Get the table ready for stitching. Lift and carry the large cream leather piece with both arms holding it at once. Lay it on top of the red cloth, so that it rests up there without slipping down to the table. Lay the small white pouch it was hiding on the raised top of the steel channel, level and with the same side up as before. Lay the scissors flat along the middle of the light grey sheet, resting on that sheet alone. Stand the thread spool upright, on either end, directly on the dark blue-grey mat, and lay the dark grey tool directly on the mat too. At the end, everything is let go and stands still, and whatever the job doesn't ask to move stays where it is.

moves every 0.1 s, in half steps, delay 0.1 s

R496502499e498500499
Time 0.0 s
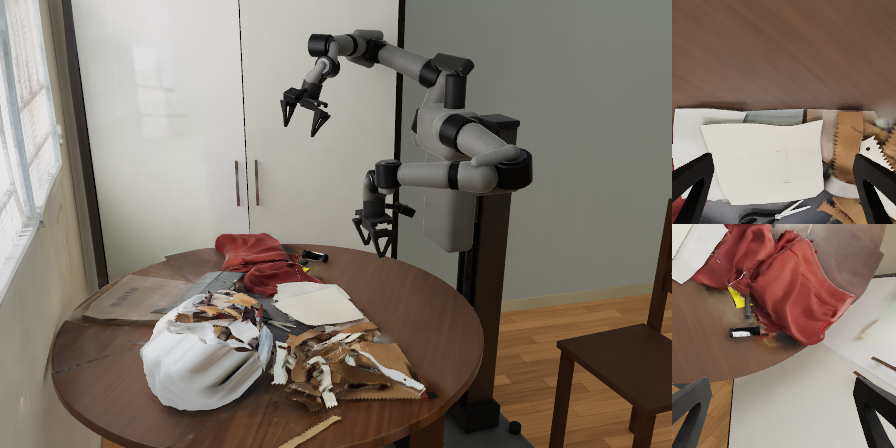C520 R472607732470595492415477548089e528556796 L524670661502600501538500407089e599604625

R484506496499500504500e494504498
R466510490495502509500e491506497
R450518484493504512500e486510493
R437526481492502516500e480514491
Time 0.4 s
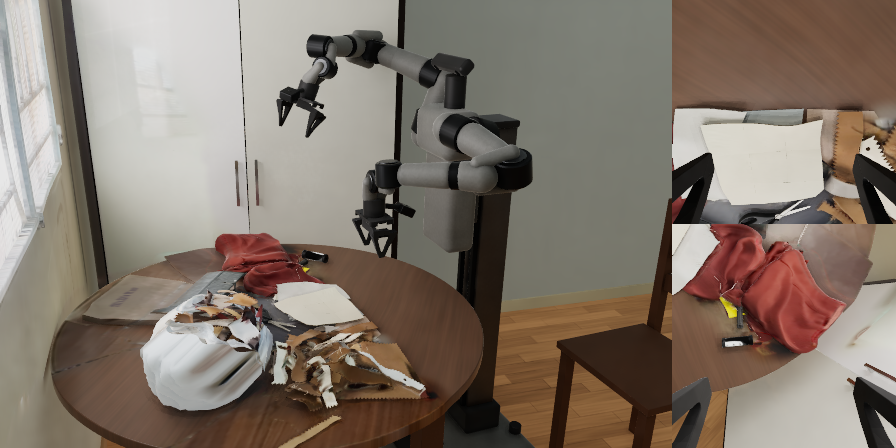C520 R467607731465593490417474550089e527556796 L524670661502600501538500407089e599604625

R423530478492500521500e476518489
R413532475490498522500e473522486
R409536469490496526500e469526485
R406538466490492528500e468528482
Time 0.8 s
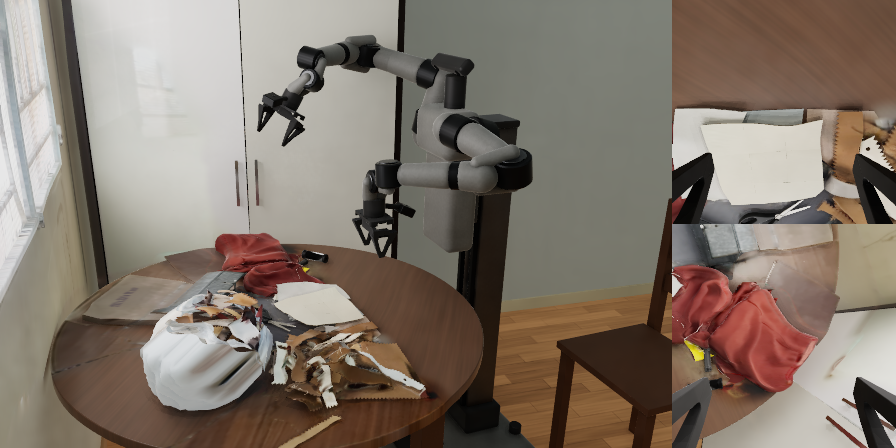C520 R450611726449585483422464552089e523560794 L524670661502600501538500407089e599604625

R408540460491486531500e467532479
R412538455493482531500e467536479
R423542448495476532500e465538479
R437546441495468532500e468540478
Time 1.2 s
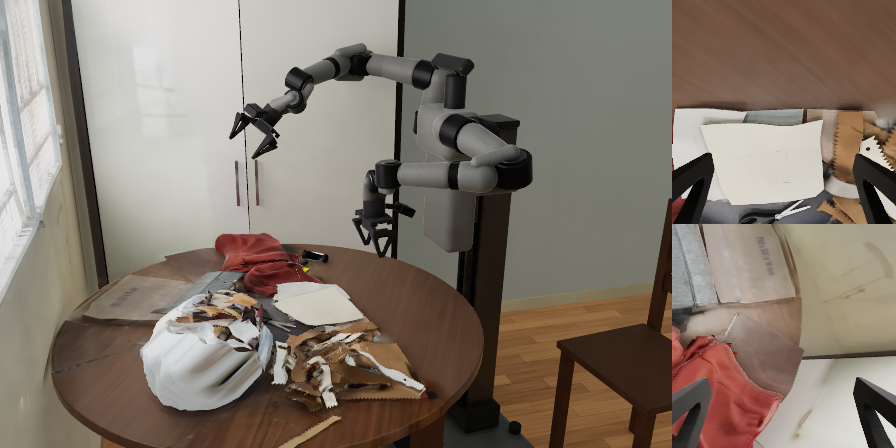C520 R430617718432568472428448546089e517566790 L524670661502600501538500407089e599604625

R454552434498462529500e470544478
R472554426500458528500e468546478
R494562419503452527500e470548476
R518578417504446523500e474550478
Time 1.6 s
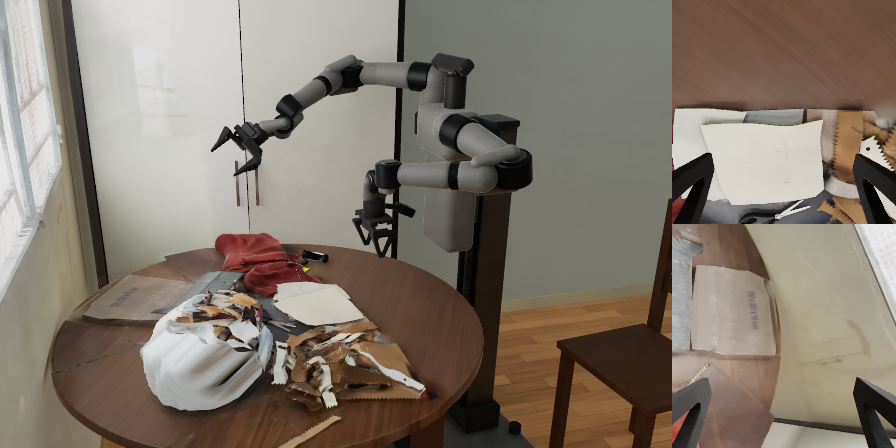C520 R421626701430549447433429523089e510575786 L524670661502600501538500407089e599604625

R540588419506444517500e476550478
R562596423510440514500e479550477
R581600430513438511500e482550479
R598608442514438507500e484550479
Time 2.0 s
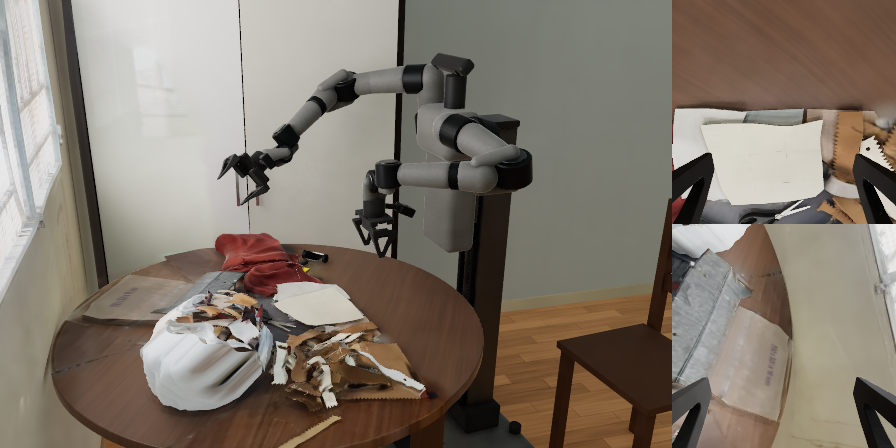C520 R432644686453545425441420490089e506585782 L524670661502600501538500407089e599604625

R610612455513438505500e488548481
R617612471515438501500e490546481
R619608488516442497500e492542482
R615600500516446497500e493538485
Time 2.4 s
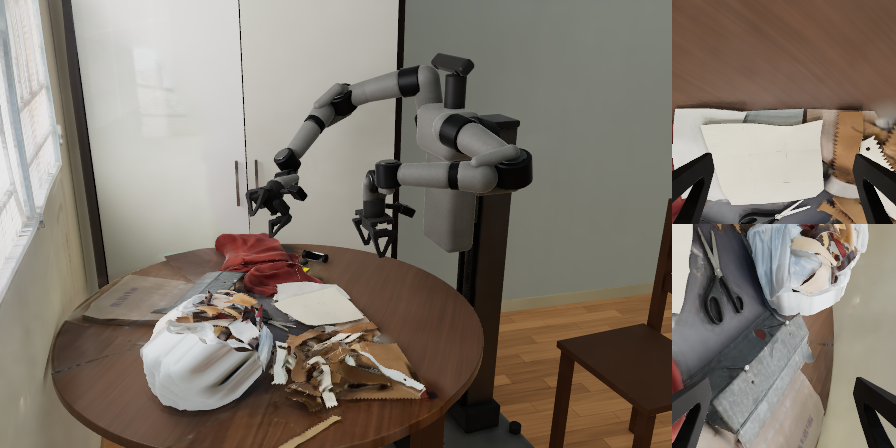C520 R452663680484552416453421460089e504593779 L524670661502600501538500407089e599604625

R610592508516450497500e495536485
R599580515515456495500e496532488
R584568520513464494500e498528489
R567554520510472495500e499522491
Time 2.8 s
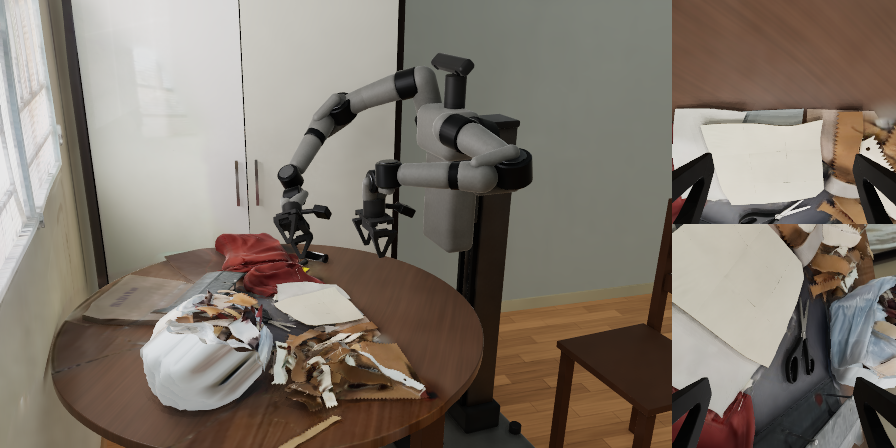C520 R473680682513561422469428438089e503599776 L524670661502600501538500407089e599604625

R551540517508478496500e498518493
R529524508503486497500e500512494
R512512502e499506496
R504504499
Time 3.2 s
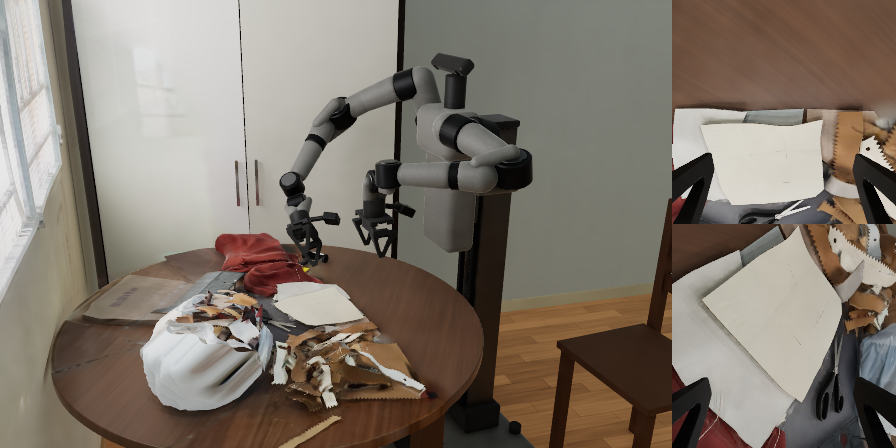C520 R482687685525564427476431432089e503602775 L524670661502600501538500407089e599604625

R505502498
R504502499
R504502499
R504502499
R503502499
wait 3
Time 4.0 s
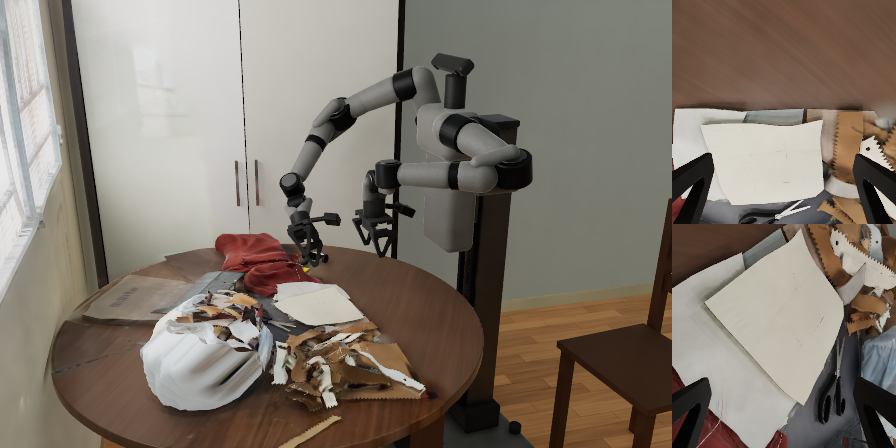C520 R482687685525564427476431431089e503602775 L524670661502600501538500407089e599604625

hold
R500500500500502500460 L492510497504486506480
R500500500500500500460 L487520495507472509480
R500498500500500500471 L496518494504480506491
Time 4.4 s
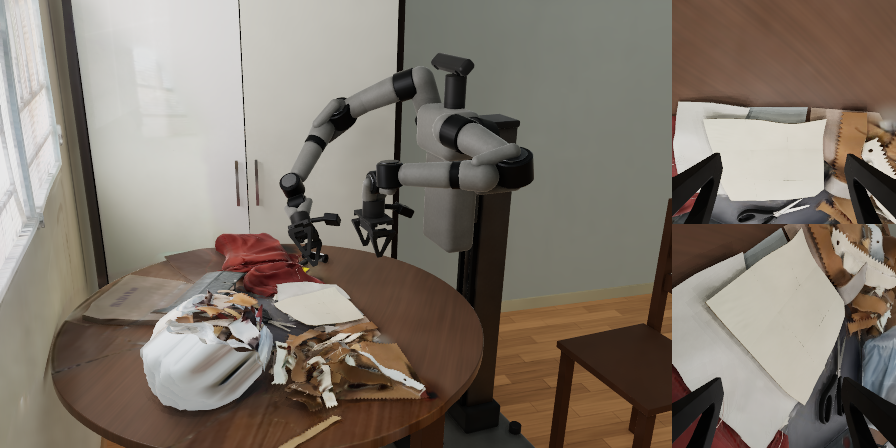C520 R482687685525564427476431431064e503602775 L522671661499600503544504410073e600603625

R499498497500502500491 L495518496504480506500
L486520493507472511500
L495518492504480506500
L496518494504480506500
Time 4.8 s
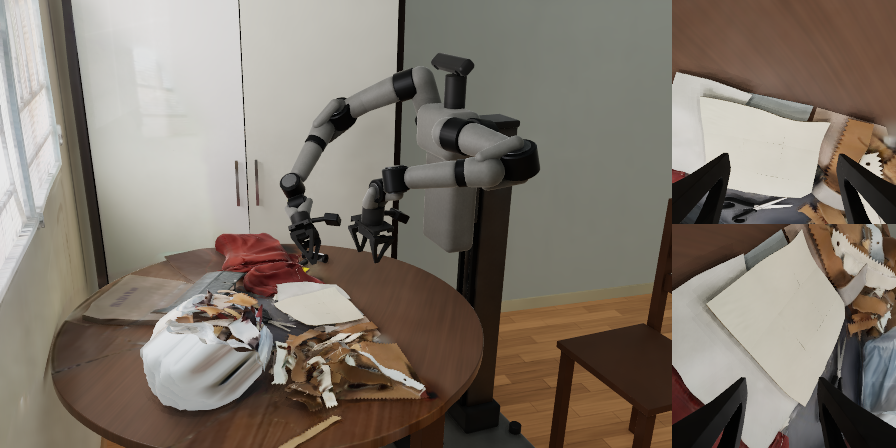C520 R483687685525564427476431431044e503602775 L520675660493599507558510419068e602599625

L486520497509472512500
L494516493504482506500
L498520495504482506500
L487522495507472511500
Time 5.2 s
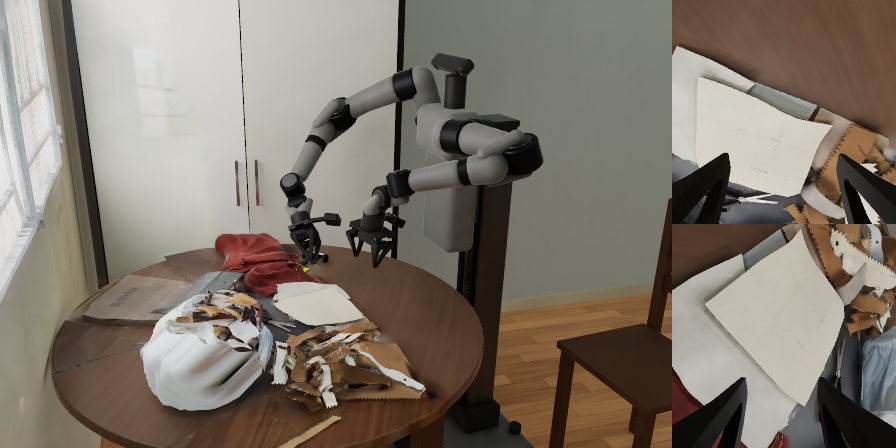C520 R483687685525564427476431431044e503602775 L518677659485598509569517430068e603596625

L495518496506480507500
L495518496506480507500
L487522495507472509500
L496518499507482505500
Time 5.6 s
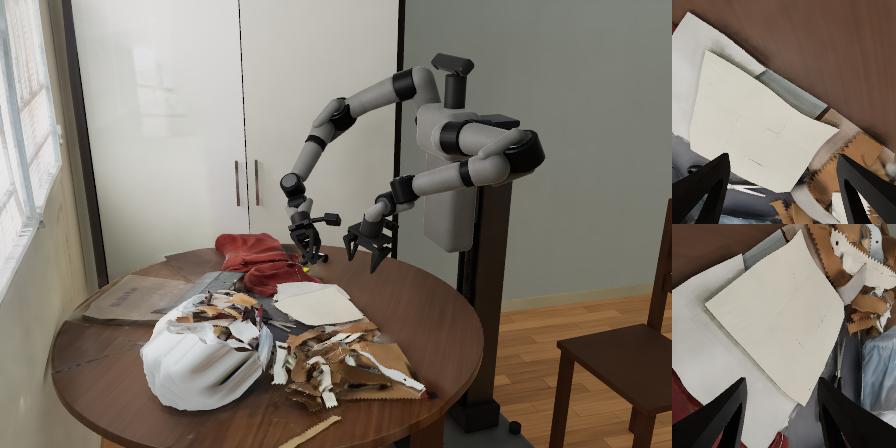C520 R483687685525564427476431431044e503602775 L515681658477597510579525444068e604595626

L494516500506482507500e500500506
L485520494509472512500
L482508496505480510500
L482506491503480510500
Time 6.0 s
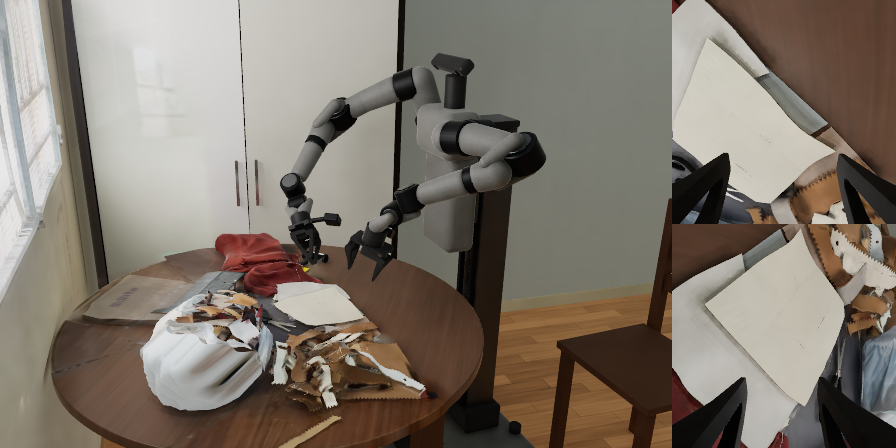C520 R483687685525564427476431431044e503602775 L515685658472595512586530459068e604597626

L487516495507474511500e498506506
L492516504507480509500e495502507
L481502495503482514500
L463488484500478523500
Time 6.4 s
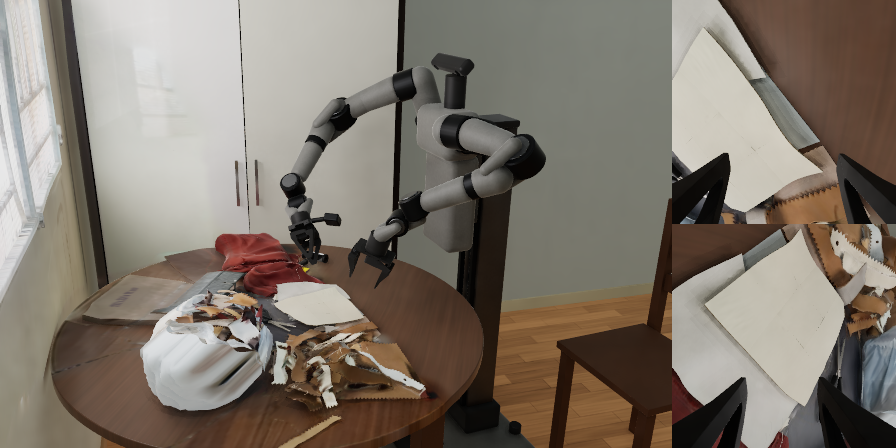C520 R483687685525564427476431431044e503602775 L513689657463592510589538476068e604598627

L489508496502484513500
L501518509503484516500
L496512505500480528500
L502512505502488518500
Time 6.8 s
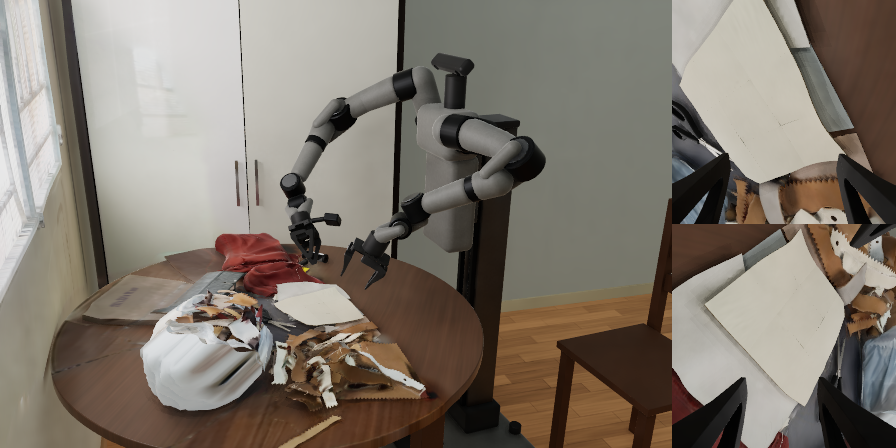C520 R483687685525564427476431431044e503602775 L510690656448585504585552489068e604600627

L505512504502490513500e496504505
L499508497499484521500e493508506
L489500496496486522500
L482492496496490522500
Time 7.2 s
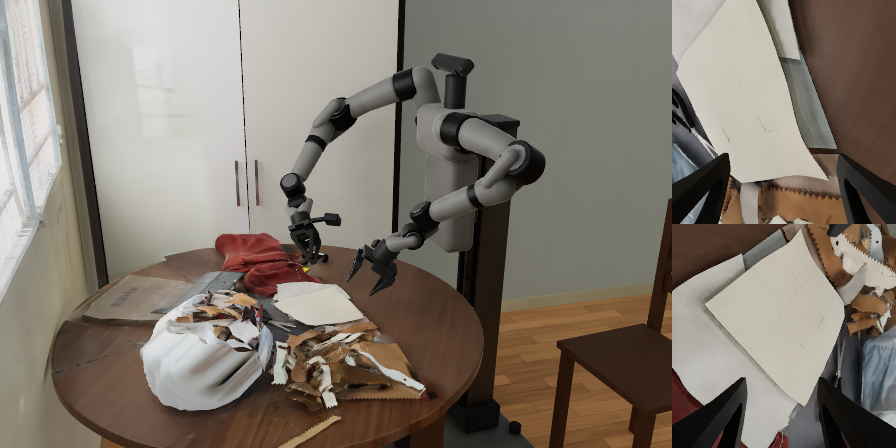C520 R483687685525564427476431431044e503602775 L513694657442581501581558497068e605602628

L496504501499490519500
L504512506501488515500
L504512506502490513500
L501508503502490513500e486512503
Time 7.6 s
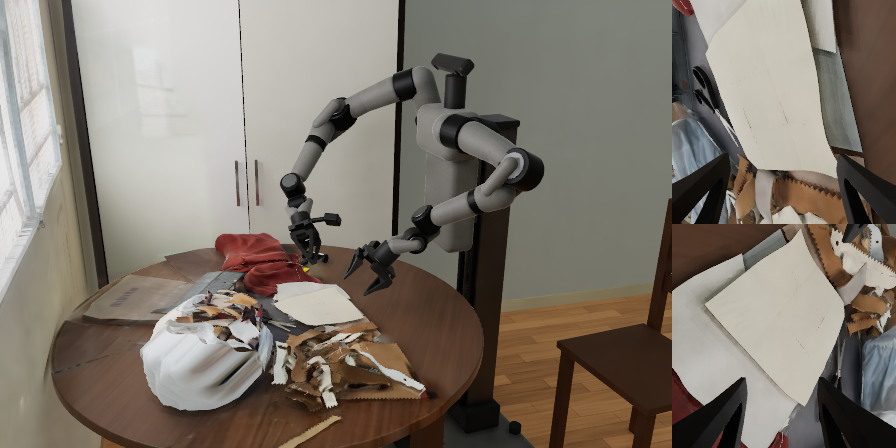C520 R483687685525564427476431431044e503602775 L511693656431573495573569502068e604606628

L502510501499488515500e484514503
L491498497498488518500
L484492498499490521500
L499506502501488515500
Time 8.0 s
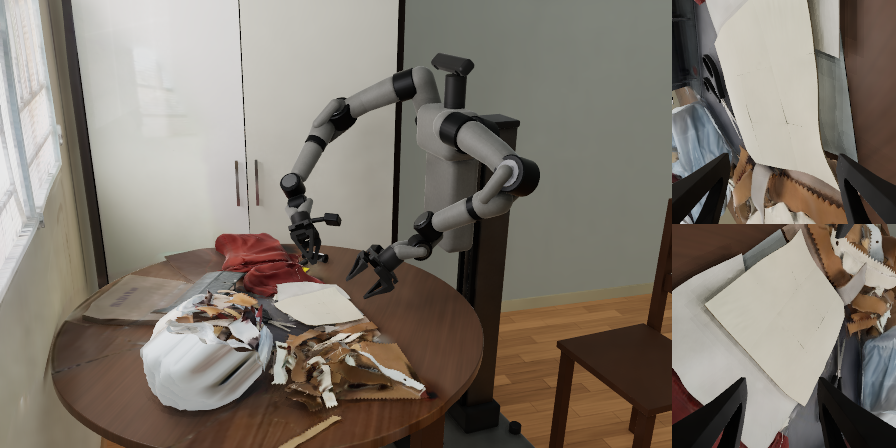C520 R483687685525564427476431431044e503602775 L510694656423563488563578507068e602611629

L506516500502488513500
L504512501502488513500
L503510499500488513500
L503508503501492509500
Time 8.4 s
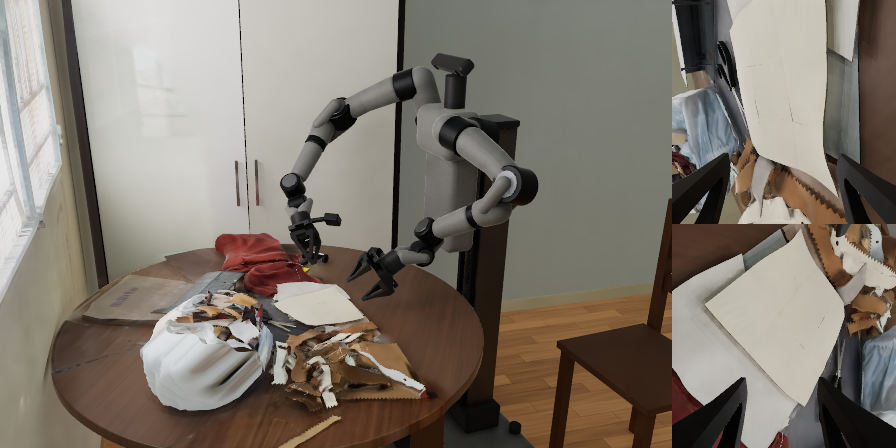C520 R483687685525564427476431431044e503602775 L511696656419556483555583512068e602616629

L502506501
hold
hold
hold
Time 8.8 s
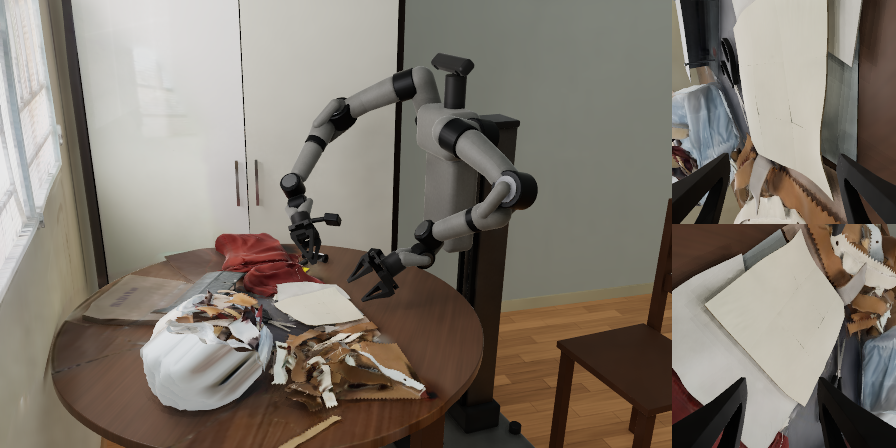C520 R483687685525564427476431431044e503602775 L511697657418554481553584513068e602619630

hold
L495510496
L487516495
L485518499
L487516502501502498500
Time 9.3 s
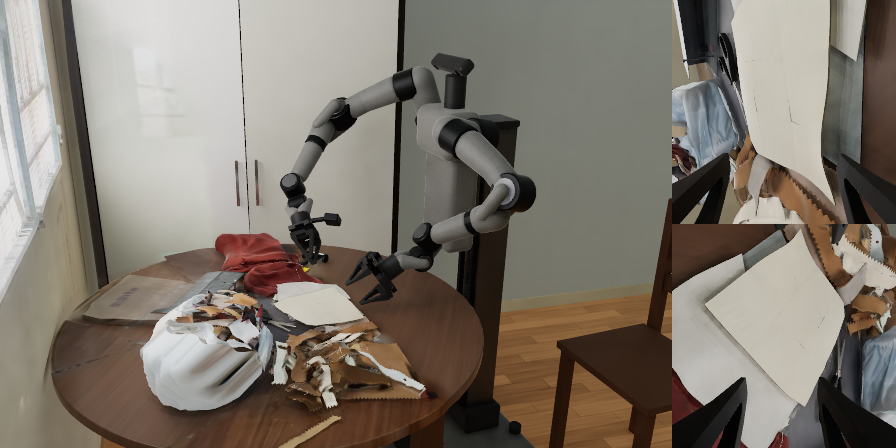C520 R483687685525564427476431431044e503602775 L509698655418553479552585513068e602621630

L489518502
L489514500e509520503
L487506502e511520504
L494508511
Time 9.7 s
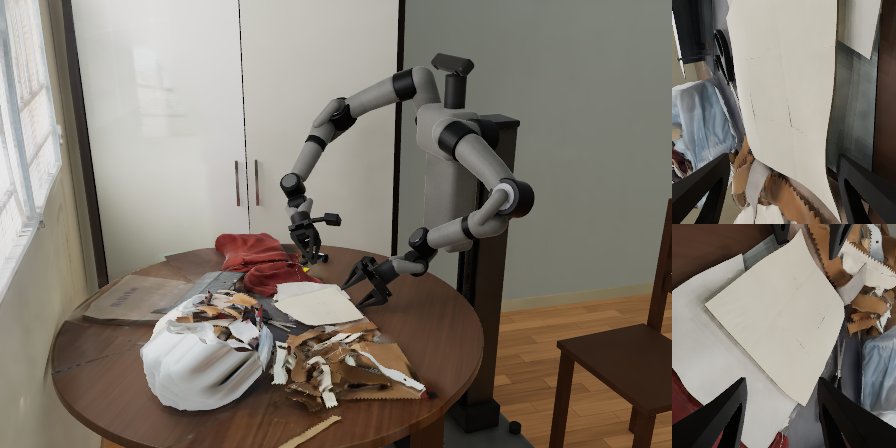C520 R483687685525564427476431431044e503602775 L506700653418553479552585512068e601624631

L494508511
L490502505
L487500502
L489502500
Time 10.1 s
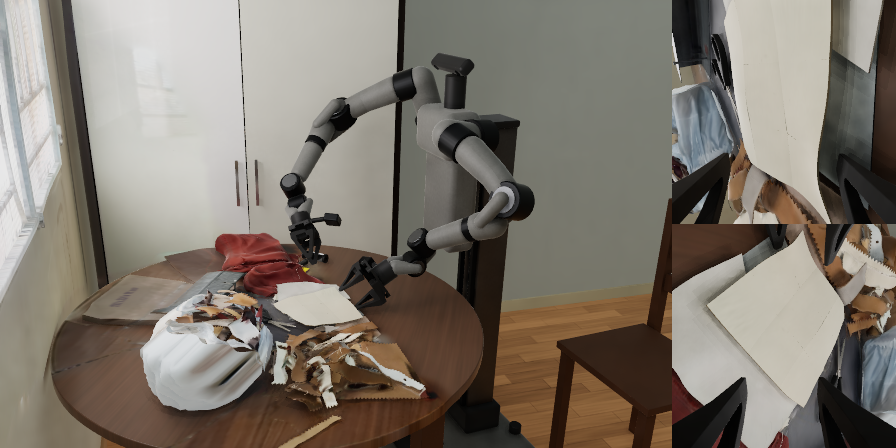C520 R483687685525564427476431431044e503602775 L506702654419555480553584514068e602626631

L490500503
L489500502e509510503
L489498502e509512503
L493502508
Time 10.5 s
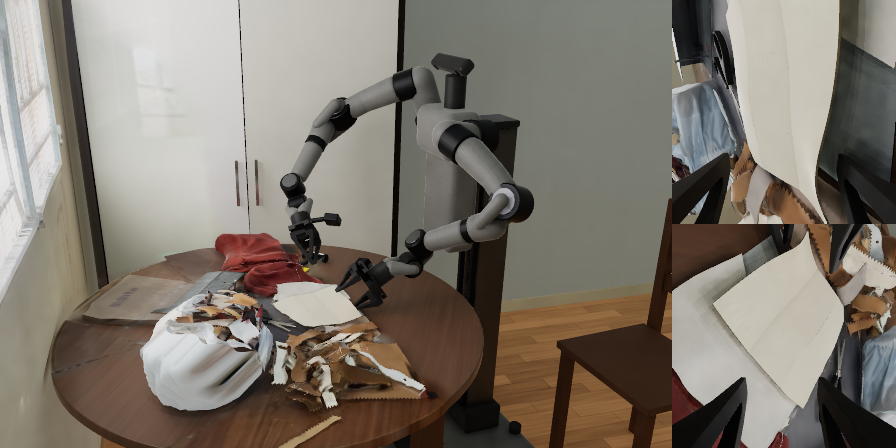C520 R483687685525564427476431431044e503602775 L502701652418553479552585512068e602627631

L498508512503504497500
L492502505
L491502501
L489500500
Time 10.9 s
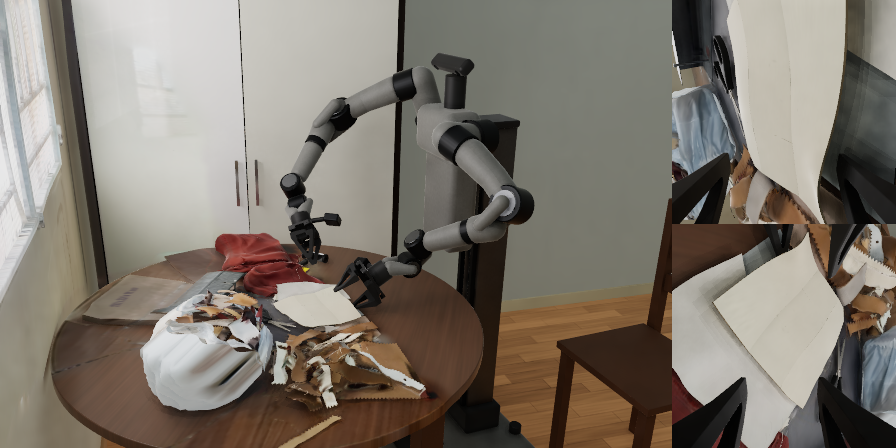C520 R483687685525564427476431431044e503602775 L502702653419555480553584513068e602628632

L489498502
L490498503
L493498502e506506502
L495498502e506506502
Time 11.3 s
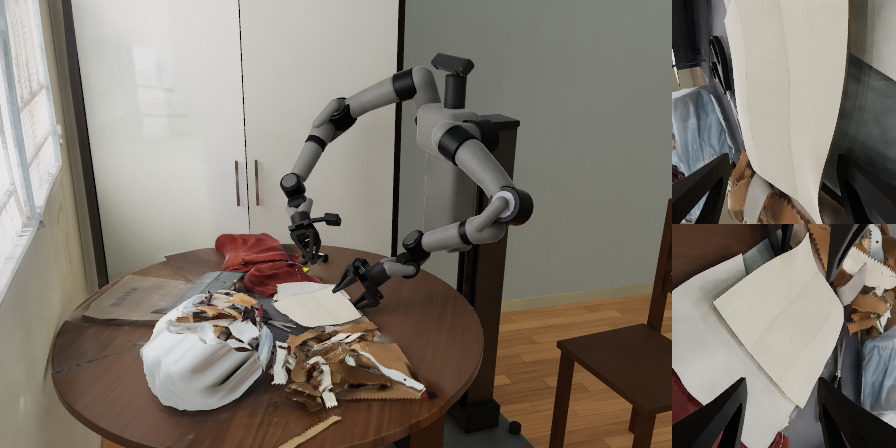C520 R483687685525564427476431431044e503602775 L501702653419555480553584513068e602629632

L500500506
L504504512
L501502509
L499500504
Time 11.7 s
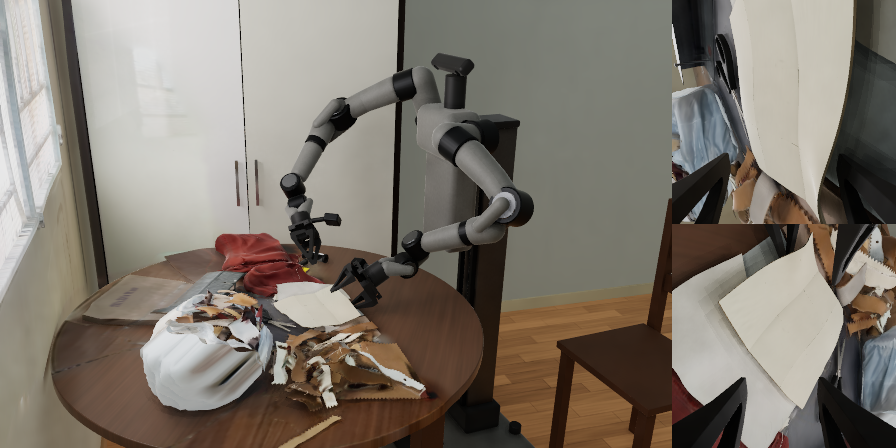C520 R483687685525564427476431431044e503602775 L500702652418554480553584513068e602630632

hold
hold
hold
L497500501500500500492
L494500500500500500492
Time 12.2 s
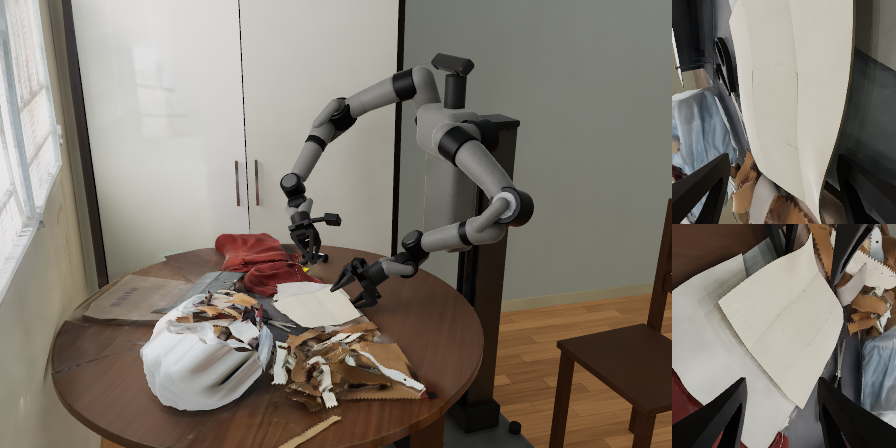C520 R483687685525564427476431431044e503602775 L500702653418555481553584513067e602630632

L492500497500500500485
L490498498500500500485
L491498495500500500485
L491500495499500502485
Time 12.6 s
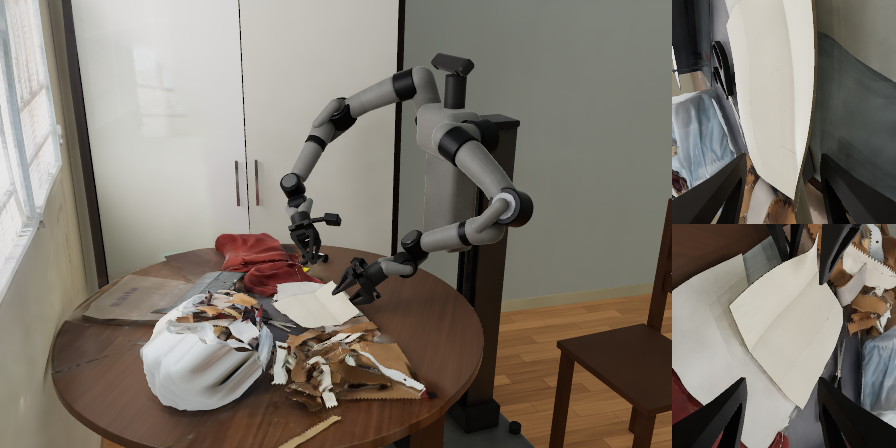C520 R483687685525564427476431431044e503602775 L500702654419556482554583513042e602630632

L492500493499498502485
L493498495500498500485
L495498496500500500485
L496498494500500500486
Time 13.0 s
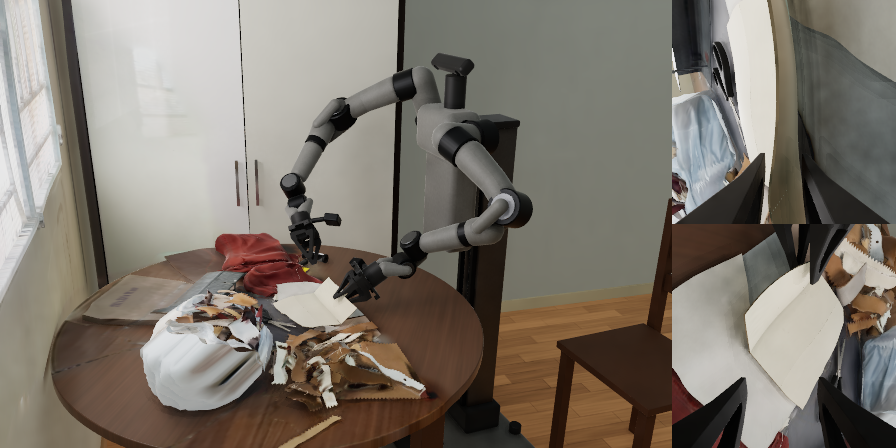C520 R483687685525564427476431431044e503602775 L499703654419556482554583514016e602631632

L496496494499498502489
L496496492497498501492
L495486496497500501493
L493476495500498500495
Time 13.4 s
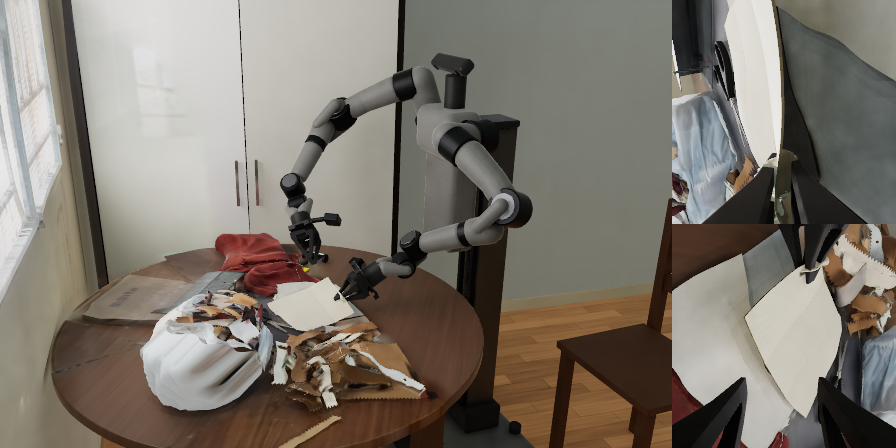C520 R483687685525564427476431431044e503602775 L498702653418555482553583513008e601630632

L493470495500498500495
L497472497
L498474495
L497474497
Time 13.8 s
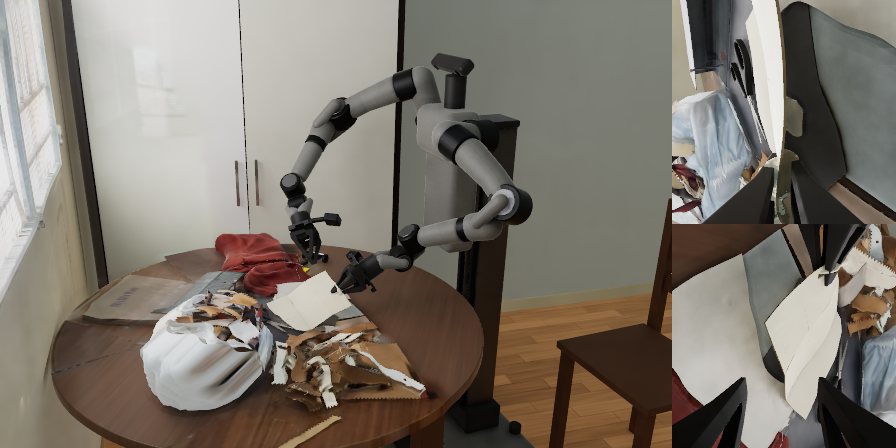C520 R483687685525564427476431431044e503602775 L496696653418554482552584513008e601628631

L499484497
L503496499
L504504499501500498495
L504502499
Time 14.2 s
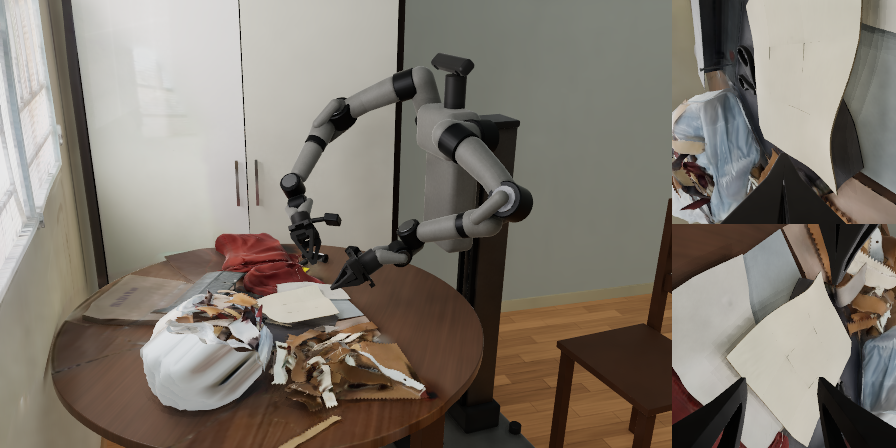C520 R483687685525564427476431431044e503602775 L496693653418554481552584513000e601626631

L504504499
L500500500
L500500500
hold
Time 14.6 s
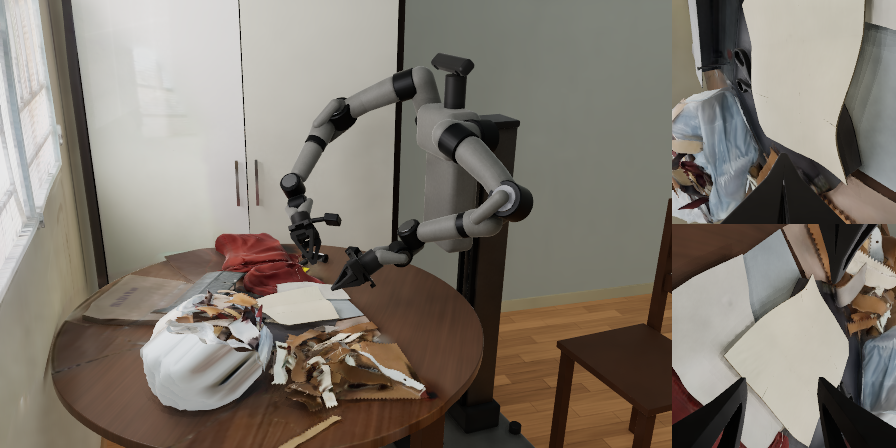C520 R483687685525564427476431431044e503602775 L496693652418554481553584513000e601626630

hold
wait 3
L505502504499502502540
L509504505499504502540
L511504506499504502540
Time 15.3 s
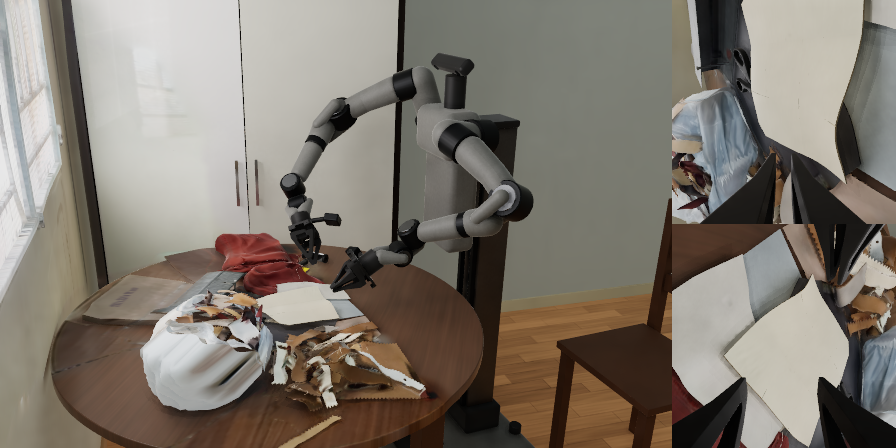C520 R483687685525564427476431431044e503602775 L496693652418554482553584512030e601625630

L514506507500504500539
L512510509500506500526
L508512507500506500511
L504512506
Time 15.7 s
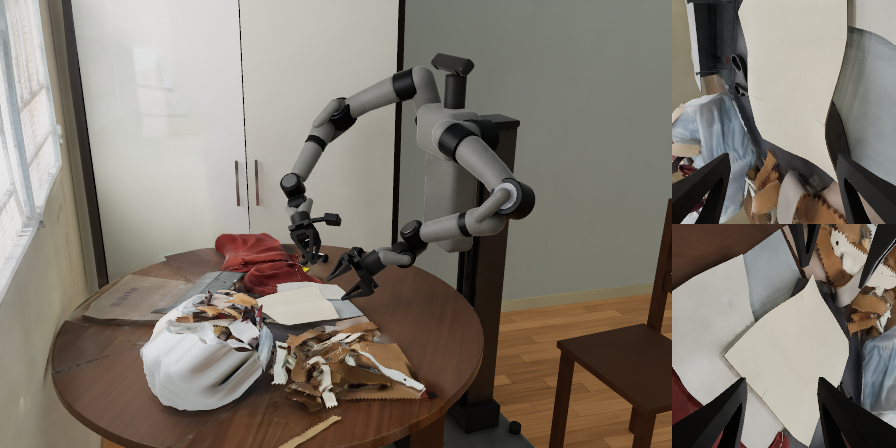C520 R483687685525564427476431431044e503602775 L498694653418555484553584511068e602624630

L504508501
L501508504499504502500
L497508503
L496510501
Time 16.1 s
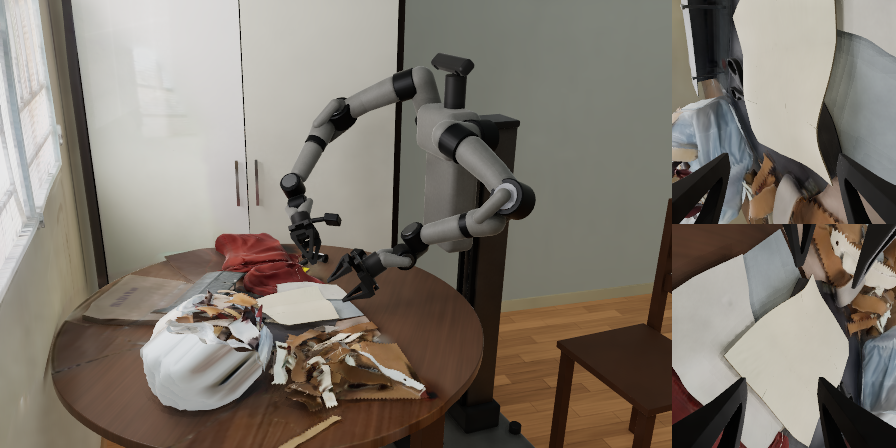C520 R483687685525564427476431431044e503602775 L499696653418555486554583510068e602625630

L494508504499504502500
L493508506
L494508500
L493506502499504502500
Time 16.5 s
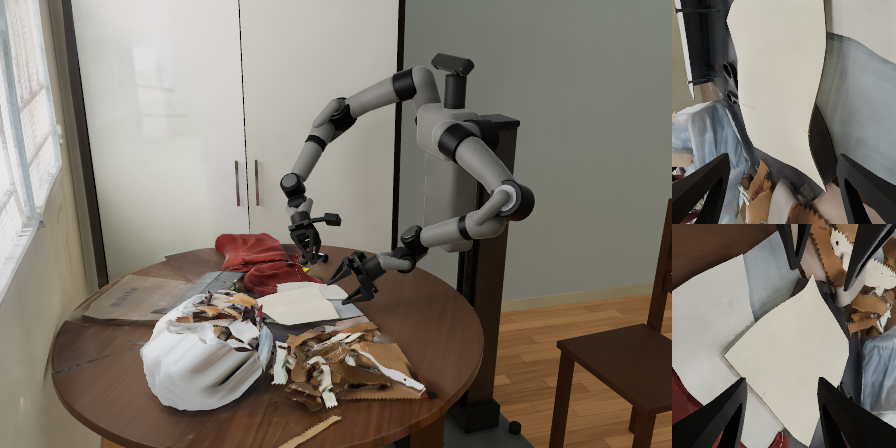C520 R483687685525564427476431431044e503602775 L498698654418555487554583510068e602625630

L493506502
L494508500
L493508502499504502500
L492510504
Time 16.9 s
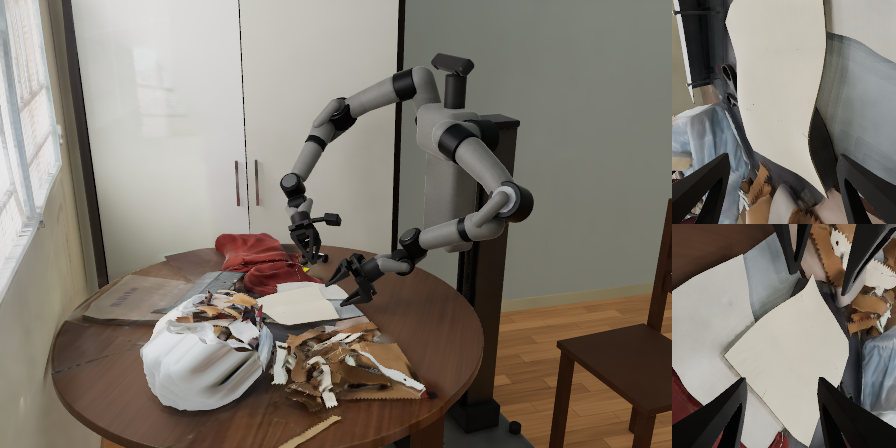C520 R483687685525564427476431431044e503602775 L497699654417555489554584509068e601626631

L496508501
L497504503
L499502504
hold
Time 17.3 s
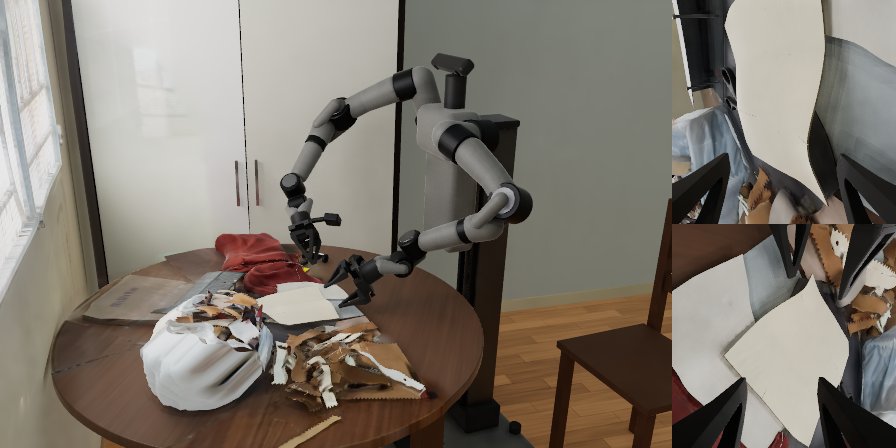C520 R483687685525564427476431431044e503602775 L496699654417554489554584508068e601627631

hold
hold
hold
hold
hold
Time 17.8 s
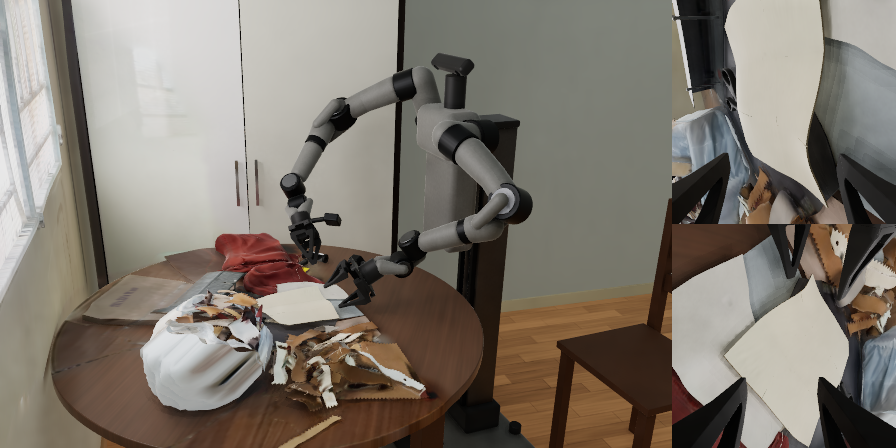C520 R483687685525564427476431431044e503602775 L496700654417554489554584508068e601628631

hold
L492504499
L484506496
L482504498
L481502499
L484502498
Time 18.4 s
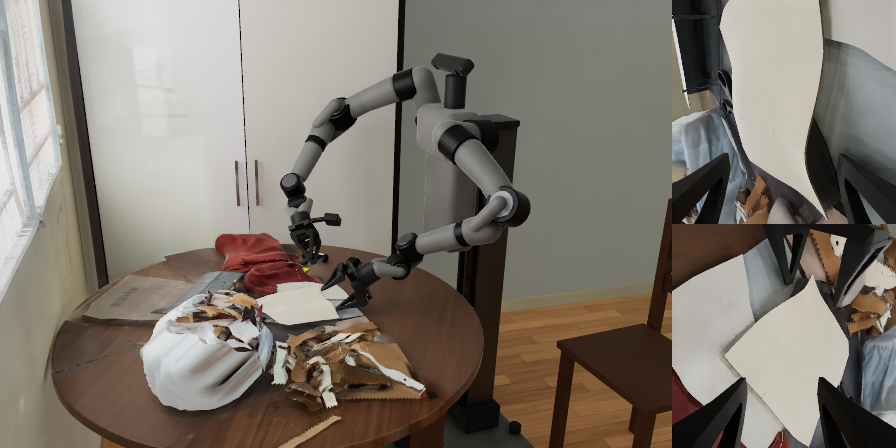C520 R483687685525564427476431431044e503602775 L494702654417555490554584508068e600630632

L484498498
L484494496
L484492498
L486494497
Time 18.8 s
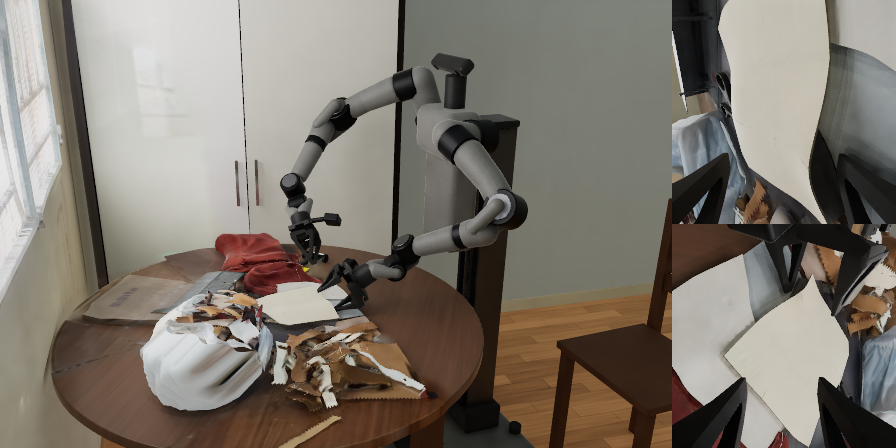C520 R483687685525564427476431431044e503602775 L491703654417555490555583509068e599632632

L486494497
L487494495
L490494498
L488492498
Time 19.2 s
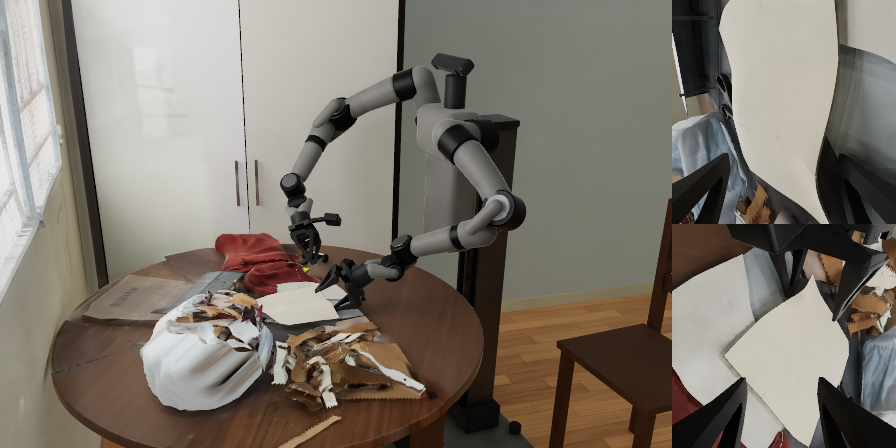C520 R483687685525564427476431431044e503602775 L490703654417555490555583509068e598632633

L484492496
L480492497
L478492496
L474492495
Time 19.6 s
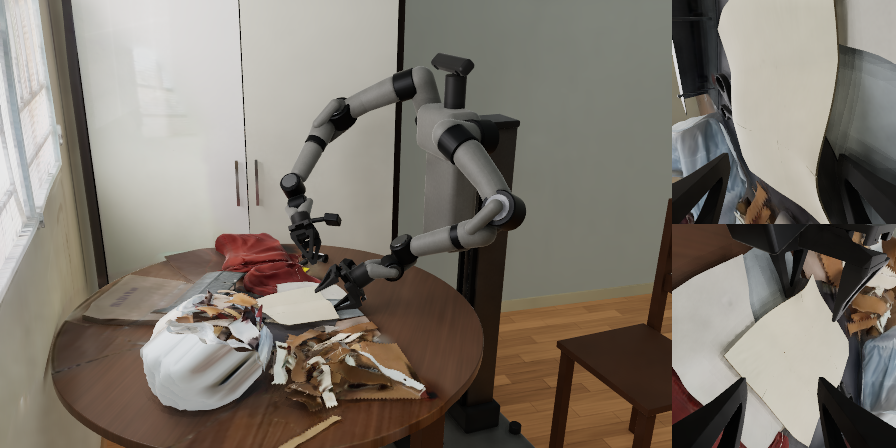C520 R483687685525564427476431431044e503602775 L490703654418556490555583508068e598632633

L470490493
L468490495
L466490494
L468490495
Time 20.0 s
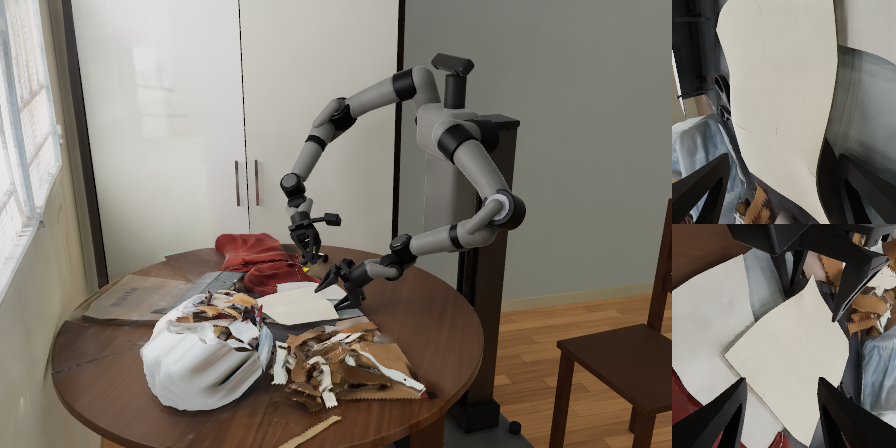C520 R483687685525564427476431431044e503602775 L490703654418557490556582508068e598632633

L468490495
L468490495
L468490495
L468490495
L468490495
L468490495
L468490495
L468490495
L468490495
L468490495
L468490495
L468490495
L472490494
L476492496
L481492495
L484492496
L488494498
L491494497
L494494498
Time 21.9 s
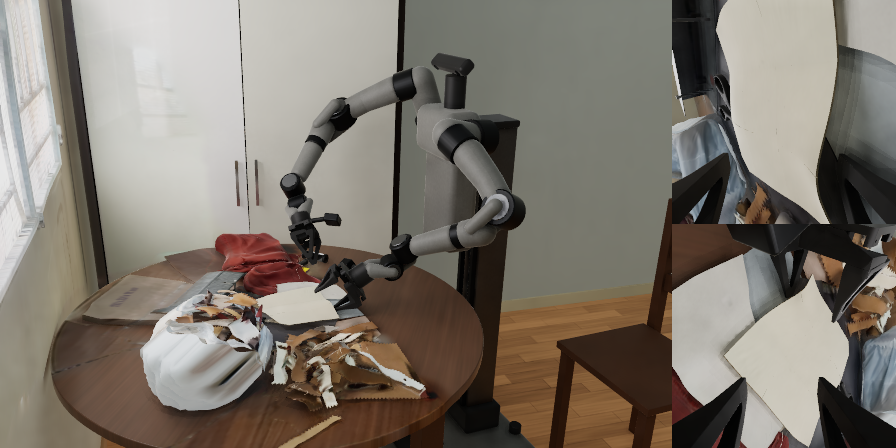C520 R483687685525564427476431431044e503602775 L490703654418556490556583508068e598632633

L496494499
L499494497
L501494498
L499486497
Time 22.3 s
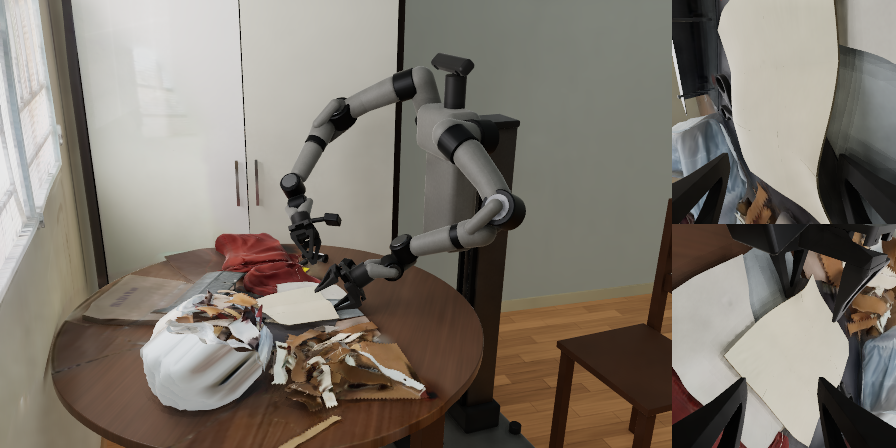C520 R483687685525564427476431431044e503602775 L490703654418556490555583508069e598632633

L499482497
L498484499
L499492496
L499496496
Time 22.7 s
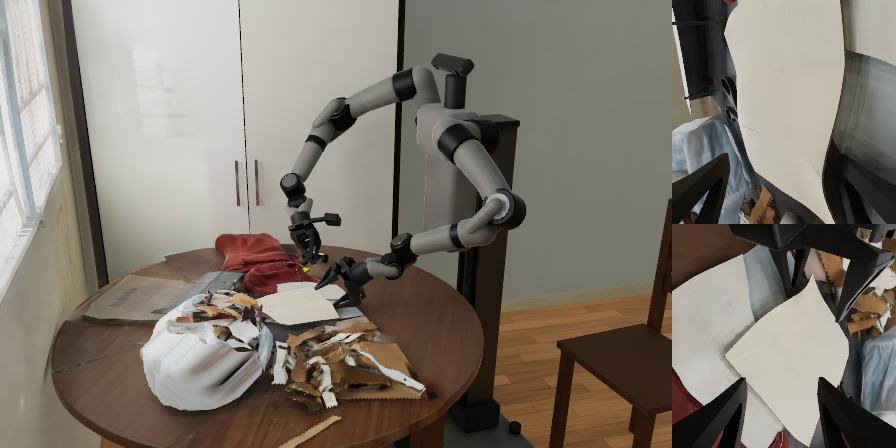C520 R483687685525564427476431431044e503602775 L490701654417555491554584508069e598631632

L501496496
L501496496
L501496496
L499494496
L499496497
hold
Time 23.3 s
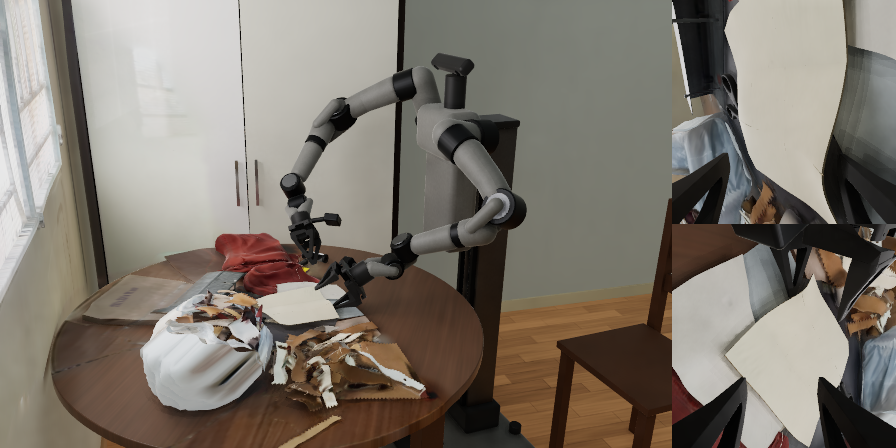C520 R483687685525564427476431431044e503602775 L490701654417555490554584508069e598631632

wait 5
L496498499
L492498499
L491500501
L491502501
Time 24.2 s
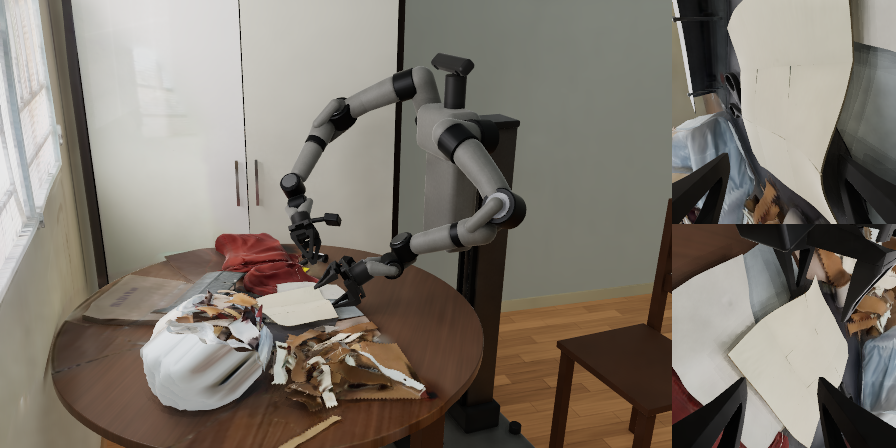C520 R483687685525564427476431431044e503602775 L489700654416554490553584508069e598631632

L490504498
L492506499
L491504501
L491504501
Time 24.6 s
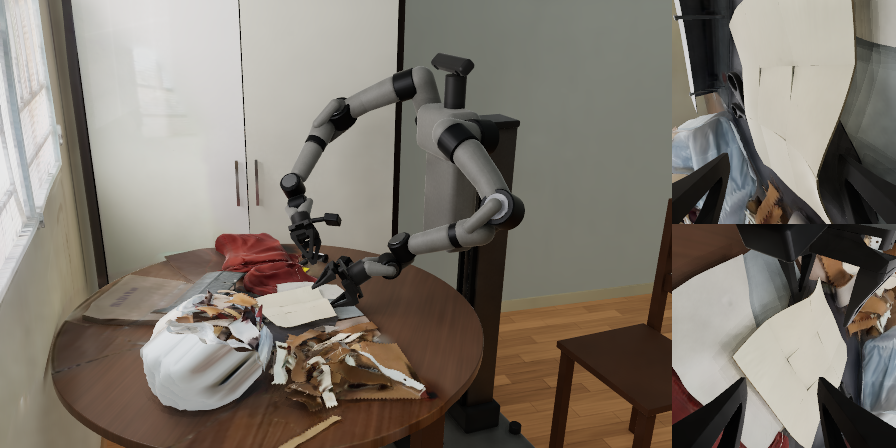C520 R483687685525564427476431431044e503602775 L488700653416554489553584508069e597632632

L489502500
L489502500
L489504502
L492504504
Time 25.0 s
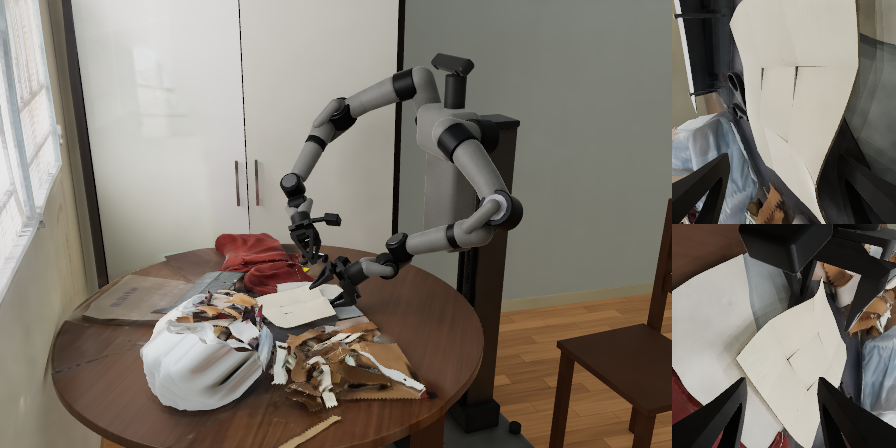C520 R483687685525564427476431431044e503602775 L486700653417554489553584508069e596632633

L497504503
L499504504
L499504504
L499504504
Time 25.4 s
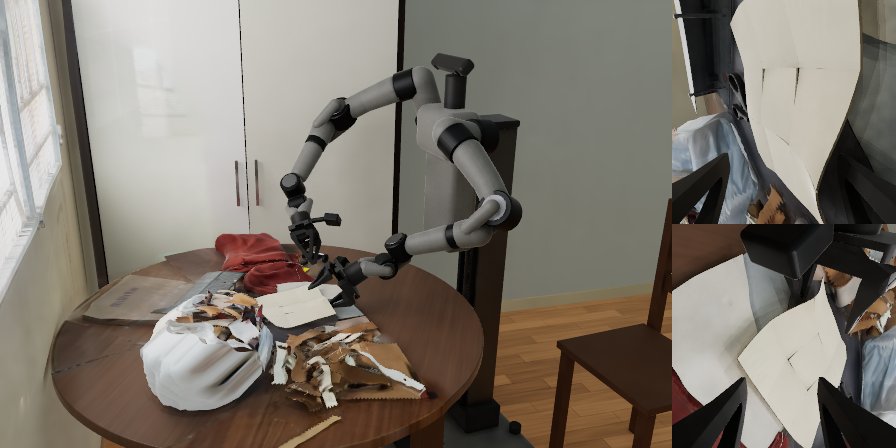C520 R483687685525564427476431431044e503602775 L486700653417554489553584509069e596633633

L499504504
hold
hold
hold
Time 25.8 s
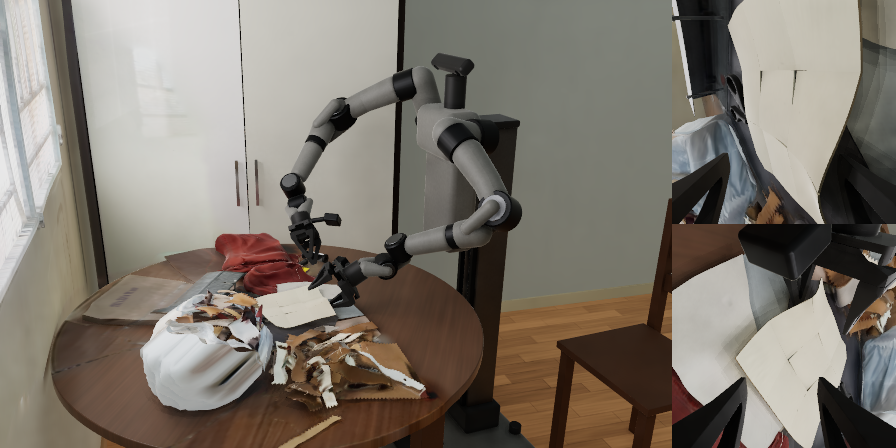C520 R483687685525564427476431431044e503602775 L486701653417555490554584508069e596633633

hold
hold
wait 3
L498498499500500500492
L496498499500500500492
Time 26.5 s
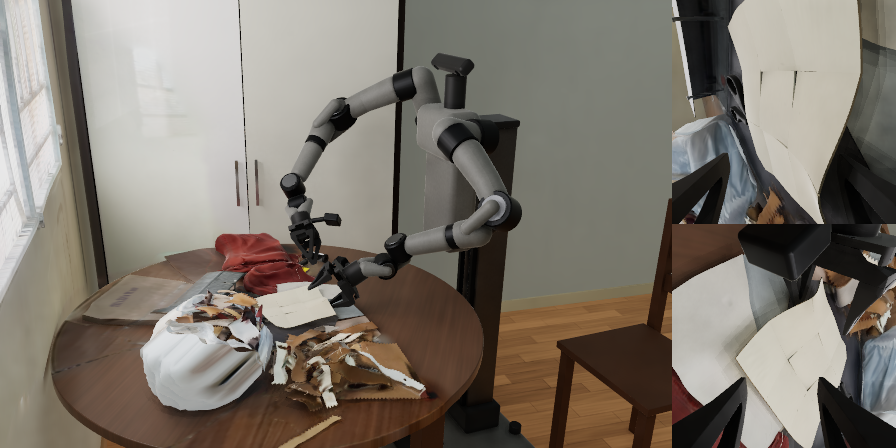C520 R483687685525564427476431431044e503602775 L486701653417555490554584508065e596633633

L496496499500500500485
L496494499500500500485
L496492499500500500485
L496490499500500500485
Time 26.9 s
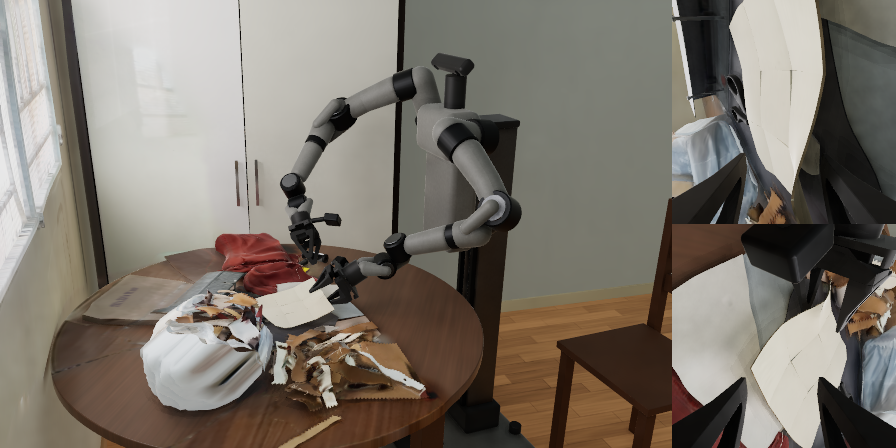C520 R483687685525564427476431431044e503602775 L485700653417555490554584508045e596633633

L496490499500500500485
L497490501500500500485
L500490500500500500485
L500492500500498500486
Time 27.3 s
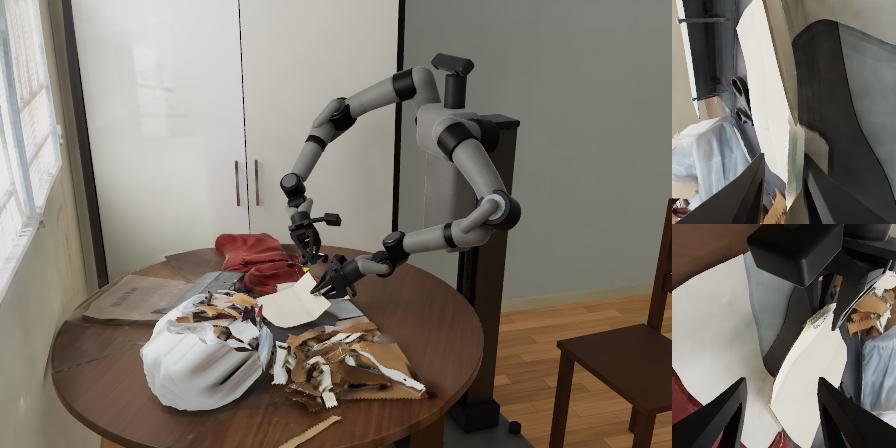C520 R483687685525564427476431431044e503602775 L484699653417555490554584508020e595632633

L501496496500498500489
L503496497500498500490
L503498499500500500491
L503498499500500500495
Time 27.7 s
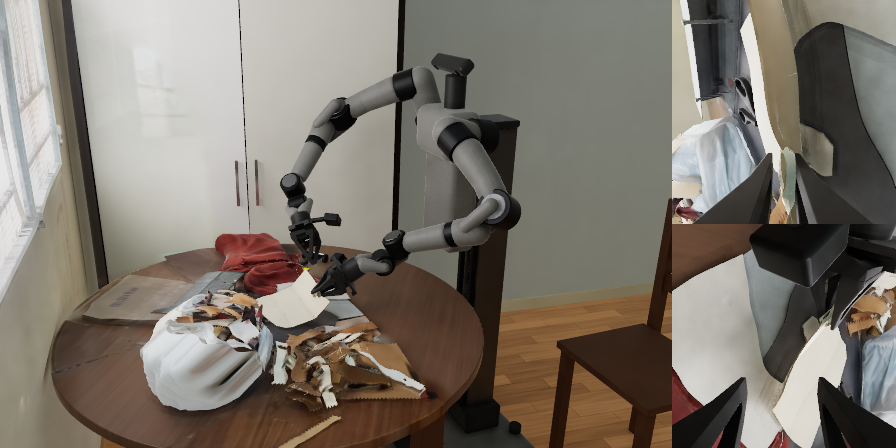C520 R483687685525564427476431431044e503602775 L484698653417554490554584508014e595632633

L503500497500498500495
L501498496500498500495
hold
hold
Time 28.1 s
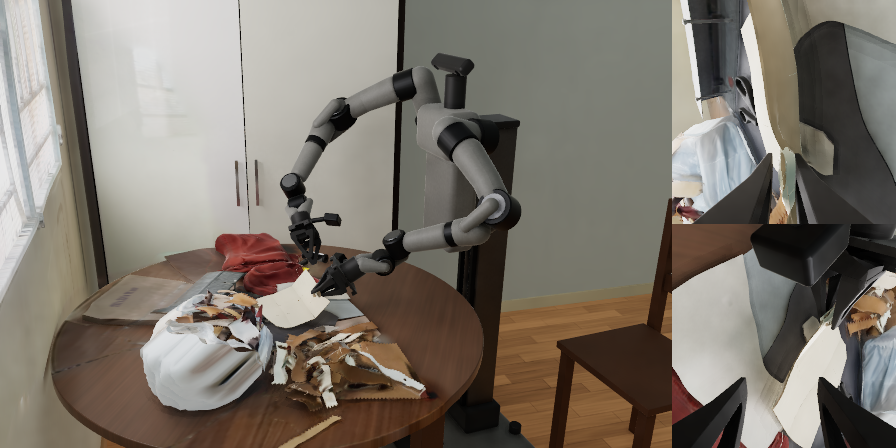C520 R483687685525564427476431431044e503602775 L484698653417554490554584508014e595632632

hold
hold
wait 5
L510492502500500506490
L520486503499500515490
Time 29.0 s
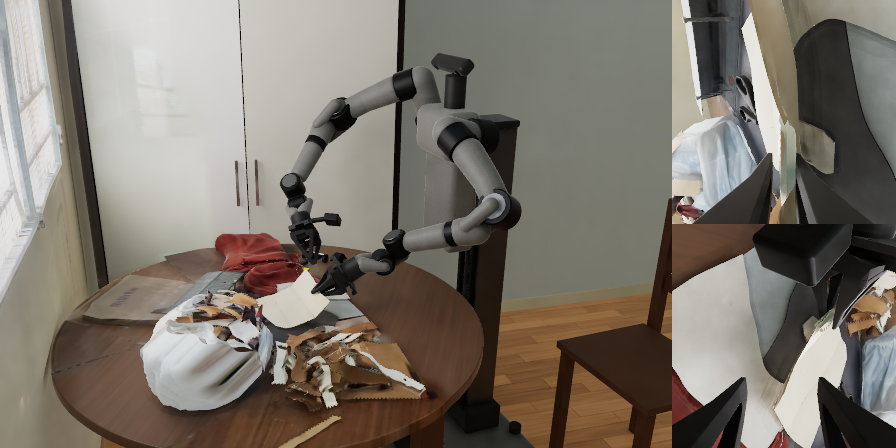C520 R483687685525564427476431431044e503602775 L484697653416553490553585508013e596632632

L518494502498500510490
L524502504499500508490
L523488506497500514490
L522496504498500510490
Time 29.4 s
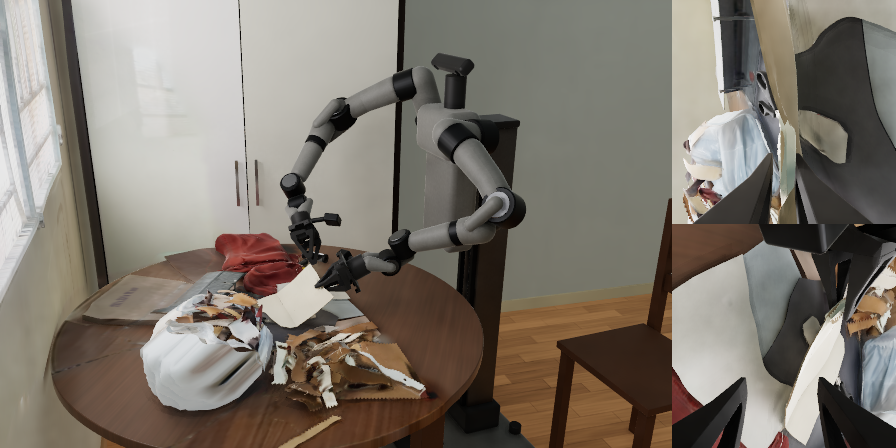C520 R483687685525564427476431431044e503602775 L487693653411545489544589507013e598630632

L514504503
L505504504e509510503
L502502505e508510503
L504508506
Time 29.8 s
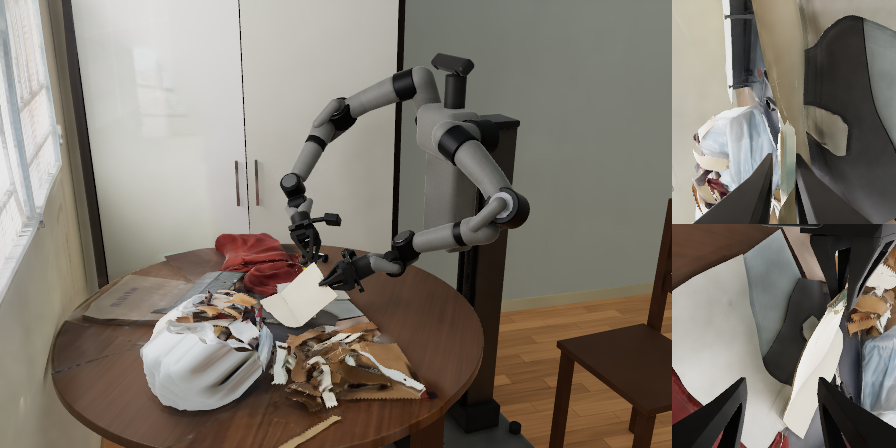C520 R483687685525564427476431431044e503602775 L489692653410541488541591507013e600631632

L505510504
L503506503
L501504503
hold
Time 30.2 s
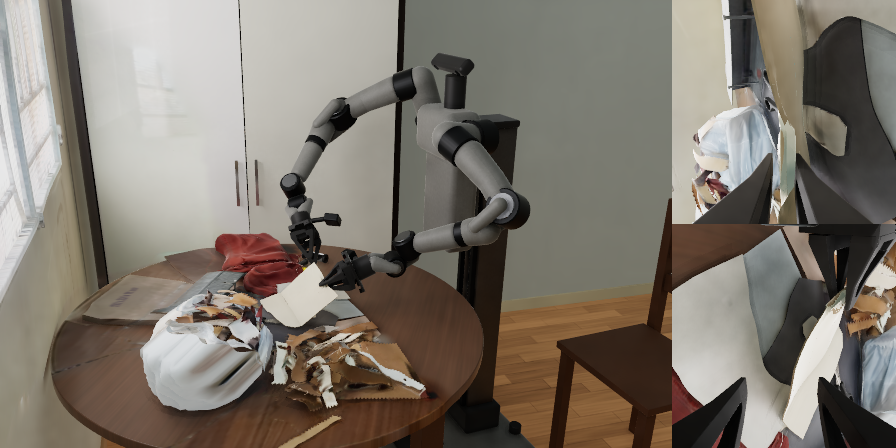C520 R483687685525564427476431431044e503602775 L489693653410542488541591506013e600631632

hold
hold
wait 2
R483512489502510494500
R468526478503522486500
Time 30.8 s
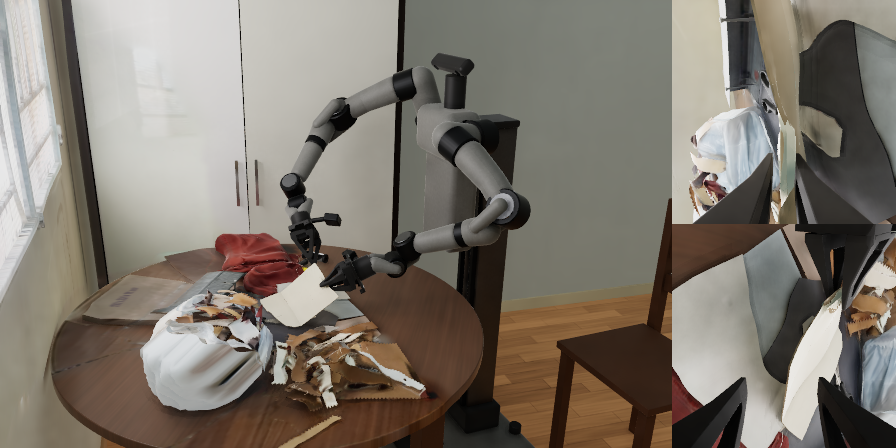C520 R482688685525564427473432431044e503604774 L489693654410542489542591507013e600631632

R479534469502518490500
R502532465499506496500
R508520473
R501510475
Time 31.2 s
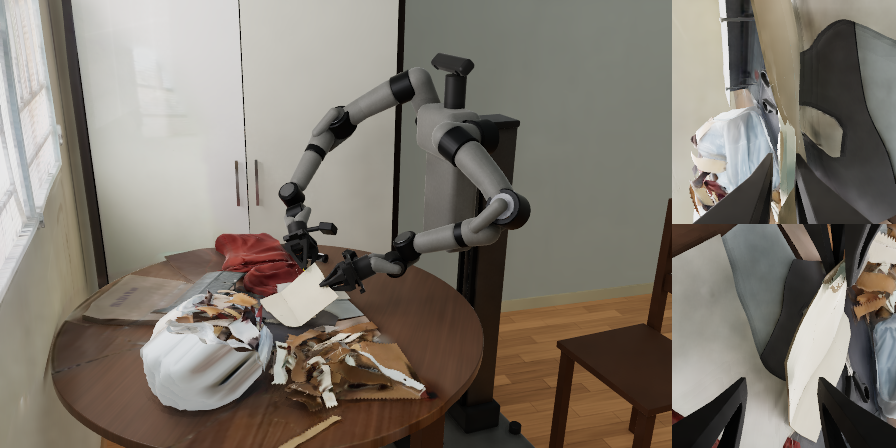C520 R480693680522563426465434434044e503608771 L489693654410542489542591506013e600631632

R496508475
R499506474
R502504484
R494494481
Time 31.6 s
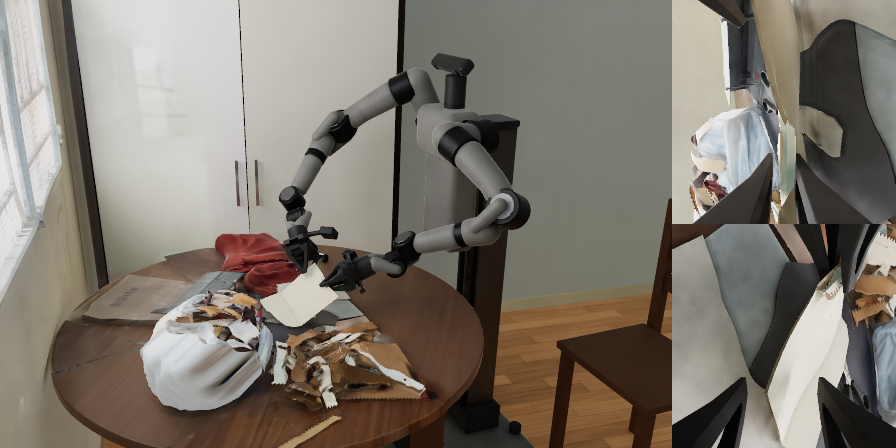C520 R480694675522563426465434434044e503610767 L489693654410542489542591506013e600631632

R486486474
R492486476
R498494489
R496500499
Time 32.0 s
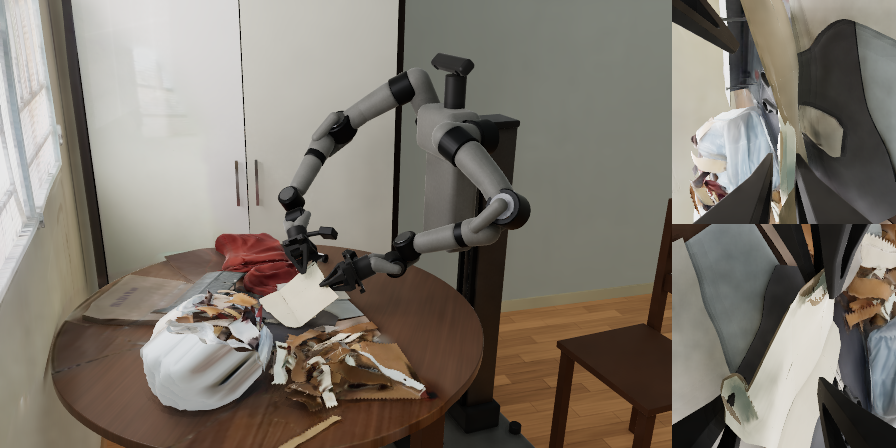C520 R480693672522563426465434433044e503611765 L489693654410542489542591506013e600631632

R496500501
R496500499
R496500499
hold
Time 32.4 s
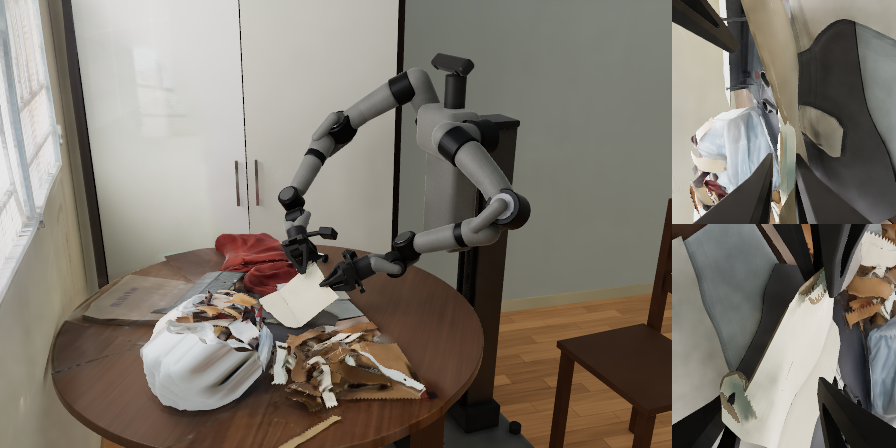C520 R479693672522563426465434433044e503611765 L489693654410542489542591506013e600631632

hold
hold
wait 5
R500500500500500500492
R500500500500500500492
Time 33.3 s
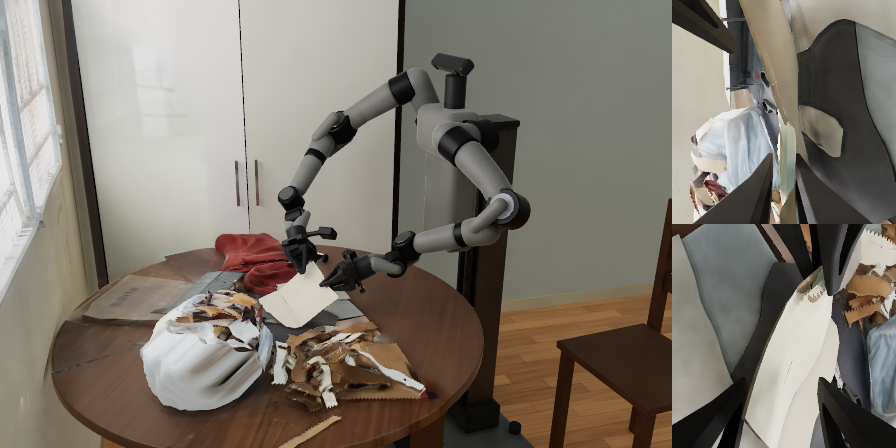C520 R479693672522563426465434433042e503611765 L489693654410542489542591506013e600631632

R500500500500500500485
R500500500500500500485
R500500500500500500485
R500500500500500500487
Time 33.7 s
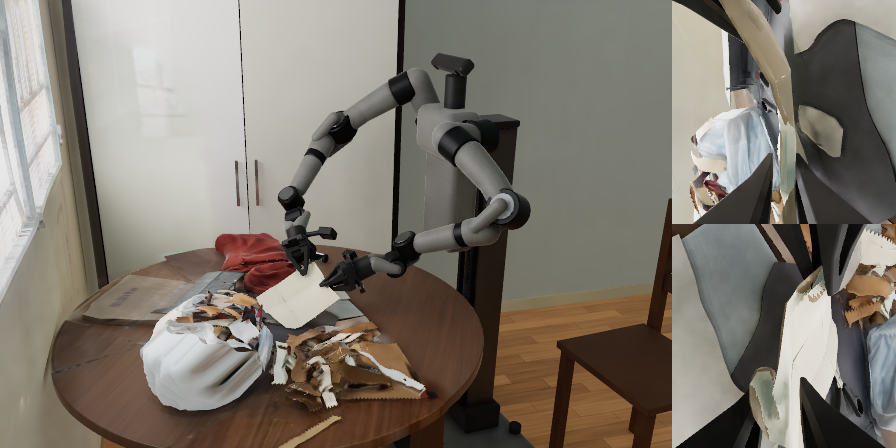C520 R479693672522563426465434433019e503611765 L489693654410542489542591506013e600631632

R500500500500500500489
R500500500500500500492
R500500500500500500493
R500500500500500500495
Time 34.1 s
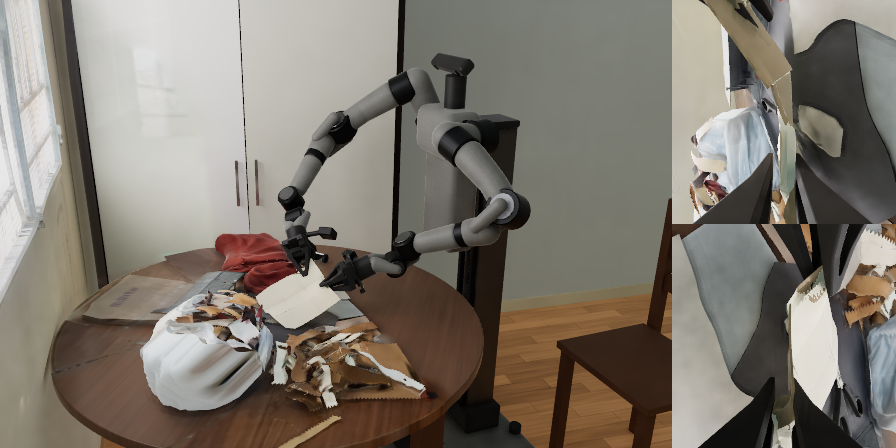C520 R479693672522563426465434433009e503611765 L489693654410542489542591506013e600631632

R500500500500500500495
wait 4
R496488501 L496488501
R491476501 L491476501
R489466500 L489470500
R489464500 L487466500
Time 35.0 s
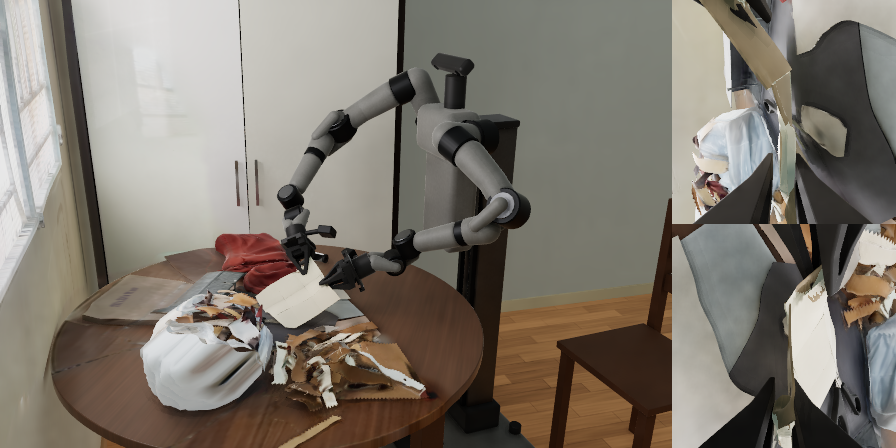C520 R478690672522564426465435433009e502609766 L488690654410542489542591506013e600630632

R489466500 L489468500
R492472499 L492474499
R490470503 L490472503
R489470507 L489472507
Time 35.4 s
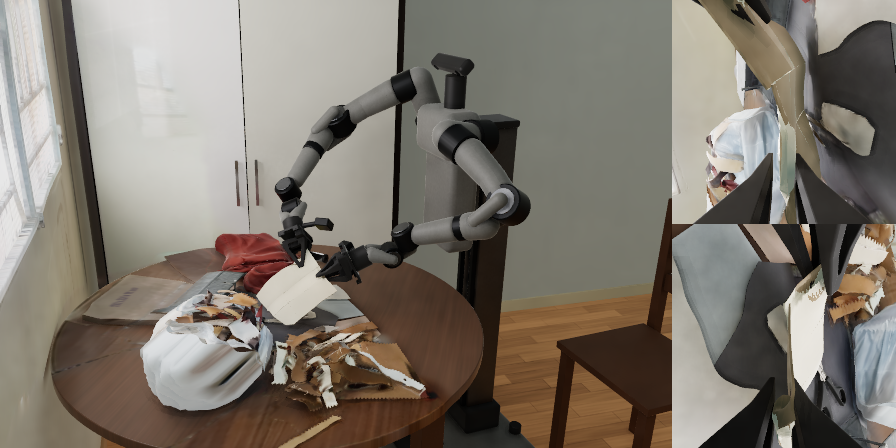C520 R476686672521564426465435433009e502606767 L487686654410542488542591506013e600628631

R486466508 L488468509
R488468509 L488470509
R488468509 L490470509
R491472507 L491474507
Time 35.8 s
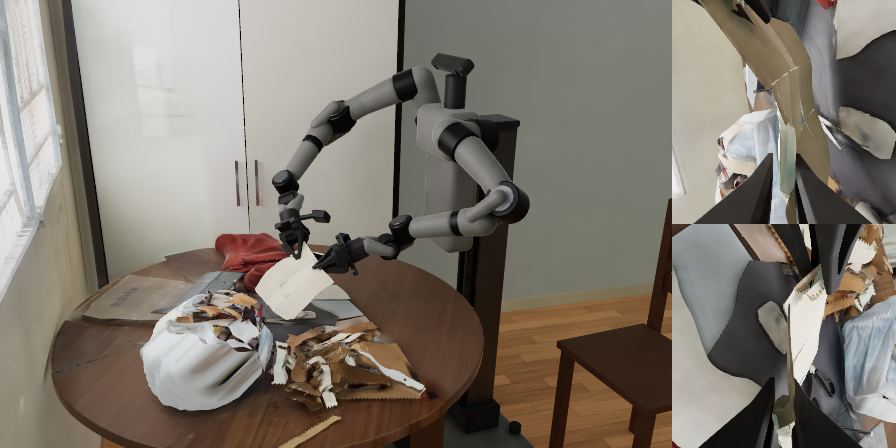C520 R474680673521564426464435433009e502603768 L484680655410542488542591506013e599626630

R489476513499498502492 L491478514501500503490
R489480519501498503492 L491482520
R487478525501498504492 L489484524501498503490
R484476526 L487480523e478498503
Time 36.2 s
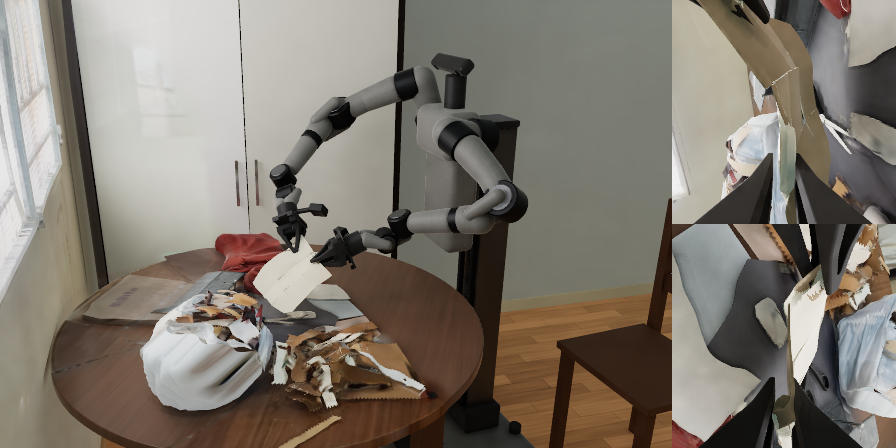C520 R472677675521564427466435433009e502600770 L483677657410541488541591506013e598626630

R486480527501498504492 L488482526503498503490e476494502
R487480525 L485480522
R488478526 L485476522502498507490
R492488521 L492488516
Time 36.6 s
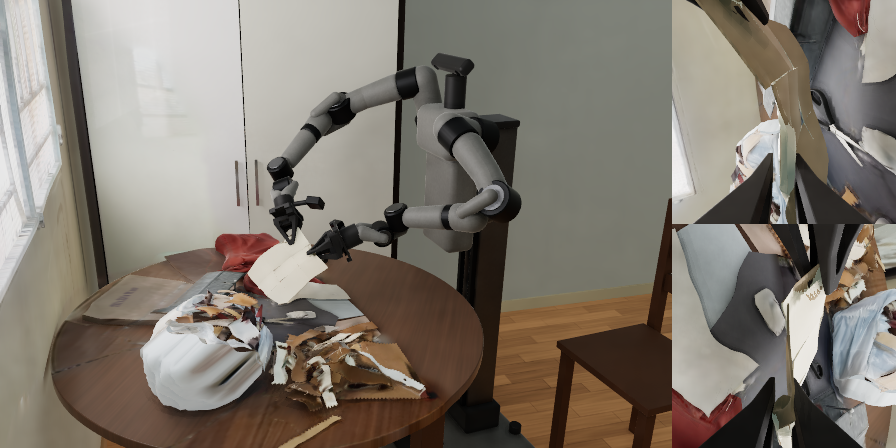C520 R470673679521565427468434432009e503597772 L480673662409540488539592507013e594626631

R491488520501500503492 L494492517
R491488524 L491490520e478498503
R486484531501498504492 L488488527501500503490e473498503
R487484529 L486482527
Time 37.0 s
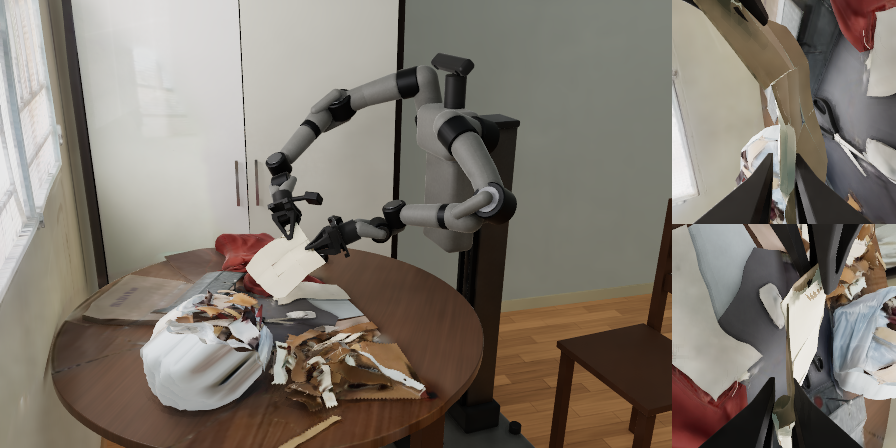C520 R468671683520566428469434432009e503595774 L479672666409539488538592507013e591628632

R488482527 L487482525502498505490
R488484527501498504492 L487484525
R487484529 L486486527501498504490
R492488521 L491490518
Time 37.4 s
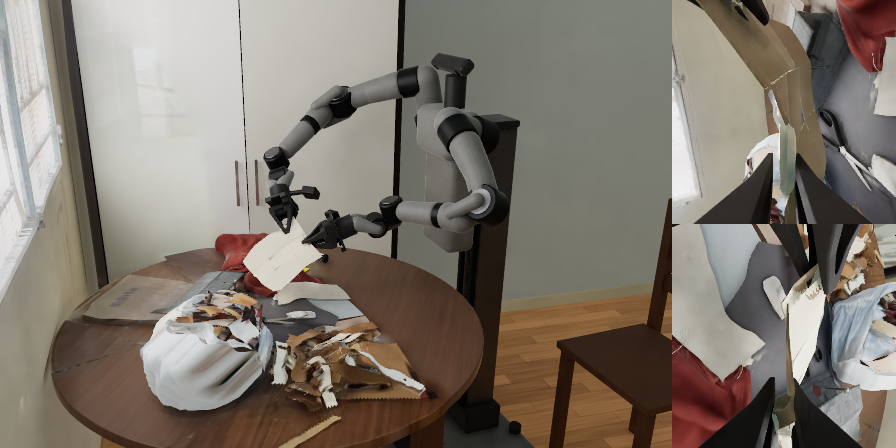C520 R466668688520566428470434431009e503593777 L477669670408537487536593509013e587629633

R492492523501498503492 L491492520e479500505
R491492524 L489494524501500503490e475500506
R486490531501498504492 L485490529
R487488529 L487490529502498505490
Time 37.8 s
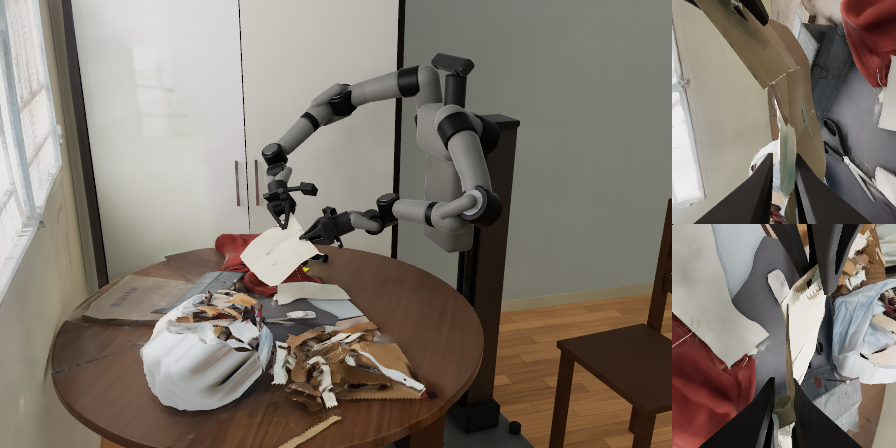C520 R464667692519567428472434431009e504592779 L475668675407536487535593509013e583631635

R487488529501498504492 L488488527502498505490
R487488529500498506492 L486488527500498506490
R485488529 L486488527
R490492522 L491490520
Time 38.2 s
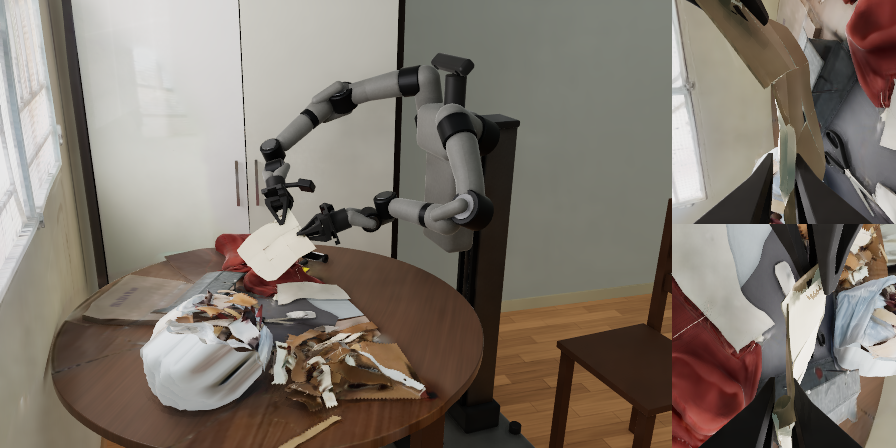C520 R462665698518568429474434430009e505591781 L473667680407534486532594510013e579634637

R491492520501500503492 L491492520501500504490
R488494526501498504492 L489494524
R488496532 L486496531502498505490
R486494531501498504492 L487494529
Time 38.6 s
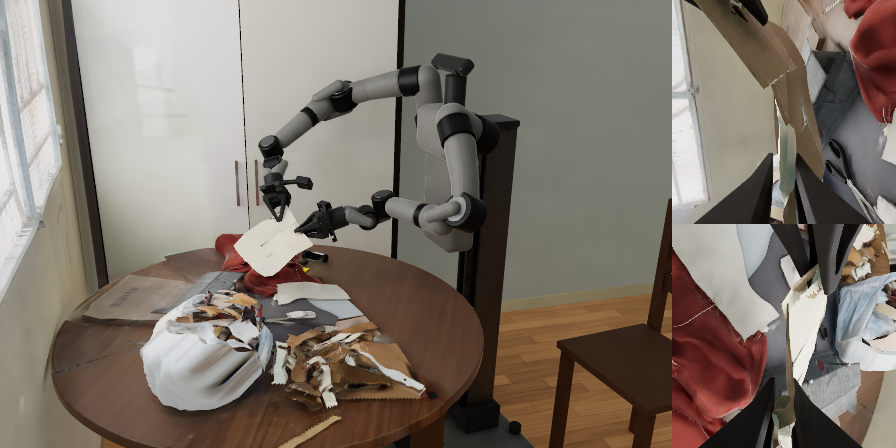C520 R460664702517569430476434429009e505590782 L471667684406532486531595511013e576636640

R489494530 L487496529501498504490
R489496530501498504492 L489496530
R487496529 L487494529501500504490
R492496521 L491496518
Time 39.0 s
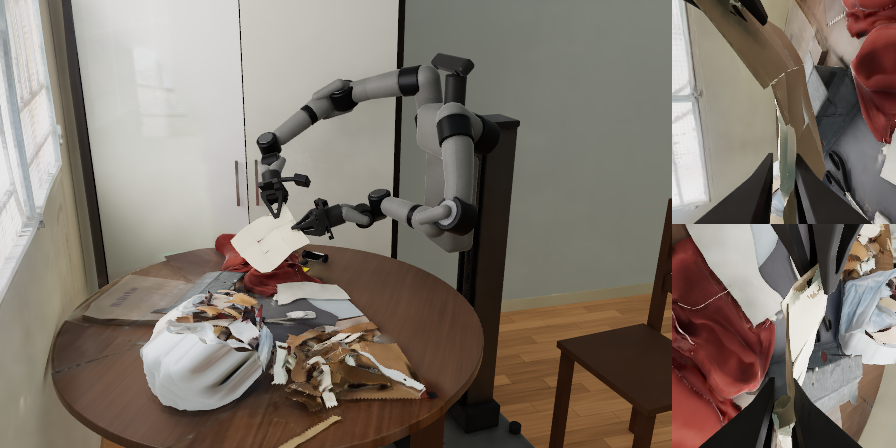C520 R457664707516570430479434428009e505589783 L468667690406530485529595512013e572640644

R492496521499500502492 L492496521501498504490
R490496526 L491498524
R488496532499498504492 L489496530502500505490
R489496530 L489496530502500505490
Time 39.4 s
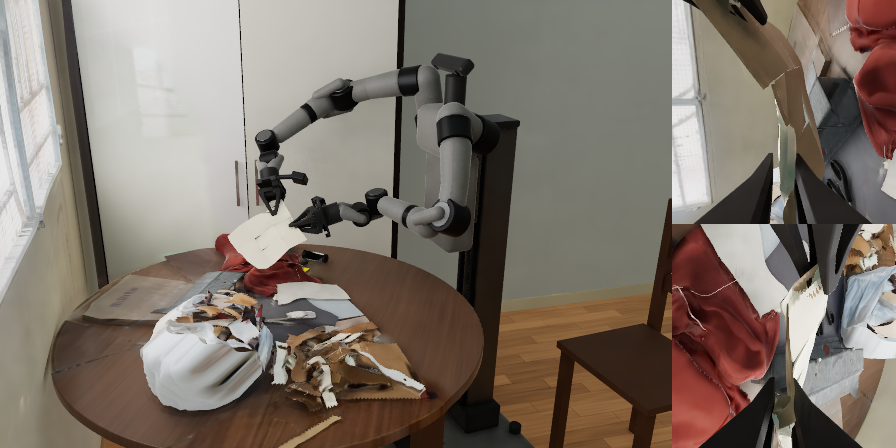C520 R455663711515571431480433428009e505589784 L466666694405529485527596513013e568642647

R491498531501498503492 L490496528500498506490
R490500533501498503492 L491498531500498506490
R491498531501498504492 L489496530502498507490
R494498521 L492496521
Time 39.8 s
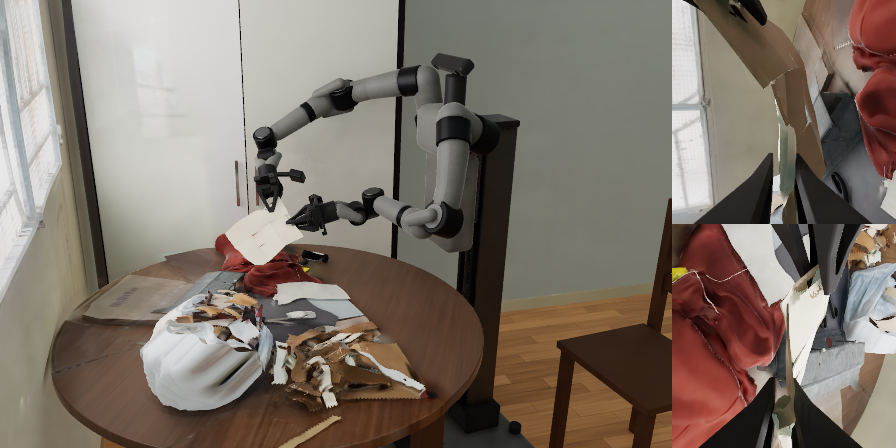C520 R453663717514571431483433427009e506589785 L464666700405526485524596513013e565644651

R494498523 L494496521
R493498525499498502492 L492494523501498504490
R492500529 L490496528501498504490
R491498531501498503492 L492496529500498506490
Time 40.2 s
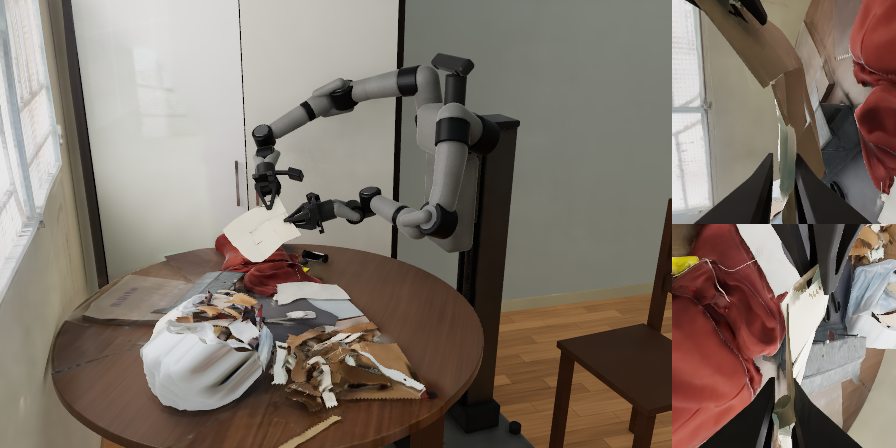C520 R451662722513572432484433427009e506590786 L462666705404525484522596514013e562647656

R492500533 L491496531500498506490
R491500531501498503492 L491496531502498507490
R490500533 L491498531
R494498521499500502492 L495496519
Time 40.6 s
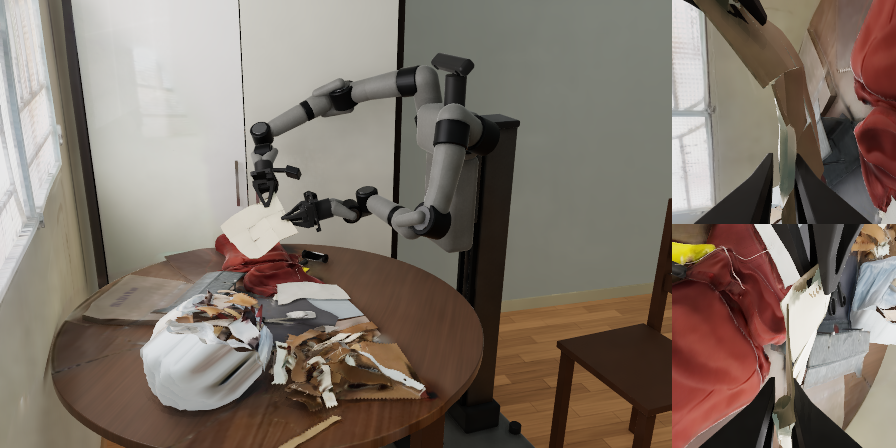C520 R448662727512573433487434426009e505590787 L460667710404522483520597515013e559649661

R494500521 L493498519501498504490
R494506528501498503492 L492502523e499522532
R491508531 L492504529501498504490e500524536
R491508531501500503492 L491508531
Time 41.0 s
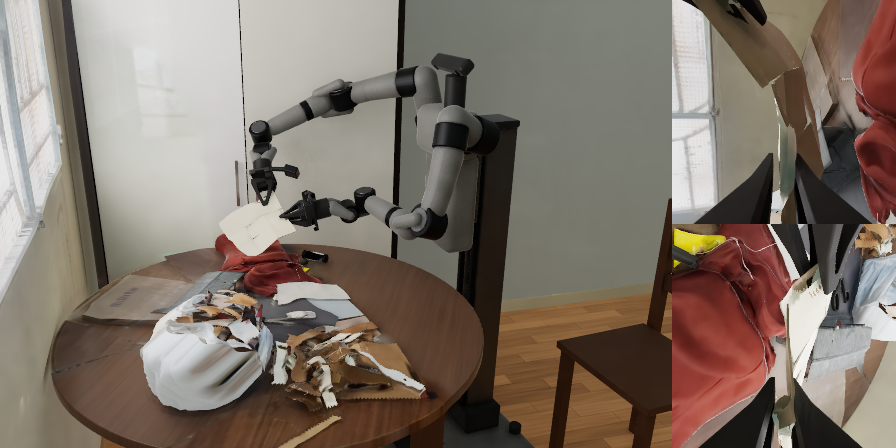C520 R447663731511573433488434426009e505591787 L458667714404520482518597515013e558651666

R489506530 L490506528502498505490
R490504528499498502492 L490502528502498507490
R494504523 L494502523
R496514518 L494510515
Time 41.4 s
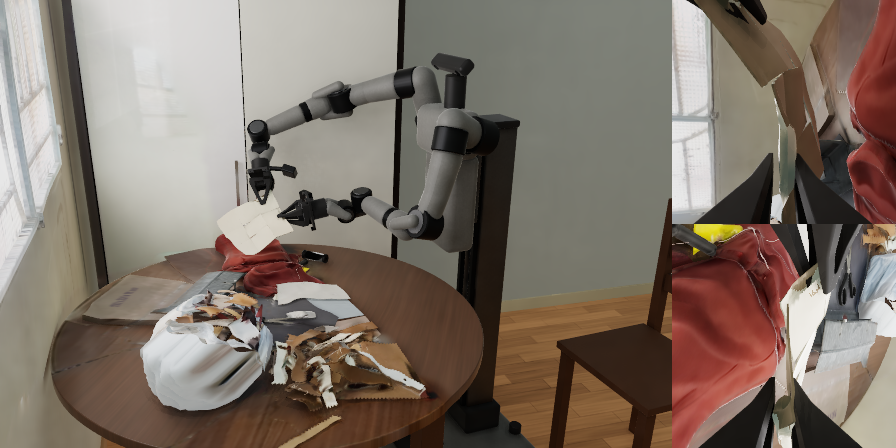C520 R445664736510574433490434426009e505593788 L456669719403519482516597516013e557654672

R496522518 L494516515
R494526521 L494524515
R498526518 L496524516
R498524518 L495520513e514522526
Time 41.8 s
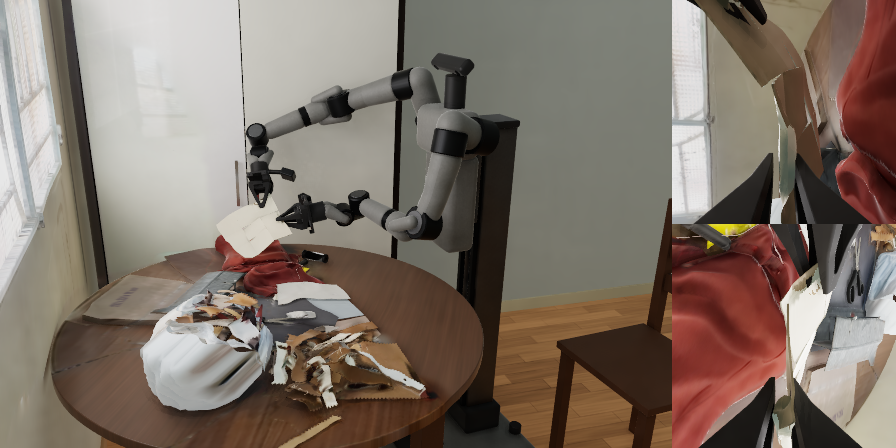C520 R444668739511573433490434426009e504597787 L455673723403519482516597516013e557656676

R501524515 L498520510e519522524
R504528512 L504524508
R507528511 L504524506
R502522507e504518518 L503518503
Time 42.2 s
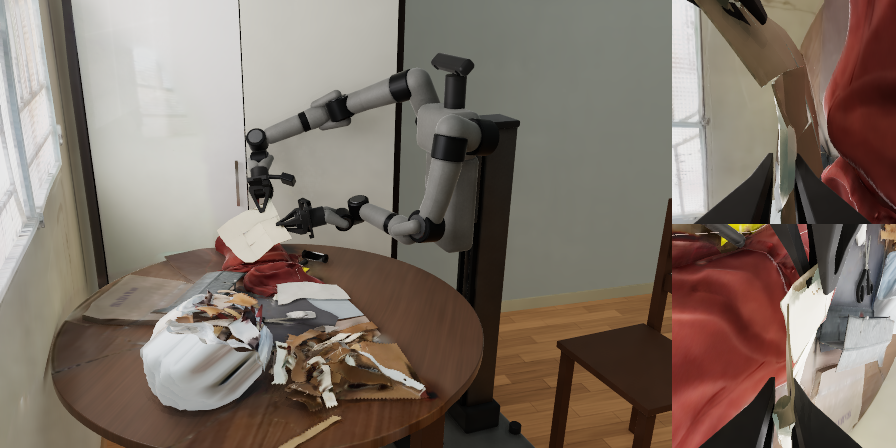C520 R443672742511574433489434426009e503600788 L455678725403519482516597516013e559660680

R501512504e504512518 L500508500
R506512507 L503508503
R507514509 L505510504e519516513
R506516507 L504514501e522518515
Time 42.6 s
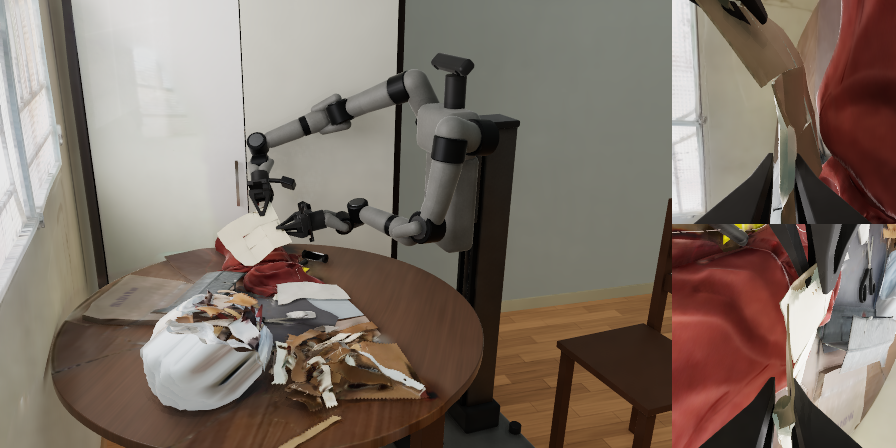C520 R443675741511573432490433426009e503603789 L455680725403518482515598516013e560661682

R507520505 L508518503
R506516507 L503514503
R504512506 L504510501
R503510503 L504506501
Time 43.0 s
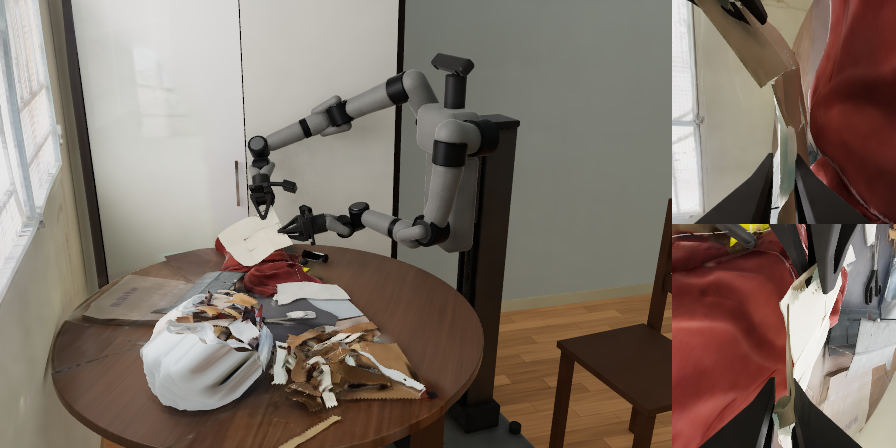C520 R444678742511573433489434426009e503605790 L456683725403519482516597516013e563663684

R505510504 L502506501
R503510503e505508517 L503506499e515512512
R503510503e505508517 L502506501e517514513
R506514507 L505512504
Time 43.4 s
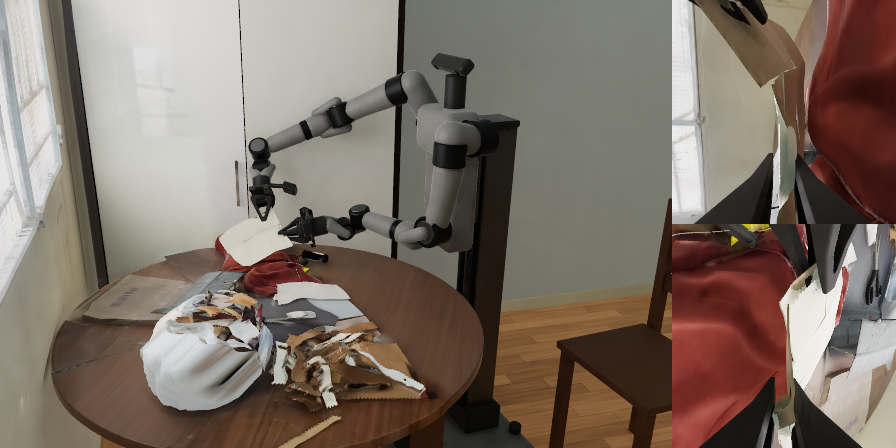C520 R445679741510573432490433426009e504606791 L456684725403517481515598516013e565664685

R505512508 L503510503
R504508506 L501506503
R503508503 L502504501
R503508503 L502506501
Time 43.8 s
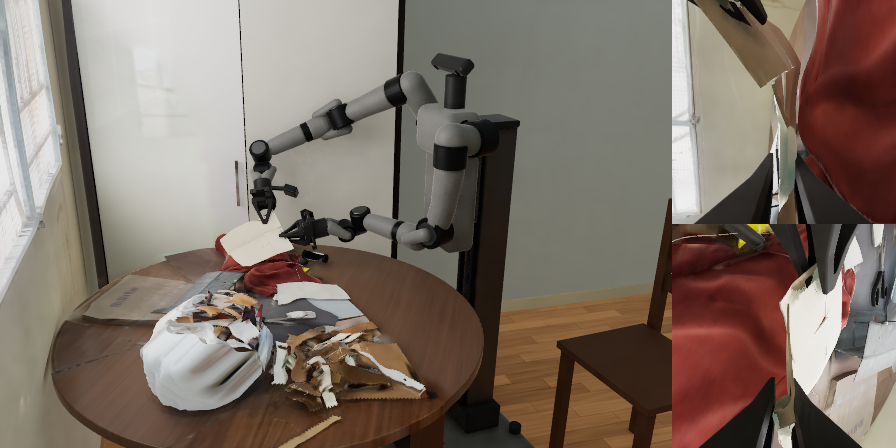C520 R445681742511573433489434426009e504607792 L457686725403519482516597516013e566666686

R505510504 L502506501e515510512
R504510501 L503506499e517512513
R503508503 L504506501
R503504503
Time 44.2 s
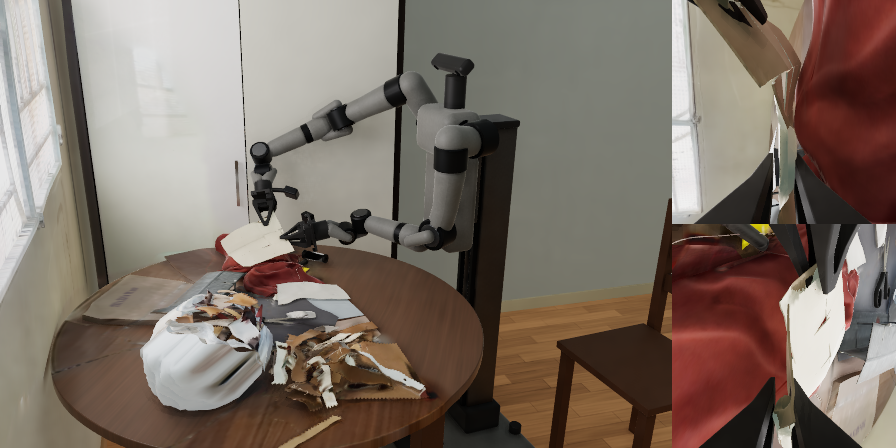C520 R446683742511573433489434426009e504608792 L457688725403518482515598516013e568667688

hold
hold
hold
hold
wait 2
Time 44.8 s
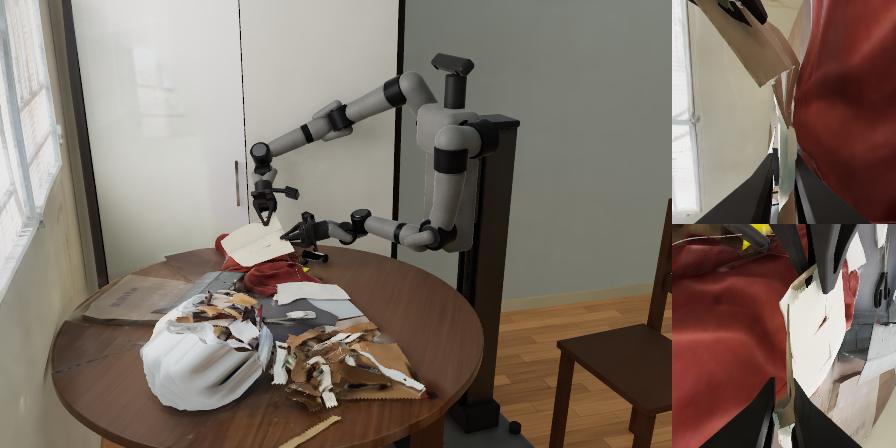C520 R446683742511573433490434426009e504608792 L457688726403518482515598516013e568667688

hold
R498510506504500501537 L504504499500500500540
R498520510508500503537 L508508501500500500540
R501526509510500502528 L518508502500500500534
R503526510509500499507 L526504505499500502513
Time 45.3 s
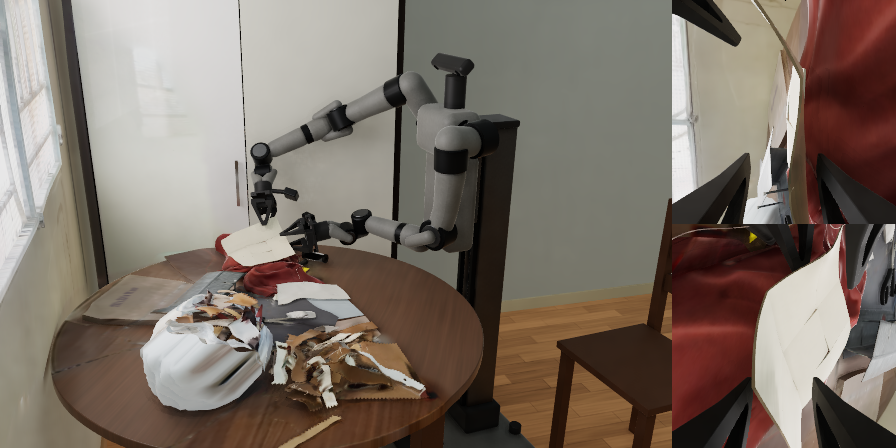C520 R445684743509575434490435425040e504608792 L458689726403519482516597517047e569667688

R505522508507500498500 L523504502
R504516508509500499500 L525502503e526510503
R500510511510498502500 L528496500e529510502
R502506513511498500500 L533502503
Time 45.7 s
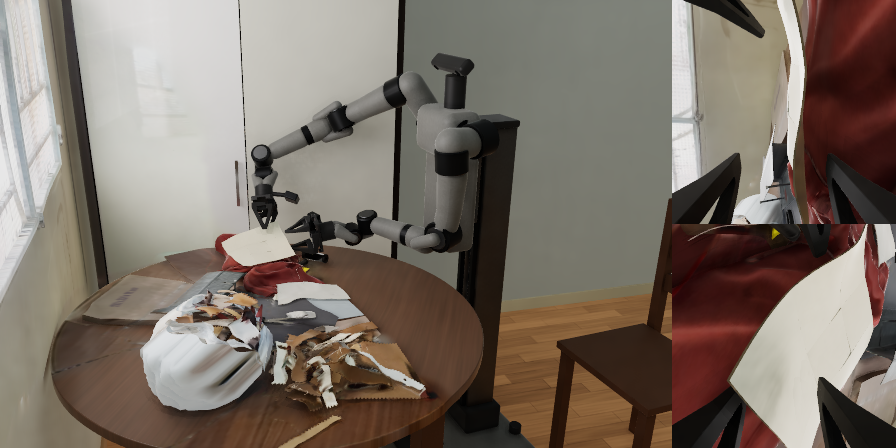C520 R445688746509579439490440421044e504609792 L462688727403517482514598516054e573669688

R499502515512500502500 L533504502
R498502510508500501500 L523502502
R498498512508500501500 L517496495500500494500
R498496516511500500500 L517484489501500492500
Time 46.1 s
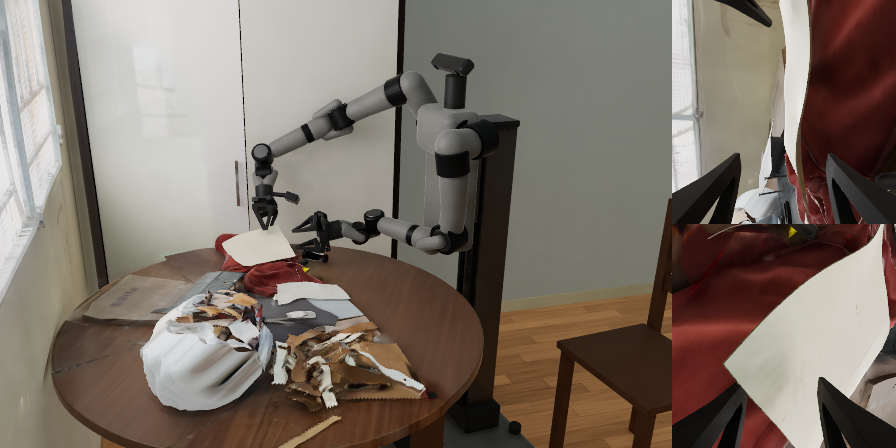C520 R445689748508582444491445417044e504607792 L467688727403518482515597517054e576670687

R498492516511500500500 L517476489500500494500e506496477
R498494516510500502500 L513476483498498493500e502494477
R499496519510500502500 L517480489501500492500
R500494517510500502500 L514478490500500494500
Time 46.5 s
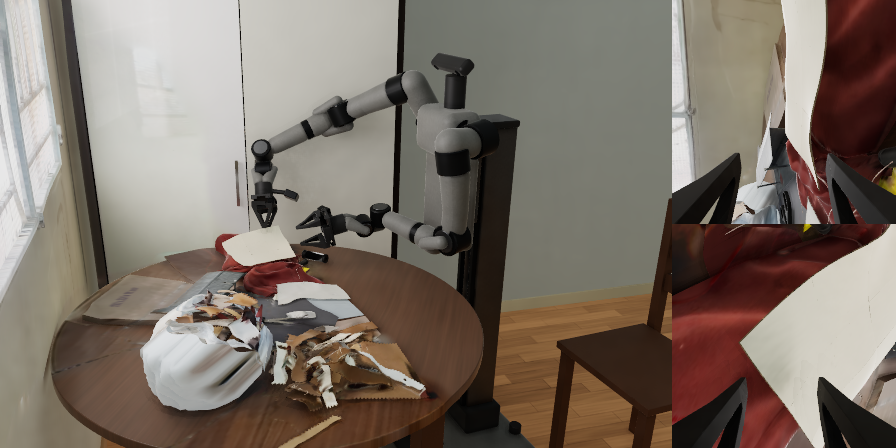C520 R444688751507586450491450414044e504605793 L471684726405524482521596518054e578669683

R499484508510498502500 L510482478503498492500
R500476506511498500500 L505484474505498491500
R498470506508500501500 L507484470505498491500
R500472506508500501500 L508486473505498491500
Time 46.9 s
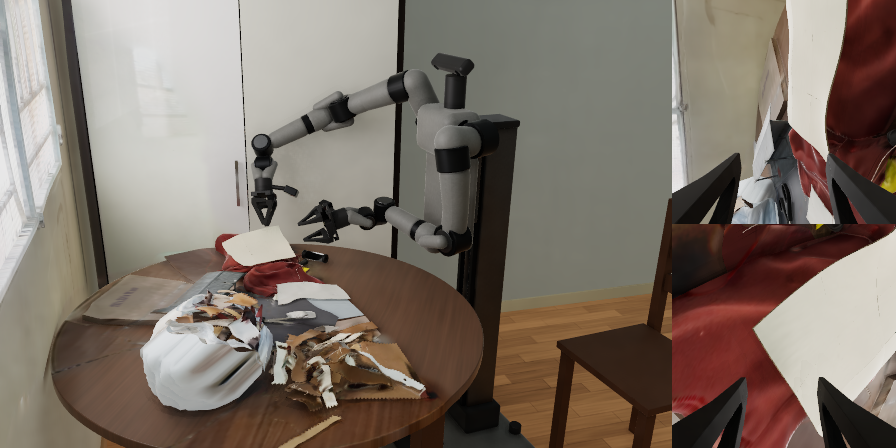C520 R444684753507589456492456410044e505600793 L473680722406530482526594522054e577667678

R499474508510500502500 L506488472505498491500
R499478504508498501500 L504492478505498493500
R499474502508498501500 L502498477507496494500
R503474499508500501500 L500506472511496493500
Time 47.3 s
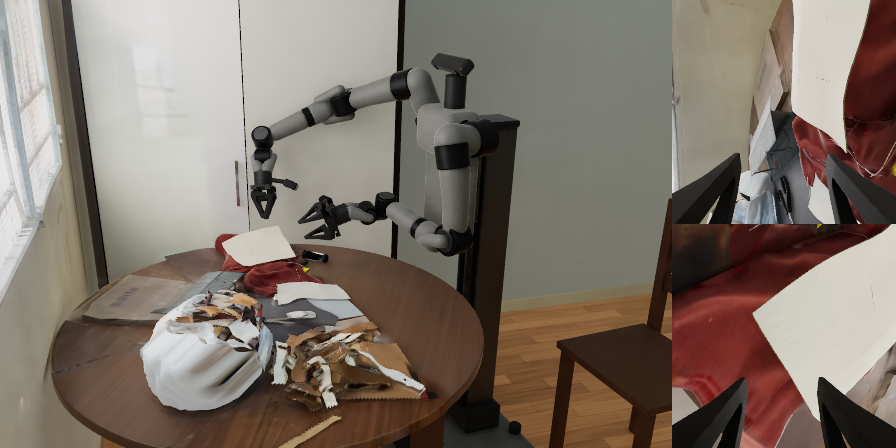C520 R444680755506592461492462408044e506595794 L474677718408534483529592526054e578666674

R503470499508500501500 L497508467513494494500e521508495
R499468502508500501500 L498508470511496493500e522508497
R499470502508498501500 L504512478512498491500
R502472501506498500500 L501510473513496494500
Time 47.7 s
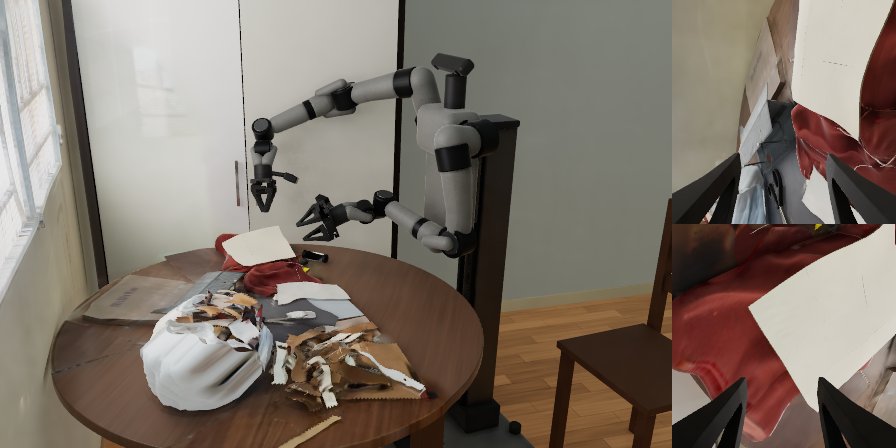C520 R444675755505594466492466406044e507592794 L473677712409538482530589533054e580667673

R504482499 L502510484508498495500
R504494501 L503510486508498495500
R506500502 L499508478510496495500
R506502502 L498508471511496493500
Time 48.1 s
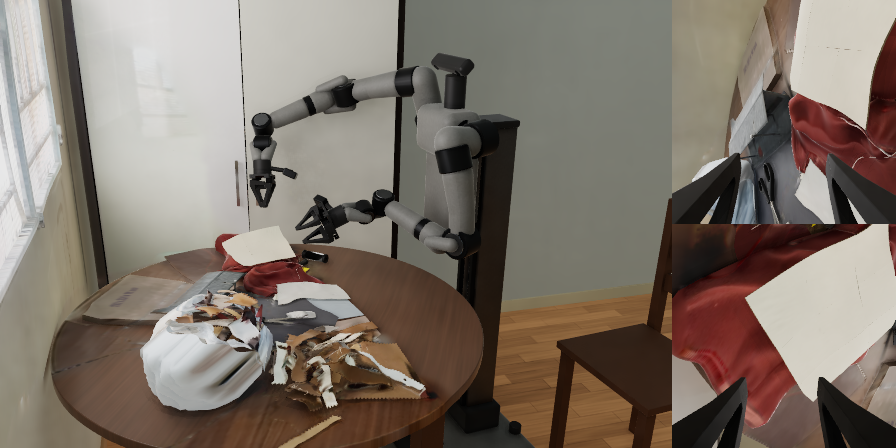C520 R443671754504594467492467406044e508589794 L472678707411541482531586540054e582667672

R506502502 L499510474513498494500
R506502502 L500510477513498494500
R504502499 L501510475513496494500
L500508487508498495500
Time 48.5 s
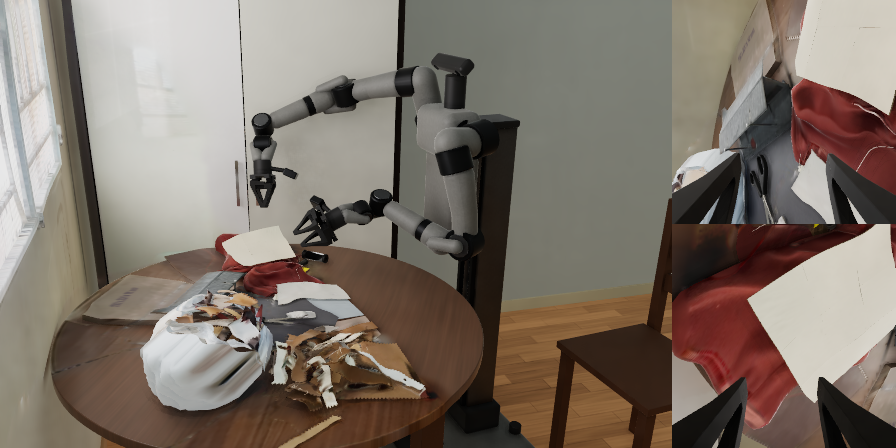C520 R443672755504594467492468406044e508589794 L471678701412545482532582548054e584668672

L501508485508498495500
L501510481511498493500
L498508471513496494500
L498508476513496494500
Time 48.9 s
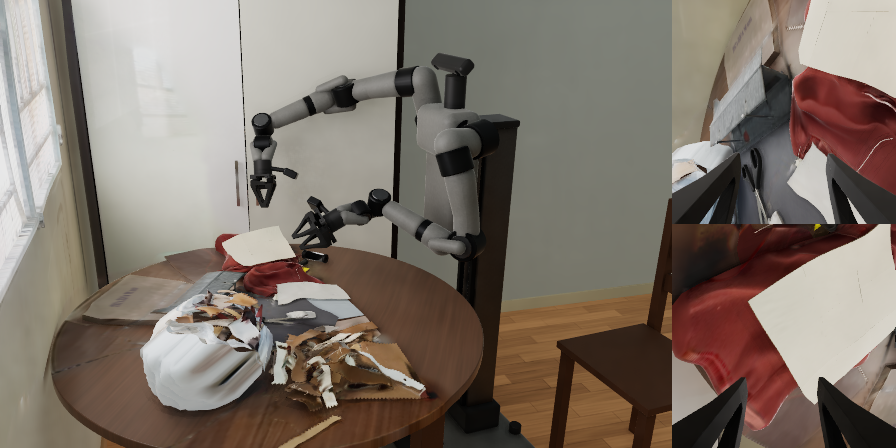C520 R444672755505594467493468406044e508589794 L471679696414548482533578554054e585668671

L499508478513498494500
L499508478513498494500
L501508485508498495500
L500508487508498495500
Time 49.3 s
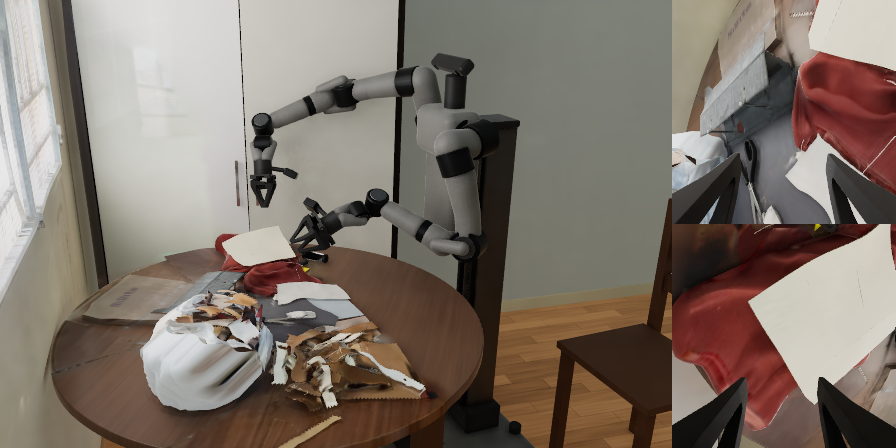C520 R444672755505594467493468406044e508589794 L470679691416551483533573560054e586669671

L499508480513498494500
L497506473513496494500
L499506478513498494500
L499508478515498495500
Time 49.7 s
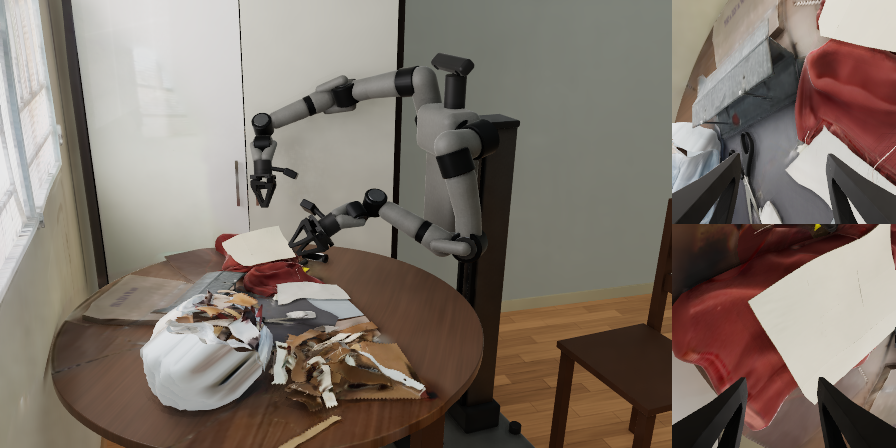C520 R444672755505594468493468406044e508589794 L469680686418555485533567566054e587669671

L497506478513498494500
L500506489510498495500
L500504489510498497500
L499504480512498496500
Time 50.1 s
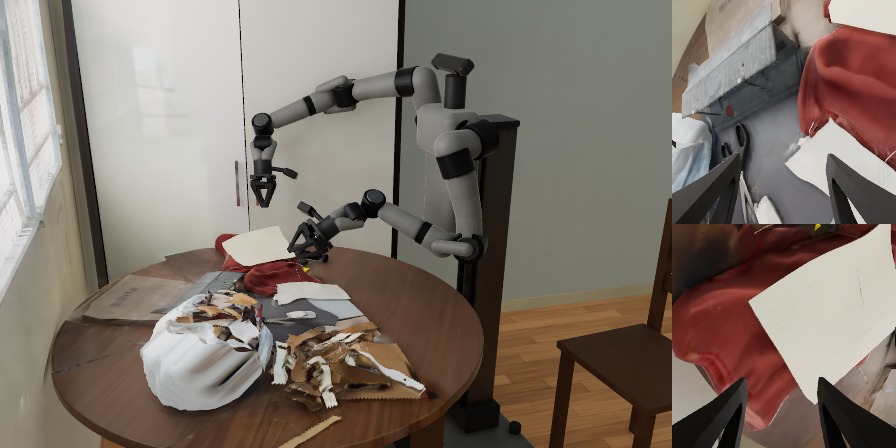C520 R444672755505594468493468406044e508589794 L469681681420558487533562571054e587669671

L497504478513496494500
L494502481514496497500
L495502479515498495500
L498504476515496495500e494498493
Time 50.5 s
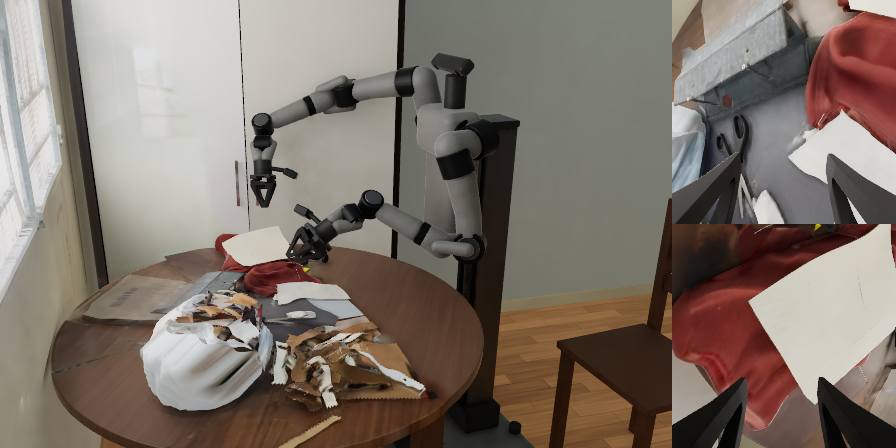C520 R444672755505594468493468406044e508589794 L468682675422562489532555577054e587670671

L497500490510498497500
L497500486508498496500
L495500479510498495500
L495500473512496496500
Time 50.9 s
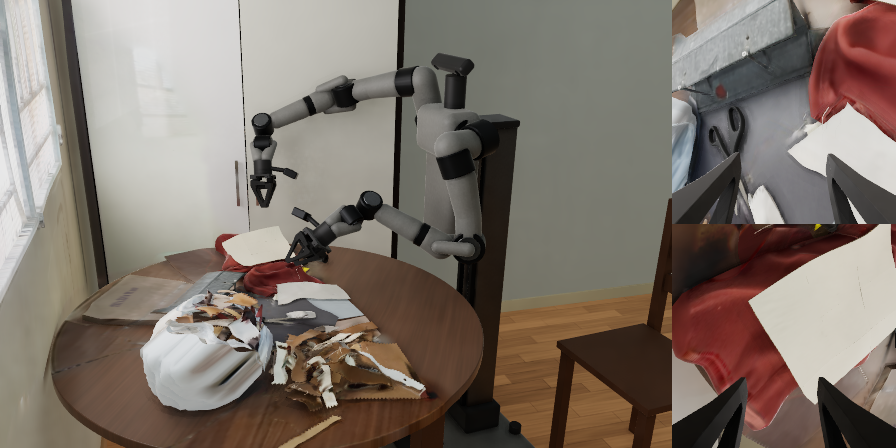C520 R444672755505594468493468406044e508589794 L468683671424565491533549581054e586670670

L494500476514496497500
L496502477515496495500
L495504479515496495500
L494500487510498497500
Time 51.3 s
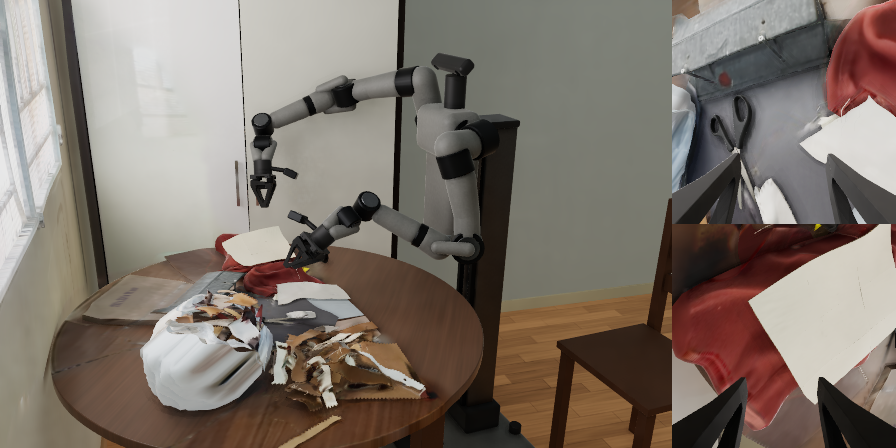C520 R444672755505594468493468406044e508589794 L468683665426567494531541586054e585670670

L494502487510498497500
L494506483512496496500
L492506476512494496500
L492504480515496495500
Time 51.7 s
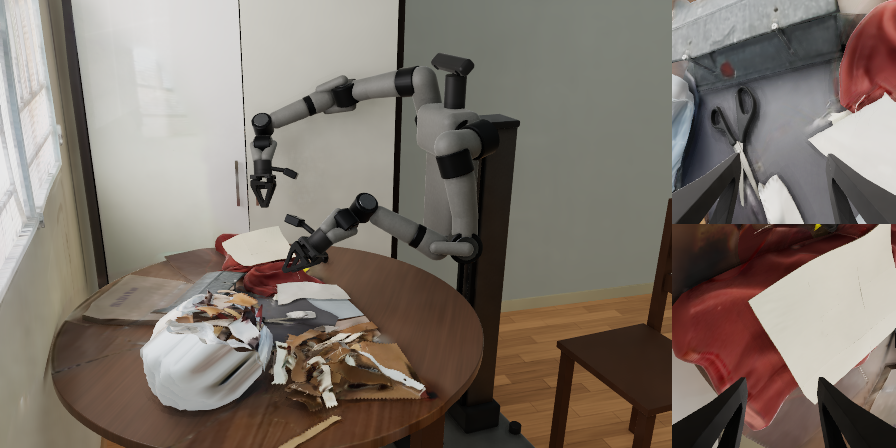C520 R444672755505594468493468406044e508589794 L467685660428569496529535589054e583670670

L493504478515496495500
L491502478514496497500
L492508482514498497500
L489512483512498496500
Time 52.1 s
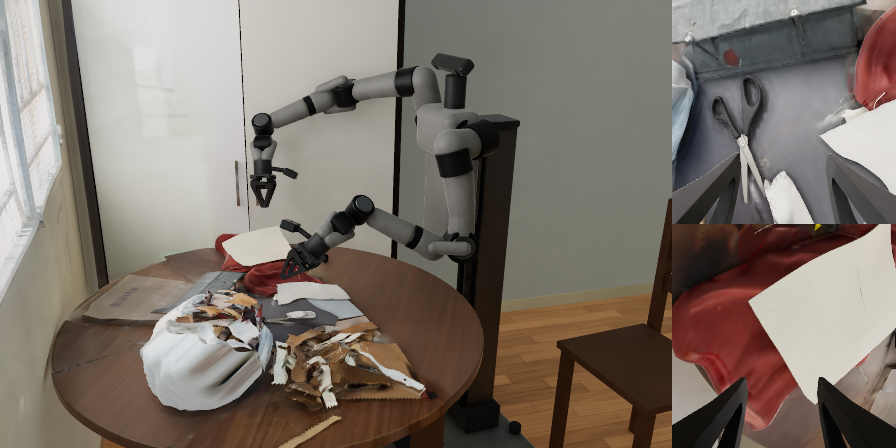C520 R444672755505594468493468406044e508589794 L466686655430571499526527593054e581669670

L489512483510498495500
L486508486511498498500
L487506483511498500500
L487510484511498498500
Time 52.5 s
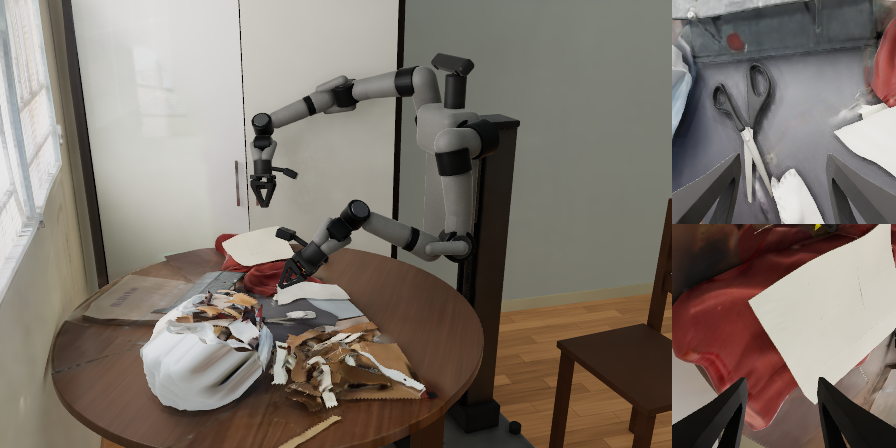C520 R444672755505594468493468406044e508589794 L465690649432574502524519595054e578668670

L486510486511498498500
L486504491509500499500
L488502491509500499500
L488506491509500499500
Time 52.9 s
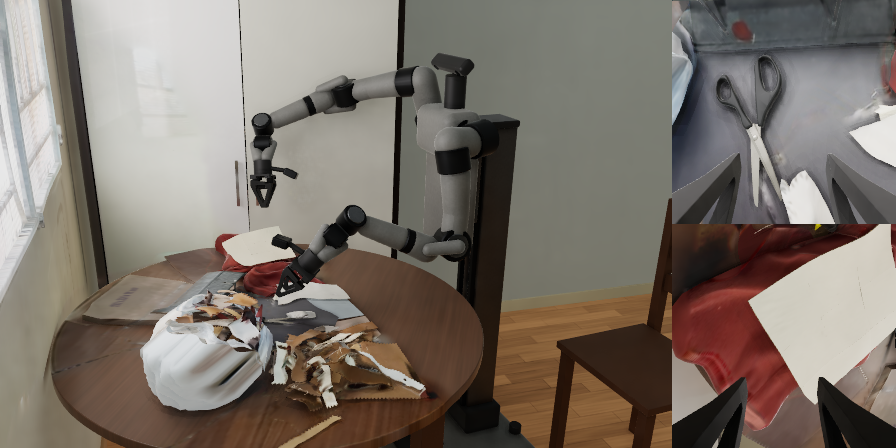C520 R444672755505594468493468406044e508589794 L464693646434575505522513597054e575668671

L488506491508500501500
L489504496508500501500
L491504497507500498500
L488502498506500500500
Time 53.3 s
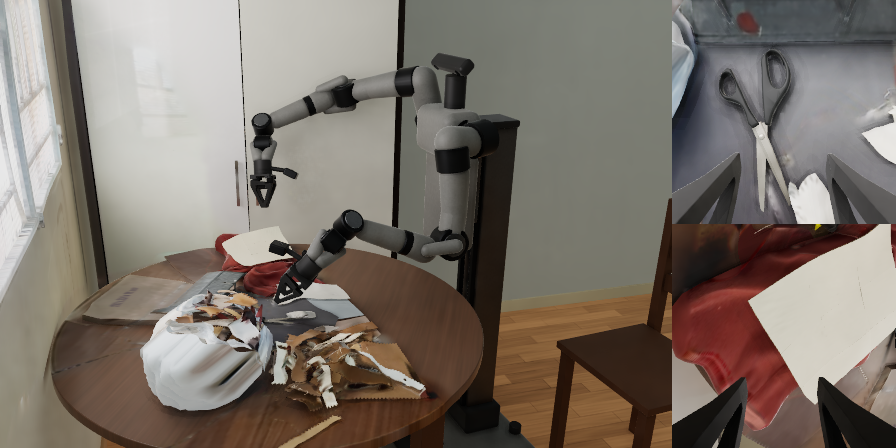C520 R444672755505594468493468406044e508589794 L463696643435576507521509597054e573667671

L489500496506500500500
L491500497
L492498499506500500500
L491500501506500500500
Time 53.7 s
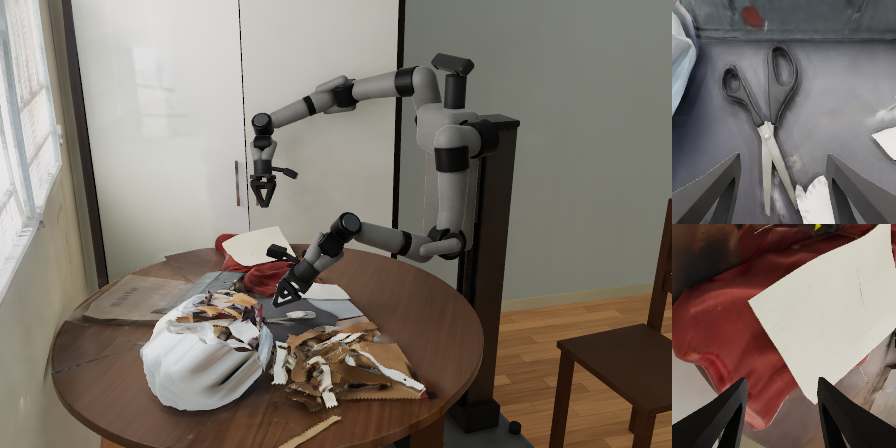C520 R444672755505594468493468406044e508589794 L462697642436576508520506598054e572667670

L492500499
L492498499
L490498498506500502500
L489498500506500500500
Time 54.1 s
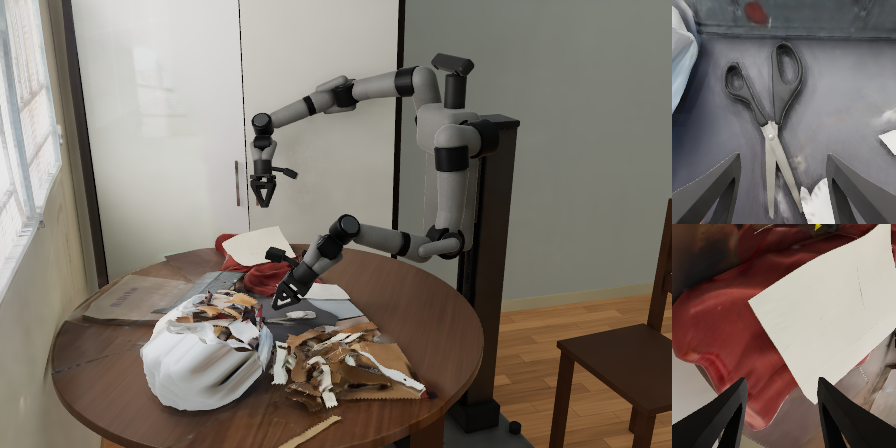C520 R444672755505594468493468406044e508589794 L462699640436576509519505598054e571666670

L491498501
L491496501504502501500
L492500499506500500500
L492500499506500500500
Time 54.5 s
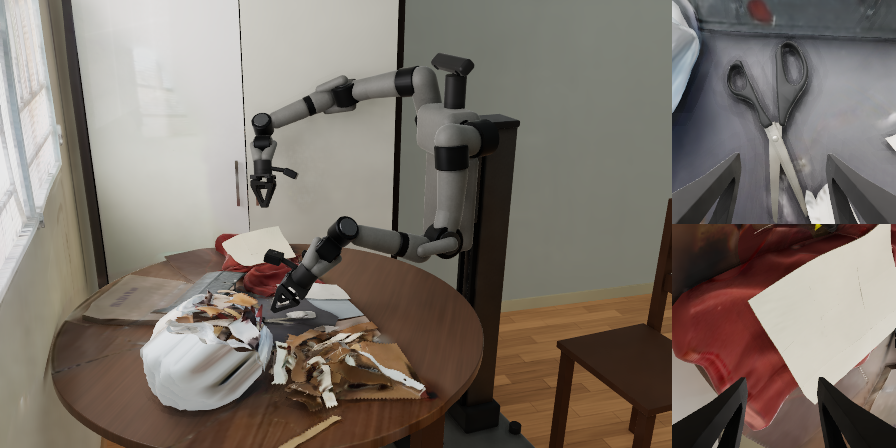C520 R444672755505594468493468406044e508589794 L461700639437577510518502598054e569666670

L490496498
L491494501
L492494504
L493494506
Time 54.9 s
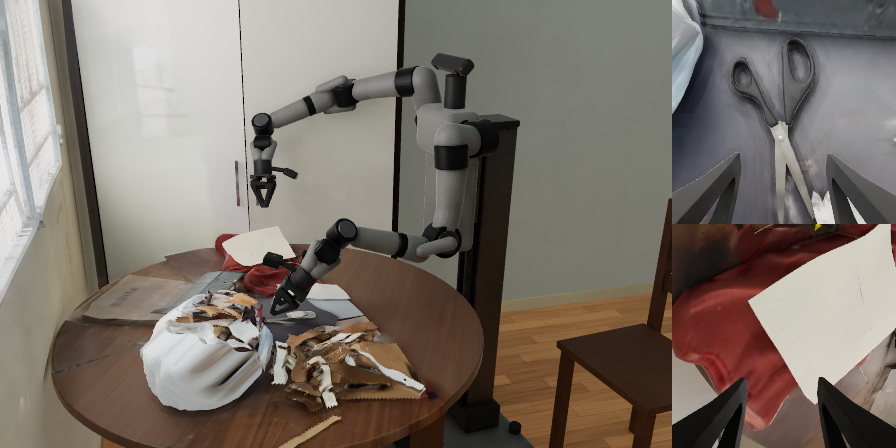C520 R444672755505594468493468406044e508589794 L461701638437577510518501598054e569665670

L493494506
L493494506
L493494506
L497494503
L497496501
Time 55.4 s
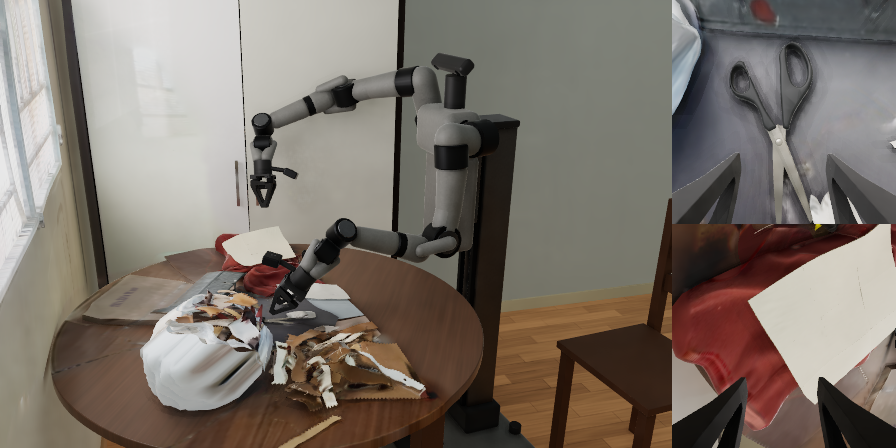C520 R444672755505594468493468406044e508589794 L460700639436576511518501598054e568665670

hold
hold
hold
hold
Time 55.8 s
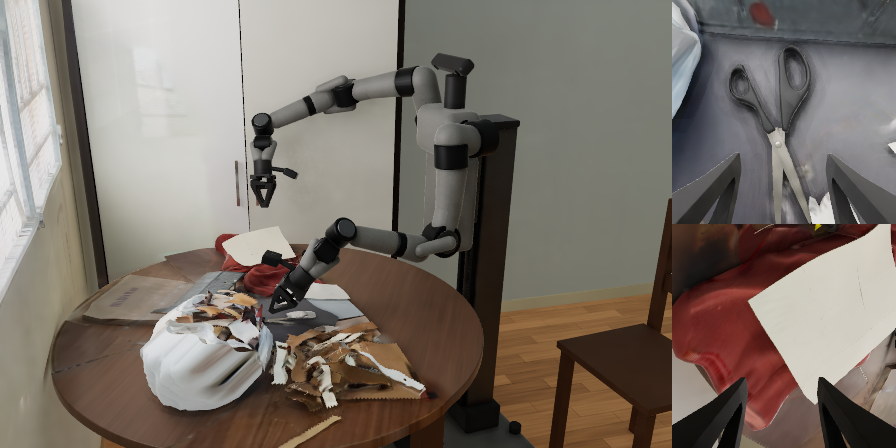C520 R444672755505594468493468406044e508589794 L460700639436576512518500598054e568665670

L494508500501498498500
L485514501503496499500
L481514499499494502500
L480510497497494501500
L484510498497494501500
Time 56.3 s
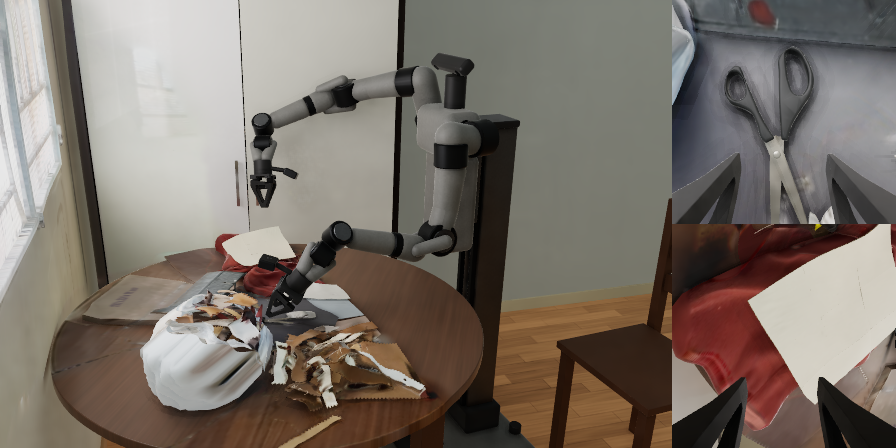C520 R444672755505594468493468406044e508589794 L457703640437576512517499599054e565664672

L485506494497494501500
L488506493
L489508494
L489506494497496501500
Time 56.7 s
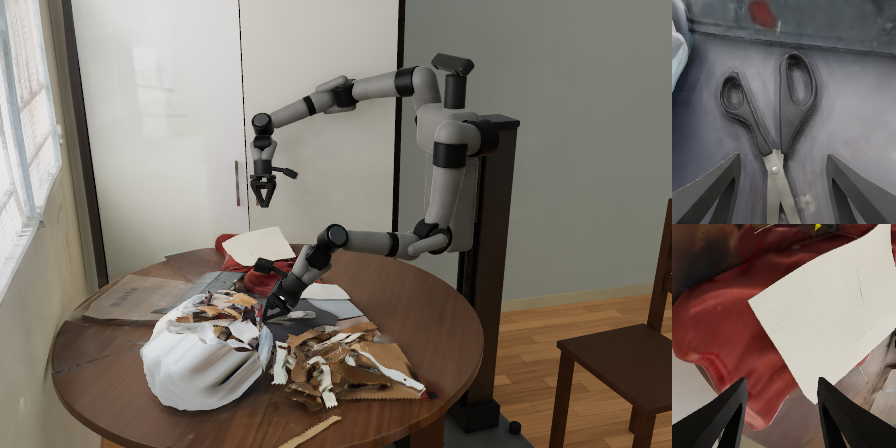C520 R444672755505594468493468406044e508589794 L455705640436576511515498599054e563664673

L491504495
L491504495
L492502493496496501500
L491504495
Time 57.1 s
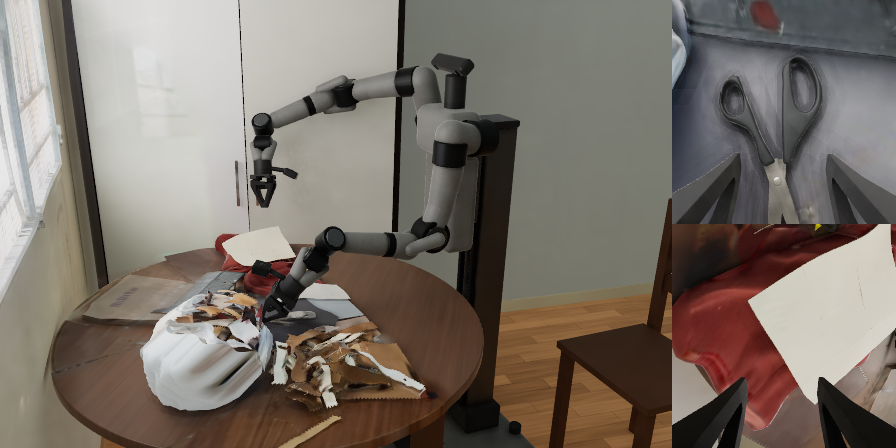C520 R444672755505594468493468406044e508589794 L453706640436576510513499599054e561663674

L491504497
L493504495
L495502492
L494504493
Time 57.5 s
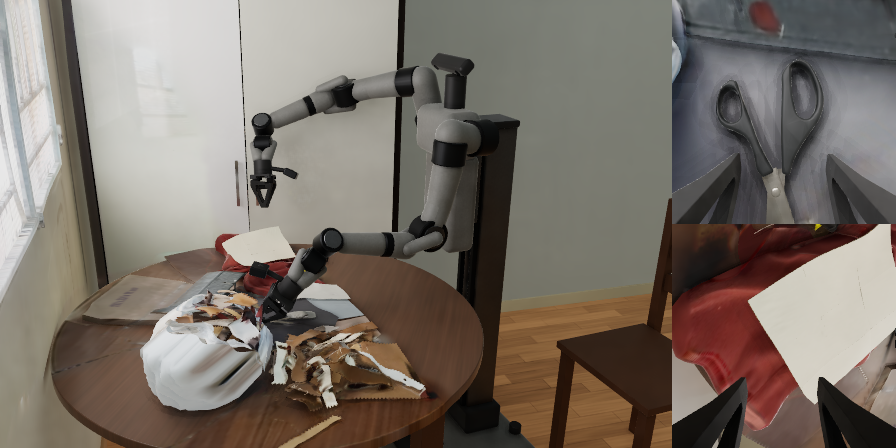C520 R444672755505594468493468406044e508589794 L452708640436576509513499599054e560662674

L494504493
L493504495
L492504493
L493504495
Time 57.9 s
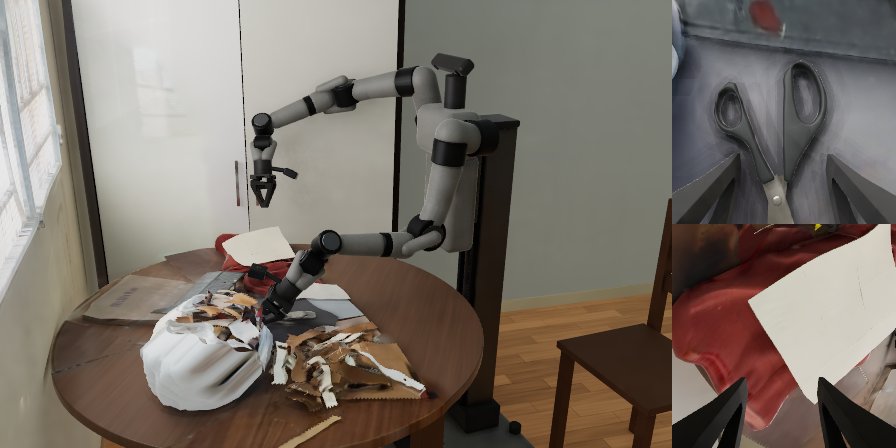C520 R444672755505594468493468406044e508589794 L451709640436576509513499599054e559662675

L496502494
L499502496
L500502494
L500502494
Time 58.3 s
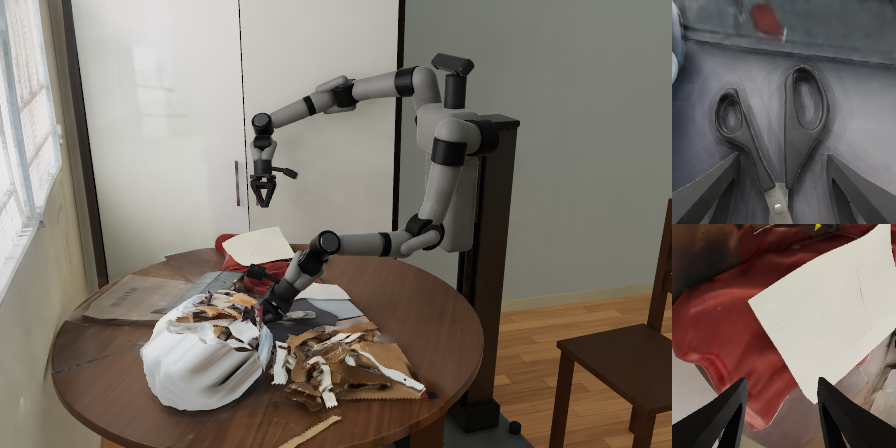C520 R444672755505594468493468406044e508589794 L450709640436576509513499599054e558661675

L500502494
L501502496
hold
hold
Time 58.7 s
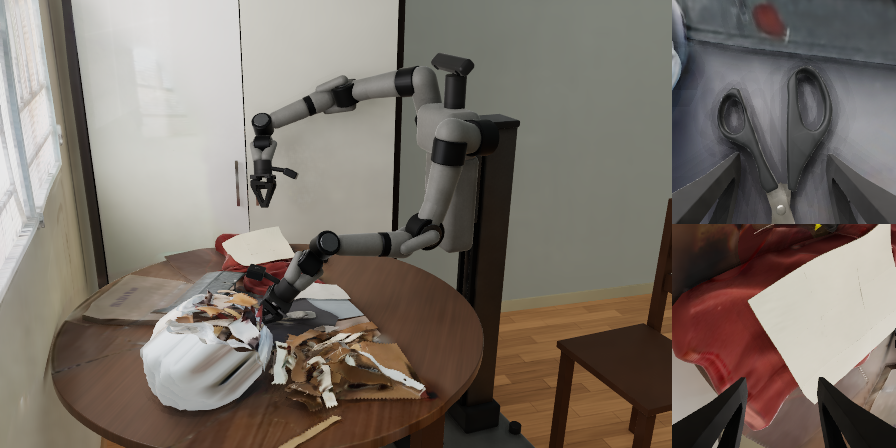C520 R444672755505594468493468406044e508589794 L450709639436576508512500599054e558661675

hold
L500500500500498500460
L500500500500498500460
L500500500502500501460
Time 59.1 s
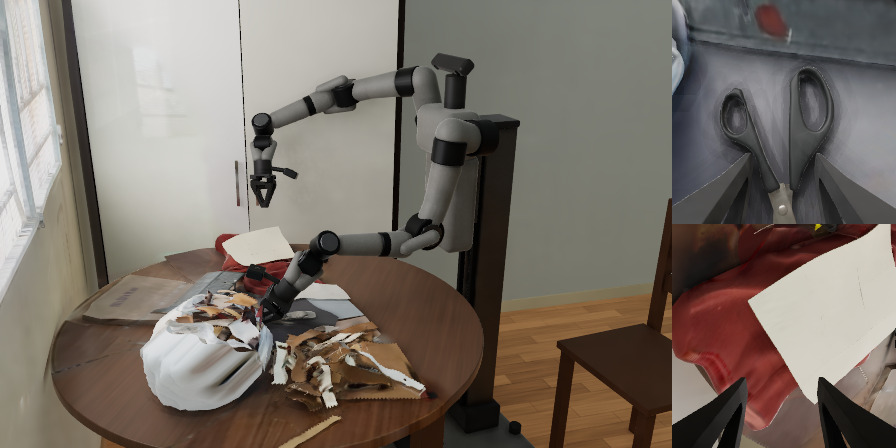C520 R444672755505594468493468406044e508589794 L449709639435576508512500599023e558661675

L500500500500500500478
L502502501500500500478
L501500503500500500478
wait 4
L500488500
L500478500
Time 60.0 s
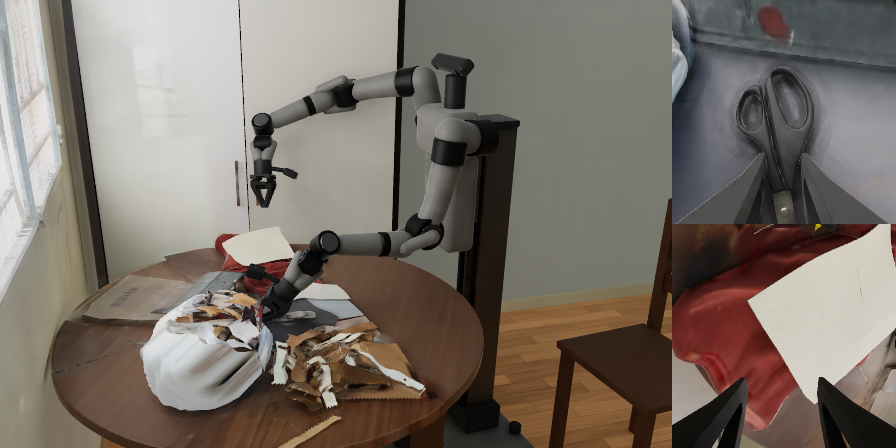C520 R444672755505594468493468406044e508589794 L449708639435576507511500599022e558661675

L499470502
L501472503
L503472499
L502472501
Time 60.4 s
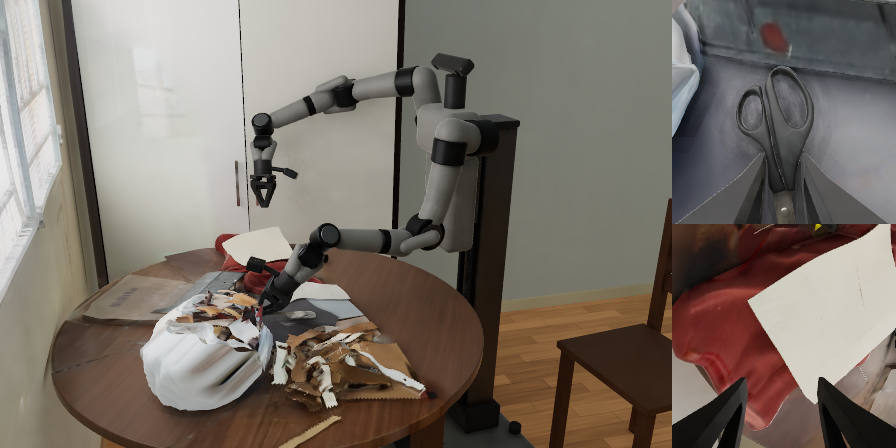C520 R444672755505594468493468406044e508589794 L450703639435576507511499599022e558661674

L500478500
L504480508
L509480516501500498490
L512480519501498498490
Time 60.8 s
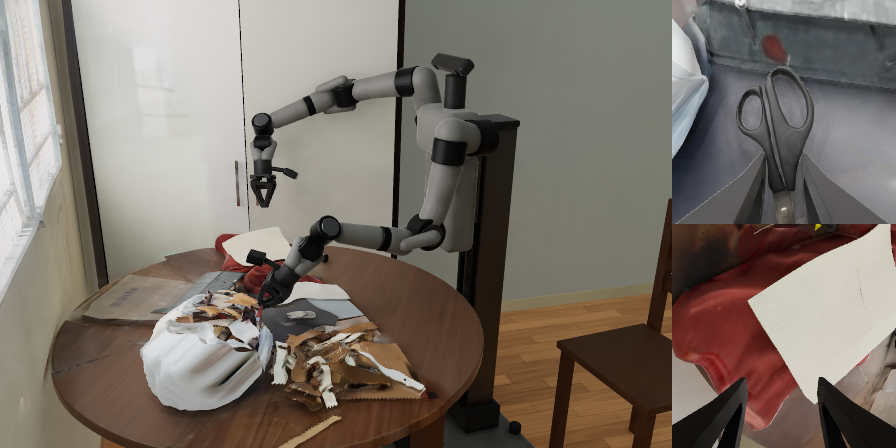C520 R444672755505594468493468406044e508589794 L450697640434575507510500599022e559661674

L517488519
L518490520501498498490
L517486519
L518494521501498498490
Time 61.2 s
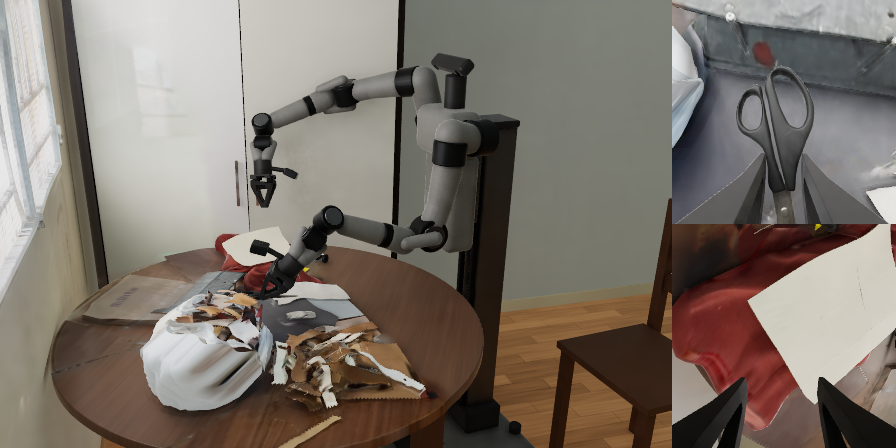C520 R444672755505594468493468406044e508589794 L452693644435575506509500600022e561663675

L520504522501496498490
L521510525
L521508523501496498490
L520504522500494500490
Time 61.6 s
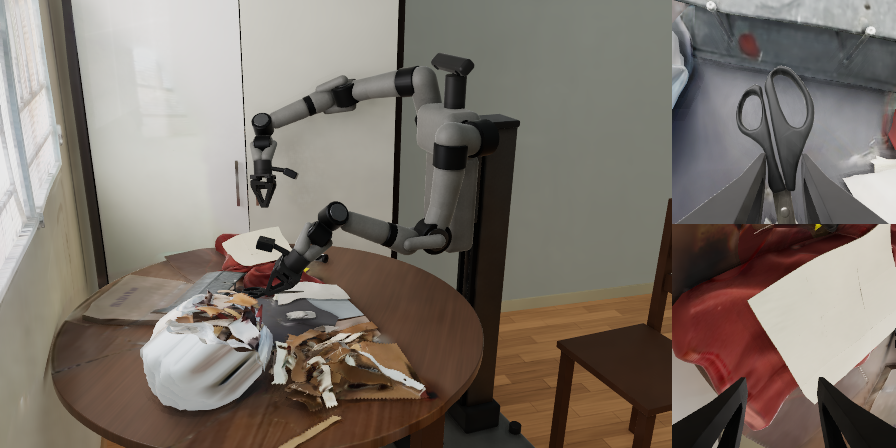C520 R444672755505594468493468406044e508589794 L456693648435576505507500600022e564665677

L520504522
L520506527501496498490
L515504518
L513502516500496500490
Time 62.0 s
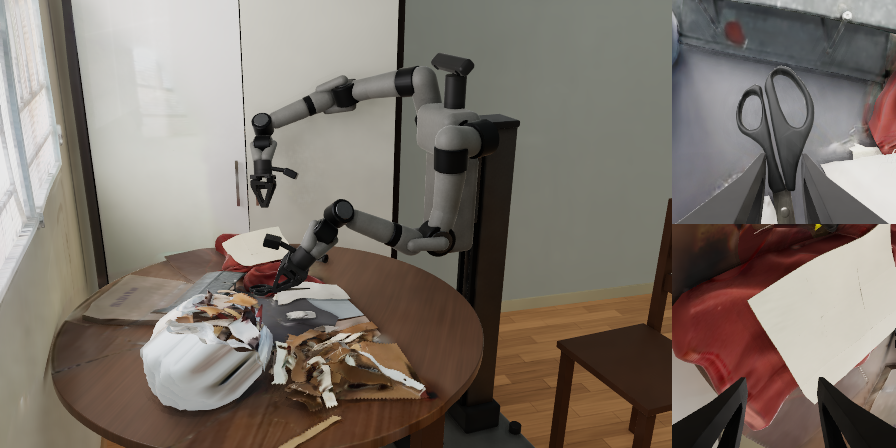C520 R444672755505594468493468406044e508589794 L459694653435576503504499600022e567668680

L515502518
L518504526501496498490
L519506524501494498490
L517502523
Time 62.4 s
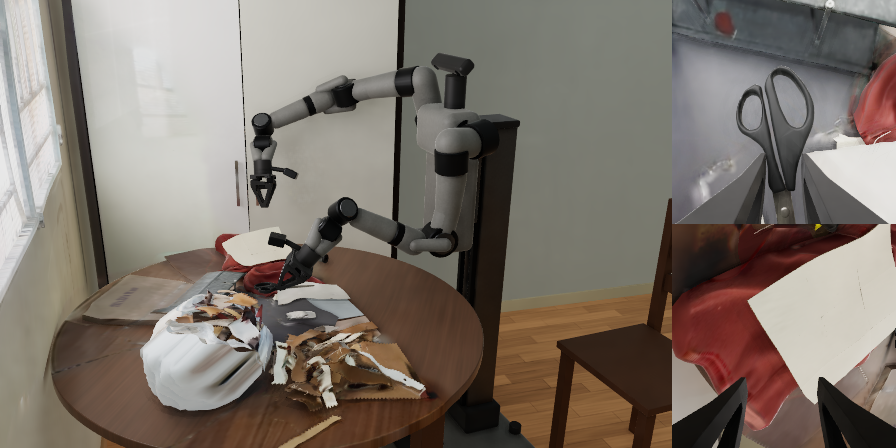C520 R444672755505594468493468406044e508589794 L462694657435576501502500600022e570670683

L519504524500496500490
L520504522498494499490
L515506518
L515504518501496498490
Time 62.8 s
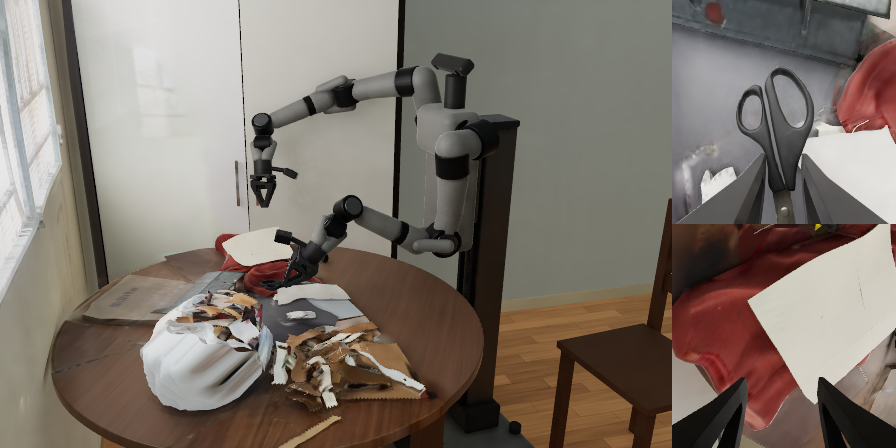C520 R444672755505594468493468406044e508589794 L465694661435576500500500600022e572671686

L517500519
L518502526502496501490
L520504522e515508535
L520506522501494498490e512506536
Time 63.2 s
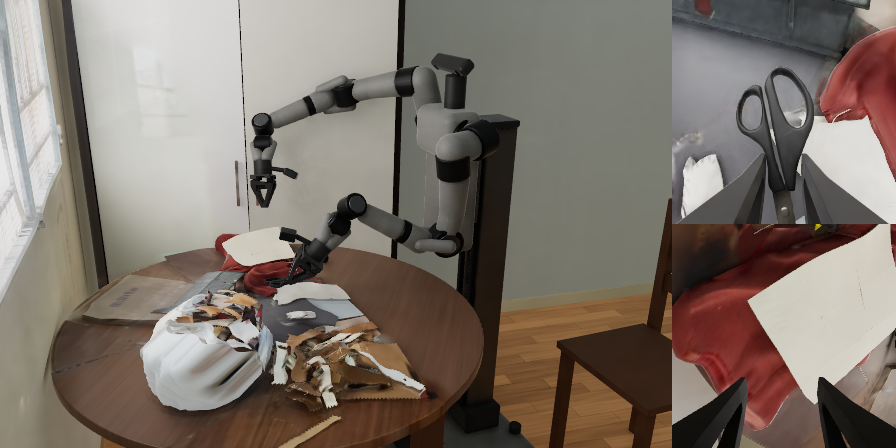C520 R444672755505594468493468406044e508589794 L468694665435576498497500600022e575672689

L516502531
L518502528500496500490
L514502514
Re502498501 L508504507e505502508
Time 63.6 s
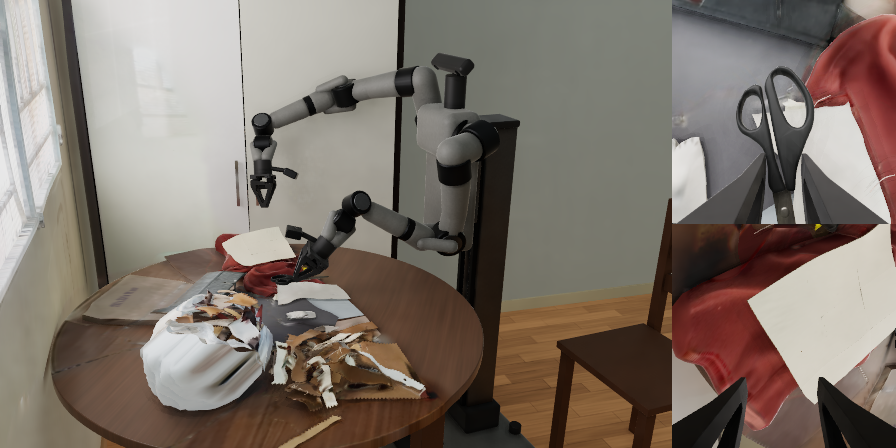C520 R444672755505594468493468406044e508589794 L472694671435576497495500600022e577673695

L510502508500496500490
Re502498501 L508502507e506502507
Re502498501 L504504506e504500495
L509504512501498498490
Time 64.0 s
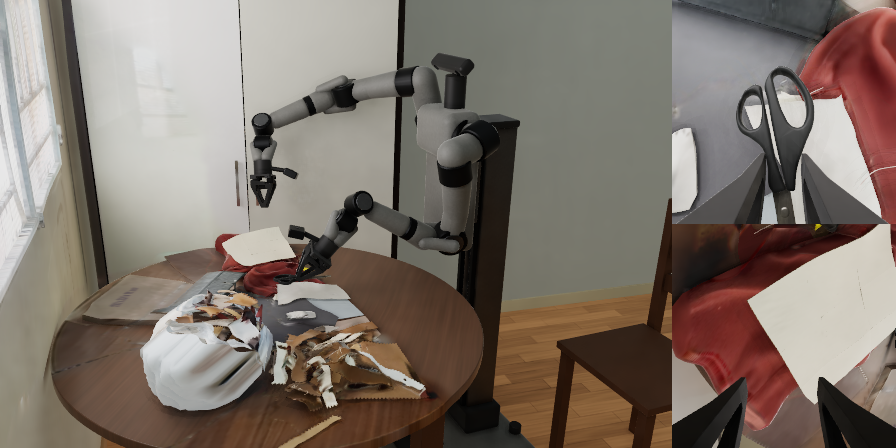C520 R444672755505594468493468406044e508589794 L473695672435576496494500600022e579674697

Re502498501 L510504508e508502501
Re502498501 L502500507e505500493
L509506512
Re502498501 L509506510e510502502
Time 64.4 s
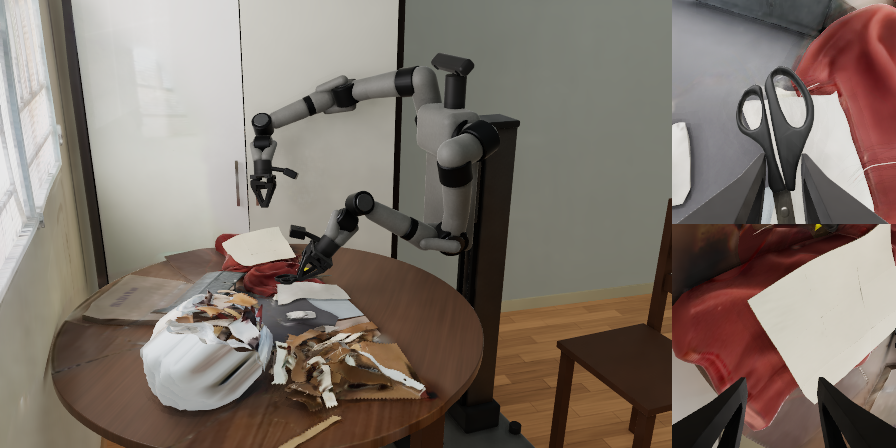C520 R444672755505594468493468406044e508589794 L474695673435576495492500600022e579674696

Re502498501 L504502508e507502498
L509508512500498500490
Re501498503 L507506509e508502501
Re501498503 L505506508e507502494
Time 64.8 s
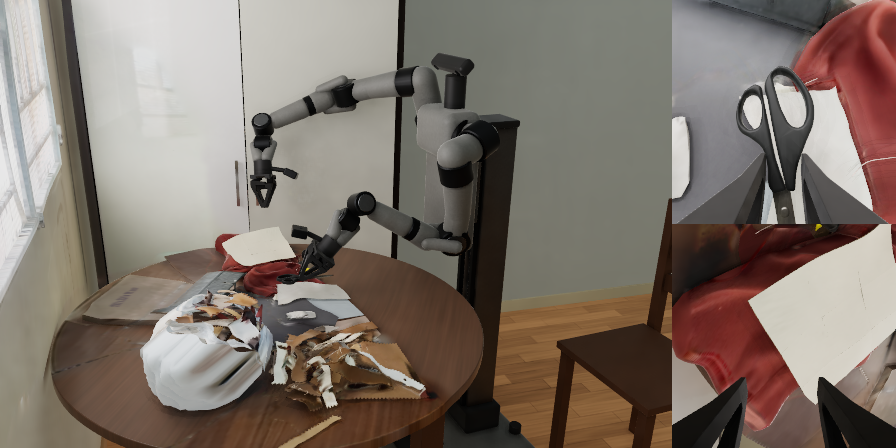C520 R444672755505595468492468406044e508589794 L475696675435576494491500600022e581674696

L505502508500498500490
Re502498501 L504500508e504500499
L506502513
Re502498501 L505502508e506502500
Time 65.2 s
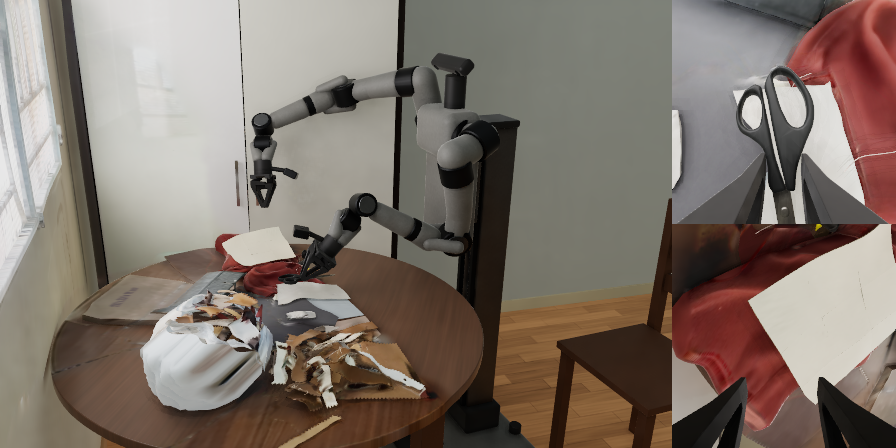C520 R444672755505595468492468406044e508589794 L476696676435576493490500599022e582675696

Re502498501 L504502506e504500495
L505504508
L505504508501498498490
Re502498501 L504502508e504500501
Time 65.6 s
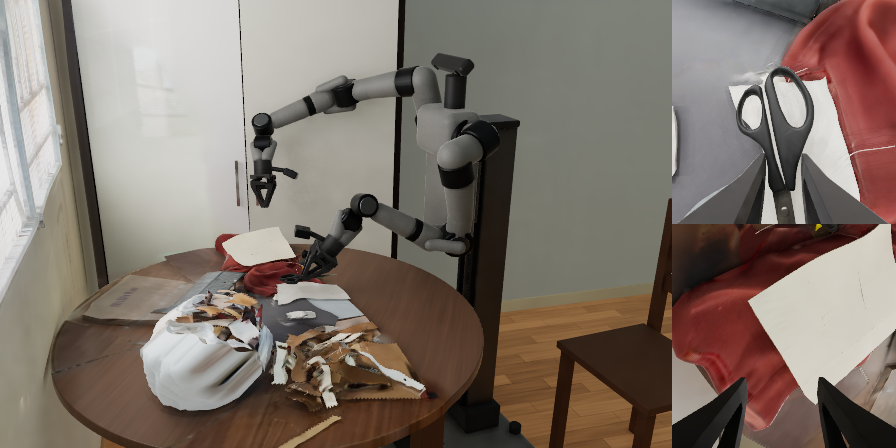C520 R444672755505595468492468406044e508589794 L477697677435576493489500599022e583675696

L504508506
L502514505
Re502498501 L501512503e506502500
L502512505
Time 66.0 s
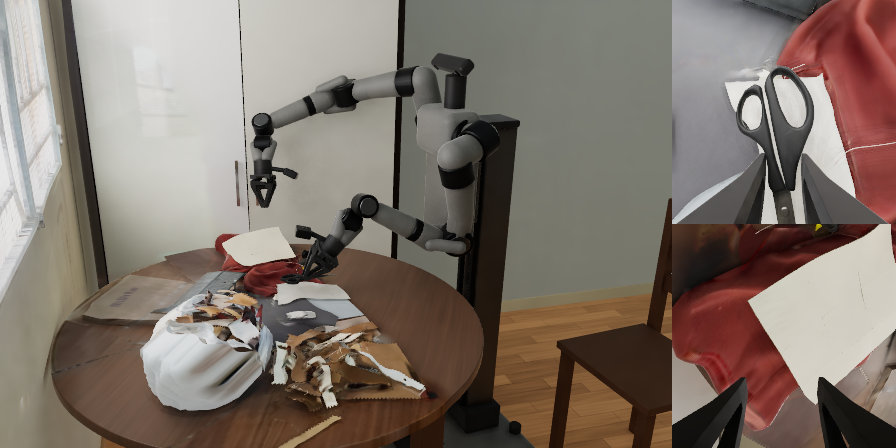C520 R444672755505595468492468406044e508589794 L477698678435576493489500599022e584675697

L501512503
L501516503
Re502498501 L502512501e508502496
L502510501
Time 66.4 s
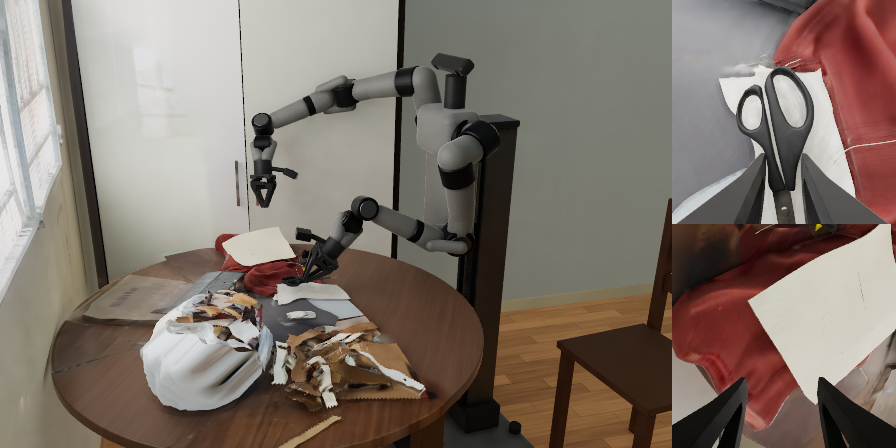C520 R444672755505595468492468406044e508589794 L477699679436576493489499599022e584675697

L500508500
L500510500
L502512501
L502514501
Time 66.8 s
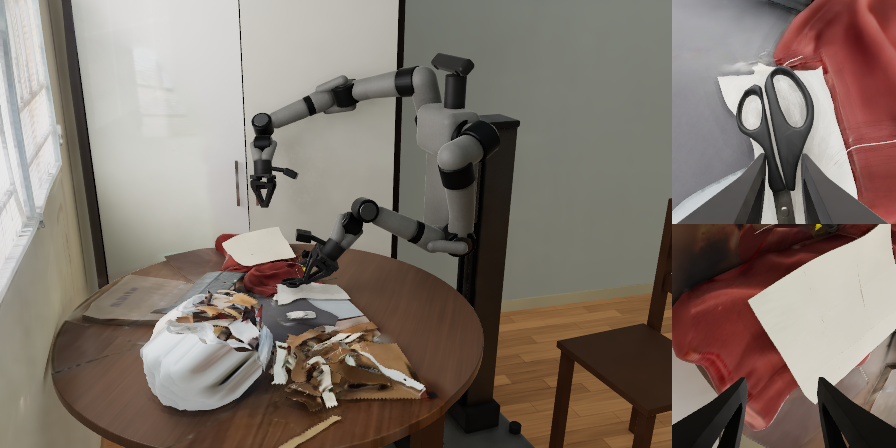C520 R444672755505595468493468406044e508589794 L477700679435576493489500599022e585675697

L499514502
L500512500
Re501498503 L502508501e505500498
L499508502
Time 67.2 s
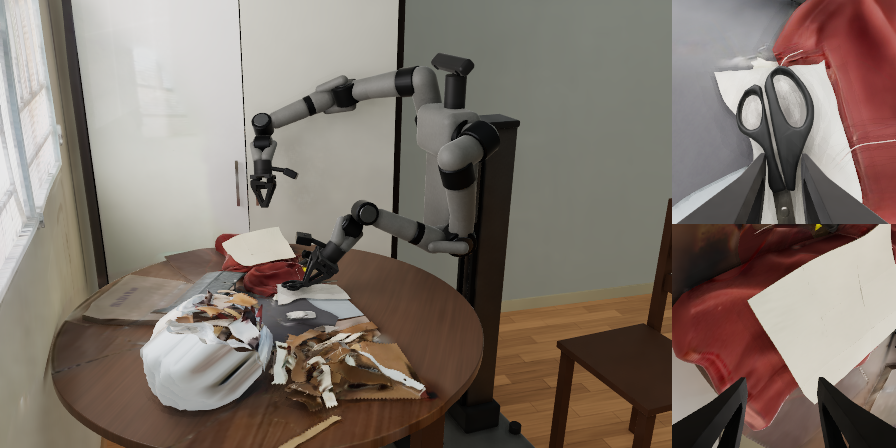C520 R444672755505595468493468406044e508589794 L477702679435576493489500599022e585675697

L499510502
L500512500
L502514501
L502512501
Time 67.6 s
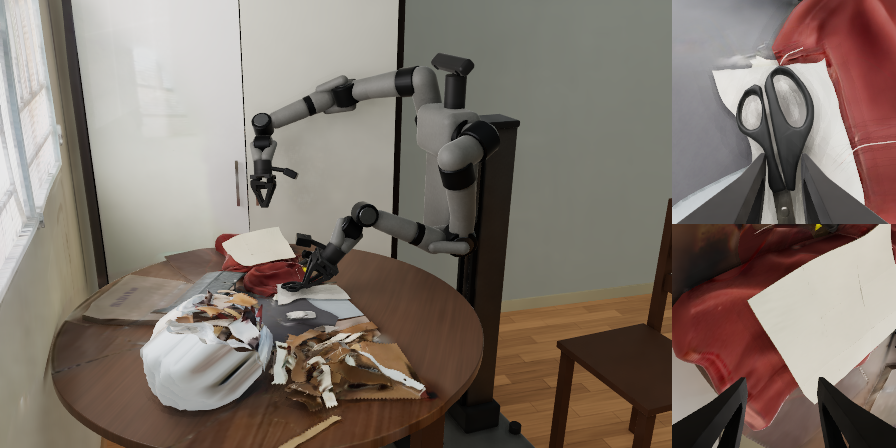C520 R444672755505595468493468406044e508589794 L477703679435576493489500599022e586675697

L502506501
L500502500
hold
hold
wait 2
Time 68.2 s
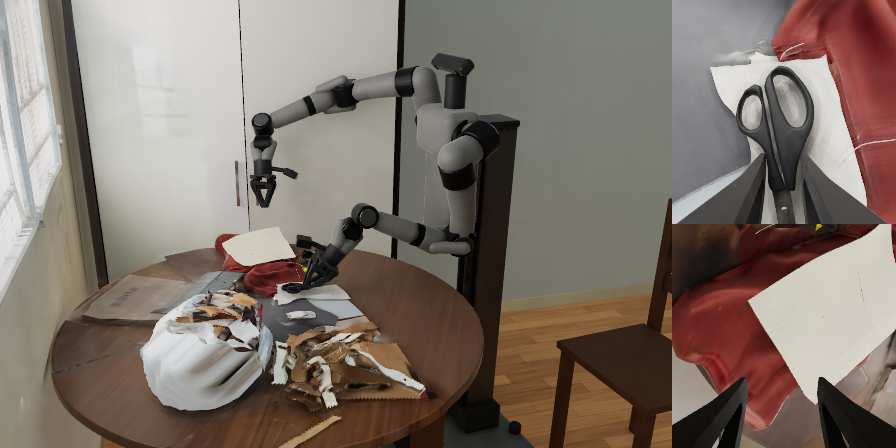C520 R444672755505595468493468405044e508589794 L478704679435576493489500599022e586675697

hold
L499502502500500500522
L500500500500502500522
L501488503502502501519
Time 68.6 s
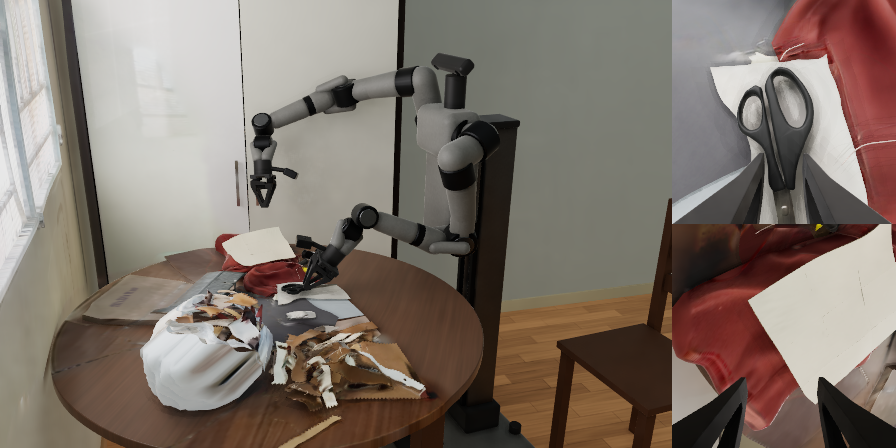C520 R444672755505595468493468405044e508589794 L478704679435576493489500599032e586675697

L504476501
L502478505
L502478507
L503470510
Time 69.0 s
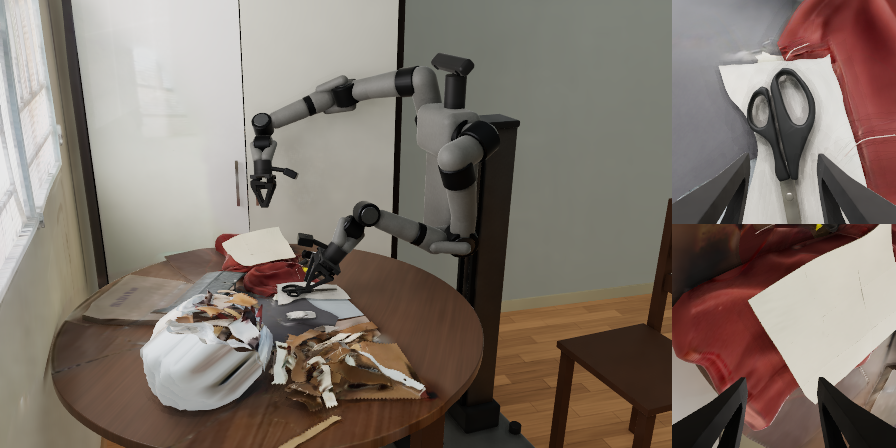C520 R444672755505595468493468405044e508589794 L479702678436576493488500599043e586675696

L502464505
L503466503
L503468503
L501474504
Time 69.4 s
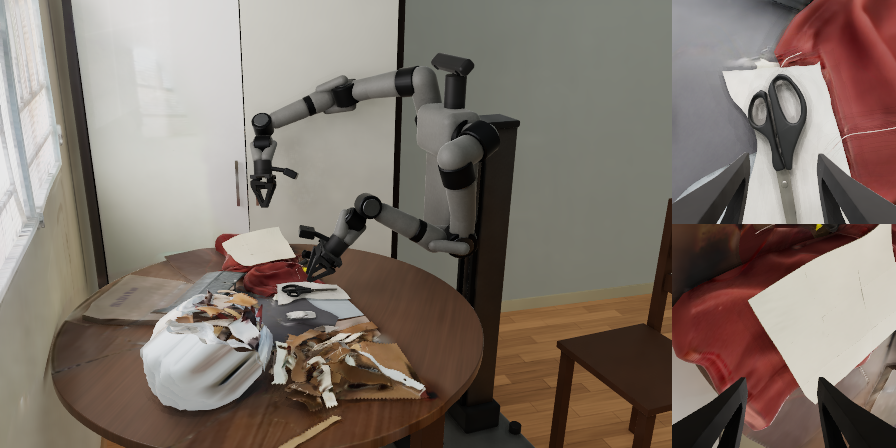C520 R444672755505595468493468405044e508589794 L480696679436576494489499599043e586675695

L499486504
L501496503
L501498503
L499496502
L499496504
L499496502
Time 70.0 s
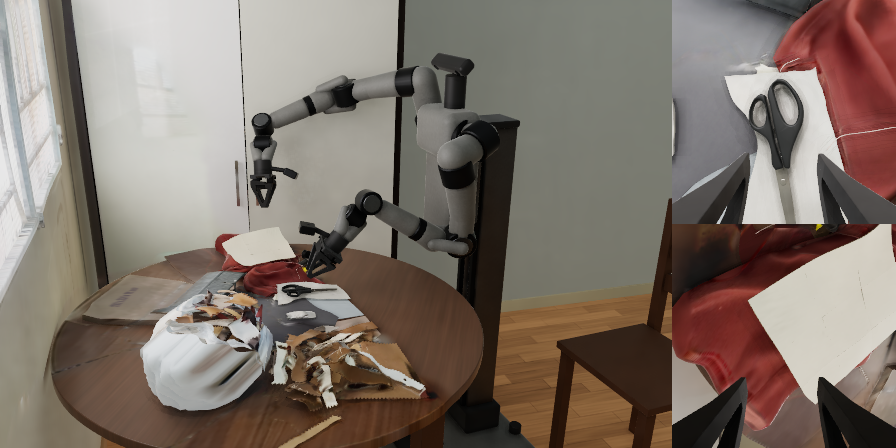C520 R444672755505595468493468405044e508589794 L480694679436576494489499599043e585675694

L499496504
hold
hold
hold
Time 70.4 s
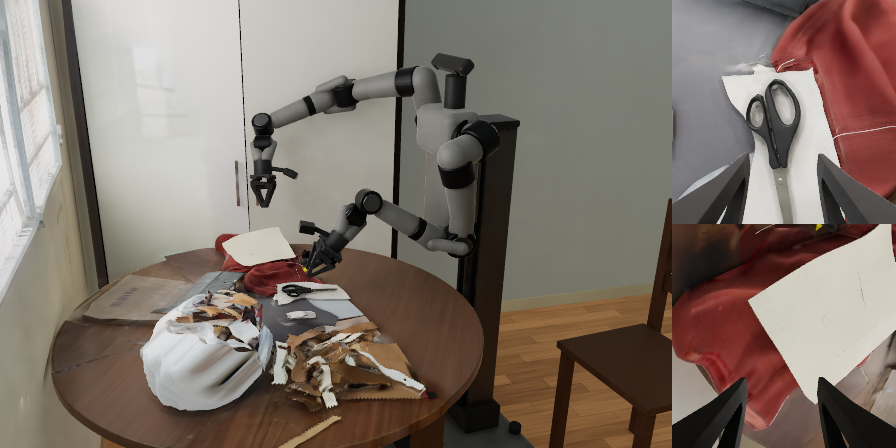C520 R444672755505595468493468405044e508589794 L480694680436576494490499599043e585675694

L502504484499496502500e508502503
L509516441501488509500e523506506
L523526391501480515500e543510509
L545536376499480515500e556510510
L551530395497484514500e556506510
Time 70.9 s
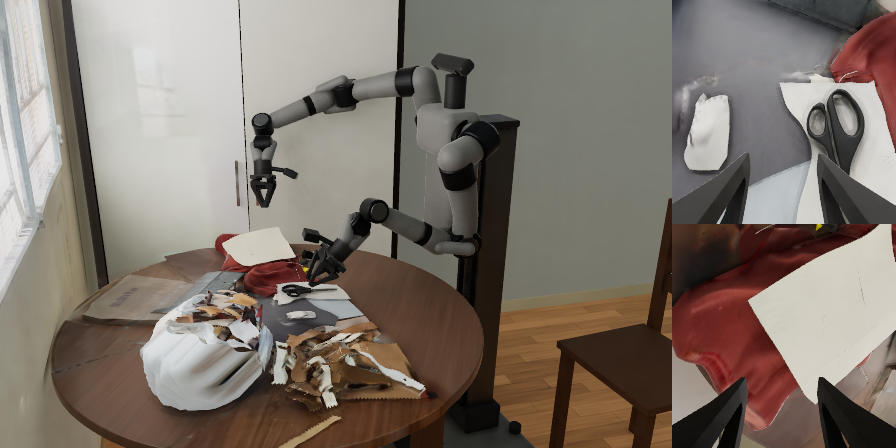C520 R444672755505595468493468405044e508589794 L482696663430571486480499598043e589676695

L540520432497490509500e540504508
L518512479e519502505
L503504503
hold
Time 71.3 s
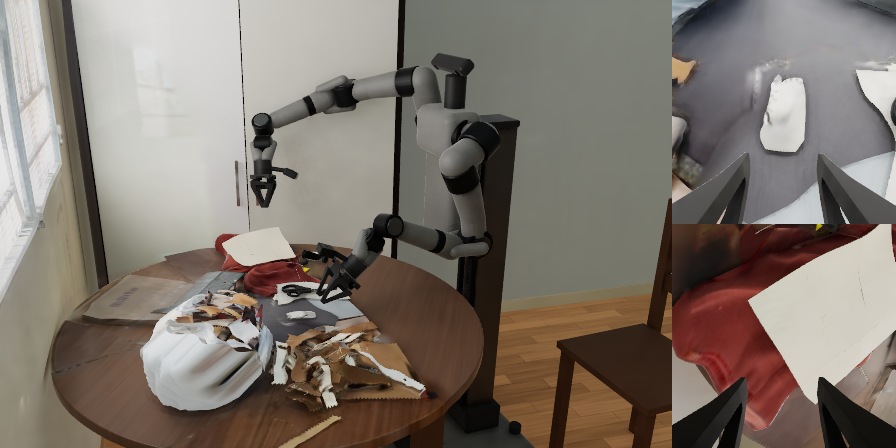C520 R444672755505595468493468405044e508589794 L489699650428567480473500596043e595677696

L501502504
L501502504
L501502504
hold
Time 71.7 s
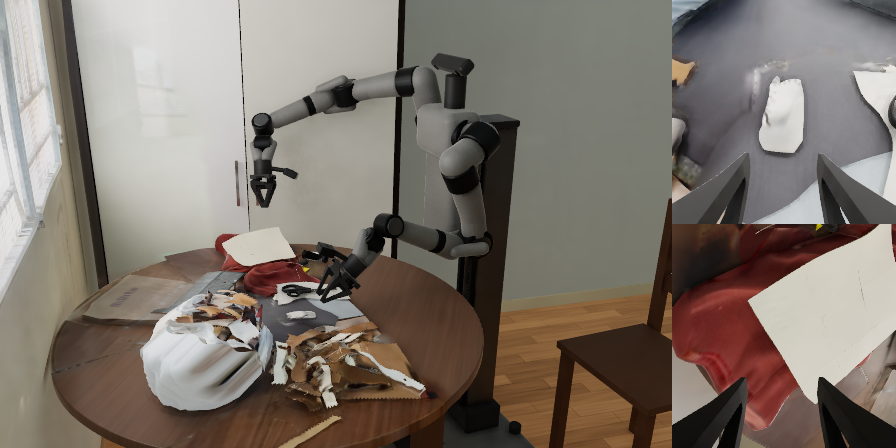C520 R444672755505595468493468405044e508589794 L489699650428567480473500596043e596677696

hold
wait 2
R503502497504496501500e502496501
R510512491512488507500e503490497
R520524480522474515500e505484493
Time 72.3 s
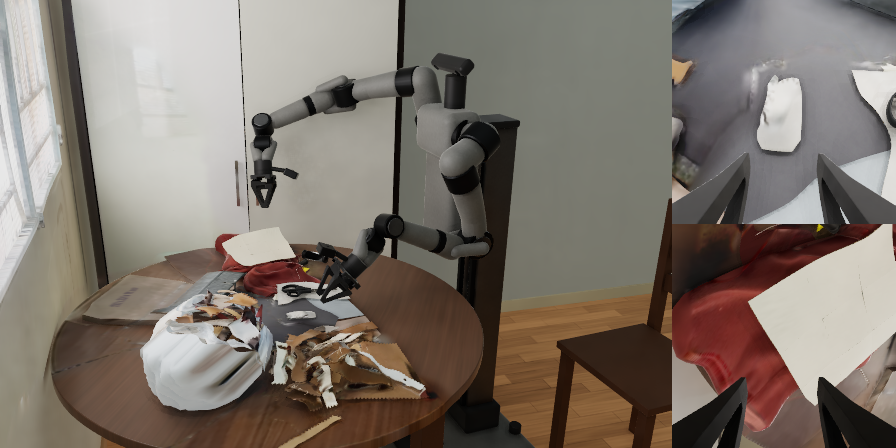C520 R445673755505596472496472404044e508588794 L489699651428566481474500596043e596677696

R528530470528462523500e506476489
R536528454526450527500e507472486
R545528448527440531500e508470484
R553526447522434532500e510466484
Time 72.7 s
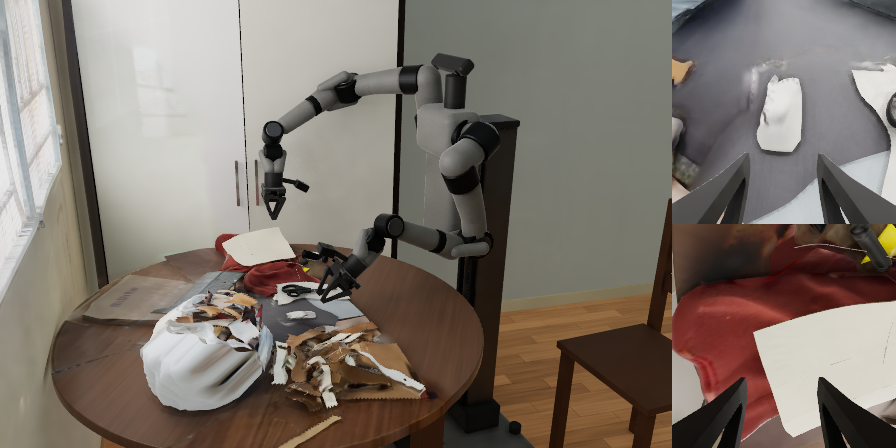C520 R452680750495599491527493404044e509584792 L489699651428566481474500596043e596677696

R567524444517430530500e512466485
R576520445510432525500e514466486
R585516448504436518500e515468488
R583514458500446513500e514474492
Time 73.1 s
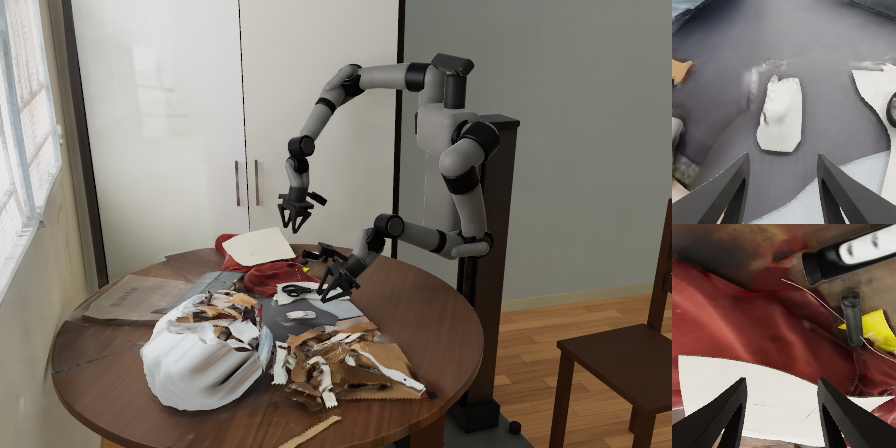C520 R466686740478598497568513428044e512578790 L489699651428566481474499596043e596677696

R571508469497458508500e511480493
R544502480497474503500e507486494
R517498489497490501500e503494497
R502498494
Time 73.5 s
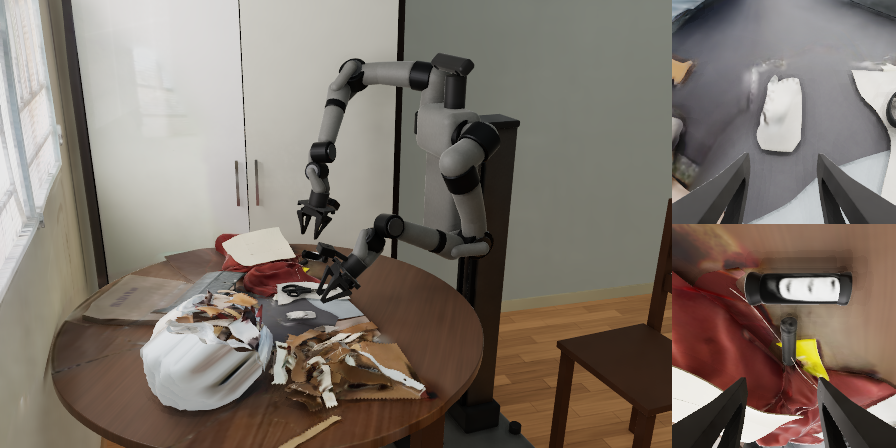C520 R479688735476597490583516447044e514575789 L489699651428566481474499596043e596677696

hold
R501500496
hold
hold
hold
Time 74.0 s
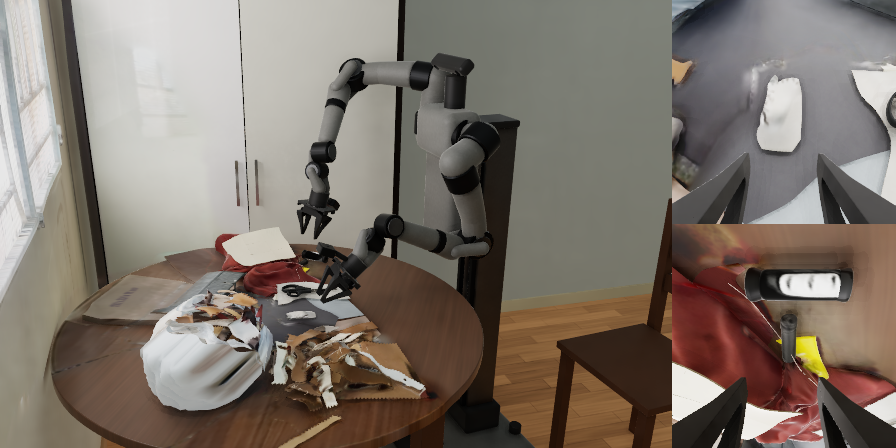C520 R479688735475596490584516447044e514574789 L489699651428566481474499596043e596677696

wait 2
L491508497500502500519
L484516492500506500519
L483520494501506498510
L480510491500504500500
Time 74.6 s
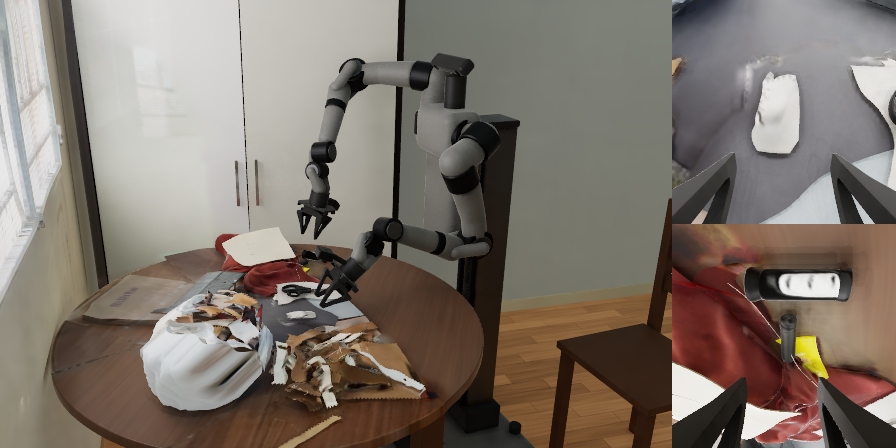C520 R479688735475596489584516447044e514574789 L487702651428567483476499597060e596677695

L479508492499506502500
L486508493
L487506495
L484508496500504500500
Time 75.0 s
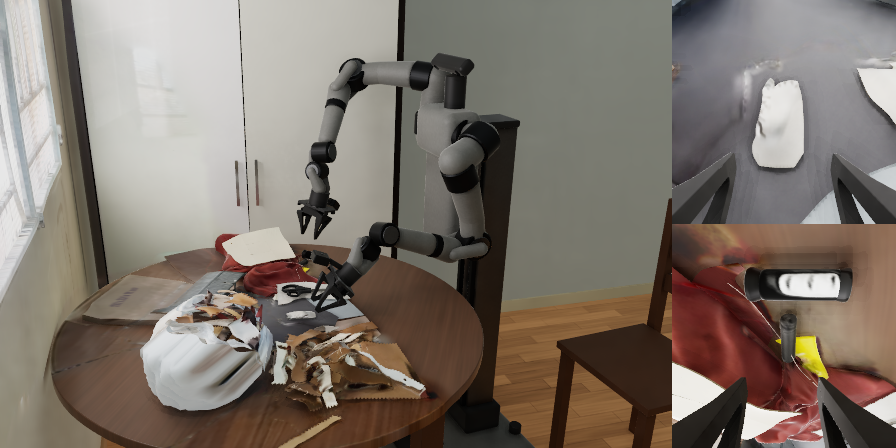C520 R479688735475596489584516447044e514574789 L485704650427567484479500598061e594677694

L485506494
L488504493
L489504496500502500500
L489506496
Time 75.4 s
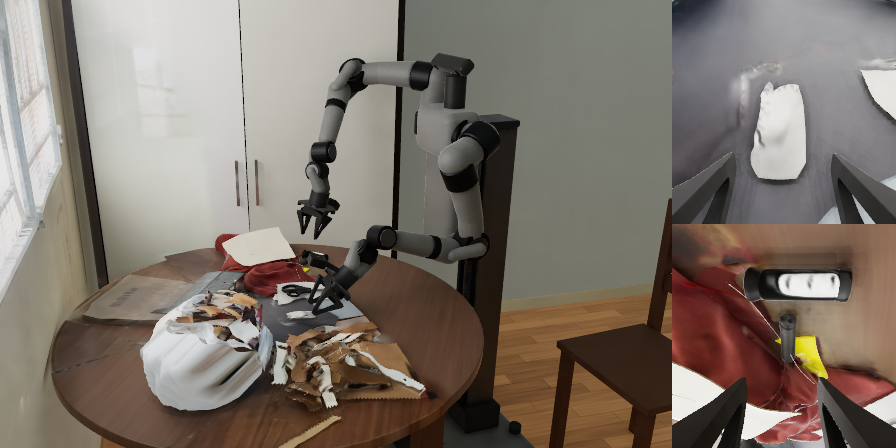C520 R479688735475596489584516447044e514574789 L483706649427567485480500598061e593676692

L489502496502502501500
L489502496
L489502496499502502500
L492502497
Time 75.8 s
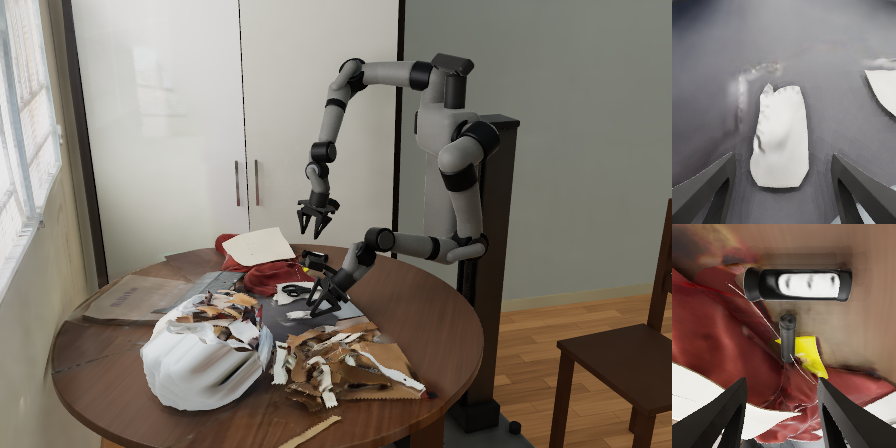C520 R479688735475596489584516447044e514574789 L482707649427567486481500598061e592676692

L492502497
L490504498
L491504497
L489500496
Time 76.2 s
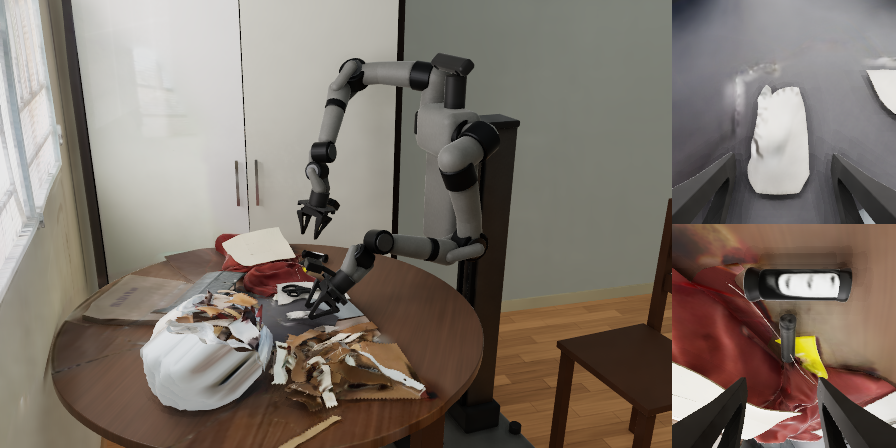C520 R479688735475596489584516447044e514574789 L481708648427567487482500598061e591676692

L489502496
L489502496
L491502497
L495502496
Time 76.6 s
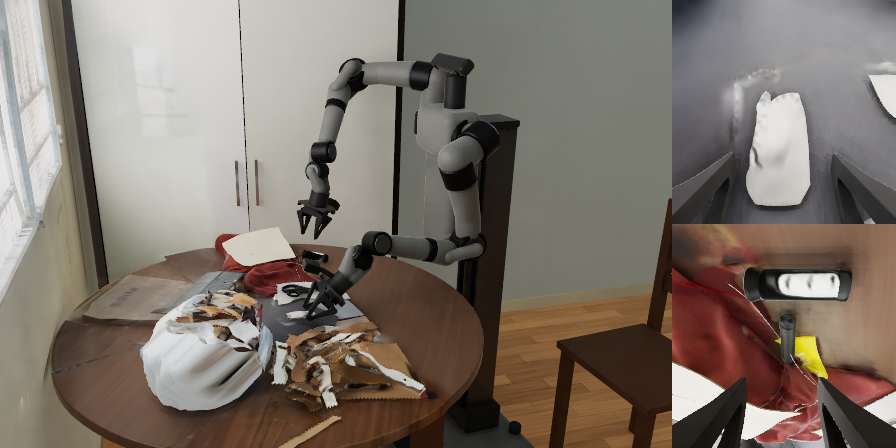C520 R479688735475596489584516447044e514574789 L479709648426566487482500598061e590676691

L497502497
hold
hold
hold
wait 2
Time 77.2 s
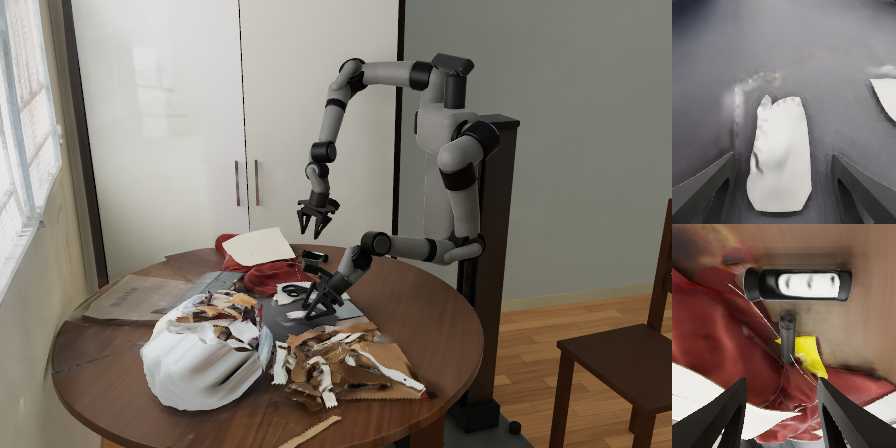C520 R479688735475596489584516447044e514574789 L479709648426566487482500598061e589676691

hold
hold
L500502500501500498460
L500502500501500498460
L501500504500502500460
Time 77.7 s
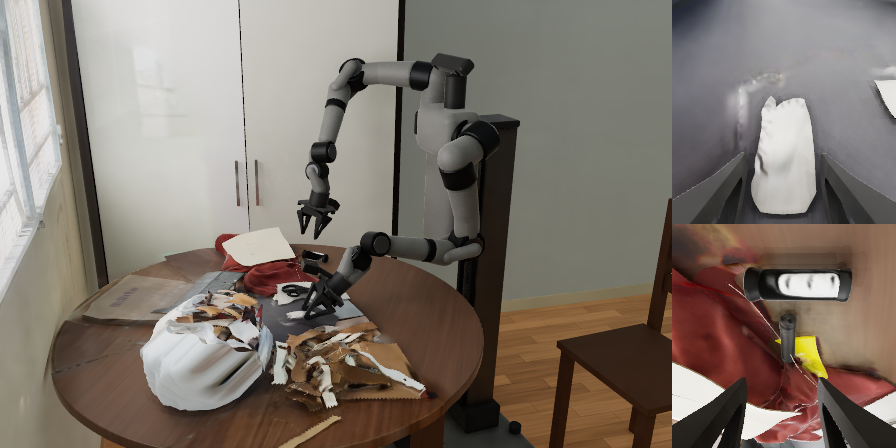C520 R479688735475596489584516447044e514574789 L478709647427566486481500598041e589676691

L501500503500502500464
L499498502500500500465
L497496501502500501465
hold
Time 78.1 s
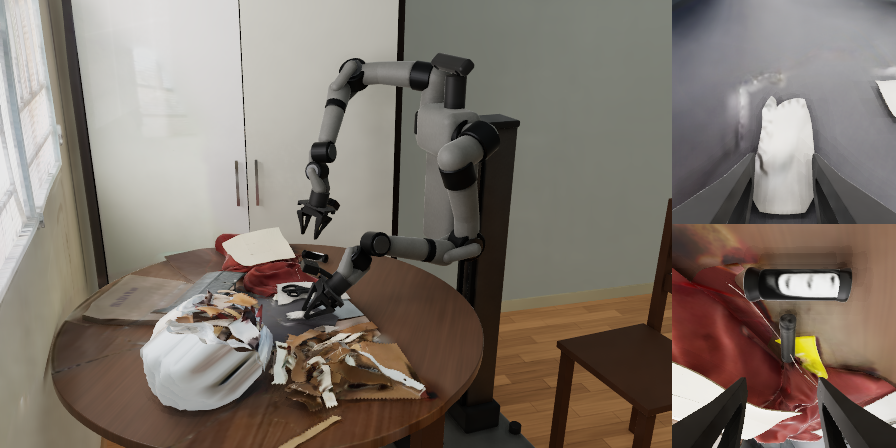C520 R479688735475596489584516447044e514574789 L478709647427567486481500598036e589676691

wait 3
R500498500500500500493 L497488501
R500500500500500500493 L496476501
L494470500
L489464500
L488462498
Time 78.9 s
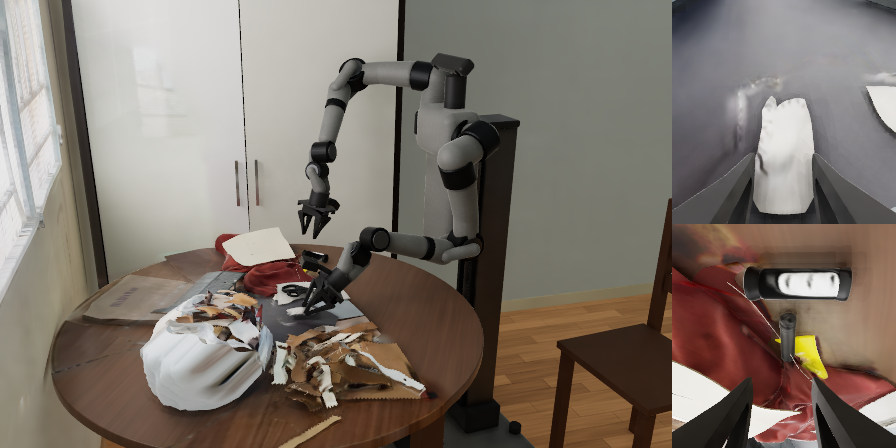C520 R479688735475596489584516448037e514574789 L478706648427567487481498598036e588676690

L491464497
L491470495
L487474495
L482474498
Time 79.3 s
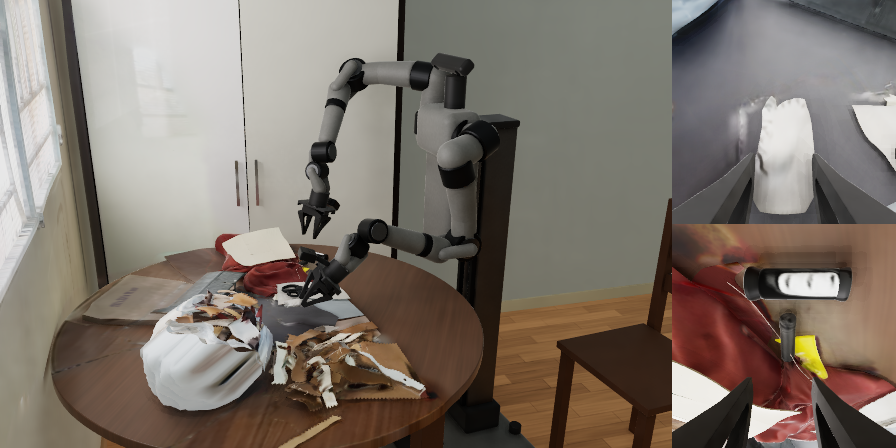C520 R479688735475596489584516448037e514574789 L477700648427567488481497598036e586675689

L477470498
L479472494
L479474494
L477474494
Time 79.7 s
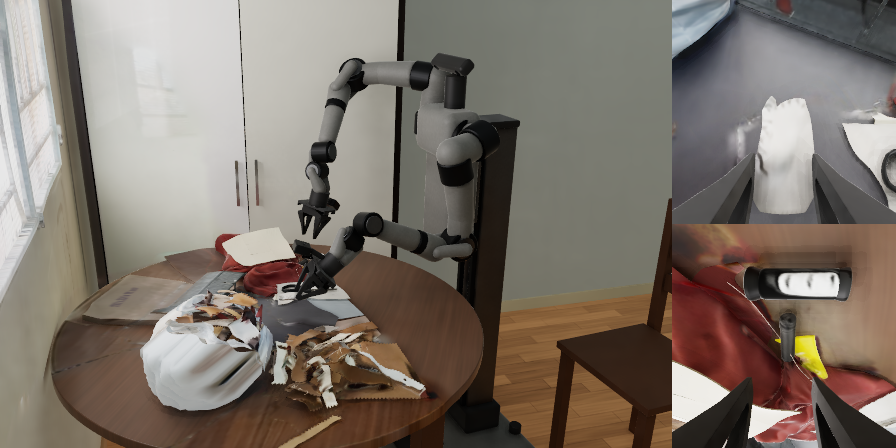C520 R479688735475596489584516448037e514574789 L473696649427567488482498598036e582674687

L481478493
L479484494496500501490
L474492497
L469492497
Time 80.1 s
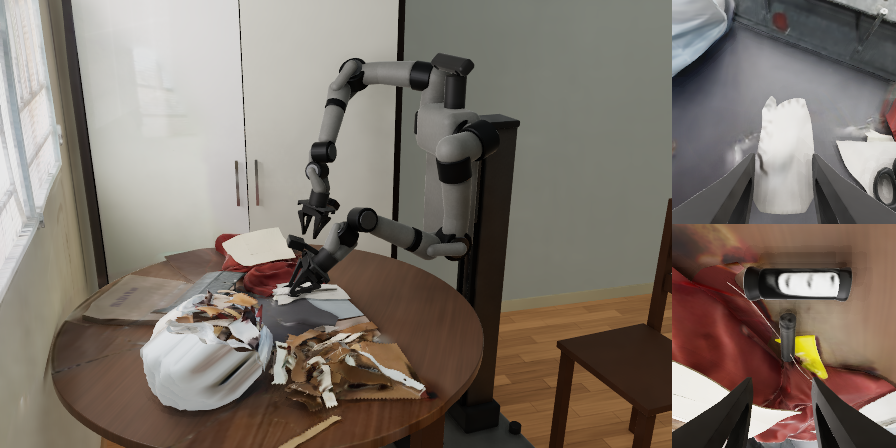C520 R479688735475596489584516448037e514574789 L469693649427567489483498599036e578673686

L468488495
L469486493
L467486492
L466486494495500502490
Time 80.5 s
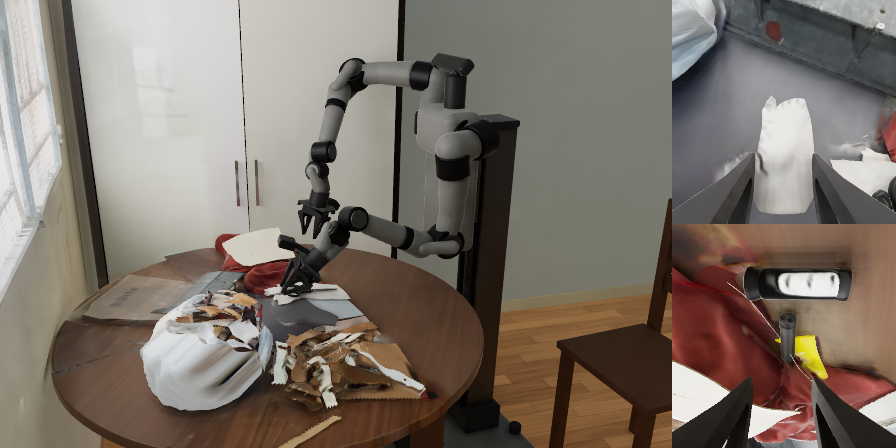C520 R479688735475596489584516448037e514574789 L463693650427568490483497599036e573671685

L477486492495500502490
L477488492495500502490
L472490494
L466488494
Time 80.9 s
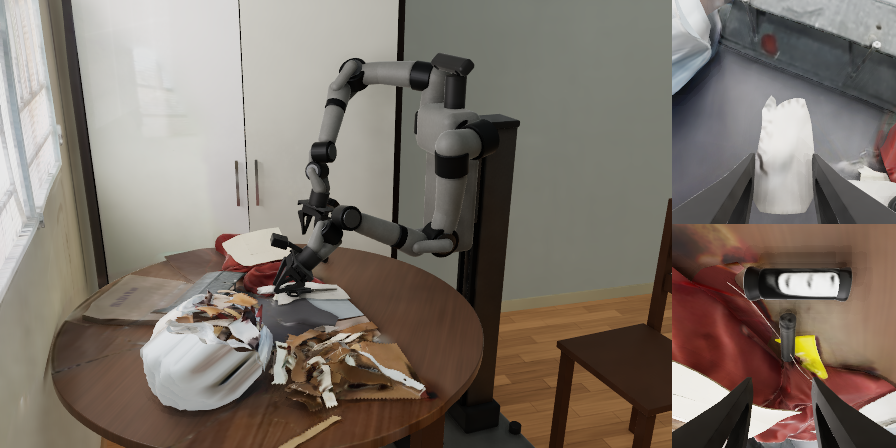C520 R479688735475596489584516448037e514574789 L459692650427568491485497599036e569670685

L465486491495498502490
L467486492495498502490
L467486492495498502490
L467488492495498502490
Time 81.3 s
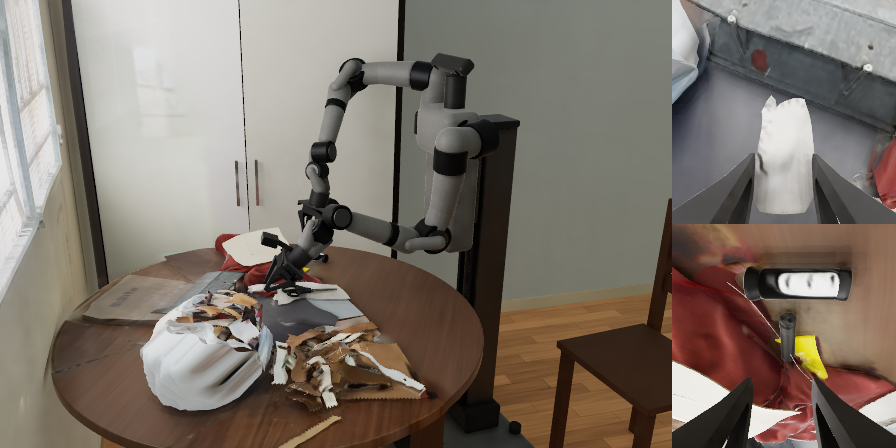C520 R479688735475596489584516448037e514574789 L453692652427568492486497599036e564668685

L479488488495496502490
R499508497 L479488488495496502490
R495518496497500501500 L474490488495498502490
R496524494 L467488490495498502490
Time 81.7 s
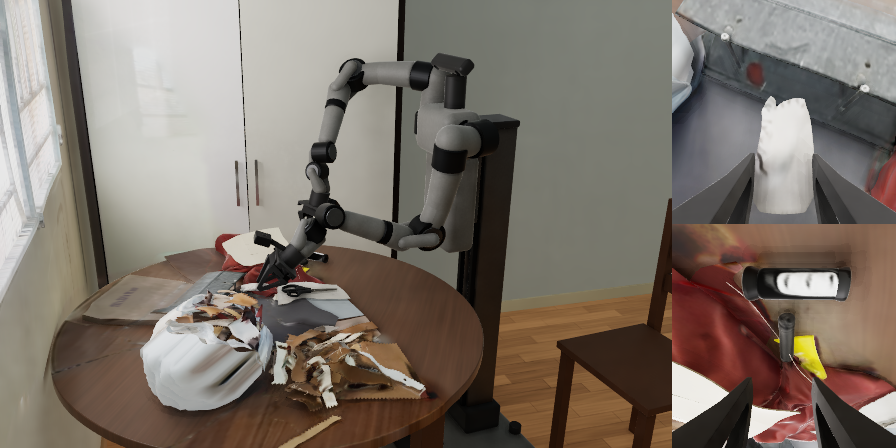C520 R479689734475596489584516448037e513575788 L448691652427568492486497599036e560665685

R496524499497498501500 L467486490495498502490
R495524496 L467486490493498502490
R495524496497500501500 L467486490493498502490
R496524494497498501500 L467486490
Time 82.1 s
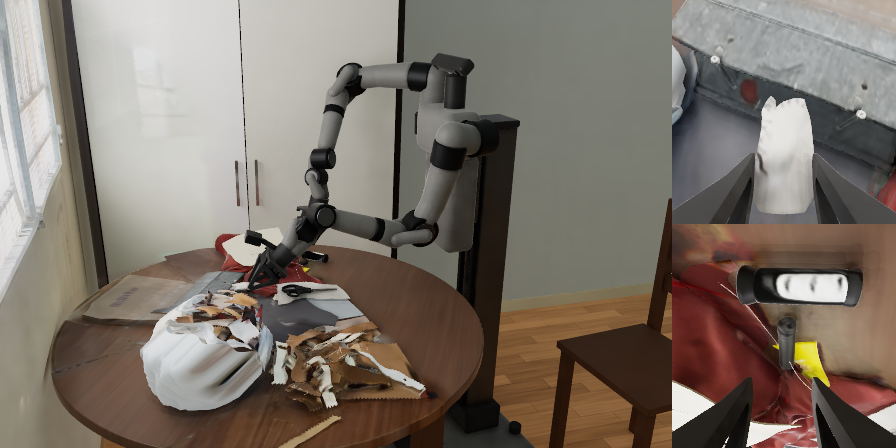C520 R477694733474596487584516448037e512578787 L442691652427568492487497599036e555662685

R499516497 L478486490
R498514499 L478486490
R495516496497500501500 L472488490
R493520495 L467488492
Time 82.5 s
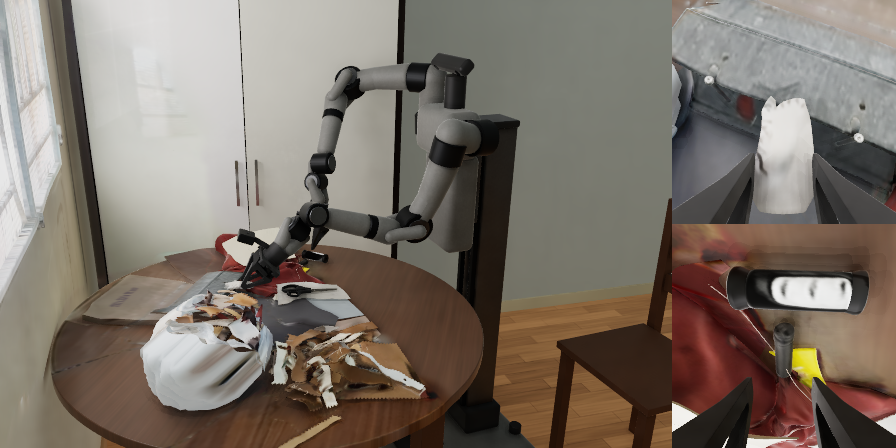C520 R477697733473595486585516449037e510581787 L437691653427568492487497599036e550659685

R497520497 L465482491
R495520496 L467484492
R495518496 L469486491495500502490
R493516495 L470486493
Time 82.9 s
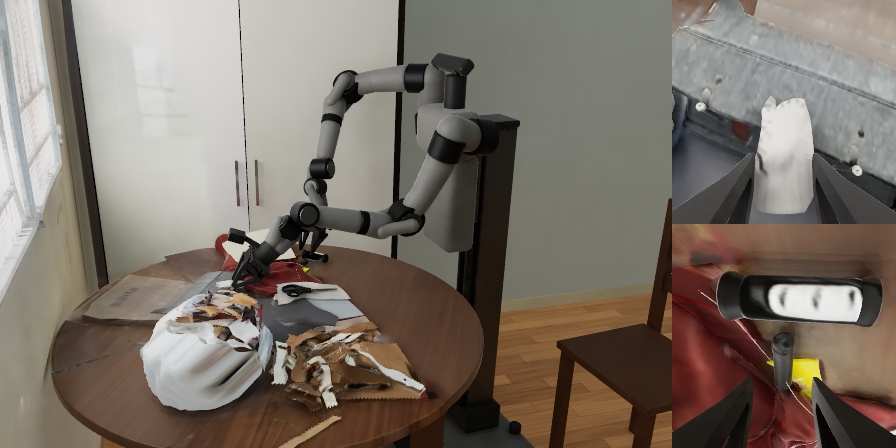C520 R476701733473595486585516449037e509584786 L432690653427568492487497599036e546655685

R496512494 L477486492
R496512494 L479490494
R494510493 L479496492
R493510495 L483498489
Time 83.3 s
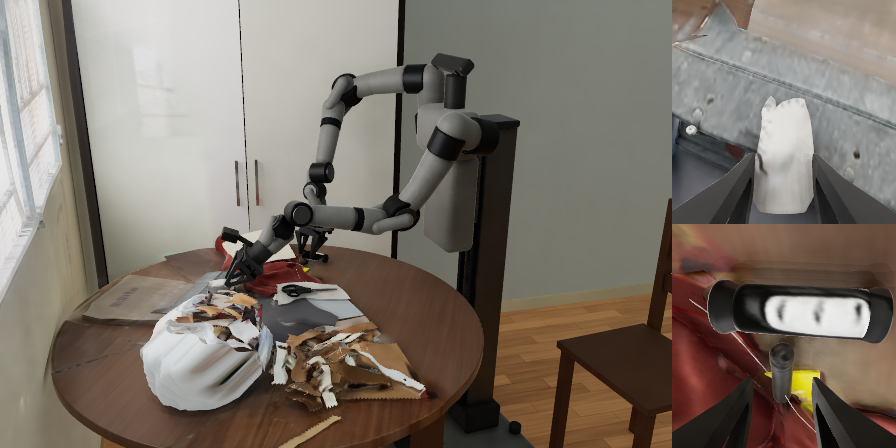C520 R476704733474595486585516449037e508586785 L428689653427567493488497599036e542651685

R494510493 L482494491
R495510492 L482494491
R495508492 L484494492
R495504492 L486494493
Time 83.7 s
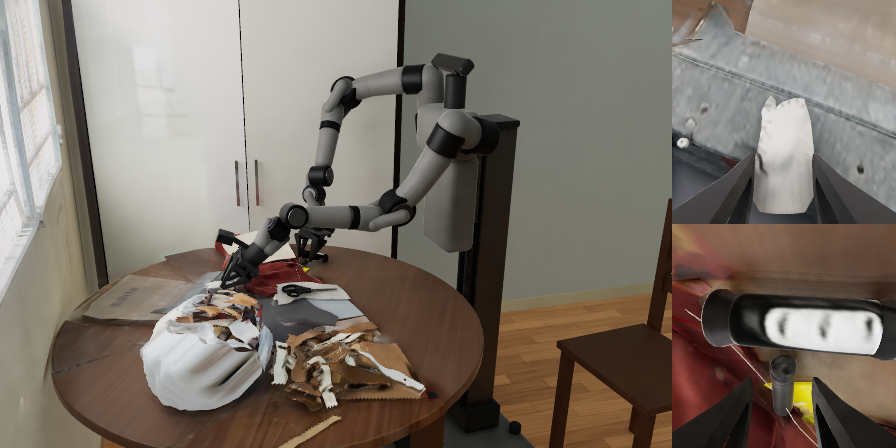C520 R475706733474596487585516450037e507588784 L425691653427568493488497599036e540648684

R495504492 L486492491
R495502492 L486492491
R495502492 L491494490
R495502492 L493498491
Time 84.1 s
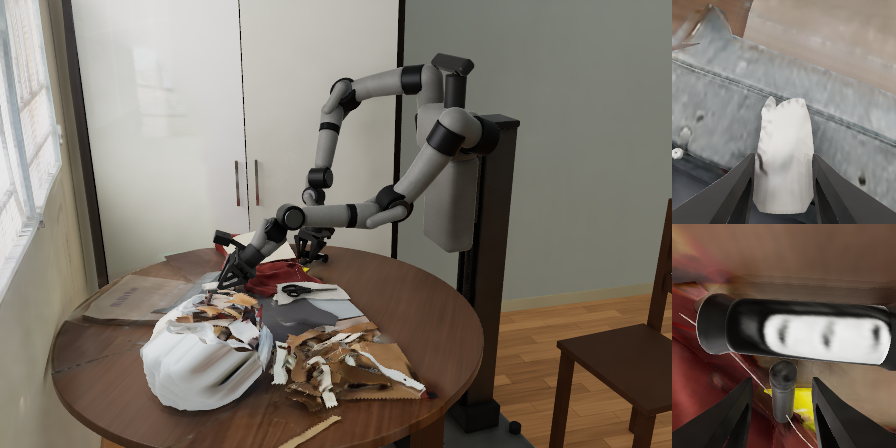C520 R475708733474596487585517450037e507589783 L423691653426567493488497599036e538645684

R495504492 L495502492
R495504492 L495502492
R495502492 L493498491
R495502490 L493498491
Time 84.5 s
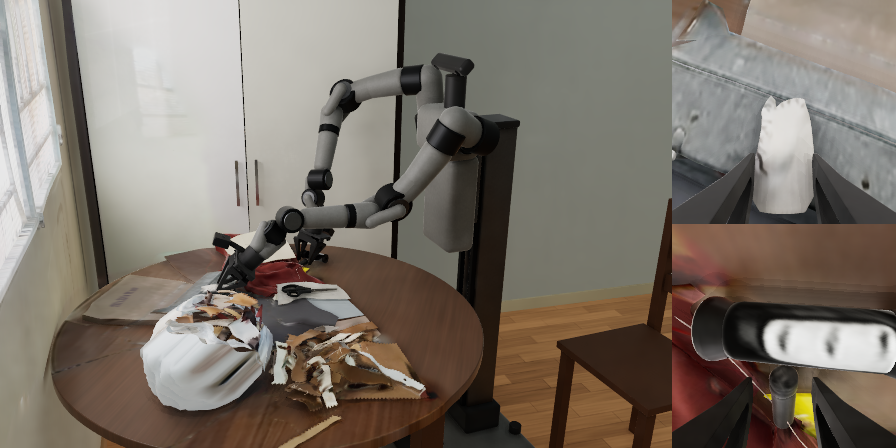C520 R475709733474596487585517450037e507590783 L423693653427568493488497599036e537644684

R495502490 L493498491
R495504492 L495500492
R495504492 L495498492
R495500492 L497498490
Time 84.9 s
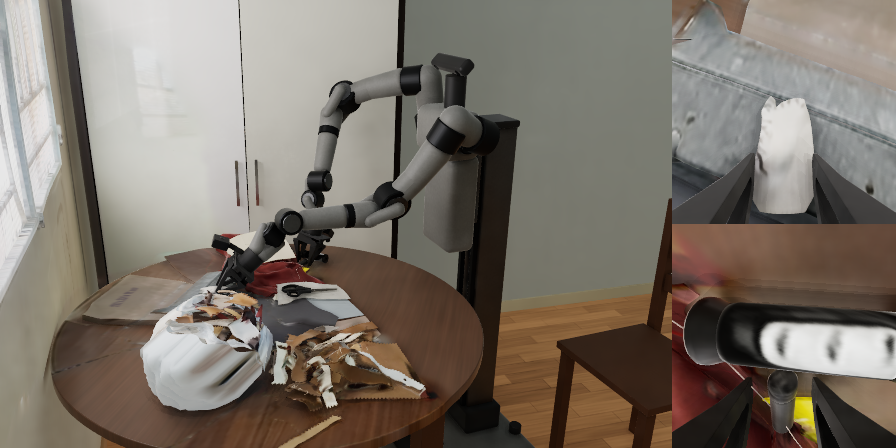C520 R474710732474596487585516450037e506591783 L422694653426567493487497599036e536643684

R496500492 L497496490
R496500492 L499496491
R496500492 L499496491
R496500492 L499496491
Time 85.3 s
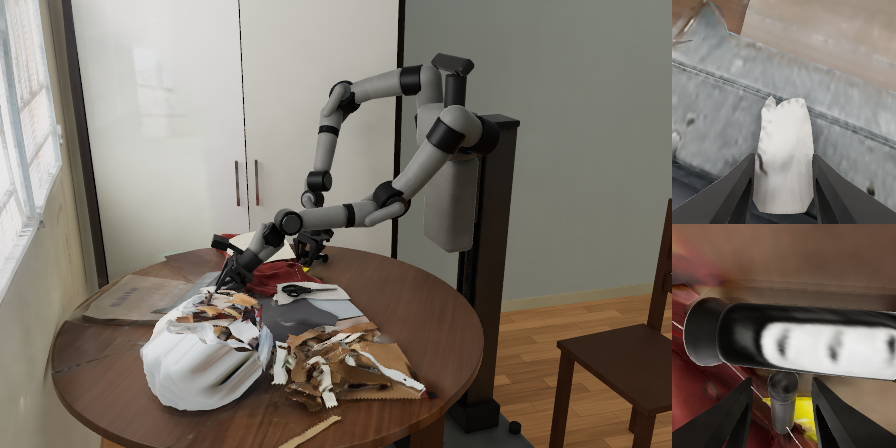C520 R474710732474596487585516449037e506591783 L422694653426567492487498599036e536642684

R498500493 L498496493
R499500496 L499498497
hold
hold
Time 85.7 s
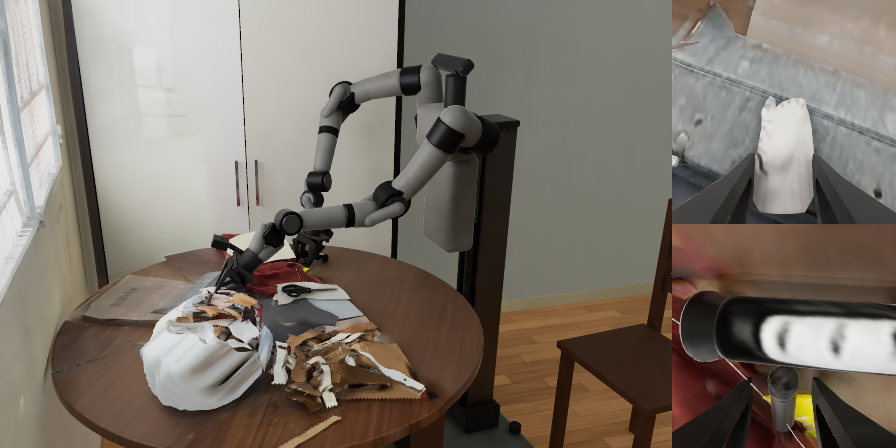C520 R474710731473595486585516449037e506591782 L422694652426567491487499599036e536642684

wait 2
R500500500498500499464 L500498500500500500519
R500500500498500499464 L500500500500500500519
R499498504500500500480 L500500500500500500517
R502500505500500500485
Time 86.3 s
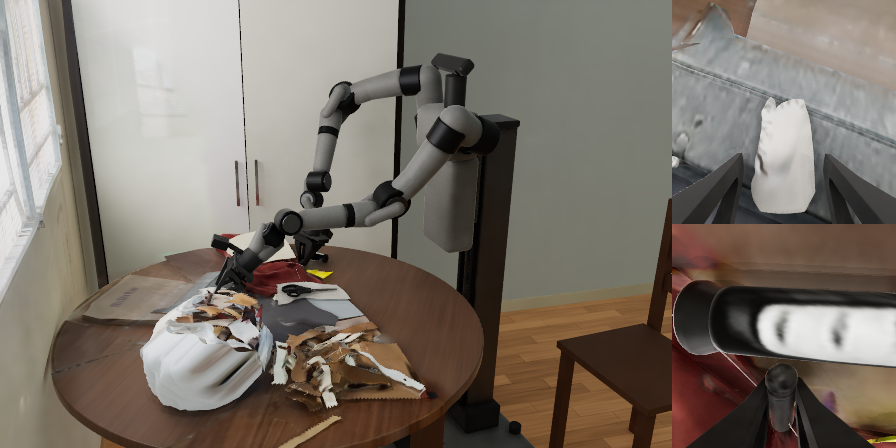C520 R473710731473595485585516449016e506591782 L422694652426567490487499599053e536642684

R501500504500500500485
R499498502500500500485
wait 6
L508492501
L516482504
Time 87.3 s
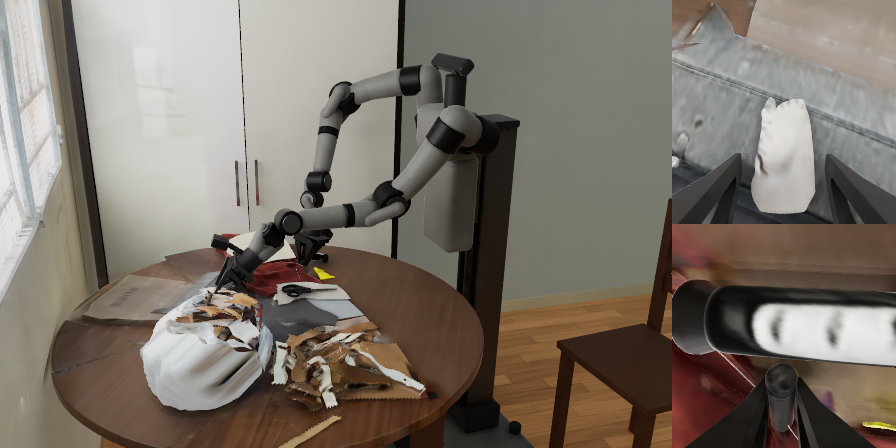C520 R474710730473595485585515449016e506591782 L422693652426566490486499599053e536643684

L518484504
L526500505
L529500502
L522496504
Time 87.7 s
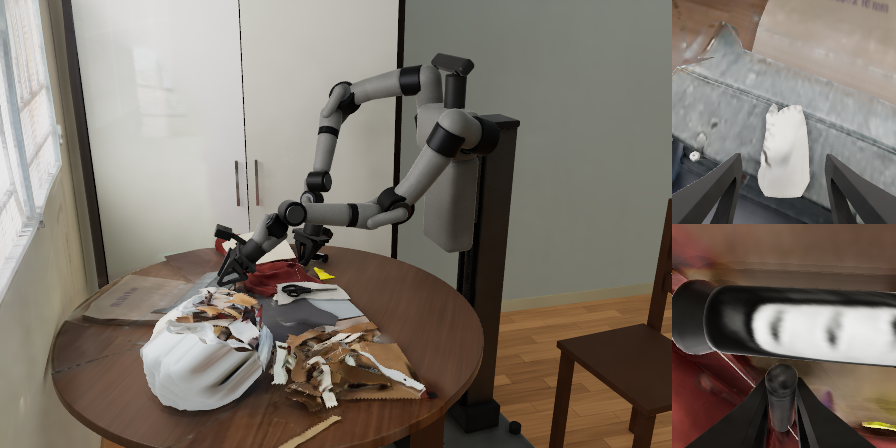C520 R474710730473595485585515449016e506591782 L424687652425565489486500599053e539647685

L513502505
L509510505
L507514505
L504510506
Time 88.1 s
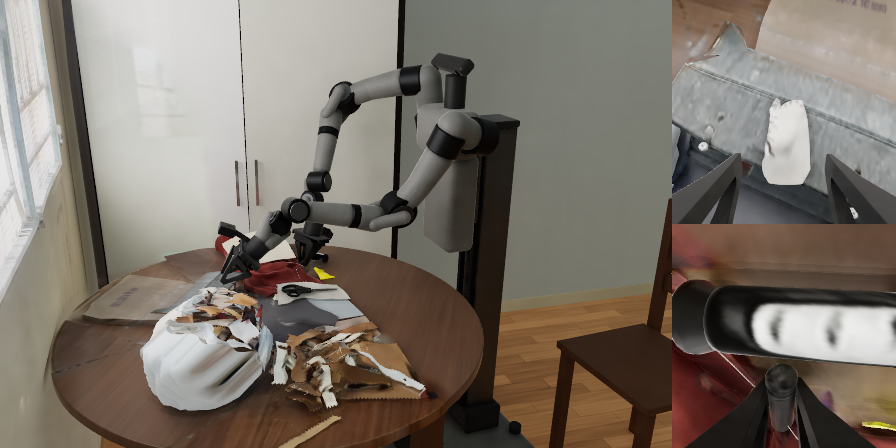C520 R474710730473595485585515449016e506591782 L426686652425565489486500599053e541649685

L504508506
L504510506
L503508503
L502504501
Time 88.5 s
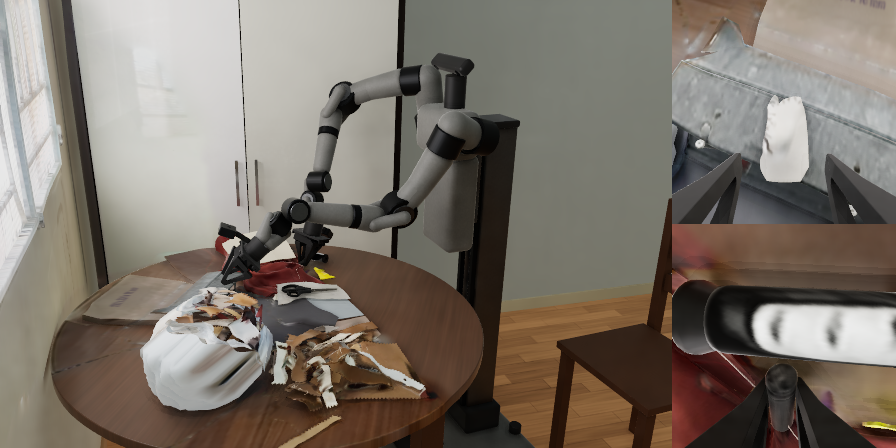C520 R474710730473595485585515449016e506591782 L426686653426566490486500599053e541650685

hold
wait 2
L502498494e501502498
L512490479500498500500e506506496
L525478454498494499500e512512491
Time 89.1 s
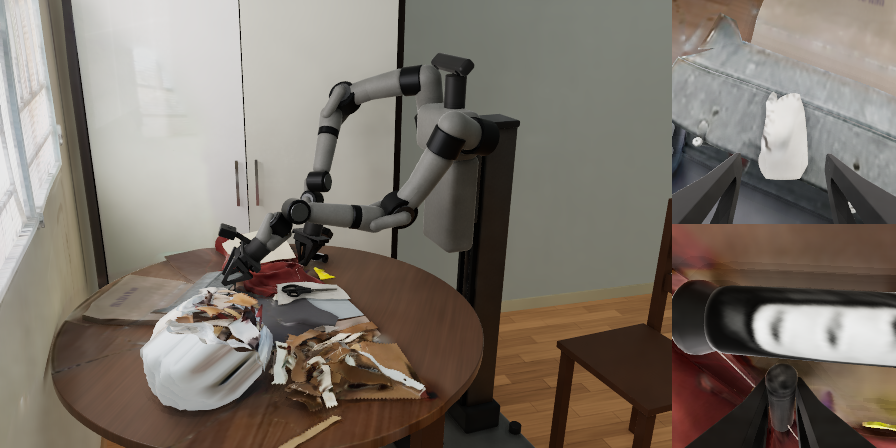C520 R474710730473595485585515449016e506591782 L427686653426566491487499599053e542650685

L541468428494490500500e519518490
L558464411494486500500e524524487
L576458404496484499500e529526485
L588450405496482499500e531528484
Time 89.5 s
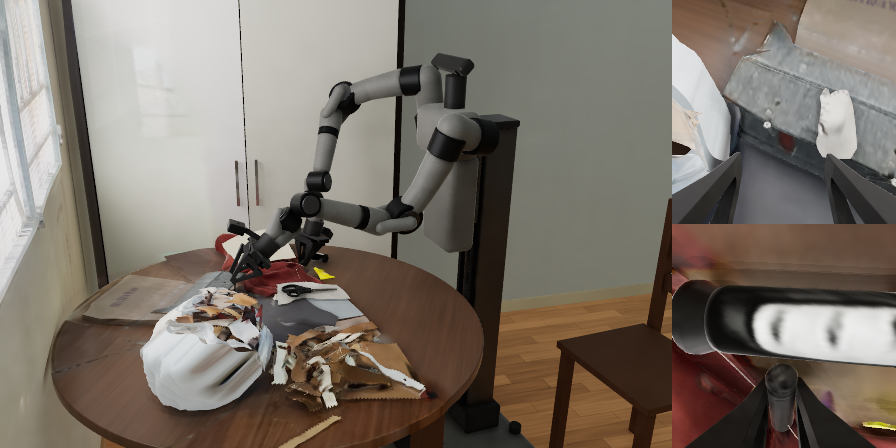C520 R474710730473595485585515449016e506591782 L436679639427566484480501598053e545654683

L599440404495480502500e536528483
L604438413496478505500e538528484
L611438424498476506500e538526484
L607438439498478506500e537524486
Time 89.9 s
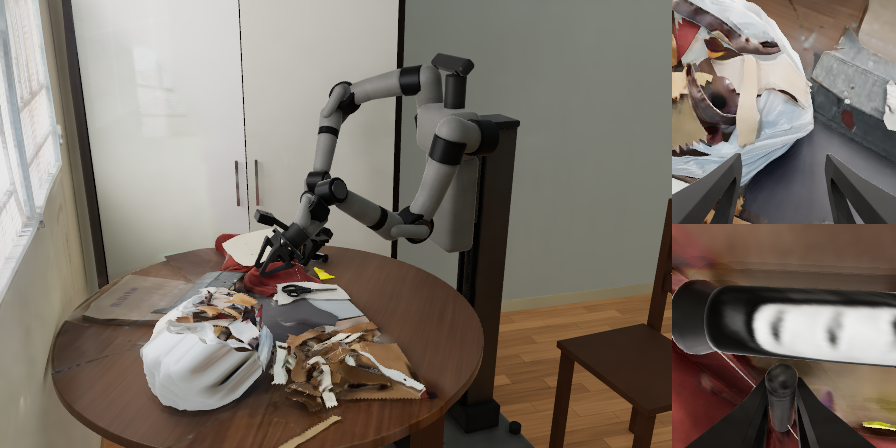C520 R474710730473595485585515449016e506591782 L456666621428564473466502594053e552659680

L601436452497480509500e535520487
L590444465498482510500e531518490
L577456475499484508500e527514491
L557466485498488506500e521510495
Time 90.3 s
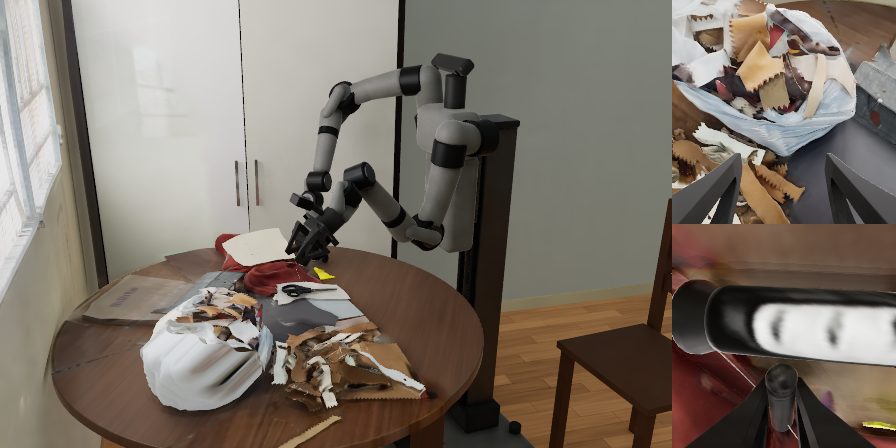C520 R474710730473595485585516449016e506591782 L475653612428559463454500589053e559663677

L536480490499492504500e514506497
L515494493e506504500
L506500496
hold
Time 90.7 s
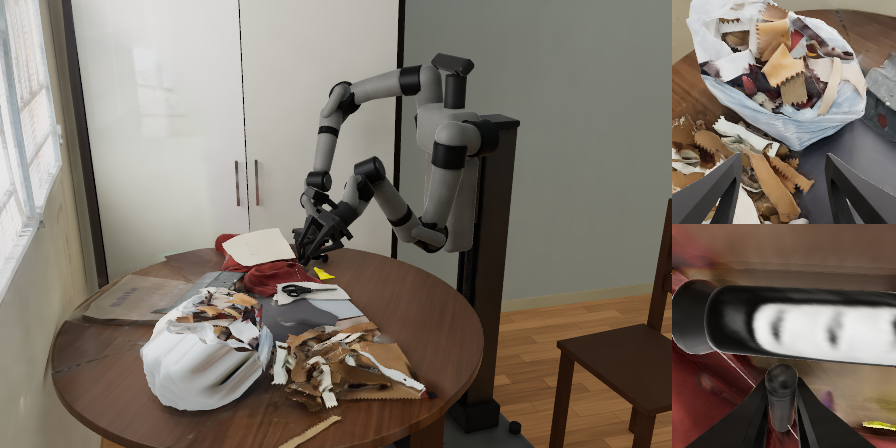C520 R474710730473595485585516449016e506591783 L481650611429557460450499587053e561664676

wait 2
R506462496
R510422491
R503410474499506502490
R499424463499512502490
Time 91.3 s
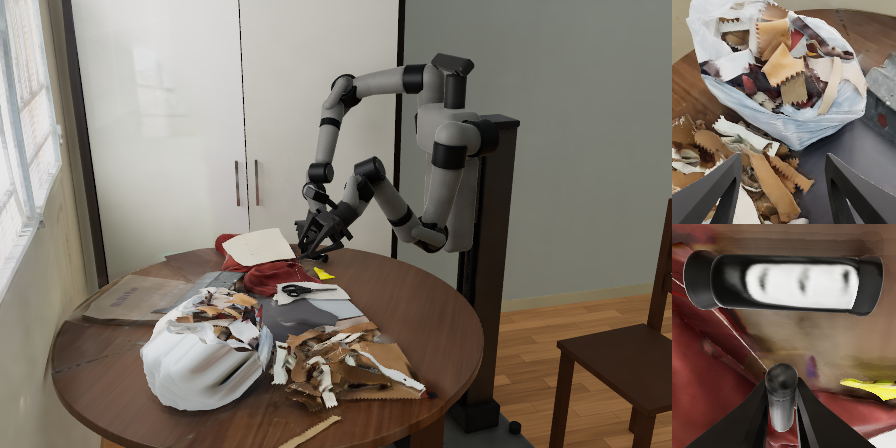C520 R476700728474595484585515449016e508585783 L481650611429557460450499587053e561664676

R502456441498522499490
R503482433498530499490
R508498450499520497490
R507508451497520497490
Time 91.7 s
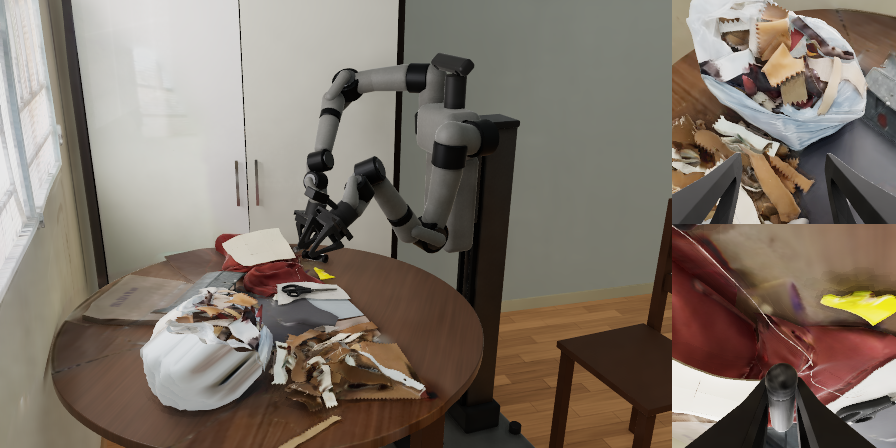C520 R477691716472595486576513436016e508582780 L481650611429557460450499587053e561664676

R498508442497528497490
R499504438496522499490
R507504434494522498490
R503508435497528497490
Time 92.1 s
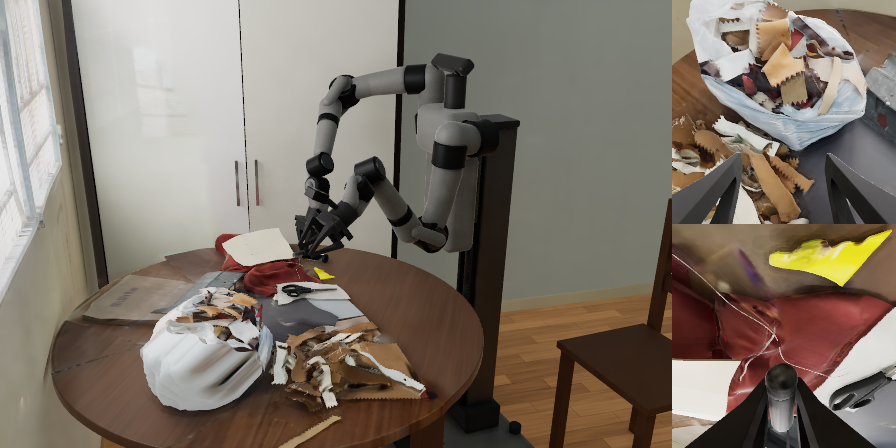C520 R476692707471595490565511425016e506586775 L481650611429557460450499587053e561664676

R502506441497522497490
R506506436494522498490
R503508435497528497490
R504506442497524497490
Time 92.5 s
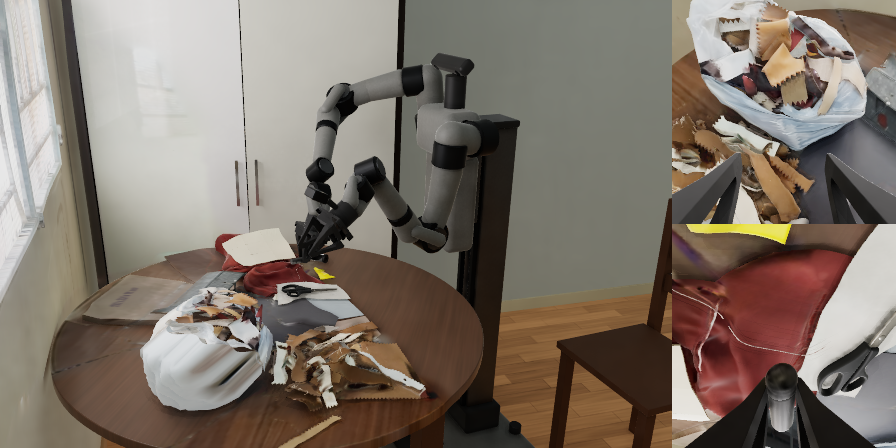C520 R476693696470595493550509414016e504591769 L481650611429557459450499587053e561664676

R509504435495522496490
R505508434497528497490
R507506441496524499490
R513506436495522496490
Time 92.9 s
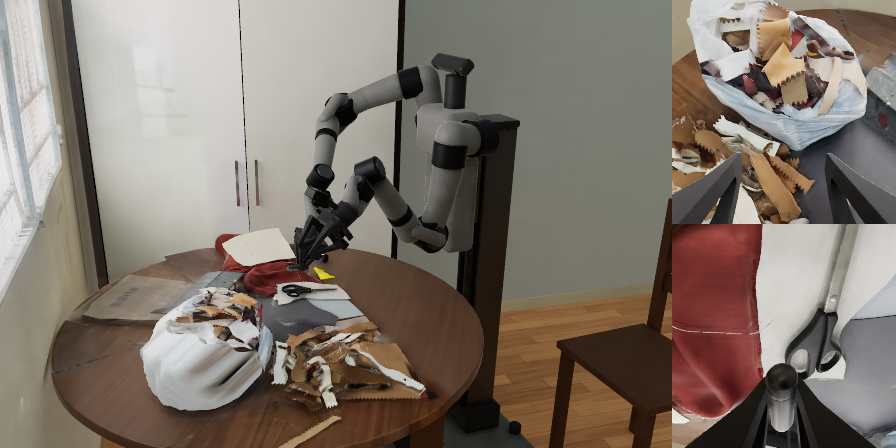C520 R476693682470595495533505406016e503598759 L481650611429557459450499587053e561664676

R507508434498528495490
R505504440497524497490
R514506437495522496490
R510510433496530494490
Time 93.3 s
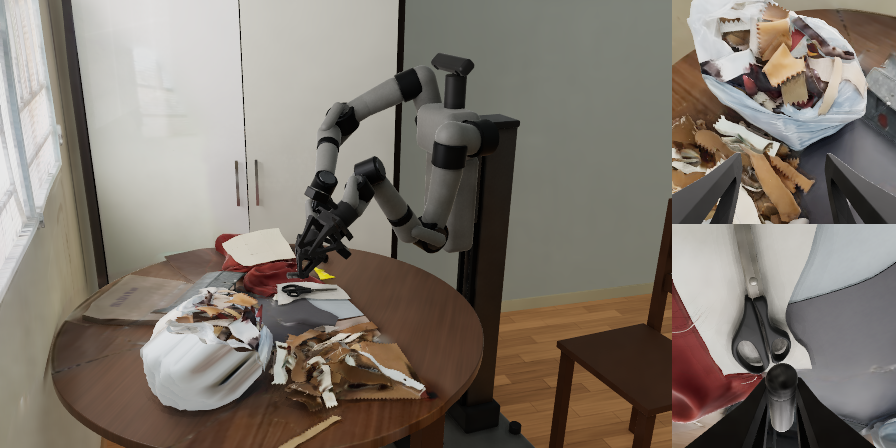C520 R476694671470595497518503402016e504603751 L481650611429557459450499587053e561664676

R510506444498524495490
R518520451498514495490
R513534460499514497490
R507526475499510497490
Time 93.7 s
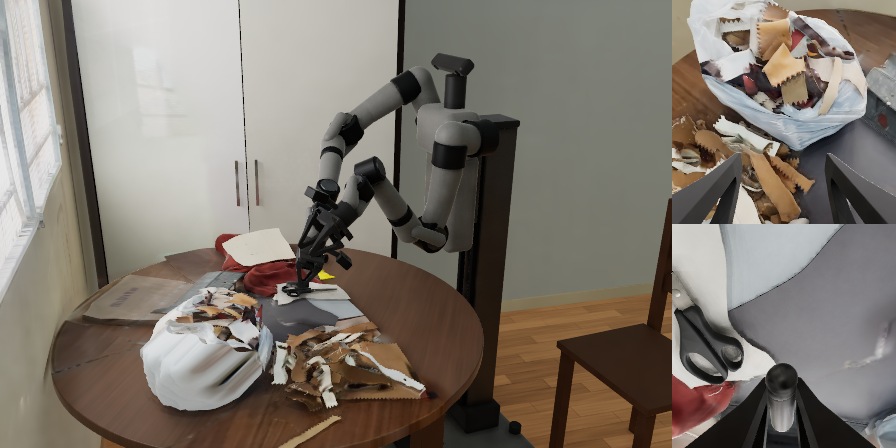C520 R475698661471596500502501400016e507609742 L481650611429557459450499587053e561664676

R513524481
R507526486
R508532490
R512520491
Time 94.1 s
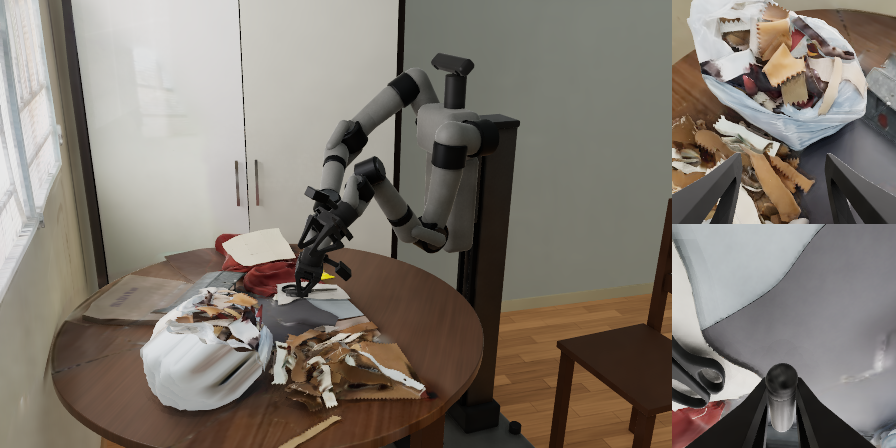C520 R476702659472596500500500400016e510612738 L481650611429557459450499587053e561664676

R510514491
R505516491
R507518492
R509516493
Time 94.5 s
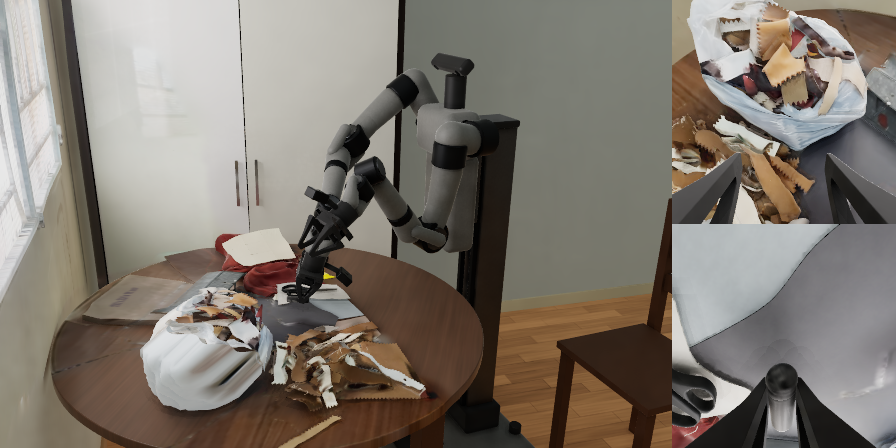C520 R476706658472596501500501400016e511615736 L481650611429557459450499587053e561664676

R509514493
R507516492
R507512494
R507506494
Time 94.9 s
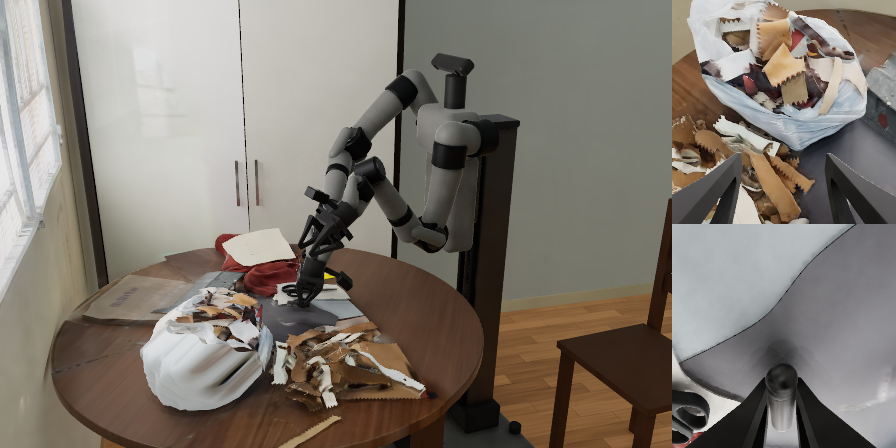C520 R477708657472596501500501400016e512616734 L481650611429557459450499587053e561664676

R507502494
R506502496
R505502498
R506502496
R503500497
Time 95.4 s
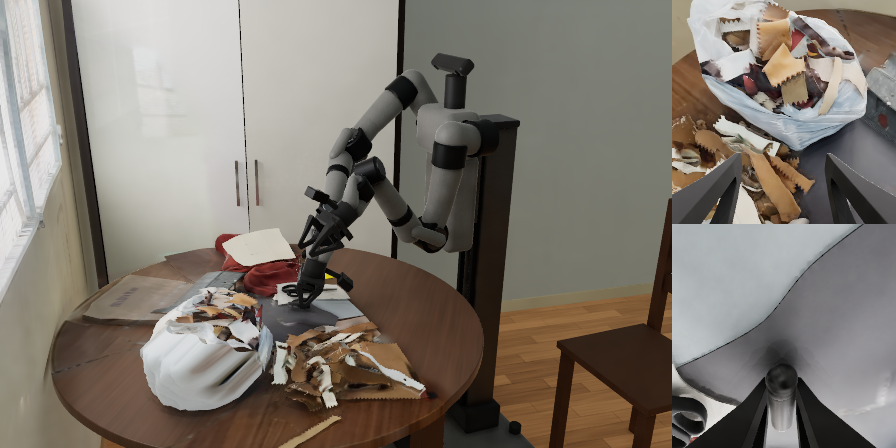C520 R477708657472596500500500400016e512617734 L481650611429557459450499587053e561664676

hold
hold
hold
R500500500500500500529
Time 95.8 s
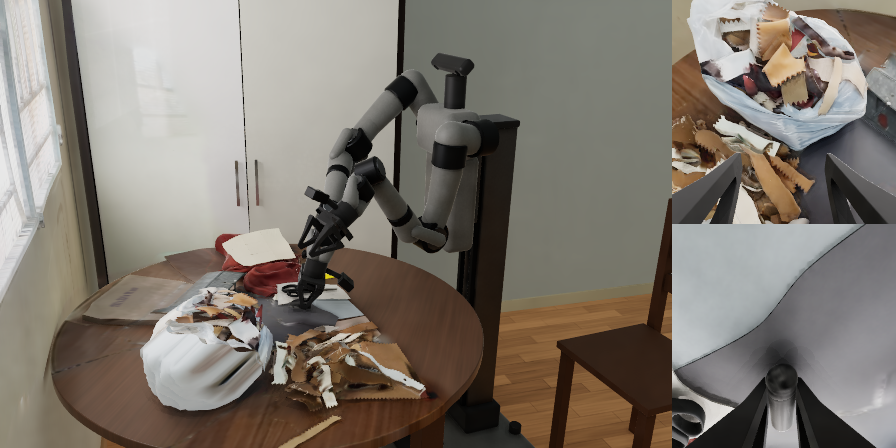C520 R477708657473596500500500400016e512617734 L481650611429557459450499587053e561664676

R500498500500500500529
R502466501500500500524
R506434502500500500505
R502418524501508503500
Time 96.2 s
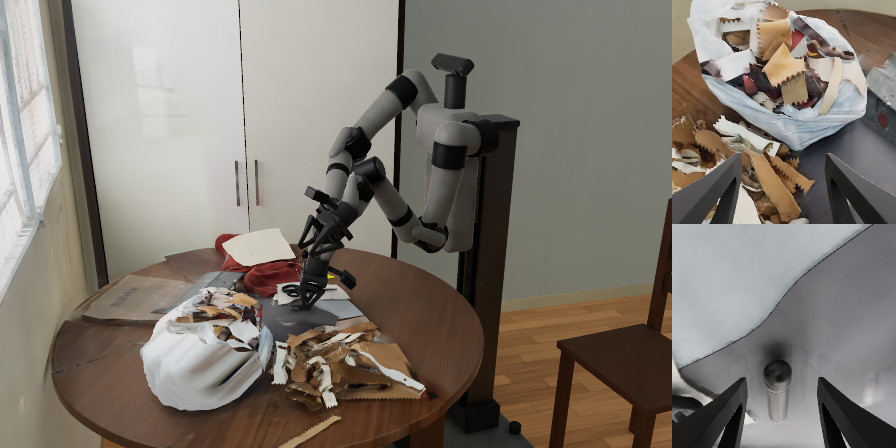C520 R480705655474597499502499400044e511615736 L481650611429557459450499587053e561664676

R497426550503518503500
R496464575504526501500
R499492585503530499500
R503508578505528498500
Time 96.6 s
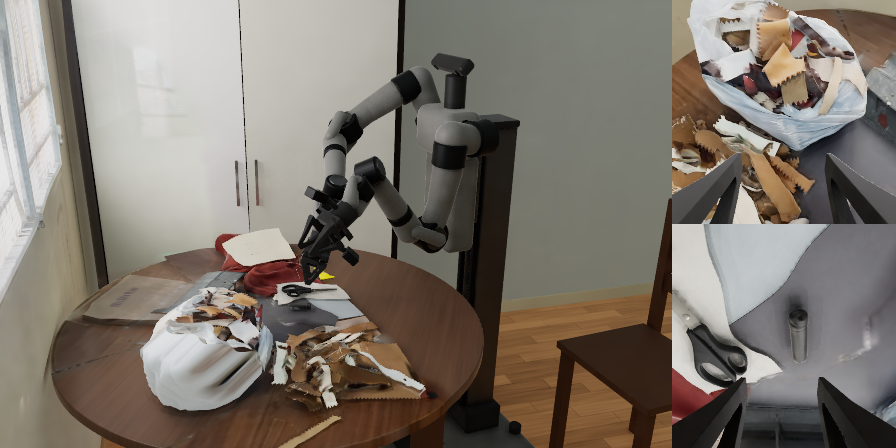C520 R481691663474597500489497401044e506607745 L481650611429557459450499587053e561664676

R506508577504528499500
R509502576501528498500
R510506576501526496500
R503508580503530499500
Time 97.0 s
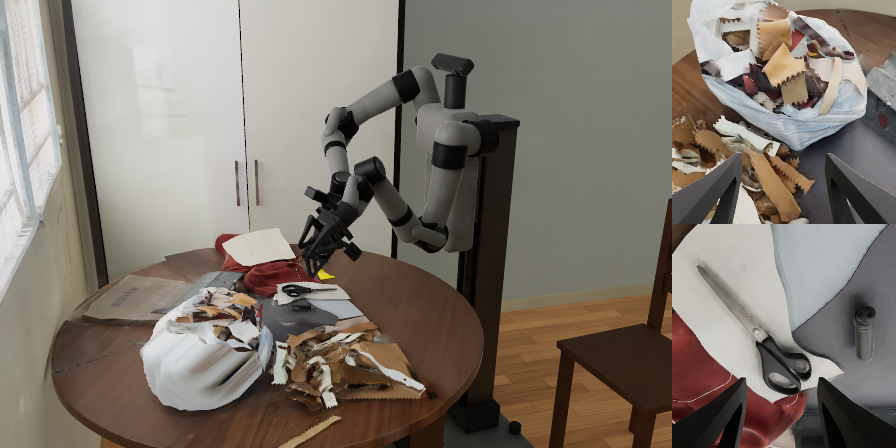C520 R484692676477597505471498404044e503606755 L481650611429557459450499587053e561664676

R509506580503530499500
R512506572501526498500
R509506576501528498500
R509506576501528498500
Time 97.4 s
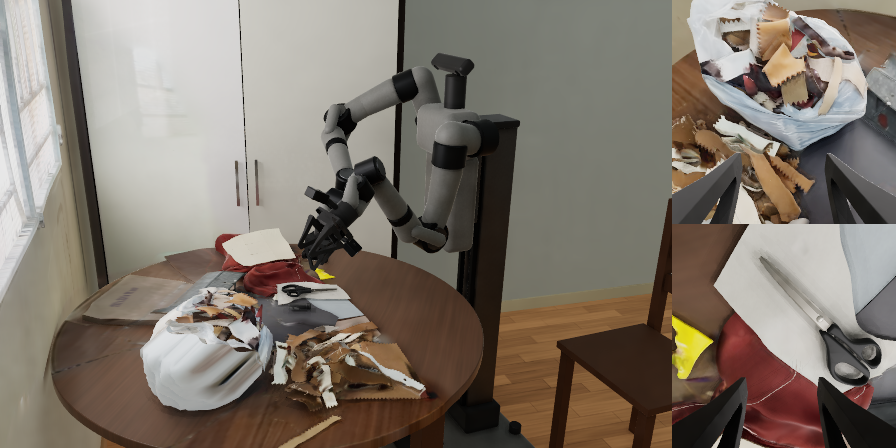C520 R486693690479597509453498412044e502605764 L481650611429557459450499587053e561664676

R510508572503526497500
R506506547503516497500
R507506539501514498500
R511506540501514498500
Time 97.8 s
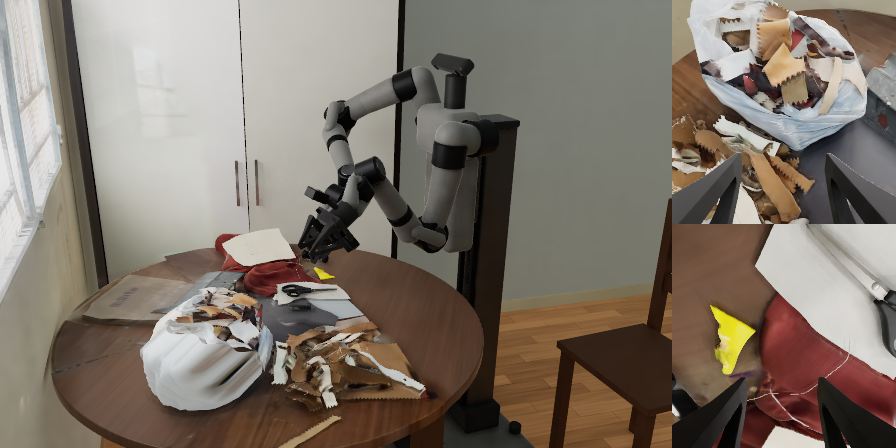C520 R487693700481598511440498420044e502604772 L481650611429557459450499587053e561664676

R512508543503514497500
R508506537503512499500
R509506529501510498500
R509506527501508498500
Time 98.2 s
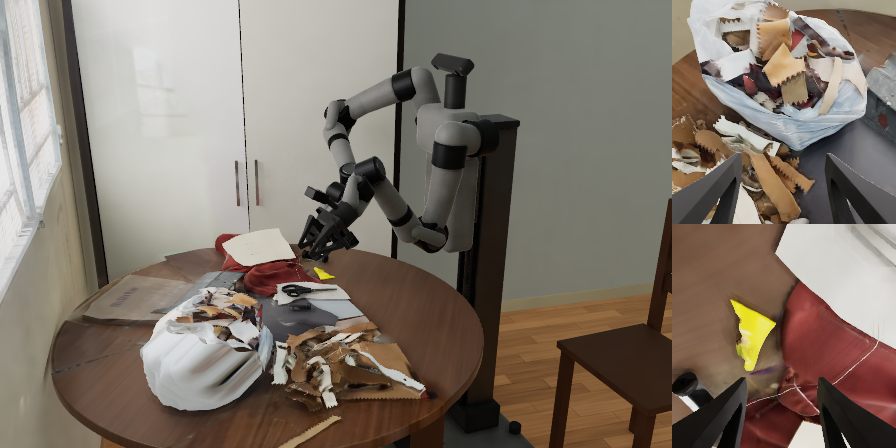C520 R488693706483598512434498425044e503604775 L481650611429557459450499587053e561664676

R507506526503508499500
R508506524503508497500
R508506524503508497500
R507506522503506499500
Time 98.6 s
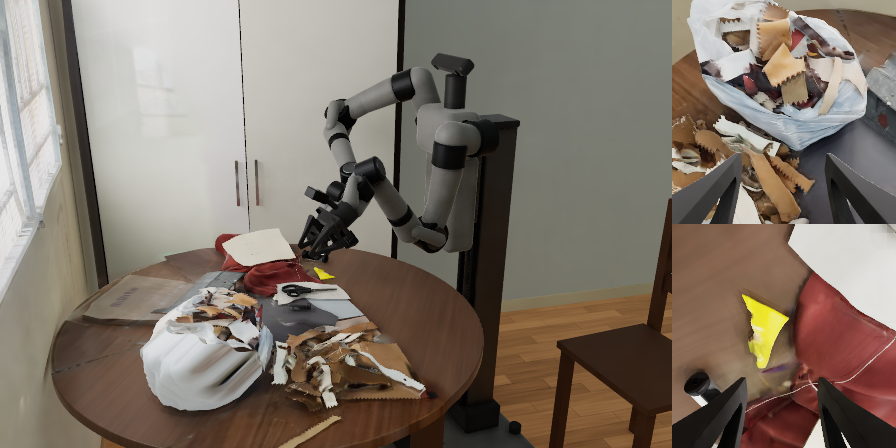C520 R488693708484598513431499427044e503604777 L481650611429557459450499587053e561664676

R505504515
R507506511
R507504511
R507504511
R505504510
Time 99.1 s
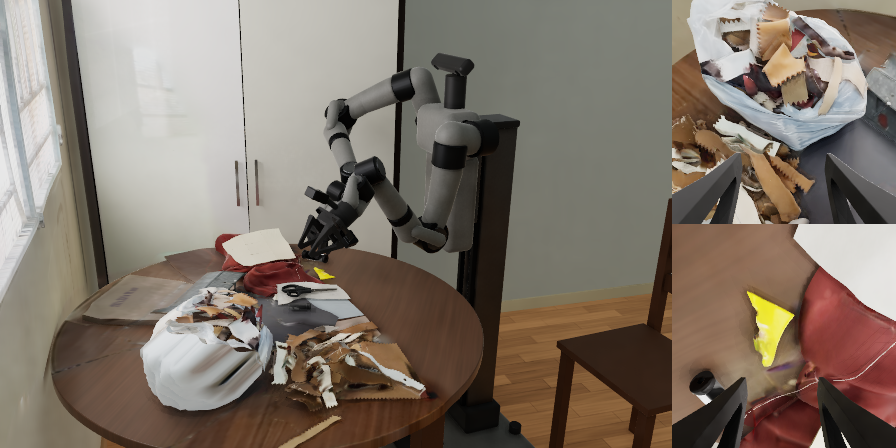C520 R488694710484598514430499428044e503604778 L481650611429557459450499587053e561664676

R502504505
R503502503
hold
hold
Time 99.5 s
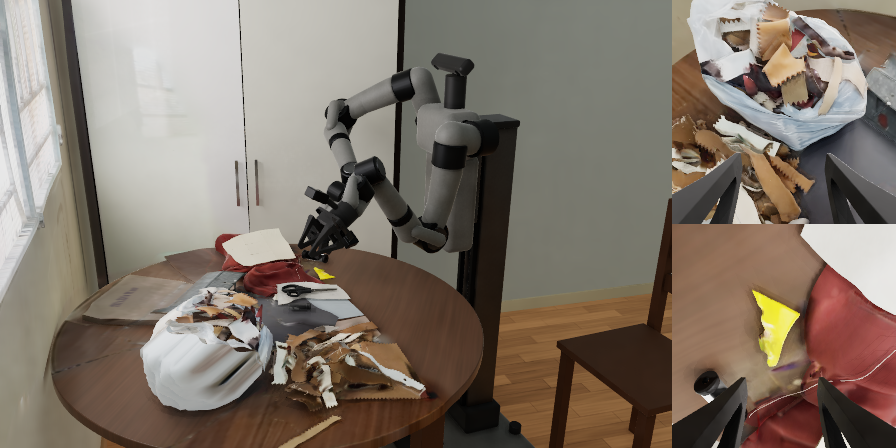C520 R489694711484598514430499429044e503604778 L481650611429557459450499587053e561664676

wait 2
R498526510495510496494
R496546518492518493494
R497546520495518492500
R489532513495514496500
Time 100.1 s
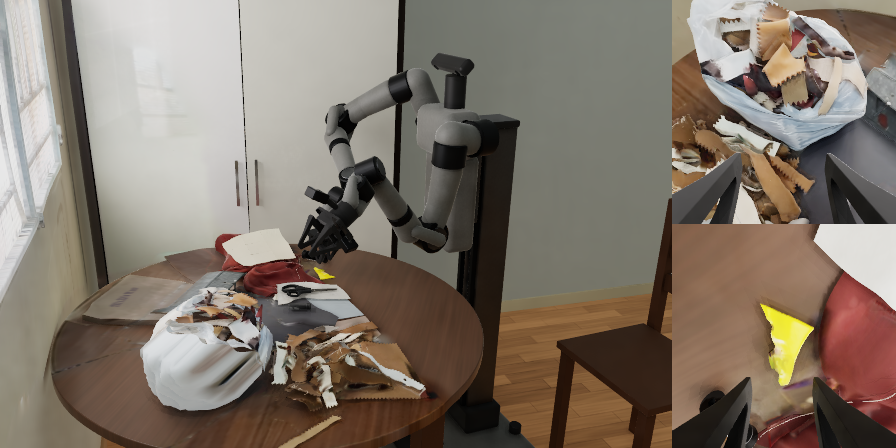C520 R490702714490599513425501434038e504609780 L481650611429557459450499587053e561664676

R489526507494510498500
R490526509496510499500
R495524509497508497500
R492516504496506499500
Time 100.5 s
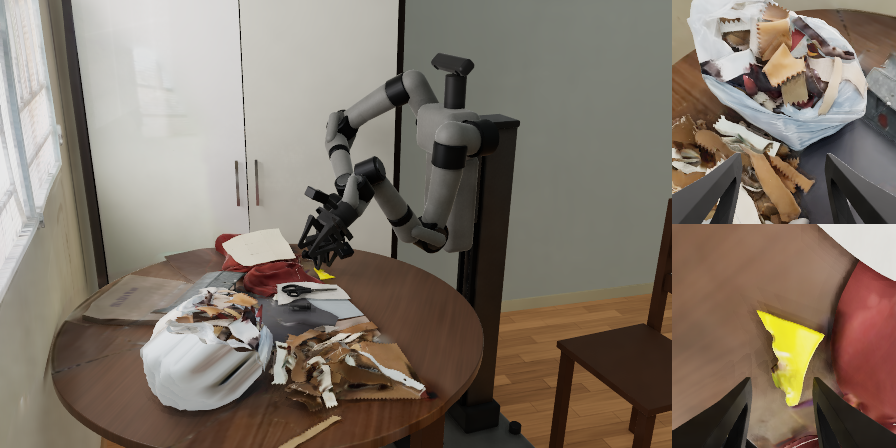C520 R489706715492599510421500439038e504613782 L481650611429557459450499587053e561664676

R490512503
R493514502
R492514499
R491514497
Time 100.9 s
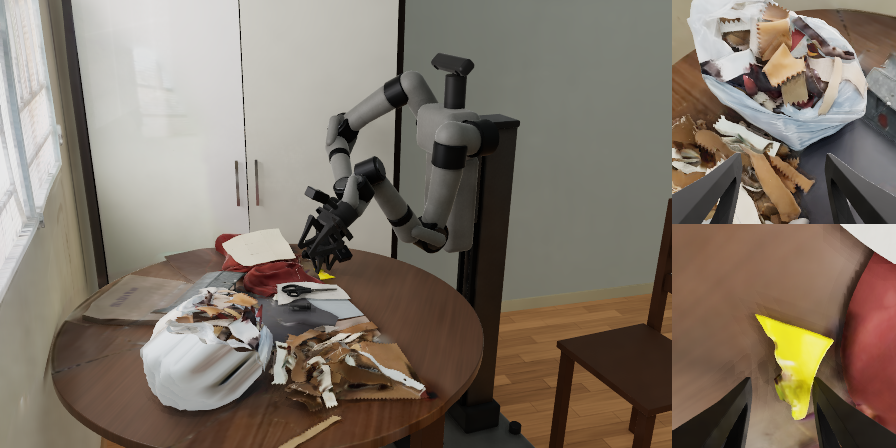C520 R489709716493599510419500441038e505616783 L481650611429557459450499587053e561664676

R494512500
R496506499
R496500494
R494498493
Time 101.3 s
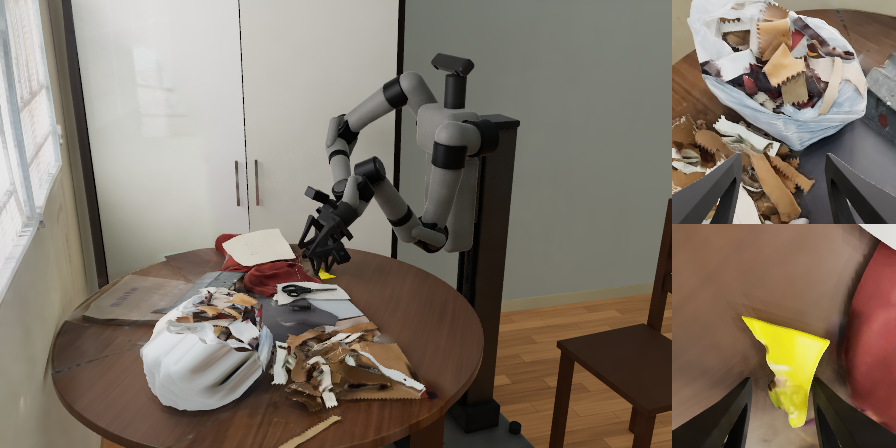C520 R488711717493599510419500442038e505617783 L481650611429557459450499587053e561664676

R495500496
hold
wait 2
R499500497500500500495
R501500498500500500495
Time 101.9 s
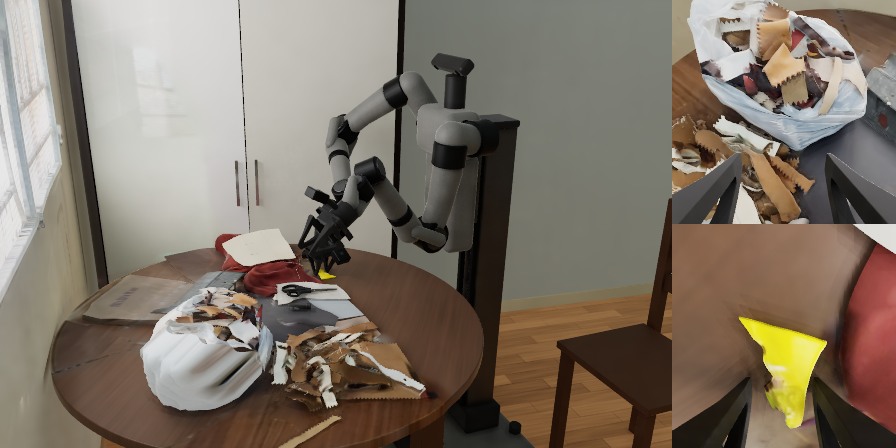C520 R488711717493599510419500441036e505617783 L481650611429557459450499587053e561664676

R499500497500500500495
R500500500500500500495
R500500500500500500495
R500500500500500500495
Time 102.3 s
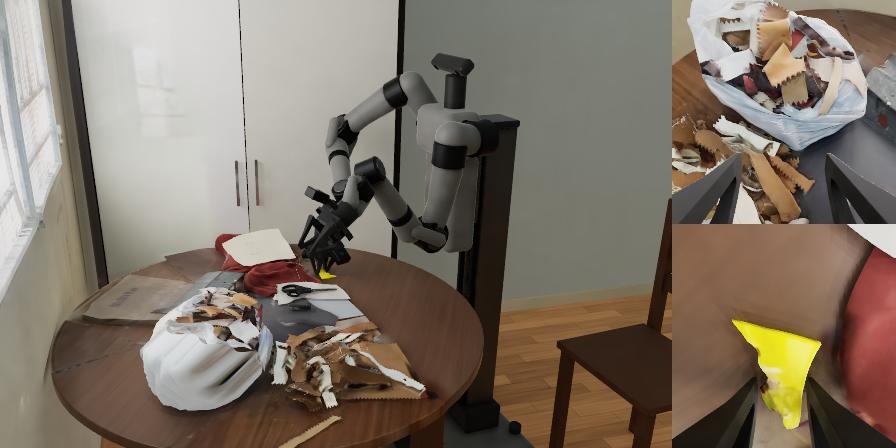C520 R488711716493599510419500441029e505617783 L481650611429557459450499587053e561664676

R500500500500500500495
R500500500500500500495
R500500500500500500495
R500500500500500500495
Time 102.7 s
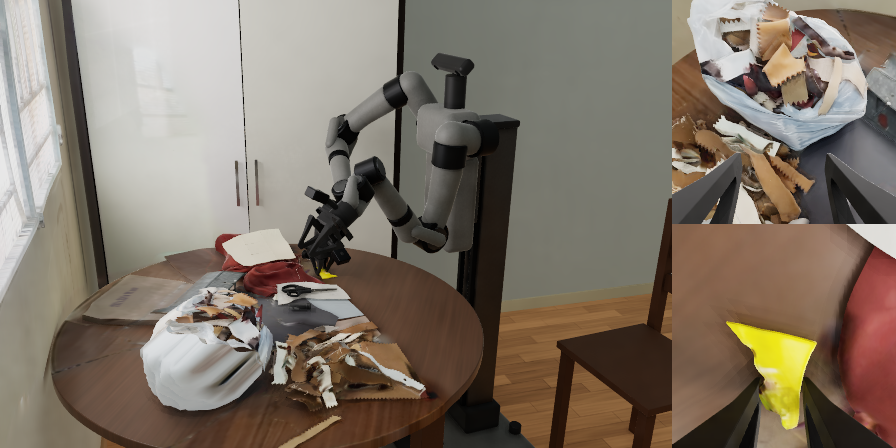C520 R488711716493599510419500441025e505617783 L481650611429557459450499587053e561664676

R500500500500500500495
R500500500500500500508
hold
hold
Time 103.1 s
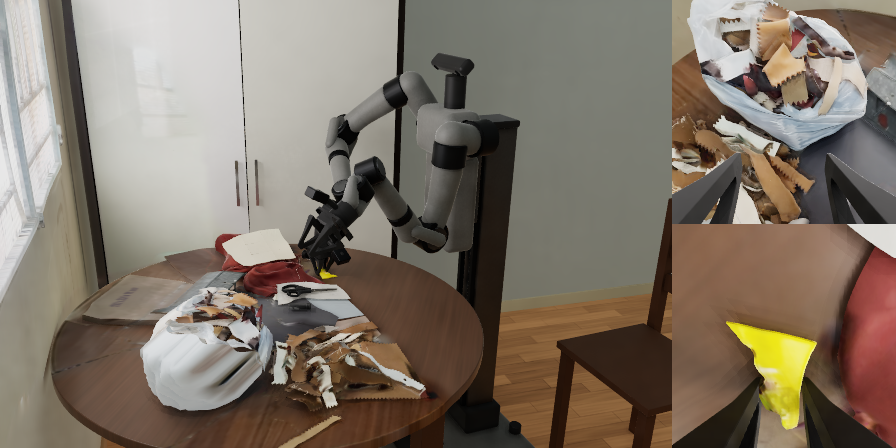C520 R488711716493599510419500441025e505617783 L481650611429557459450499587053e561664676

hold
R501484503
R505468504500498500500
R503472503500482500500
R499486508503468499500
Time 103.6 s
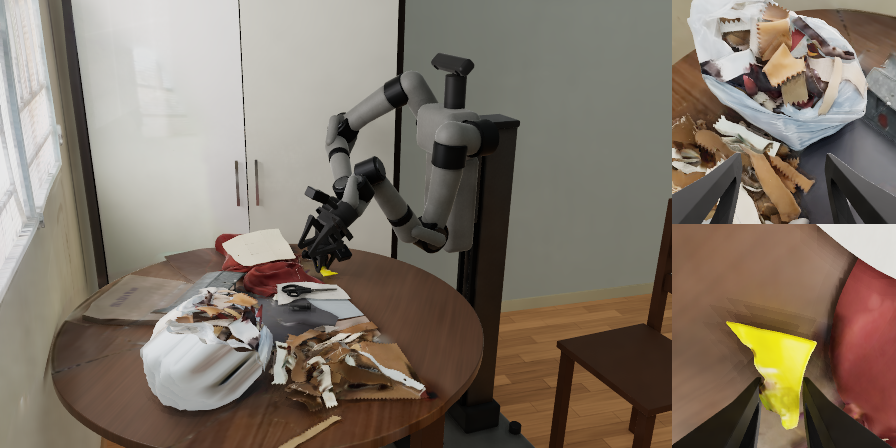C520 R488707715492599508422498438025e505615784 L481650611429557459450499587053e561664676

R502498513504462499500
R498496512503464499500
R493494512502464501500
R493494514502464501500
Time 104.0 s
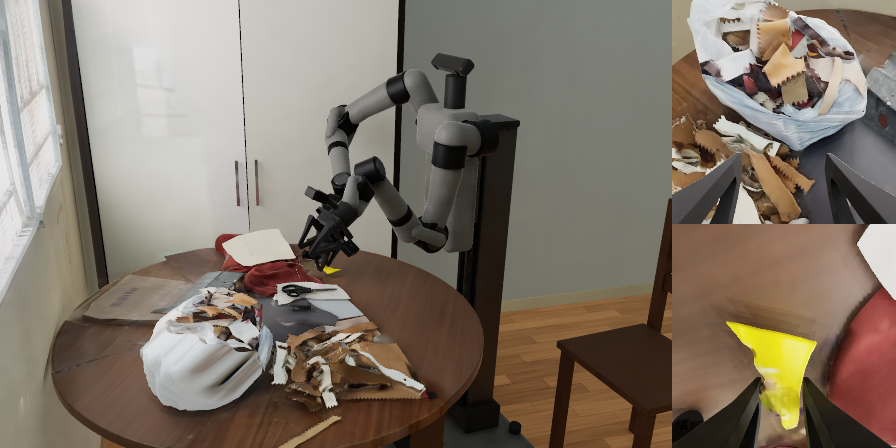C520 R489706715491599505441499419025e505609786 L481650611429557459450499587053e561664676

R496496511502464501500
R492496510502464501500
R495496509502464501500
R494496511502464501500
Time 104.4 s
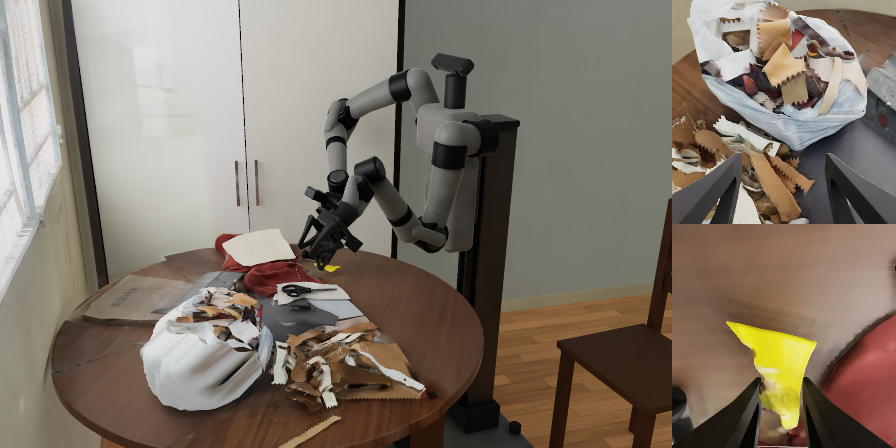C520 R489706716490599503466499406025e505605787 L481650611429557459450499587053e561664676

R494496511502462501500
R492496510501464503500
R492496510501464503500
R495496509502462501500
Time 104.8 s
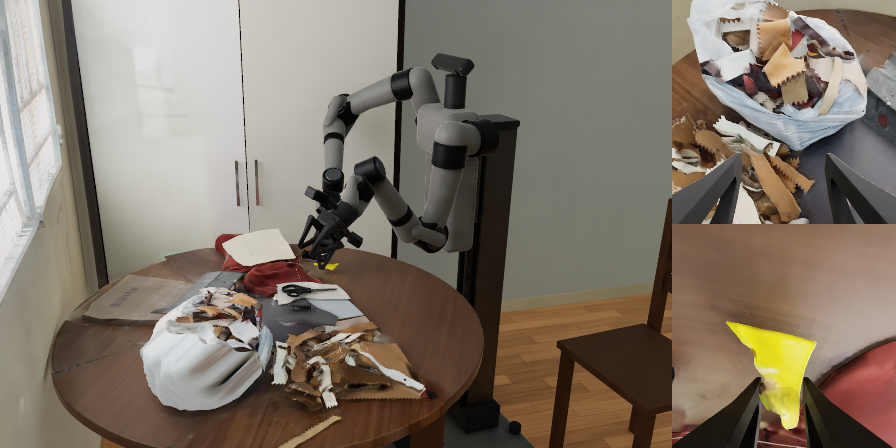C520 R489705716490599500494499400025e506601788 L481650611429557459450499587053e561664676

R493496508502462501500
R495496507500464500500
R496498505500464500500
R497498501502462501500
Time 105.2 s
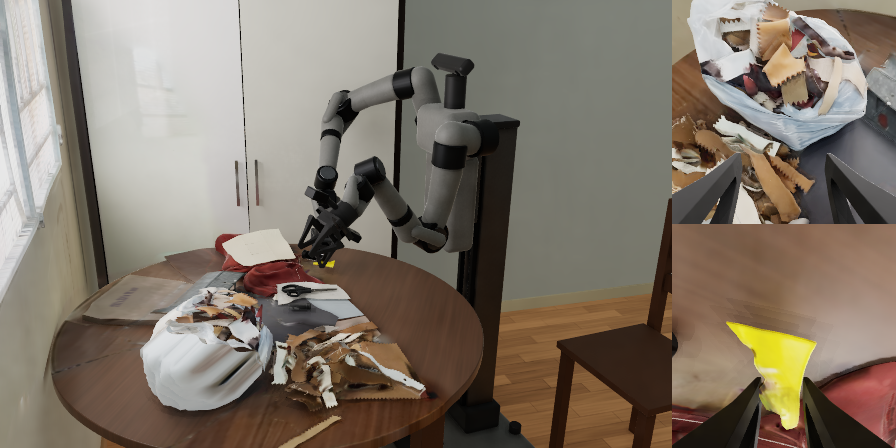C520 R488705718491600497521499402025e506598787 L481650611429557459450499587053e561664676

R497498503504462506500
R495496502505462508500
R497498503508462507500
R491498501507464509500
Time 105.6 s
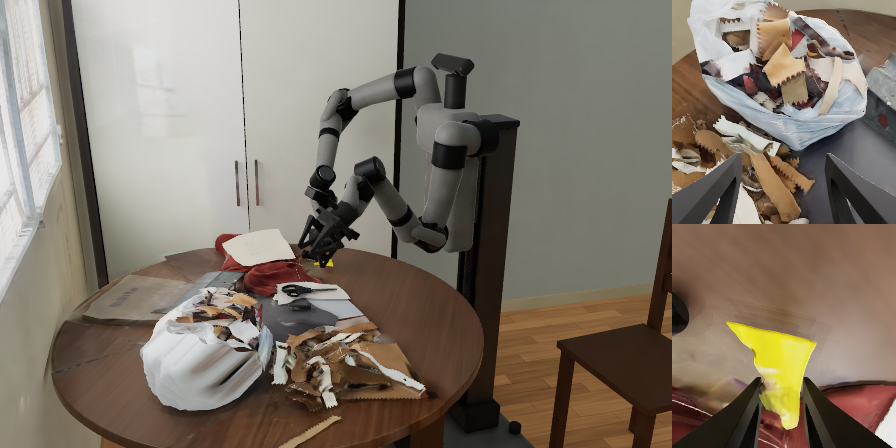C520 R487705718488599497547503412025e505597784 L481650611429557459450499587053e561664676

R493498502505462508500
R494500504505462508500
R492500504507464509500
R493500502507464509500
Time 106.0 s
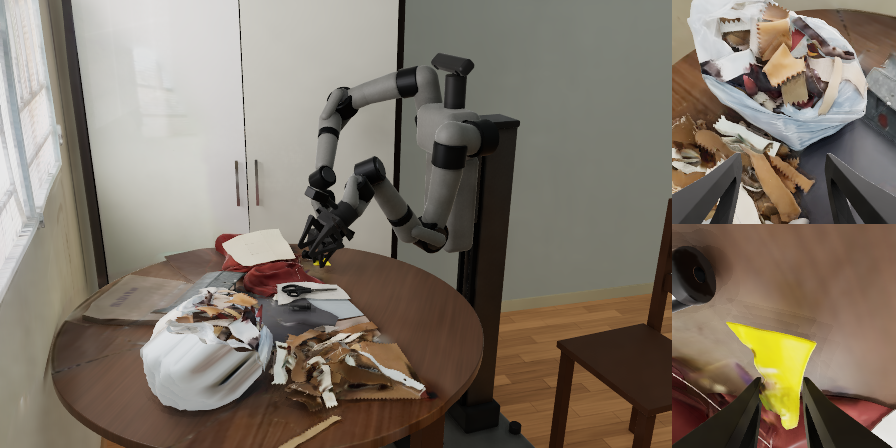C520 R486705719483598498571511431025e505595780 L481650611429557459450499587053e561664676

R492500499507462509500
R493500502507462509500
R493500502505462508500
R493498502506464507500
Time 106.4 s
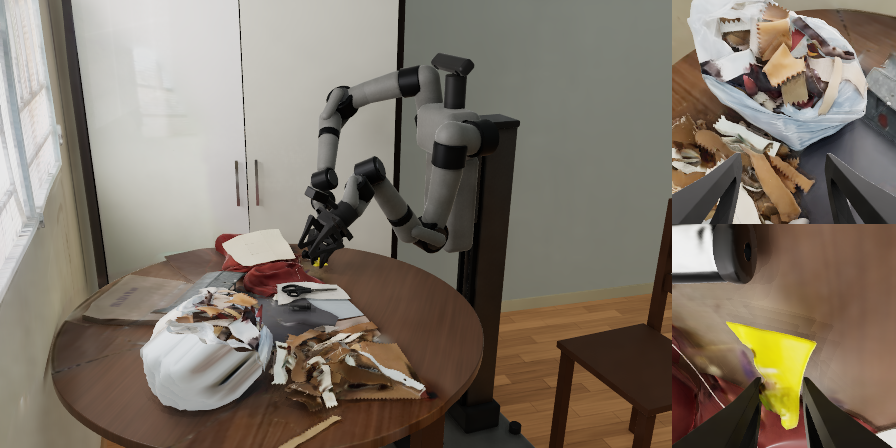C520 R485706719478598497585518450025e504594777 L481650611429557459450499587053e561664676

R493498502508464507500
R492498499507462509500
R494500500507462509500
R493500502507462509500
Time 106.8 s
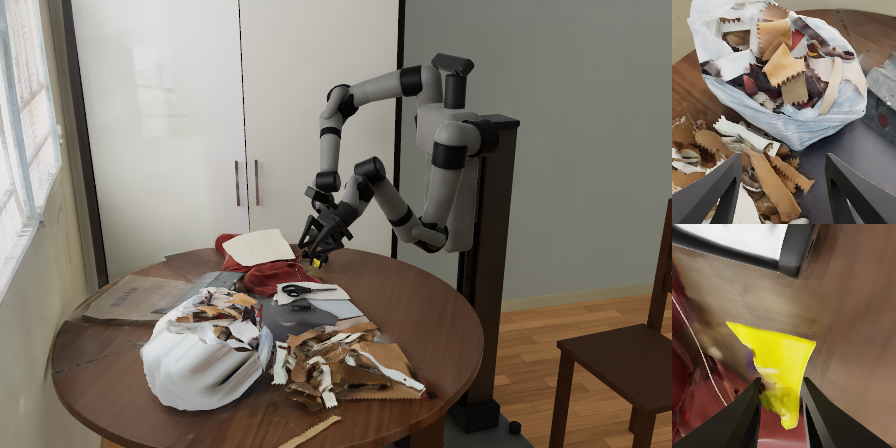C520 R484706719474597495594524476025e505592774 L481650611429557459450499587053e561664676

R492498499505462508500
R492498499505464508500
R485500494504476508500
R480502491499490504500
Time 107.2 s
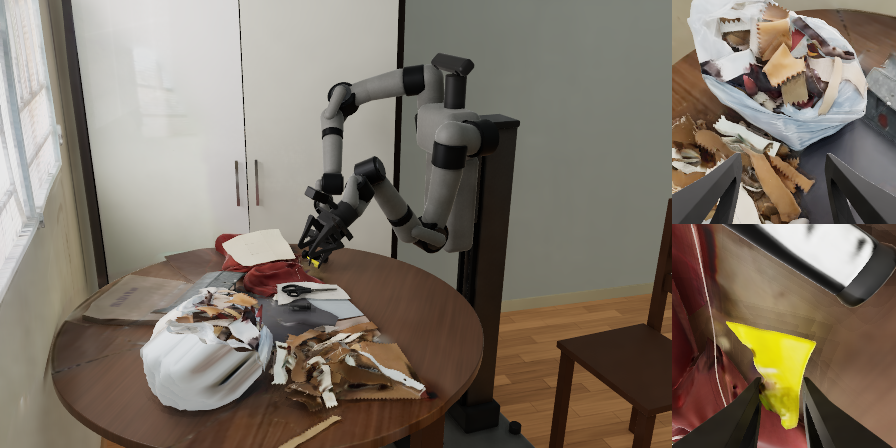C520 R482707720471595494596529502025e505590771 L481650611429557459450499587053e561664676

R482502491497496501500
R488504493
R490504492
R491506490
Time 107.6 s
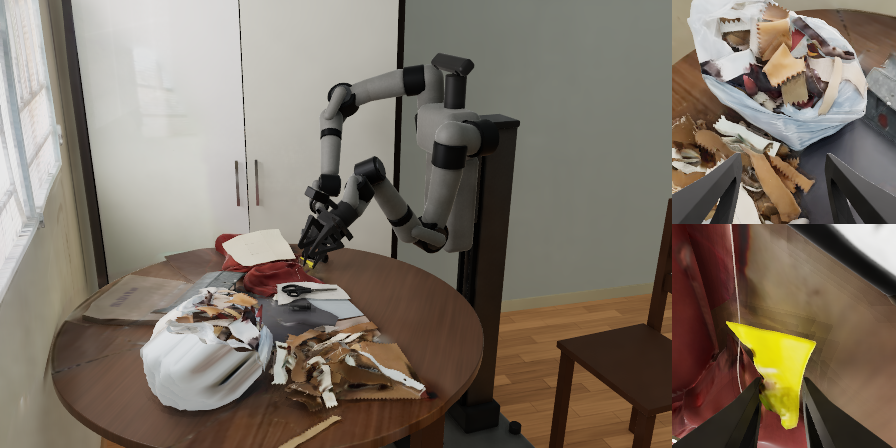C520 R478707720470595493595531505025e505591769 L481650611429557459450499587053e561664676

R487504489
R491504488
R497502490
R501500492
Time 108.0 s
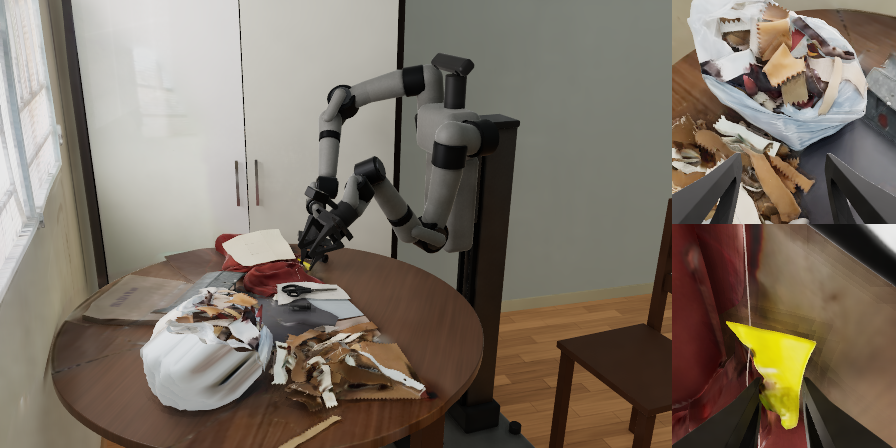C520 R476708719470595494595531505025e505592768 L481650611429557459450499587053e561664676

R501498492
R500498494
R499498496
hold
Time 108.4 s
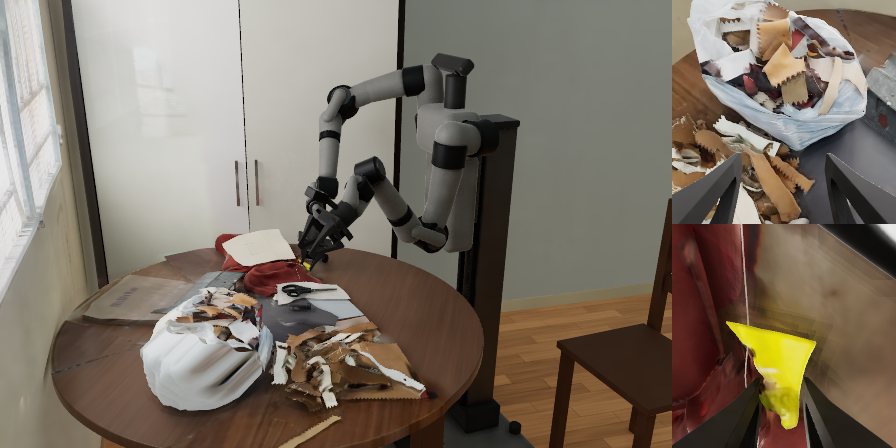C520 R476708719470595493595531505025e505592768 L481650611429557459450499587053e561664676

hold
hold
R500500500500500500514
R500498500500500500508
R512476502
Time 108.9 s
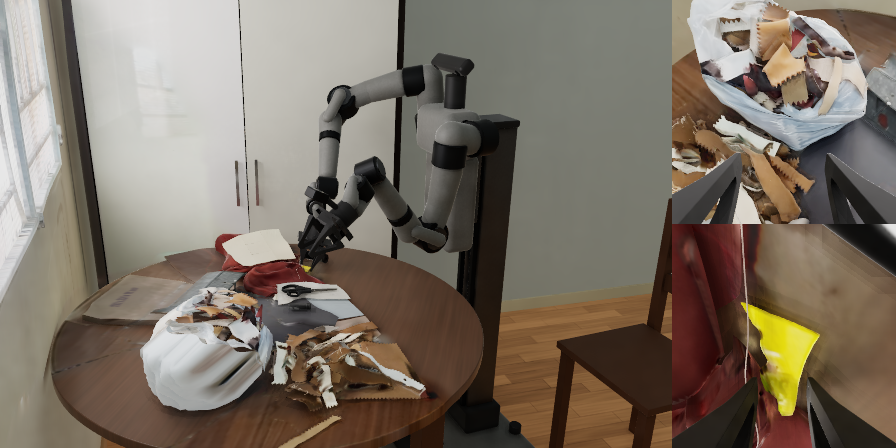C520 R476708719470595493595531505033e505591768 L481650611429557459450499587053e561664676

R521454508
R525432513
R521424523
R511452517
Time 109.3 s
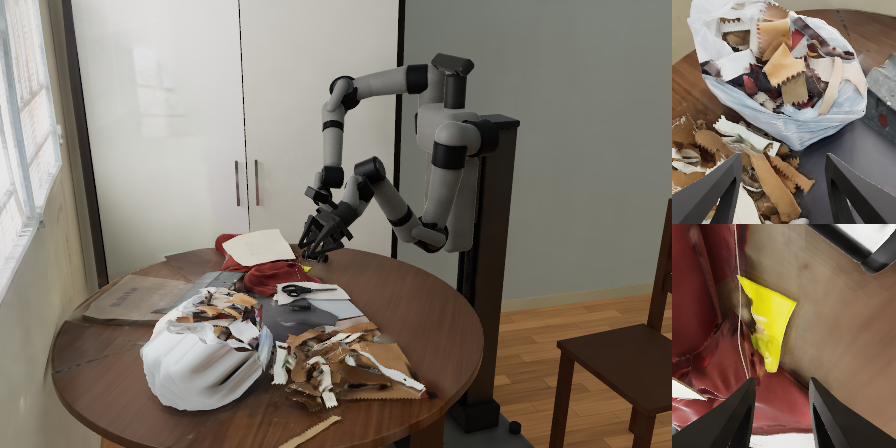C520 R482699718471595491595529506033e506585771 L481650611429557459450499587053e561664676

R498484512
R498500512
R498502510
R498502510
R498502510
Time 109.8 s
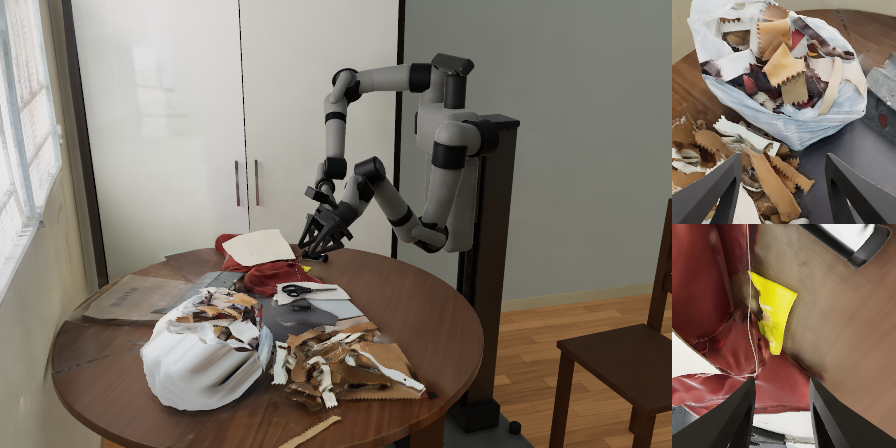C520 R483694719470595491595530506033e508580773 L481650611429557459450499587053e561664676

R499502508
R501500504
hold
hold
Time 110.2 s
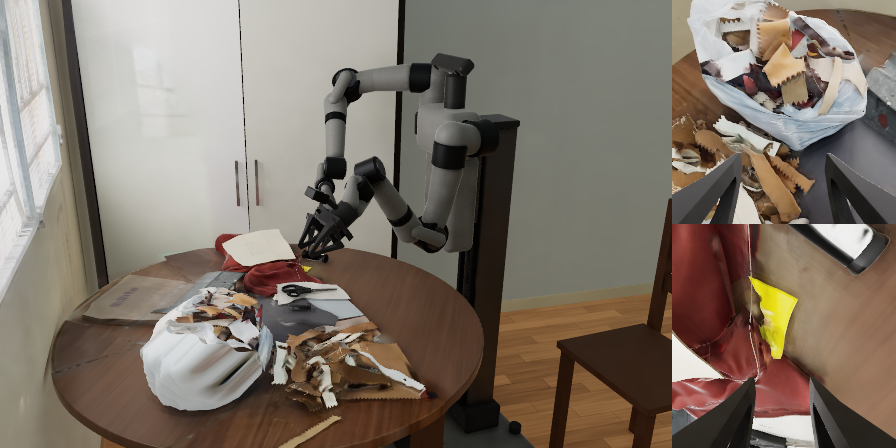C520 R483694720470595492595530505033e508580773 L481650611429557459450499587053e561664676

hold
R503502499e500500500
R510502491495504496500e500500500
R524504481488510491500e501500503
R533504467479514488500e501500504
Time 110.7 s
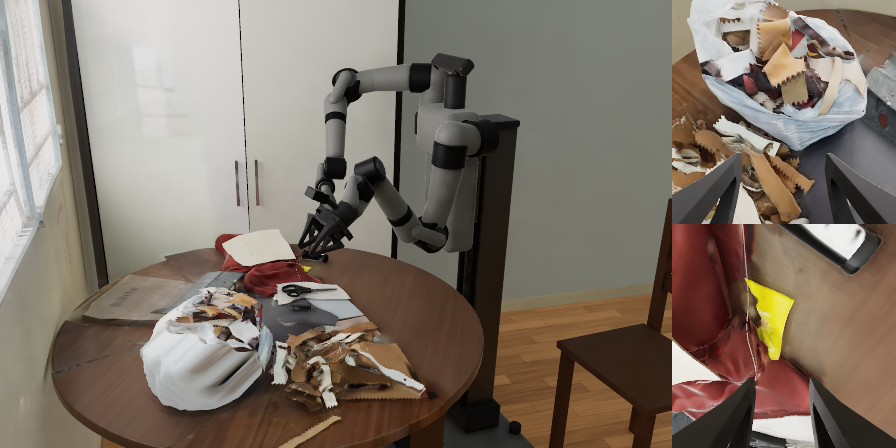C520 R484694719471595491596529502033e508580773 L481650611429557459450499587053e561664676

R540504461473520486500e502500507
R542502460472526483500e502500507
R541498458470534483500e501500509
R534490453468540482500e501502509
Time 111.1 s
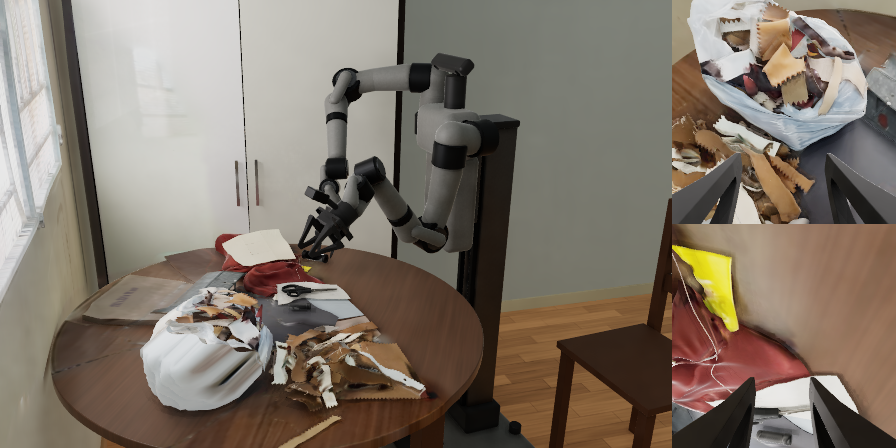C520 R491695711479595477597517481033e508580774 L481650611429557459450499587053e561664676

R527488456468546482500e500502511
R512486462469552485500e500502511
R502486471473558486500e500502511
R491488484478564485500e502502511
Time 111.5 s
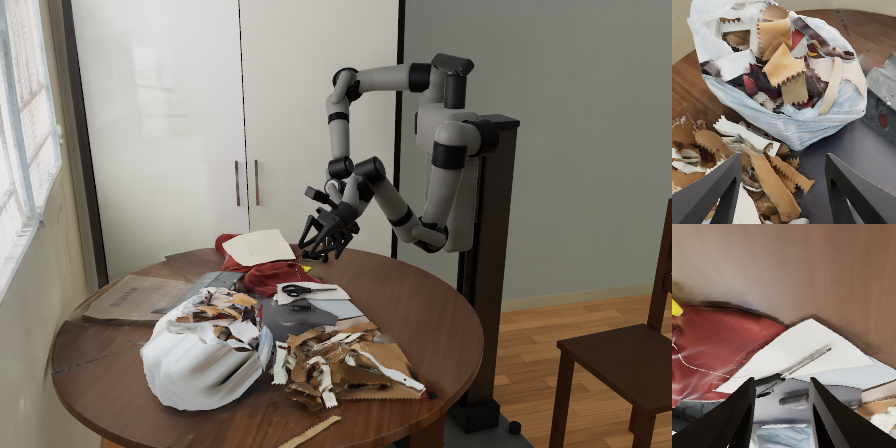C520 R495691701478590463581496441033e509580776 L481650611429557459450499587053e561664676

R480492501481570487500e502502511
R473498520487572489500e502502511
R470502536493572489500e502502511
R471506551497572490500e502502511
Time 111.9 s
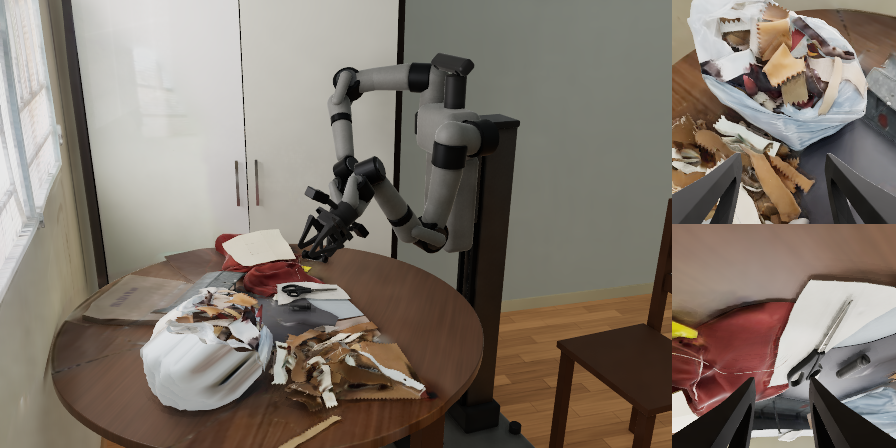C520 R490690704467589468540482410033e509580779 L481650611429557459450499587053e561664676

R476512566503570491500e502502511
R486516580510568491500e502502511
R493516583512564491500e503502510
R503518584514558492500e501502509
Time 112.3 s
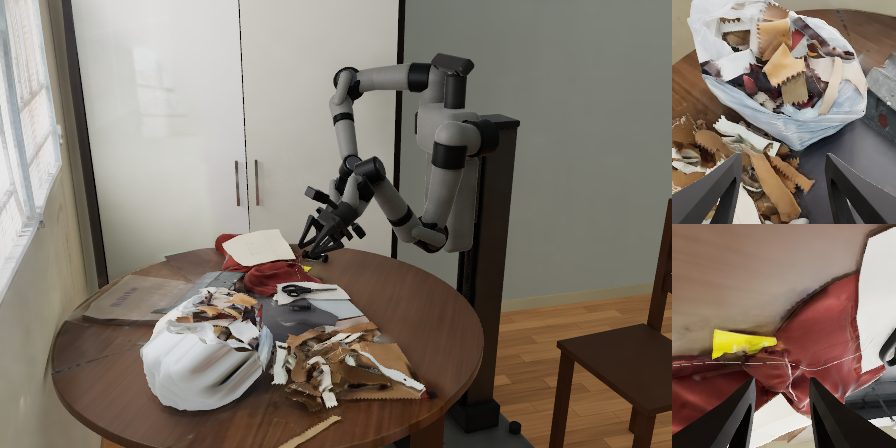C520 R486692716462592487496485401033e509580781 L481650611429557459450499587053e561664676

R510516583514550492500e501502509
R516512574514542492500e502500507
R515508563513534494500e502500505
R511504545510524497500e501500504
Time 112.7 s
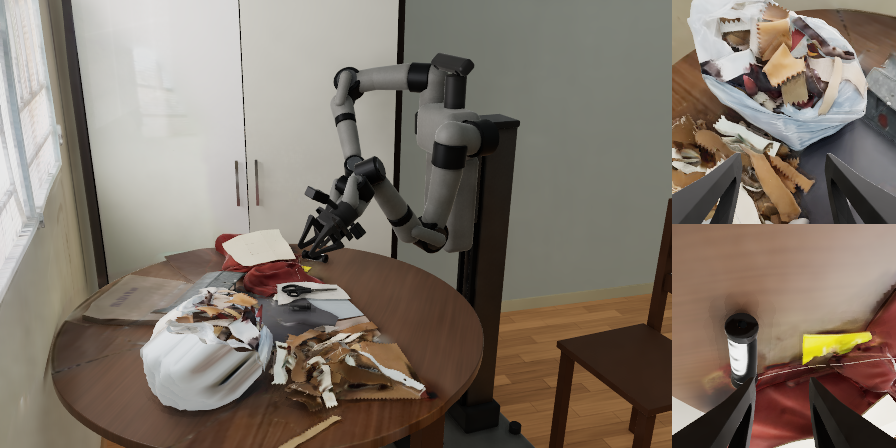C520 R488695732467594509462495408033e510580782 L481650611429557459450499587053e561664676

R507502528507514498500e501500503
R503500514503506499500e500500500
R501500504
hold
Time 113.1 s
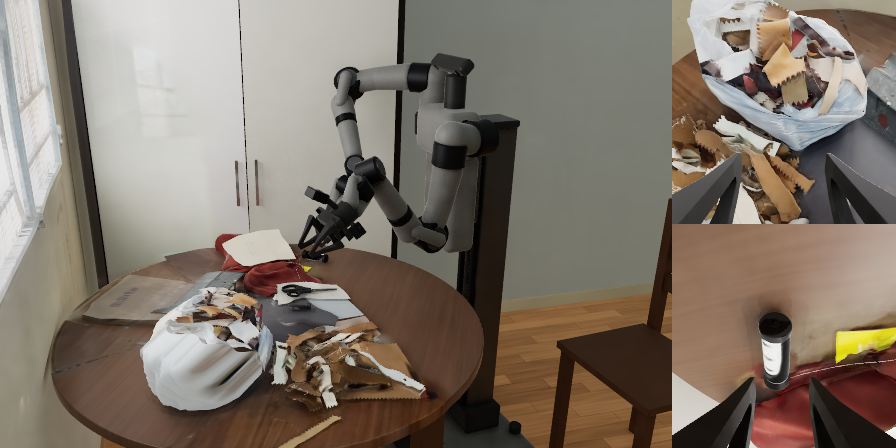C520 R489695737470594515454500411033e510580782 L481650611429557459450499587053e561664676

hold
hold
R490522509501500503515
R486538514499500502515
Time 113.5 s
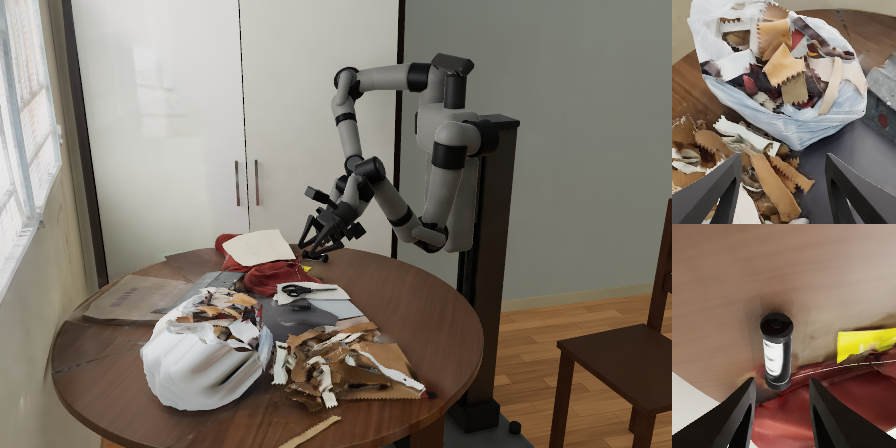C520 R489696737470594515453499412040e509581782 L481650611429557459450499587053e561664676

R488540515502498501509
R492532505
R489526500e493528508
R493524502e495528513
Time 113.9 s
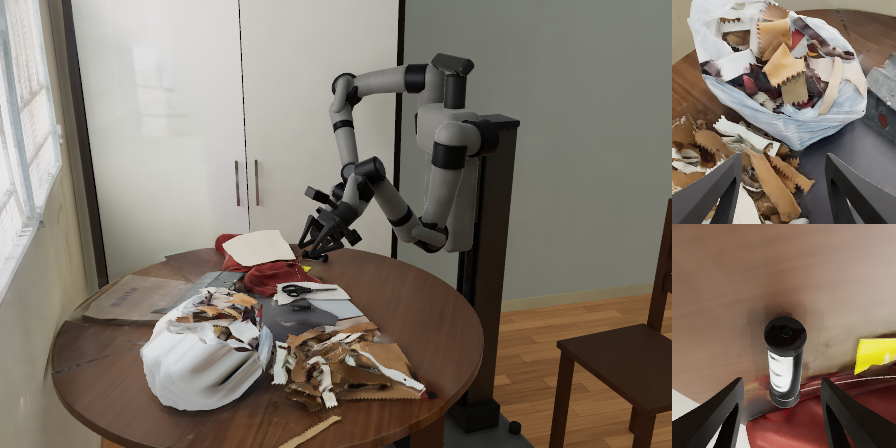C520 R486702740469594516454500411048e508585782 L481650611429557459450499587053e561664676

R496522505
R493514502
R492510497
R491510495
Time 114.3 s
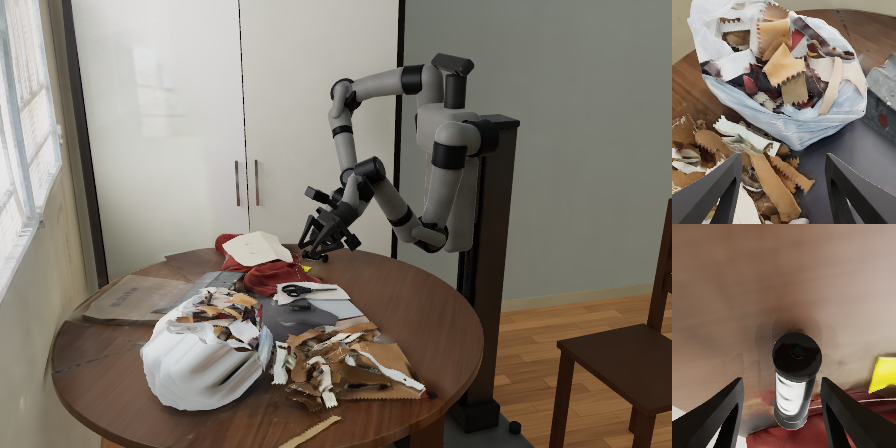C520 R486707742470594517454502411048e507590784 L481650611429557459450499587053e561664676

R492512493
R492512493e498520510
R495508492e498516510
R499504497
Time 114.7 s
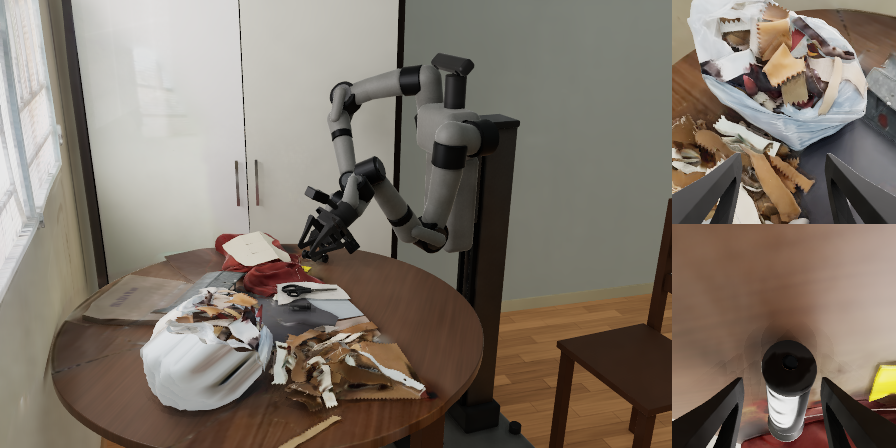C520 R484709741469594516454500411048e507592784 L481650611429557459450499587053e561664676

hold
hold
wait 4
R498500499498500499460
R498500499498500499460
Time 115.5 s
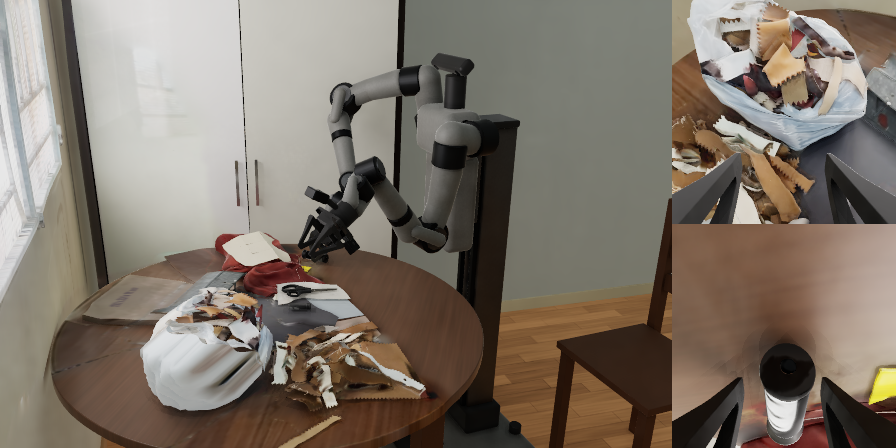C520 R485709742470594516454500411040e507592785 L481650611429557459450499587053e561664676

R499498497499500502468
R499498496499500502473
R501500498500500500473
R500500500500500500473
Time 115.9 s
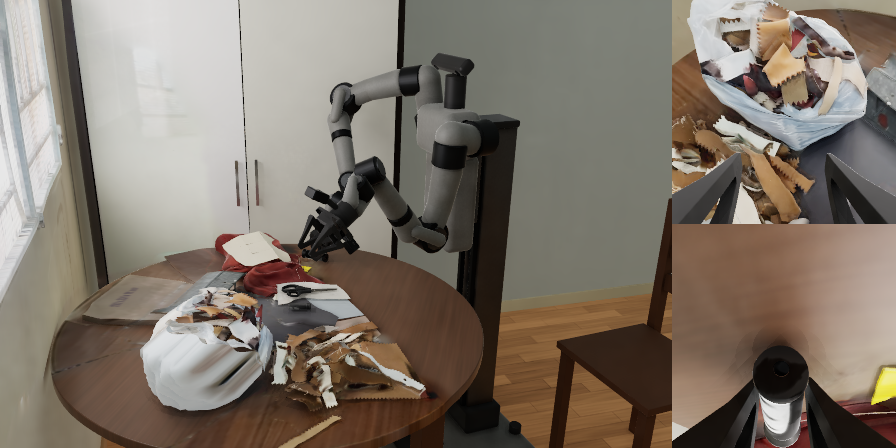C520 R485709742470594516454501411029e507591785 L481650611429557459450499587053e561664676

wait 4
R502458494
R505416487
R497394473
R492400465
R497434456487508495490
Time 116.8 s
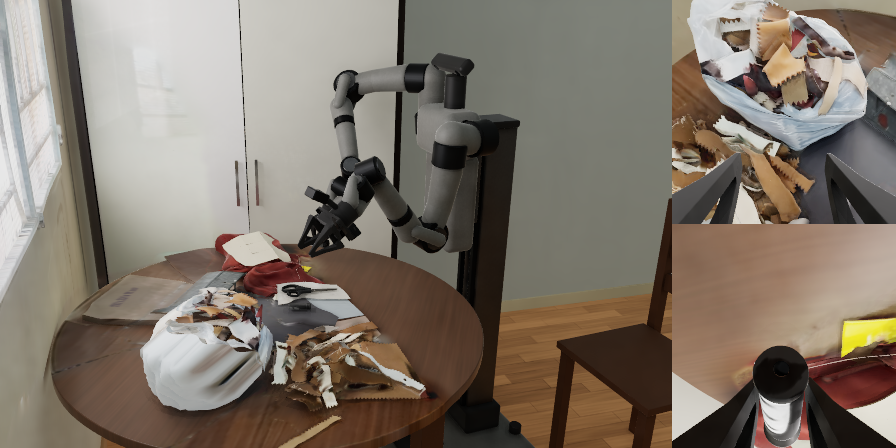C520 R485694738470594516454500411029e510583787 L481650611429557459450499587053e561664676

R497464456474518488490
R501490458471522485490
R503500450471522485490
R502504441469520485490
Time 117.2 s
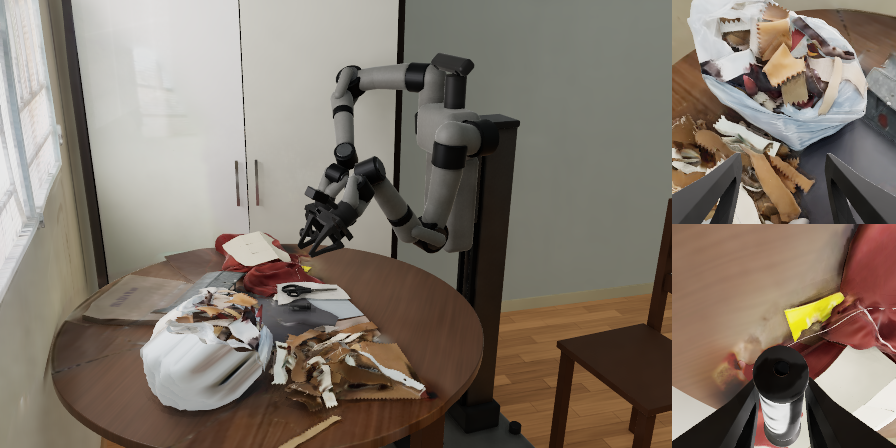C520 R484686725478598500442487420029e511582790 L481650611429557459450499587053e561664676

R497504439469520486490
R495506443471522487490
R498506442471522485490
R496506441471522485490
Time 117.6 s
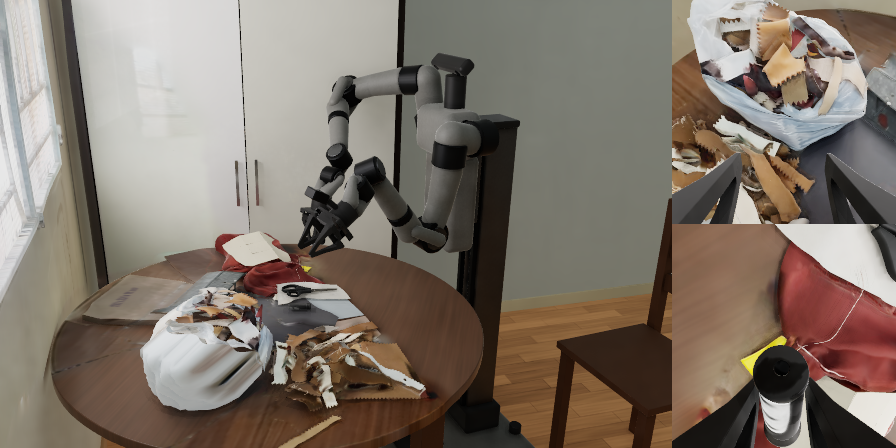C520 R483686711486597480429476433029e508590791 L481650611429557459450499587053e561664676

R494506440471522485490
R497506439471520485490
R498506435471520487490
R498506435471520487490
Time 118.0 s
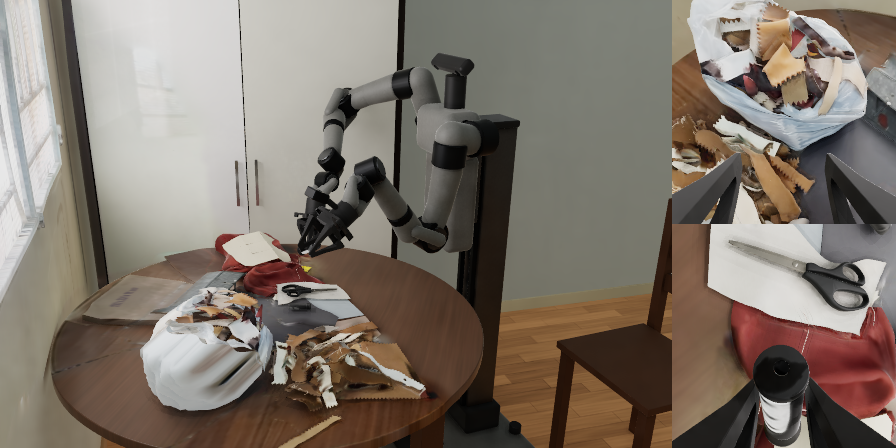C520 R481685699489592462418470451029e506600791 L481650611429557459450499587053e561664676

R501506434471520485490
R501504434469520485490
R502502430469520485490
R499504432469520485490
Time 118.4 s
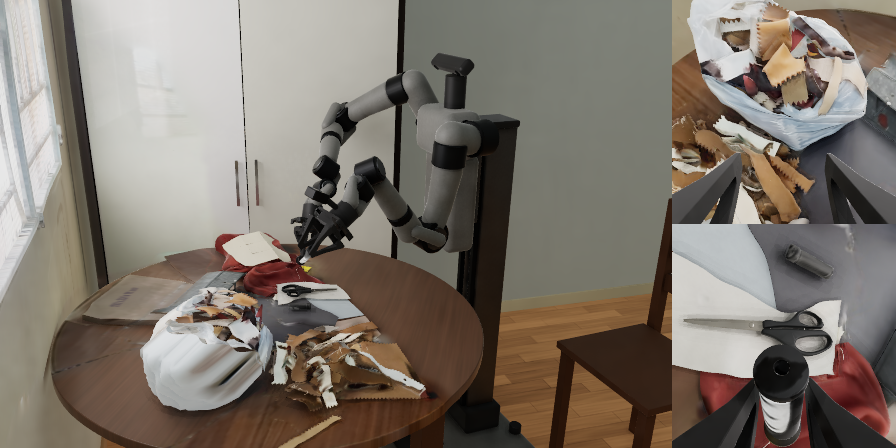C520 R479686686490583445409470471029e505611789 L481650611429557459450499587053e561664676

R500502430469520486490
R499502432469520486490
R502502430468518484490
R500500430467520486490
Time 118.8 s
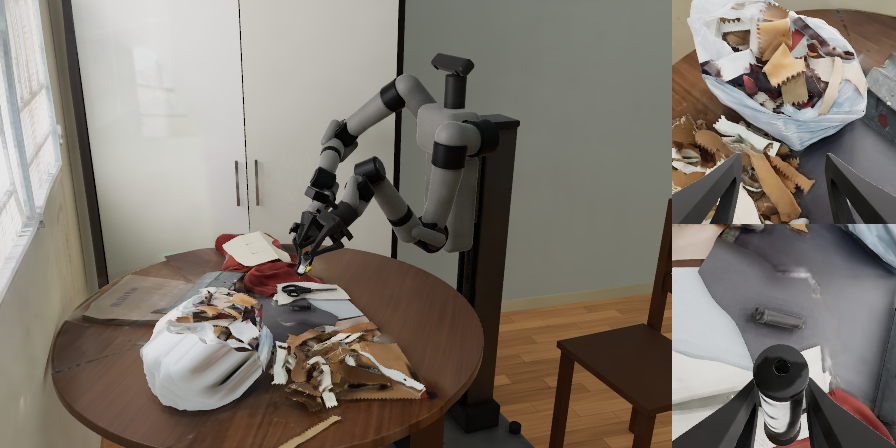C520 R478685674488572432404473489029e506622785 L481650611429557459450499587053e561664676

R500500430469520486490
R503500429469520485490
R498498429469520486490
R498496429467520486490
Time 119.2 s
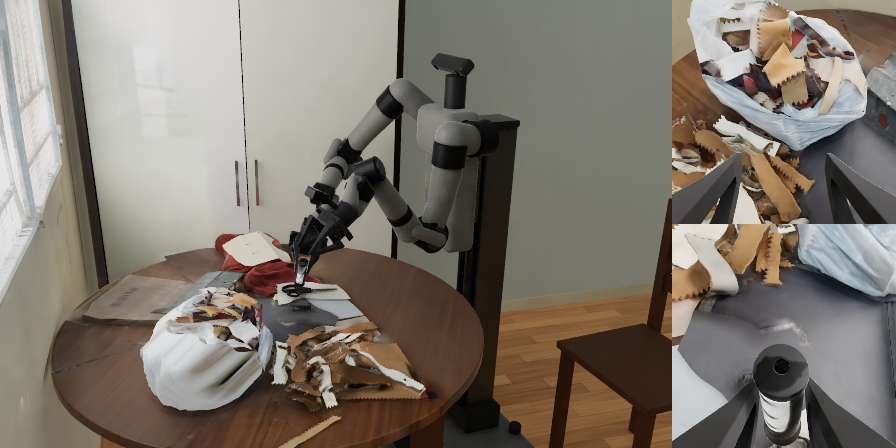C520 R476685658481555419402482511028e510636777 L481650611429557459450499587053e561664676

R500496430467520486490
R499500434467520486490
R500504436469520486490
R498518452480514491490
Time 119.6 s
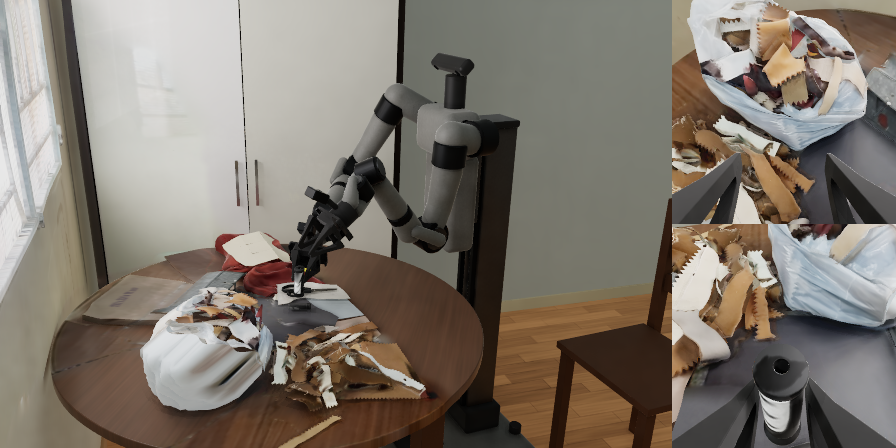C520 R475686647474540412404494526028e514646769 L481650611429557459450499587053e561664676

R500526464489506496490
R499514480494502498490
R500514487
R500516489
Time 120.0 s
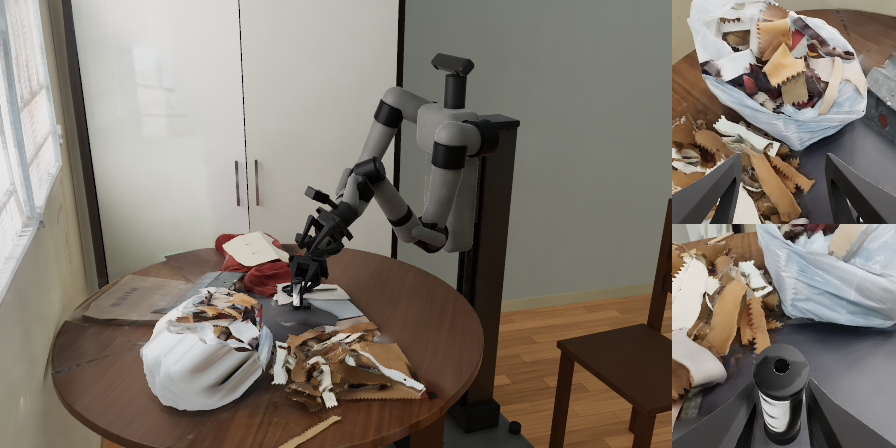C520 R474691641471535411405499531028e519651762 L481650611429557459450499587053e561664676

R499522491e514514486
R502512494e512512491
R502508494
R503508492
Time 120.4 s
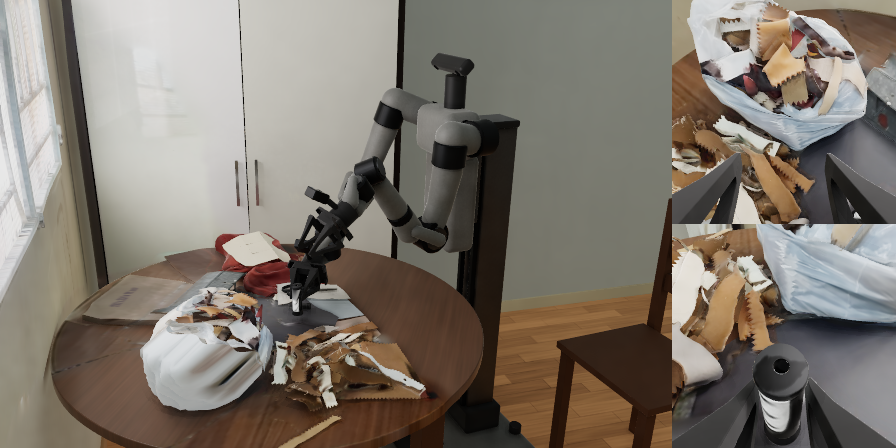C520 R474694641471535411405500531028e520653760 L481650611429557459450499587053e561664676

R500510494
R500510494
R500510494
R502508494
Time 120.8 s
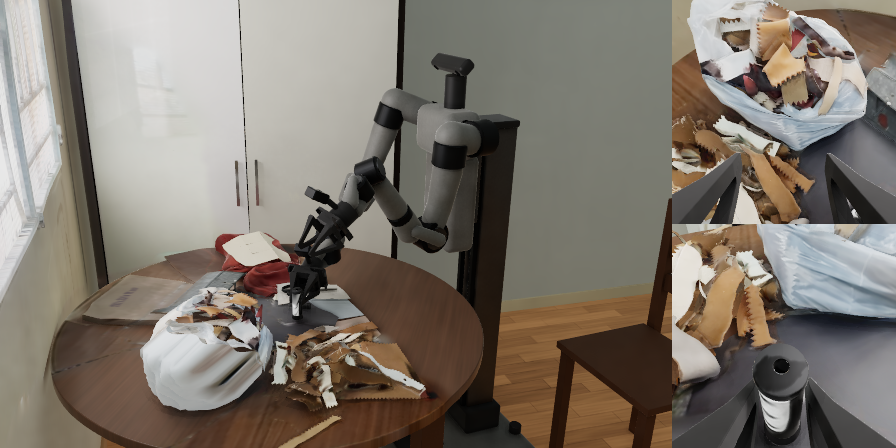C520 R474697640471535411405499531028e521653758 L481650611429557459450499587053e561664676

R501502496
hold
hold
hold
hold
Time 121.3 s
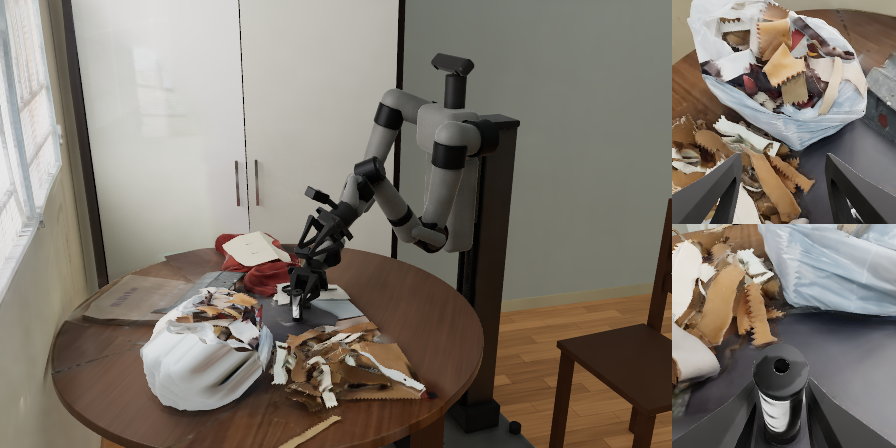C520 R474698640471535411405500531028e521653758 L481650611429557459450499587053e561664676

R501498498499500502533
R501500498500500500533
R501500498500500500528
R500502500500500500508
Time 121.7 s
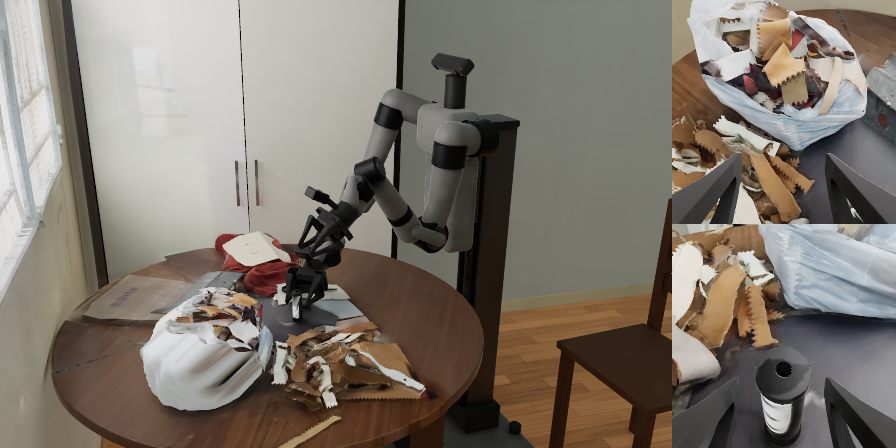C520 R474698639471534411405499531059e521653758 L481650611429557459450499587053e561664676

hold
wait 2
R506490519
R513482539
R514482554
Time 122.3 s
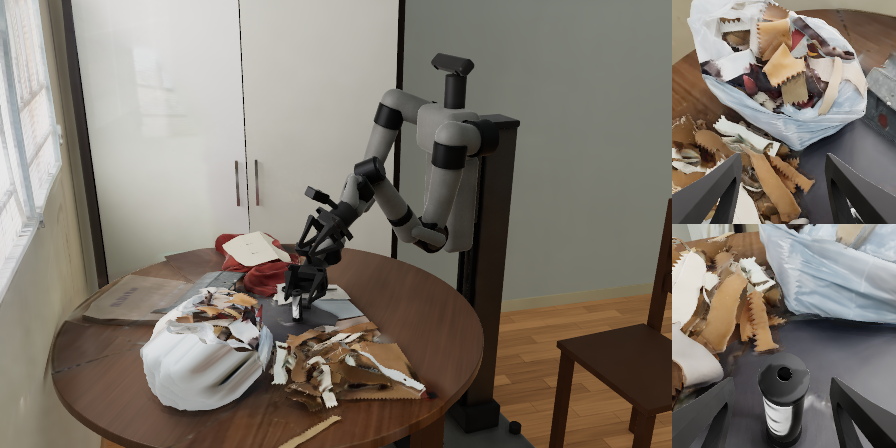C520 R474694641471532410405500531060e521653760 L481650611429557459450499587053e561664676

R515490557
R515470557
R517450557
R515440557
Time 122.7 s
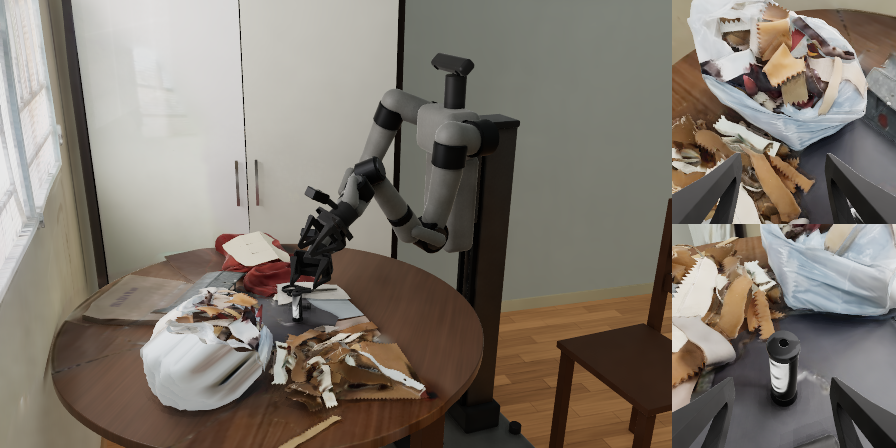C520 R478688651471533410405501531060e520652773 L481650611429557459450499587053e561664676

R515442557
R512472536e503494539
R507498515e508506514
R504512506
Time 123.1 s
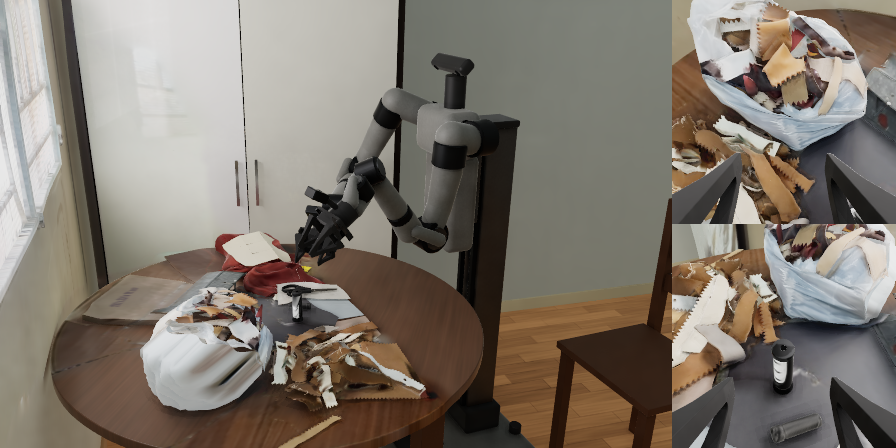C520 R480678659471533410405499531060e518649783 L481650611429557459450499587053e561664676

R504506501
hold
R501504503
hold
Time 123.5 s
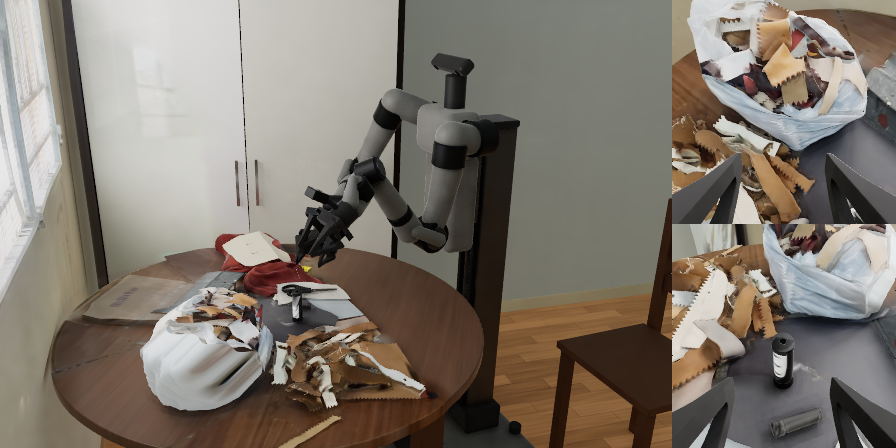C520 R480679659471534411405500531060e519650783 L481650611429557459450499587053e561664676

hold
hold
hold
hold
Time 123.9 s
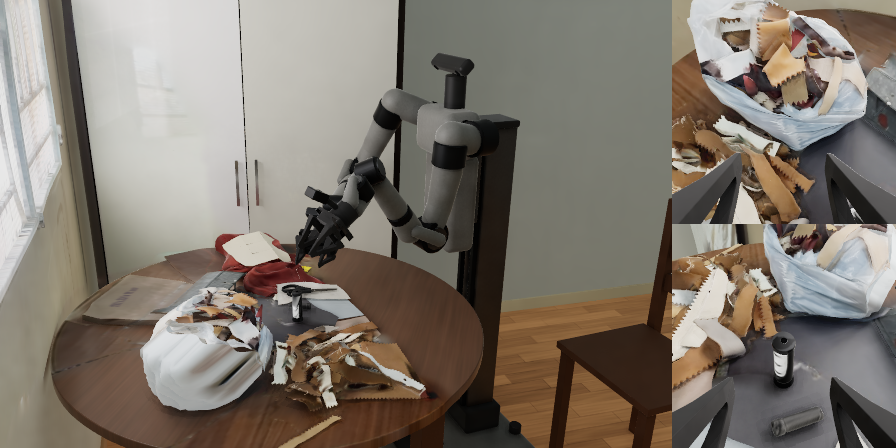C520 R480679659471534411405500531060e519650783 L481650611429557459450499587053e561664676

hold
hold
hold
hold
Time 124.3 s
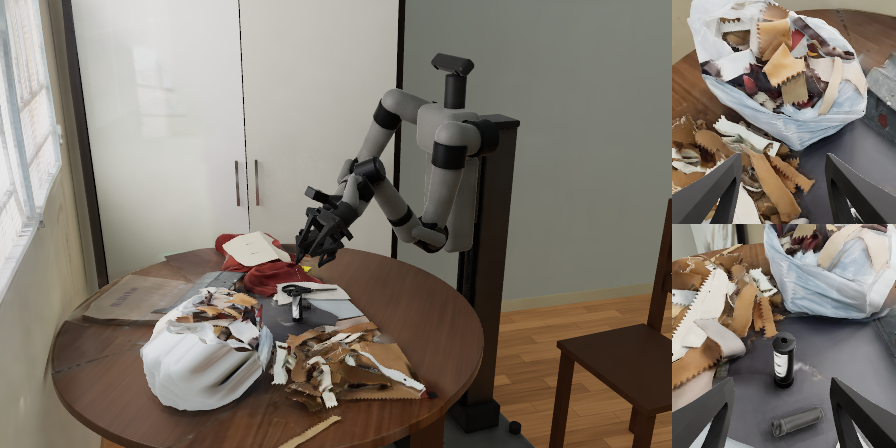C520 R480679659471534411405500531060e519650783 L481650611429557459450499587053e561664676

hold
hold
hold
hold
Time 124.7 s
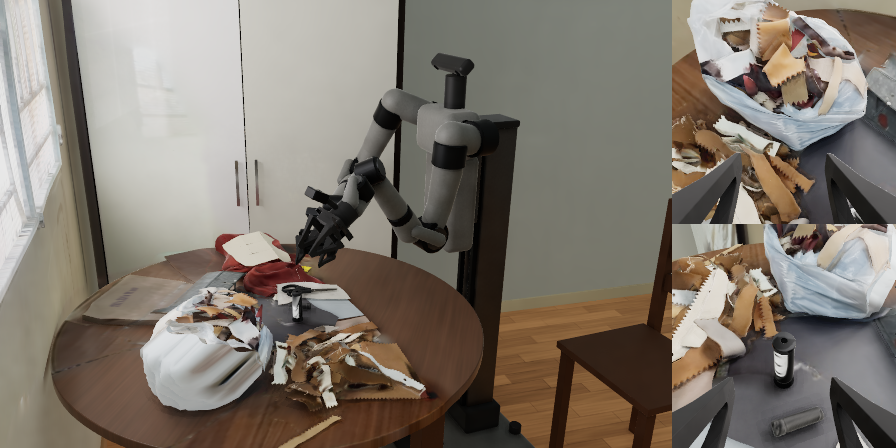C520 R480679659471534411405500531060e519650783 L481650611429557459450499587053e561664676

done
